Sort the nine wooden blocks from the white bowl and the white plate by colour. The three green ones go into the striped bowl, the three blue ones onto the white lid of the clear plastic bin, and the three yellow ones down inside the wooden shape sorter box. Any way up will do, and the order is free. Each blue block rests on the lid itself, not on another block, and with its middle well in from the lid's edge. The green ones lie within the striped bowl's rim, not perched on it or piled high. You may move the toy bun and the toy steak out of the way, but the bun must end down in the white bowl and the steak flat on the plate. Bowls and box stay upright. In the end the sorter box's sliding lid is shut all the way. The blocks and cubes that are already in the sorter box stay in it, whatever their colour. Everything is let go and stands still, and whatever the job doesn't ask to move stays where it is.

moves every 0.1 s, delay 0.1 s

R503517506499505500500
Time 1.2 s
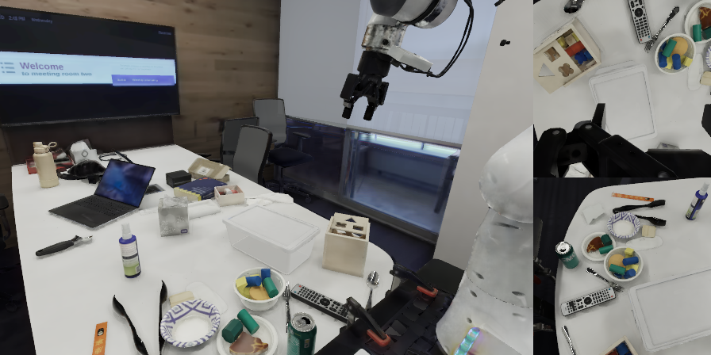C519 R559528442483598504420488441088e621452331

R506534512498510499500
R509556521497518498491
R511571527496524497491
R512578530495528497486
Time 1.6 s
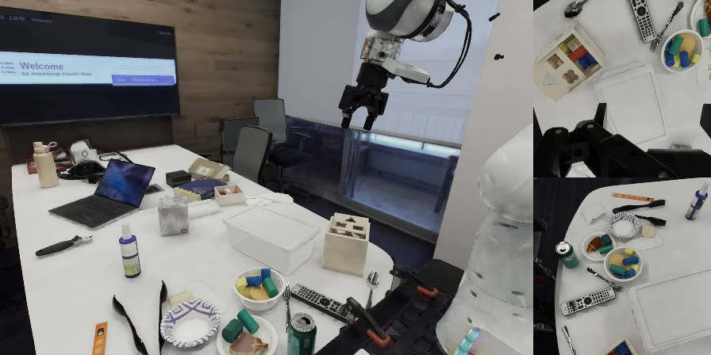C519 R561537446484599504415488449082e618450334

R513581531495529496492
R513579534495529496487
R512577536495529495492
R512577535495529495487
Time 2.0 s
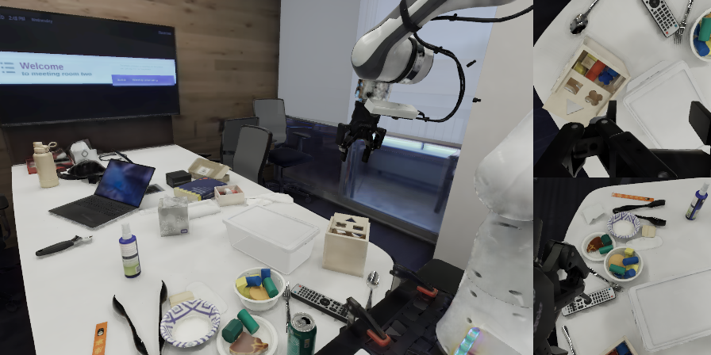C519 R565560454489599503404490476066e608448348

R513579533495529495492
R512579534496529495487
R512578535497529495493
R510573535498527496488
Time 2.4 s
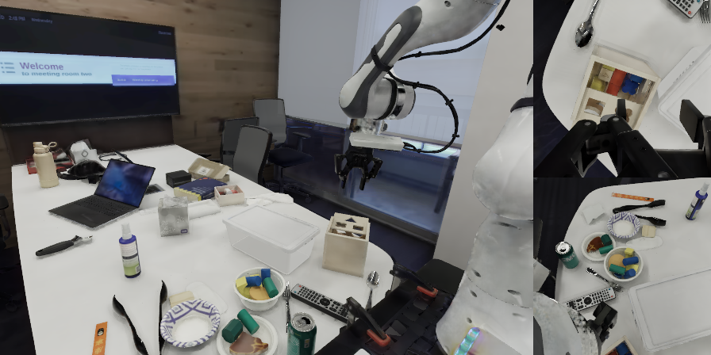C519 R569584461494600501400494505051e597450367

R508568534499525496494
R506556527499520497492
R505546520499516497500
R503533512500510498500
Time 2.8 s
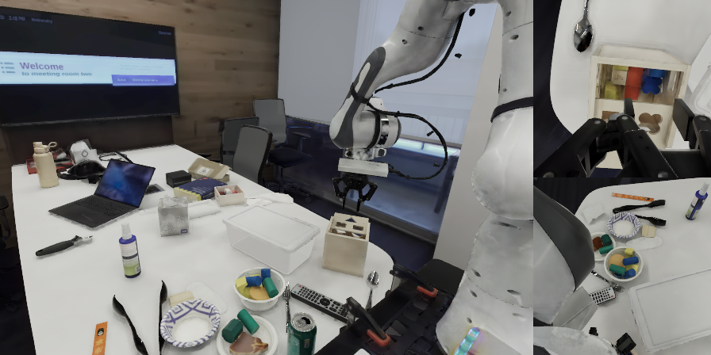C519 R572603468498600500404498527041e587457384

R501524507500507499500
R499513504500504500500
R497506504500503500500
R497501504
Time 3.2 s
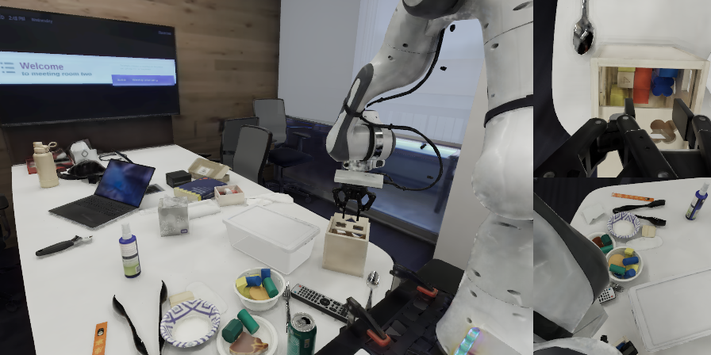C519 R574611469501600499406501533040e583461391

R497499504
R497499503
R497499502
R498500502
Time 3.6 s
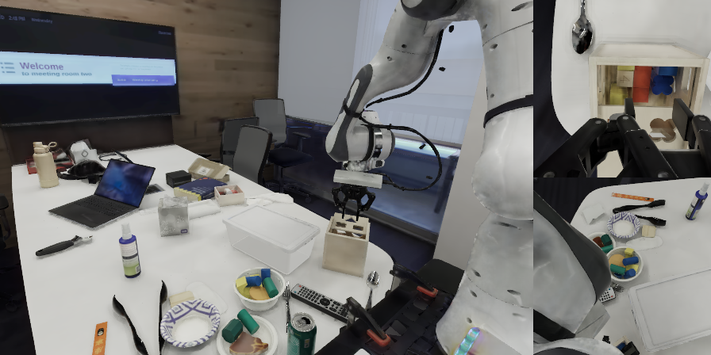C519 R573611470501600500406501534040e583461391

hold
hold
hold
hold
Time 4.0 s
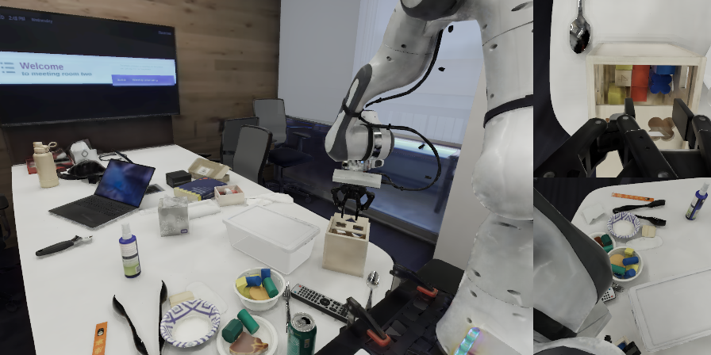C519 R573611470501600500406501535040e582461391

hold
R500517504500500501500
R500534508
R501546508501498501500
R503552508
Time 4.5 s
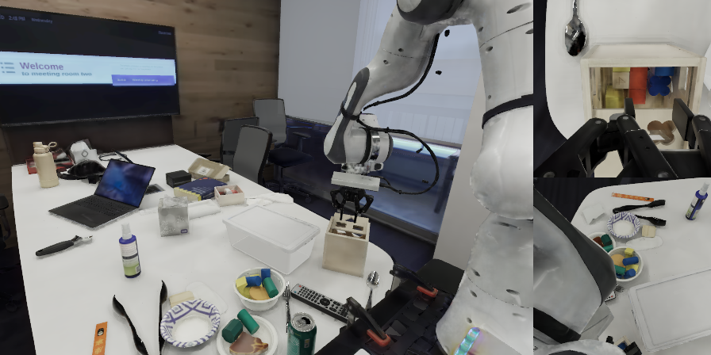C519 R572615470499600500407499537040e582464394

R504548506
R504541505
R506527512500497500500
R507516518500497499500
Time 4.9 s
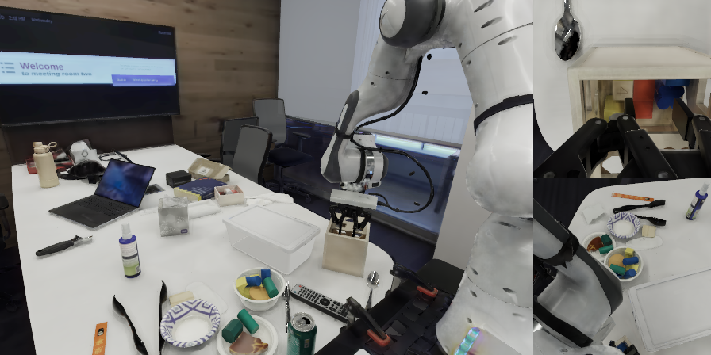C519 R573629471500600500407500536040e579472403

R511506524500496499500
R513501526499496499500
R515499525498496499500
R515498525499496498500
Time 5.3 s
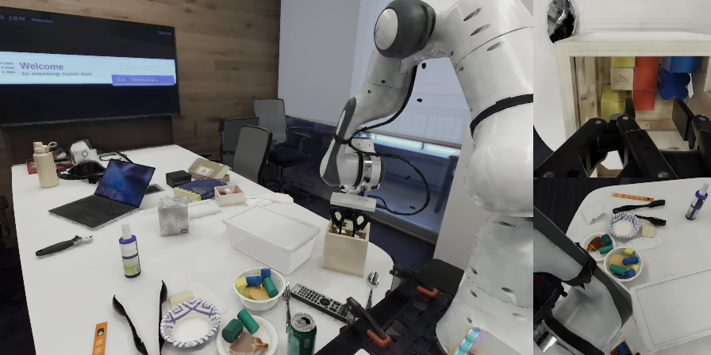C519 R575632477500600500407500536040e579476407

R513498523499497499500
R511498520499497499500
R509498517499497499500
R508498515500498499500
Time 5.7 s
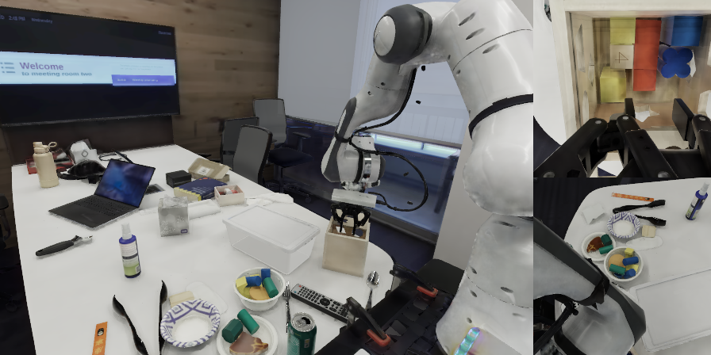C519 R577632483499600500407499537040e580478409

R507498510
R506498506499497499500
R506498503499497499500
R505498502499497499500
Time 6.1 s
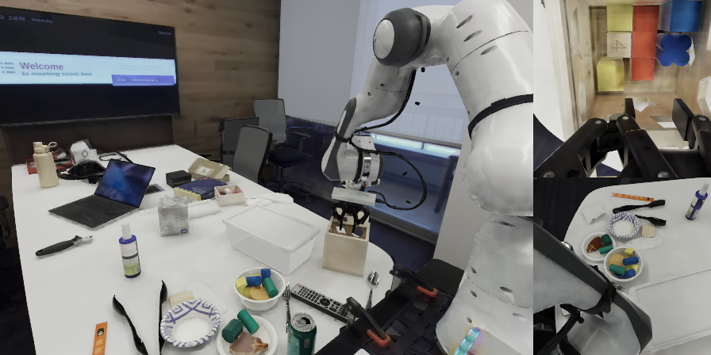C519 R578632486499600501407499537040e581479410

R505498501499497499500
R505498501499497499500
R505498500499497499500
R505499500
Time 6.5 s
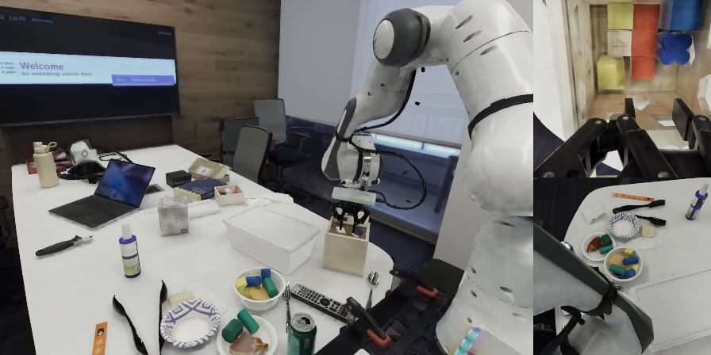C519 R578632486499600500407499537040e581479410

R503499499
hold
hold
hold
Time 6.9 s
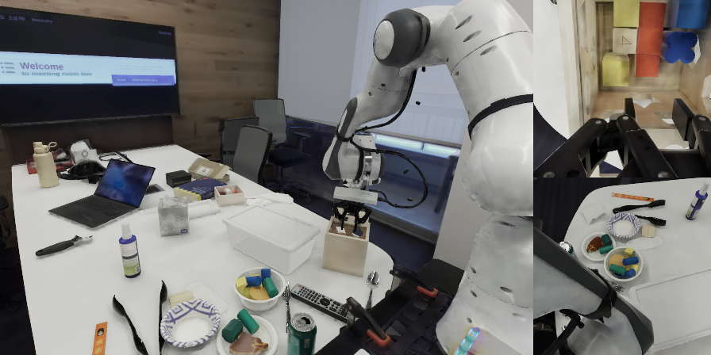C519 R579631486500600500406500535040e581479410

hold
R500482495
R501465491500501499500
R495451489502502499500
R487442486505503500500
R469451465504504503500
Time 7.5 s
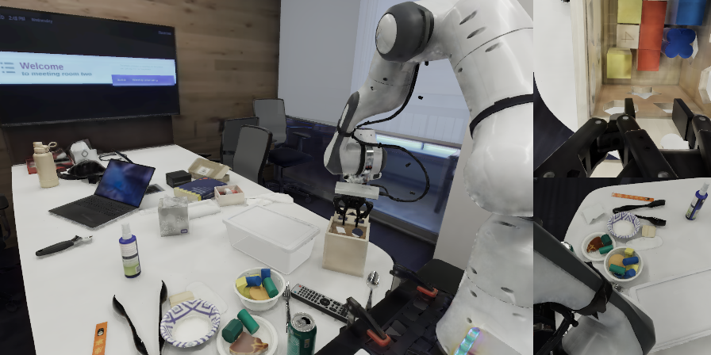C519 R580625487501600501406501534040e581475407

R456465443502505504500
R447479426503506504507
R441488420505507504507
R440493419506508504509
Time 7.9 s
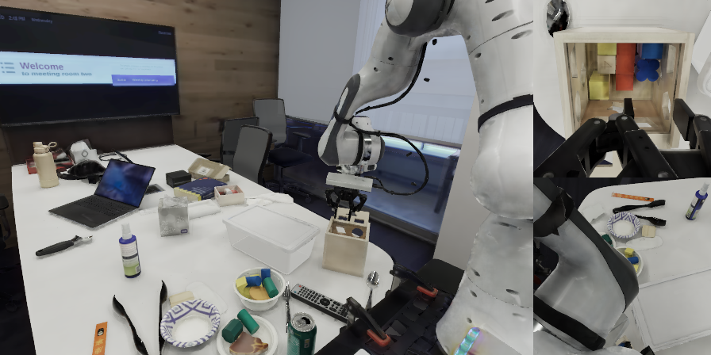C519 R567616475499600503407498536045e579466396

R442495420506508505500
R445496424506508505507
R448497427506509505505
R449501431507509504509
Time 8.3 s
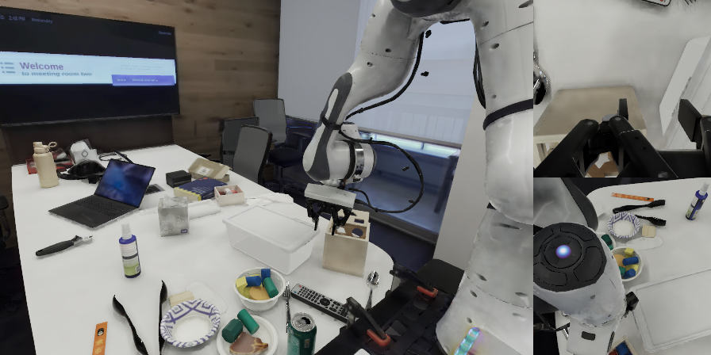C519 R548617453496600507408494539053e573462386

R449505434507509504500
R449505434507508504508
R450506435507508504500
R448508437507508503507
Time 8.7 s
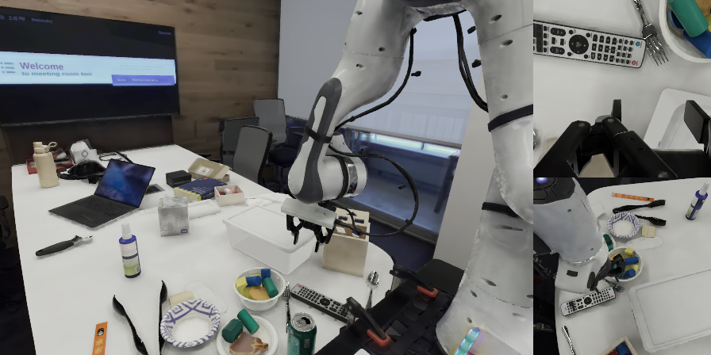C519 R530619433494599512410489543063e565461377

R447511439506508503500
R447512441507508503507
R448512443507508503500
R450513449507508503507
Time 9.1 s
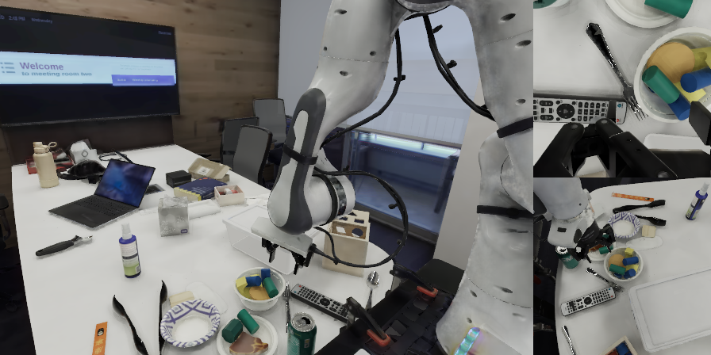C519 R513622412492598516412486546071e554463364

R451513454507508503500
R460515468506507504500
R469518479505506503500
R480519492504505503500
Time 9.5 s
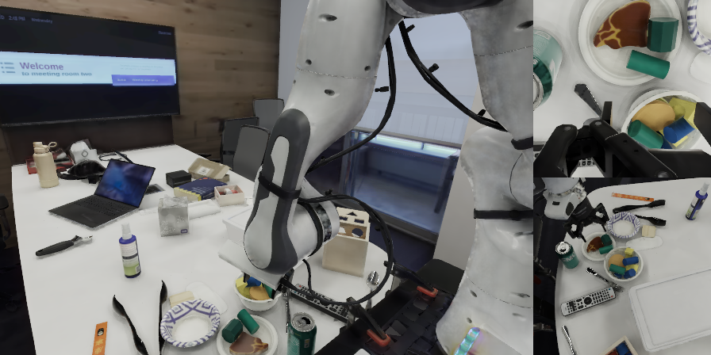C519 R499625396491598519414482548076e545468349

R487520500503503502500
R492514503503503502500
R495509503502503502500
R497504504502504503500
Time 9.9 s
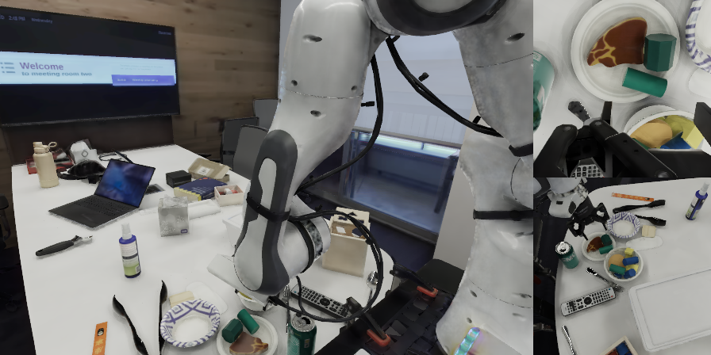C519 R495630393491597521414482548076e541473346

R497501503501504503500
R498499502501504503500
R499499502501504503500
R499499501501503502500
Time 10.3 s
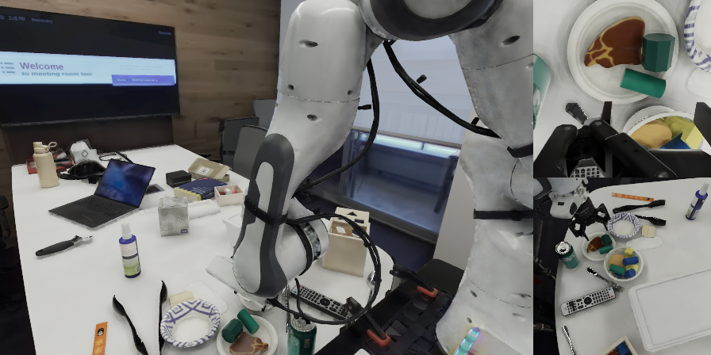C519 R494631394490597522415481549076e540474346

hold
hold
hold
hold
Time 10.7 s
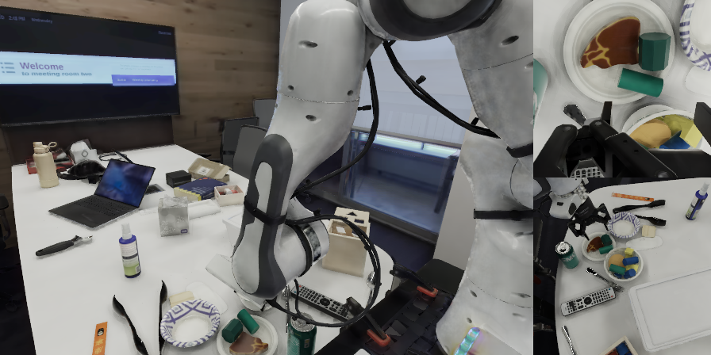C519 R494631394490597522416479551076e539475346

R499516506501507501500
R496532511502514503500
R494544514503518504500
R493551516503519503500
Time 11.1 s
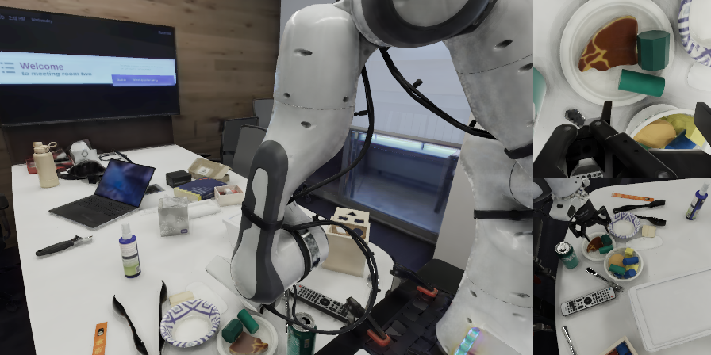C519 R494634395489596524421477557076e537478347

R494550517503516502500
R493546516503512502500
R492537514502506502500
R492531512
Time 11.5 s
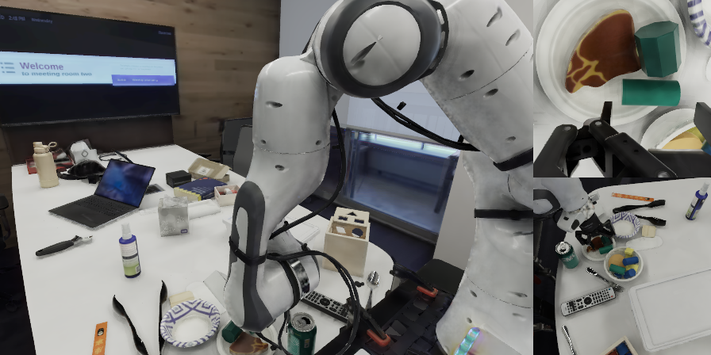C519 R494648399492596528432474568076e528490349

R492525511
R492521509
R492516507
R493513505
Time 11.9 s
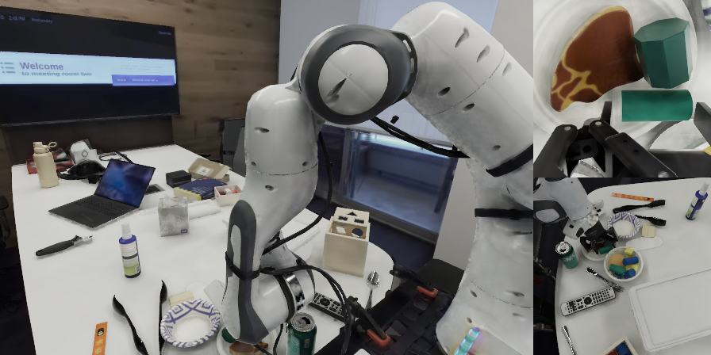C519 R493655402492595529434473570076e525498353

R497507503
R500501501499498499500
R500498501499498499470
R499497501499497499470
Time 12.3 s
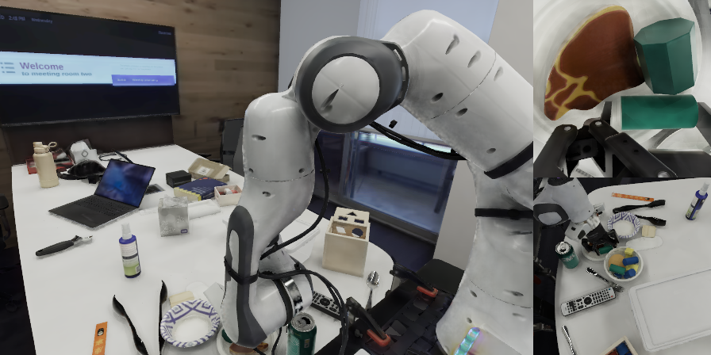C519 R493657402492595529435472571075e524500354

R499497501499497499473
R500498501499497499483
R504488500499497498485
R507477499499496497485
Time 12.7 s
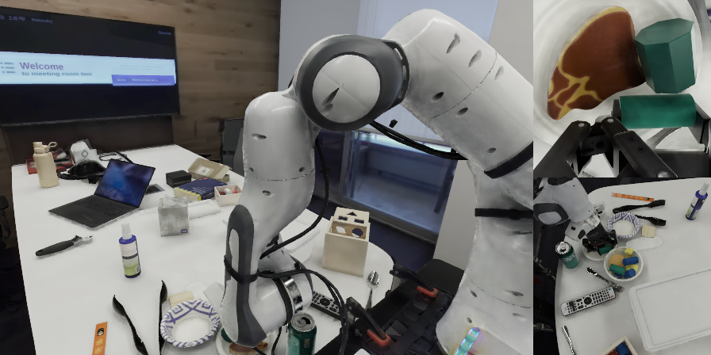C519 R493657402491595529435472571061e524500354

R507468498499497497464
R506460496499497497464
R503458494498497498460
R502459493498498499460
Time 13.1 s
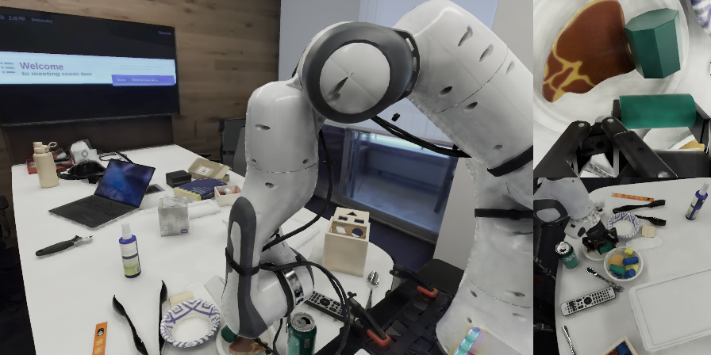C519 R493652404492595531434472569061e526496352

R502466494498499499460
R502472495
R503481495
R504486495
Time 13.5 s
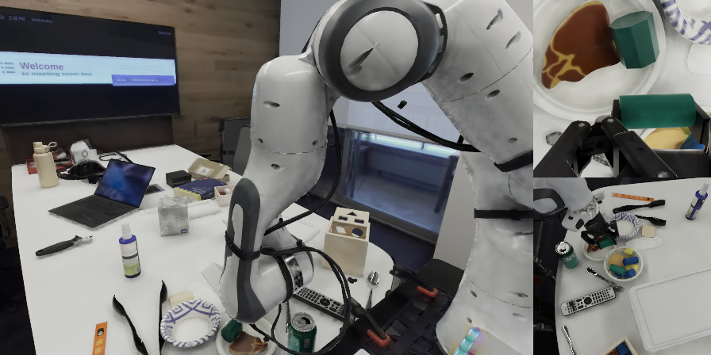C519 R491644404491595531434471569061e529489348

R505490495
R505492496
R505492496
R504492495
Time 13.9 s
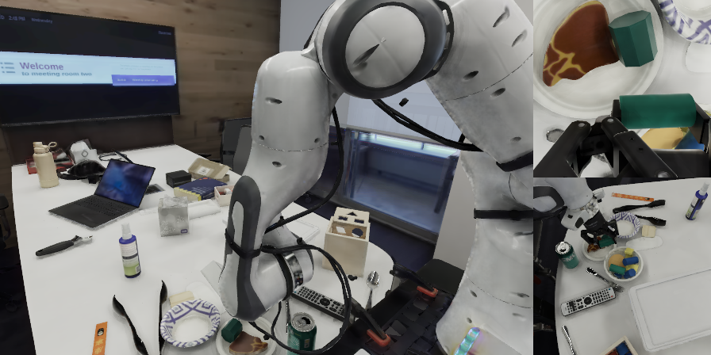C519 R492643404491595530434472569061e529488347

R503492495
R502493496
R501496498
hold
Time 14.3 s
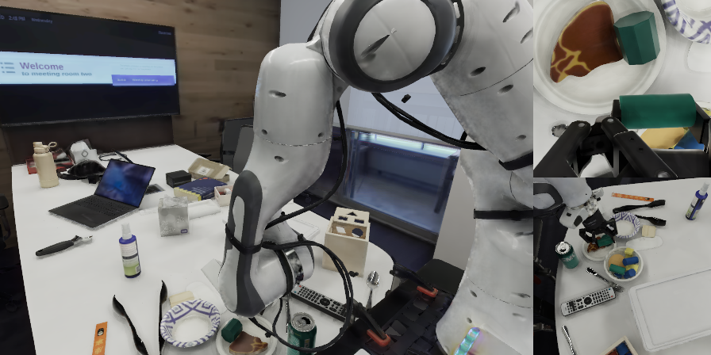C519 R492641402492595529433473569061e531487346

hold
R500502502
R499502501
R499502501
R499502501
R499502501
R499502501
R499502501
R499502501
R499502501
R499502501
R499502501
R499502501
R499502501
R499501501
hold
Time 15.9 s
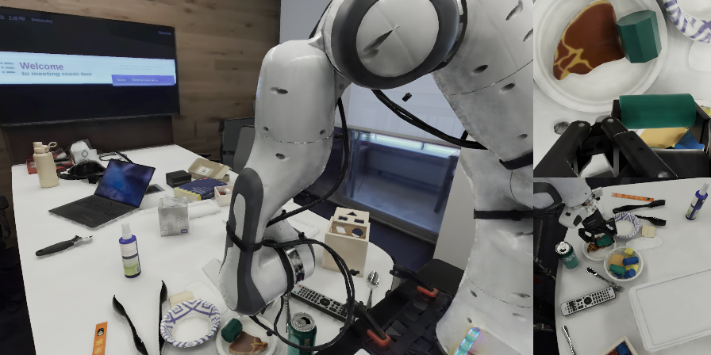C519 R493641402492595529433474569061e531486346

hold
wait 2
R487494498497487496490
R474488496495473490490
R460487490493460488490
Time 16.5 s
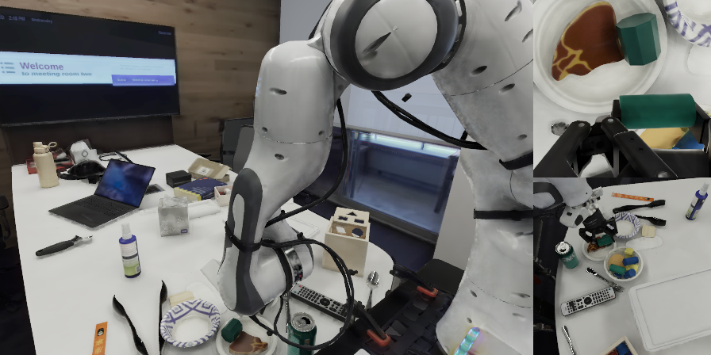C519 R491641402493596527428476565061e531486346

R452486484492452487490
R452490488492451489490
R454494498493453489490
R458500502493453491490
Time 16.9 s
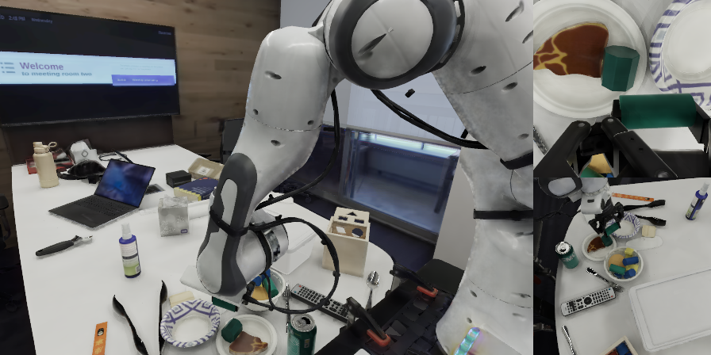C519 R477639399494598518404489527061e531485348

R459506501493453491490
R459514497492452492490
R459520495492452493490
R465531494493454495490
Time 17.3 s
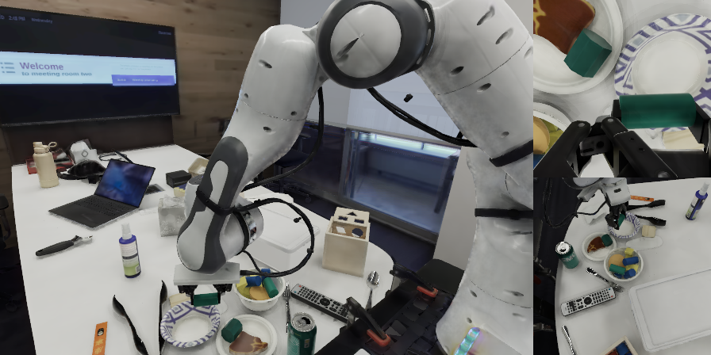C519 R464639400495600507402497480061e531488357

R471539494493457496490
R479544496495467497490
R484545497497475498490
R490539498498485499490
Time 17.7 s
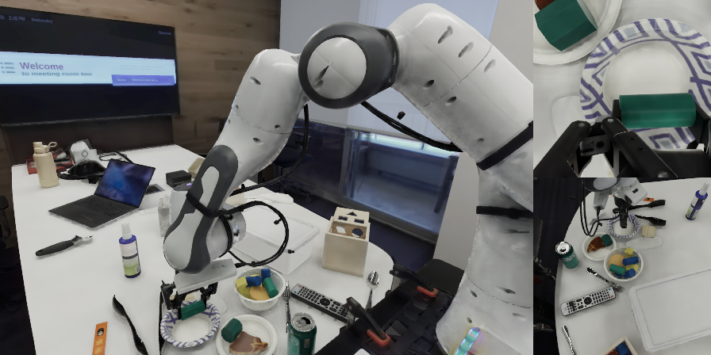C519 R456647399496600499417496444061e528496367

R493532497499492500490
R496523497500496500490
R497517499
R500508498502498499490
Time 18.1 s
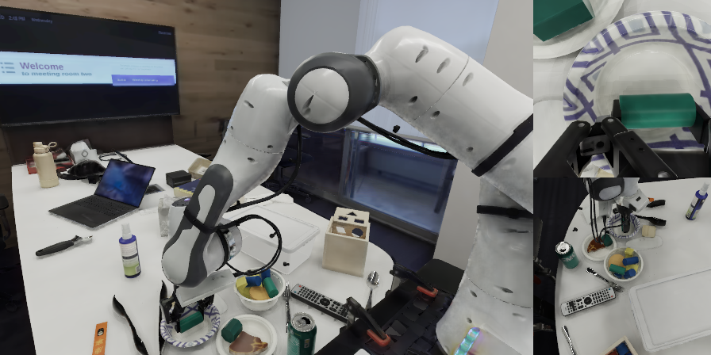C519 R454656399497600497422496438061e526504370

R503502498
R504500498502498499514
R504500498502498499511
R504500498502498499511
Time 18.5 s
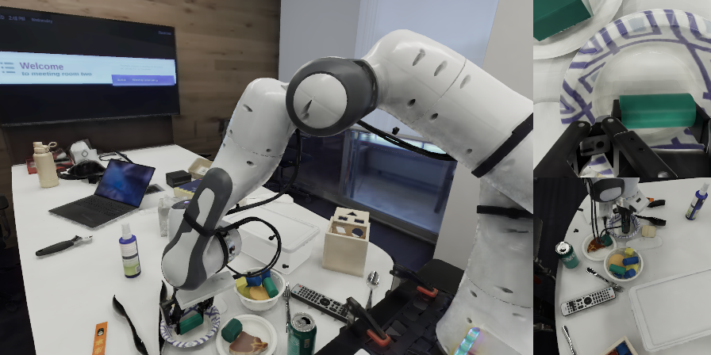C519 R454657399497600497422496438064e525505370

R504500498502498499505
R504500498
R504500498
R504500498
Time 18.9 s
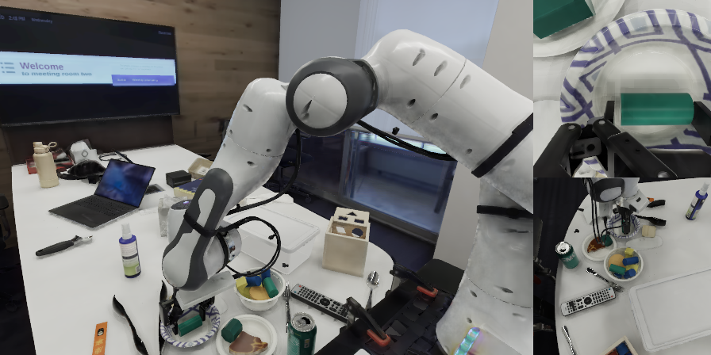C519 R454658399497600498423496436072e525505370

R503499498
R502499499
R501498500
R501497501
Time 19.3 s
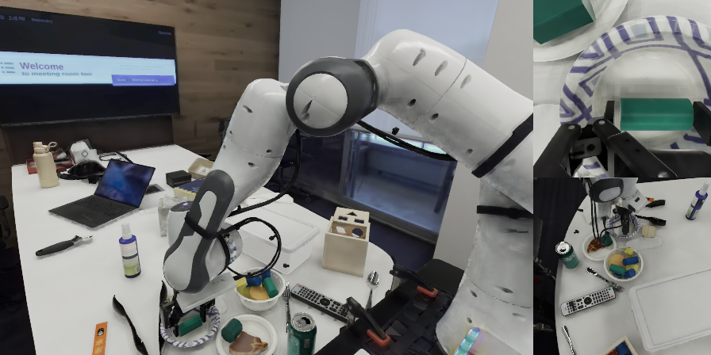C519 R455658398498600498423497436072e525505370

R501497501
R501497501
R501498500
hold
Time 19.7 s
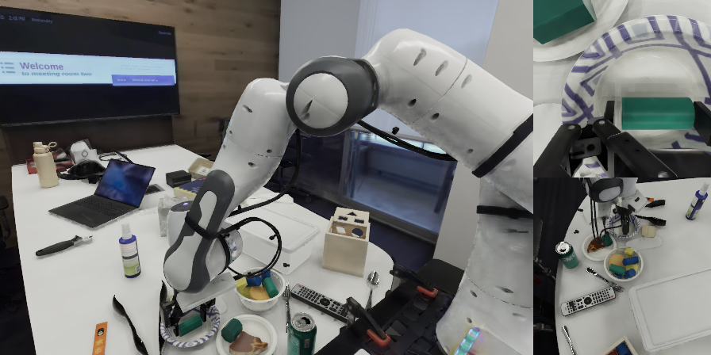C519 R455658398498600499423498436072e525505369

hold
hold
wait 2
R503485500500499499500
R507469501501498498500
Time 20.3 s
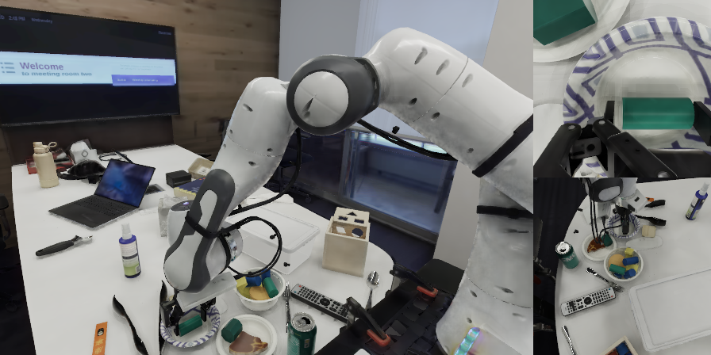C519 R455657398498600499423498436072e525504369

R509461500502496498500
R511458498502494498500
R520461494502490497500
R530465492502486496500
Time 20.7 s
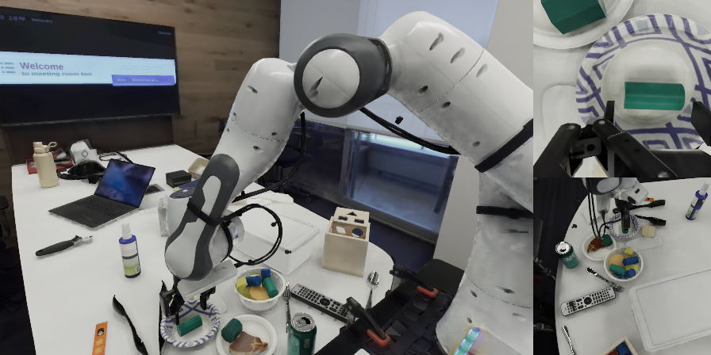C519 R455648399498600502425499433072e528497367

R541468490503482496496
R548469489503480495500
R552469488503478496493
R553469488504477496500
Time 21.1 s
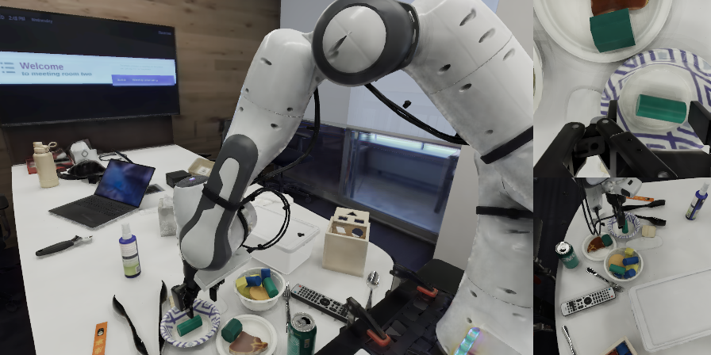C519 R466639396502600505437505423068e533486364

R545476489502481497494
R536482491501484498500
R523492494500489499500
R514500498499493500500
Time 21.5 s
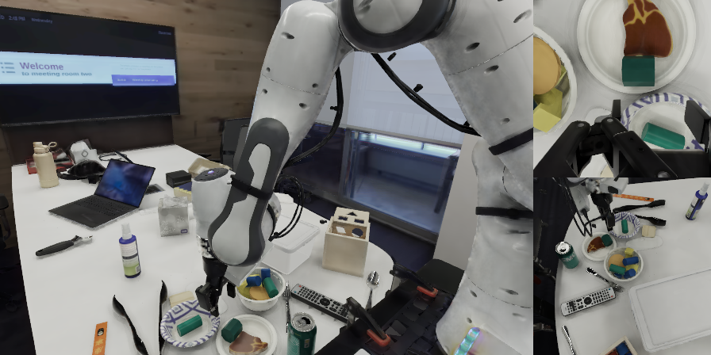C519 R479633393505600508450509414062e538477361

R506503500500495500500
R500502502500496501500
R496501503500496501500
R494500503500496501500
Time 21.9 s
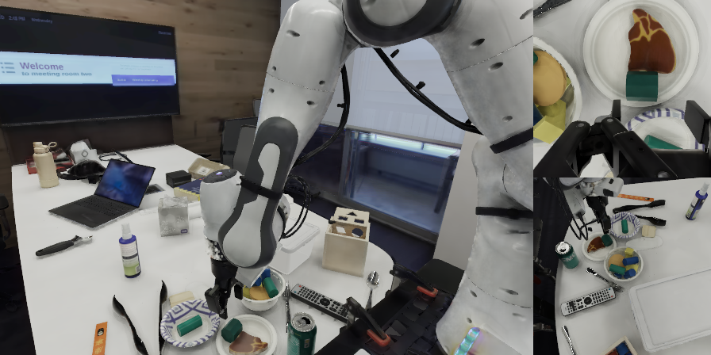C519 R483634392505600508452509413062e540475361

R494500503500497501500
R494500503500497501500
R494500503
R495500503
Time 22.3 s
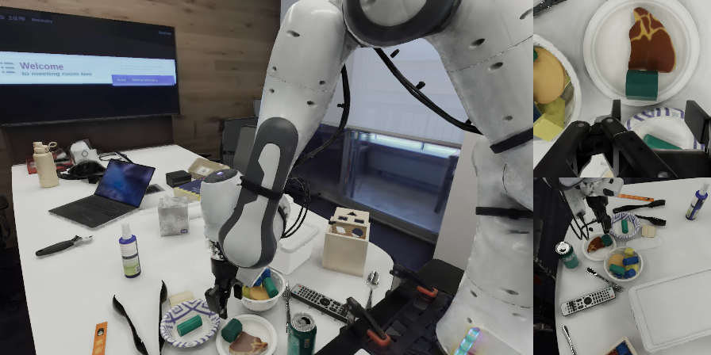C519 R483634392504600508454509412062e540475361

R496500502
R497501502
R498501501
R499502501
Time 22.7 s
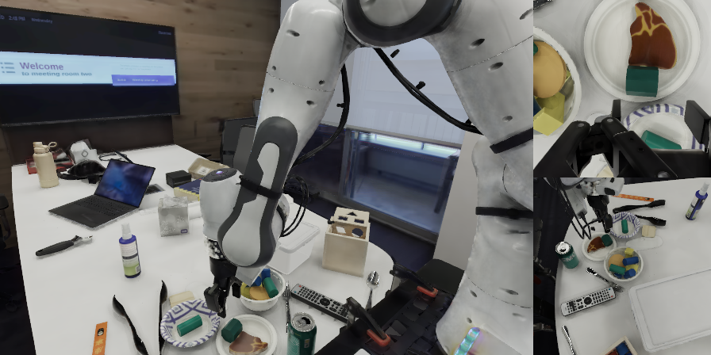C519 R482633392504600508455509411062e540475361

R500502500
R500502500
R500502500
R500502500
R500502499
R500502499
R500501499
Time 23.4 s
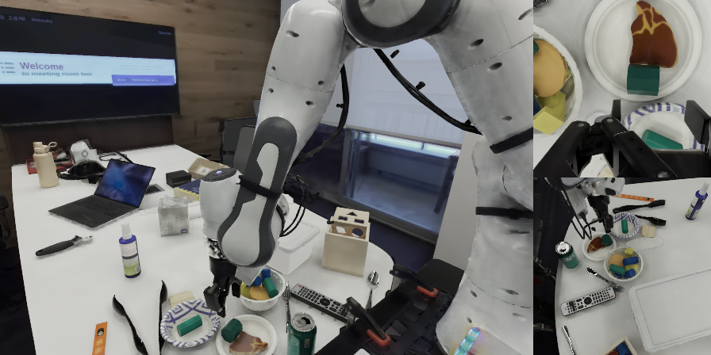C519 R481634393504600508455509411062e540476361

hold
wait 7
R498517501499500501500
R496535502
R496545504
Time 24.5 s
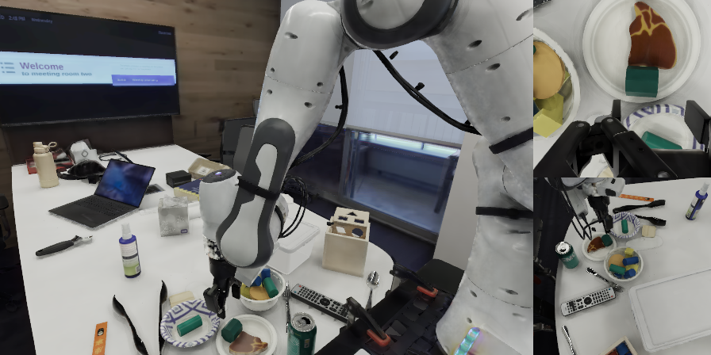C519 R481635392504600507455508411062e539477362

R496549505
R495543505
R495535504
R494527504501499503500
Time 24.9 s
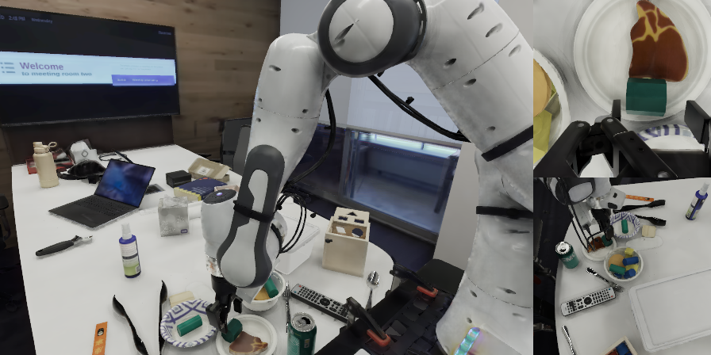C519 R482647393505600506455508411062e533485365

R494522504501499503500
R495518504501500503500
R496515504
R499508502501500502500
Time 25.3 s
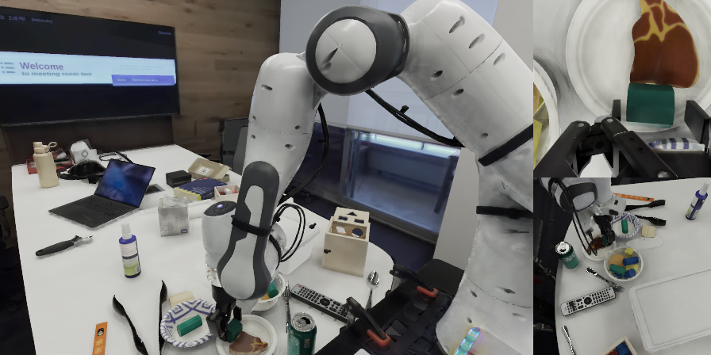C519 R482653393505600506455508411062e530491366

R501501500502500501500
R501499500502500501465
R500498500502500501465
R500497500502500501469
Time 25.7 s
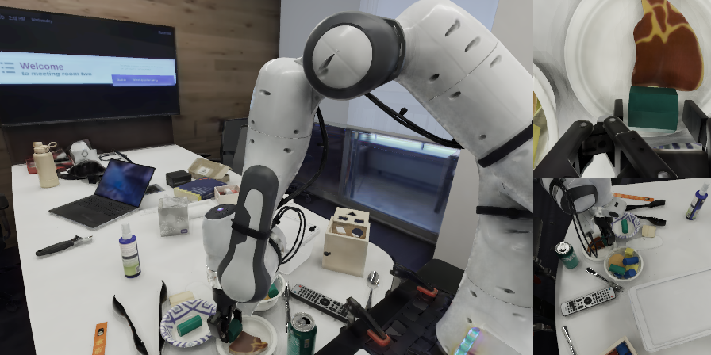C519 R482655394505600506455508411053e530492366

R500497500502500501479
R504486500502499501484
R508474500503498500484
R506465500503499500460
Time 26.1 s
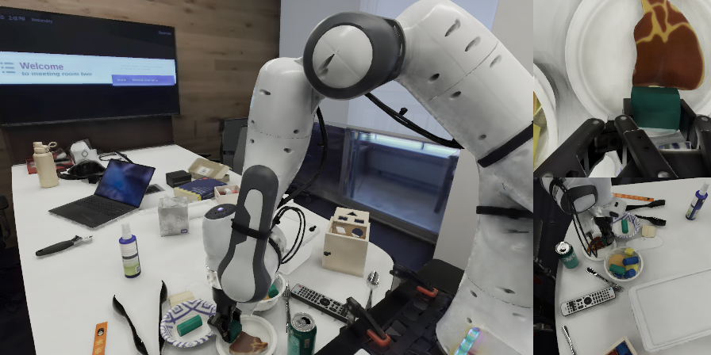C519 R482654394505600506455508411043e530491366

R504459500502499500460
R503460498501500500460
R503465498500501500490
R506475499
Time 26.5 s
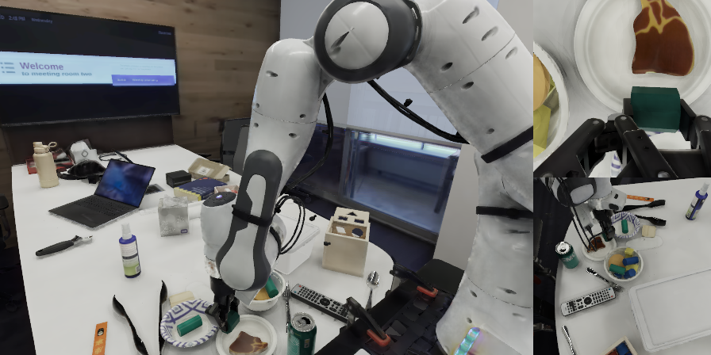C519 R481646394504600508455508411043e533486364

R508484499
R509490499
R509493499
R508493500
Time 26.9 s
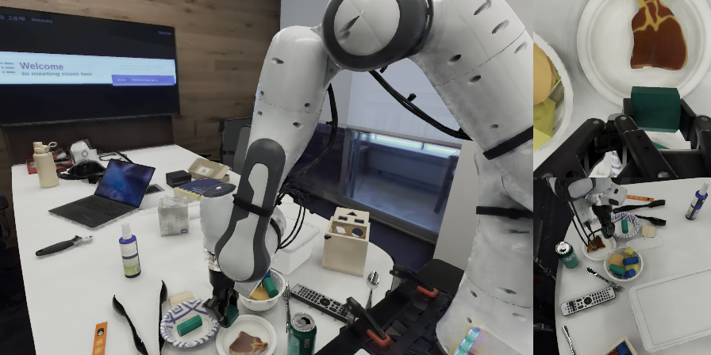C519 R481643394504600507455508411043e535483364

R506493500
R504494500
R502496499
R500498499
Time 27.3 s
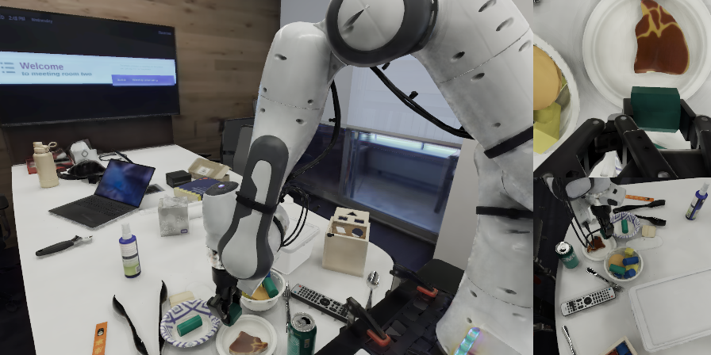C519 R482641394504600507455508411043e536481363

hold
hold
hold
hold
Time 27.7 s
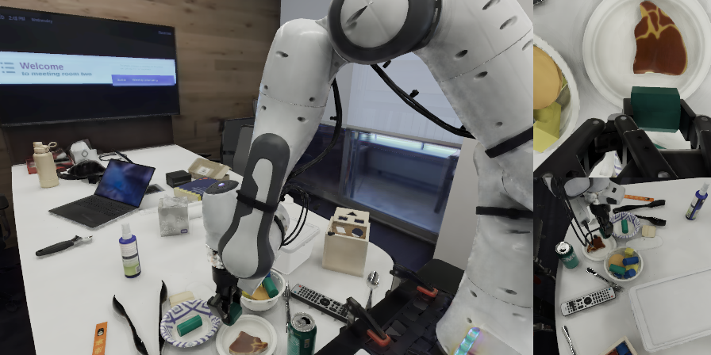C519 R483641393504600508455509411043e536481363

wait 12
R484496497498507501490
R469490493497515501490
R457487492496520503490
R451486491495522504490
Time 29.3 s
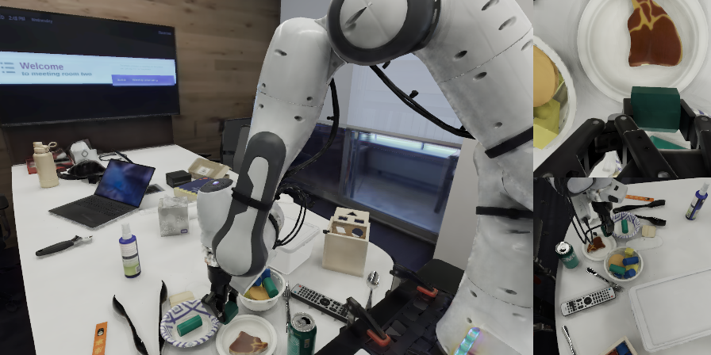C519 R478639393504600507448508415043e536481363

R454499492495522504490
R459513492494521503490
R467526494495518503490
R472533496496515503490
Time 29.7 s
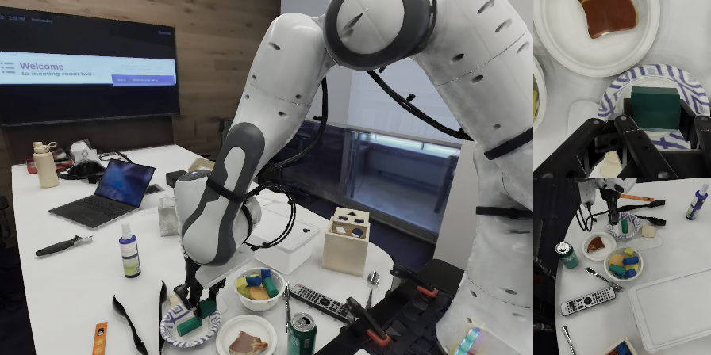C519 R465637392502600502431503428043e534484362

R481537498497510503490
R486536499497507503490
R490532500498504503490
R491527501498502503490
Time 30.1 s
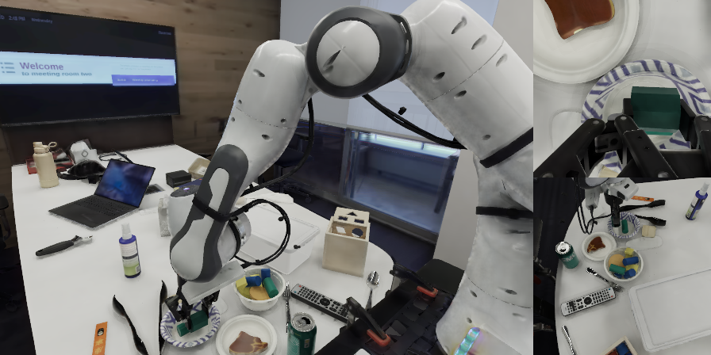C519 R461646391502600501425502434043e529492363

R493520502499501503490
R493515501499501503490
R496507500499501502490
R500501499
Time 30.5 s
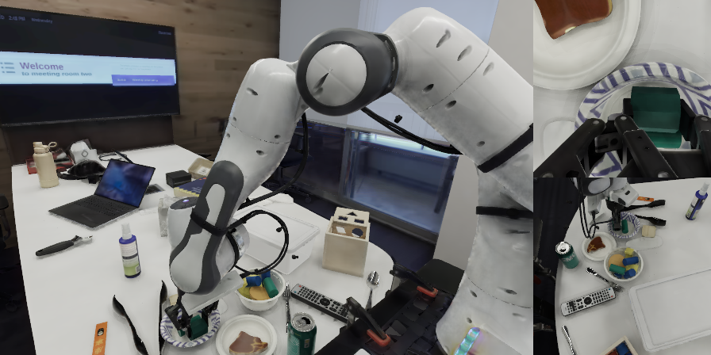C519 R461652392502600501425502434043e527497364

R500498499499502502514
R500498499499502502511
R500498499499502502511
R500498499499501502505
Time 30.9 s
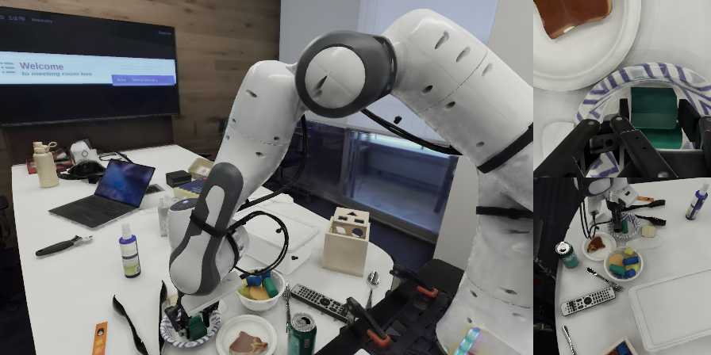C519 R461653392502600501424502435052e526498364

R500498499
R500498499
R500498499
R501498499
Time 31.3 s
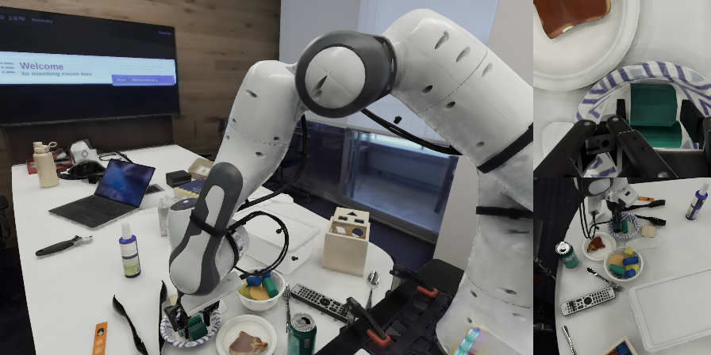C519 R461653392501600501424502435054e526498364

R502498499
R502498499
R502498499
R501497499
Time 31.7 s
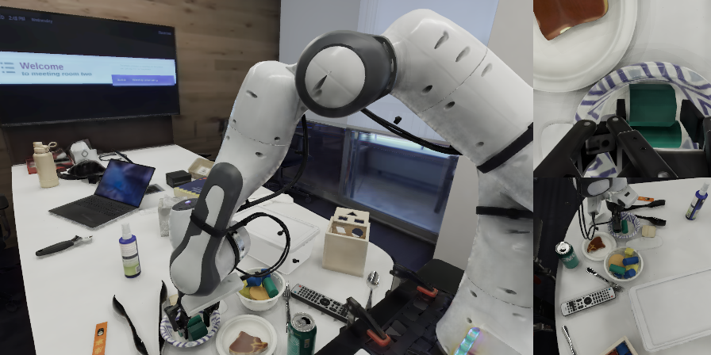C519 R461653392500600500423500436054e527498364

R501497499
R501498500
R501499500
hold
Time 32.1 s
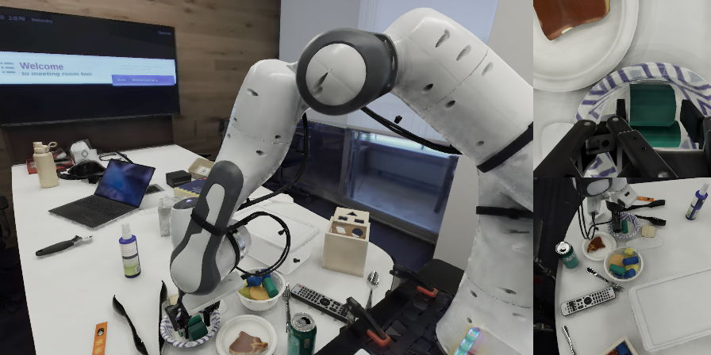C519 R461652391500600500424500435054e527497365

hold
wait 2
R503484498499499500500
R506468496498498499500
R513458505496496499500
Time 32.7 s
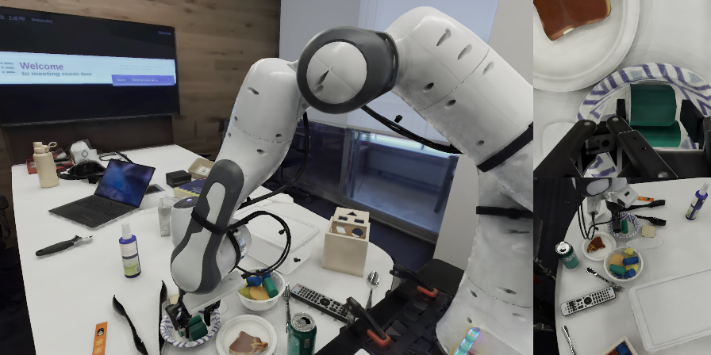C519 R461651391500600500424500435054e528496365

R521454514496494498500
R532457530494491498500
R541461542494489498500
R550464554493487498500
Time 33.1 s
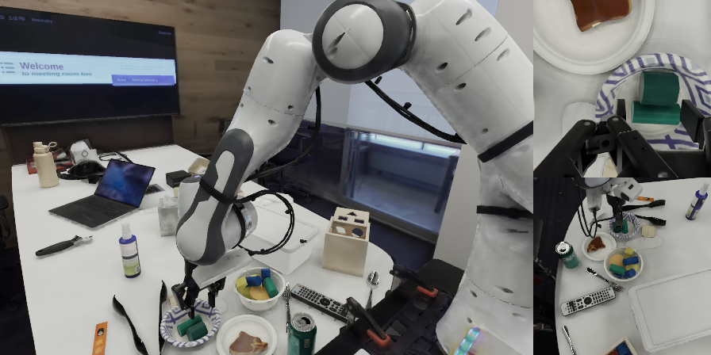C519 R465639397499600496429497430054e534486369

R555465560493486498500
R556467558492486498494
R554467554492485498494
R544473547493486498494
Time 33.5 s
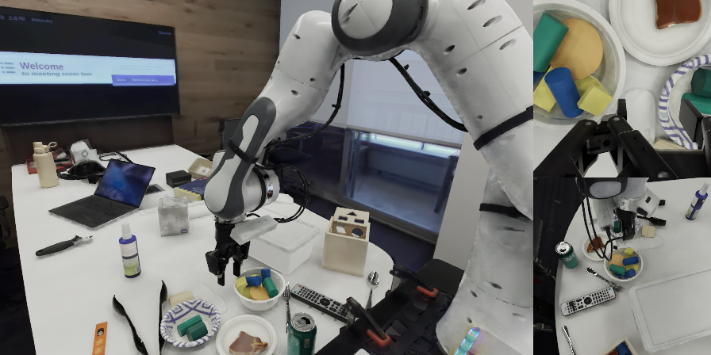C519 R481630416500599489438491422050e545478381

R534478543494488499500
R524489534496491499500
R517498527498494499500
R511508517499496499500
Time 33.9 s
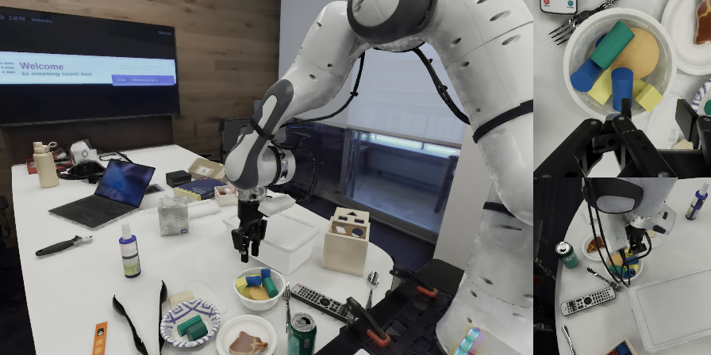C519 R493624429501599483446486417046e554474387

R509514509500497498500
R505514504500498497500
R502513502501499497500
R500510504
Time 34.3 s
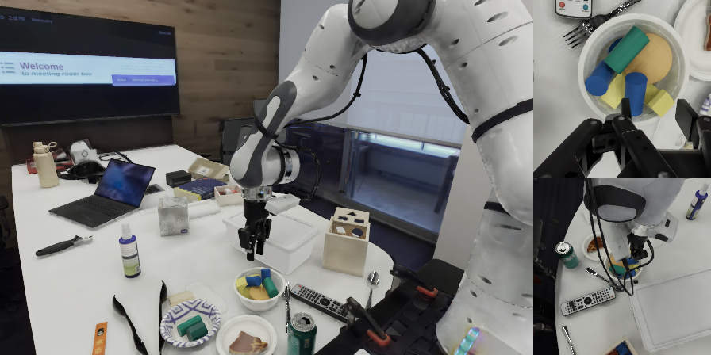C519 R496625431501598482448485416046e555474389

R499507505
R499506506
R499506506
R498506506
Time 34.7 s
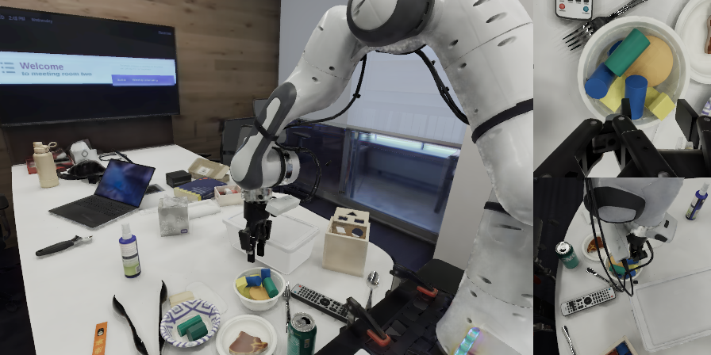C519 R496626430502598482449485415046e555475390

R497505506
R497504505
R498502504
R499501502
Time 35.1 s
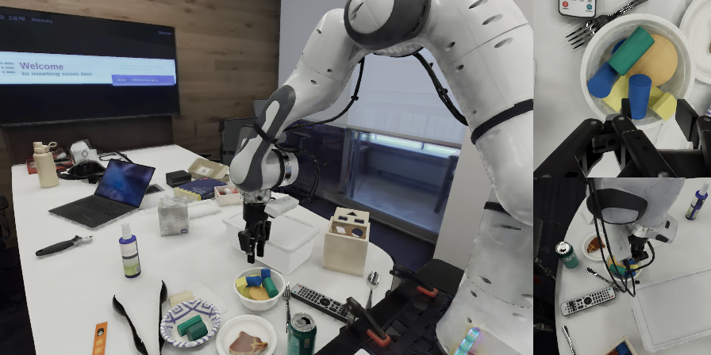C519 R496627432503598483449487415046e554476390

hold
hold
hold
hold
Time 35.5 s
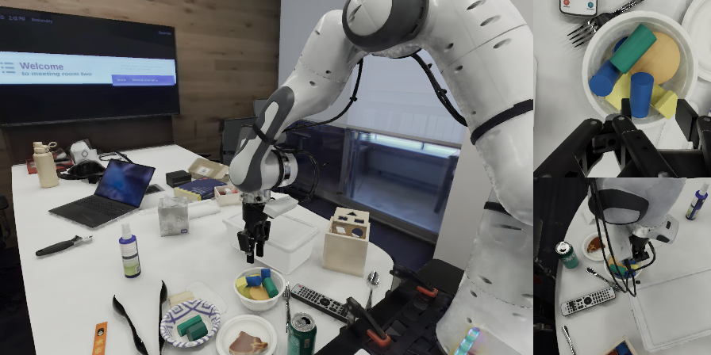C519 R496627432503598483448487415046e554476390

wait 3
R498516498499500501500
R495532496
R495542494
R495546493
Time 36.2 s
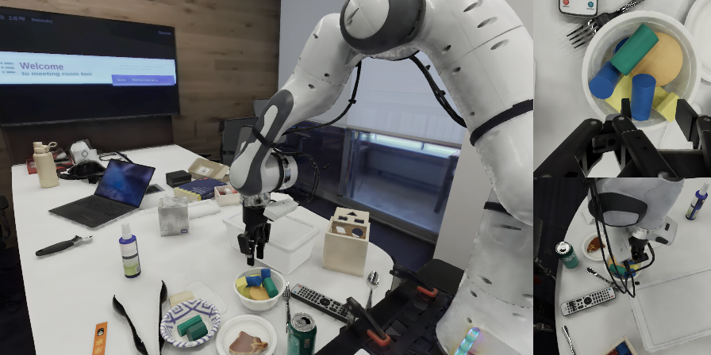C519 R496631432503599483448488415046e552478391

R495540494
R494532496
R494525497
R494520497
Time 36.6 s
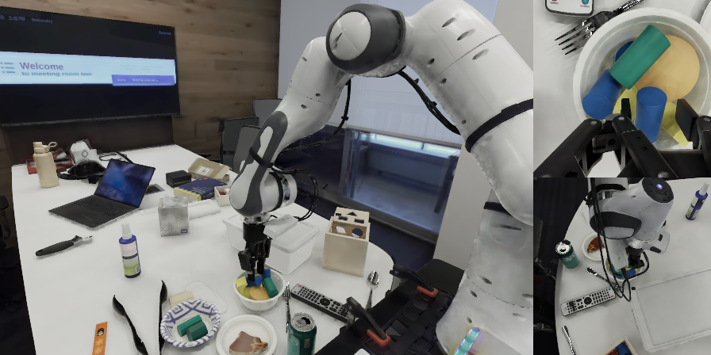C519 R496642430504599483448488415046e548485394

R495516497
R496514498500501502500
R498509498
R500505498499500501500
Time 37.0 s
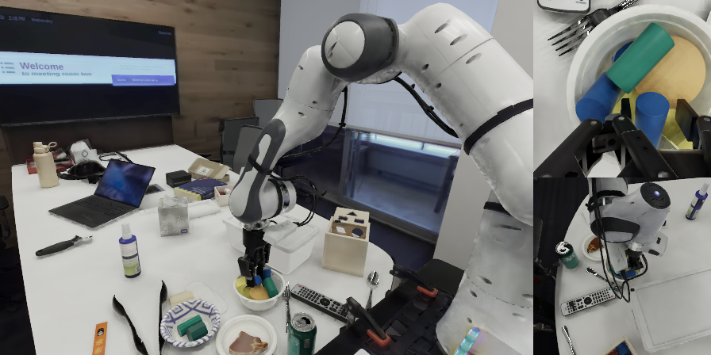C519 R496646429504599483448488415046e547488395

R500504498
R500504498
R500504498
R500504498
R500504498
R500504498
R500504498
R500504498
R500504498
R500503498499500501470
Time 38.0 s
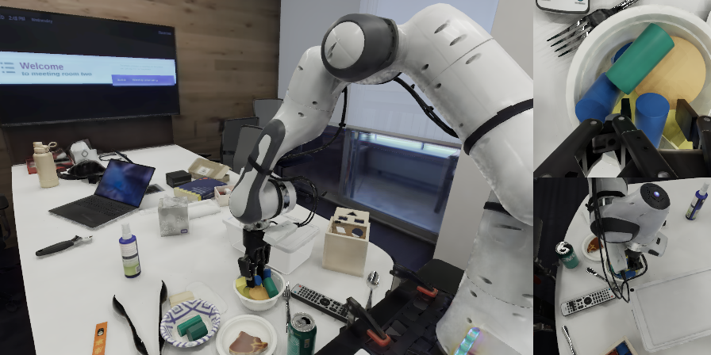C519 R496646429504598483448488415046e547488395

R500503499499500501470
R500502499500500501473
R499499499500500501483
R504489498499500501486
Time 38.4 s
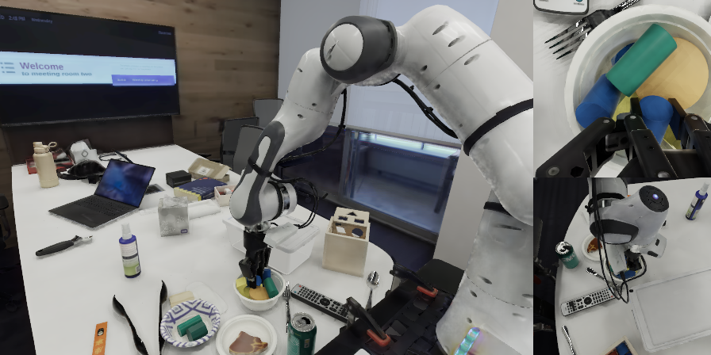C519 R497647429504598483448487416030e547489396

R510479496499500500486
R511467496500500500479
R512455496500500499479
R509450496500500499471
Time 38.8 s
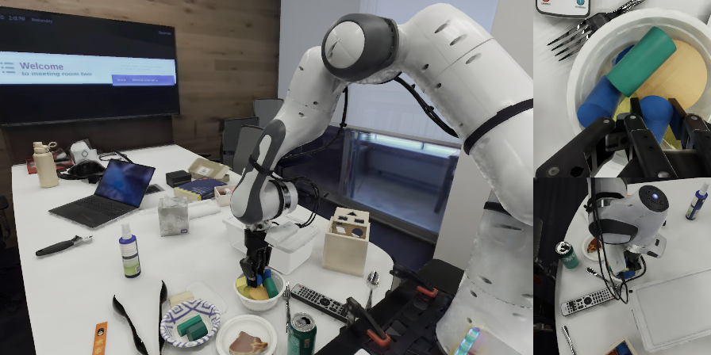C519 R497645429503598483448487416030e548487395

R508448496500500499471
R507454496499500499471
R507460496
R508471495
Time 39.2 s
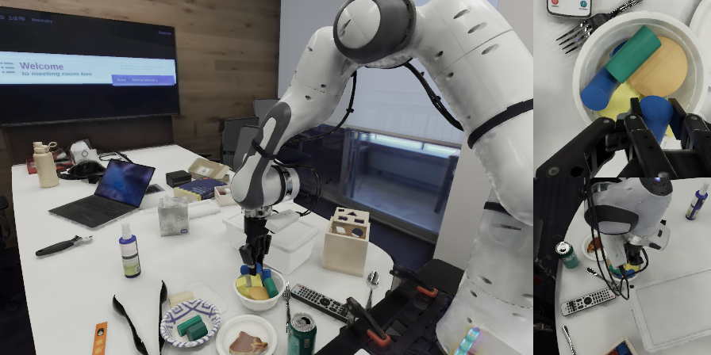C519 R496635430502599484448487415030e551481392

R509479495
R509485495
R509487495
R508487496
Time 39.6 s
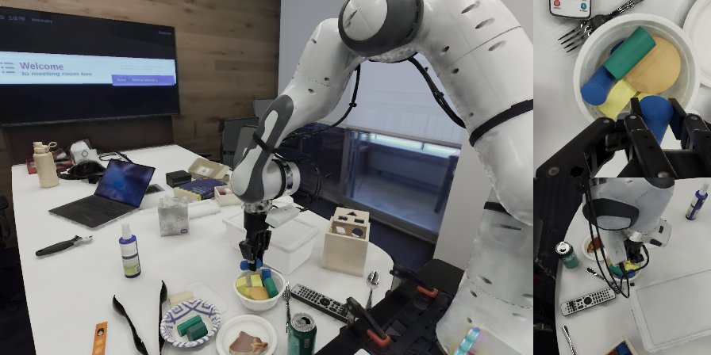C519 R496632429502599484449487415030e552478391

R507487497
R505489499
R503493499
R502498500
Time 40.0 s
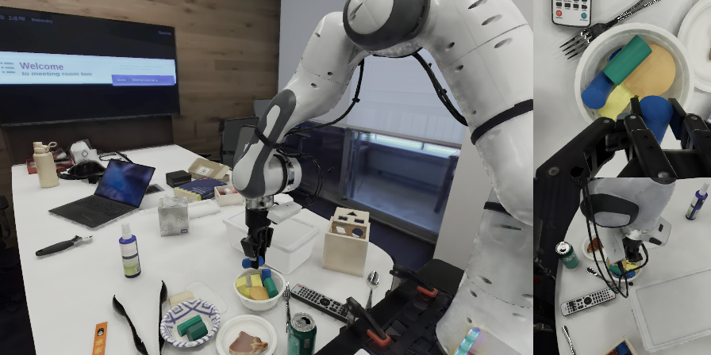C519 R498629428503598482448486415030e554476390

hold
R500503501
R499503501
R499503502
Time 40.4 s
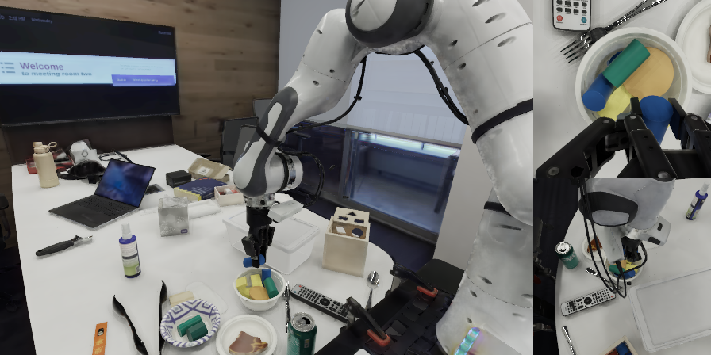C519 R499628428503598482448487416030e554475389

R498503502
R498503502
R498503501
R498503501
R498503501
R498503501
R498502502
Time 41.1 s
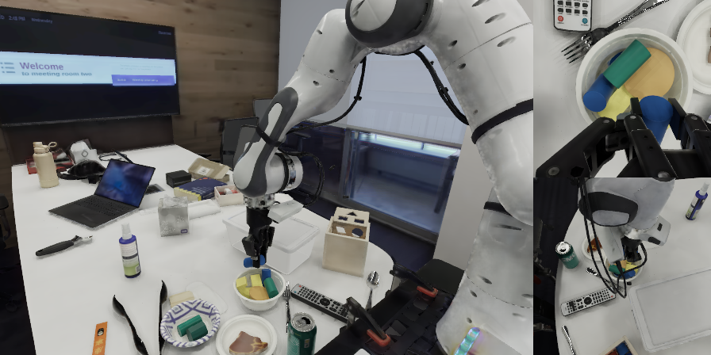C519 R499629428504598482448487416030e554475389

R497502502
R497501502
R498501501
hold
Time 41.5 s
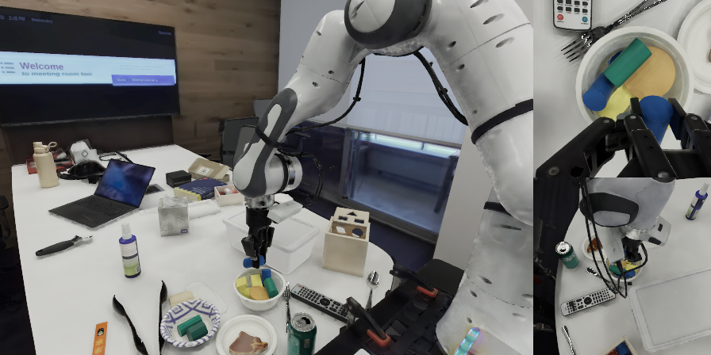C519 R498629428504598482448487416030e554475390

hold
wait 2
R509489509502499505490
R518478518504498508490
R532467534508496513490
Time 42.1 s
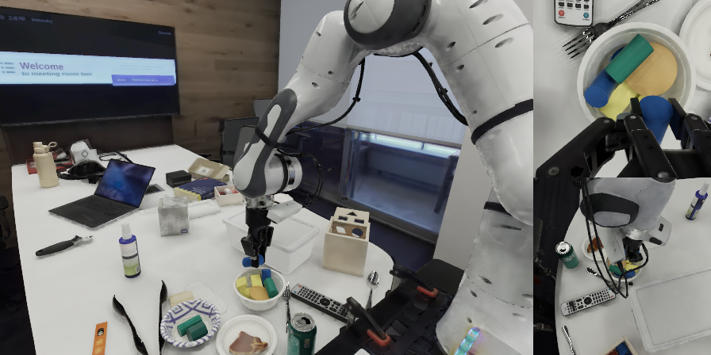C519 R498629430502599484448488415030e555475390

R542457544510494516490
R546457546510494516490
R546461542510494515490
R541471543511493514490
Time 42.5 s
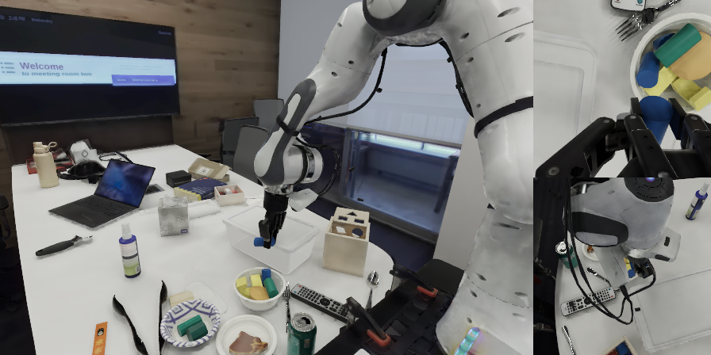C519 R508621446489599495453490412030e565470393

R537480544512493514490
R535491548512493514490
R535500551511493515490
R533508547510494513490
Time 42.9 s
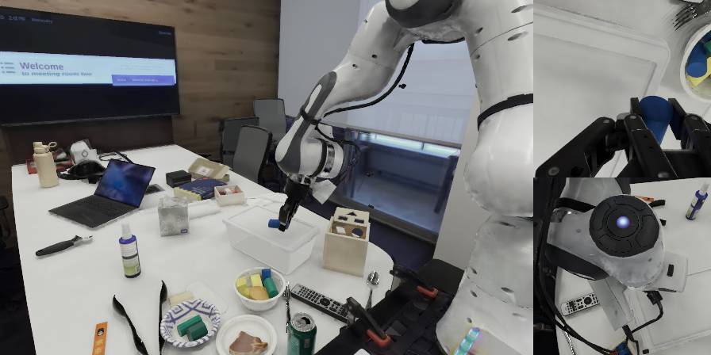C519 R518616462475597507459496409030e578468398

R530514543510495512490
R519521532508495510490
R509524523506496508490
R502525514504497505490
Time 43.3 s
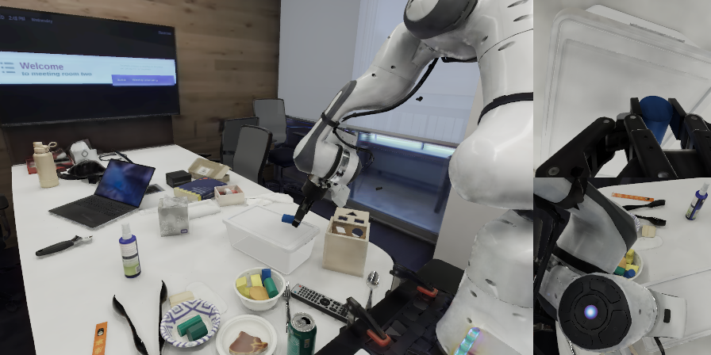C519 R529620473466593514463500407030e592474408

R499523509503497502490
R496517506503497501490
R497512505502498500490
R498504501
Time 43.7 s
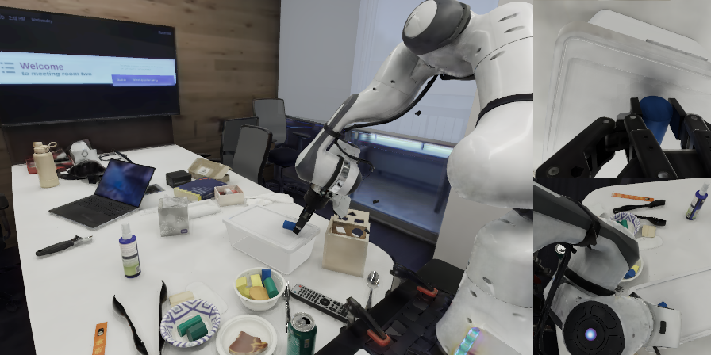C519 R530627475463592515463501407030e595481414

R500498498501499500490
R501495498501499500514
R502495499501499500514
R502495499501499500514
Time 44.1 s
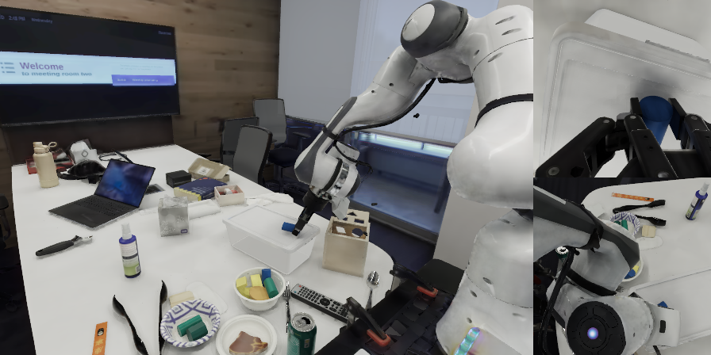C519 R529628475463592515463500407033e595482415

R502495499501499500507
R502495499
R502495499
R502495499
R503496499
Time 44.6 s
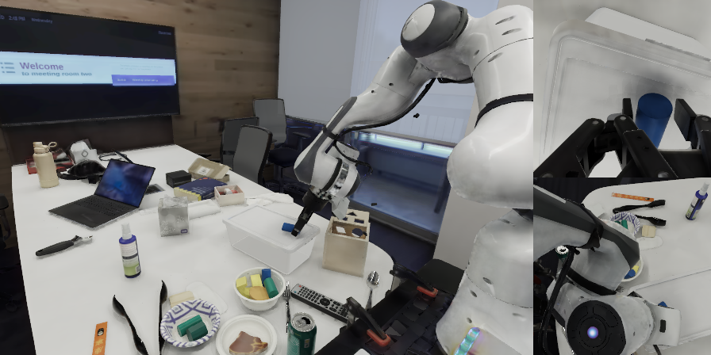C519 R529628475463592515464501407044e595482415

R503496498
R504497498
R503497498
R502498498
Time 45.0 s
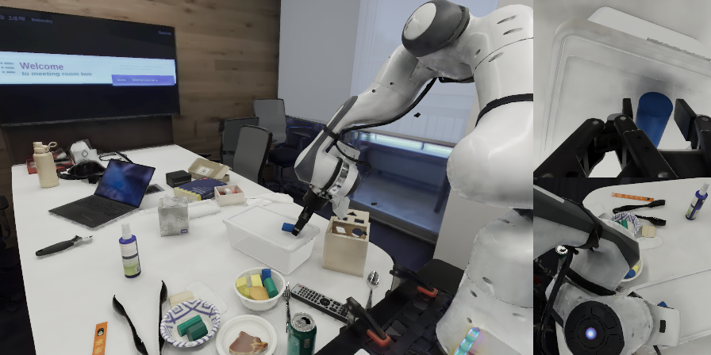C519 R529627475463591516464501407044e595482415

R500499498
hold
hold
hold
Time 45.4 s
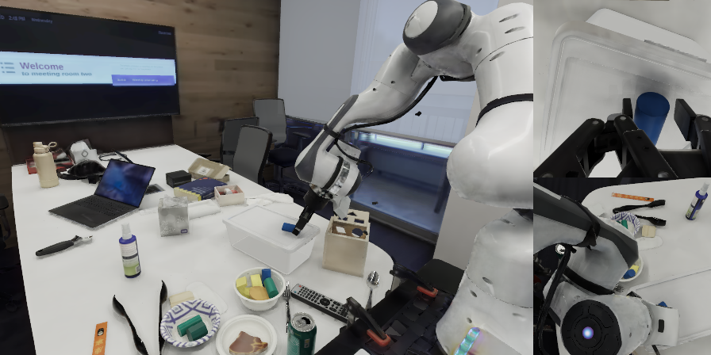C519 R529627475463592516464501407044e595481414

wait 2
R503486498500500499500
R506471495499500498500
R503458492500498496500
R499449489500495494500
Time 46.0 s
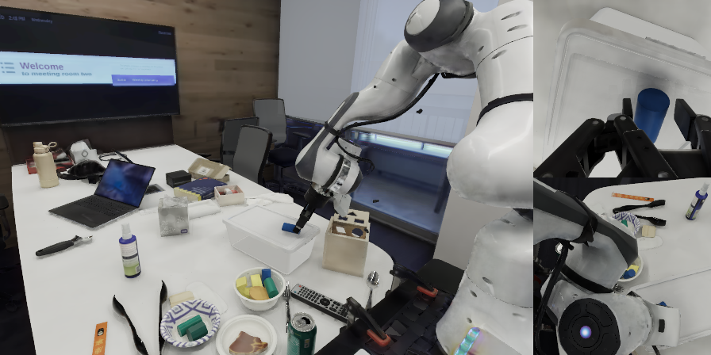C519 R530624475463592516465502406044e595478412

R487457475501492492500
R478468461501490490500
R463484444502486486500
R453497434502483484500
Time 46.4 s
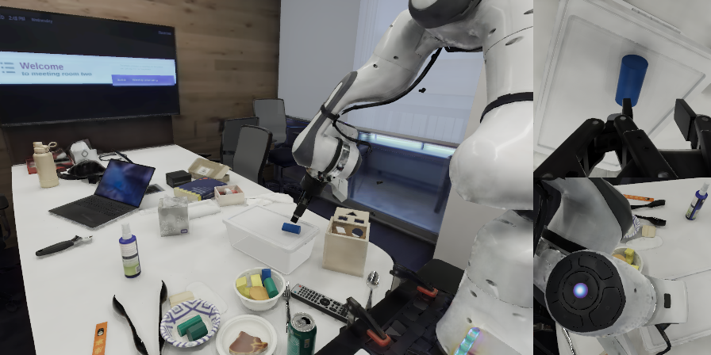C519 R525612469468593515474506404044e588468401

R446507432502481483500
R442512434502480483500
R447514439502481483500
R452515443502482483500
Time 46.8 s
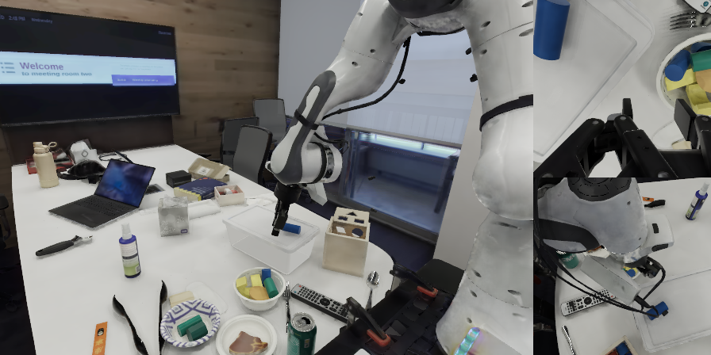C519 R507614448480597511497511401044e570465389

R456515452502483484500
R457515459502484486500
R467521470501488488500
R477527478501491490500
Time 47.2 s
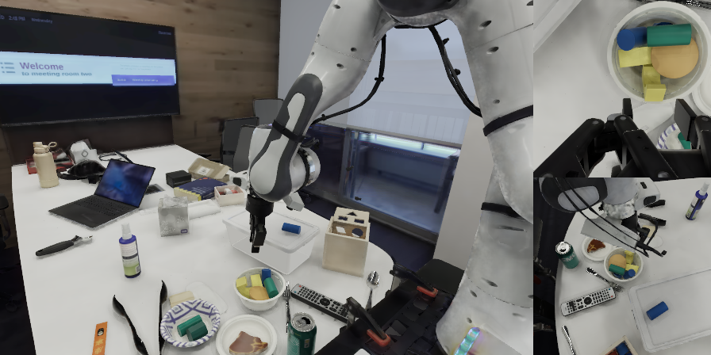C519 R493615429491599509517511402044e558465378

R487530489501494492500
R493531497501496495500
R496524503501498496500
R497517507501500497500
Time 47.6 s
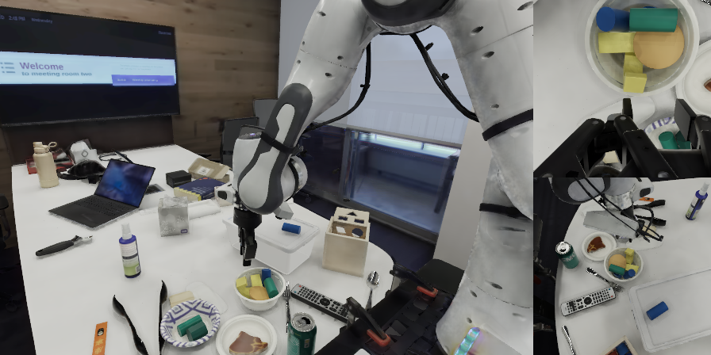C519 R489621422496600508524509403044e553469376

R496512507
R496509507
R497508507
R497508506
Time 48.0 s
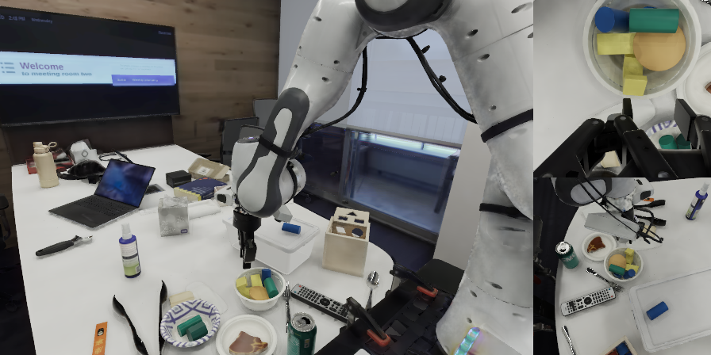C519 R488623422496600508525508403044e551470377

R498508505
R499507503
R499504501
hold
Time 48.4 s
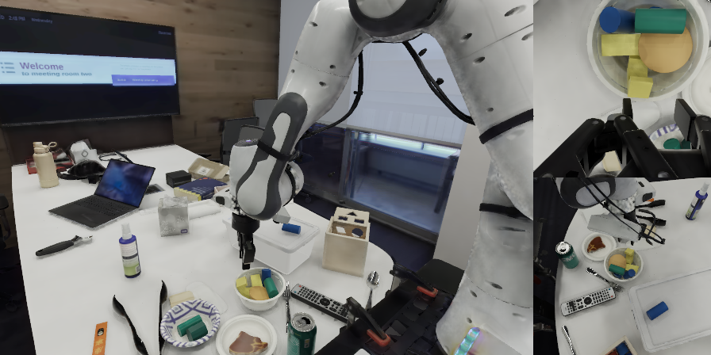C519 R488625424497600509525509404044e550472378

hold
R500498499
R501498499
R502498499
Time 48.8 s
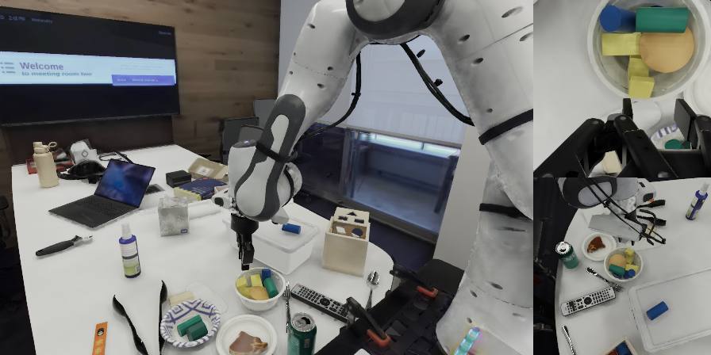C519 R487625424498600509525509404044e549472378

R502498499
R502498499
R501498499
R501498499
R501498499
R501498499
R501498499
R501498499
R501498499
R502498499
R502499499
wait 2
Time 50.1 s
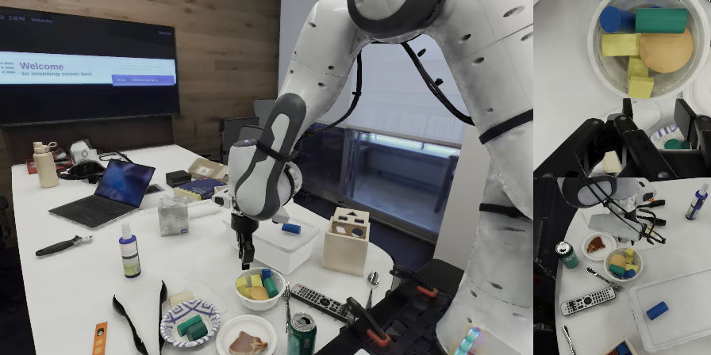C519 R488625424498600509525509403044e549472377

hold
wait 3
R496518505502503501500
R492536509504507501500
R491547510504508501500
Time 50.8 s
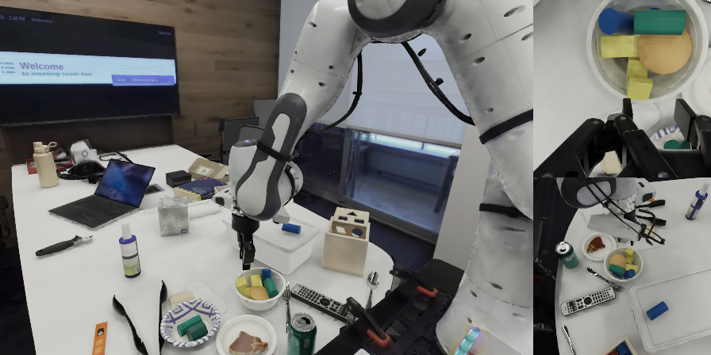C519 R488625424498600509523509403044e549473378

R490554511504507501500
R488550509502504502500
R487544509500502503500
R488536509500501503500
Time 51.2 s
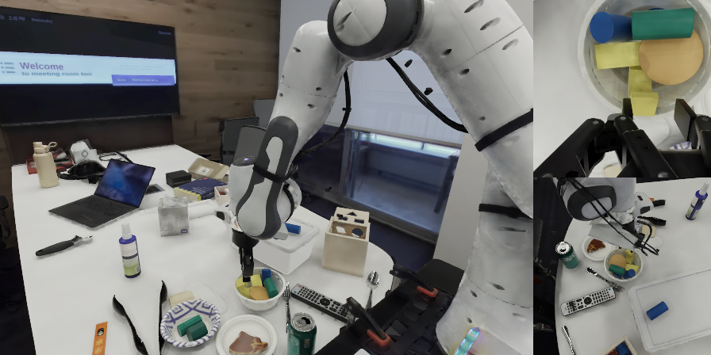C519 R489636425499599511518511402044e543480379

R488531508500501503500
R489526507500501503500
R490524506500501503500
R494516503
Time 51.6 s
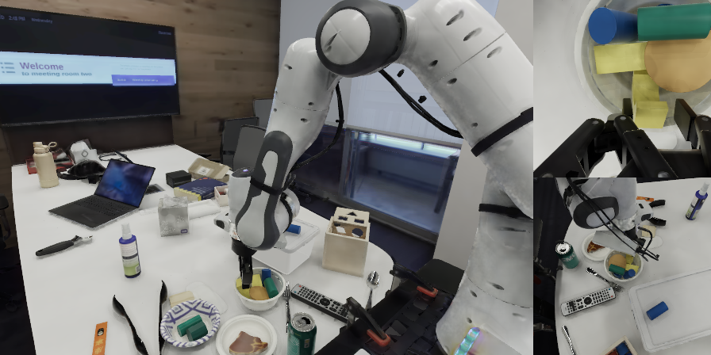C519 R488642426499599512518512402044e540485381

R498509501500501501500
R498507500500501501472
R498506500500501501472
R498506500500501501476
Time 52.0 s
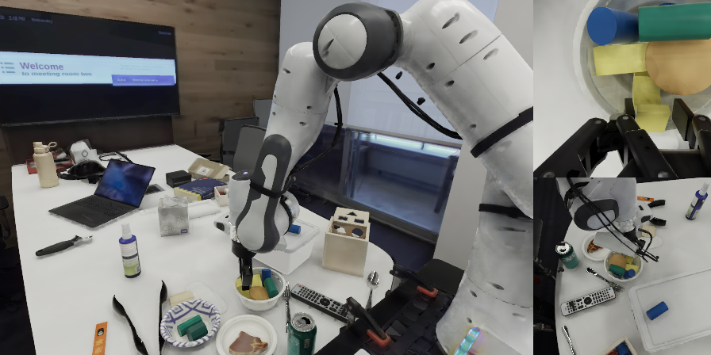C519 R488644426499599512518512402036e539486381

R498505500500501501485
R499496502500501501487
R501488503500500500487
R500477504500500500479
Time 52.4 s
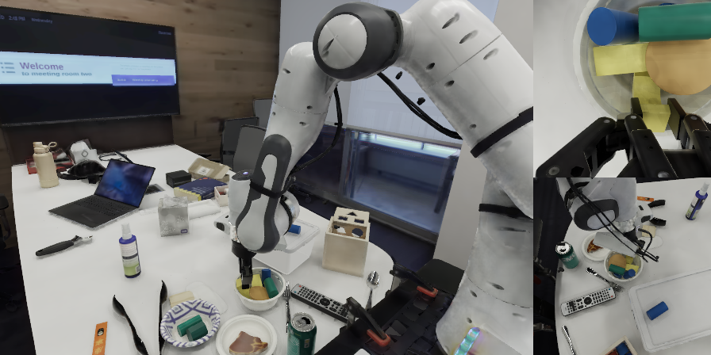C519 R488644426499599512518512402029e539486381

R499468505500500499479
R499464503500500499471
R499463501500500500471
R500469499499500500471
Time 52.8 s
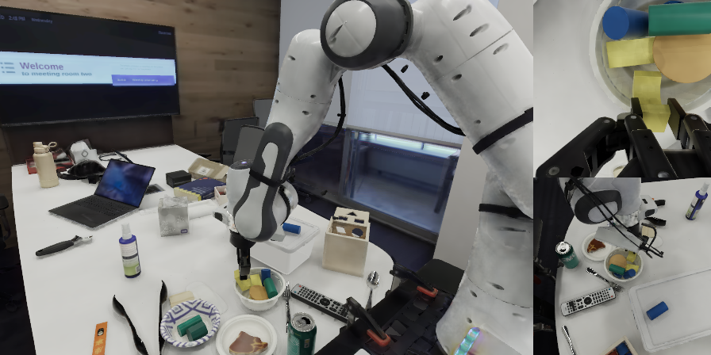C519 R486636428498599512517513402029e542481380

R501476497
R502485497
R503492497
R503497497
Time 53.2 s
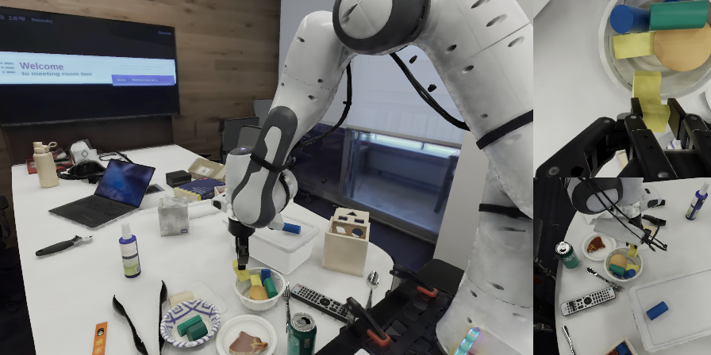C519 R485629429498599512516512402029e545477378

R503499498
R502500498
R502499498
R501499499
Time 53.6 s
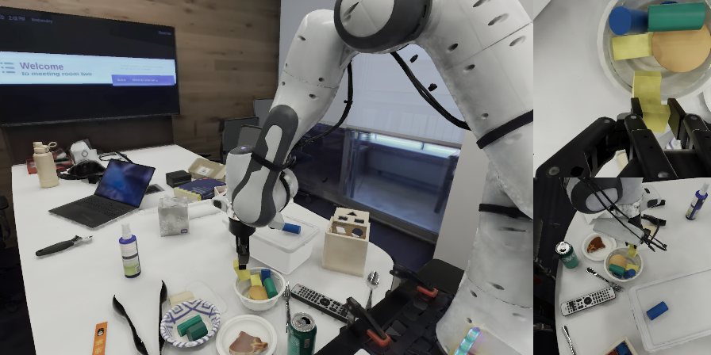C519 R486629428498599512516512402029e545476378

hold
hold
hold
hold
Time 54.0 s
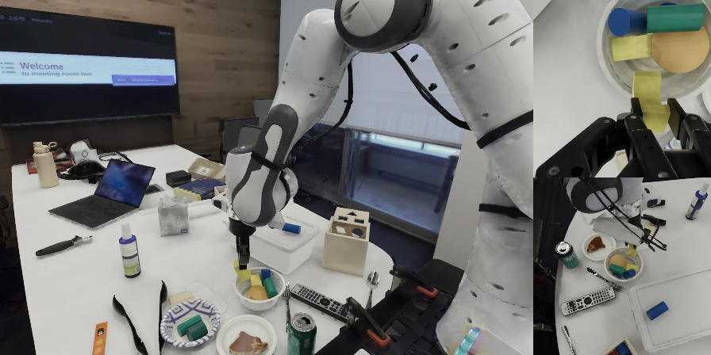C519 R486629428499599512516512402029e546476378

hold
hold
hold
R513488506499502500490
R525476511497504500490
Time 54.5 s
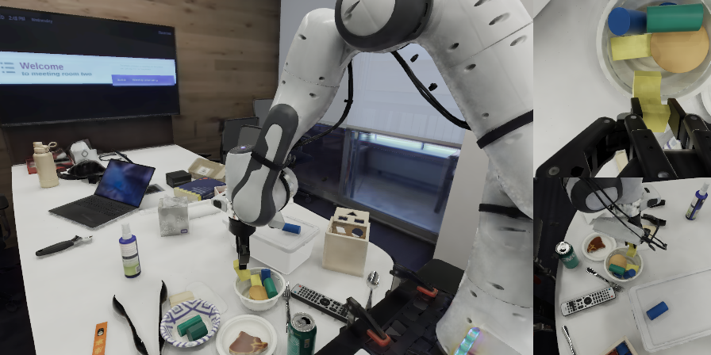C519 R486628428499599512517512402029e546475378

R541461522496508499490
R552450529495510498490
R559448533495512498490
R561451533495512498490
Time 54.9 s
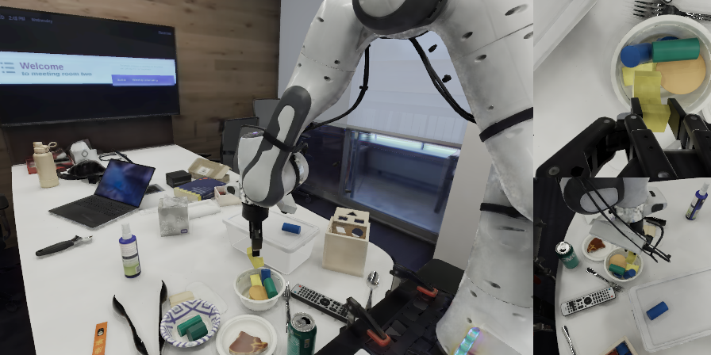C519 R498619435502600508511508401029e555469380

R563460534496513498490
R564467534496513498490
R563476538496512497490
R562481542496512496490
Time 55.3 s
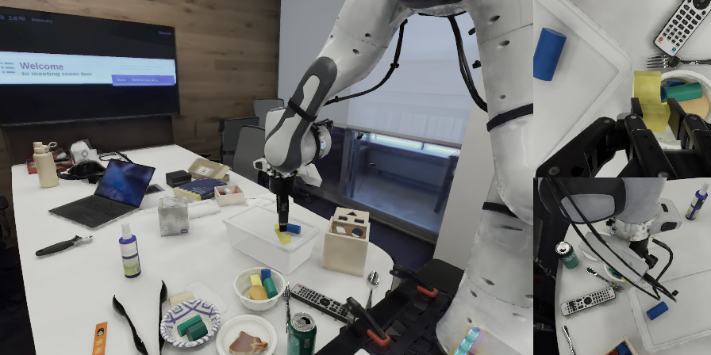C519 R518607447507600504499504400029e567461380

R562488546497512496490
R561493549498512495490
R559494550498512496490
R558493551498512496490
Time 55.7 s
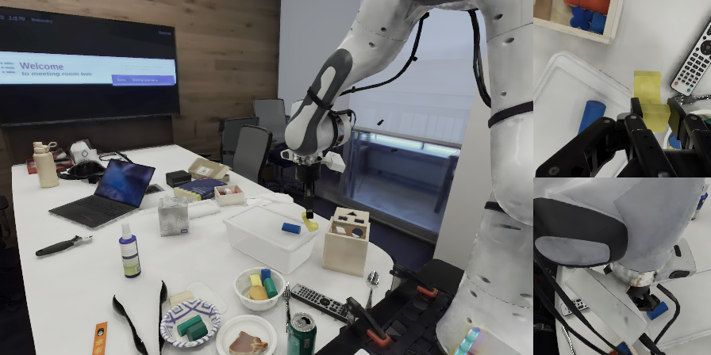C519 R540602459512599499487501401029e574459382

R556497553499512497490
R554502554499512497490
R549521549499511496490
R545537543499510496490
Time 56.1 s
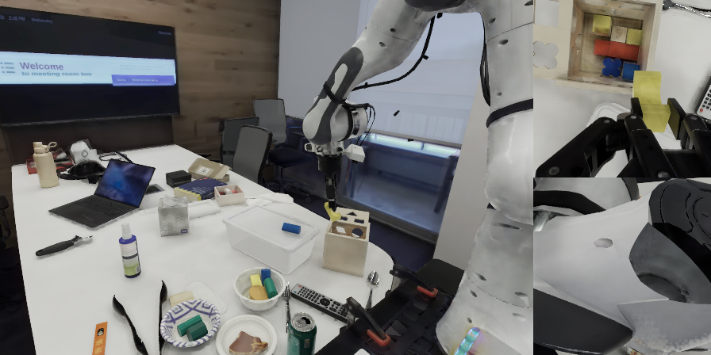C519 R559599471515599496475500403029e578460386

R530544533499508496490
R518545525500507497490
R507538519501504498490
R501531515502503499490
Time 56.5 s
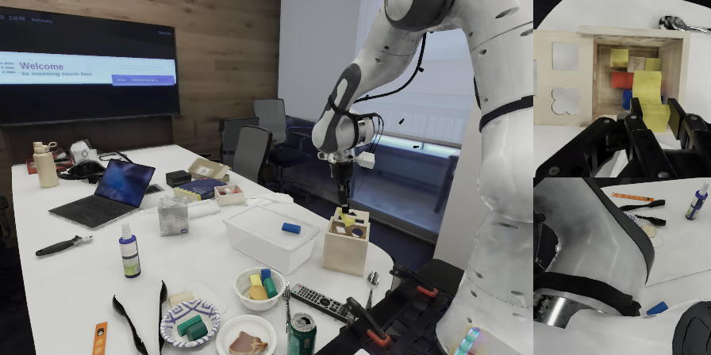C519 R571608476519598491467498405029e577465394

R498521514503502500490
R496514515503502500490
R496509515503502501490
R495507515503503501490
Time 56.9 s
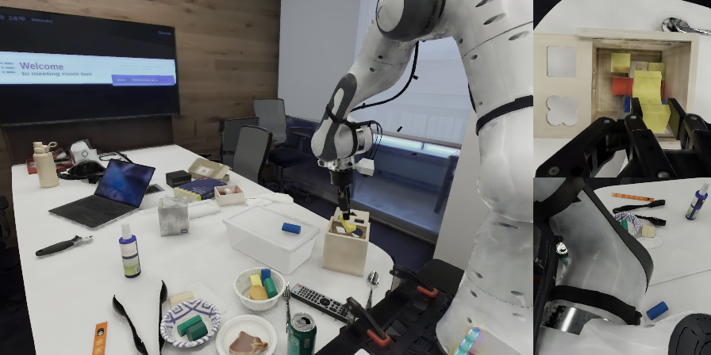C519 R572613476520597490467498406029e575468397

R495507514503503501490
R496508514503503501490
R497508512503502500490
R499507508
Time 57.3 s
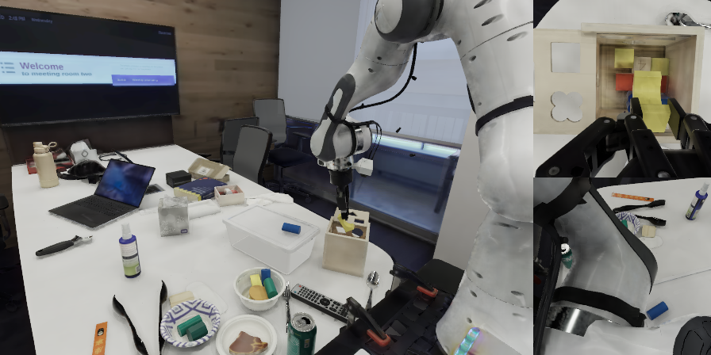C519 R572613478519598492466499406029e575469398

R499504505
R499501502
hold
R499497499
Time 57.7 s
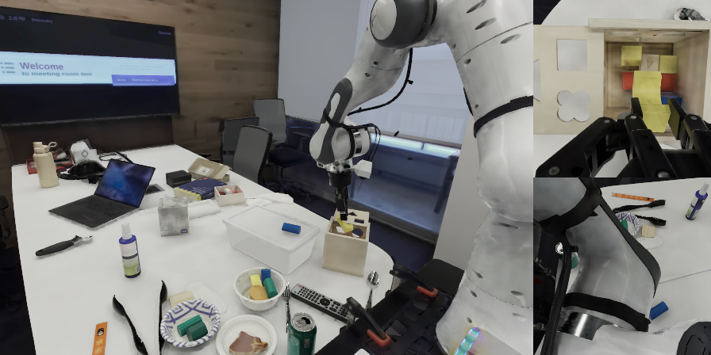C519 R572615480520598493465500406029e574471399

R499498498
R500498497
R500498497
R501498497
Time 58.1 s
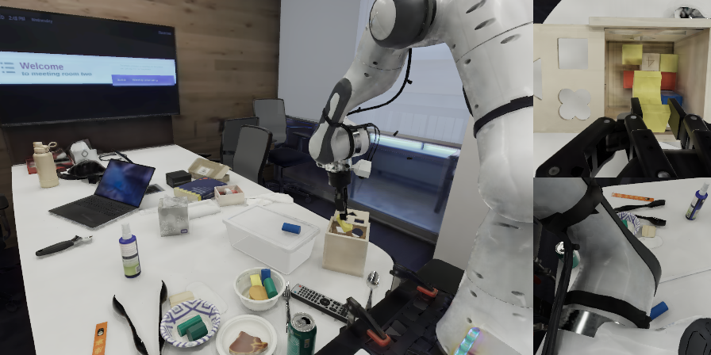C519 R571615480520598493465500406029e573471399

R501499497
R501499497
R500499497
R500499497
R500498498
R500498498
R500498499
R500498499
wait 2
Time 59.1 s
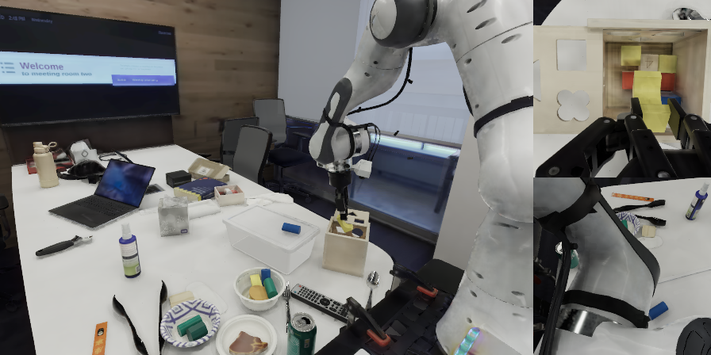C519 R571615480520598493465500406029e573471399

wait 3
R499521505500500501490
R498541511500500502490
R497553511
R498560510
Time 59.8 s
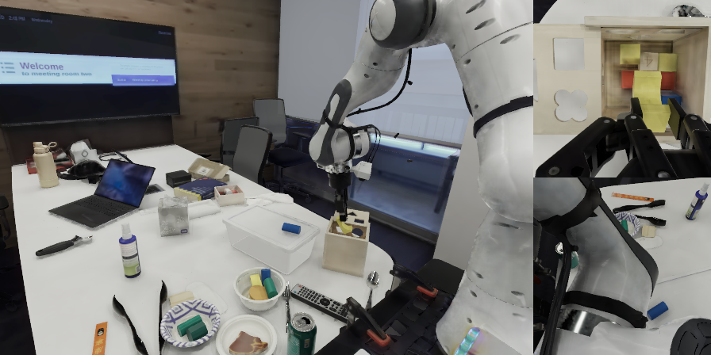C519 R571618480519598493464500407029e573472400

R499553511
R498544511
R498533511
R498525511
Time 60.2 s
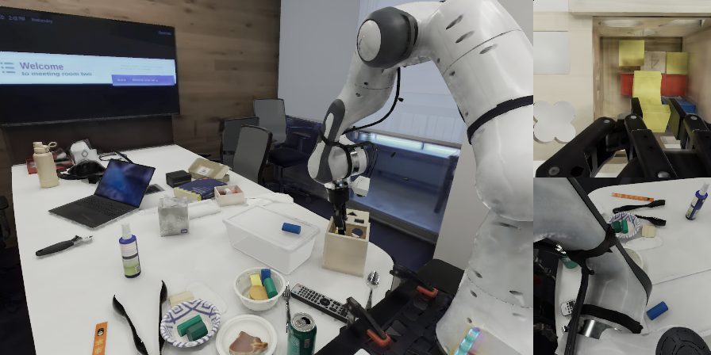C519 R571631479519598493464500407029e570479406

R500514507
R502506502499499500490
R502504502499499500514
R502504502499499500508
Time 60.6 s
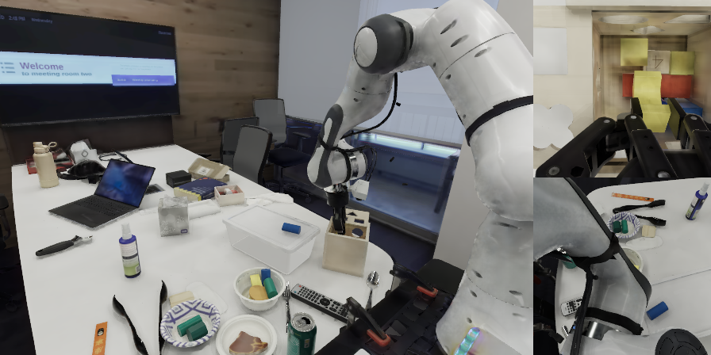C519 R571633480520598493464500407029e570481408

R502504502499499500508
R502504502
R502504502
R502504502
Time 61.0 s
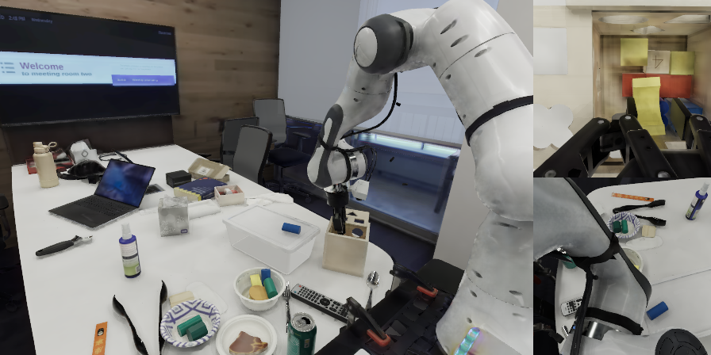C519 R571633480520598493464500407037e570481408

R502504502
R501503502
R500503502
R498502501
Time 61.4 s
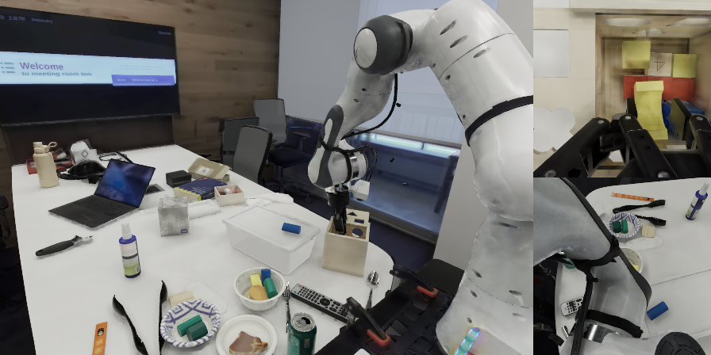C519 R572634480520598493465500406037e570482408

R498501500
R498500499
R498499499
R498499499
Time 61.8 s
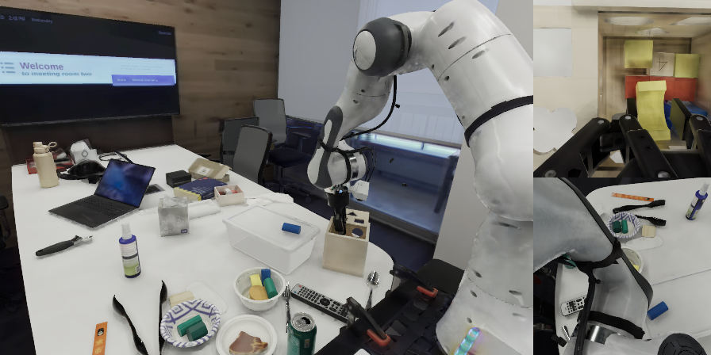C519 R572634480520598492465500406037e570483408

hold
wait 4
R501482496500502500500
R501465492500504500500
R496448489501509502500
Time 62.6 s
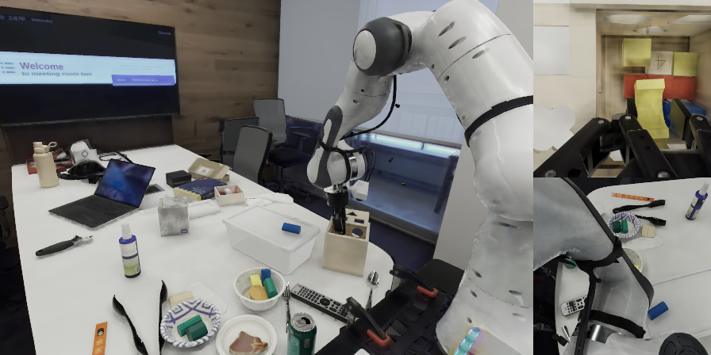C519 R572634480520598492465499406037e570481408

R492435485502514504500
R479439474503518505500
R469449463503519505500
R457468451503522505500
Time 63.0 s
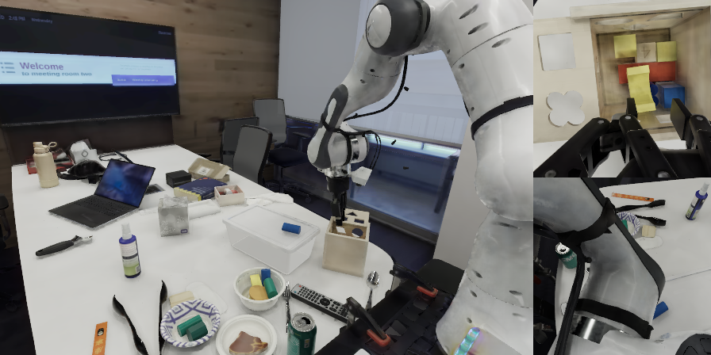C519 R568619479514599491454499411037e573473401

R450483443502524505500
R442494438502528505500
R437500438503530506500
R436504440503531506500
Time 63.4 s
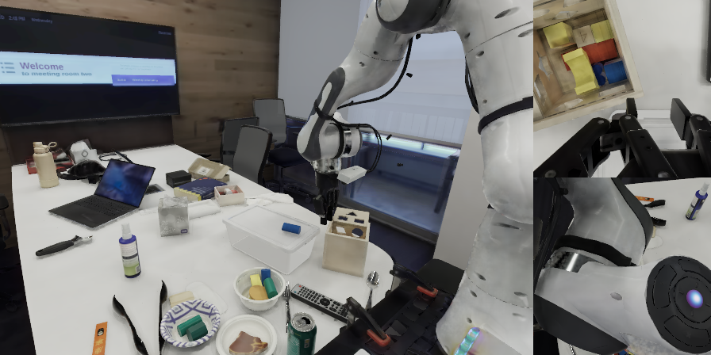C519 R550614465506599489435495425037e572466392

R438506441503531506500
R439510445502531505500
R440512448501531505500
R442515454500529505500
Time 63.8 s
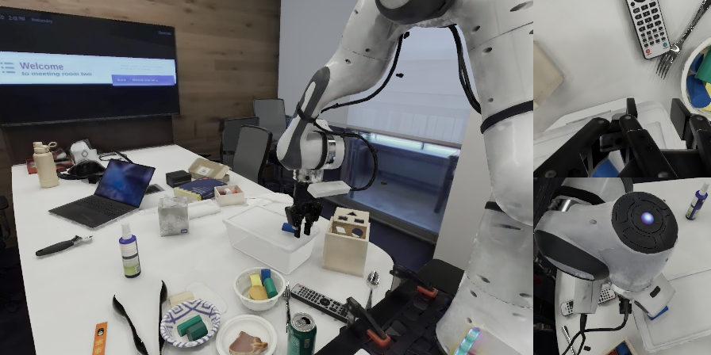C519 R528617447495599488416490447037e567465387

R444519460500528504500
R460525470500523502500
R475530476499518501500
R489530487500512499500
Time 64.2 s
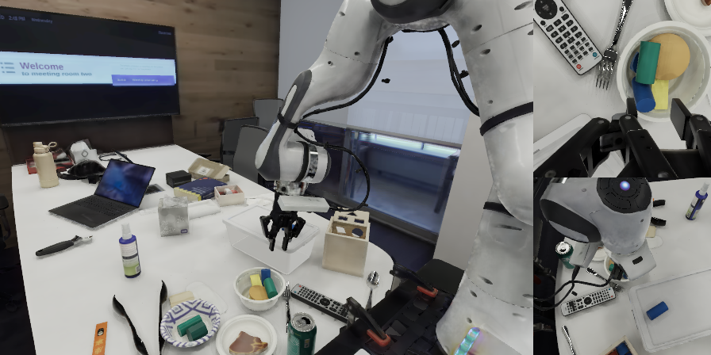C519 R511621434487598487406483469037e562466384

R497528495501508499500
R500519502502506498500
R501512504502505499500
R501506506502504499500
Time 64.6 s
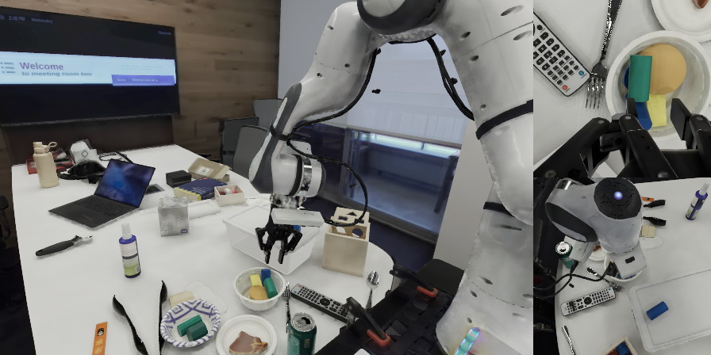C519 R509628430486598486405483475037e558470386

R501503505502503499500
R501503505502503499500
R501503504502503499500
R502503504502502499500
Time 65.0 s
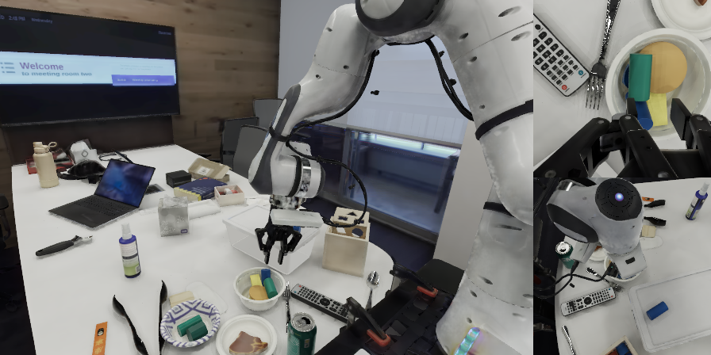C519 R509628430486598487404484477037e557471387

R502503502
R501502501
hold
hold
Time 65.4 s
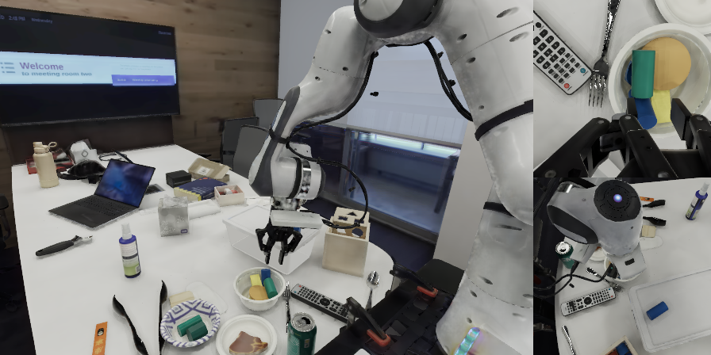C519 R509629431487598488404484478037e557471387

hold
hold
R495516501500500501500
R491533502
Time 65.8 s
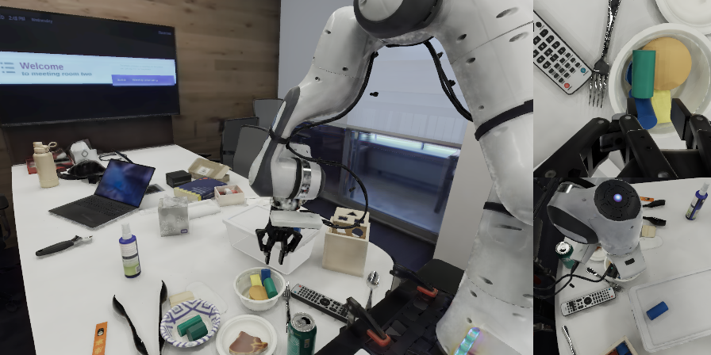C519 R509629431487598489404485478037e556472387

R490542501
R491547502
R493541502
R494533503
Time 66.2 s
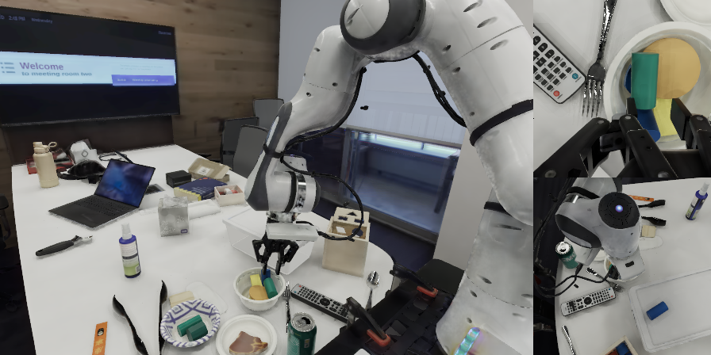C519 R507639430487599489404485478037e553478391

R495525503
R495520502
R496516502
R497513502
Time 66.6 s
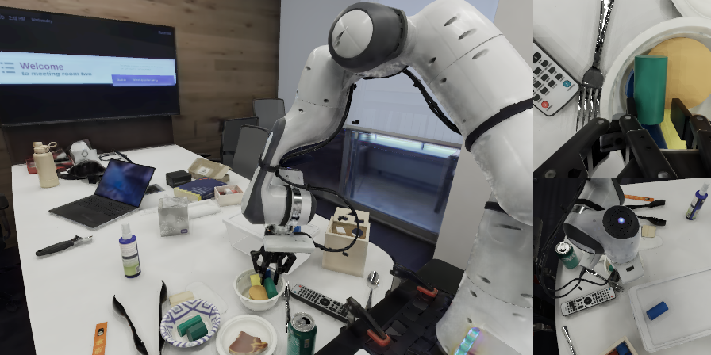C519 R506647430488599489403486479037e550485395

R500507501
R503502500500499501500
R503499500
R503498500
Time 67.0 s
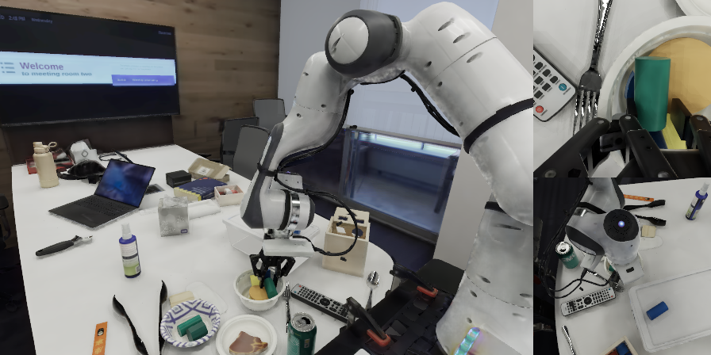C519 R505649430487599489403485479037e549487396

R503498500
R503498500
R503498500
R502498499
R502498499
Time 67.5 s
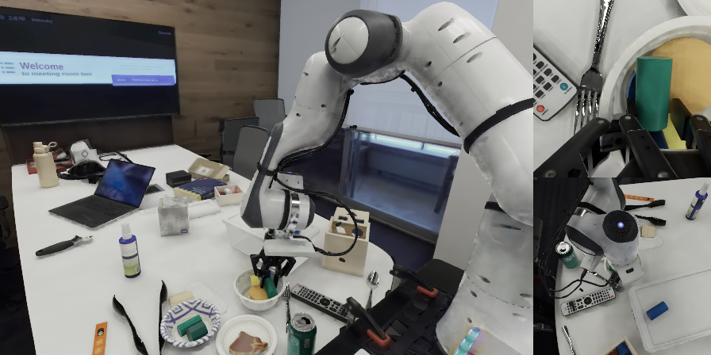C519 R506649430487599489404485478037e549487396

R502498499
R501498499
R501498499
R501498499
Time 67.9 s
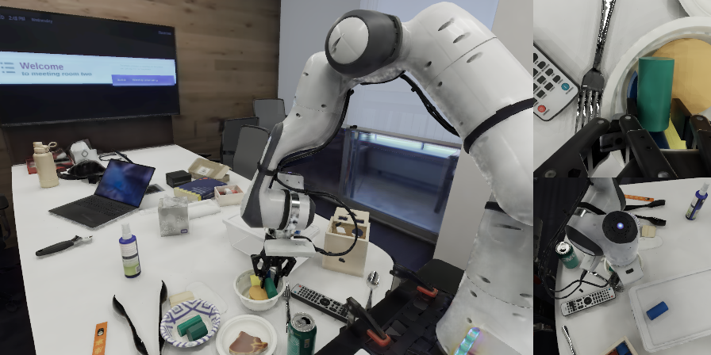C519 R506649430487599489404485478037e549487396

R500498500
R500498500
R500498500
hold
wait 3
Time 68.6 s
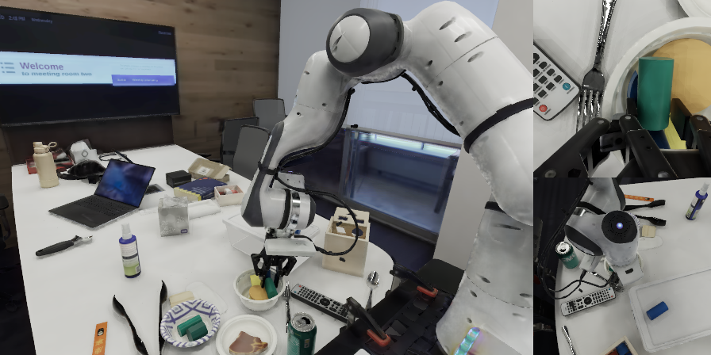C519 R506649430487599489404485478037e549487396

hold
R499500500500500500479
R499500500500500500479
R499500500500500500482
R500500500500500500487
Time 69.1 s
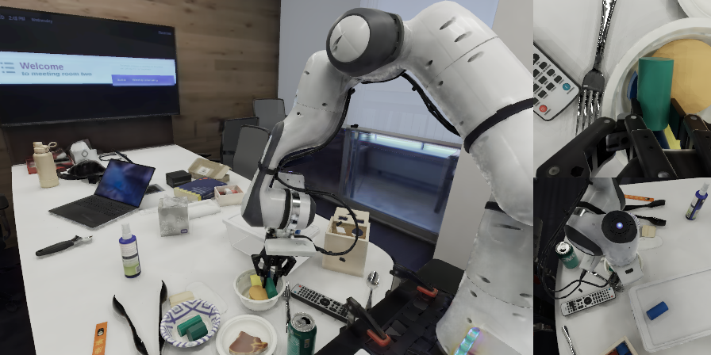C519 R506649430487599489404485478029e549486396

R501491499500500499487
R502482497499500498487
R500474497
R499468497
R497467498
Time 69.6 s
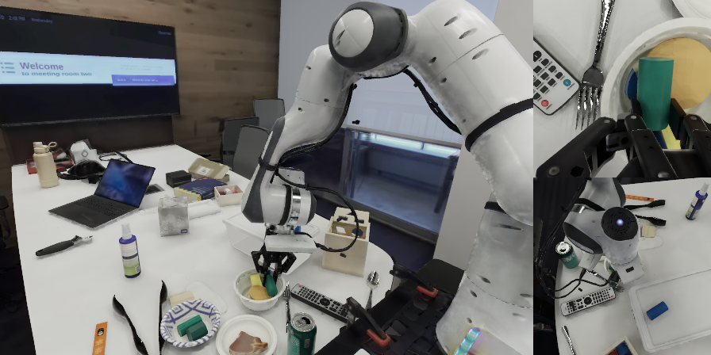C519 R506645430486598489404484477029e550484395

R497469498500501499490
R498475498
R499480499
R501488498
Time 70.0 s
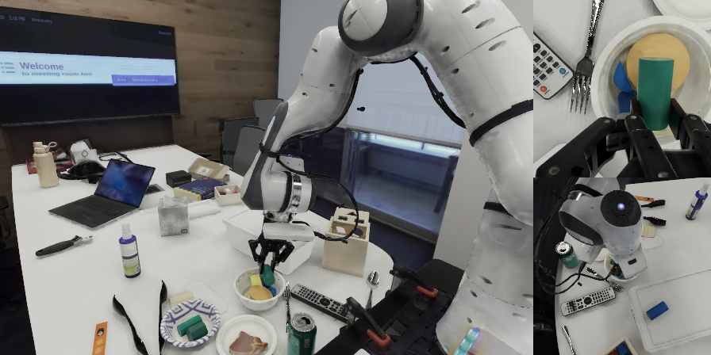C519 R504637431485598490404483477029e552478391

R501493498
R502497497
R502499497
R502500498
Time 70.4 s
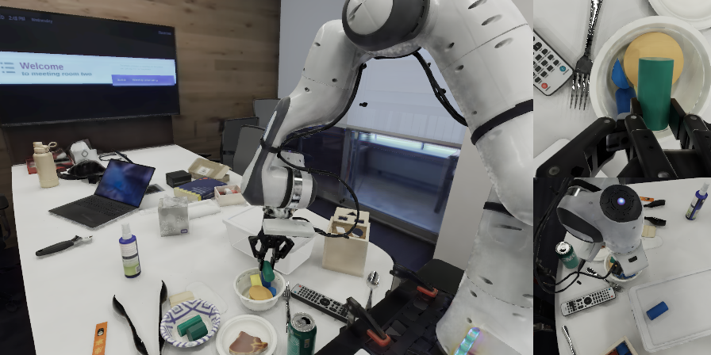C519 R504634431485598490404483477029e553476389

R501499498
hold
hold
hold
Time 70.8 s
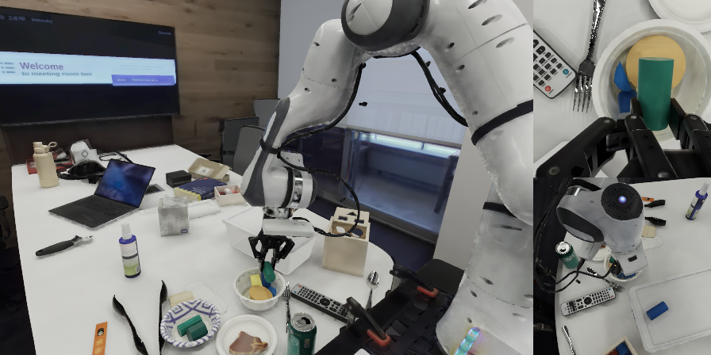C519 R504634430487599489404485478029e552476388

hold
hold
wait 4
R484500495499508498490
R468499490499516496490
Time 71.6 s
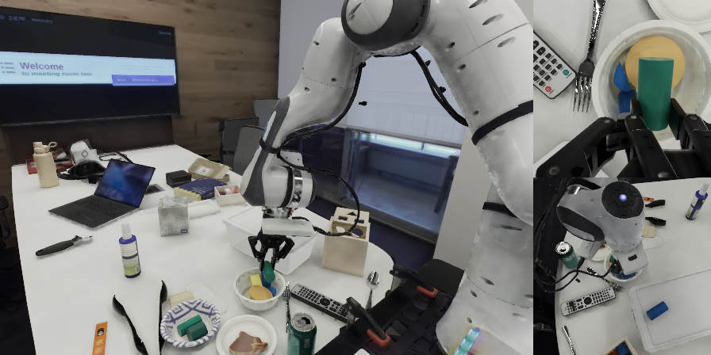C519 R504634430487599489403485479029e552476387

R446497481500528493490
R451499482501524494490
R442502478502530493490
R459507487502524494490
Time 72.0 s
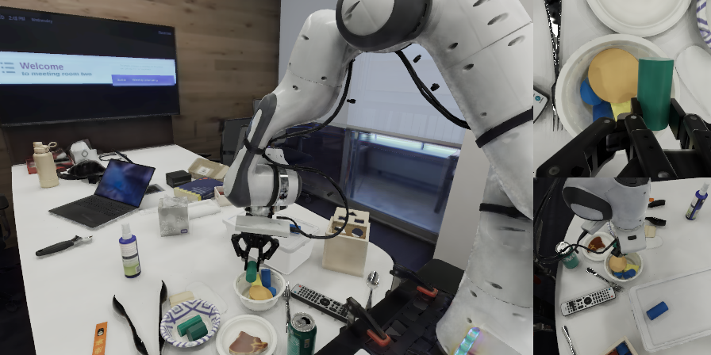C519 R491631424490599490401490502029e546476379

R452514486503530493490
R443519482503537492490
R433526477503542492490
R425533473504543493490
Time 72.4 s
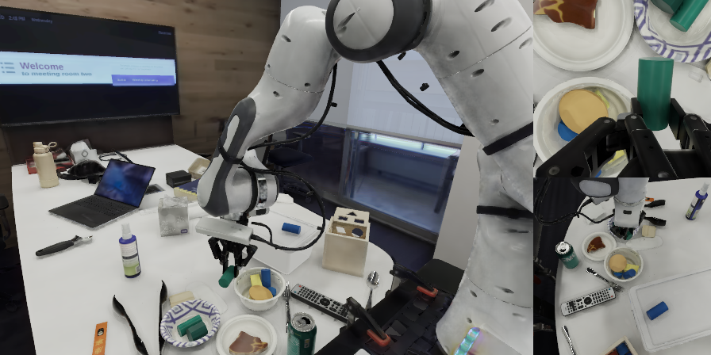C519 R477630417494600494406497535029e538480367

R433540477505538494490
R442544483505533495490
R458547493504524497490
R469547499502517499490
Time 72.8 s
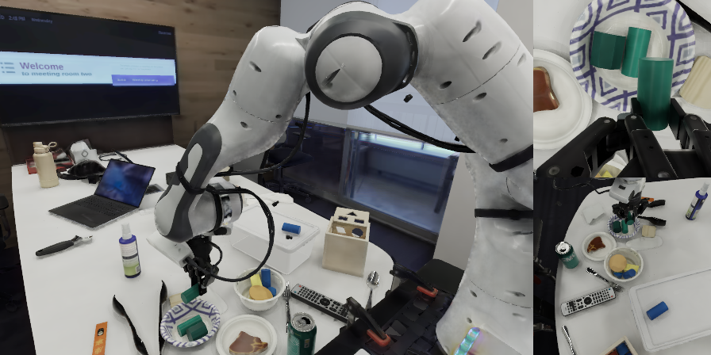C519 R458636407499600498426500568029e528492356

R480544504500509501490
R487540505499504502490
R490533504499502502490
R492527503498501502490
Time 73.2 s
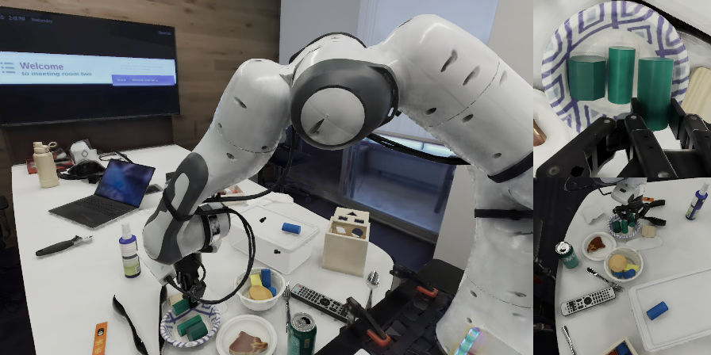C519 R453646407500600501433500574029e523502354

R497518500499501501490
R503510498499501500490
R503507497499501500514
R503507497499501500511
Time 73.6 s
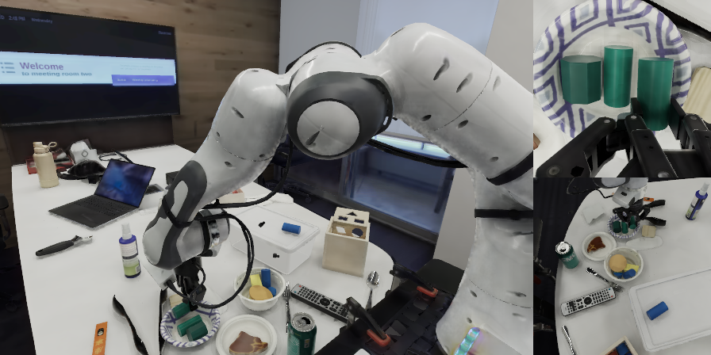C519 R453648407500600501433500575029e523505355

R503507497499501500511
R503507497
R503507497
R503507497
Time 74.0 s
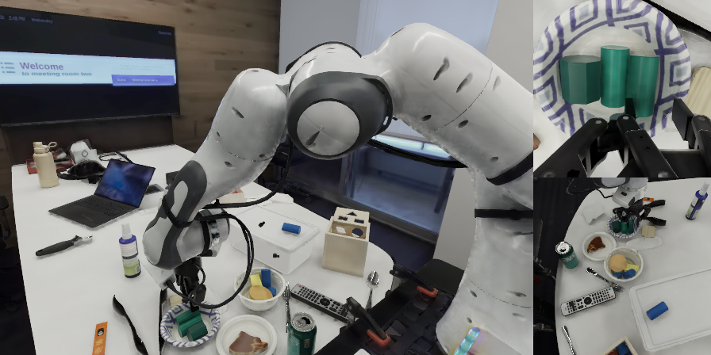C519 R453648407500600501434500575040e523505355

R503507497
R502506497
R500505497
R499504498
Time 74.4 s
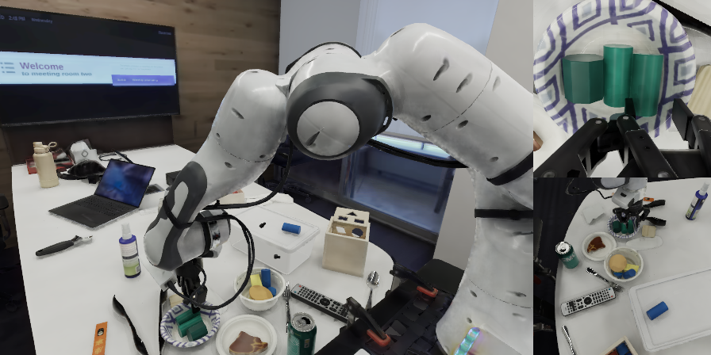C519 R454649407501600500434500575040e523505355

R498503499
R498501501
R497500501
R497500502
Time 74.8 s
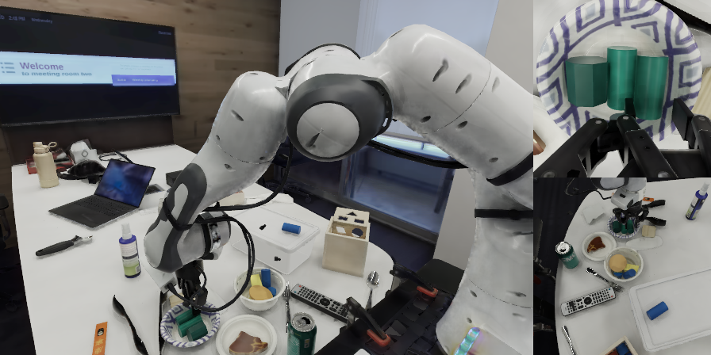C519 R455650406501600500435501576040e522505354

R497500502
R497500502
R498500502
R499501502
R499501502
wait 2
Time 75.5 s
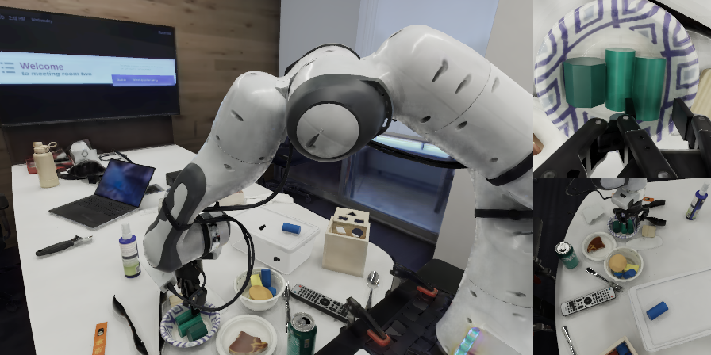C519 R454650406501600500434500575040e522505354

hold
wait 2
R506484501499498499500
R512468502498495498500
R522459507496490498500
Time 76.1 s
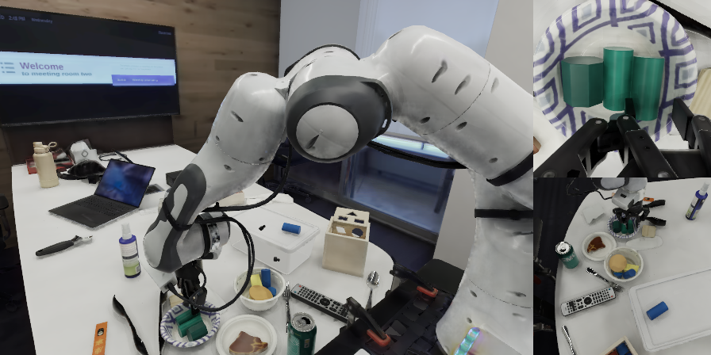C519 R454649407500600501433500574040e523505355

R532453510493485498500
R550453520491480497500
R564455529490475496500
R574458536489472496500
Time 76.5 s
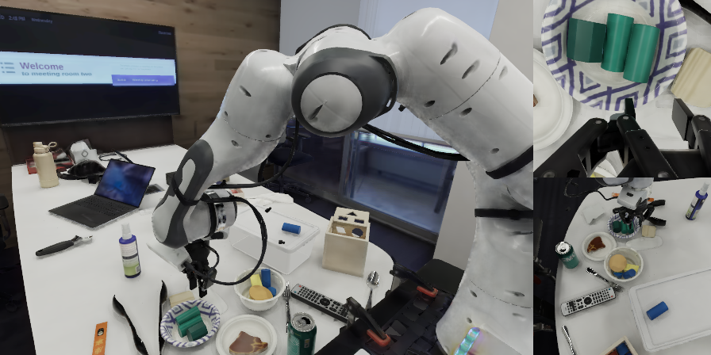C519 R460640415500600498422502563040e526497359

R578459537489470497500
R578460534489470498500
R576460529489471498500
R568465522489473498500
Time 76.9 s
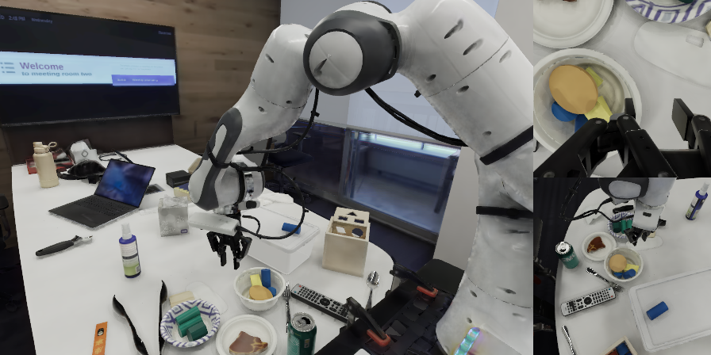C519 R480631432504600491408507538040e534487371

R560469516490476499500
R545481511492482499500
R534492507495486500500
R524501499496491499500
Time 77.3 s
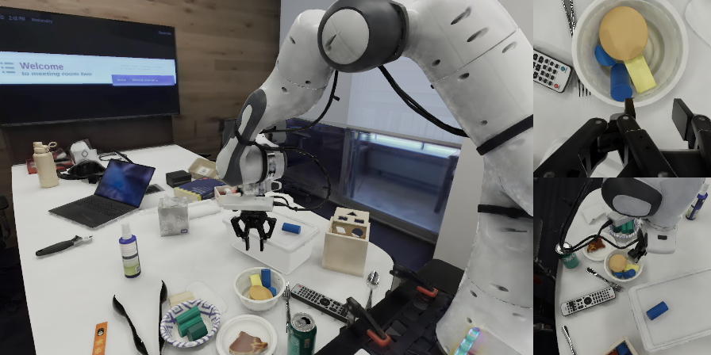C519 R496625442506599485402509516040e542481379

R518507493497494498500
R513505491498496497500
R509502492499498497500
R507500494
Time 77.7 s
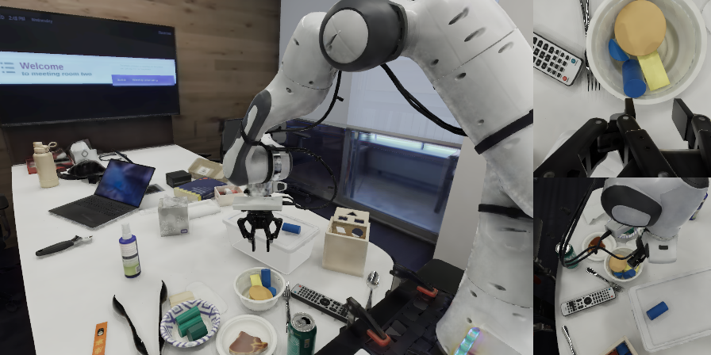C519 R500627442507598483401508511040e543481381

R507499495
R507499495
R507499495
R506498496
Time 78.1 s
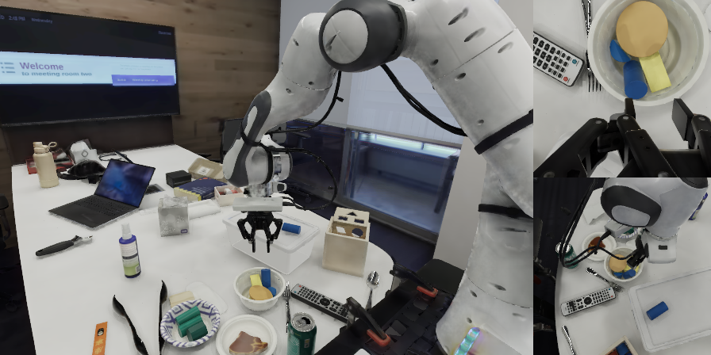C519 R500627442507598483401509510040e543481381

R505498496
R503497497
R501496497
R500496498
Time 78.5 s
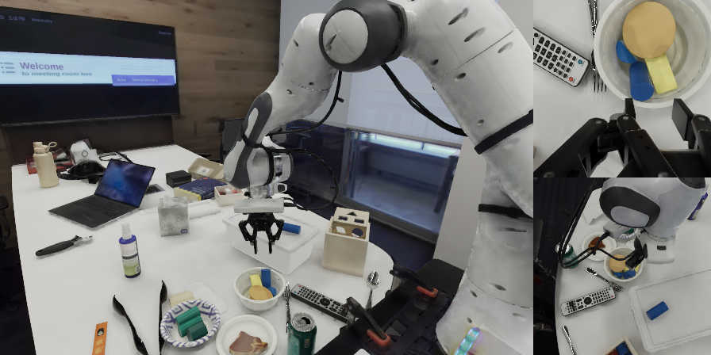C519 R502628441509598483401511509040e543481381

R500496498
R500497499
R501498499
hold
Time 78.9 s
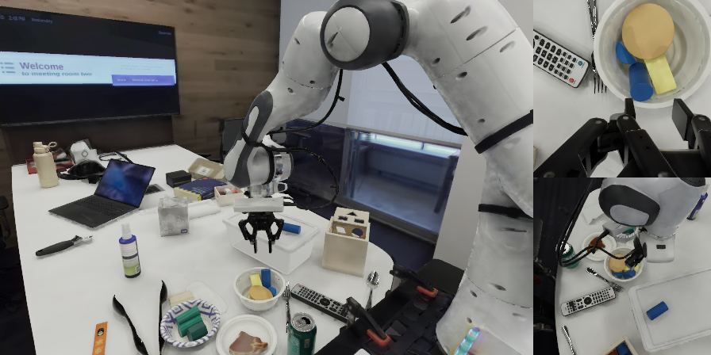C519 R502627441509598483401511510040e544480381

hold
hold
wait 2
R497518499500499502500
R496536498499499503500
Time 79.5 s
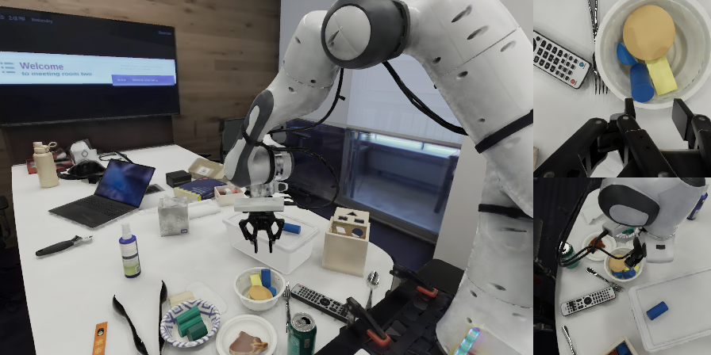C519 R502627440509598482401511510040e544480381

R497545498500499503500
R498551500501499503500
R498547502502499503500
R497540504502499503500
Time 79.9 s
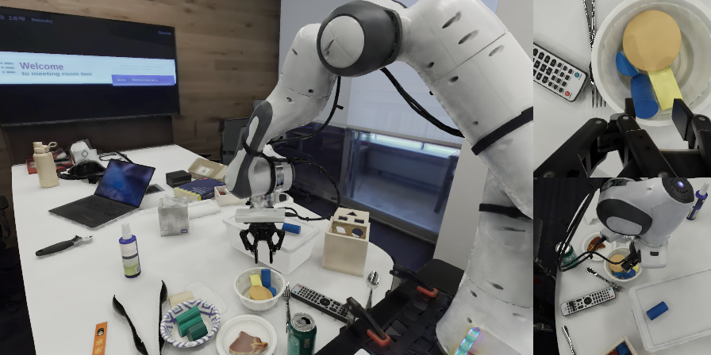C519 R503635437508598480401510510040e542484384

R495533506502499503500
R494529507502499503500
R494525507502499503500
R495523507
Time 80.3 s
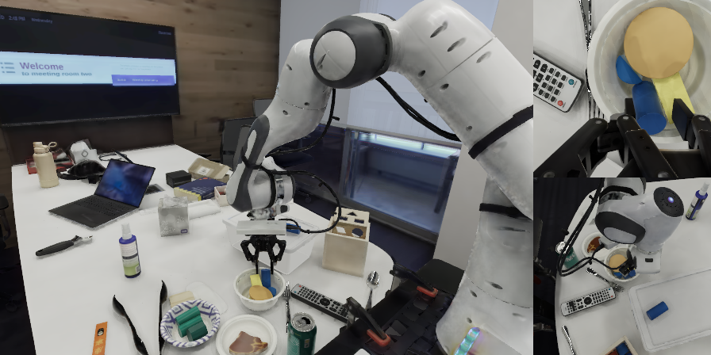C519 R503643436508598481401510510040e540488386

R498515506502499501500
R501509505502499499500
R500506506
R500506506
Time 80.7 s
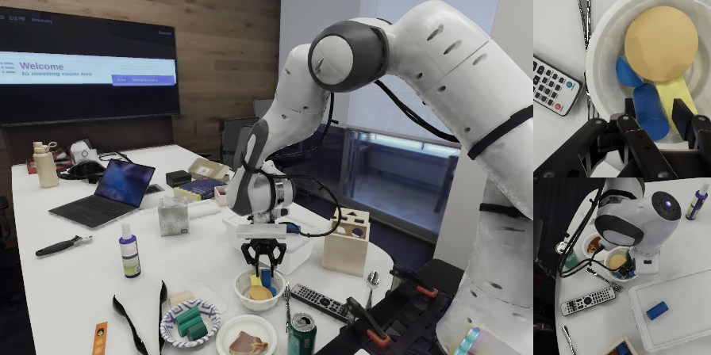C519 R504645436508598481401510510040e540489387

R500506506
R500506506
R500506506
R500506505
R499506504
R498506502
R498504502
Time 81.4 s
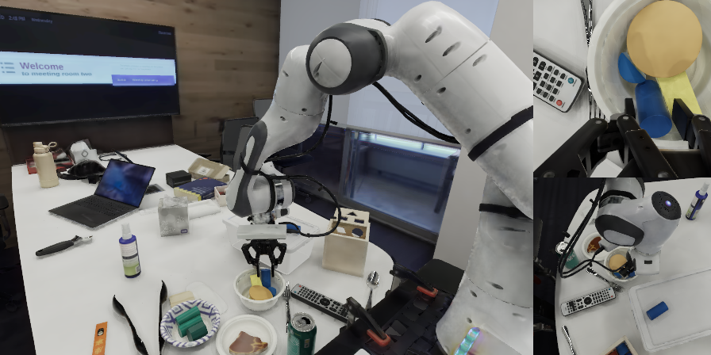C519 R504645437509598482401511510040e539490386

R498502502
R499501502
hold
hold
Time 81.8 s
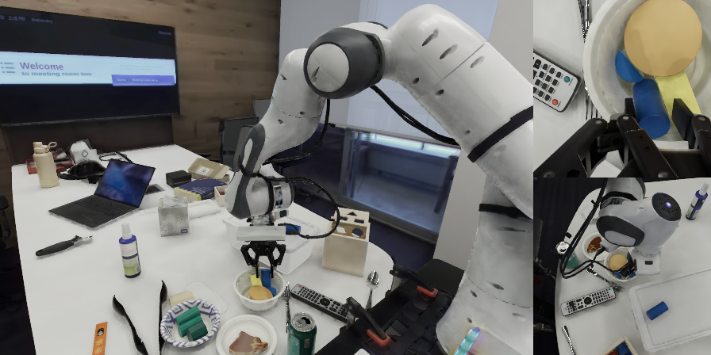C519 R504646437509598482401511509040e538491386

hold
hold
hold
R501499499500500501476
R501499499500500501476
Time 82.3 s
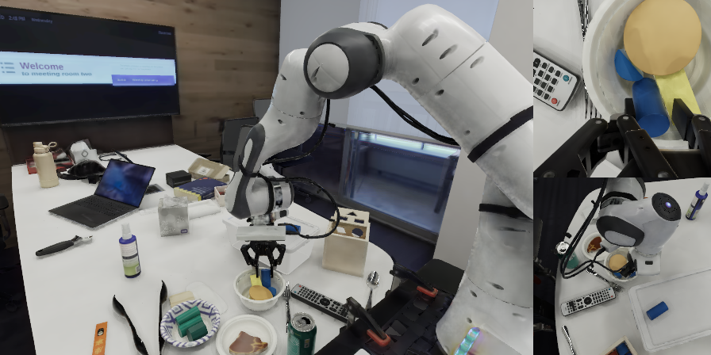C519 R503646437509598483401510509038e538491386

R501499499500500500479
R501499498499500500487
R505489496500500499487
R508479494500500498487
R508469494
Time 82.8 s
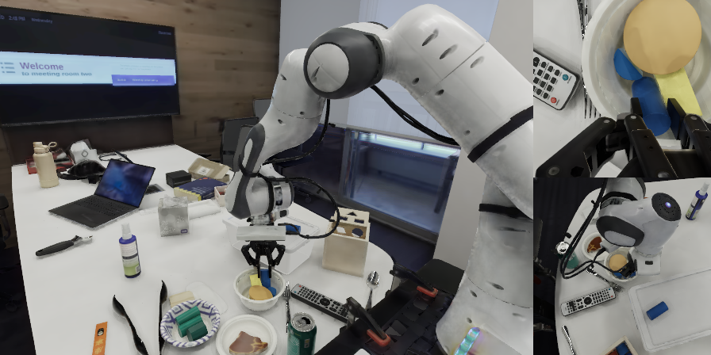C519 R503646438508598483401510509030e538491385

R507460495
R504456495
R502456495499500499490
R501462495
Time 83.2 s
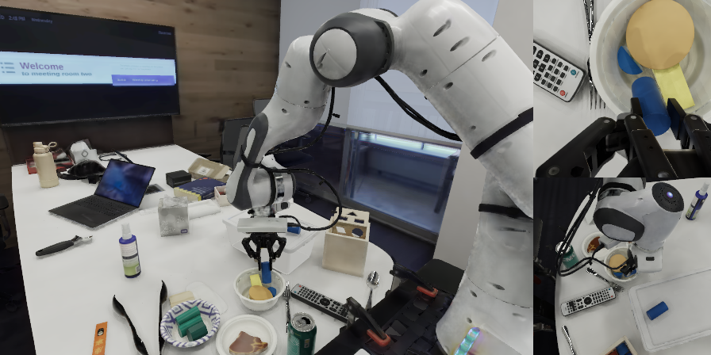C519 R503639438508598484401509509029e540486383

R502469495498501499490
R504479494498501498490
R505486494499501497490
R506490494499501497490
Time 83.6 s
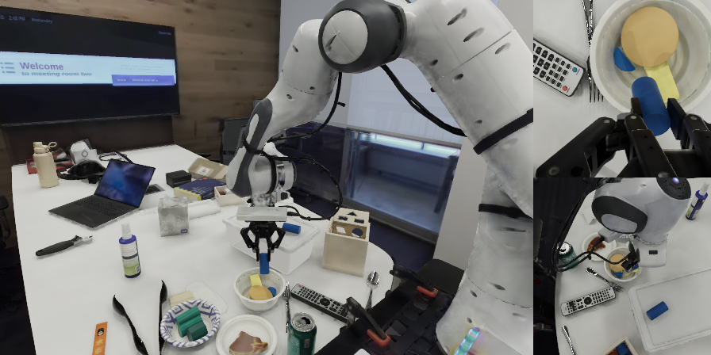C519 R502632438505598483401507509029e543481382

R506492495499501497490
R506491495499501497490
R505491496499501497490
R504491496
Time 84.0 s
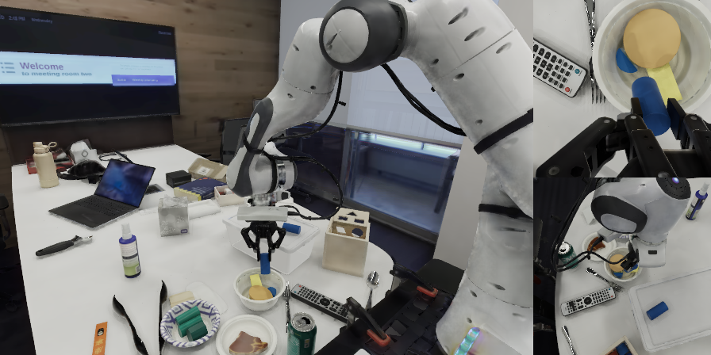C519 R503632438506598483401508509029e543481382

R502493497
R501496498
hold
hold
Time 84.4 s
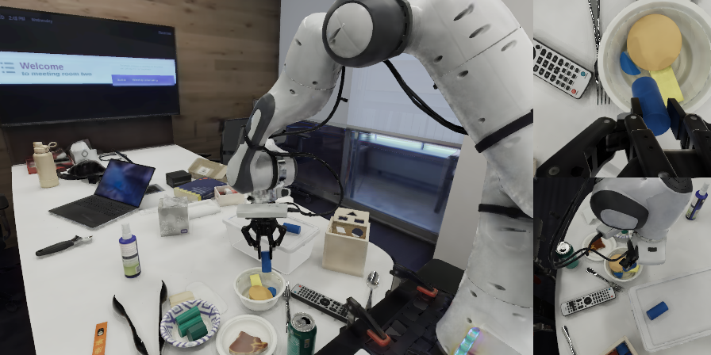C519 R503629437508598482401510510029e544479381

R501502501
R500502501
R499502501
R499501501
R499501501
R499501501
R499501501
R499501501
R499501501
R499501501
R499501501
R499501501
R499501501
R499501501
R504485509504500500490
R509469517508500500490
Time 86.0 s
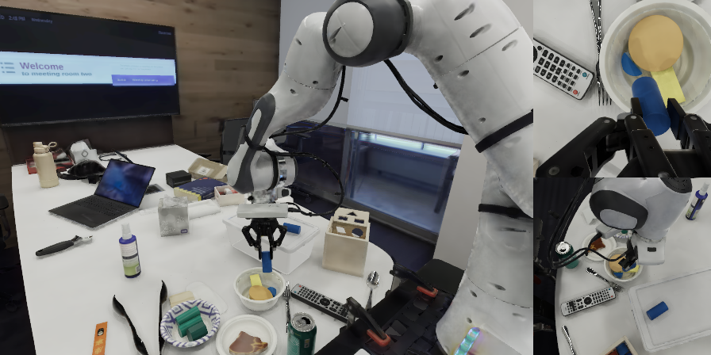C519 R504629437508598482401510510029e544479380

R509452529512500501490
R509440534514500503490
R508442536514500505490
R508448536513500505490
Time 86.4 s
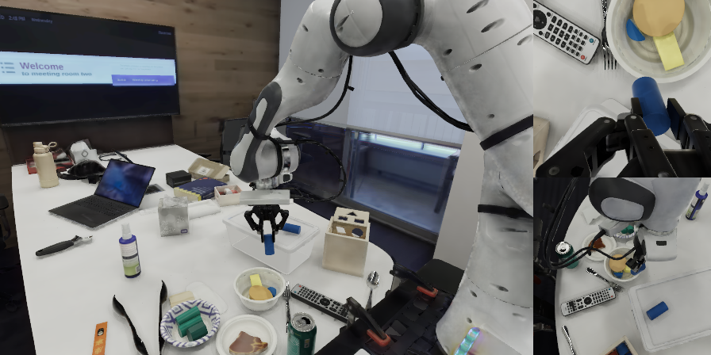C519 R505618448509599494401509509029e547474378

R508463541512500504490
R508476548511499503490
R508483556512499503490
R507485564514498504490
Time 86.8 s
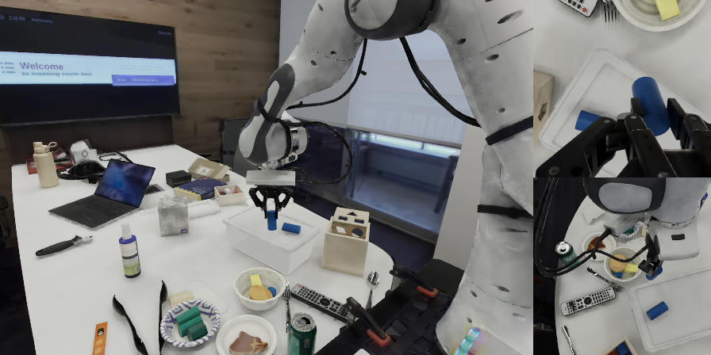C519 R508606461506600507401505510029e552469377

R504491562513498505490
R502497558511498505490
R503514550510498504490
R503529545510499504490
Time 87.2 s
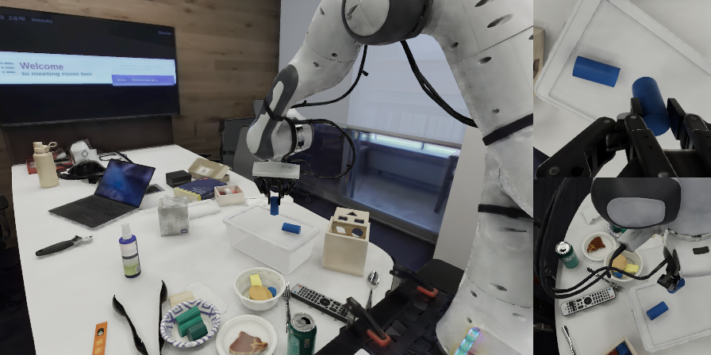C519 R510602478502598519401500510029e552471380

R500540533508499503490
R498544523506498503490
R496539515504498502490
R495531510503498503490
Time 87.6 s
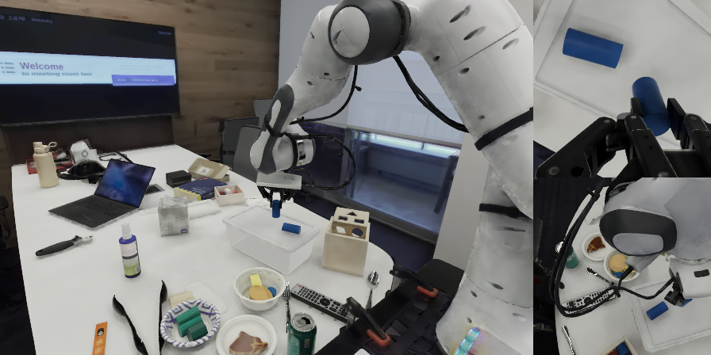C519 R512611486500596527401498510029e549478386

R495521508502499503490
R496515507
R499507504500499502490
R501502501
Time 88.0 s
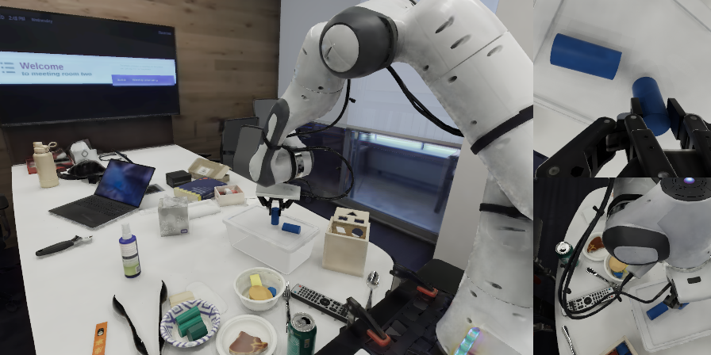C519 R511617487500596528401497510029e546482388

R501500501500499501514
R501500501500499501514
R501500501500499501514
R501500501500499501505
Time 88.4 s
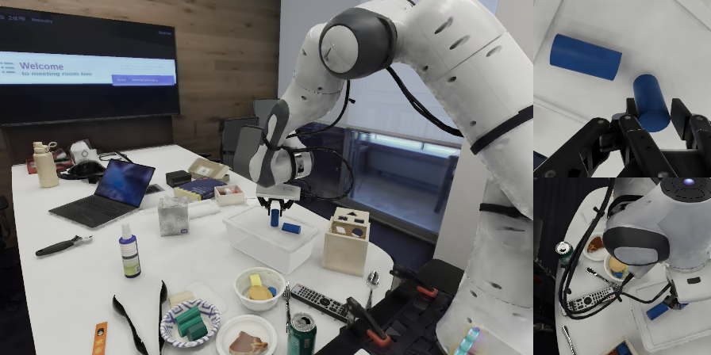C519 R511618487500596528401497510040e546482388

hold
hold
hold
hold
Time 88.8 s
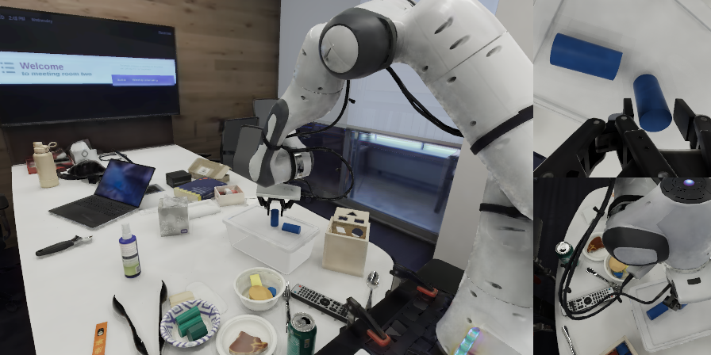C519 R511618487500596528400497509043e546482388

hold
hold
hold
hold
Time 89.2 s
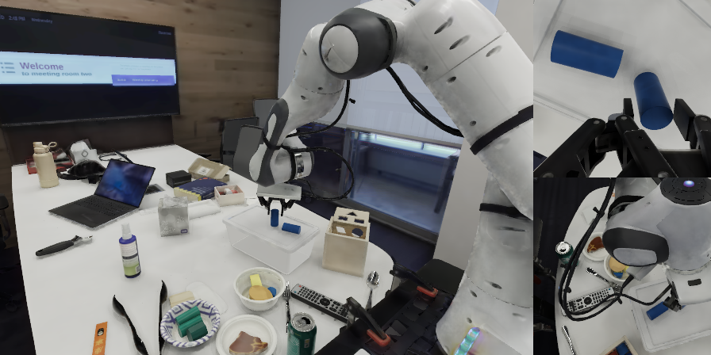C519 R512617488499596529400497509043e546482388

hold
hold
hold
hold
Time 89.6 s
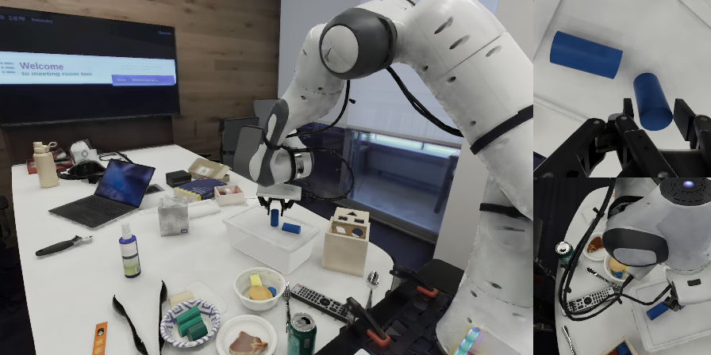C519 R511618487499596529400496509043e546482388

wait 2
R503485496499500499500
R505470492
R502465485498498498500
R499465477496496497500
R496479462493494496500
R496492453492493496500
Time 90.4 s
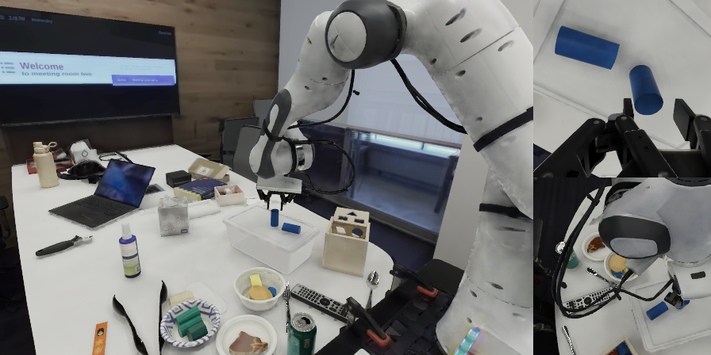C519 R510611485498596528400496507043e548478385

R494507440491490495500
R490517430490488494500
R486523423488486494500
R484525421488486494500
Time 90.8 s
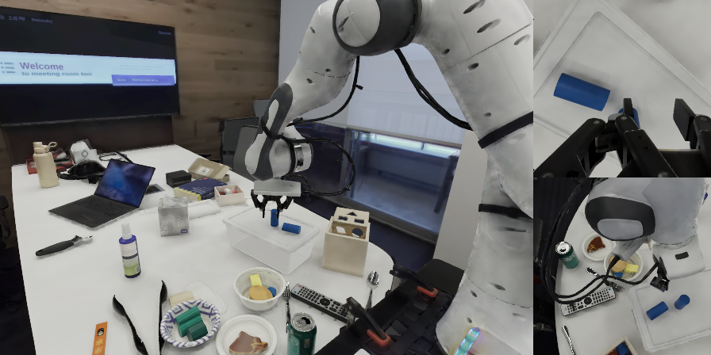C519 R506614469498598520400499498043e549474381

R484525426488486495500
R485525431489486495500
R486524442491487496500
R487525452492489497500
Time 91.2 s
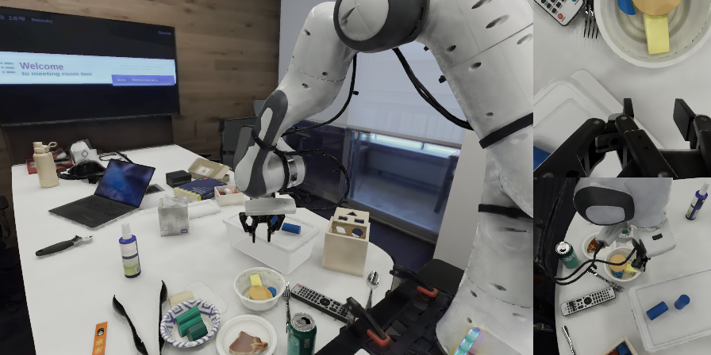C519 R499623447499600508401501483043e547475378

R493526465493492497500
R497528476494494496500
R502526486496497496500
R504523493498499497500
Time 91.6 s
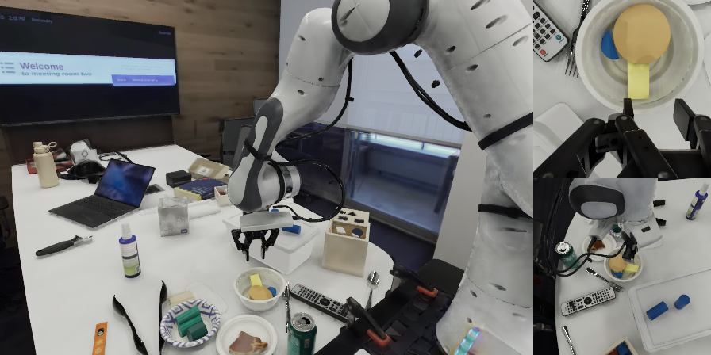C519 R496629434501600502404501474043e545476378

R502516499
R499510503
R498506505
R497504505
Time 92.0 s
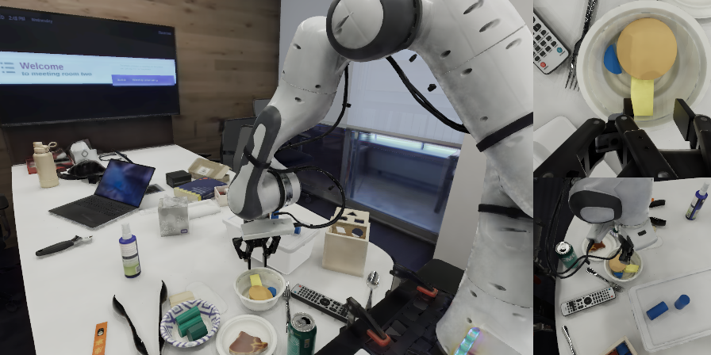C519 R497633432502600501404503473043e543478378

R498504505
R498504505
R498504504
R499504503
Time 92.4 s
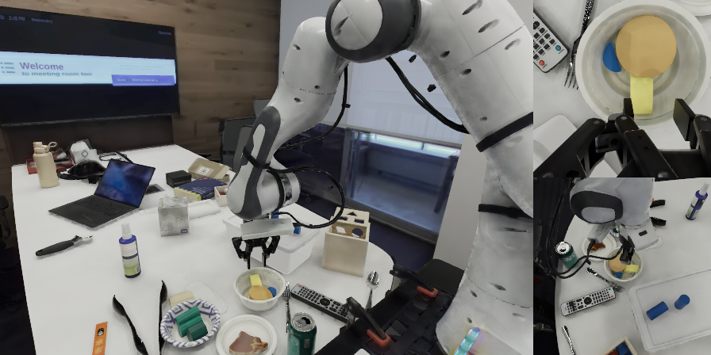C519 R496634433502600501404502473043e543479378

R500503502
R500501500
hold
hold
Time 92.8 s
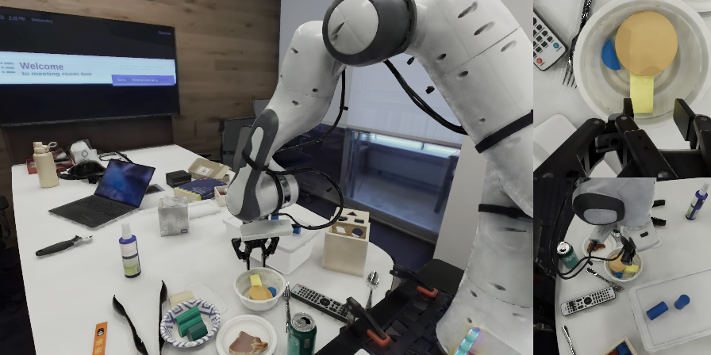C519 R496635434502600501404503473043e542480379

R501498499
R501498499
R501498499
R501498499
R501498499
R501498499
R501498499
R501498499
R501498500
R500498499
R500498499
R500498499
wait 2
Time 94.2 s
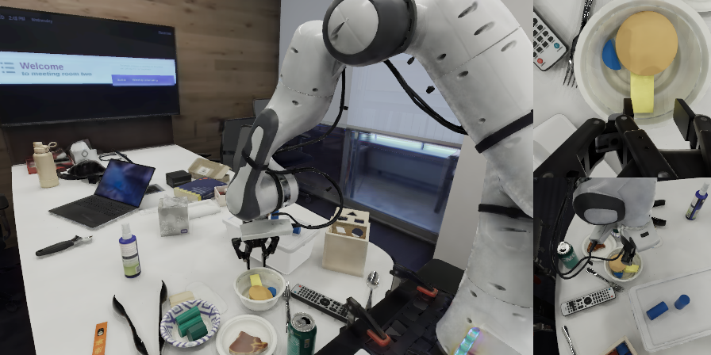C519 R496635434503600501404503473043e542480379

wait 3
R498519501500499501500
R495537503
R495548504
R494554507
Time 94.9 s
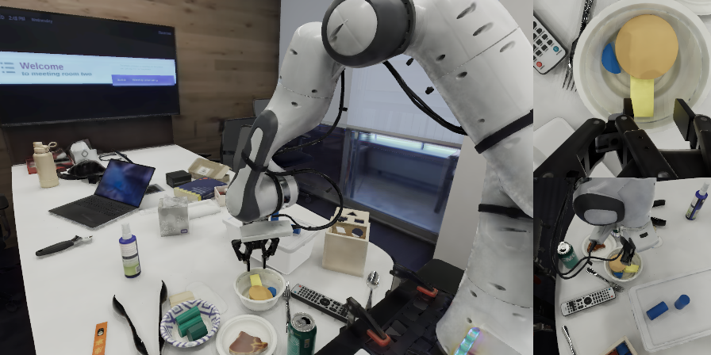C519 R496637433503600500404503473043e541482379

R493550509
R493543509501499503500
R492536508500500503500
R492531508500500504500
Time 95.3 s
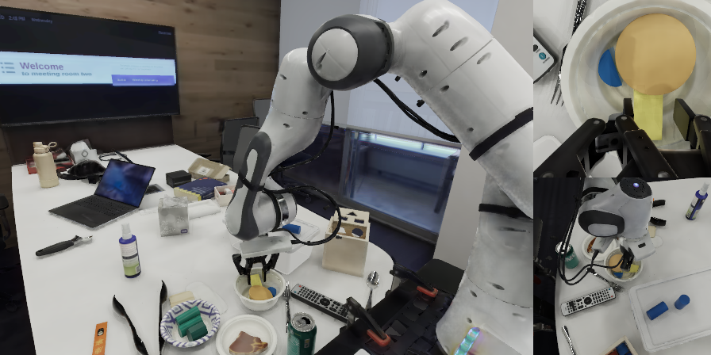C519 R497648433504600500404504473043e537490383

R492526507501500503500
R493523507501499503500
R497515504501499502500
R501508502501499501500
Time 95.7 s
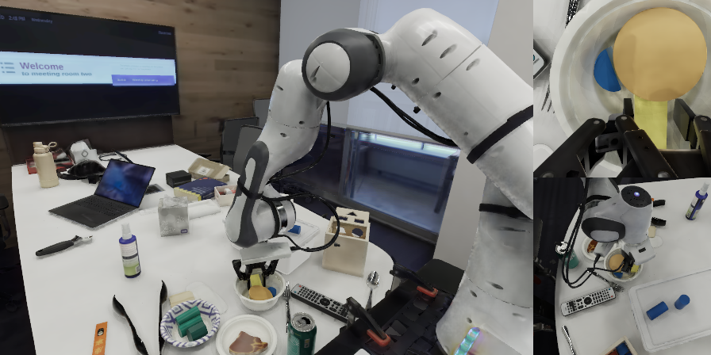C519 R497653433504600500404504473043e536494385

R501506502501499501473
R500505502501499501473
R500505502501499501476
R500505502501499501486
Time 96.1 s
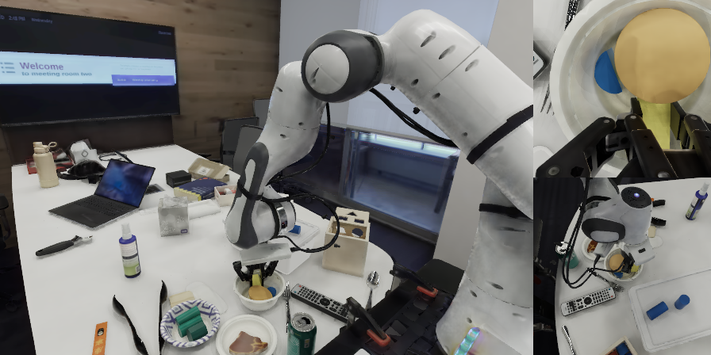C519 R497653433504600500404504473029e536494385

R503496503501499500487
R505487504501499499487
R505476506
R504466505
R502462502
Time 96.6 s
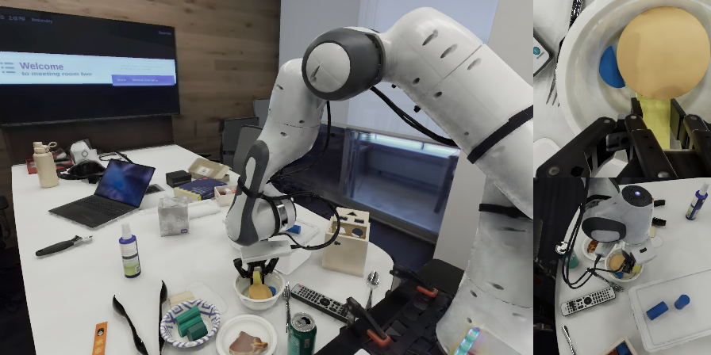C519 R497651435504600501404504473029e537492384

R502462500500499500490
R502468498
R503475497499499500490
R504484497
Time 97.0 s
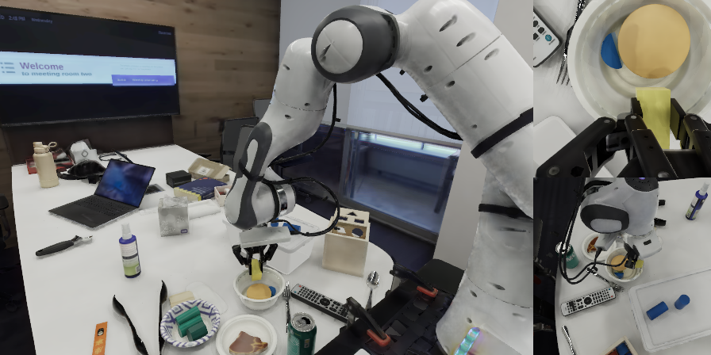C519 R496641436503600501404503474029e539486381

R505492497
R505496498
R505499498
R504499499
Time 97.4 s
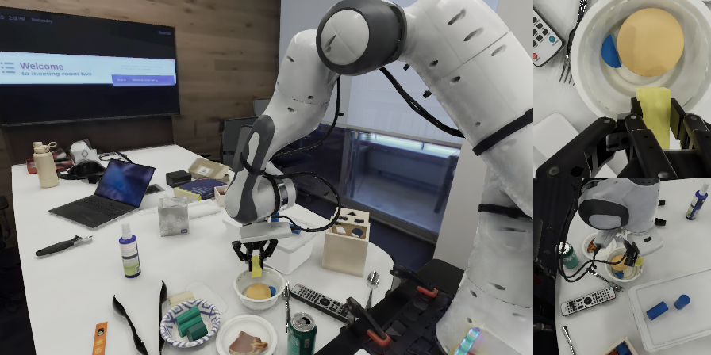C519 R496638436503600501403503474029e541483381

R504498499
R503498500
R502498500
R501498500
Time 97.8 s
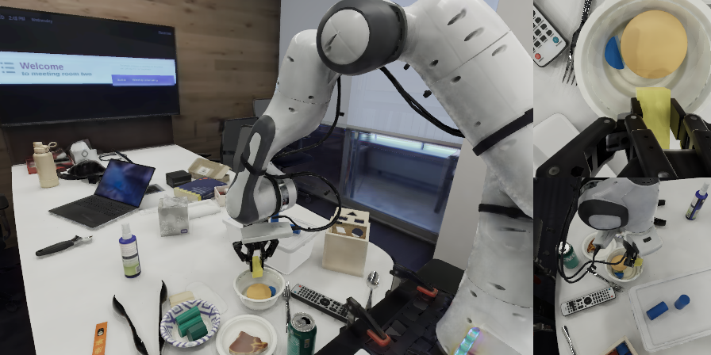C519 R497638436503600501404504473029e541483381

hold
hold
hold
hold
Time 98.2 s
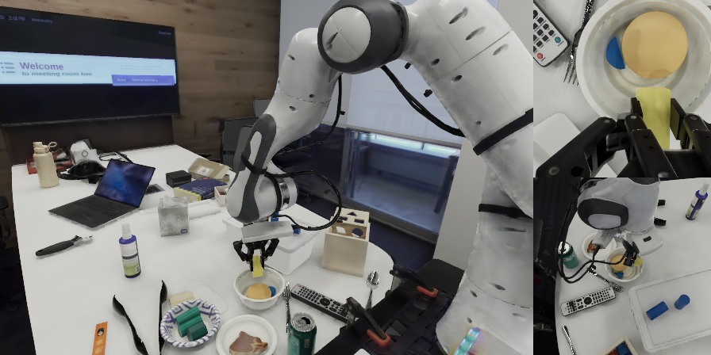C519 R497638436504600501404504472029e542482381

hold
R513487505500504501490
R526473509499507501490
R544454517500512501490
R555440522500516501490
R559438521500516502490
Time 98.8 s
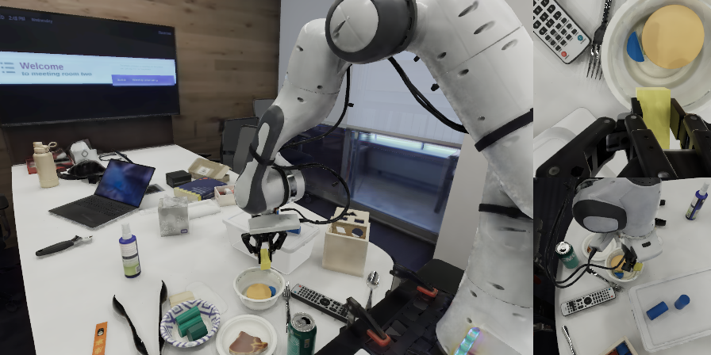C519 R505631440504600501402504480029e546477380

R558442518499516502490
R559454517499515503490
R560465518499516504490
R567475524499516503490
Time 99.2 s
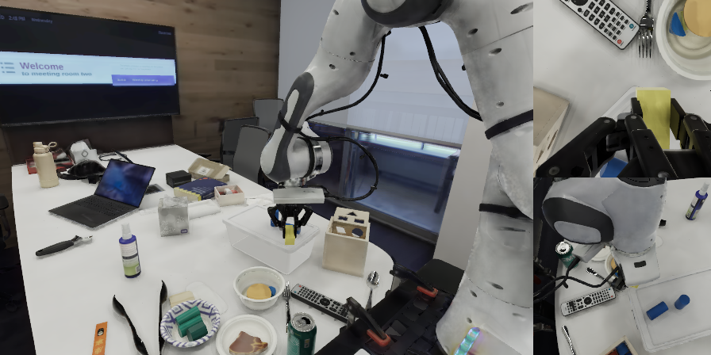C519 R524615448503600500400503497029e559465379

R572481530500517503490
R574485534500517503490
R573486536501516503490
R567491538501514502490
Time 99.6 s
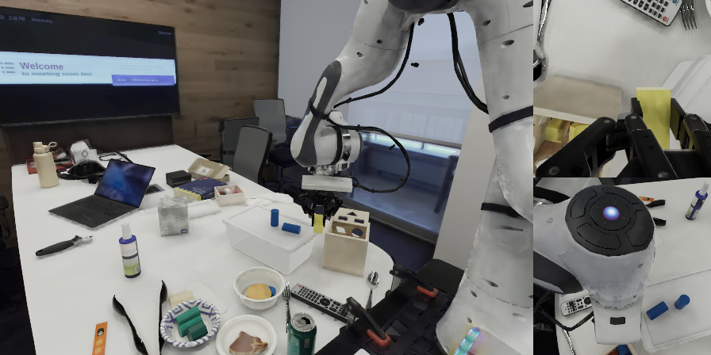C519 R548610457502600499401502517029e570460381

R561495541500513501490
R547499534501510501490
R535502530502508502490
R520509521502505502490
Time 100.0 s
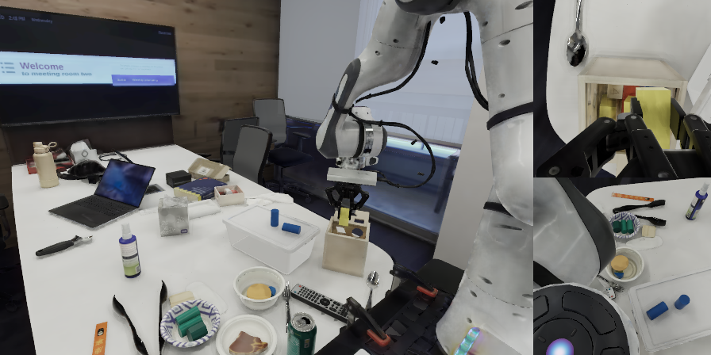C519 R568608465501600499405502532029e576460385

R511515515
R503514513
R499512513
R496508515503499500490
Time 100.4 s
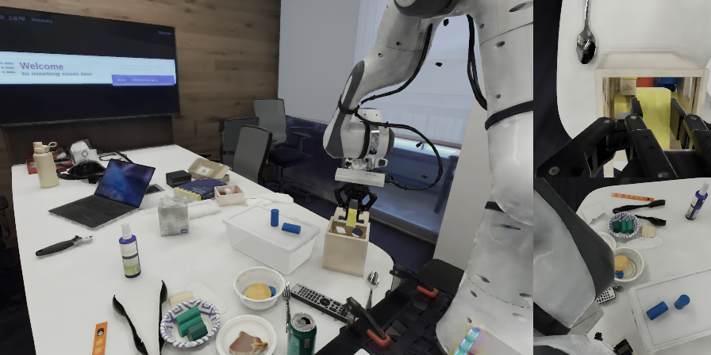C519 R574610465500600497407501536029e577460387

R496506516503499500490
R496505516503499500490
R496504516503499500490
R497505514503498500490
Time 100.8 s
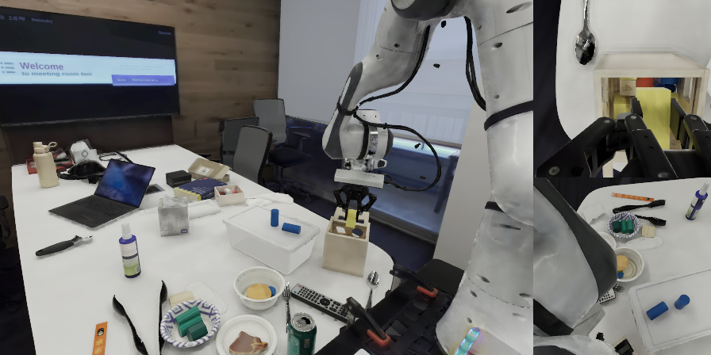C519 R573610466500600498407501536029e576461387

R499504509
R500503505
R501501502
hold
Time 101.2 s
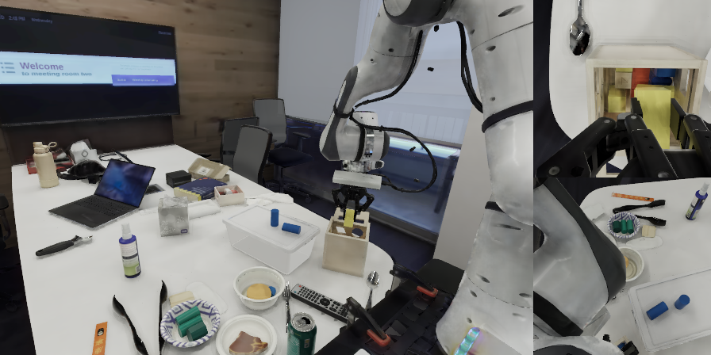C519 R573612469500600500406500535029e574463389

R500498499
R500498498
R499498498
R499498498
R499498498
R499498498
R499498498
R500498498
R500498498
R500498498
R500498498
R500499498
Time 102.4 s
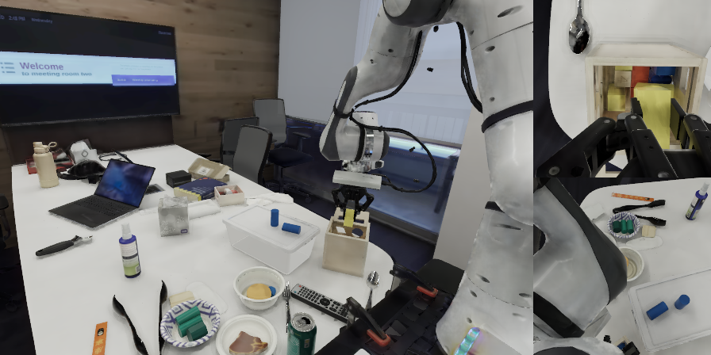C519 R573612470500600500406500534029e574463389

R500499498
hold
hold
hold
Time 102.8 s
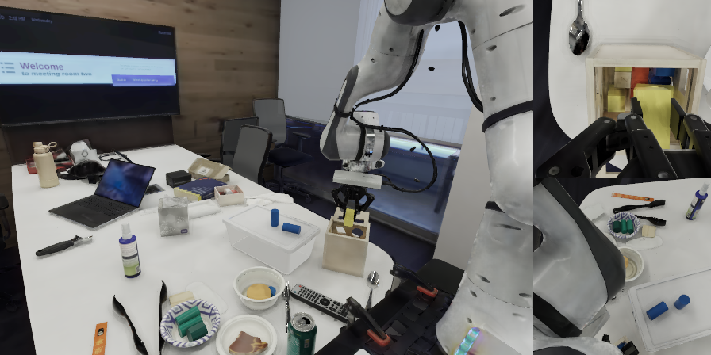C519 R573611469500600500406500535029e575463389

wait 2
R500517504
R499533509501500500490
R500543509
R502548509
R502548509
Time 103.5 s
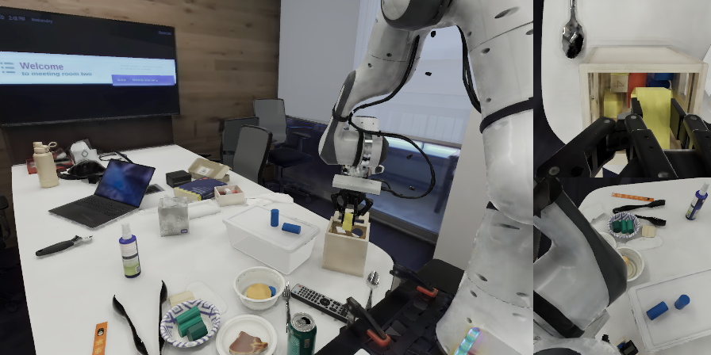C519 R572617469498600501406498535029e574465392

R501546510
R500544510
R500543509
R500541509
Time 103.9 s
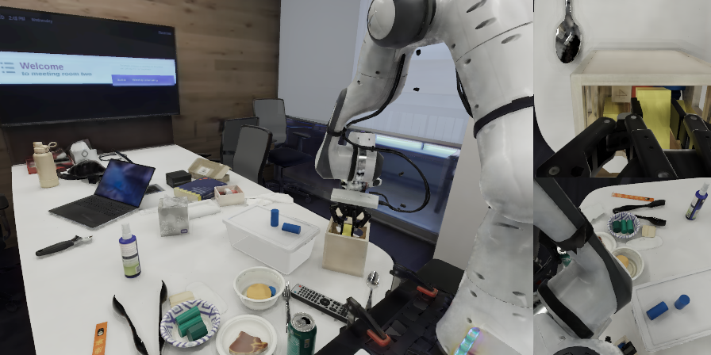C519 R572627469499600501406499535029e572472399

R500540508
R500534508
R500529507
R501518503
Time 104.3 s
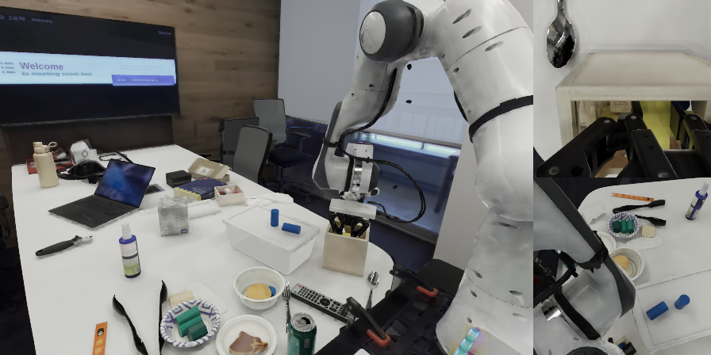C519 R572636469499600501406499535029e571477404

R503509499499500499490
R502505499499500499514
R502505499499500499508
R502505499499500499508
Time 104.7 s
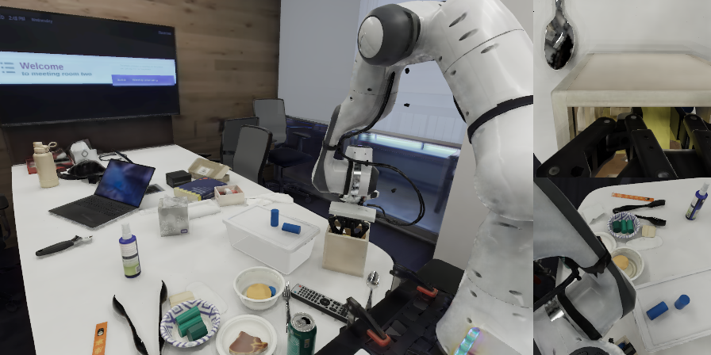C519 R572637469499600501406499535033e570479406

R502505499
R502505499
R502505499
R502505499
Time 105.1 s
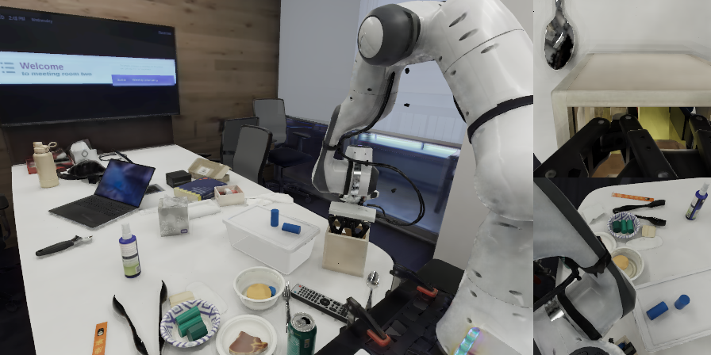C519 R572637469499600501406499535037e570479406

R502505499
R501504499
R499503500
R498502501
R498501502
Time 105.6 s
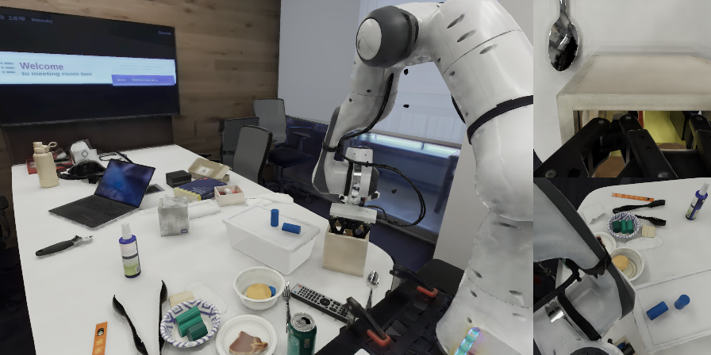C519 R573638469500600500406500535037e570479406

R499500502
hold
hold
hold
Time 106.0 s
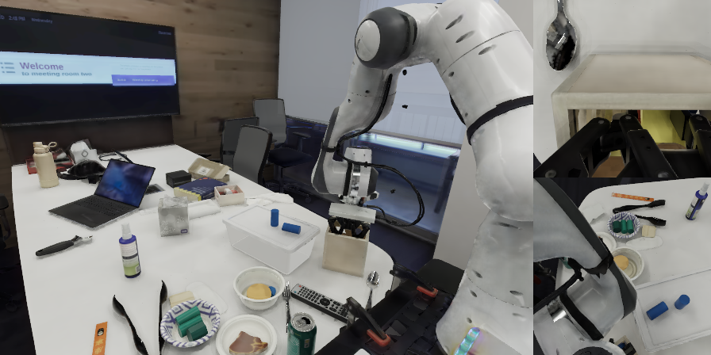C519 R573638469500600500406500535037e569479406

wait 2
R501484496
R502468493499500499500
R501453492
R498440491
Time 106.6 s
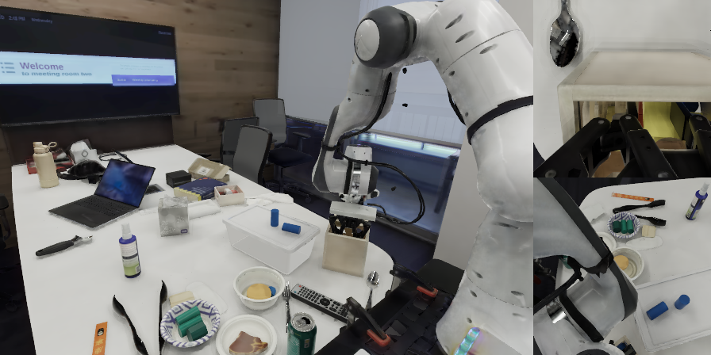C519 R574636470501600499406501535037e569478404

R491439487501499501500
R486443483502499502500
R474459468502497502500
R463473456502496502500
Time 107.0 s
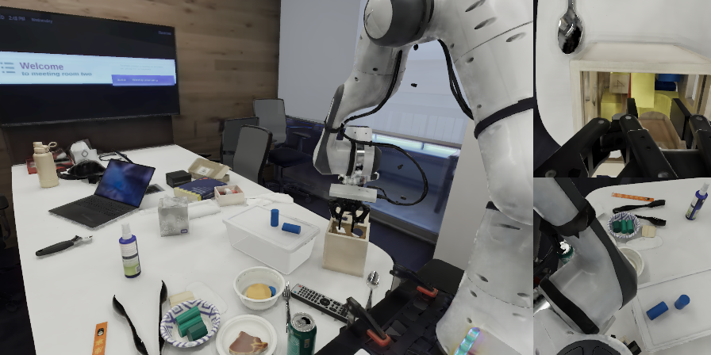C519 R571621471501600501405500533037e569469395

R450485448504494501511
R441492448507493501511
R436500449509492500515
R436506451509491500507
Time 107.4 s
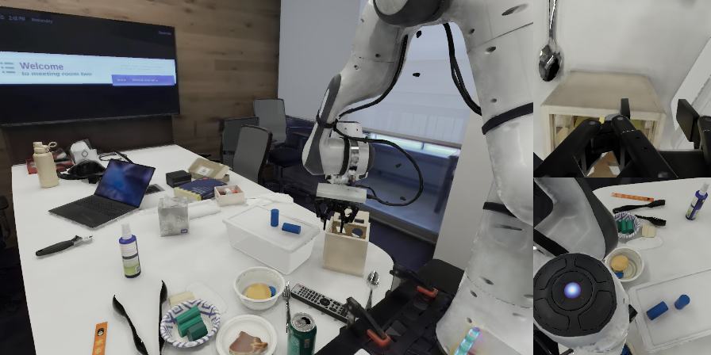C519 R555618458499600504403498526048e567464386

R439508453508491500513
R442510454508492500507
R443512459508492499513
R443514463508491498508
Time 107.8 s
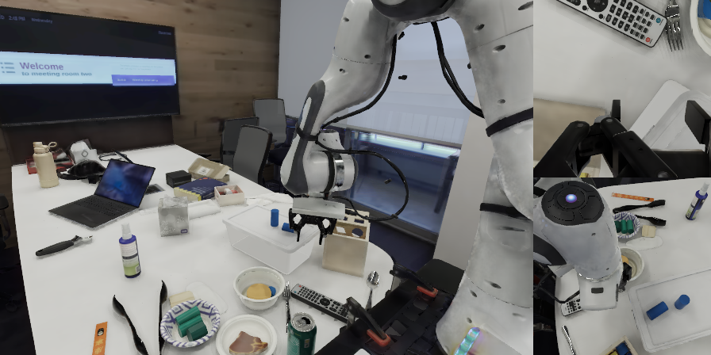C519 R534620444499600510401497515063e560464378

R440515462509490498513
R436516461509490499507
R439516466509492499512
R443517471508493500506
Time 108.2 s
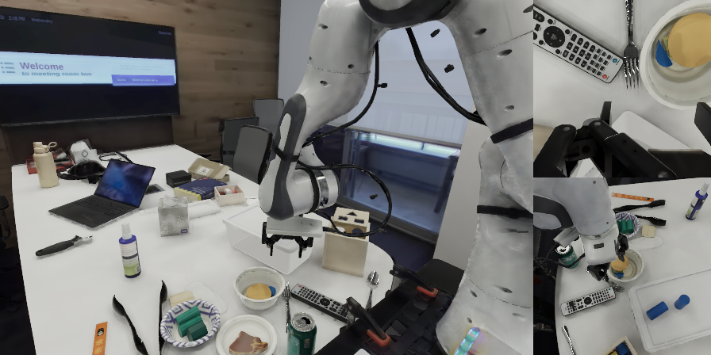C519 R515625430499599515400498504078e549468369

R456518480507495500505
R467520487505496501500
R480519495504498501500
R488519500502499501500
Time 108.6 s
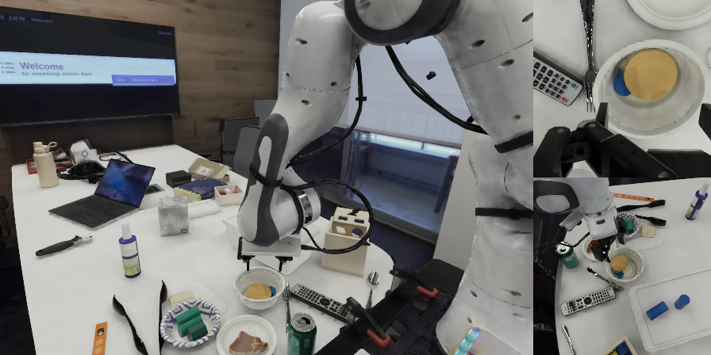C519 R502630421498598519400499497084e541474361

R493513502
R494508502
R495503502
R495501501
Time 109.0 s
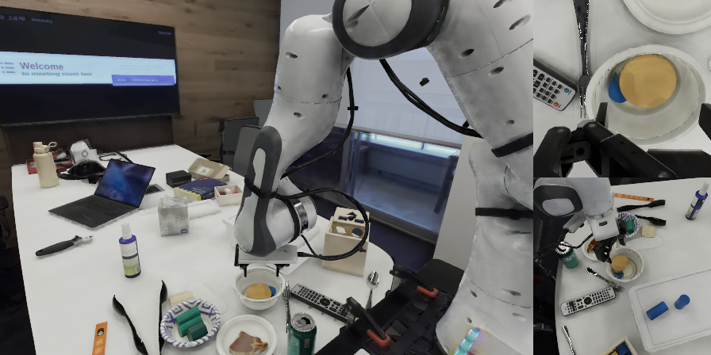C519 R500634421499598520400500496084e538478361

R496500500
R496500500
R497500500
hold
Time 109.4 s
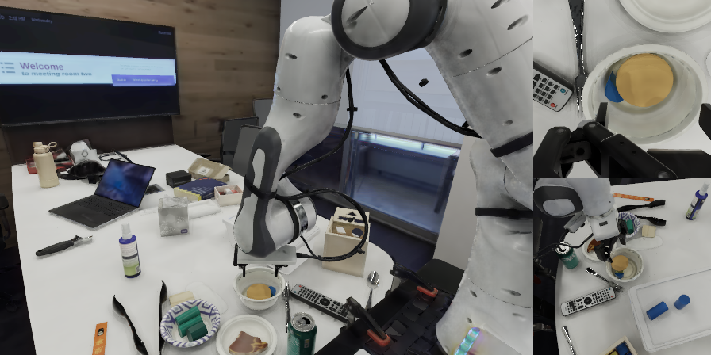C519 R499634421498598520400498497084e538478362

hold
hold
hold
hold
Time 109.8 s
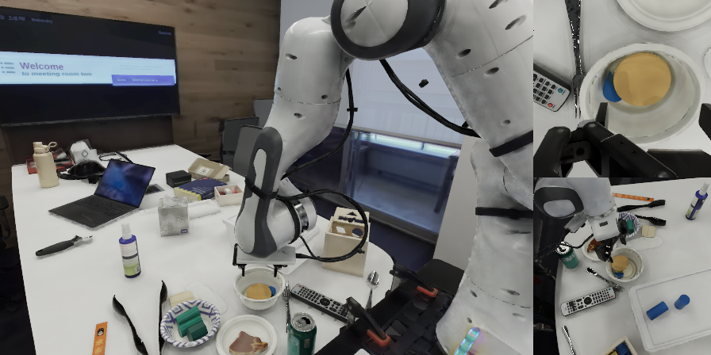C519 R499634421497598520400498497084e538478363

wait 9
R497517505501499502500
R494534511501499504500
R495545513500499503500
R496550516500498502500
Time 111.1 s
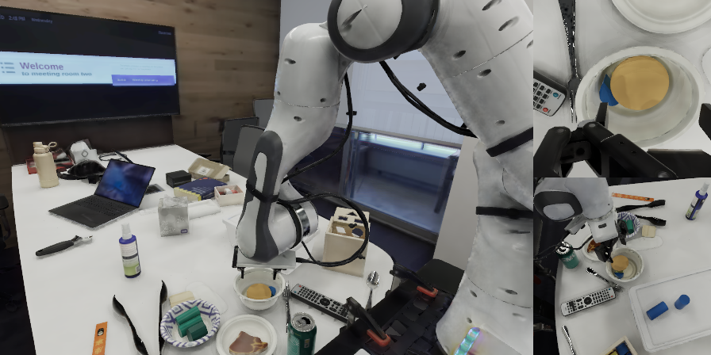C519 R498637421495598521400495497084e537480366

R495544516
R493537513
R492531509500499500500
R492526508
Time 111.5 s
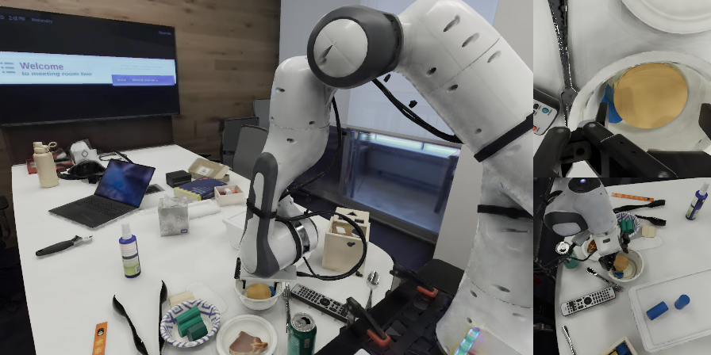C519 R499648424493598521400494497084e534489374

R493522507
R495519507
R500511504
R504504502500499499500
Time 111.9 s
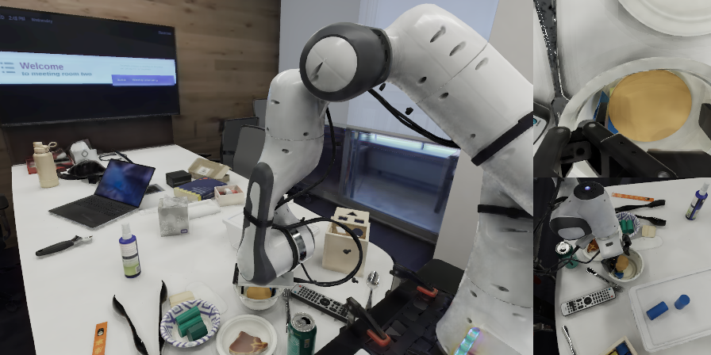C519 R498653425493598521400494497084e532493376

R503502501
R503501501
R503501501
R503501501
R503501501
R503501501
R503501501
R503501501
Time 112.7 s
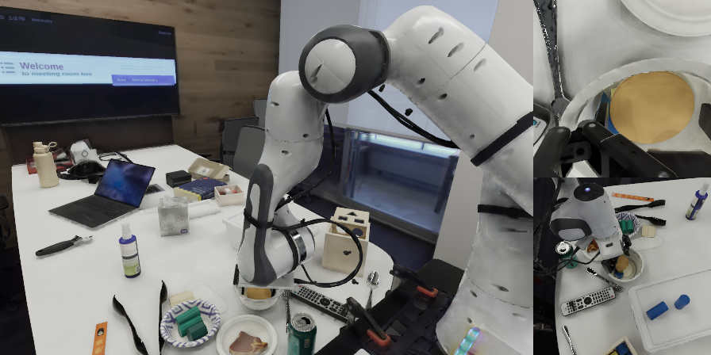C519 R498653425494598521400494497084e532494376

R502501501
R502501501
hold
hold
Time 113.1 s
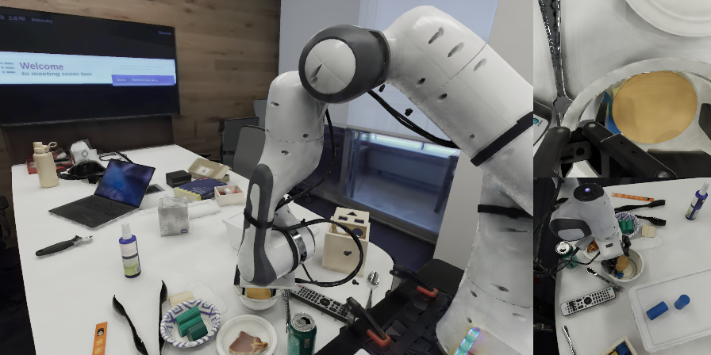C519 R499653425494598521400495496084e532494376

hold
hold
hold
R500501500499500500475
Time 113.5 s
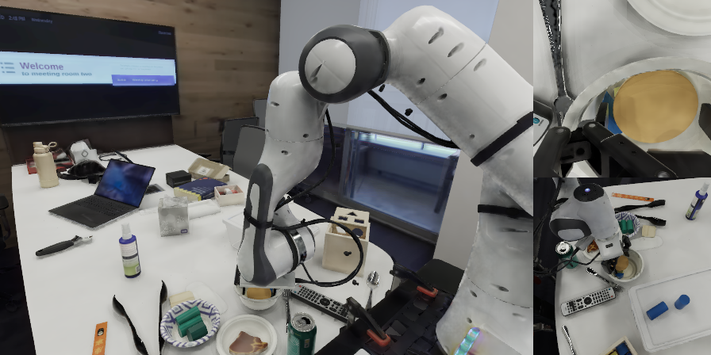C519 R499653425494598521400495496084e532494376

R500501500499500500475
R499500500499500500478
R499500500500500500487
R500489500500500499487
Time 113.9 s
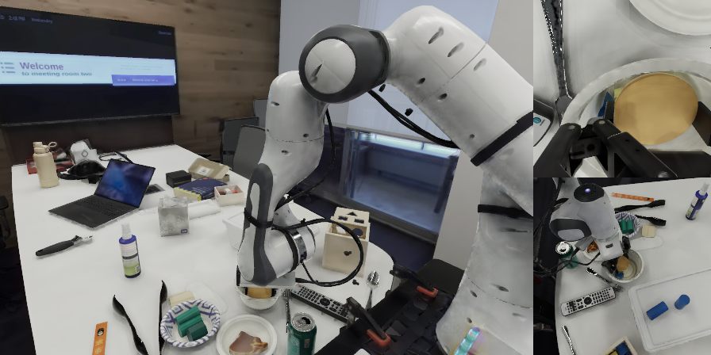C519 R499653425494598521400495497072e532494376

R501478501500500498487
R499470502
R495462502500500500490
R493462500
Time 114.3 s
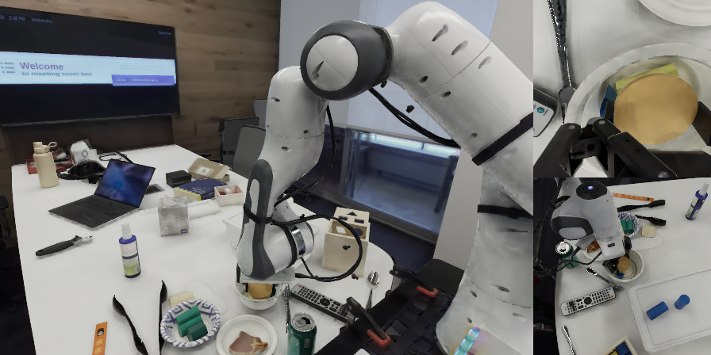C519 R499650427496598521400496497072e533492375

R495465498
R499474497
R501482495
R502488494
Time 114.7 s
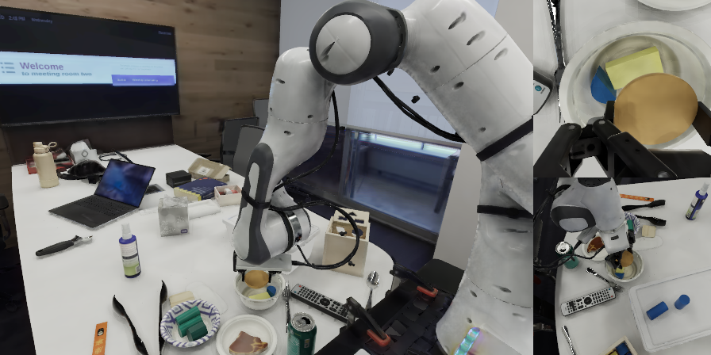C519 R497643428495598520400495497072e535486373

R503491495
R502492495
R501491496
R500492496
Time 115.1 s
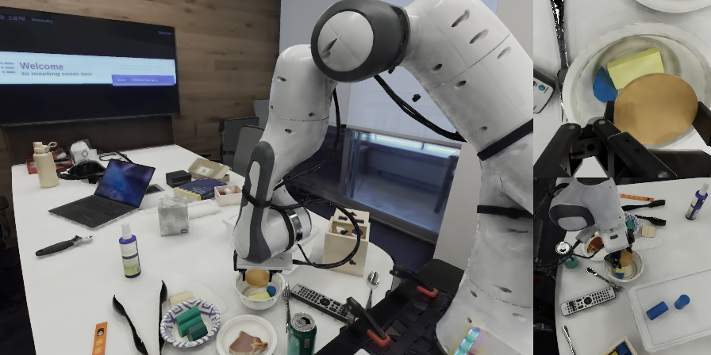C519 R497642428495598520400496497072e535485372

R500493497
R501496498
hold
hold
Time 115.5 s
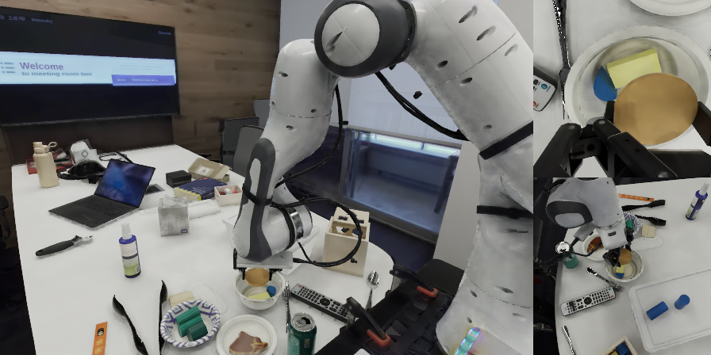C519 R497640427495598521400496496072e536484370

hold
R499502501
R499502501
R499502501
R499501501
R499501501
R499501501
R498501501
R498501501
R499501501
R499501501
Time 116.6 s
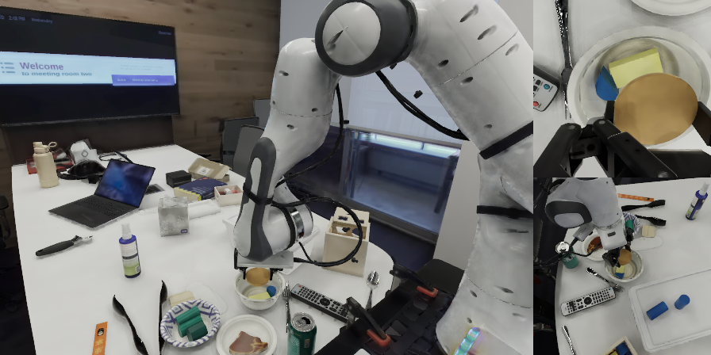C519 R498640427495598520400496497072e536483370

R499501501
R499501501
R499502501
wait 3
R493494511500501500490
R486487521499502498490
R474481536499503499490
R463478546499504500490
R458484546499503500490
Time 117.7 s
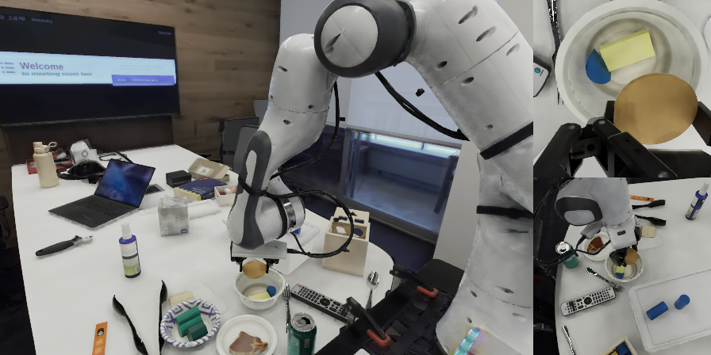C519 R494637434496598519400496500072e536484371

R458492545499503500490
R463507540499502500490
R468519537499503499490
R471532536499503499490
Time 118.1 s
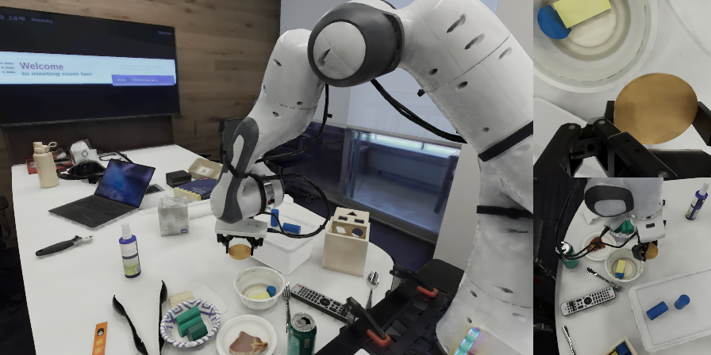C519 R482632446495599516400494504072e535487373

R471540536498504499490
R472547532498504500490
R473552529498504500490
R477550522
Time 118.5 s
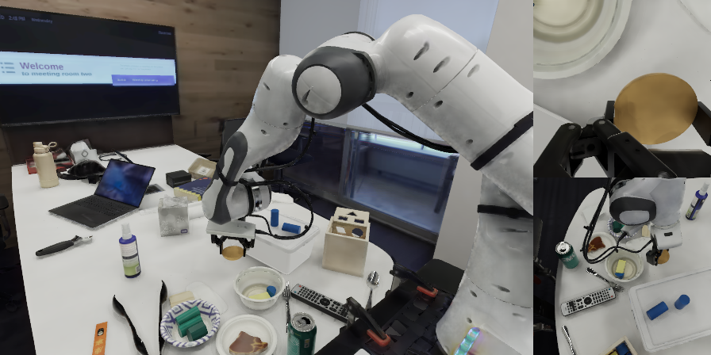C519 R476641456497599514400495508072e531499380

R480545516
R484536510
R486529507501500502490
R489520504
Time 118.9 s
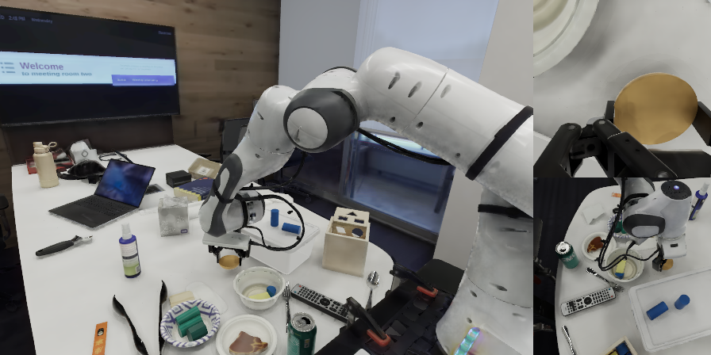C519 R473654461497599513401496510072e529512384

R492515502501499501490
R496507500
R499502498502499499490
R499499498502499500514
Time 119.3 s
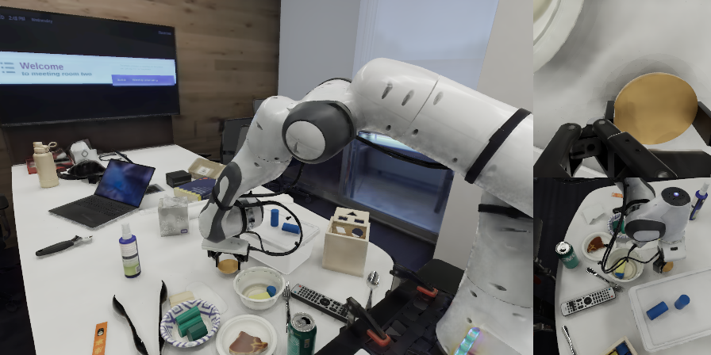C519 R472657461497599513401496510072e529516385

R499499498502499500513
R499499498502499500513
R499499498502499500505
R499499498
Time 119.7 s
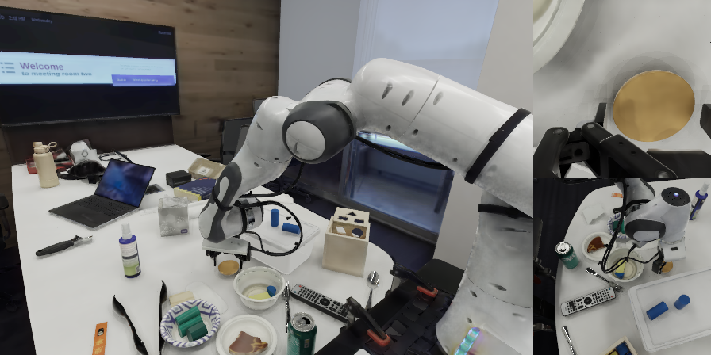C519 R472658461497599513401496510085e529517385

R499499498
R500499497
R501500497
R503500498
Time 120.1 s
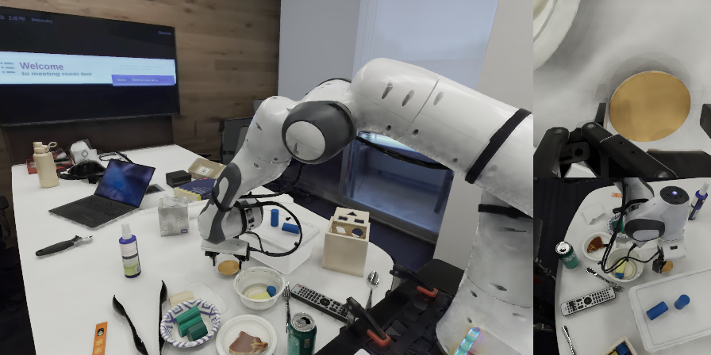C519 R471657461497599514401495509085e528517385

R503499500
R502498501
R501498501
R501498501
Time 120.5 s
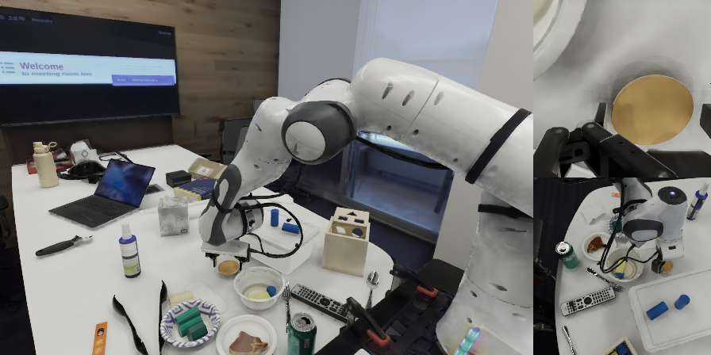C519 R472658461497599515401495509085e528516385

R501498500
R500498500
R500498499
hold
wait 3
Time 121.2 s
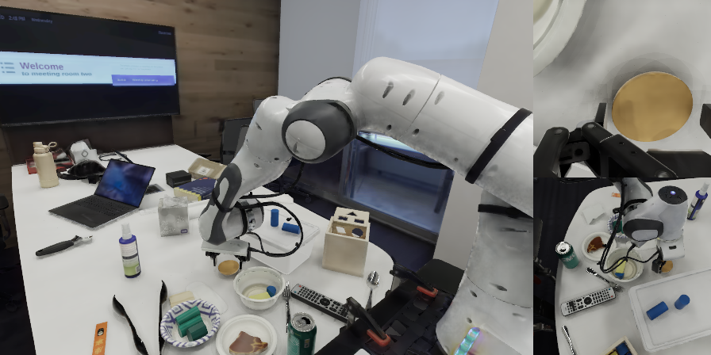C519 R472657461497599515401495509085e528516385

hold
R501484497500497499500
R502468494500494499500
R508454489501484497500
R515445483500474496500
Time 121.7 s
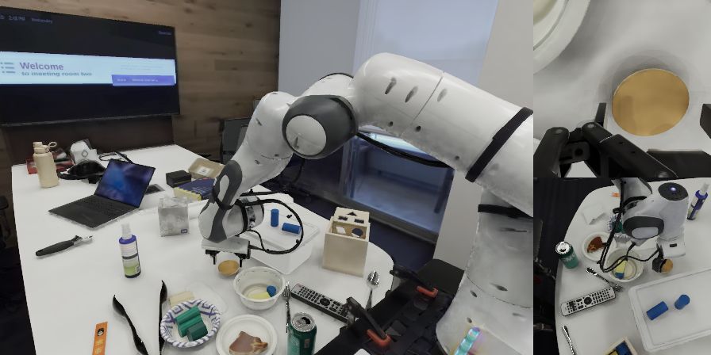C519 R472653461497599516400496506085e529512384

R525447476500468495487
R533452471500466495487
R543460460500462495478
R551467451501458495488
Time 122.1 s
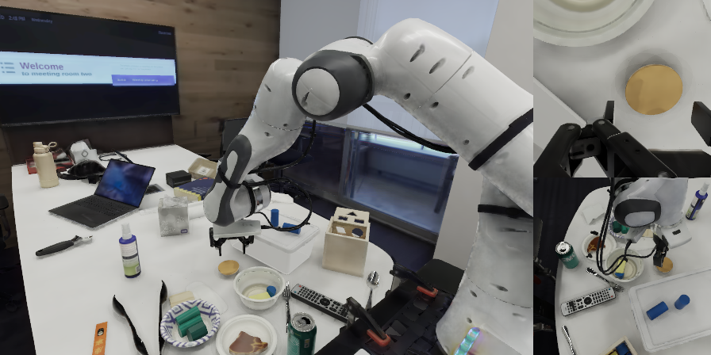C519 R477639456498599516403502477072e533497381

R556471445501455495475
R559473443502453495484
R555476447502456495475
R550478453502460496483
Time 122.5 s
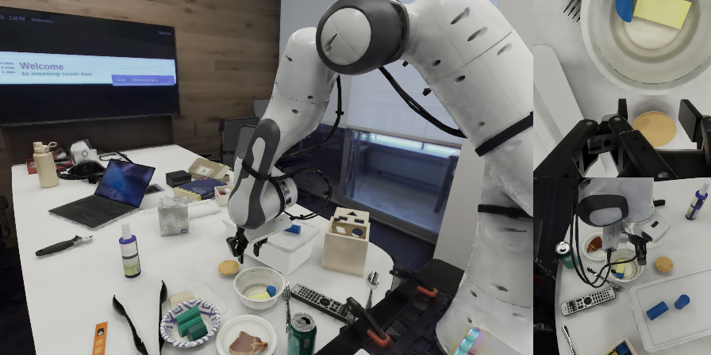C519 R492633440498599517422509438047e541481377

R538487467501470497488
R527495480501477498500
R515503493501486499500
R506509501501491500500
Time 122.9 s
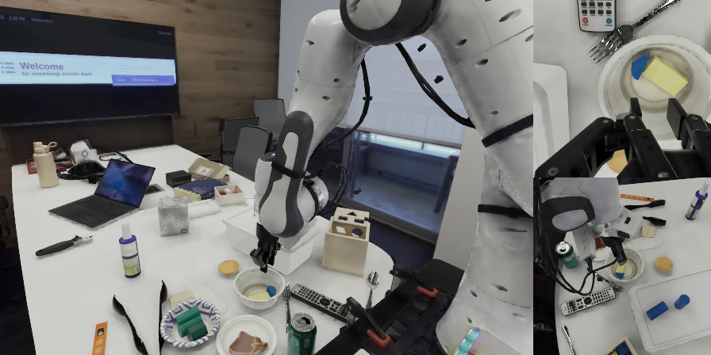C519 R505631427499599516444513418031e547473375

R499507506501495501500
R495505509501497502500
R493504512501497502500
R493503513501498502500
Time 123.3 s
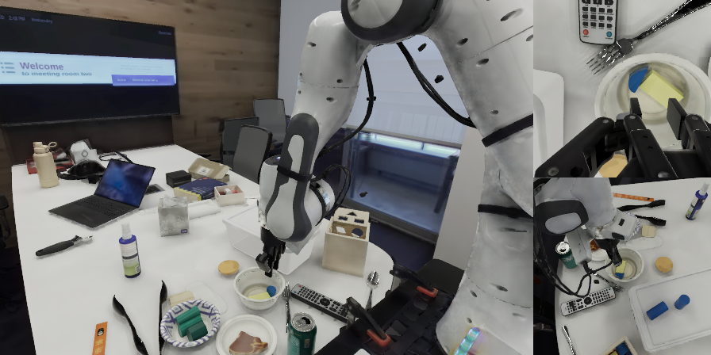C519 R508632425499599516448513416031e547473375

R493503513502498502500
R493503513502498502500
R493504511
R494504508
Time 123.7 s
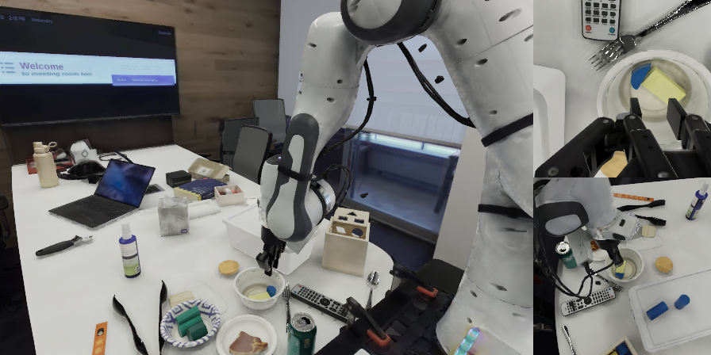C519 R507632427498599517449513415031e547473375

R495503506
R497502503
hold
hold
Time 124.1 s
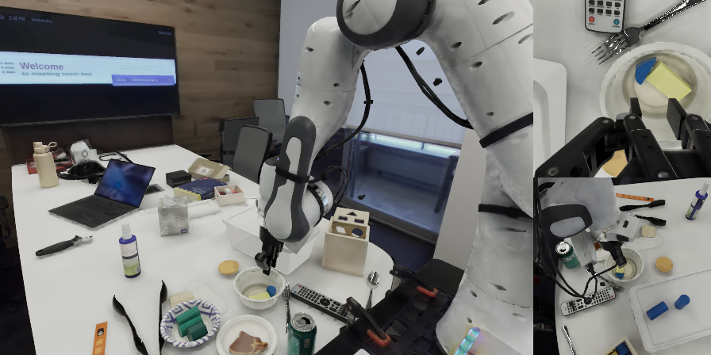C519 R506633429497598517449513415031e546474377

hold
hold
hold
hold
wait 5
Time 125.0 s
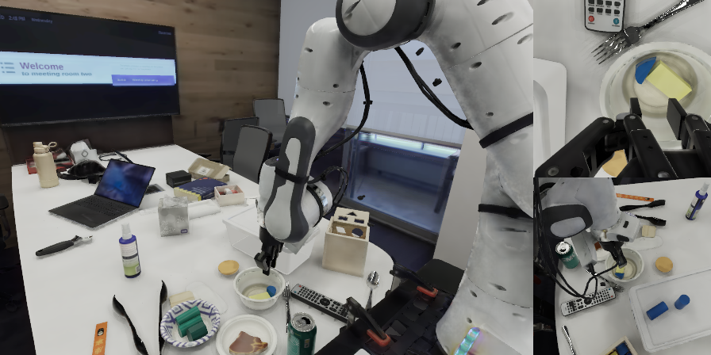C519 R506633429497598517449513415031e546475377

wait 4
R499506502496499499500
R497513506493499499500
R497516509491499498500
R498517512490500498500
R498519511490501498500
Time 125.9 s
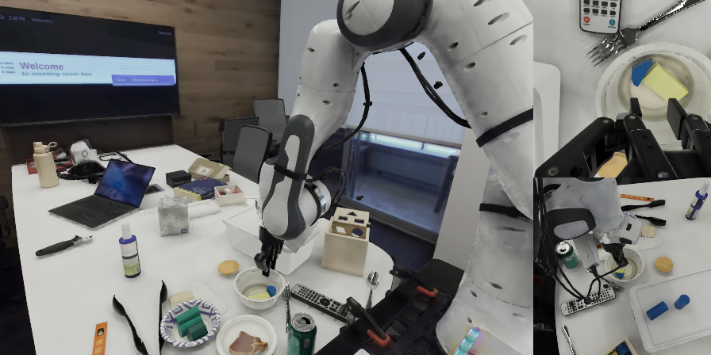C519 R506635429497599512450509414031e548475381

R497520508490501498500
R497521506491501498500
R496521504492500498500
R496522504494500498500
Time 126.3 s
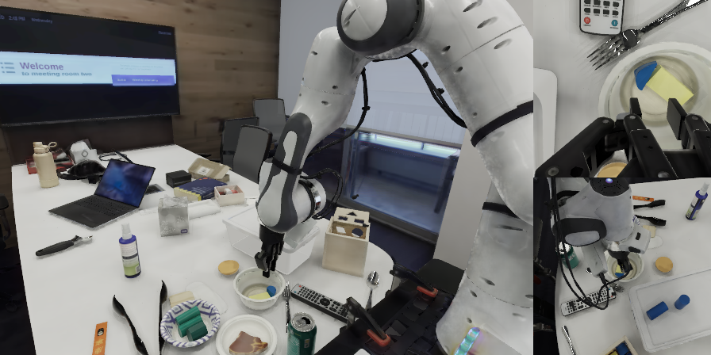C519 R506638431498600504450502414031e551478389

R496522504495500499500
R497522504497500499500
R498522503
R498526503
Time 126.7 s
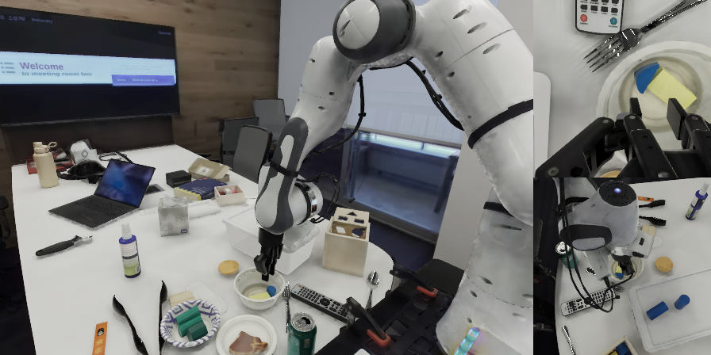C519 R505642431498600501450499413031e551481392

R497529503
R497531503
R497532504
R497529505
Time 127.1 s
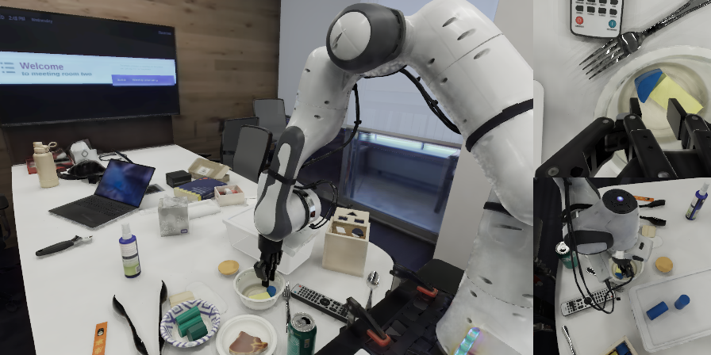C519 R506647431499600499450499413031e549485394

R497525505501501500500
R499516504
R502508502500501499500
R502504501
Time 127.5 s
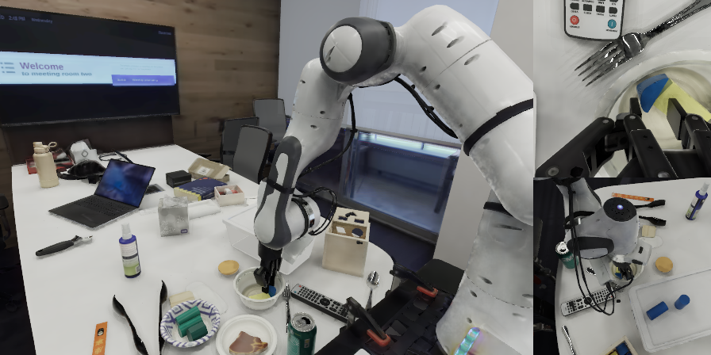C519 R506652431499600500450499413031e547489396

R502503502
R502503502
R502503502
R502503502
R502503502
R502503502
R501503502
R501503501
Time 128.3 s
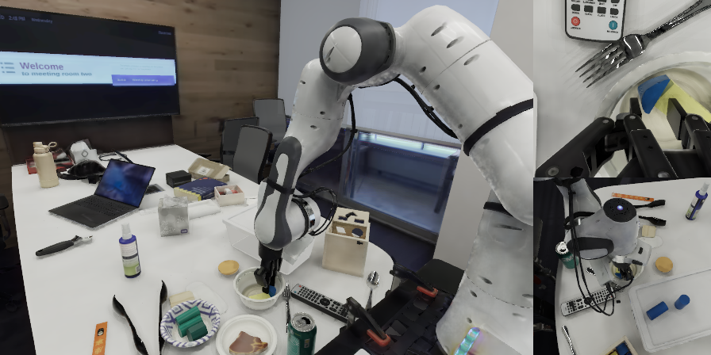C519 R506652431499600500450499413031e547489396

R500503500
R500503500
R499502500
hold
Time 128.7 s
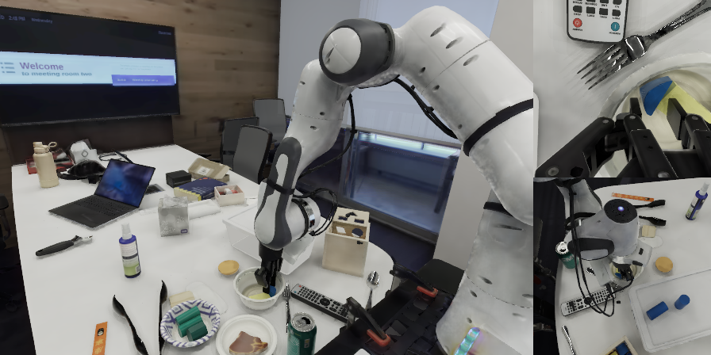C519 R506653432499600499450499414031e547490396

hold
hold
hold
hold
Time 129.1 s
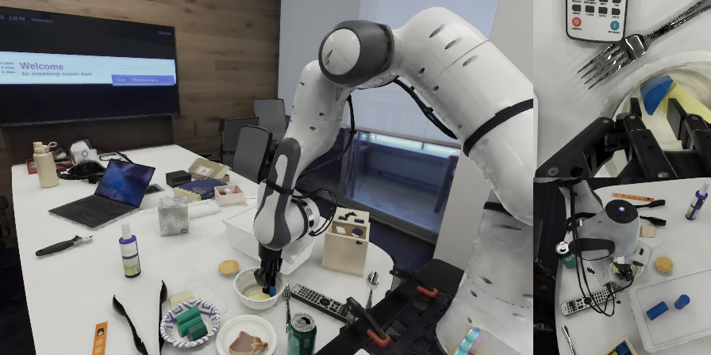C519 R506653432500600499449499414031e546490396

R500500499501500499473
R500499499501500499473
R500499499500500500476
R500499499500500500486
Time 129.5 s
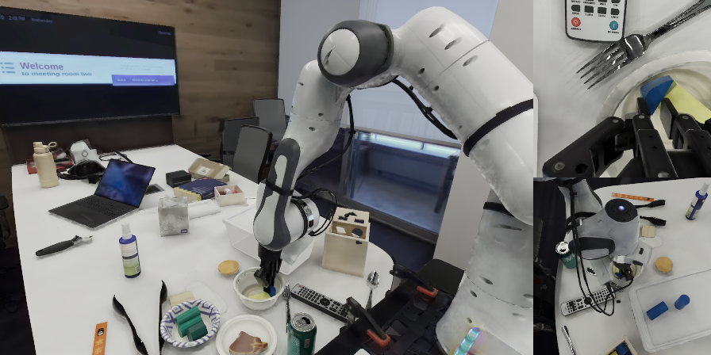C519 R506653432500600500449500414017e546490395

R504490498500500499487
R507480497500500499487
R507470497500500499486
R506462496
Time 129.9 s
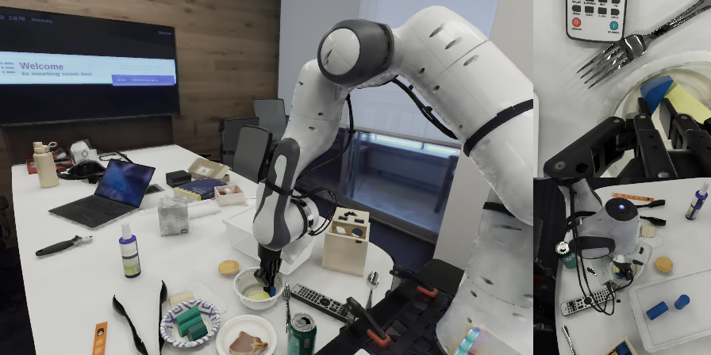C519 R506652432501600500449500414016e546489395

R505458497
R503457497
R503463497
R503470497500500501490
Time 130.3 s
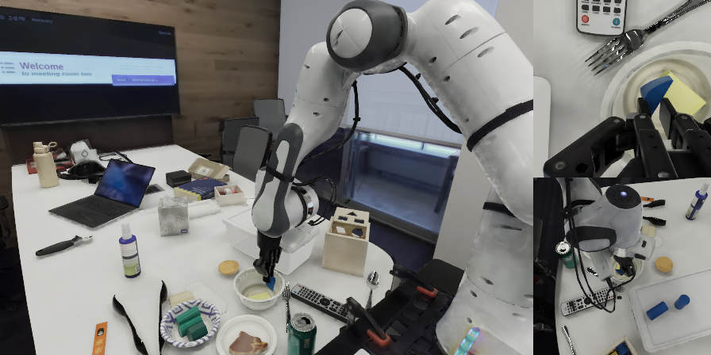C519 R505643432501600500449500414016e549483392

R504479496
R506486495
R506491495
R506493496
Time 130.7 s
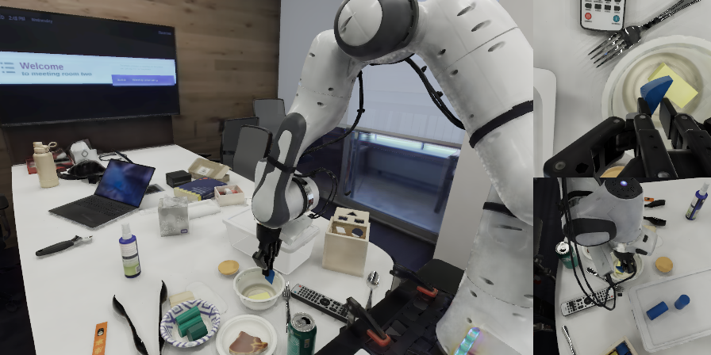C519 R505639432500600500449500414016e551479390

R505493496
R504492497
R503492497
R502494498
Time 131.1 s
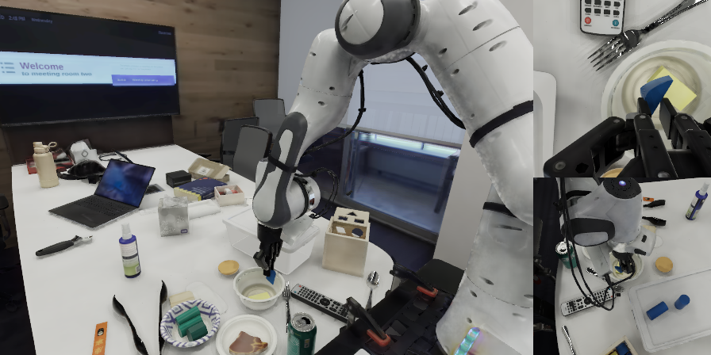C519 R506638432500600500449500414016e551478390

R502496499
hold
hold
hold
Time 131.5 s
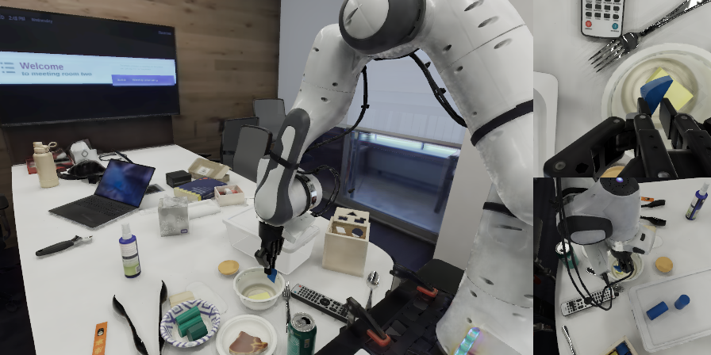C519 R506637431500600500449500414016e552477389

R499502501
R498502501
R498502500
R498502501
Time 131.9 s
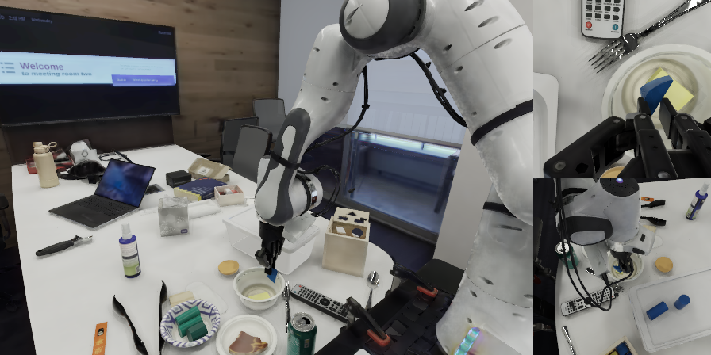C519 R506637431500600500449500414016e552477389

R499502501
R499502501
R499502501
R499502501
R499502501
R499502501
R499502502
R499502502
R499502502
R498488515
R498475529500499499490
R497458545500500499490
R498445555500501499490
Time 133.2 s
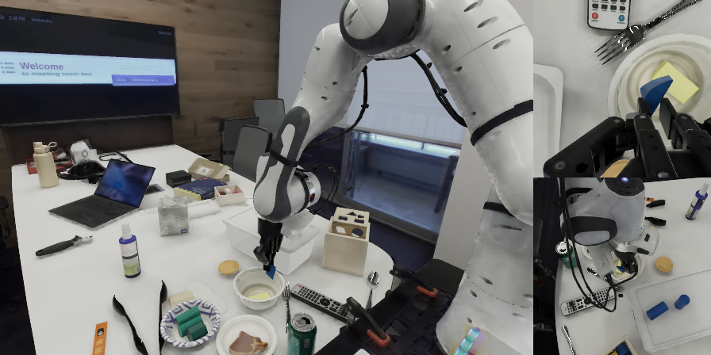C519 R505635436500600500449500414016e554476390

R495443561500502500490
R492448561500502501490
R488453565501502502490
R484458568501502502490
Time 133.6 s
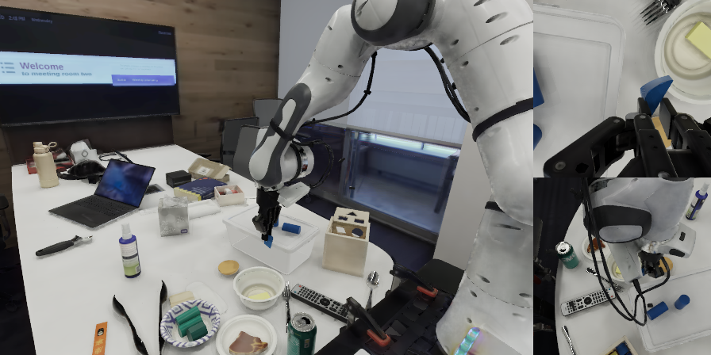C519 R503620455498600502446501416016e559473392

R482468573501502502490
R480478576501502502490
R479495575500502502490
R479509573500501502490
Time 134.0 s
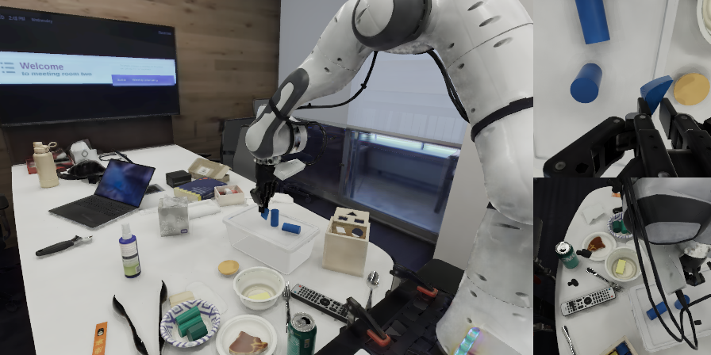C519 R500608478496600505444502417016e561476397

R479524564499501502490
R479534556
R480538542498501502490
R480537532
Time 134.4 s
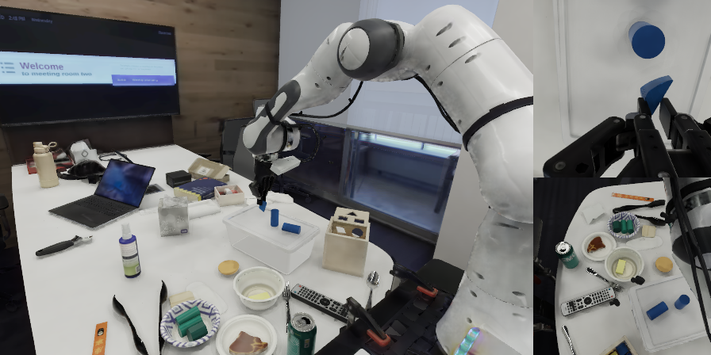C519 R498612497495600506442502418016e559489406

R481532520500500503490
R483526512
R486518505
R487512503501499502490
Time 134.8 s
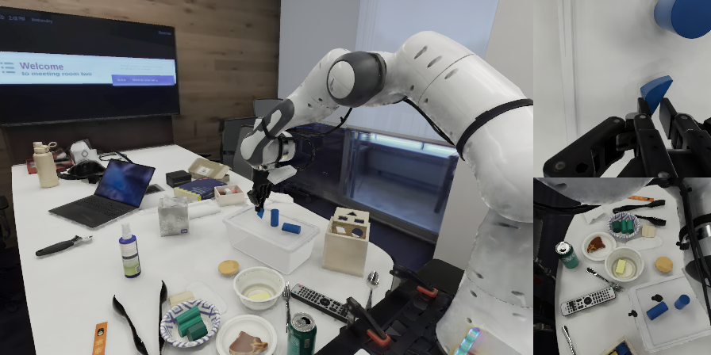C519 R496622504495600506441502419016e557500411

R490505499500499501490
R493500495
R494500495499499501514
R494500494499499501514
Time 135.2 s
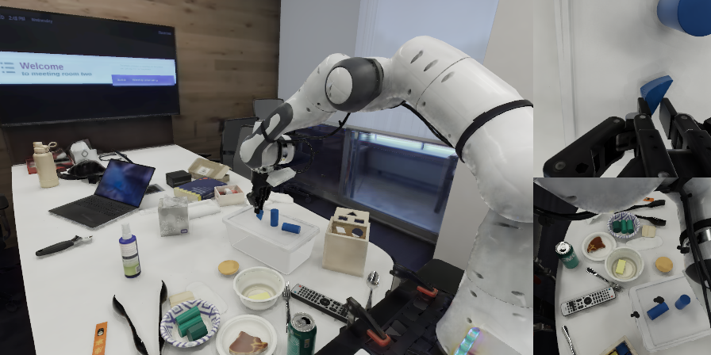C519 R496624504495600507441502419016e556502412

R494500494499499501514
R494500494499499501506
R494500494
R494500494
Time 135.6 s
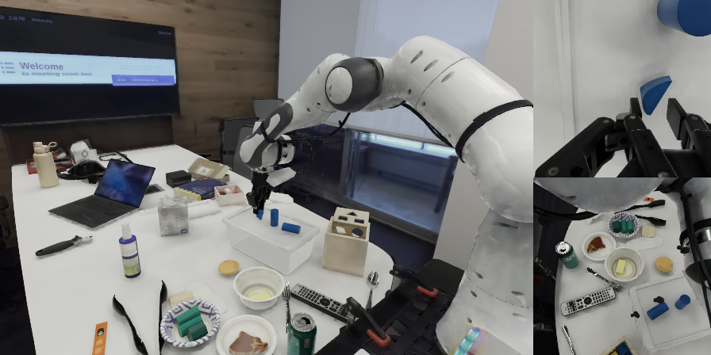C519 R496624504495600507441502419030e556502412

R494500495
R495500495
R498500497
hold
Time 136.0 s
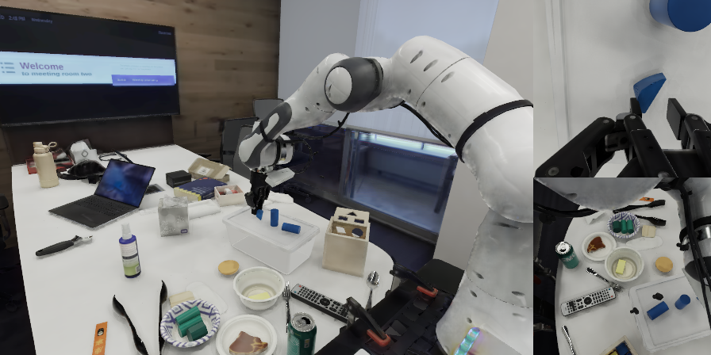C519 R494624503494600506442501418030e556502412

R502500500
R502500500
R502500500
hold
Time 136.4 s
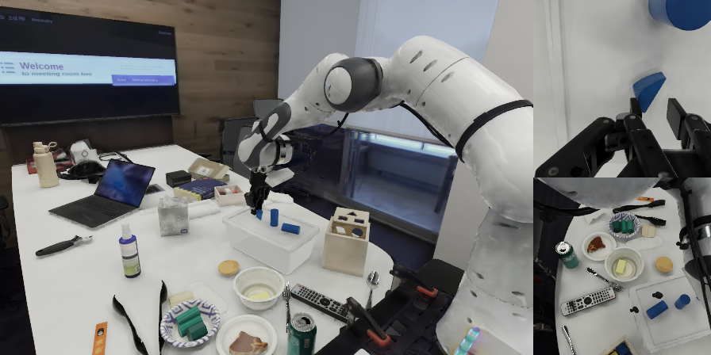C519 R494624503494600506442501418030e556502412

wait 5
R502485496500499499500
R504470492499497498500
R503458486499493497500
R502450482500489497500
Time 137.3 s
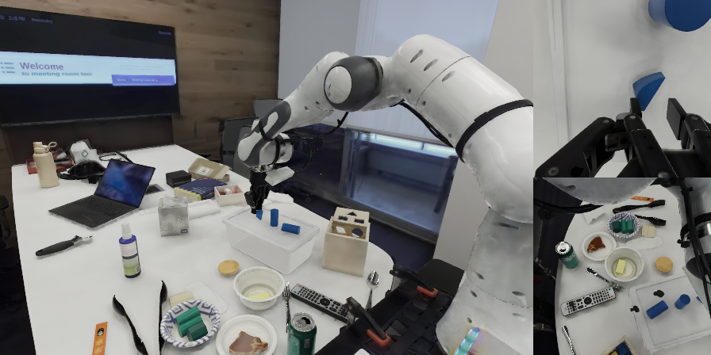C519 R494622503494600505443501418030e555501411

R504463463499484495500
R508479445498480493500
R510498426497475491505
R509508414496471491505
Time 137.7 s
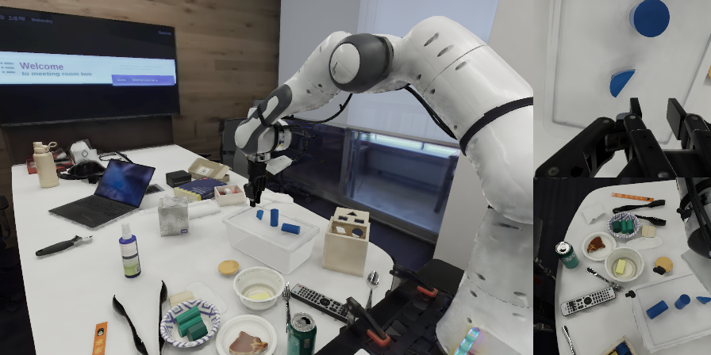C519 R493613493498600503457501410031e556492406

R508512412496470492507
R507511415496469493500
R507511419496469495505
R507511422495469495500
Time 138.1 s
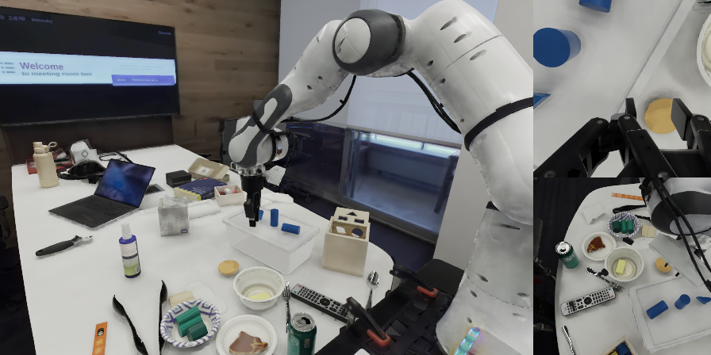C519 R493619467508600495485496401039e554485399

R504516426495470496505
R501520430495470497500
R500523437495472498505
R501523443495474499500
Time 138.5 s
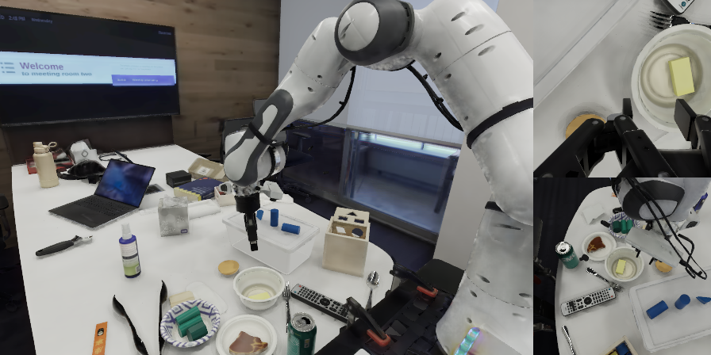C519 R494626443516598489514487402045e552482395

R501522458496480500500
R501523470497485501500
R499521484498490501500
R498519493500494502500
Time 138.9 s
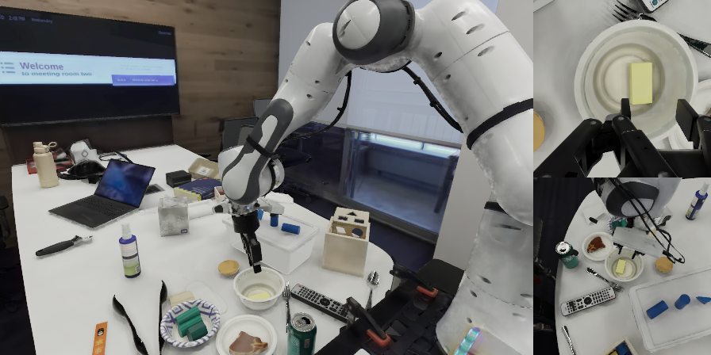C519 R496633428521597486531480407047e550482393

R495513500501496502500
R492507502502497503500
R491502504502497503500
R490500505502498503500
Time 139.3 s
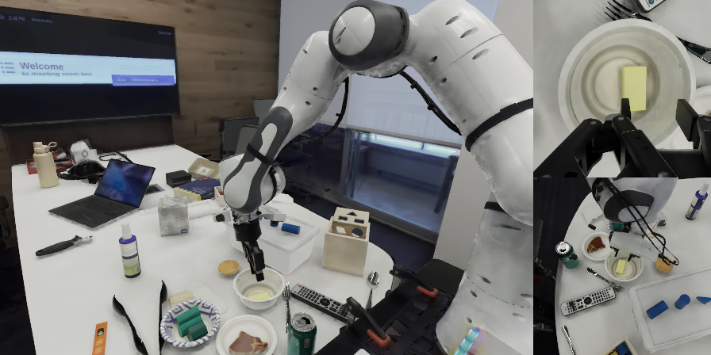C519 R498637426522596485534478409047e549485394

R490500505502498503500
R490500505502498503500
R492500504502499503500
R494500503
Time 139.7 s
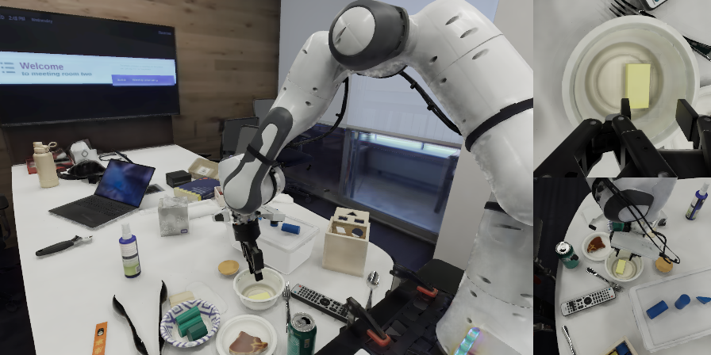C519 R496637426521597486536479409047e549485394

R497500502
hold
hold
hold
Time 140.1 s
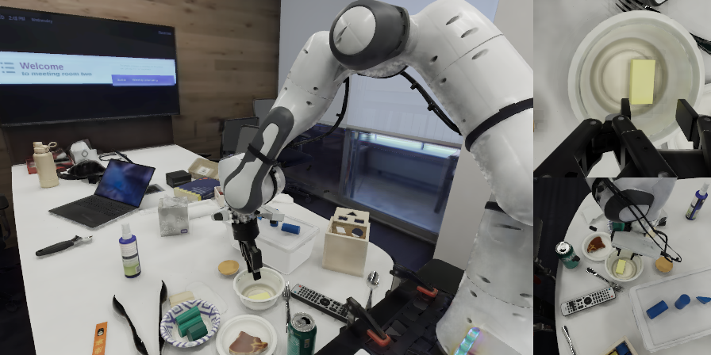C519 R495637427520597487537481409047e550485395

hold
hold
hold
hold
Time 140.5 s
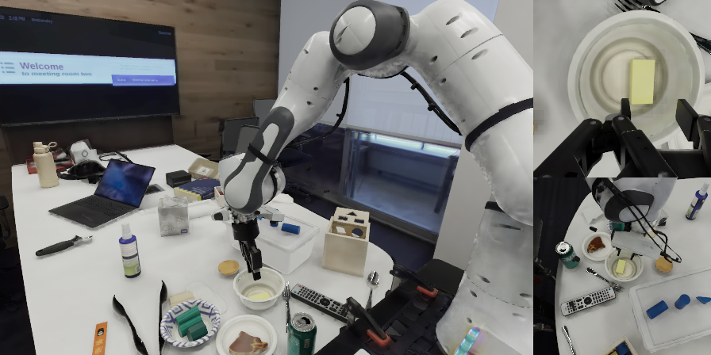C519 R495637427520597487536481409047e550485395

hold
hold
R504504500498500503500
R508507499496501506500
R511511499495502508500
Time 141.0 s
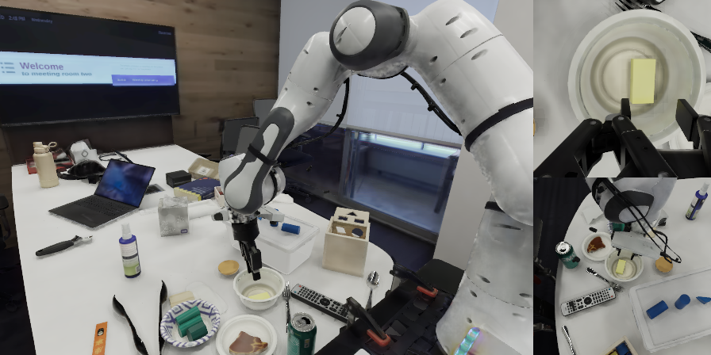C519 R495638427519597487535481408047e550485396

R513512499495501508500
R512511498495501508500
R509510495495500508500
R506510493495500507500
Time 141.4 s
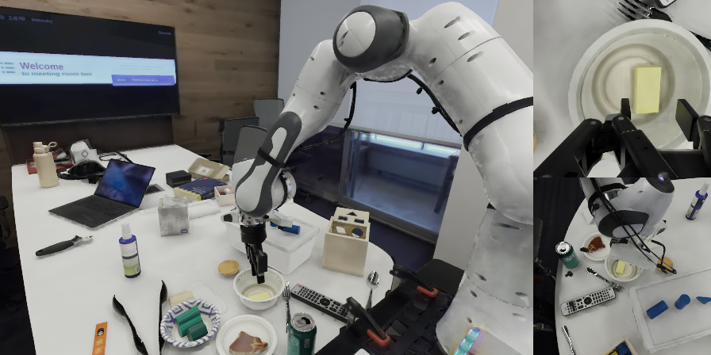C519 R498642428512598484534481408047e553486400

R505511493496500506500
R503514498498499503500
R502517502500498501500
R501517502
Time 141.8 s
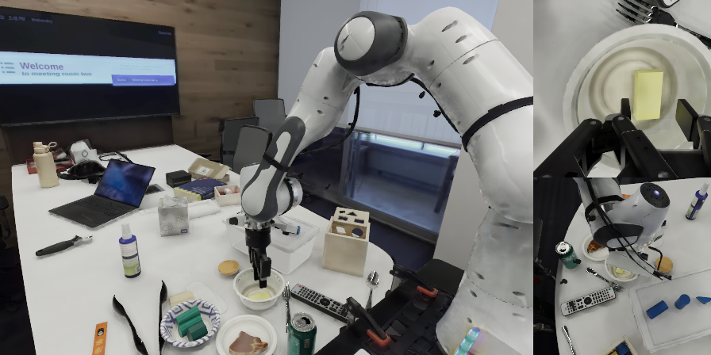C519 R499645428507598482534481408047e555488403

R501518503501498499500
R501521502
R501524501
R501524500
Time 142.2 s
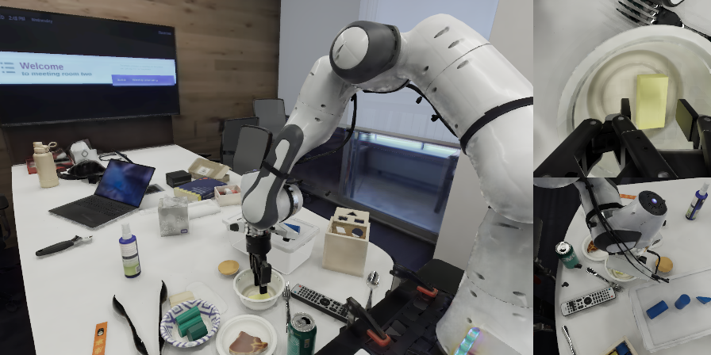C519 R500650427507598482534480408047e553492404

R502523500
R502519501
R501515501
R503507499501498500500
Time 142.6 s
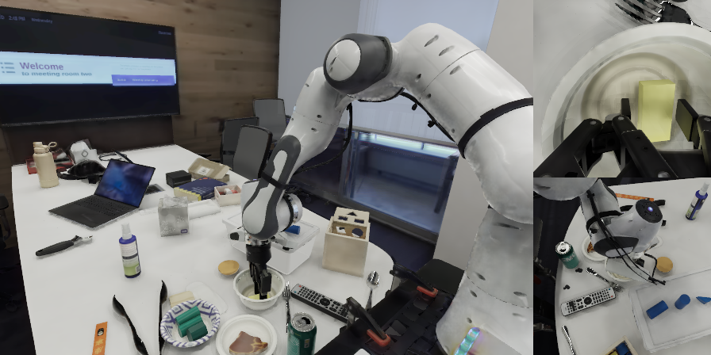C519 R500657426507598482534480408047e551496405

R504500497500498500500
R504499497500498500469
R504499497500498500469
R505499497500498500472
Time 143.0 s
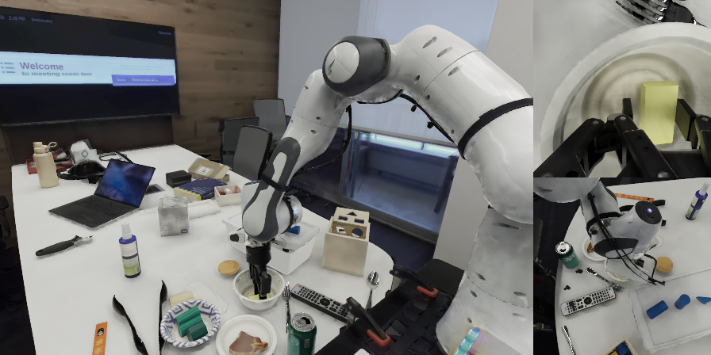C519 R500657426507598482534481408039e551497405

R507499496499498499482
R508487493498498500486
R510475491497499500486
R508465493498499500470
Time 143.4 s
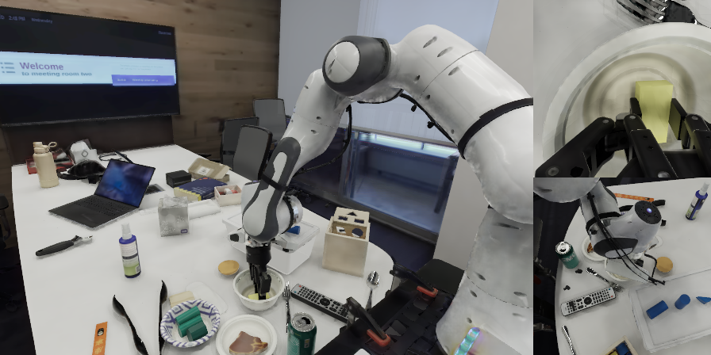C519 R500657425507598482535481408031e551496405

R505457498499499500470
R504457501500499499470
R504460501
R504471499
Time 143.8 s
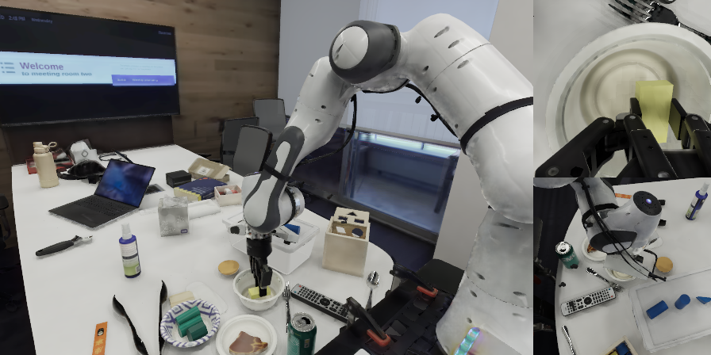C519 R500649425506598483535481408031e553491403

R505480498
R505487497
R505490497
R504491497
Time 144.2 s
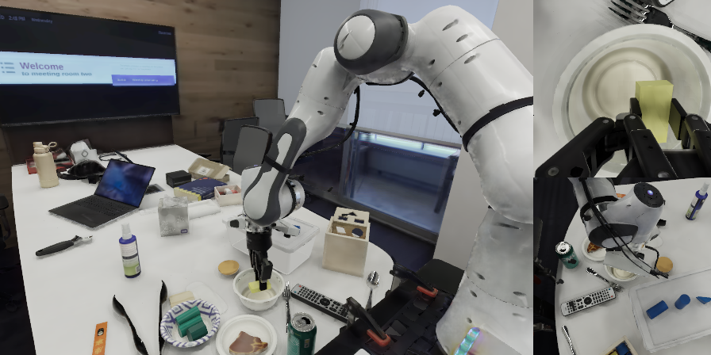C519 R500646426507598483536482409031e555487402

R503490498
R502491499
R502492499
R501495499
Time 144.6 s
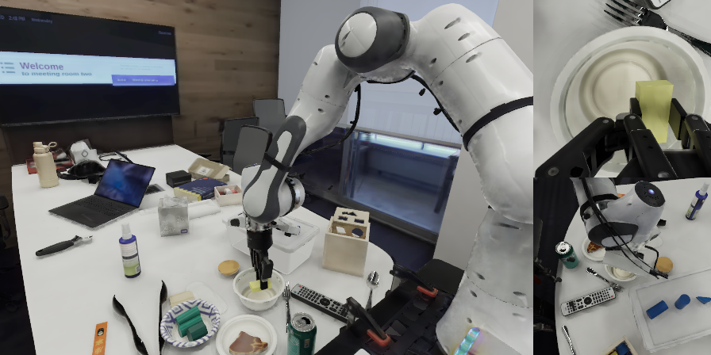C519 R501644425508598482535480408031e555486401

R501498499
hold
R500502500
R500502500
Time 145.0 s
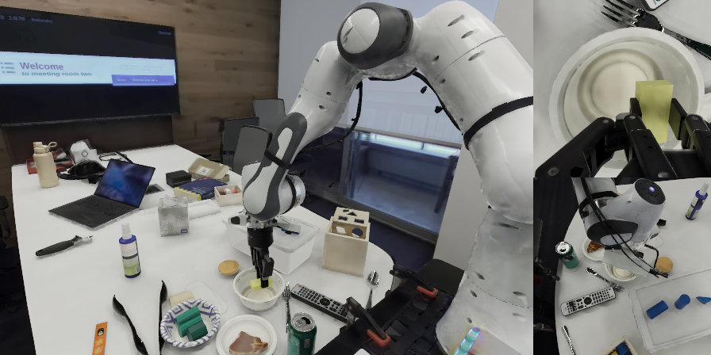C519 R501643425508598481535480409031e556485401

R499502501
R499502501
R498502501
R498502501
R498502501
R499502501
R499502501
R499502501
R499502501
R499502501
R499502501
R498502501
R510486504501503500490
R521469508501506499490
R535450518503511499490
R547434524504515499490
R557429527505517498490
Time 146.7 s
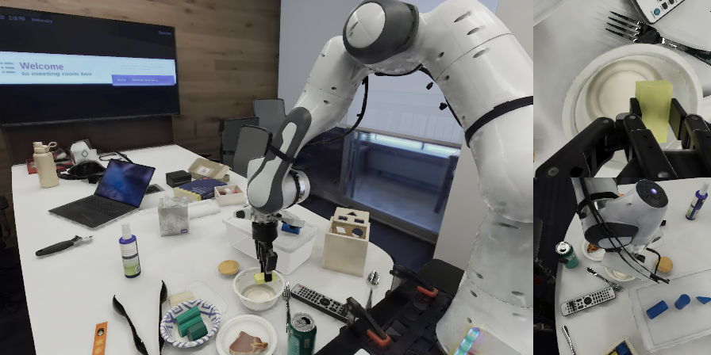C519 R505638429506598482530481406031e560481400

R563431527505517498490
R569443529506517498490
R571454531506517499490
R573466534506517499490
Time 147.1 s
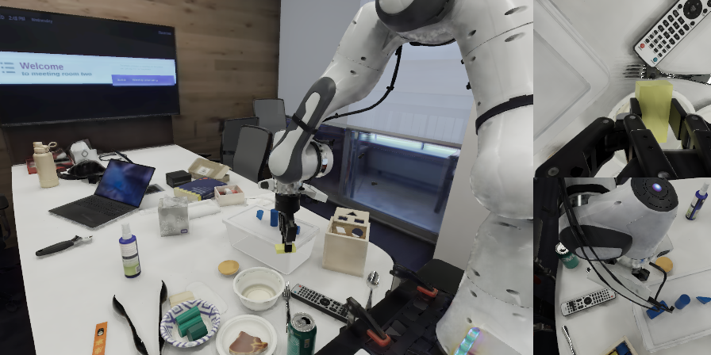C519 R521621442503599486514486402031e572468395

R573473536506517499490
R569478541506517500490
R565481544506516501490
R563487545505516501490
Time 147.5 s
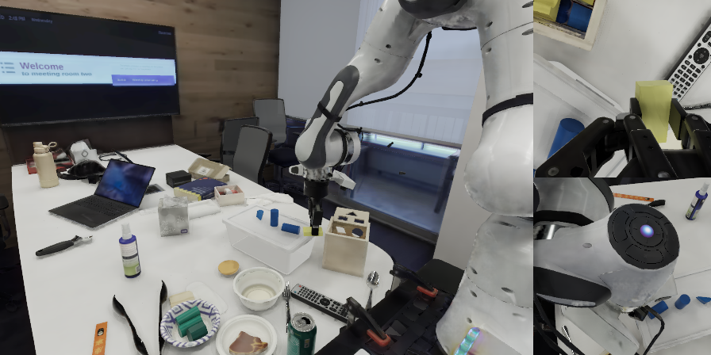C519 R543615455502600491496491401031e581463393

R562492545505516501490
R556495543505515501490
R551497542505514501490
R542509536505512501490
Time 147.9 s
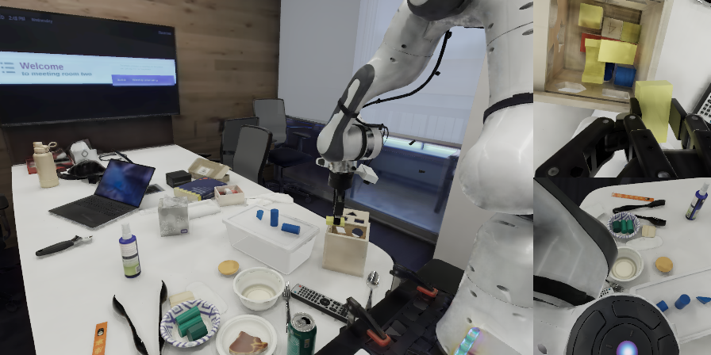C519 R563613468500600495479495402031e587463395

R535520531504511501490
R524531521503509500490
R516537514502508500490
R508534508502505500490
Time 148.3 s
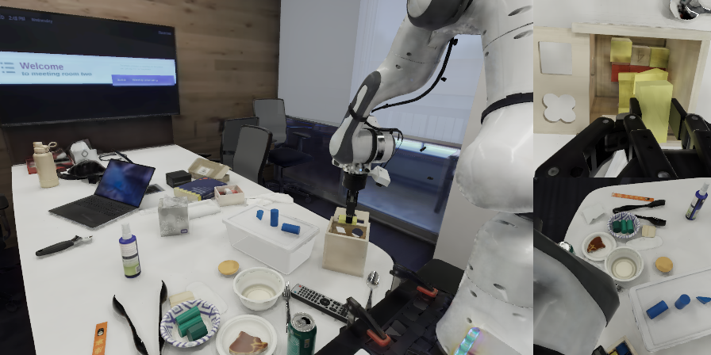C519 R575617475499600498469498405031e590466400

R503528505502503499490
R501517505
R500507505
R500501506
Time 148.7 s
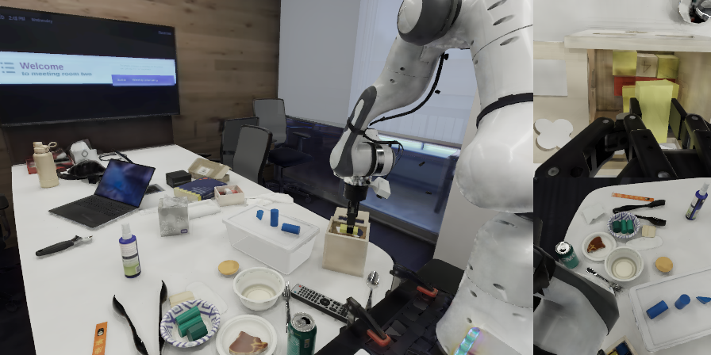C519 R576626475499600498467498406031e589471405

R500498505
R500498504
R500498503
R500498503
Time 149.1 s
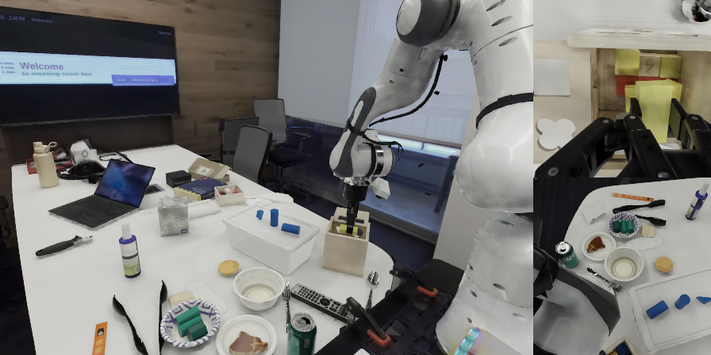C519 R576626476499600499466499406031e589471406

R499499501
hold
hold
hold
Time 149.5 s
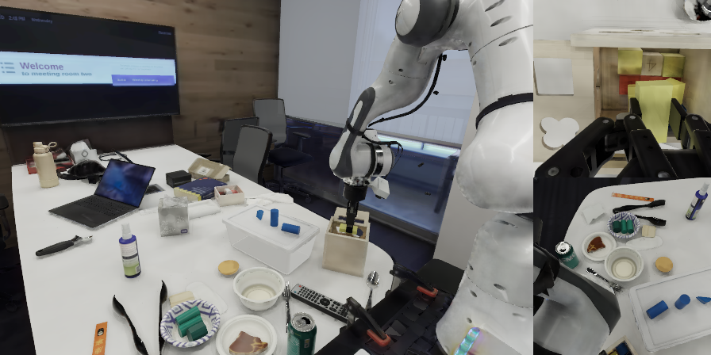C519 R576626477500600500465500406031e589471405

hold
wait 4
R509486496
R517473493499499499490
R517477499500499500490
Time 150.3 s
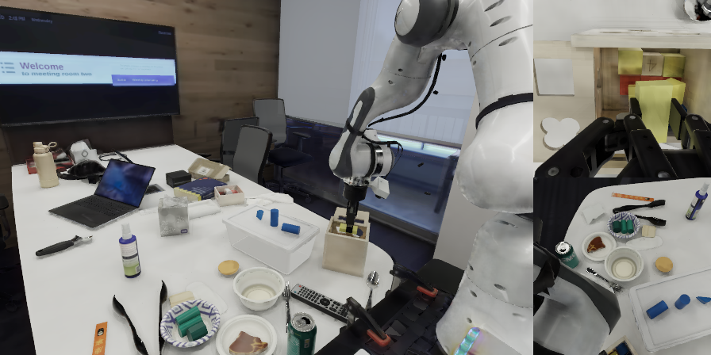C519 R577625477500600500465500406031e589471405

R513483504500499501490
R506501502
R503516498498498502490
R500526497498498502490
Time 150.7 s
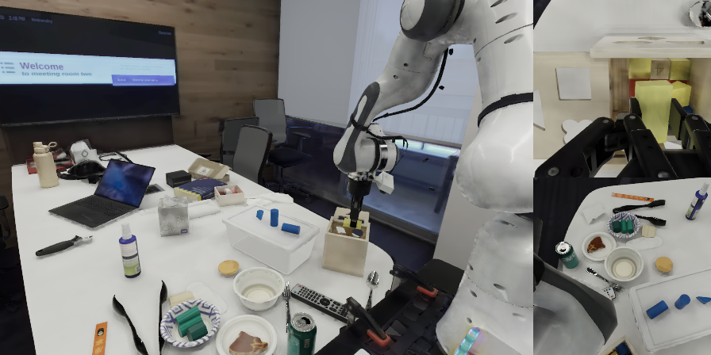C519 R580622479501600502463502407031e590469404

R499532499498498502490
R499530502499498502490
R498526505499498502490
R498520506
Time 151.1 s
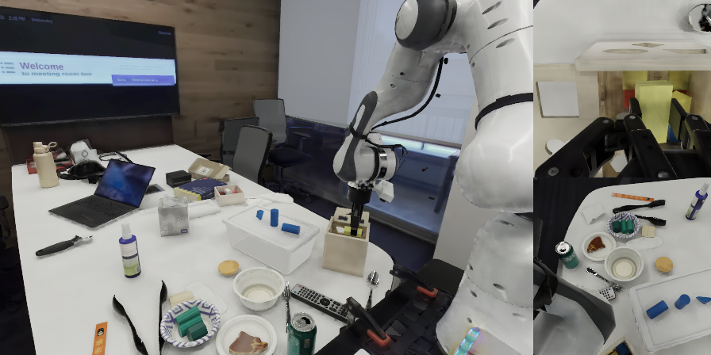C519 R581629477501600500463500407031e590473407

R499515506
R500508503500498501490
R501502500
R500500500500498501514
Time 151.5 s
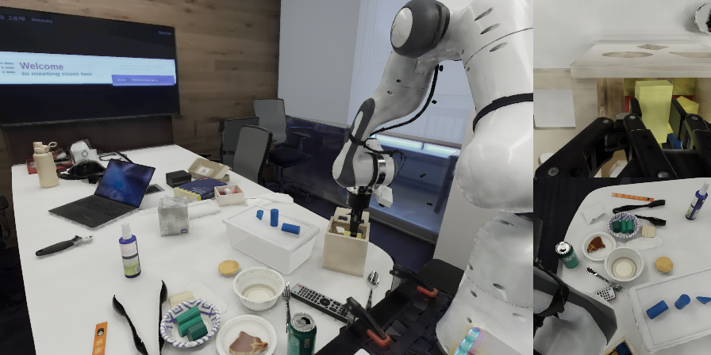C519 R581633477501600500463500407031e589476410

R500499500500498501508
R500499500500498501508
hold
hold
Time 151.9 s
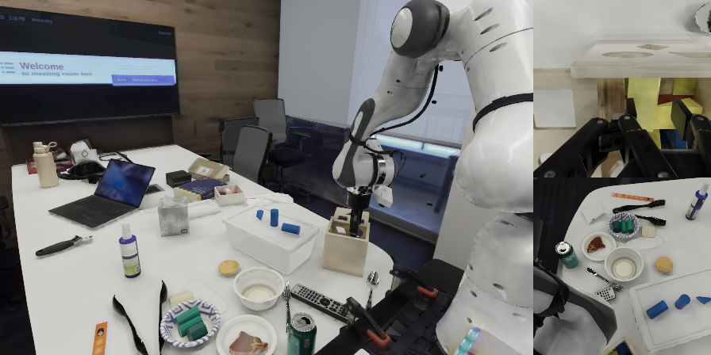C519 R581633477501600500463500407038e589476410

hold
hold
hold
hold
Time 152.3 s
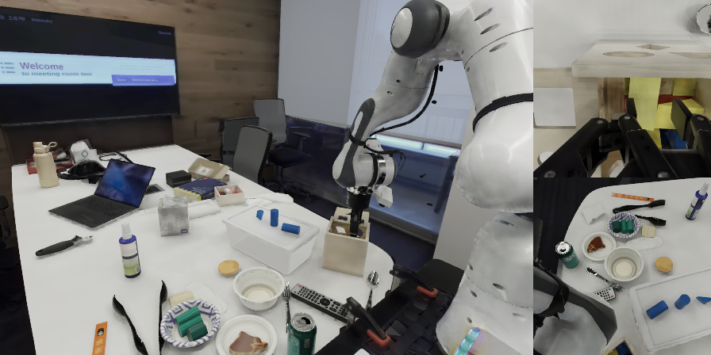C519 R581633477501600500465500406038e589476410

hold
hold
hold
hold
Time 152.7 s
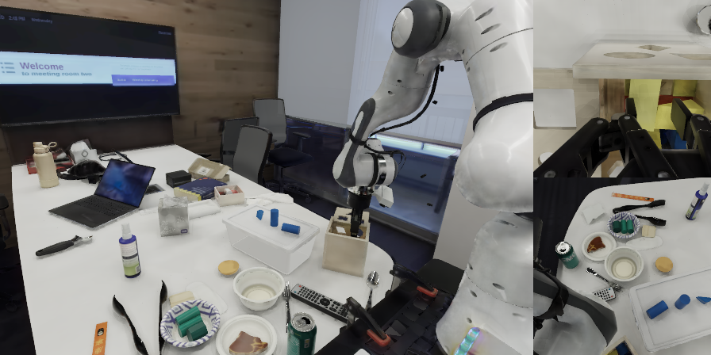C519 R581633477500600500465500406038e590476410

hold
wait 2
R501482501500507500500
R501465502501514499500
R505462505500525498500
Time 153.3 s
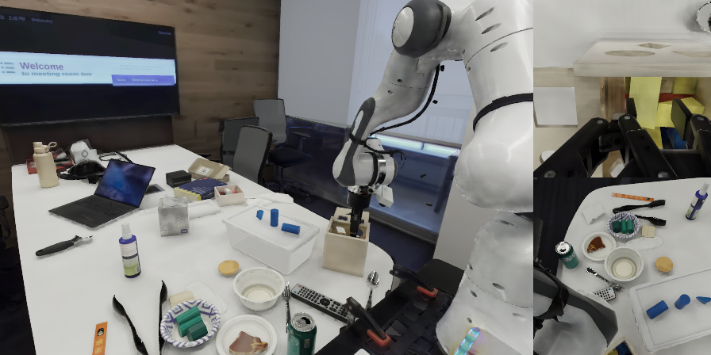C519 R581632478500600501463501407038e590475409

R509465505497533497500
R511469529500541498500
R511473556503545499500
R513483571504548499500
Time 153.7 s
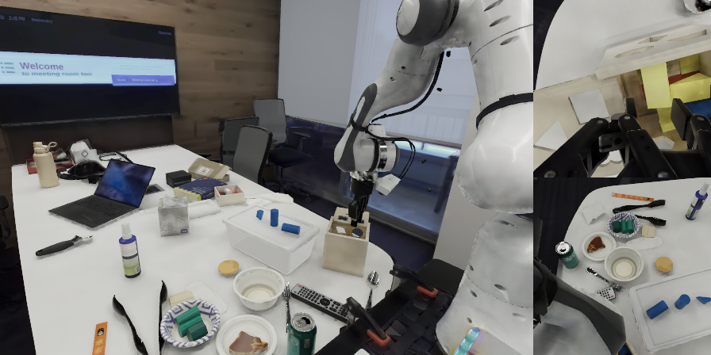C519 R584621484500600503435502424038e589471405

R514494575503549499500
R515504574503549499500
R515511573502549499500
R514514572502547499500
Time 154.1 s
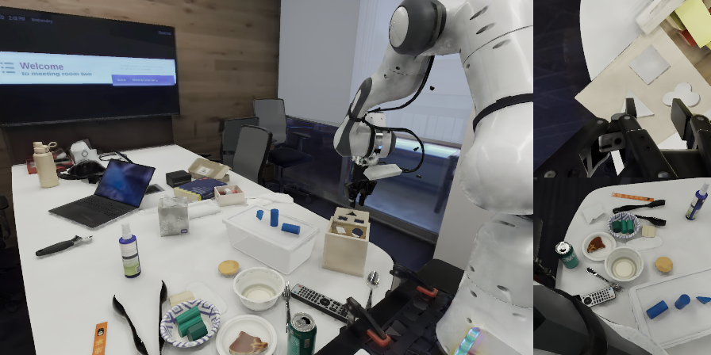C519 R589614504500600508407503464038e587475408

R513513571503545500500
R511516564502540500500
R509520557502536501500
R506529544502529500500
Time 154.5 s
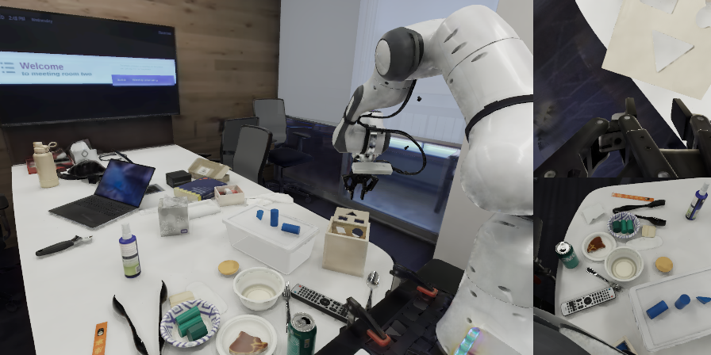C519 R594615522502599512400501508038e584486416

R503538534502524500500
R499544519500518500500
R496545510500513500500
R494535500501507499500
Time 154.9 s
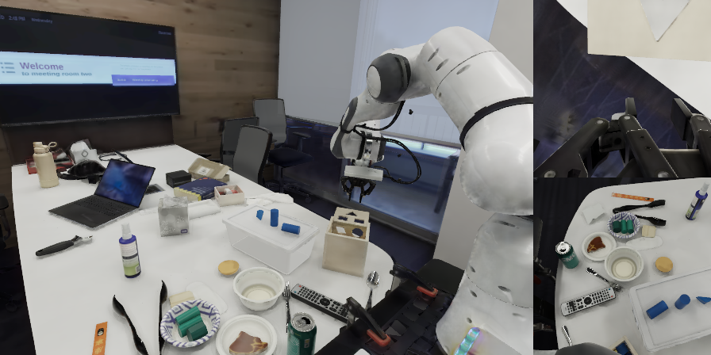C519 R596623530502599513405498531038e583496421

R492524493502504499500
R487515478501502498500
R484511464499501498500
R483507456
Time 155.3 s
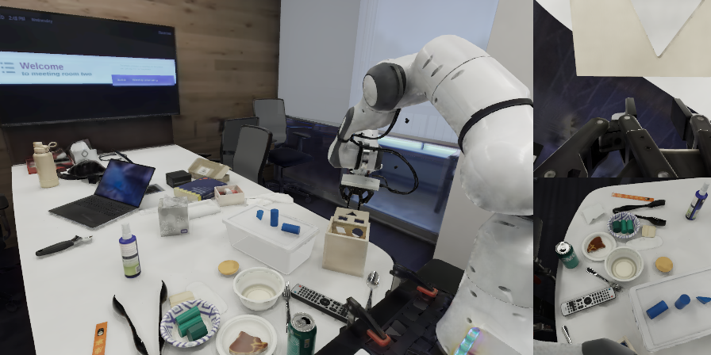C519 R594630528502599515406497534038e582499422

R482501454
R484497454
R484496454
R484496453499503499500
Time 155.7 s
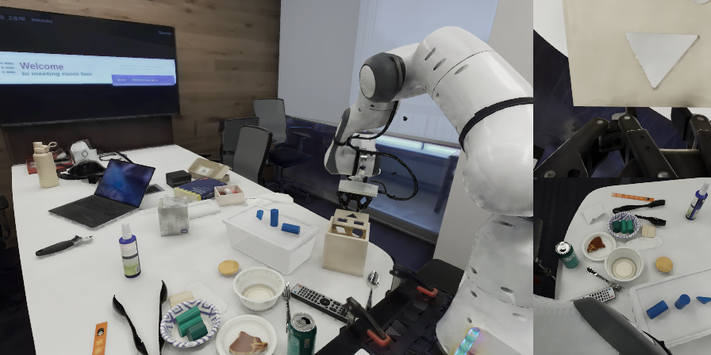C519 R590632518503599515406498533038e578494419

R484496453499503499500
R484497453499503499500
R484497453
R487498458
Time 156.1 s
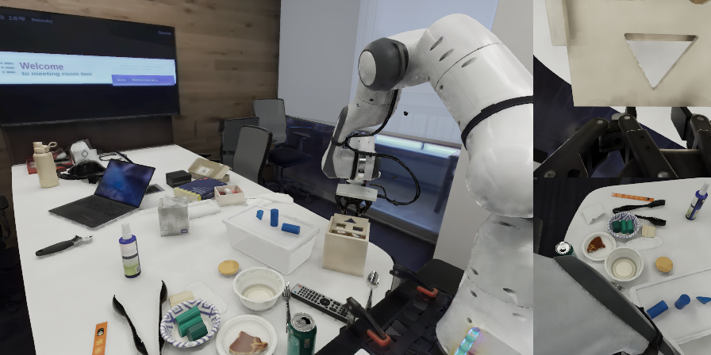C519 R586632508504599515406499534038e576489415

R489498463498501499500
R492499471
R494500477
R496500484
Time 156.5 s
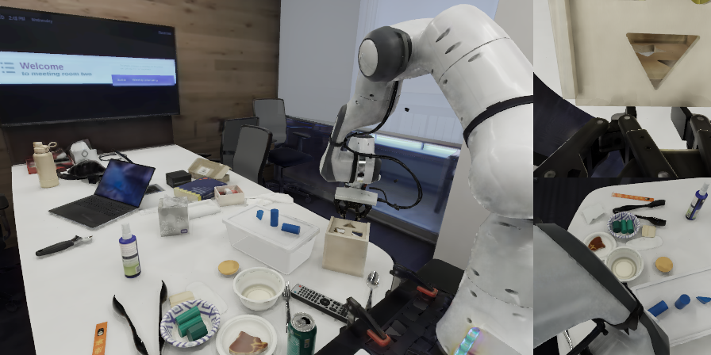C519 R584632499504599514406499534038e574485412

R497500488
R497499492
R496499493
R496499494
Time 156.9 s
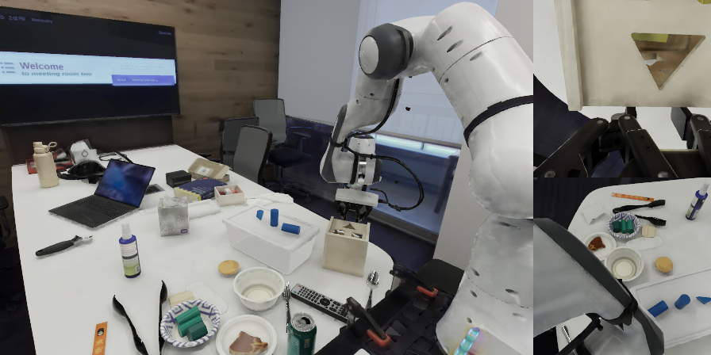C519 R584632497504599514406499534038e574484412

R496499494
R496499495
R497499497
R499499498
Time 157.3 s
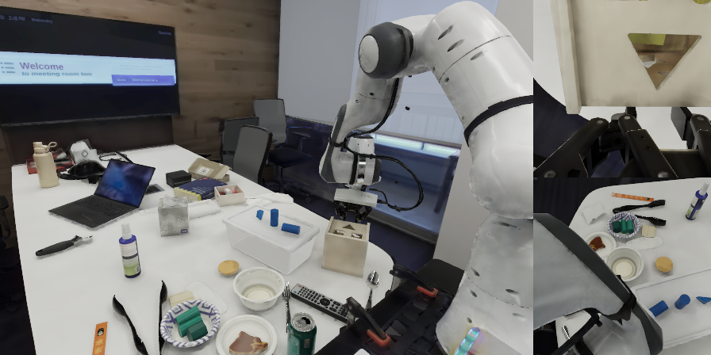C519 R583632496504599514406499535038e574483411

R501500499
R502500499
R502500500
R502500500
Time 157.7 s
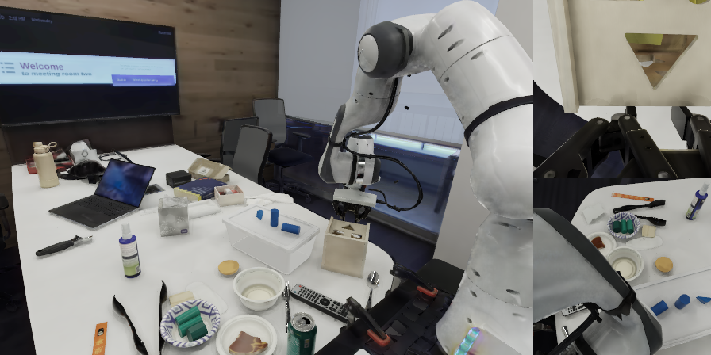C519 R582631496505599514407500536038e573483411

R502500500
hold
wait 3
R504489503498500499500
R509478506497500499500
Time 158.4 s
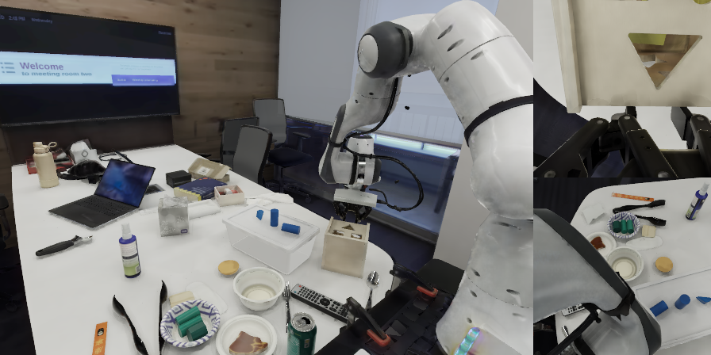C519 R583631496505599513406500535038e573483410

R502463505498499499500
R493452503499497500500
R465455492499494501500
R443462479498491501500
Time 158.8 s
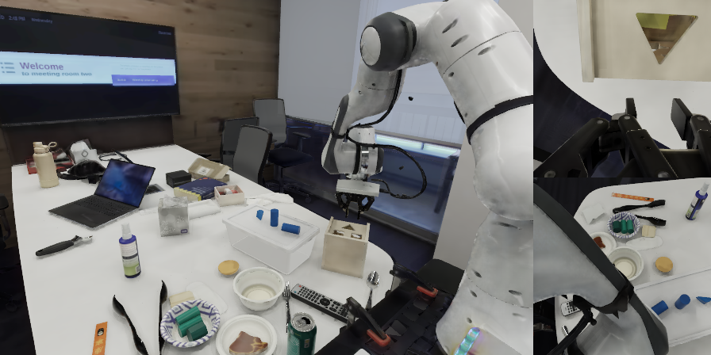C519 R584622497507599512406503534038e572478406

R426472470497489500509
R420478467497488500509
R420482470497488499512
R423484475497488499505
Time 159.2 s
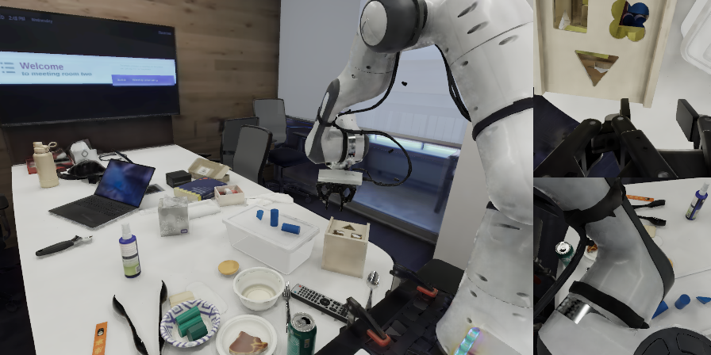C519 R561613490505599510403503523048e568472397

R426484477497489499510
R427483479497489500506
R431486485498490500510
R434490490499490500505
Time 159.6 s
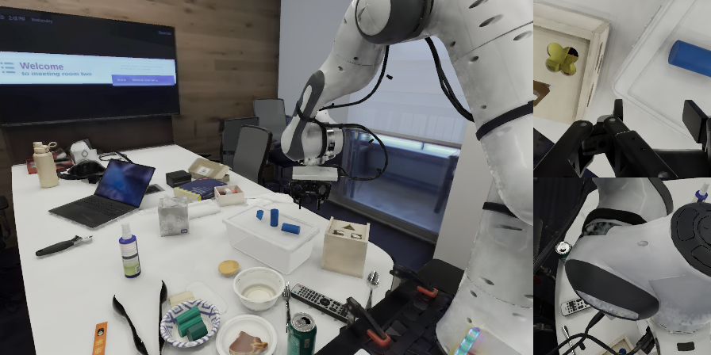C519 R538609481505600507401504511059e562470390

R438499489499491500507
R441508487498491499500
R433521483497490499509
R424533481497489499505
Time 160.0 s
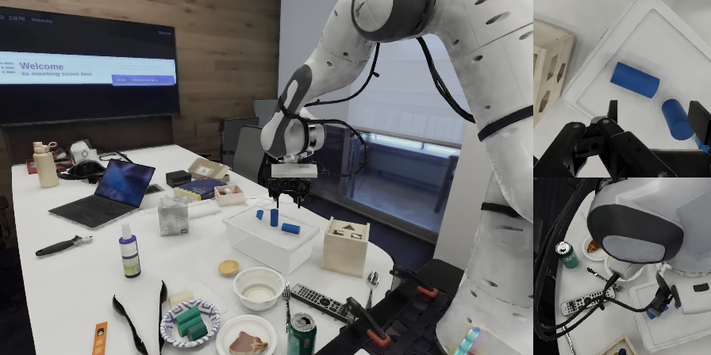C519 R520606475504600506400504501067e558470386

R419539482497488499510
R418542483498487498506
R419543486498487499510
R419544488498487499506
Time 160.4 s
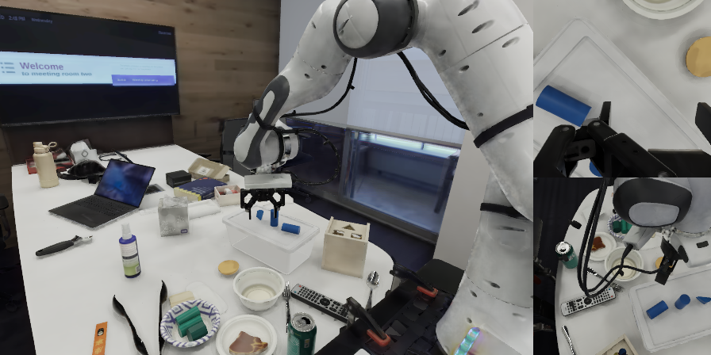C519 R498614466504600504401504488079e549478386

R428550490498488500508
R436556491497489500500
R453556496497491501500
R465554501498493502500
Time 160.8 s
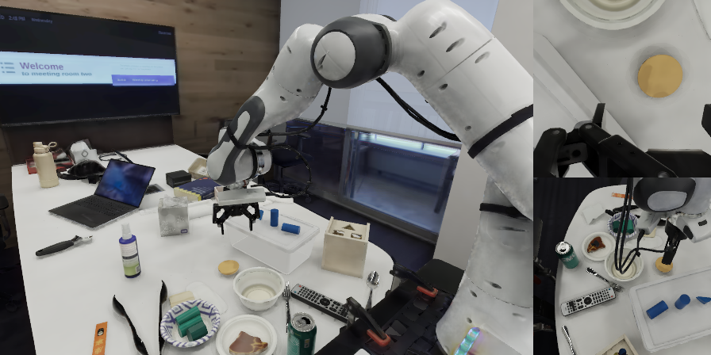C519 R478625459504600502403504476088e541489387

R479545505499495501500
R487537507499496501500
R490526508499497502500
R491517507499498502500
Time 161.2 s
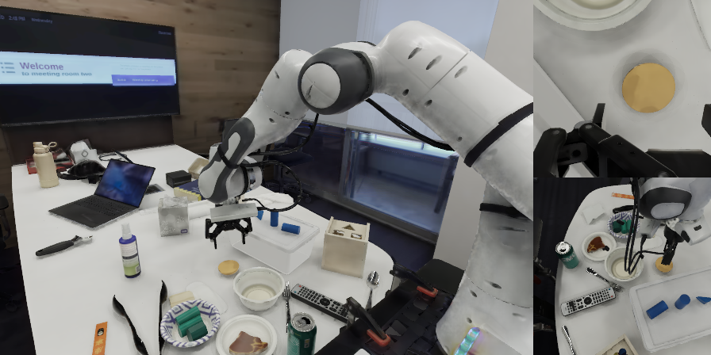C519 R474636458505600501404505473088e536499389

R491512507499498503500
R491510506499498503500
R492510505499498502500
R492510504499498502500
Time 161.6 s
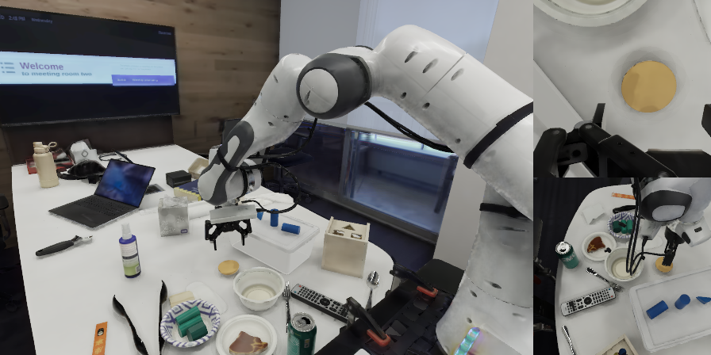C519 R473637459505600501404505473088e536501390

R494510503
R495508502
R497505501
R498501500
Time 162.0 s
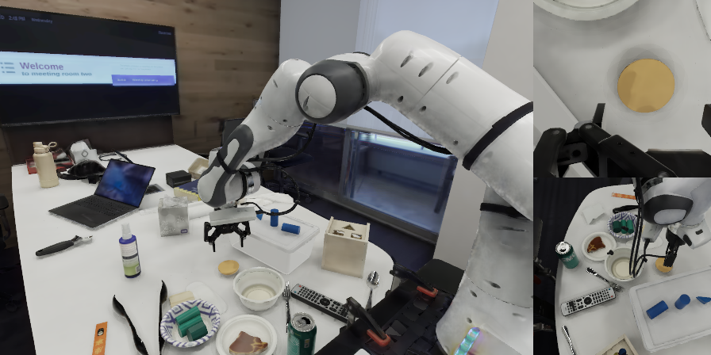C519 R472640460504600501404504471088e536503391

R498499499
R499498499
R500498499
R501499499
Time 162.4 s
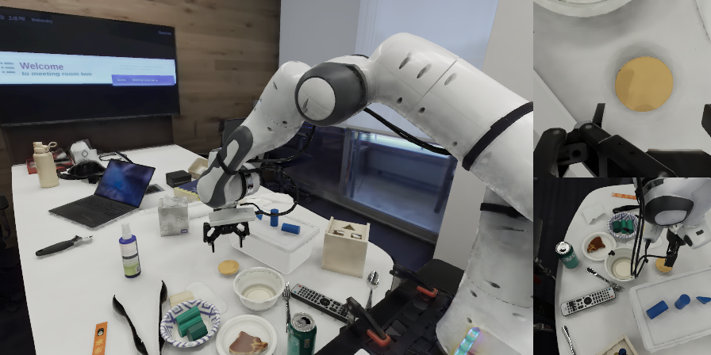C519 R471640460503600501404503471088e536504392

R501499499
R501499499
R501499499
R501499499
R501499499
R501499499
R501499499
R501499499
R502499499
R502499499
R501499499
R501498499
R501498499
R501498499
R497516501500500501500
R493534503500500503500
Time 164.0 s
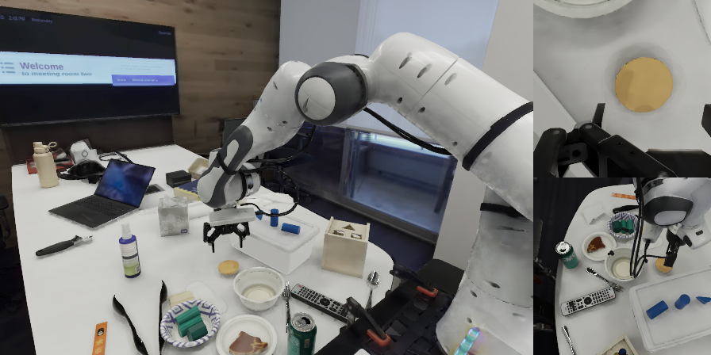C519 R472640460503600501404503471088e536504392

R493545503
R493551504
R493546506
R492539508
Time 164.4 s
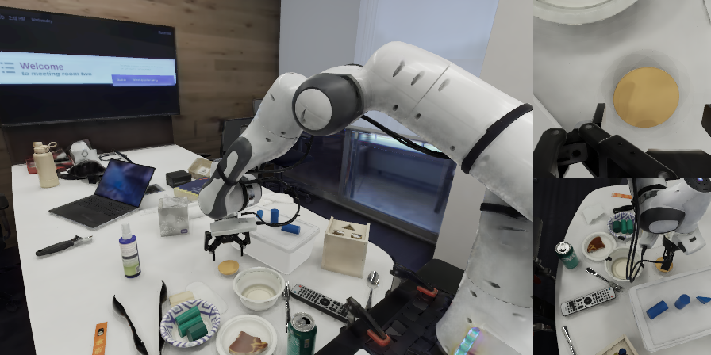C519 R472649459502600501404502471088e535509392

R492532509
R491528509
R492523508500500501500
R493521507
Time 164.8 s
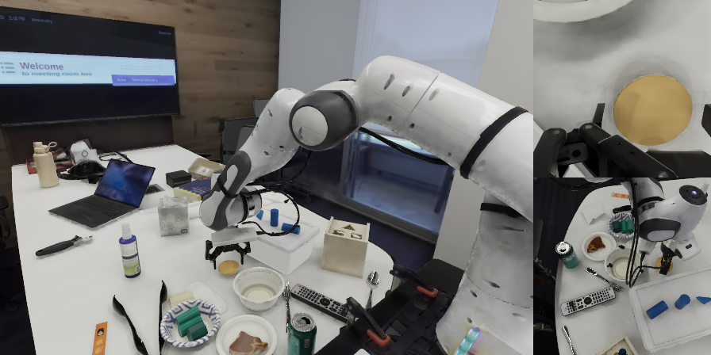C519 R472657460502600501404503471088e534515394

R496514504500500500500
R500508502499500499500
R500505502499500499471
R500505502500500499471
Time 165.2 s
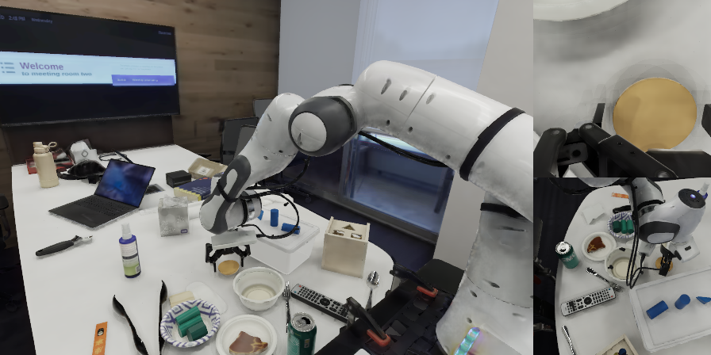C519 R472659460503600501404503471086e533518394

R500504502500500499475
R500504502500500499485
R503494501500500498487
R506484500500499497487
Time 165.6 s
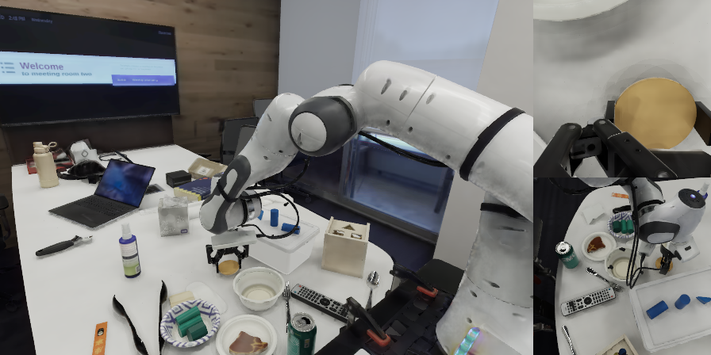C519 R472659460503600501404503471072e533517394

R504474500500499498460
R503466500500500498460
R503466498499500498460
R503469497
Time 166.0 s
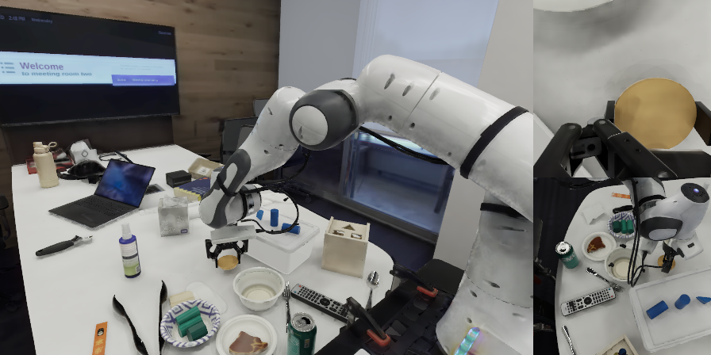C519 R471653461502600502404502471072e534514393

R505479496
R507489496
R508495496
R507499497
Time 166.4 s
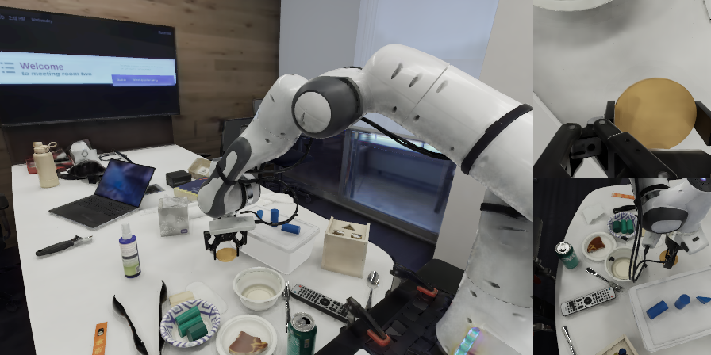C519 R471647461501600502404502471072e535509393

R506499498
R505498498
R504498499
R503498499
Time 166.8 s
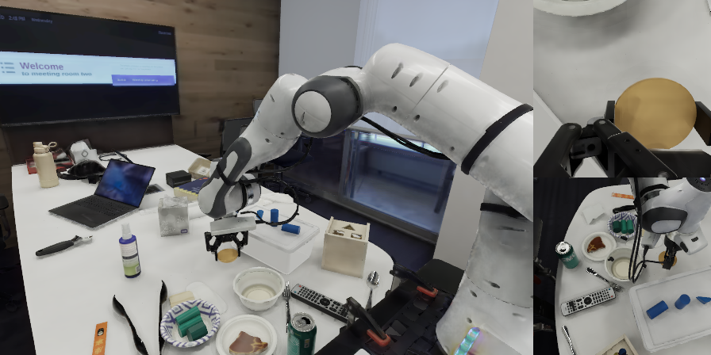C519 R472647460503600501405503470072e535509393

R502498500
hold
hold
hold
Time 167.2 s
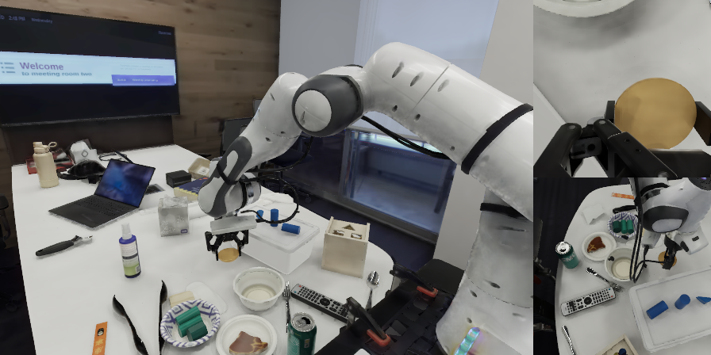C519 R472647460504600501405504470072e535509392

hold
hold
hold
hold
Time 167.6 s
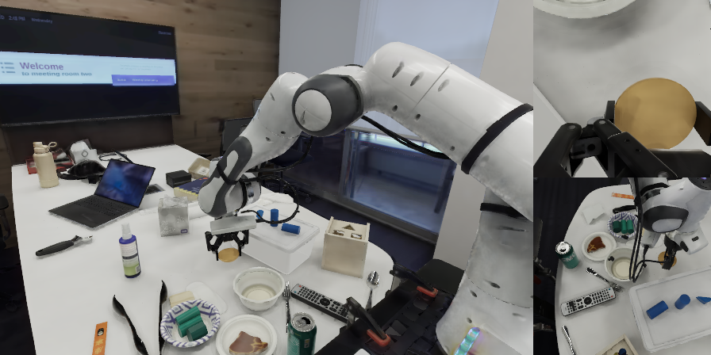C519 R472647460504600501405504471072e535508392

R506489487500499503490
R514477475499498504490
R524466463500496506490
R532458454500494506490
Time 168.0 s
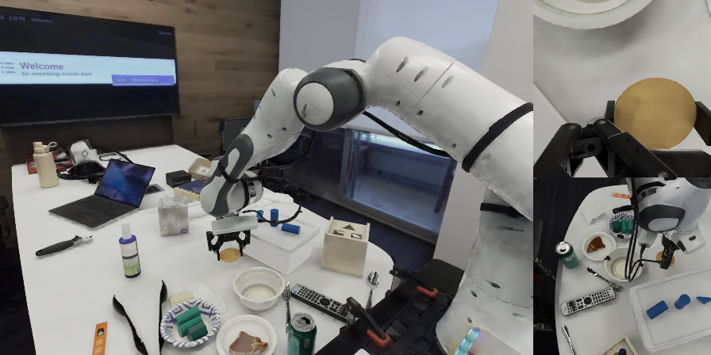C519 R474645457503600501404504471071e536504391

R539463451500494506490
R543470450500494505490
R543482452500494505490
R540492454500494506490
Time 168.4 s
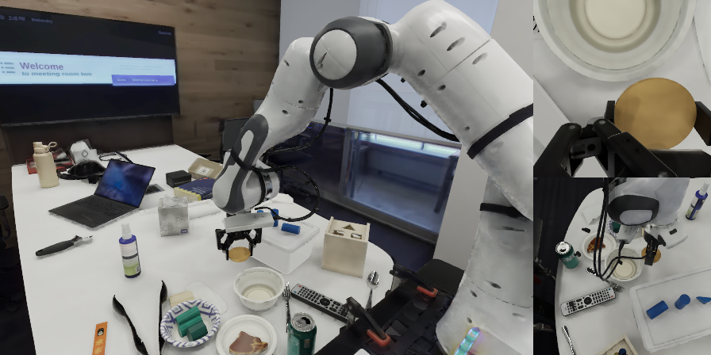C519 R484636445500600501406501467071e541488386

R531505461501494507490
R523515468502494507490
R518526478502495507490
R515533485502496506490
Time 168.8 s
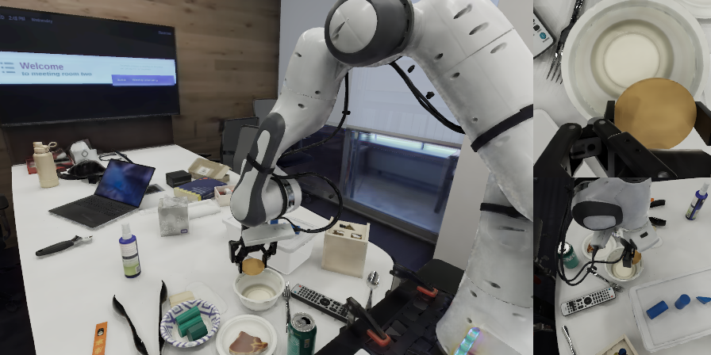C519 R494638431497600502408498462071e544482384

R506541496501497505490
R499548504500498504490
R493544509501499503490
R489539512501499503490
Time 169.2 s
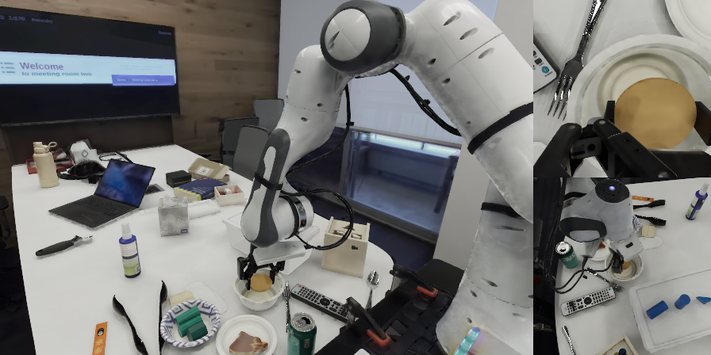C519 R500648425496600501409497459071e543486388

R487530513501499503490
R486523512501500504490
R490512511502500503490
R495504508502499502490
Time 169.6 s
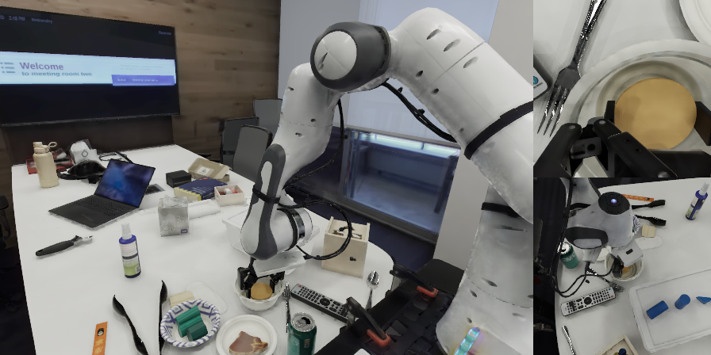C519 R500655426496600501409497459071e541492390

R496502508502499502514
R496501508502499502509
R496501508502499502509
R496501508
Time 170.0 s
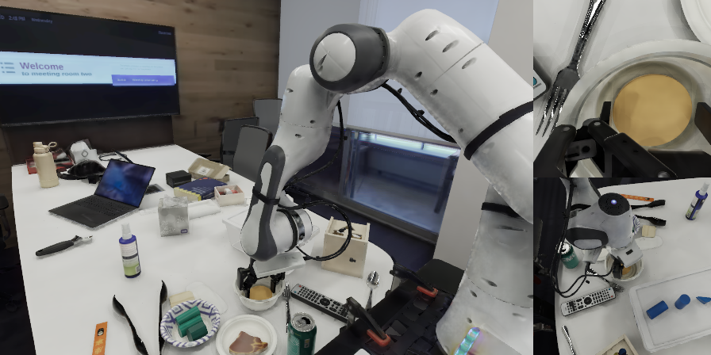C519 R500655426496600501409497459080e541492391

R495501508
R496501508
R496502507
R496502505
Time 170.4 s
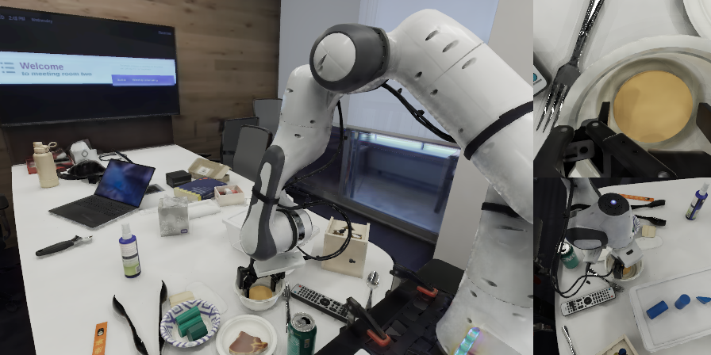C519 R500655427496600502409497459080e541492391

R497503503
R497503502
R497503501
R498503501
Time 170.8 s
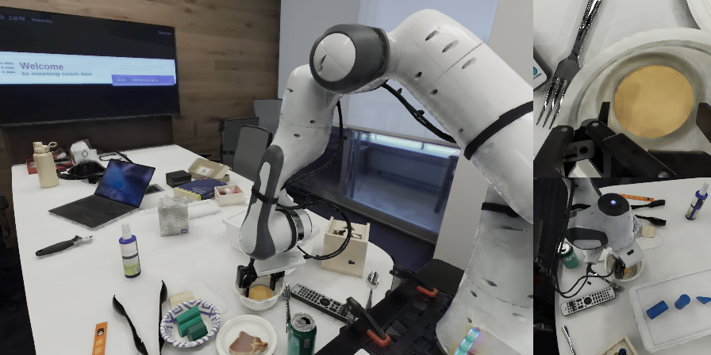C519 R499655428495600503409496458080e541492391

R499503500
R499502500
hold
hold
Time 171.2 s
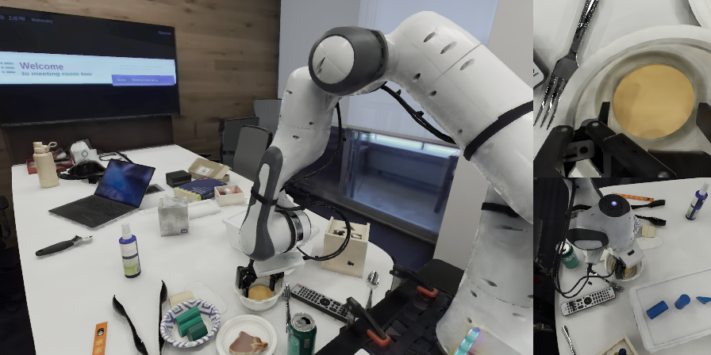C519 R499655428495600503409496458080e540493391

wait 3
R503484497500501499500
R506469496500501498500
R507457496
R509448494
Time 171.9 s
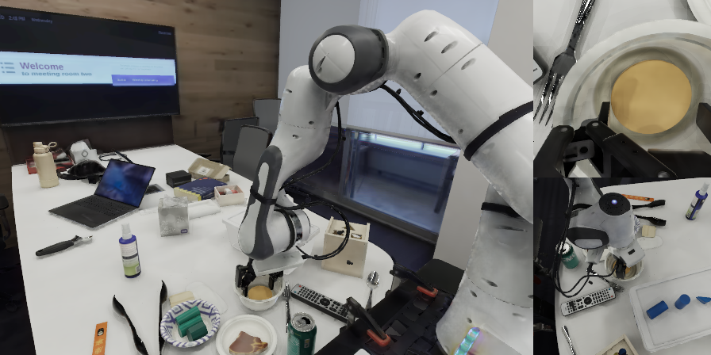C519 R498654429494600504409497458080e540492390

R515443489497501496500
R520442485496501495500
R528440480496502495505
R533439475497502495505
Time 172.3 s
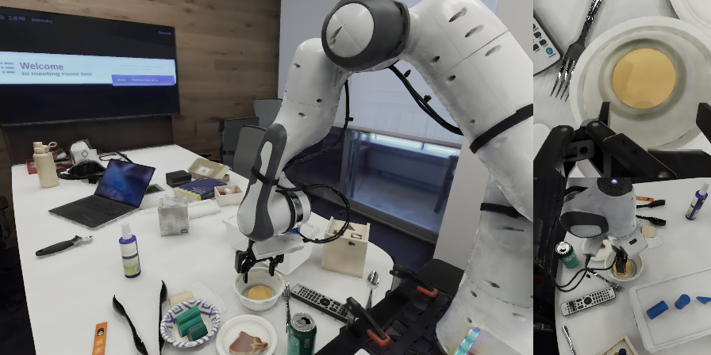C519 R499641428496600504410498457081e544481384

R532447475497502496506
R530455476497502496500
R525466480497502497500
R522475484497502497500
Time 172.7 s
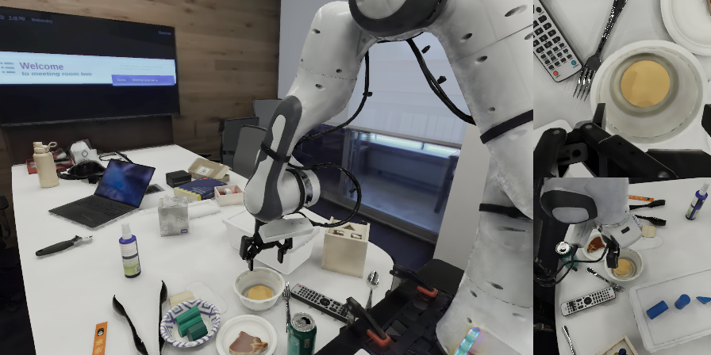C519 R504628424498600502409499458087e551471377

R518484488498501497500
R514489491499501498500
R512491493
R510492494
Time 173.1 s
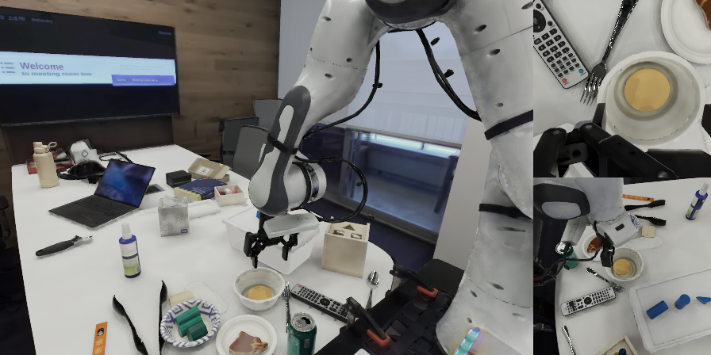C519 R506625421498600501409499458087e554467375

R508492495
R508492496
R507492496
R505494497
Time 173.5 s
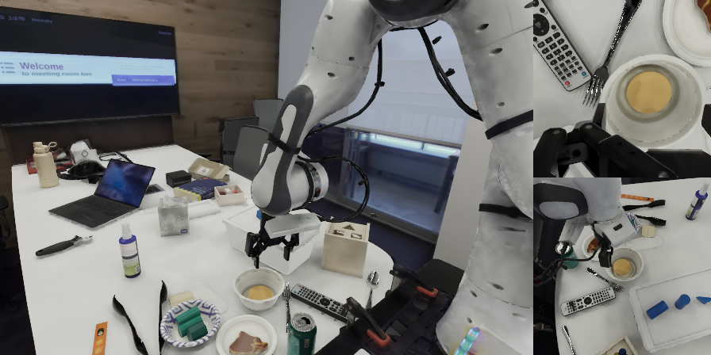C519 R508624421499600501409499458087e555466375

R503496498
R501498499
hold
hold
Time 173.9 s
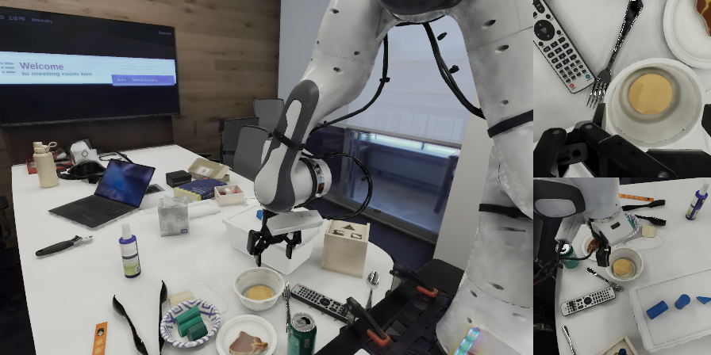C519 R509622420499600500409500459087e556465374

R499502501
R499502501
R499502501
R499502501
R499502501
R499502501
R499502501
R499502501
R499502501
R499502501
R499502501
R499502501
R499501501
R499501501
hold
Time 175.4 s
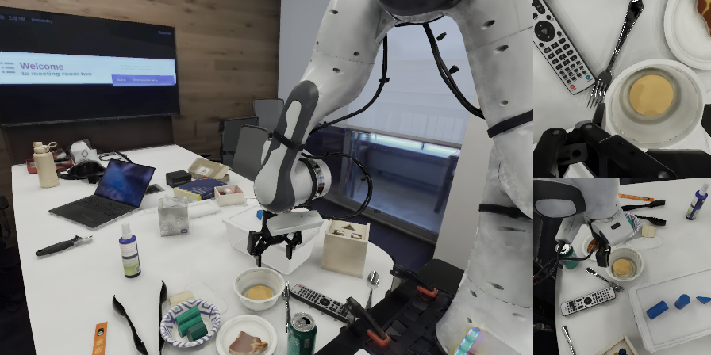C519 R509623420500600500409500459087e556465374

hold
hold
hold
hold
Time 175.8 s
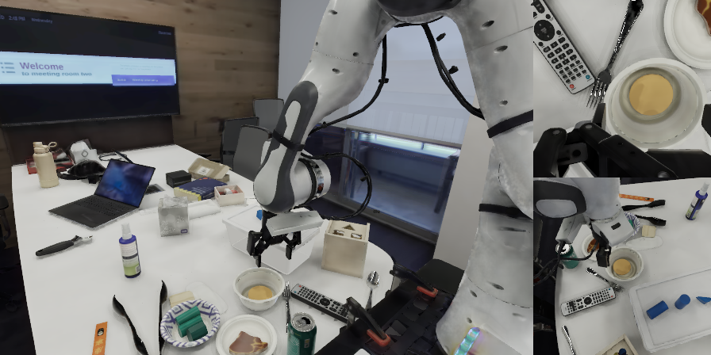C519 R509623420500600500409500459087e556465374

hold
hold
hold
hold
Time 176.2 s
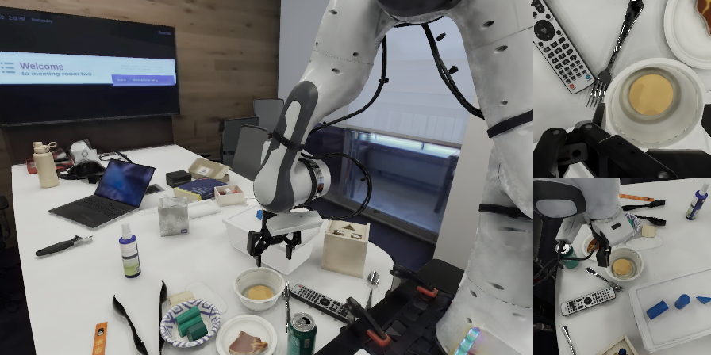C519 R509623420500600500409500459087e556465374

hold
hold
hold
hold
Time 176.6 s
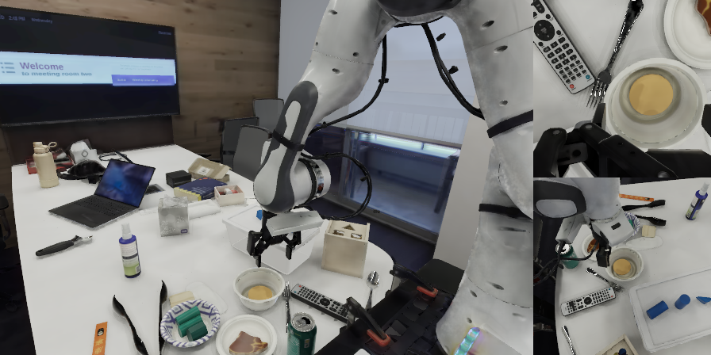C519 R509623420500600500409500459087e556465374

done
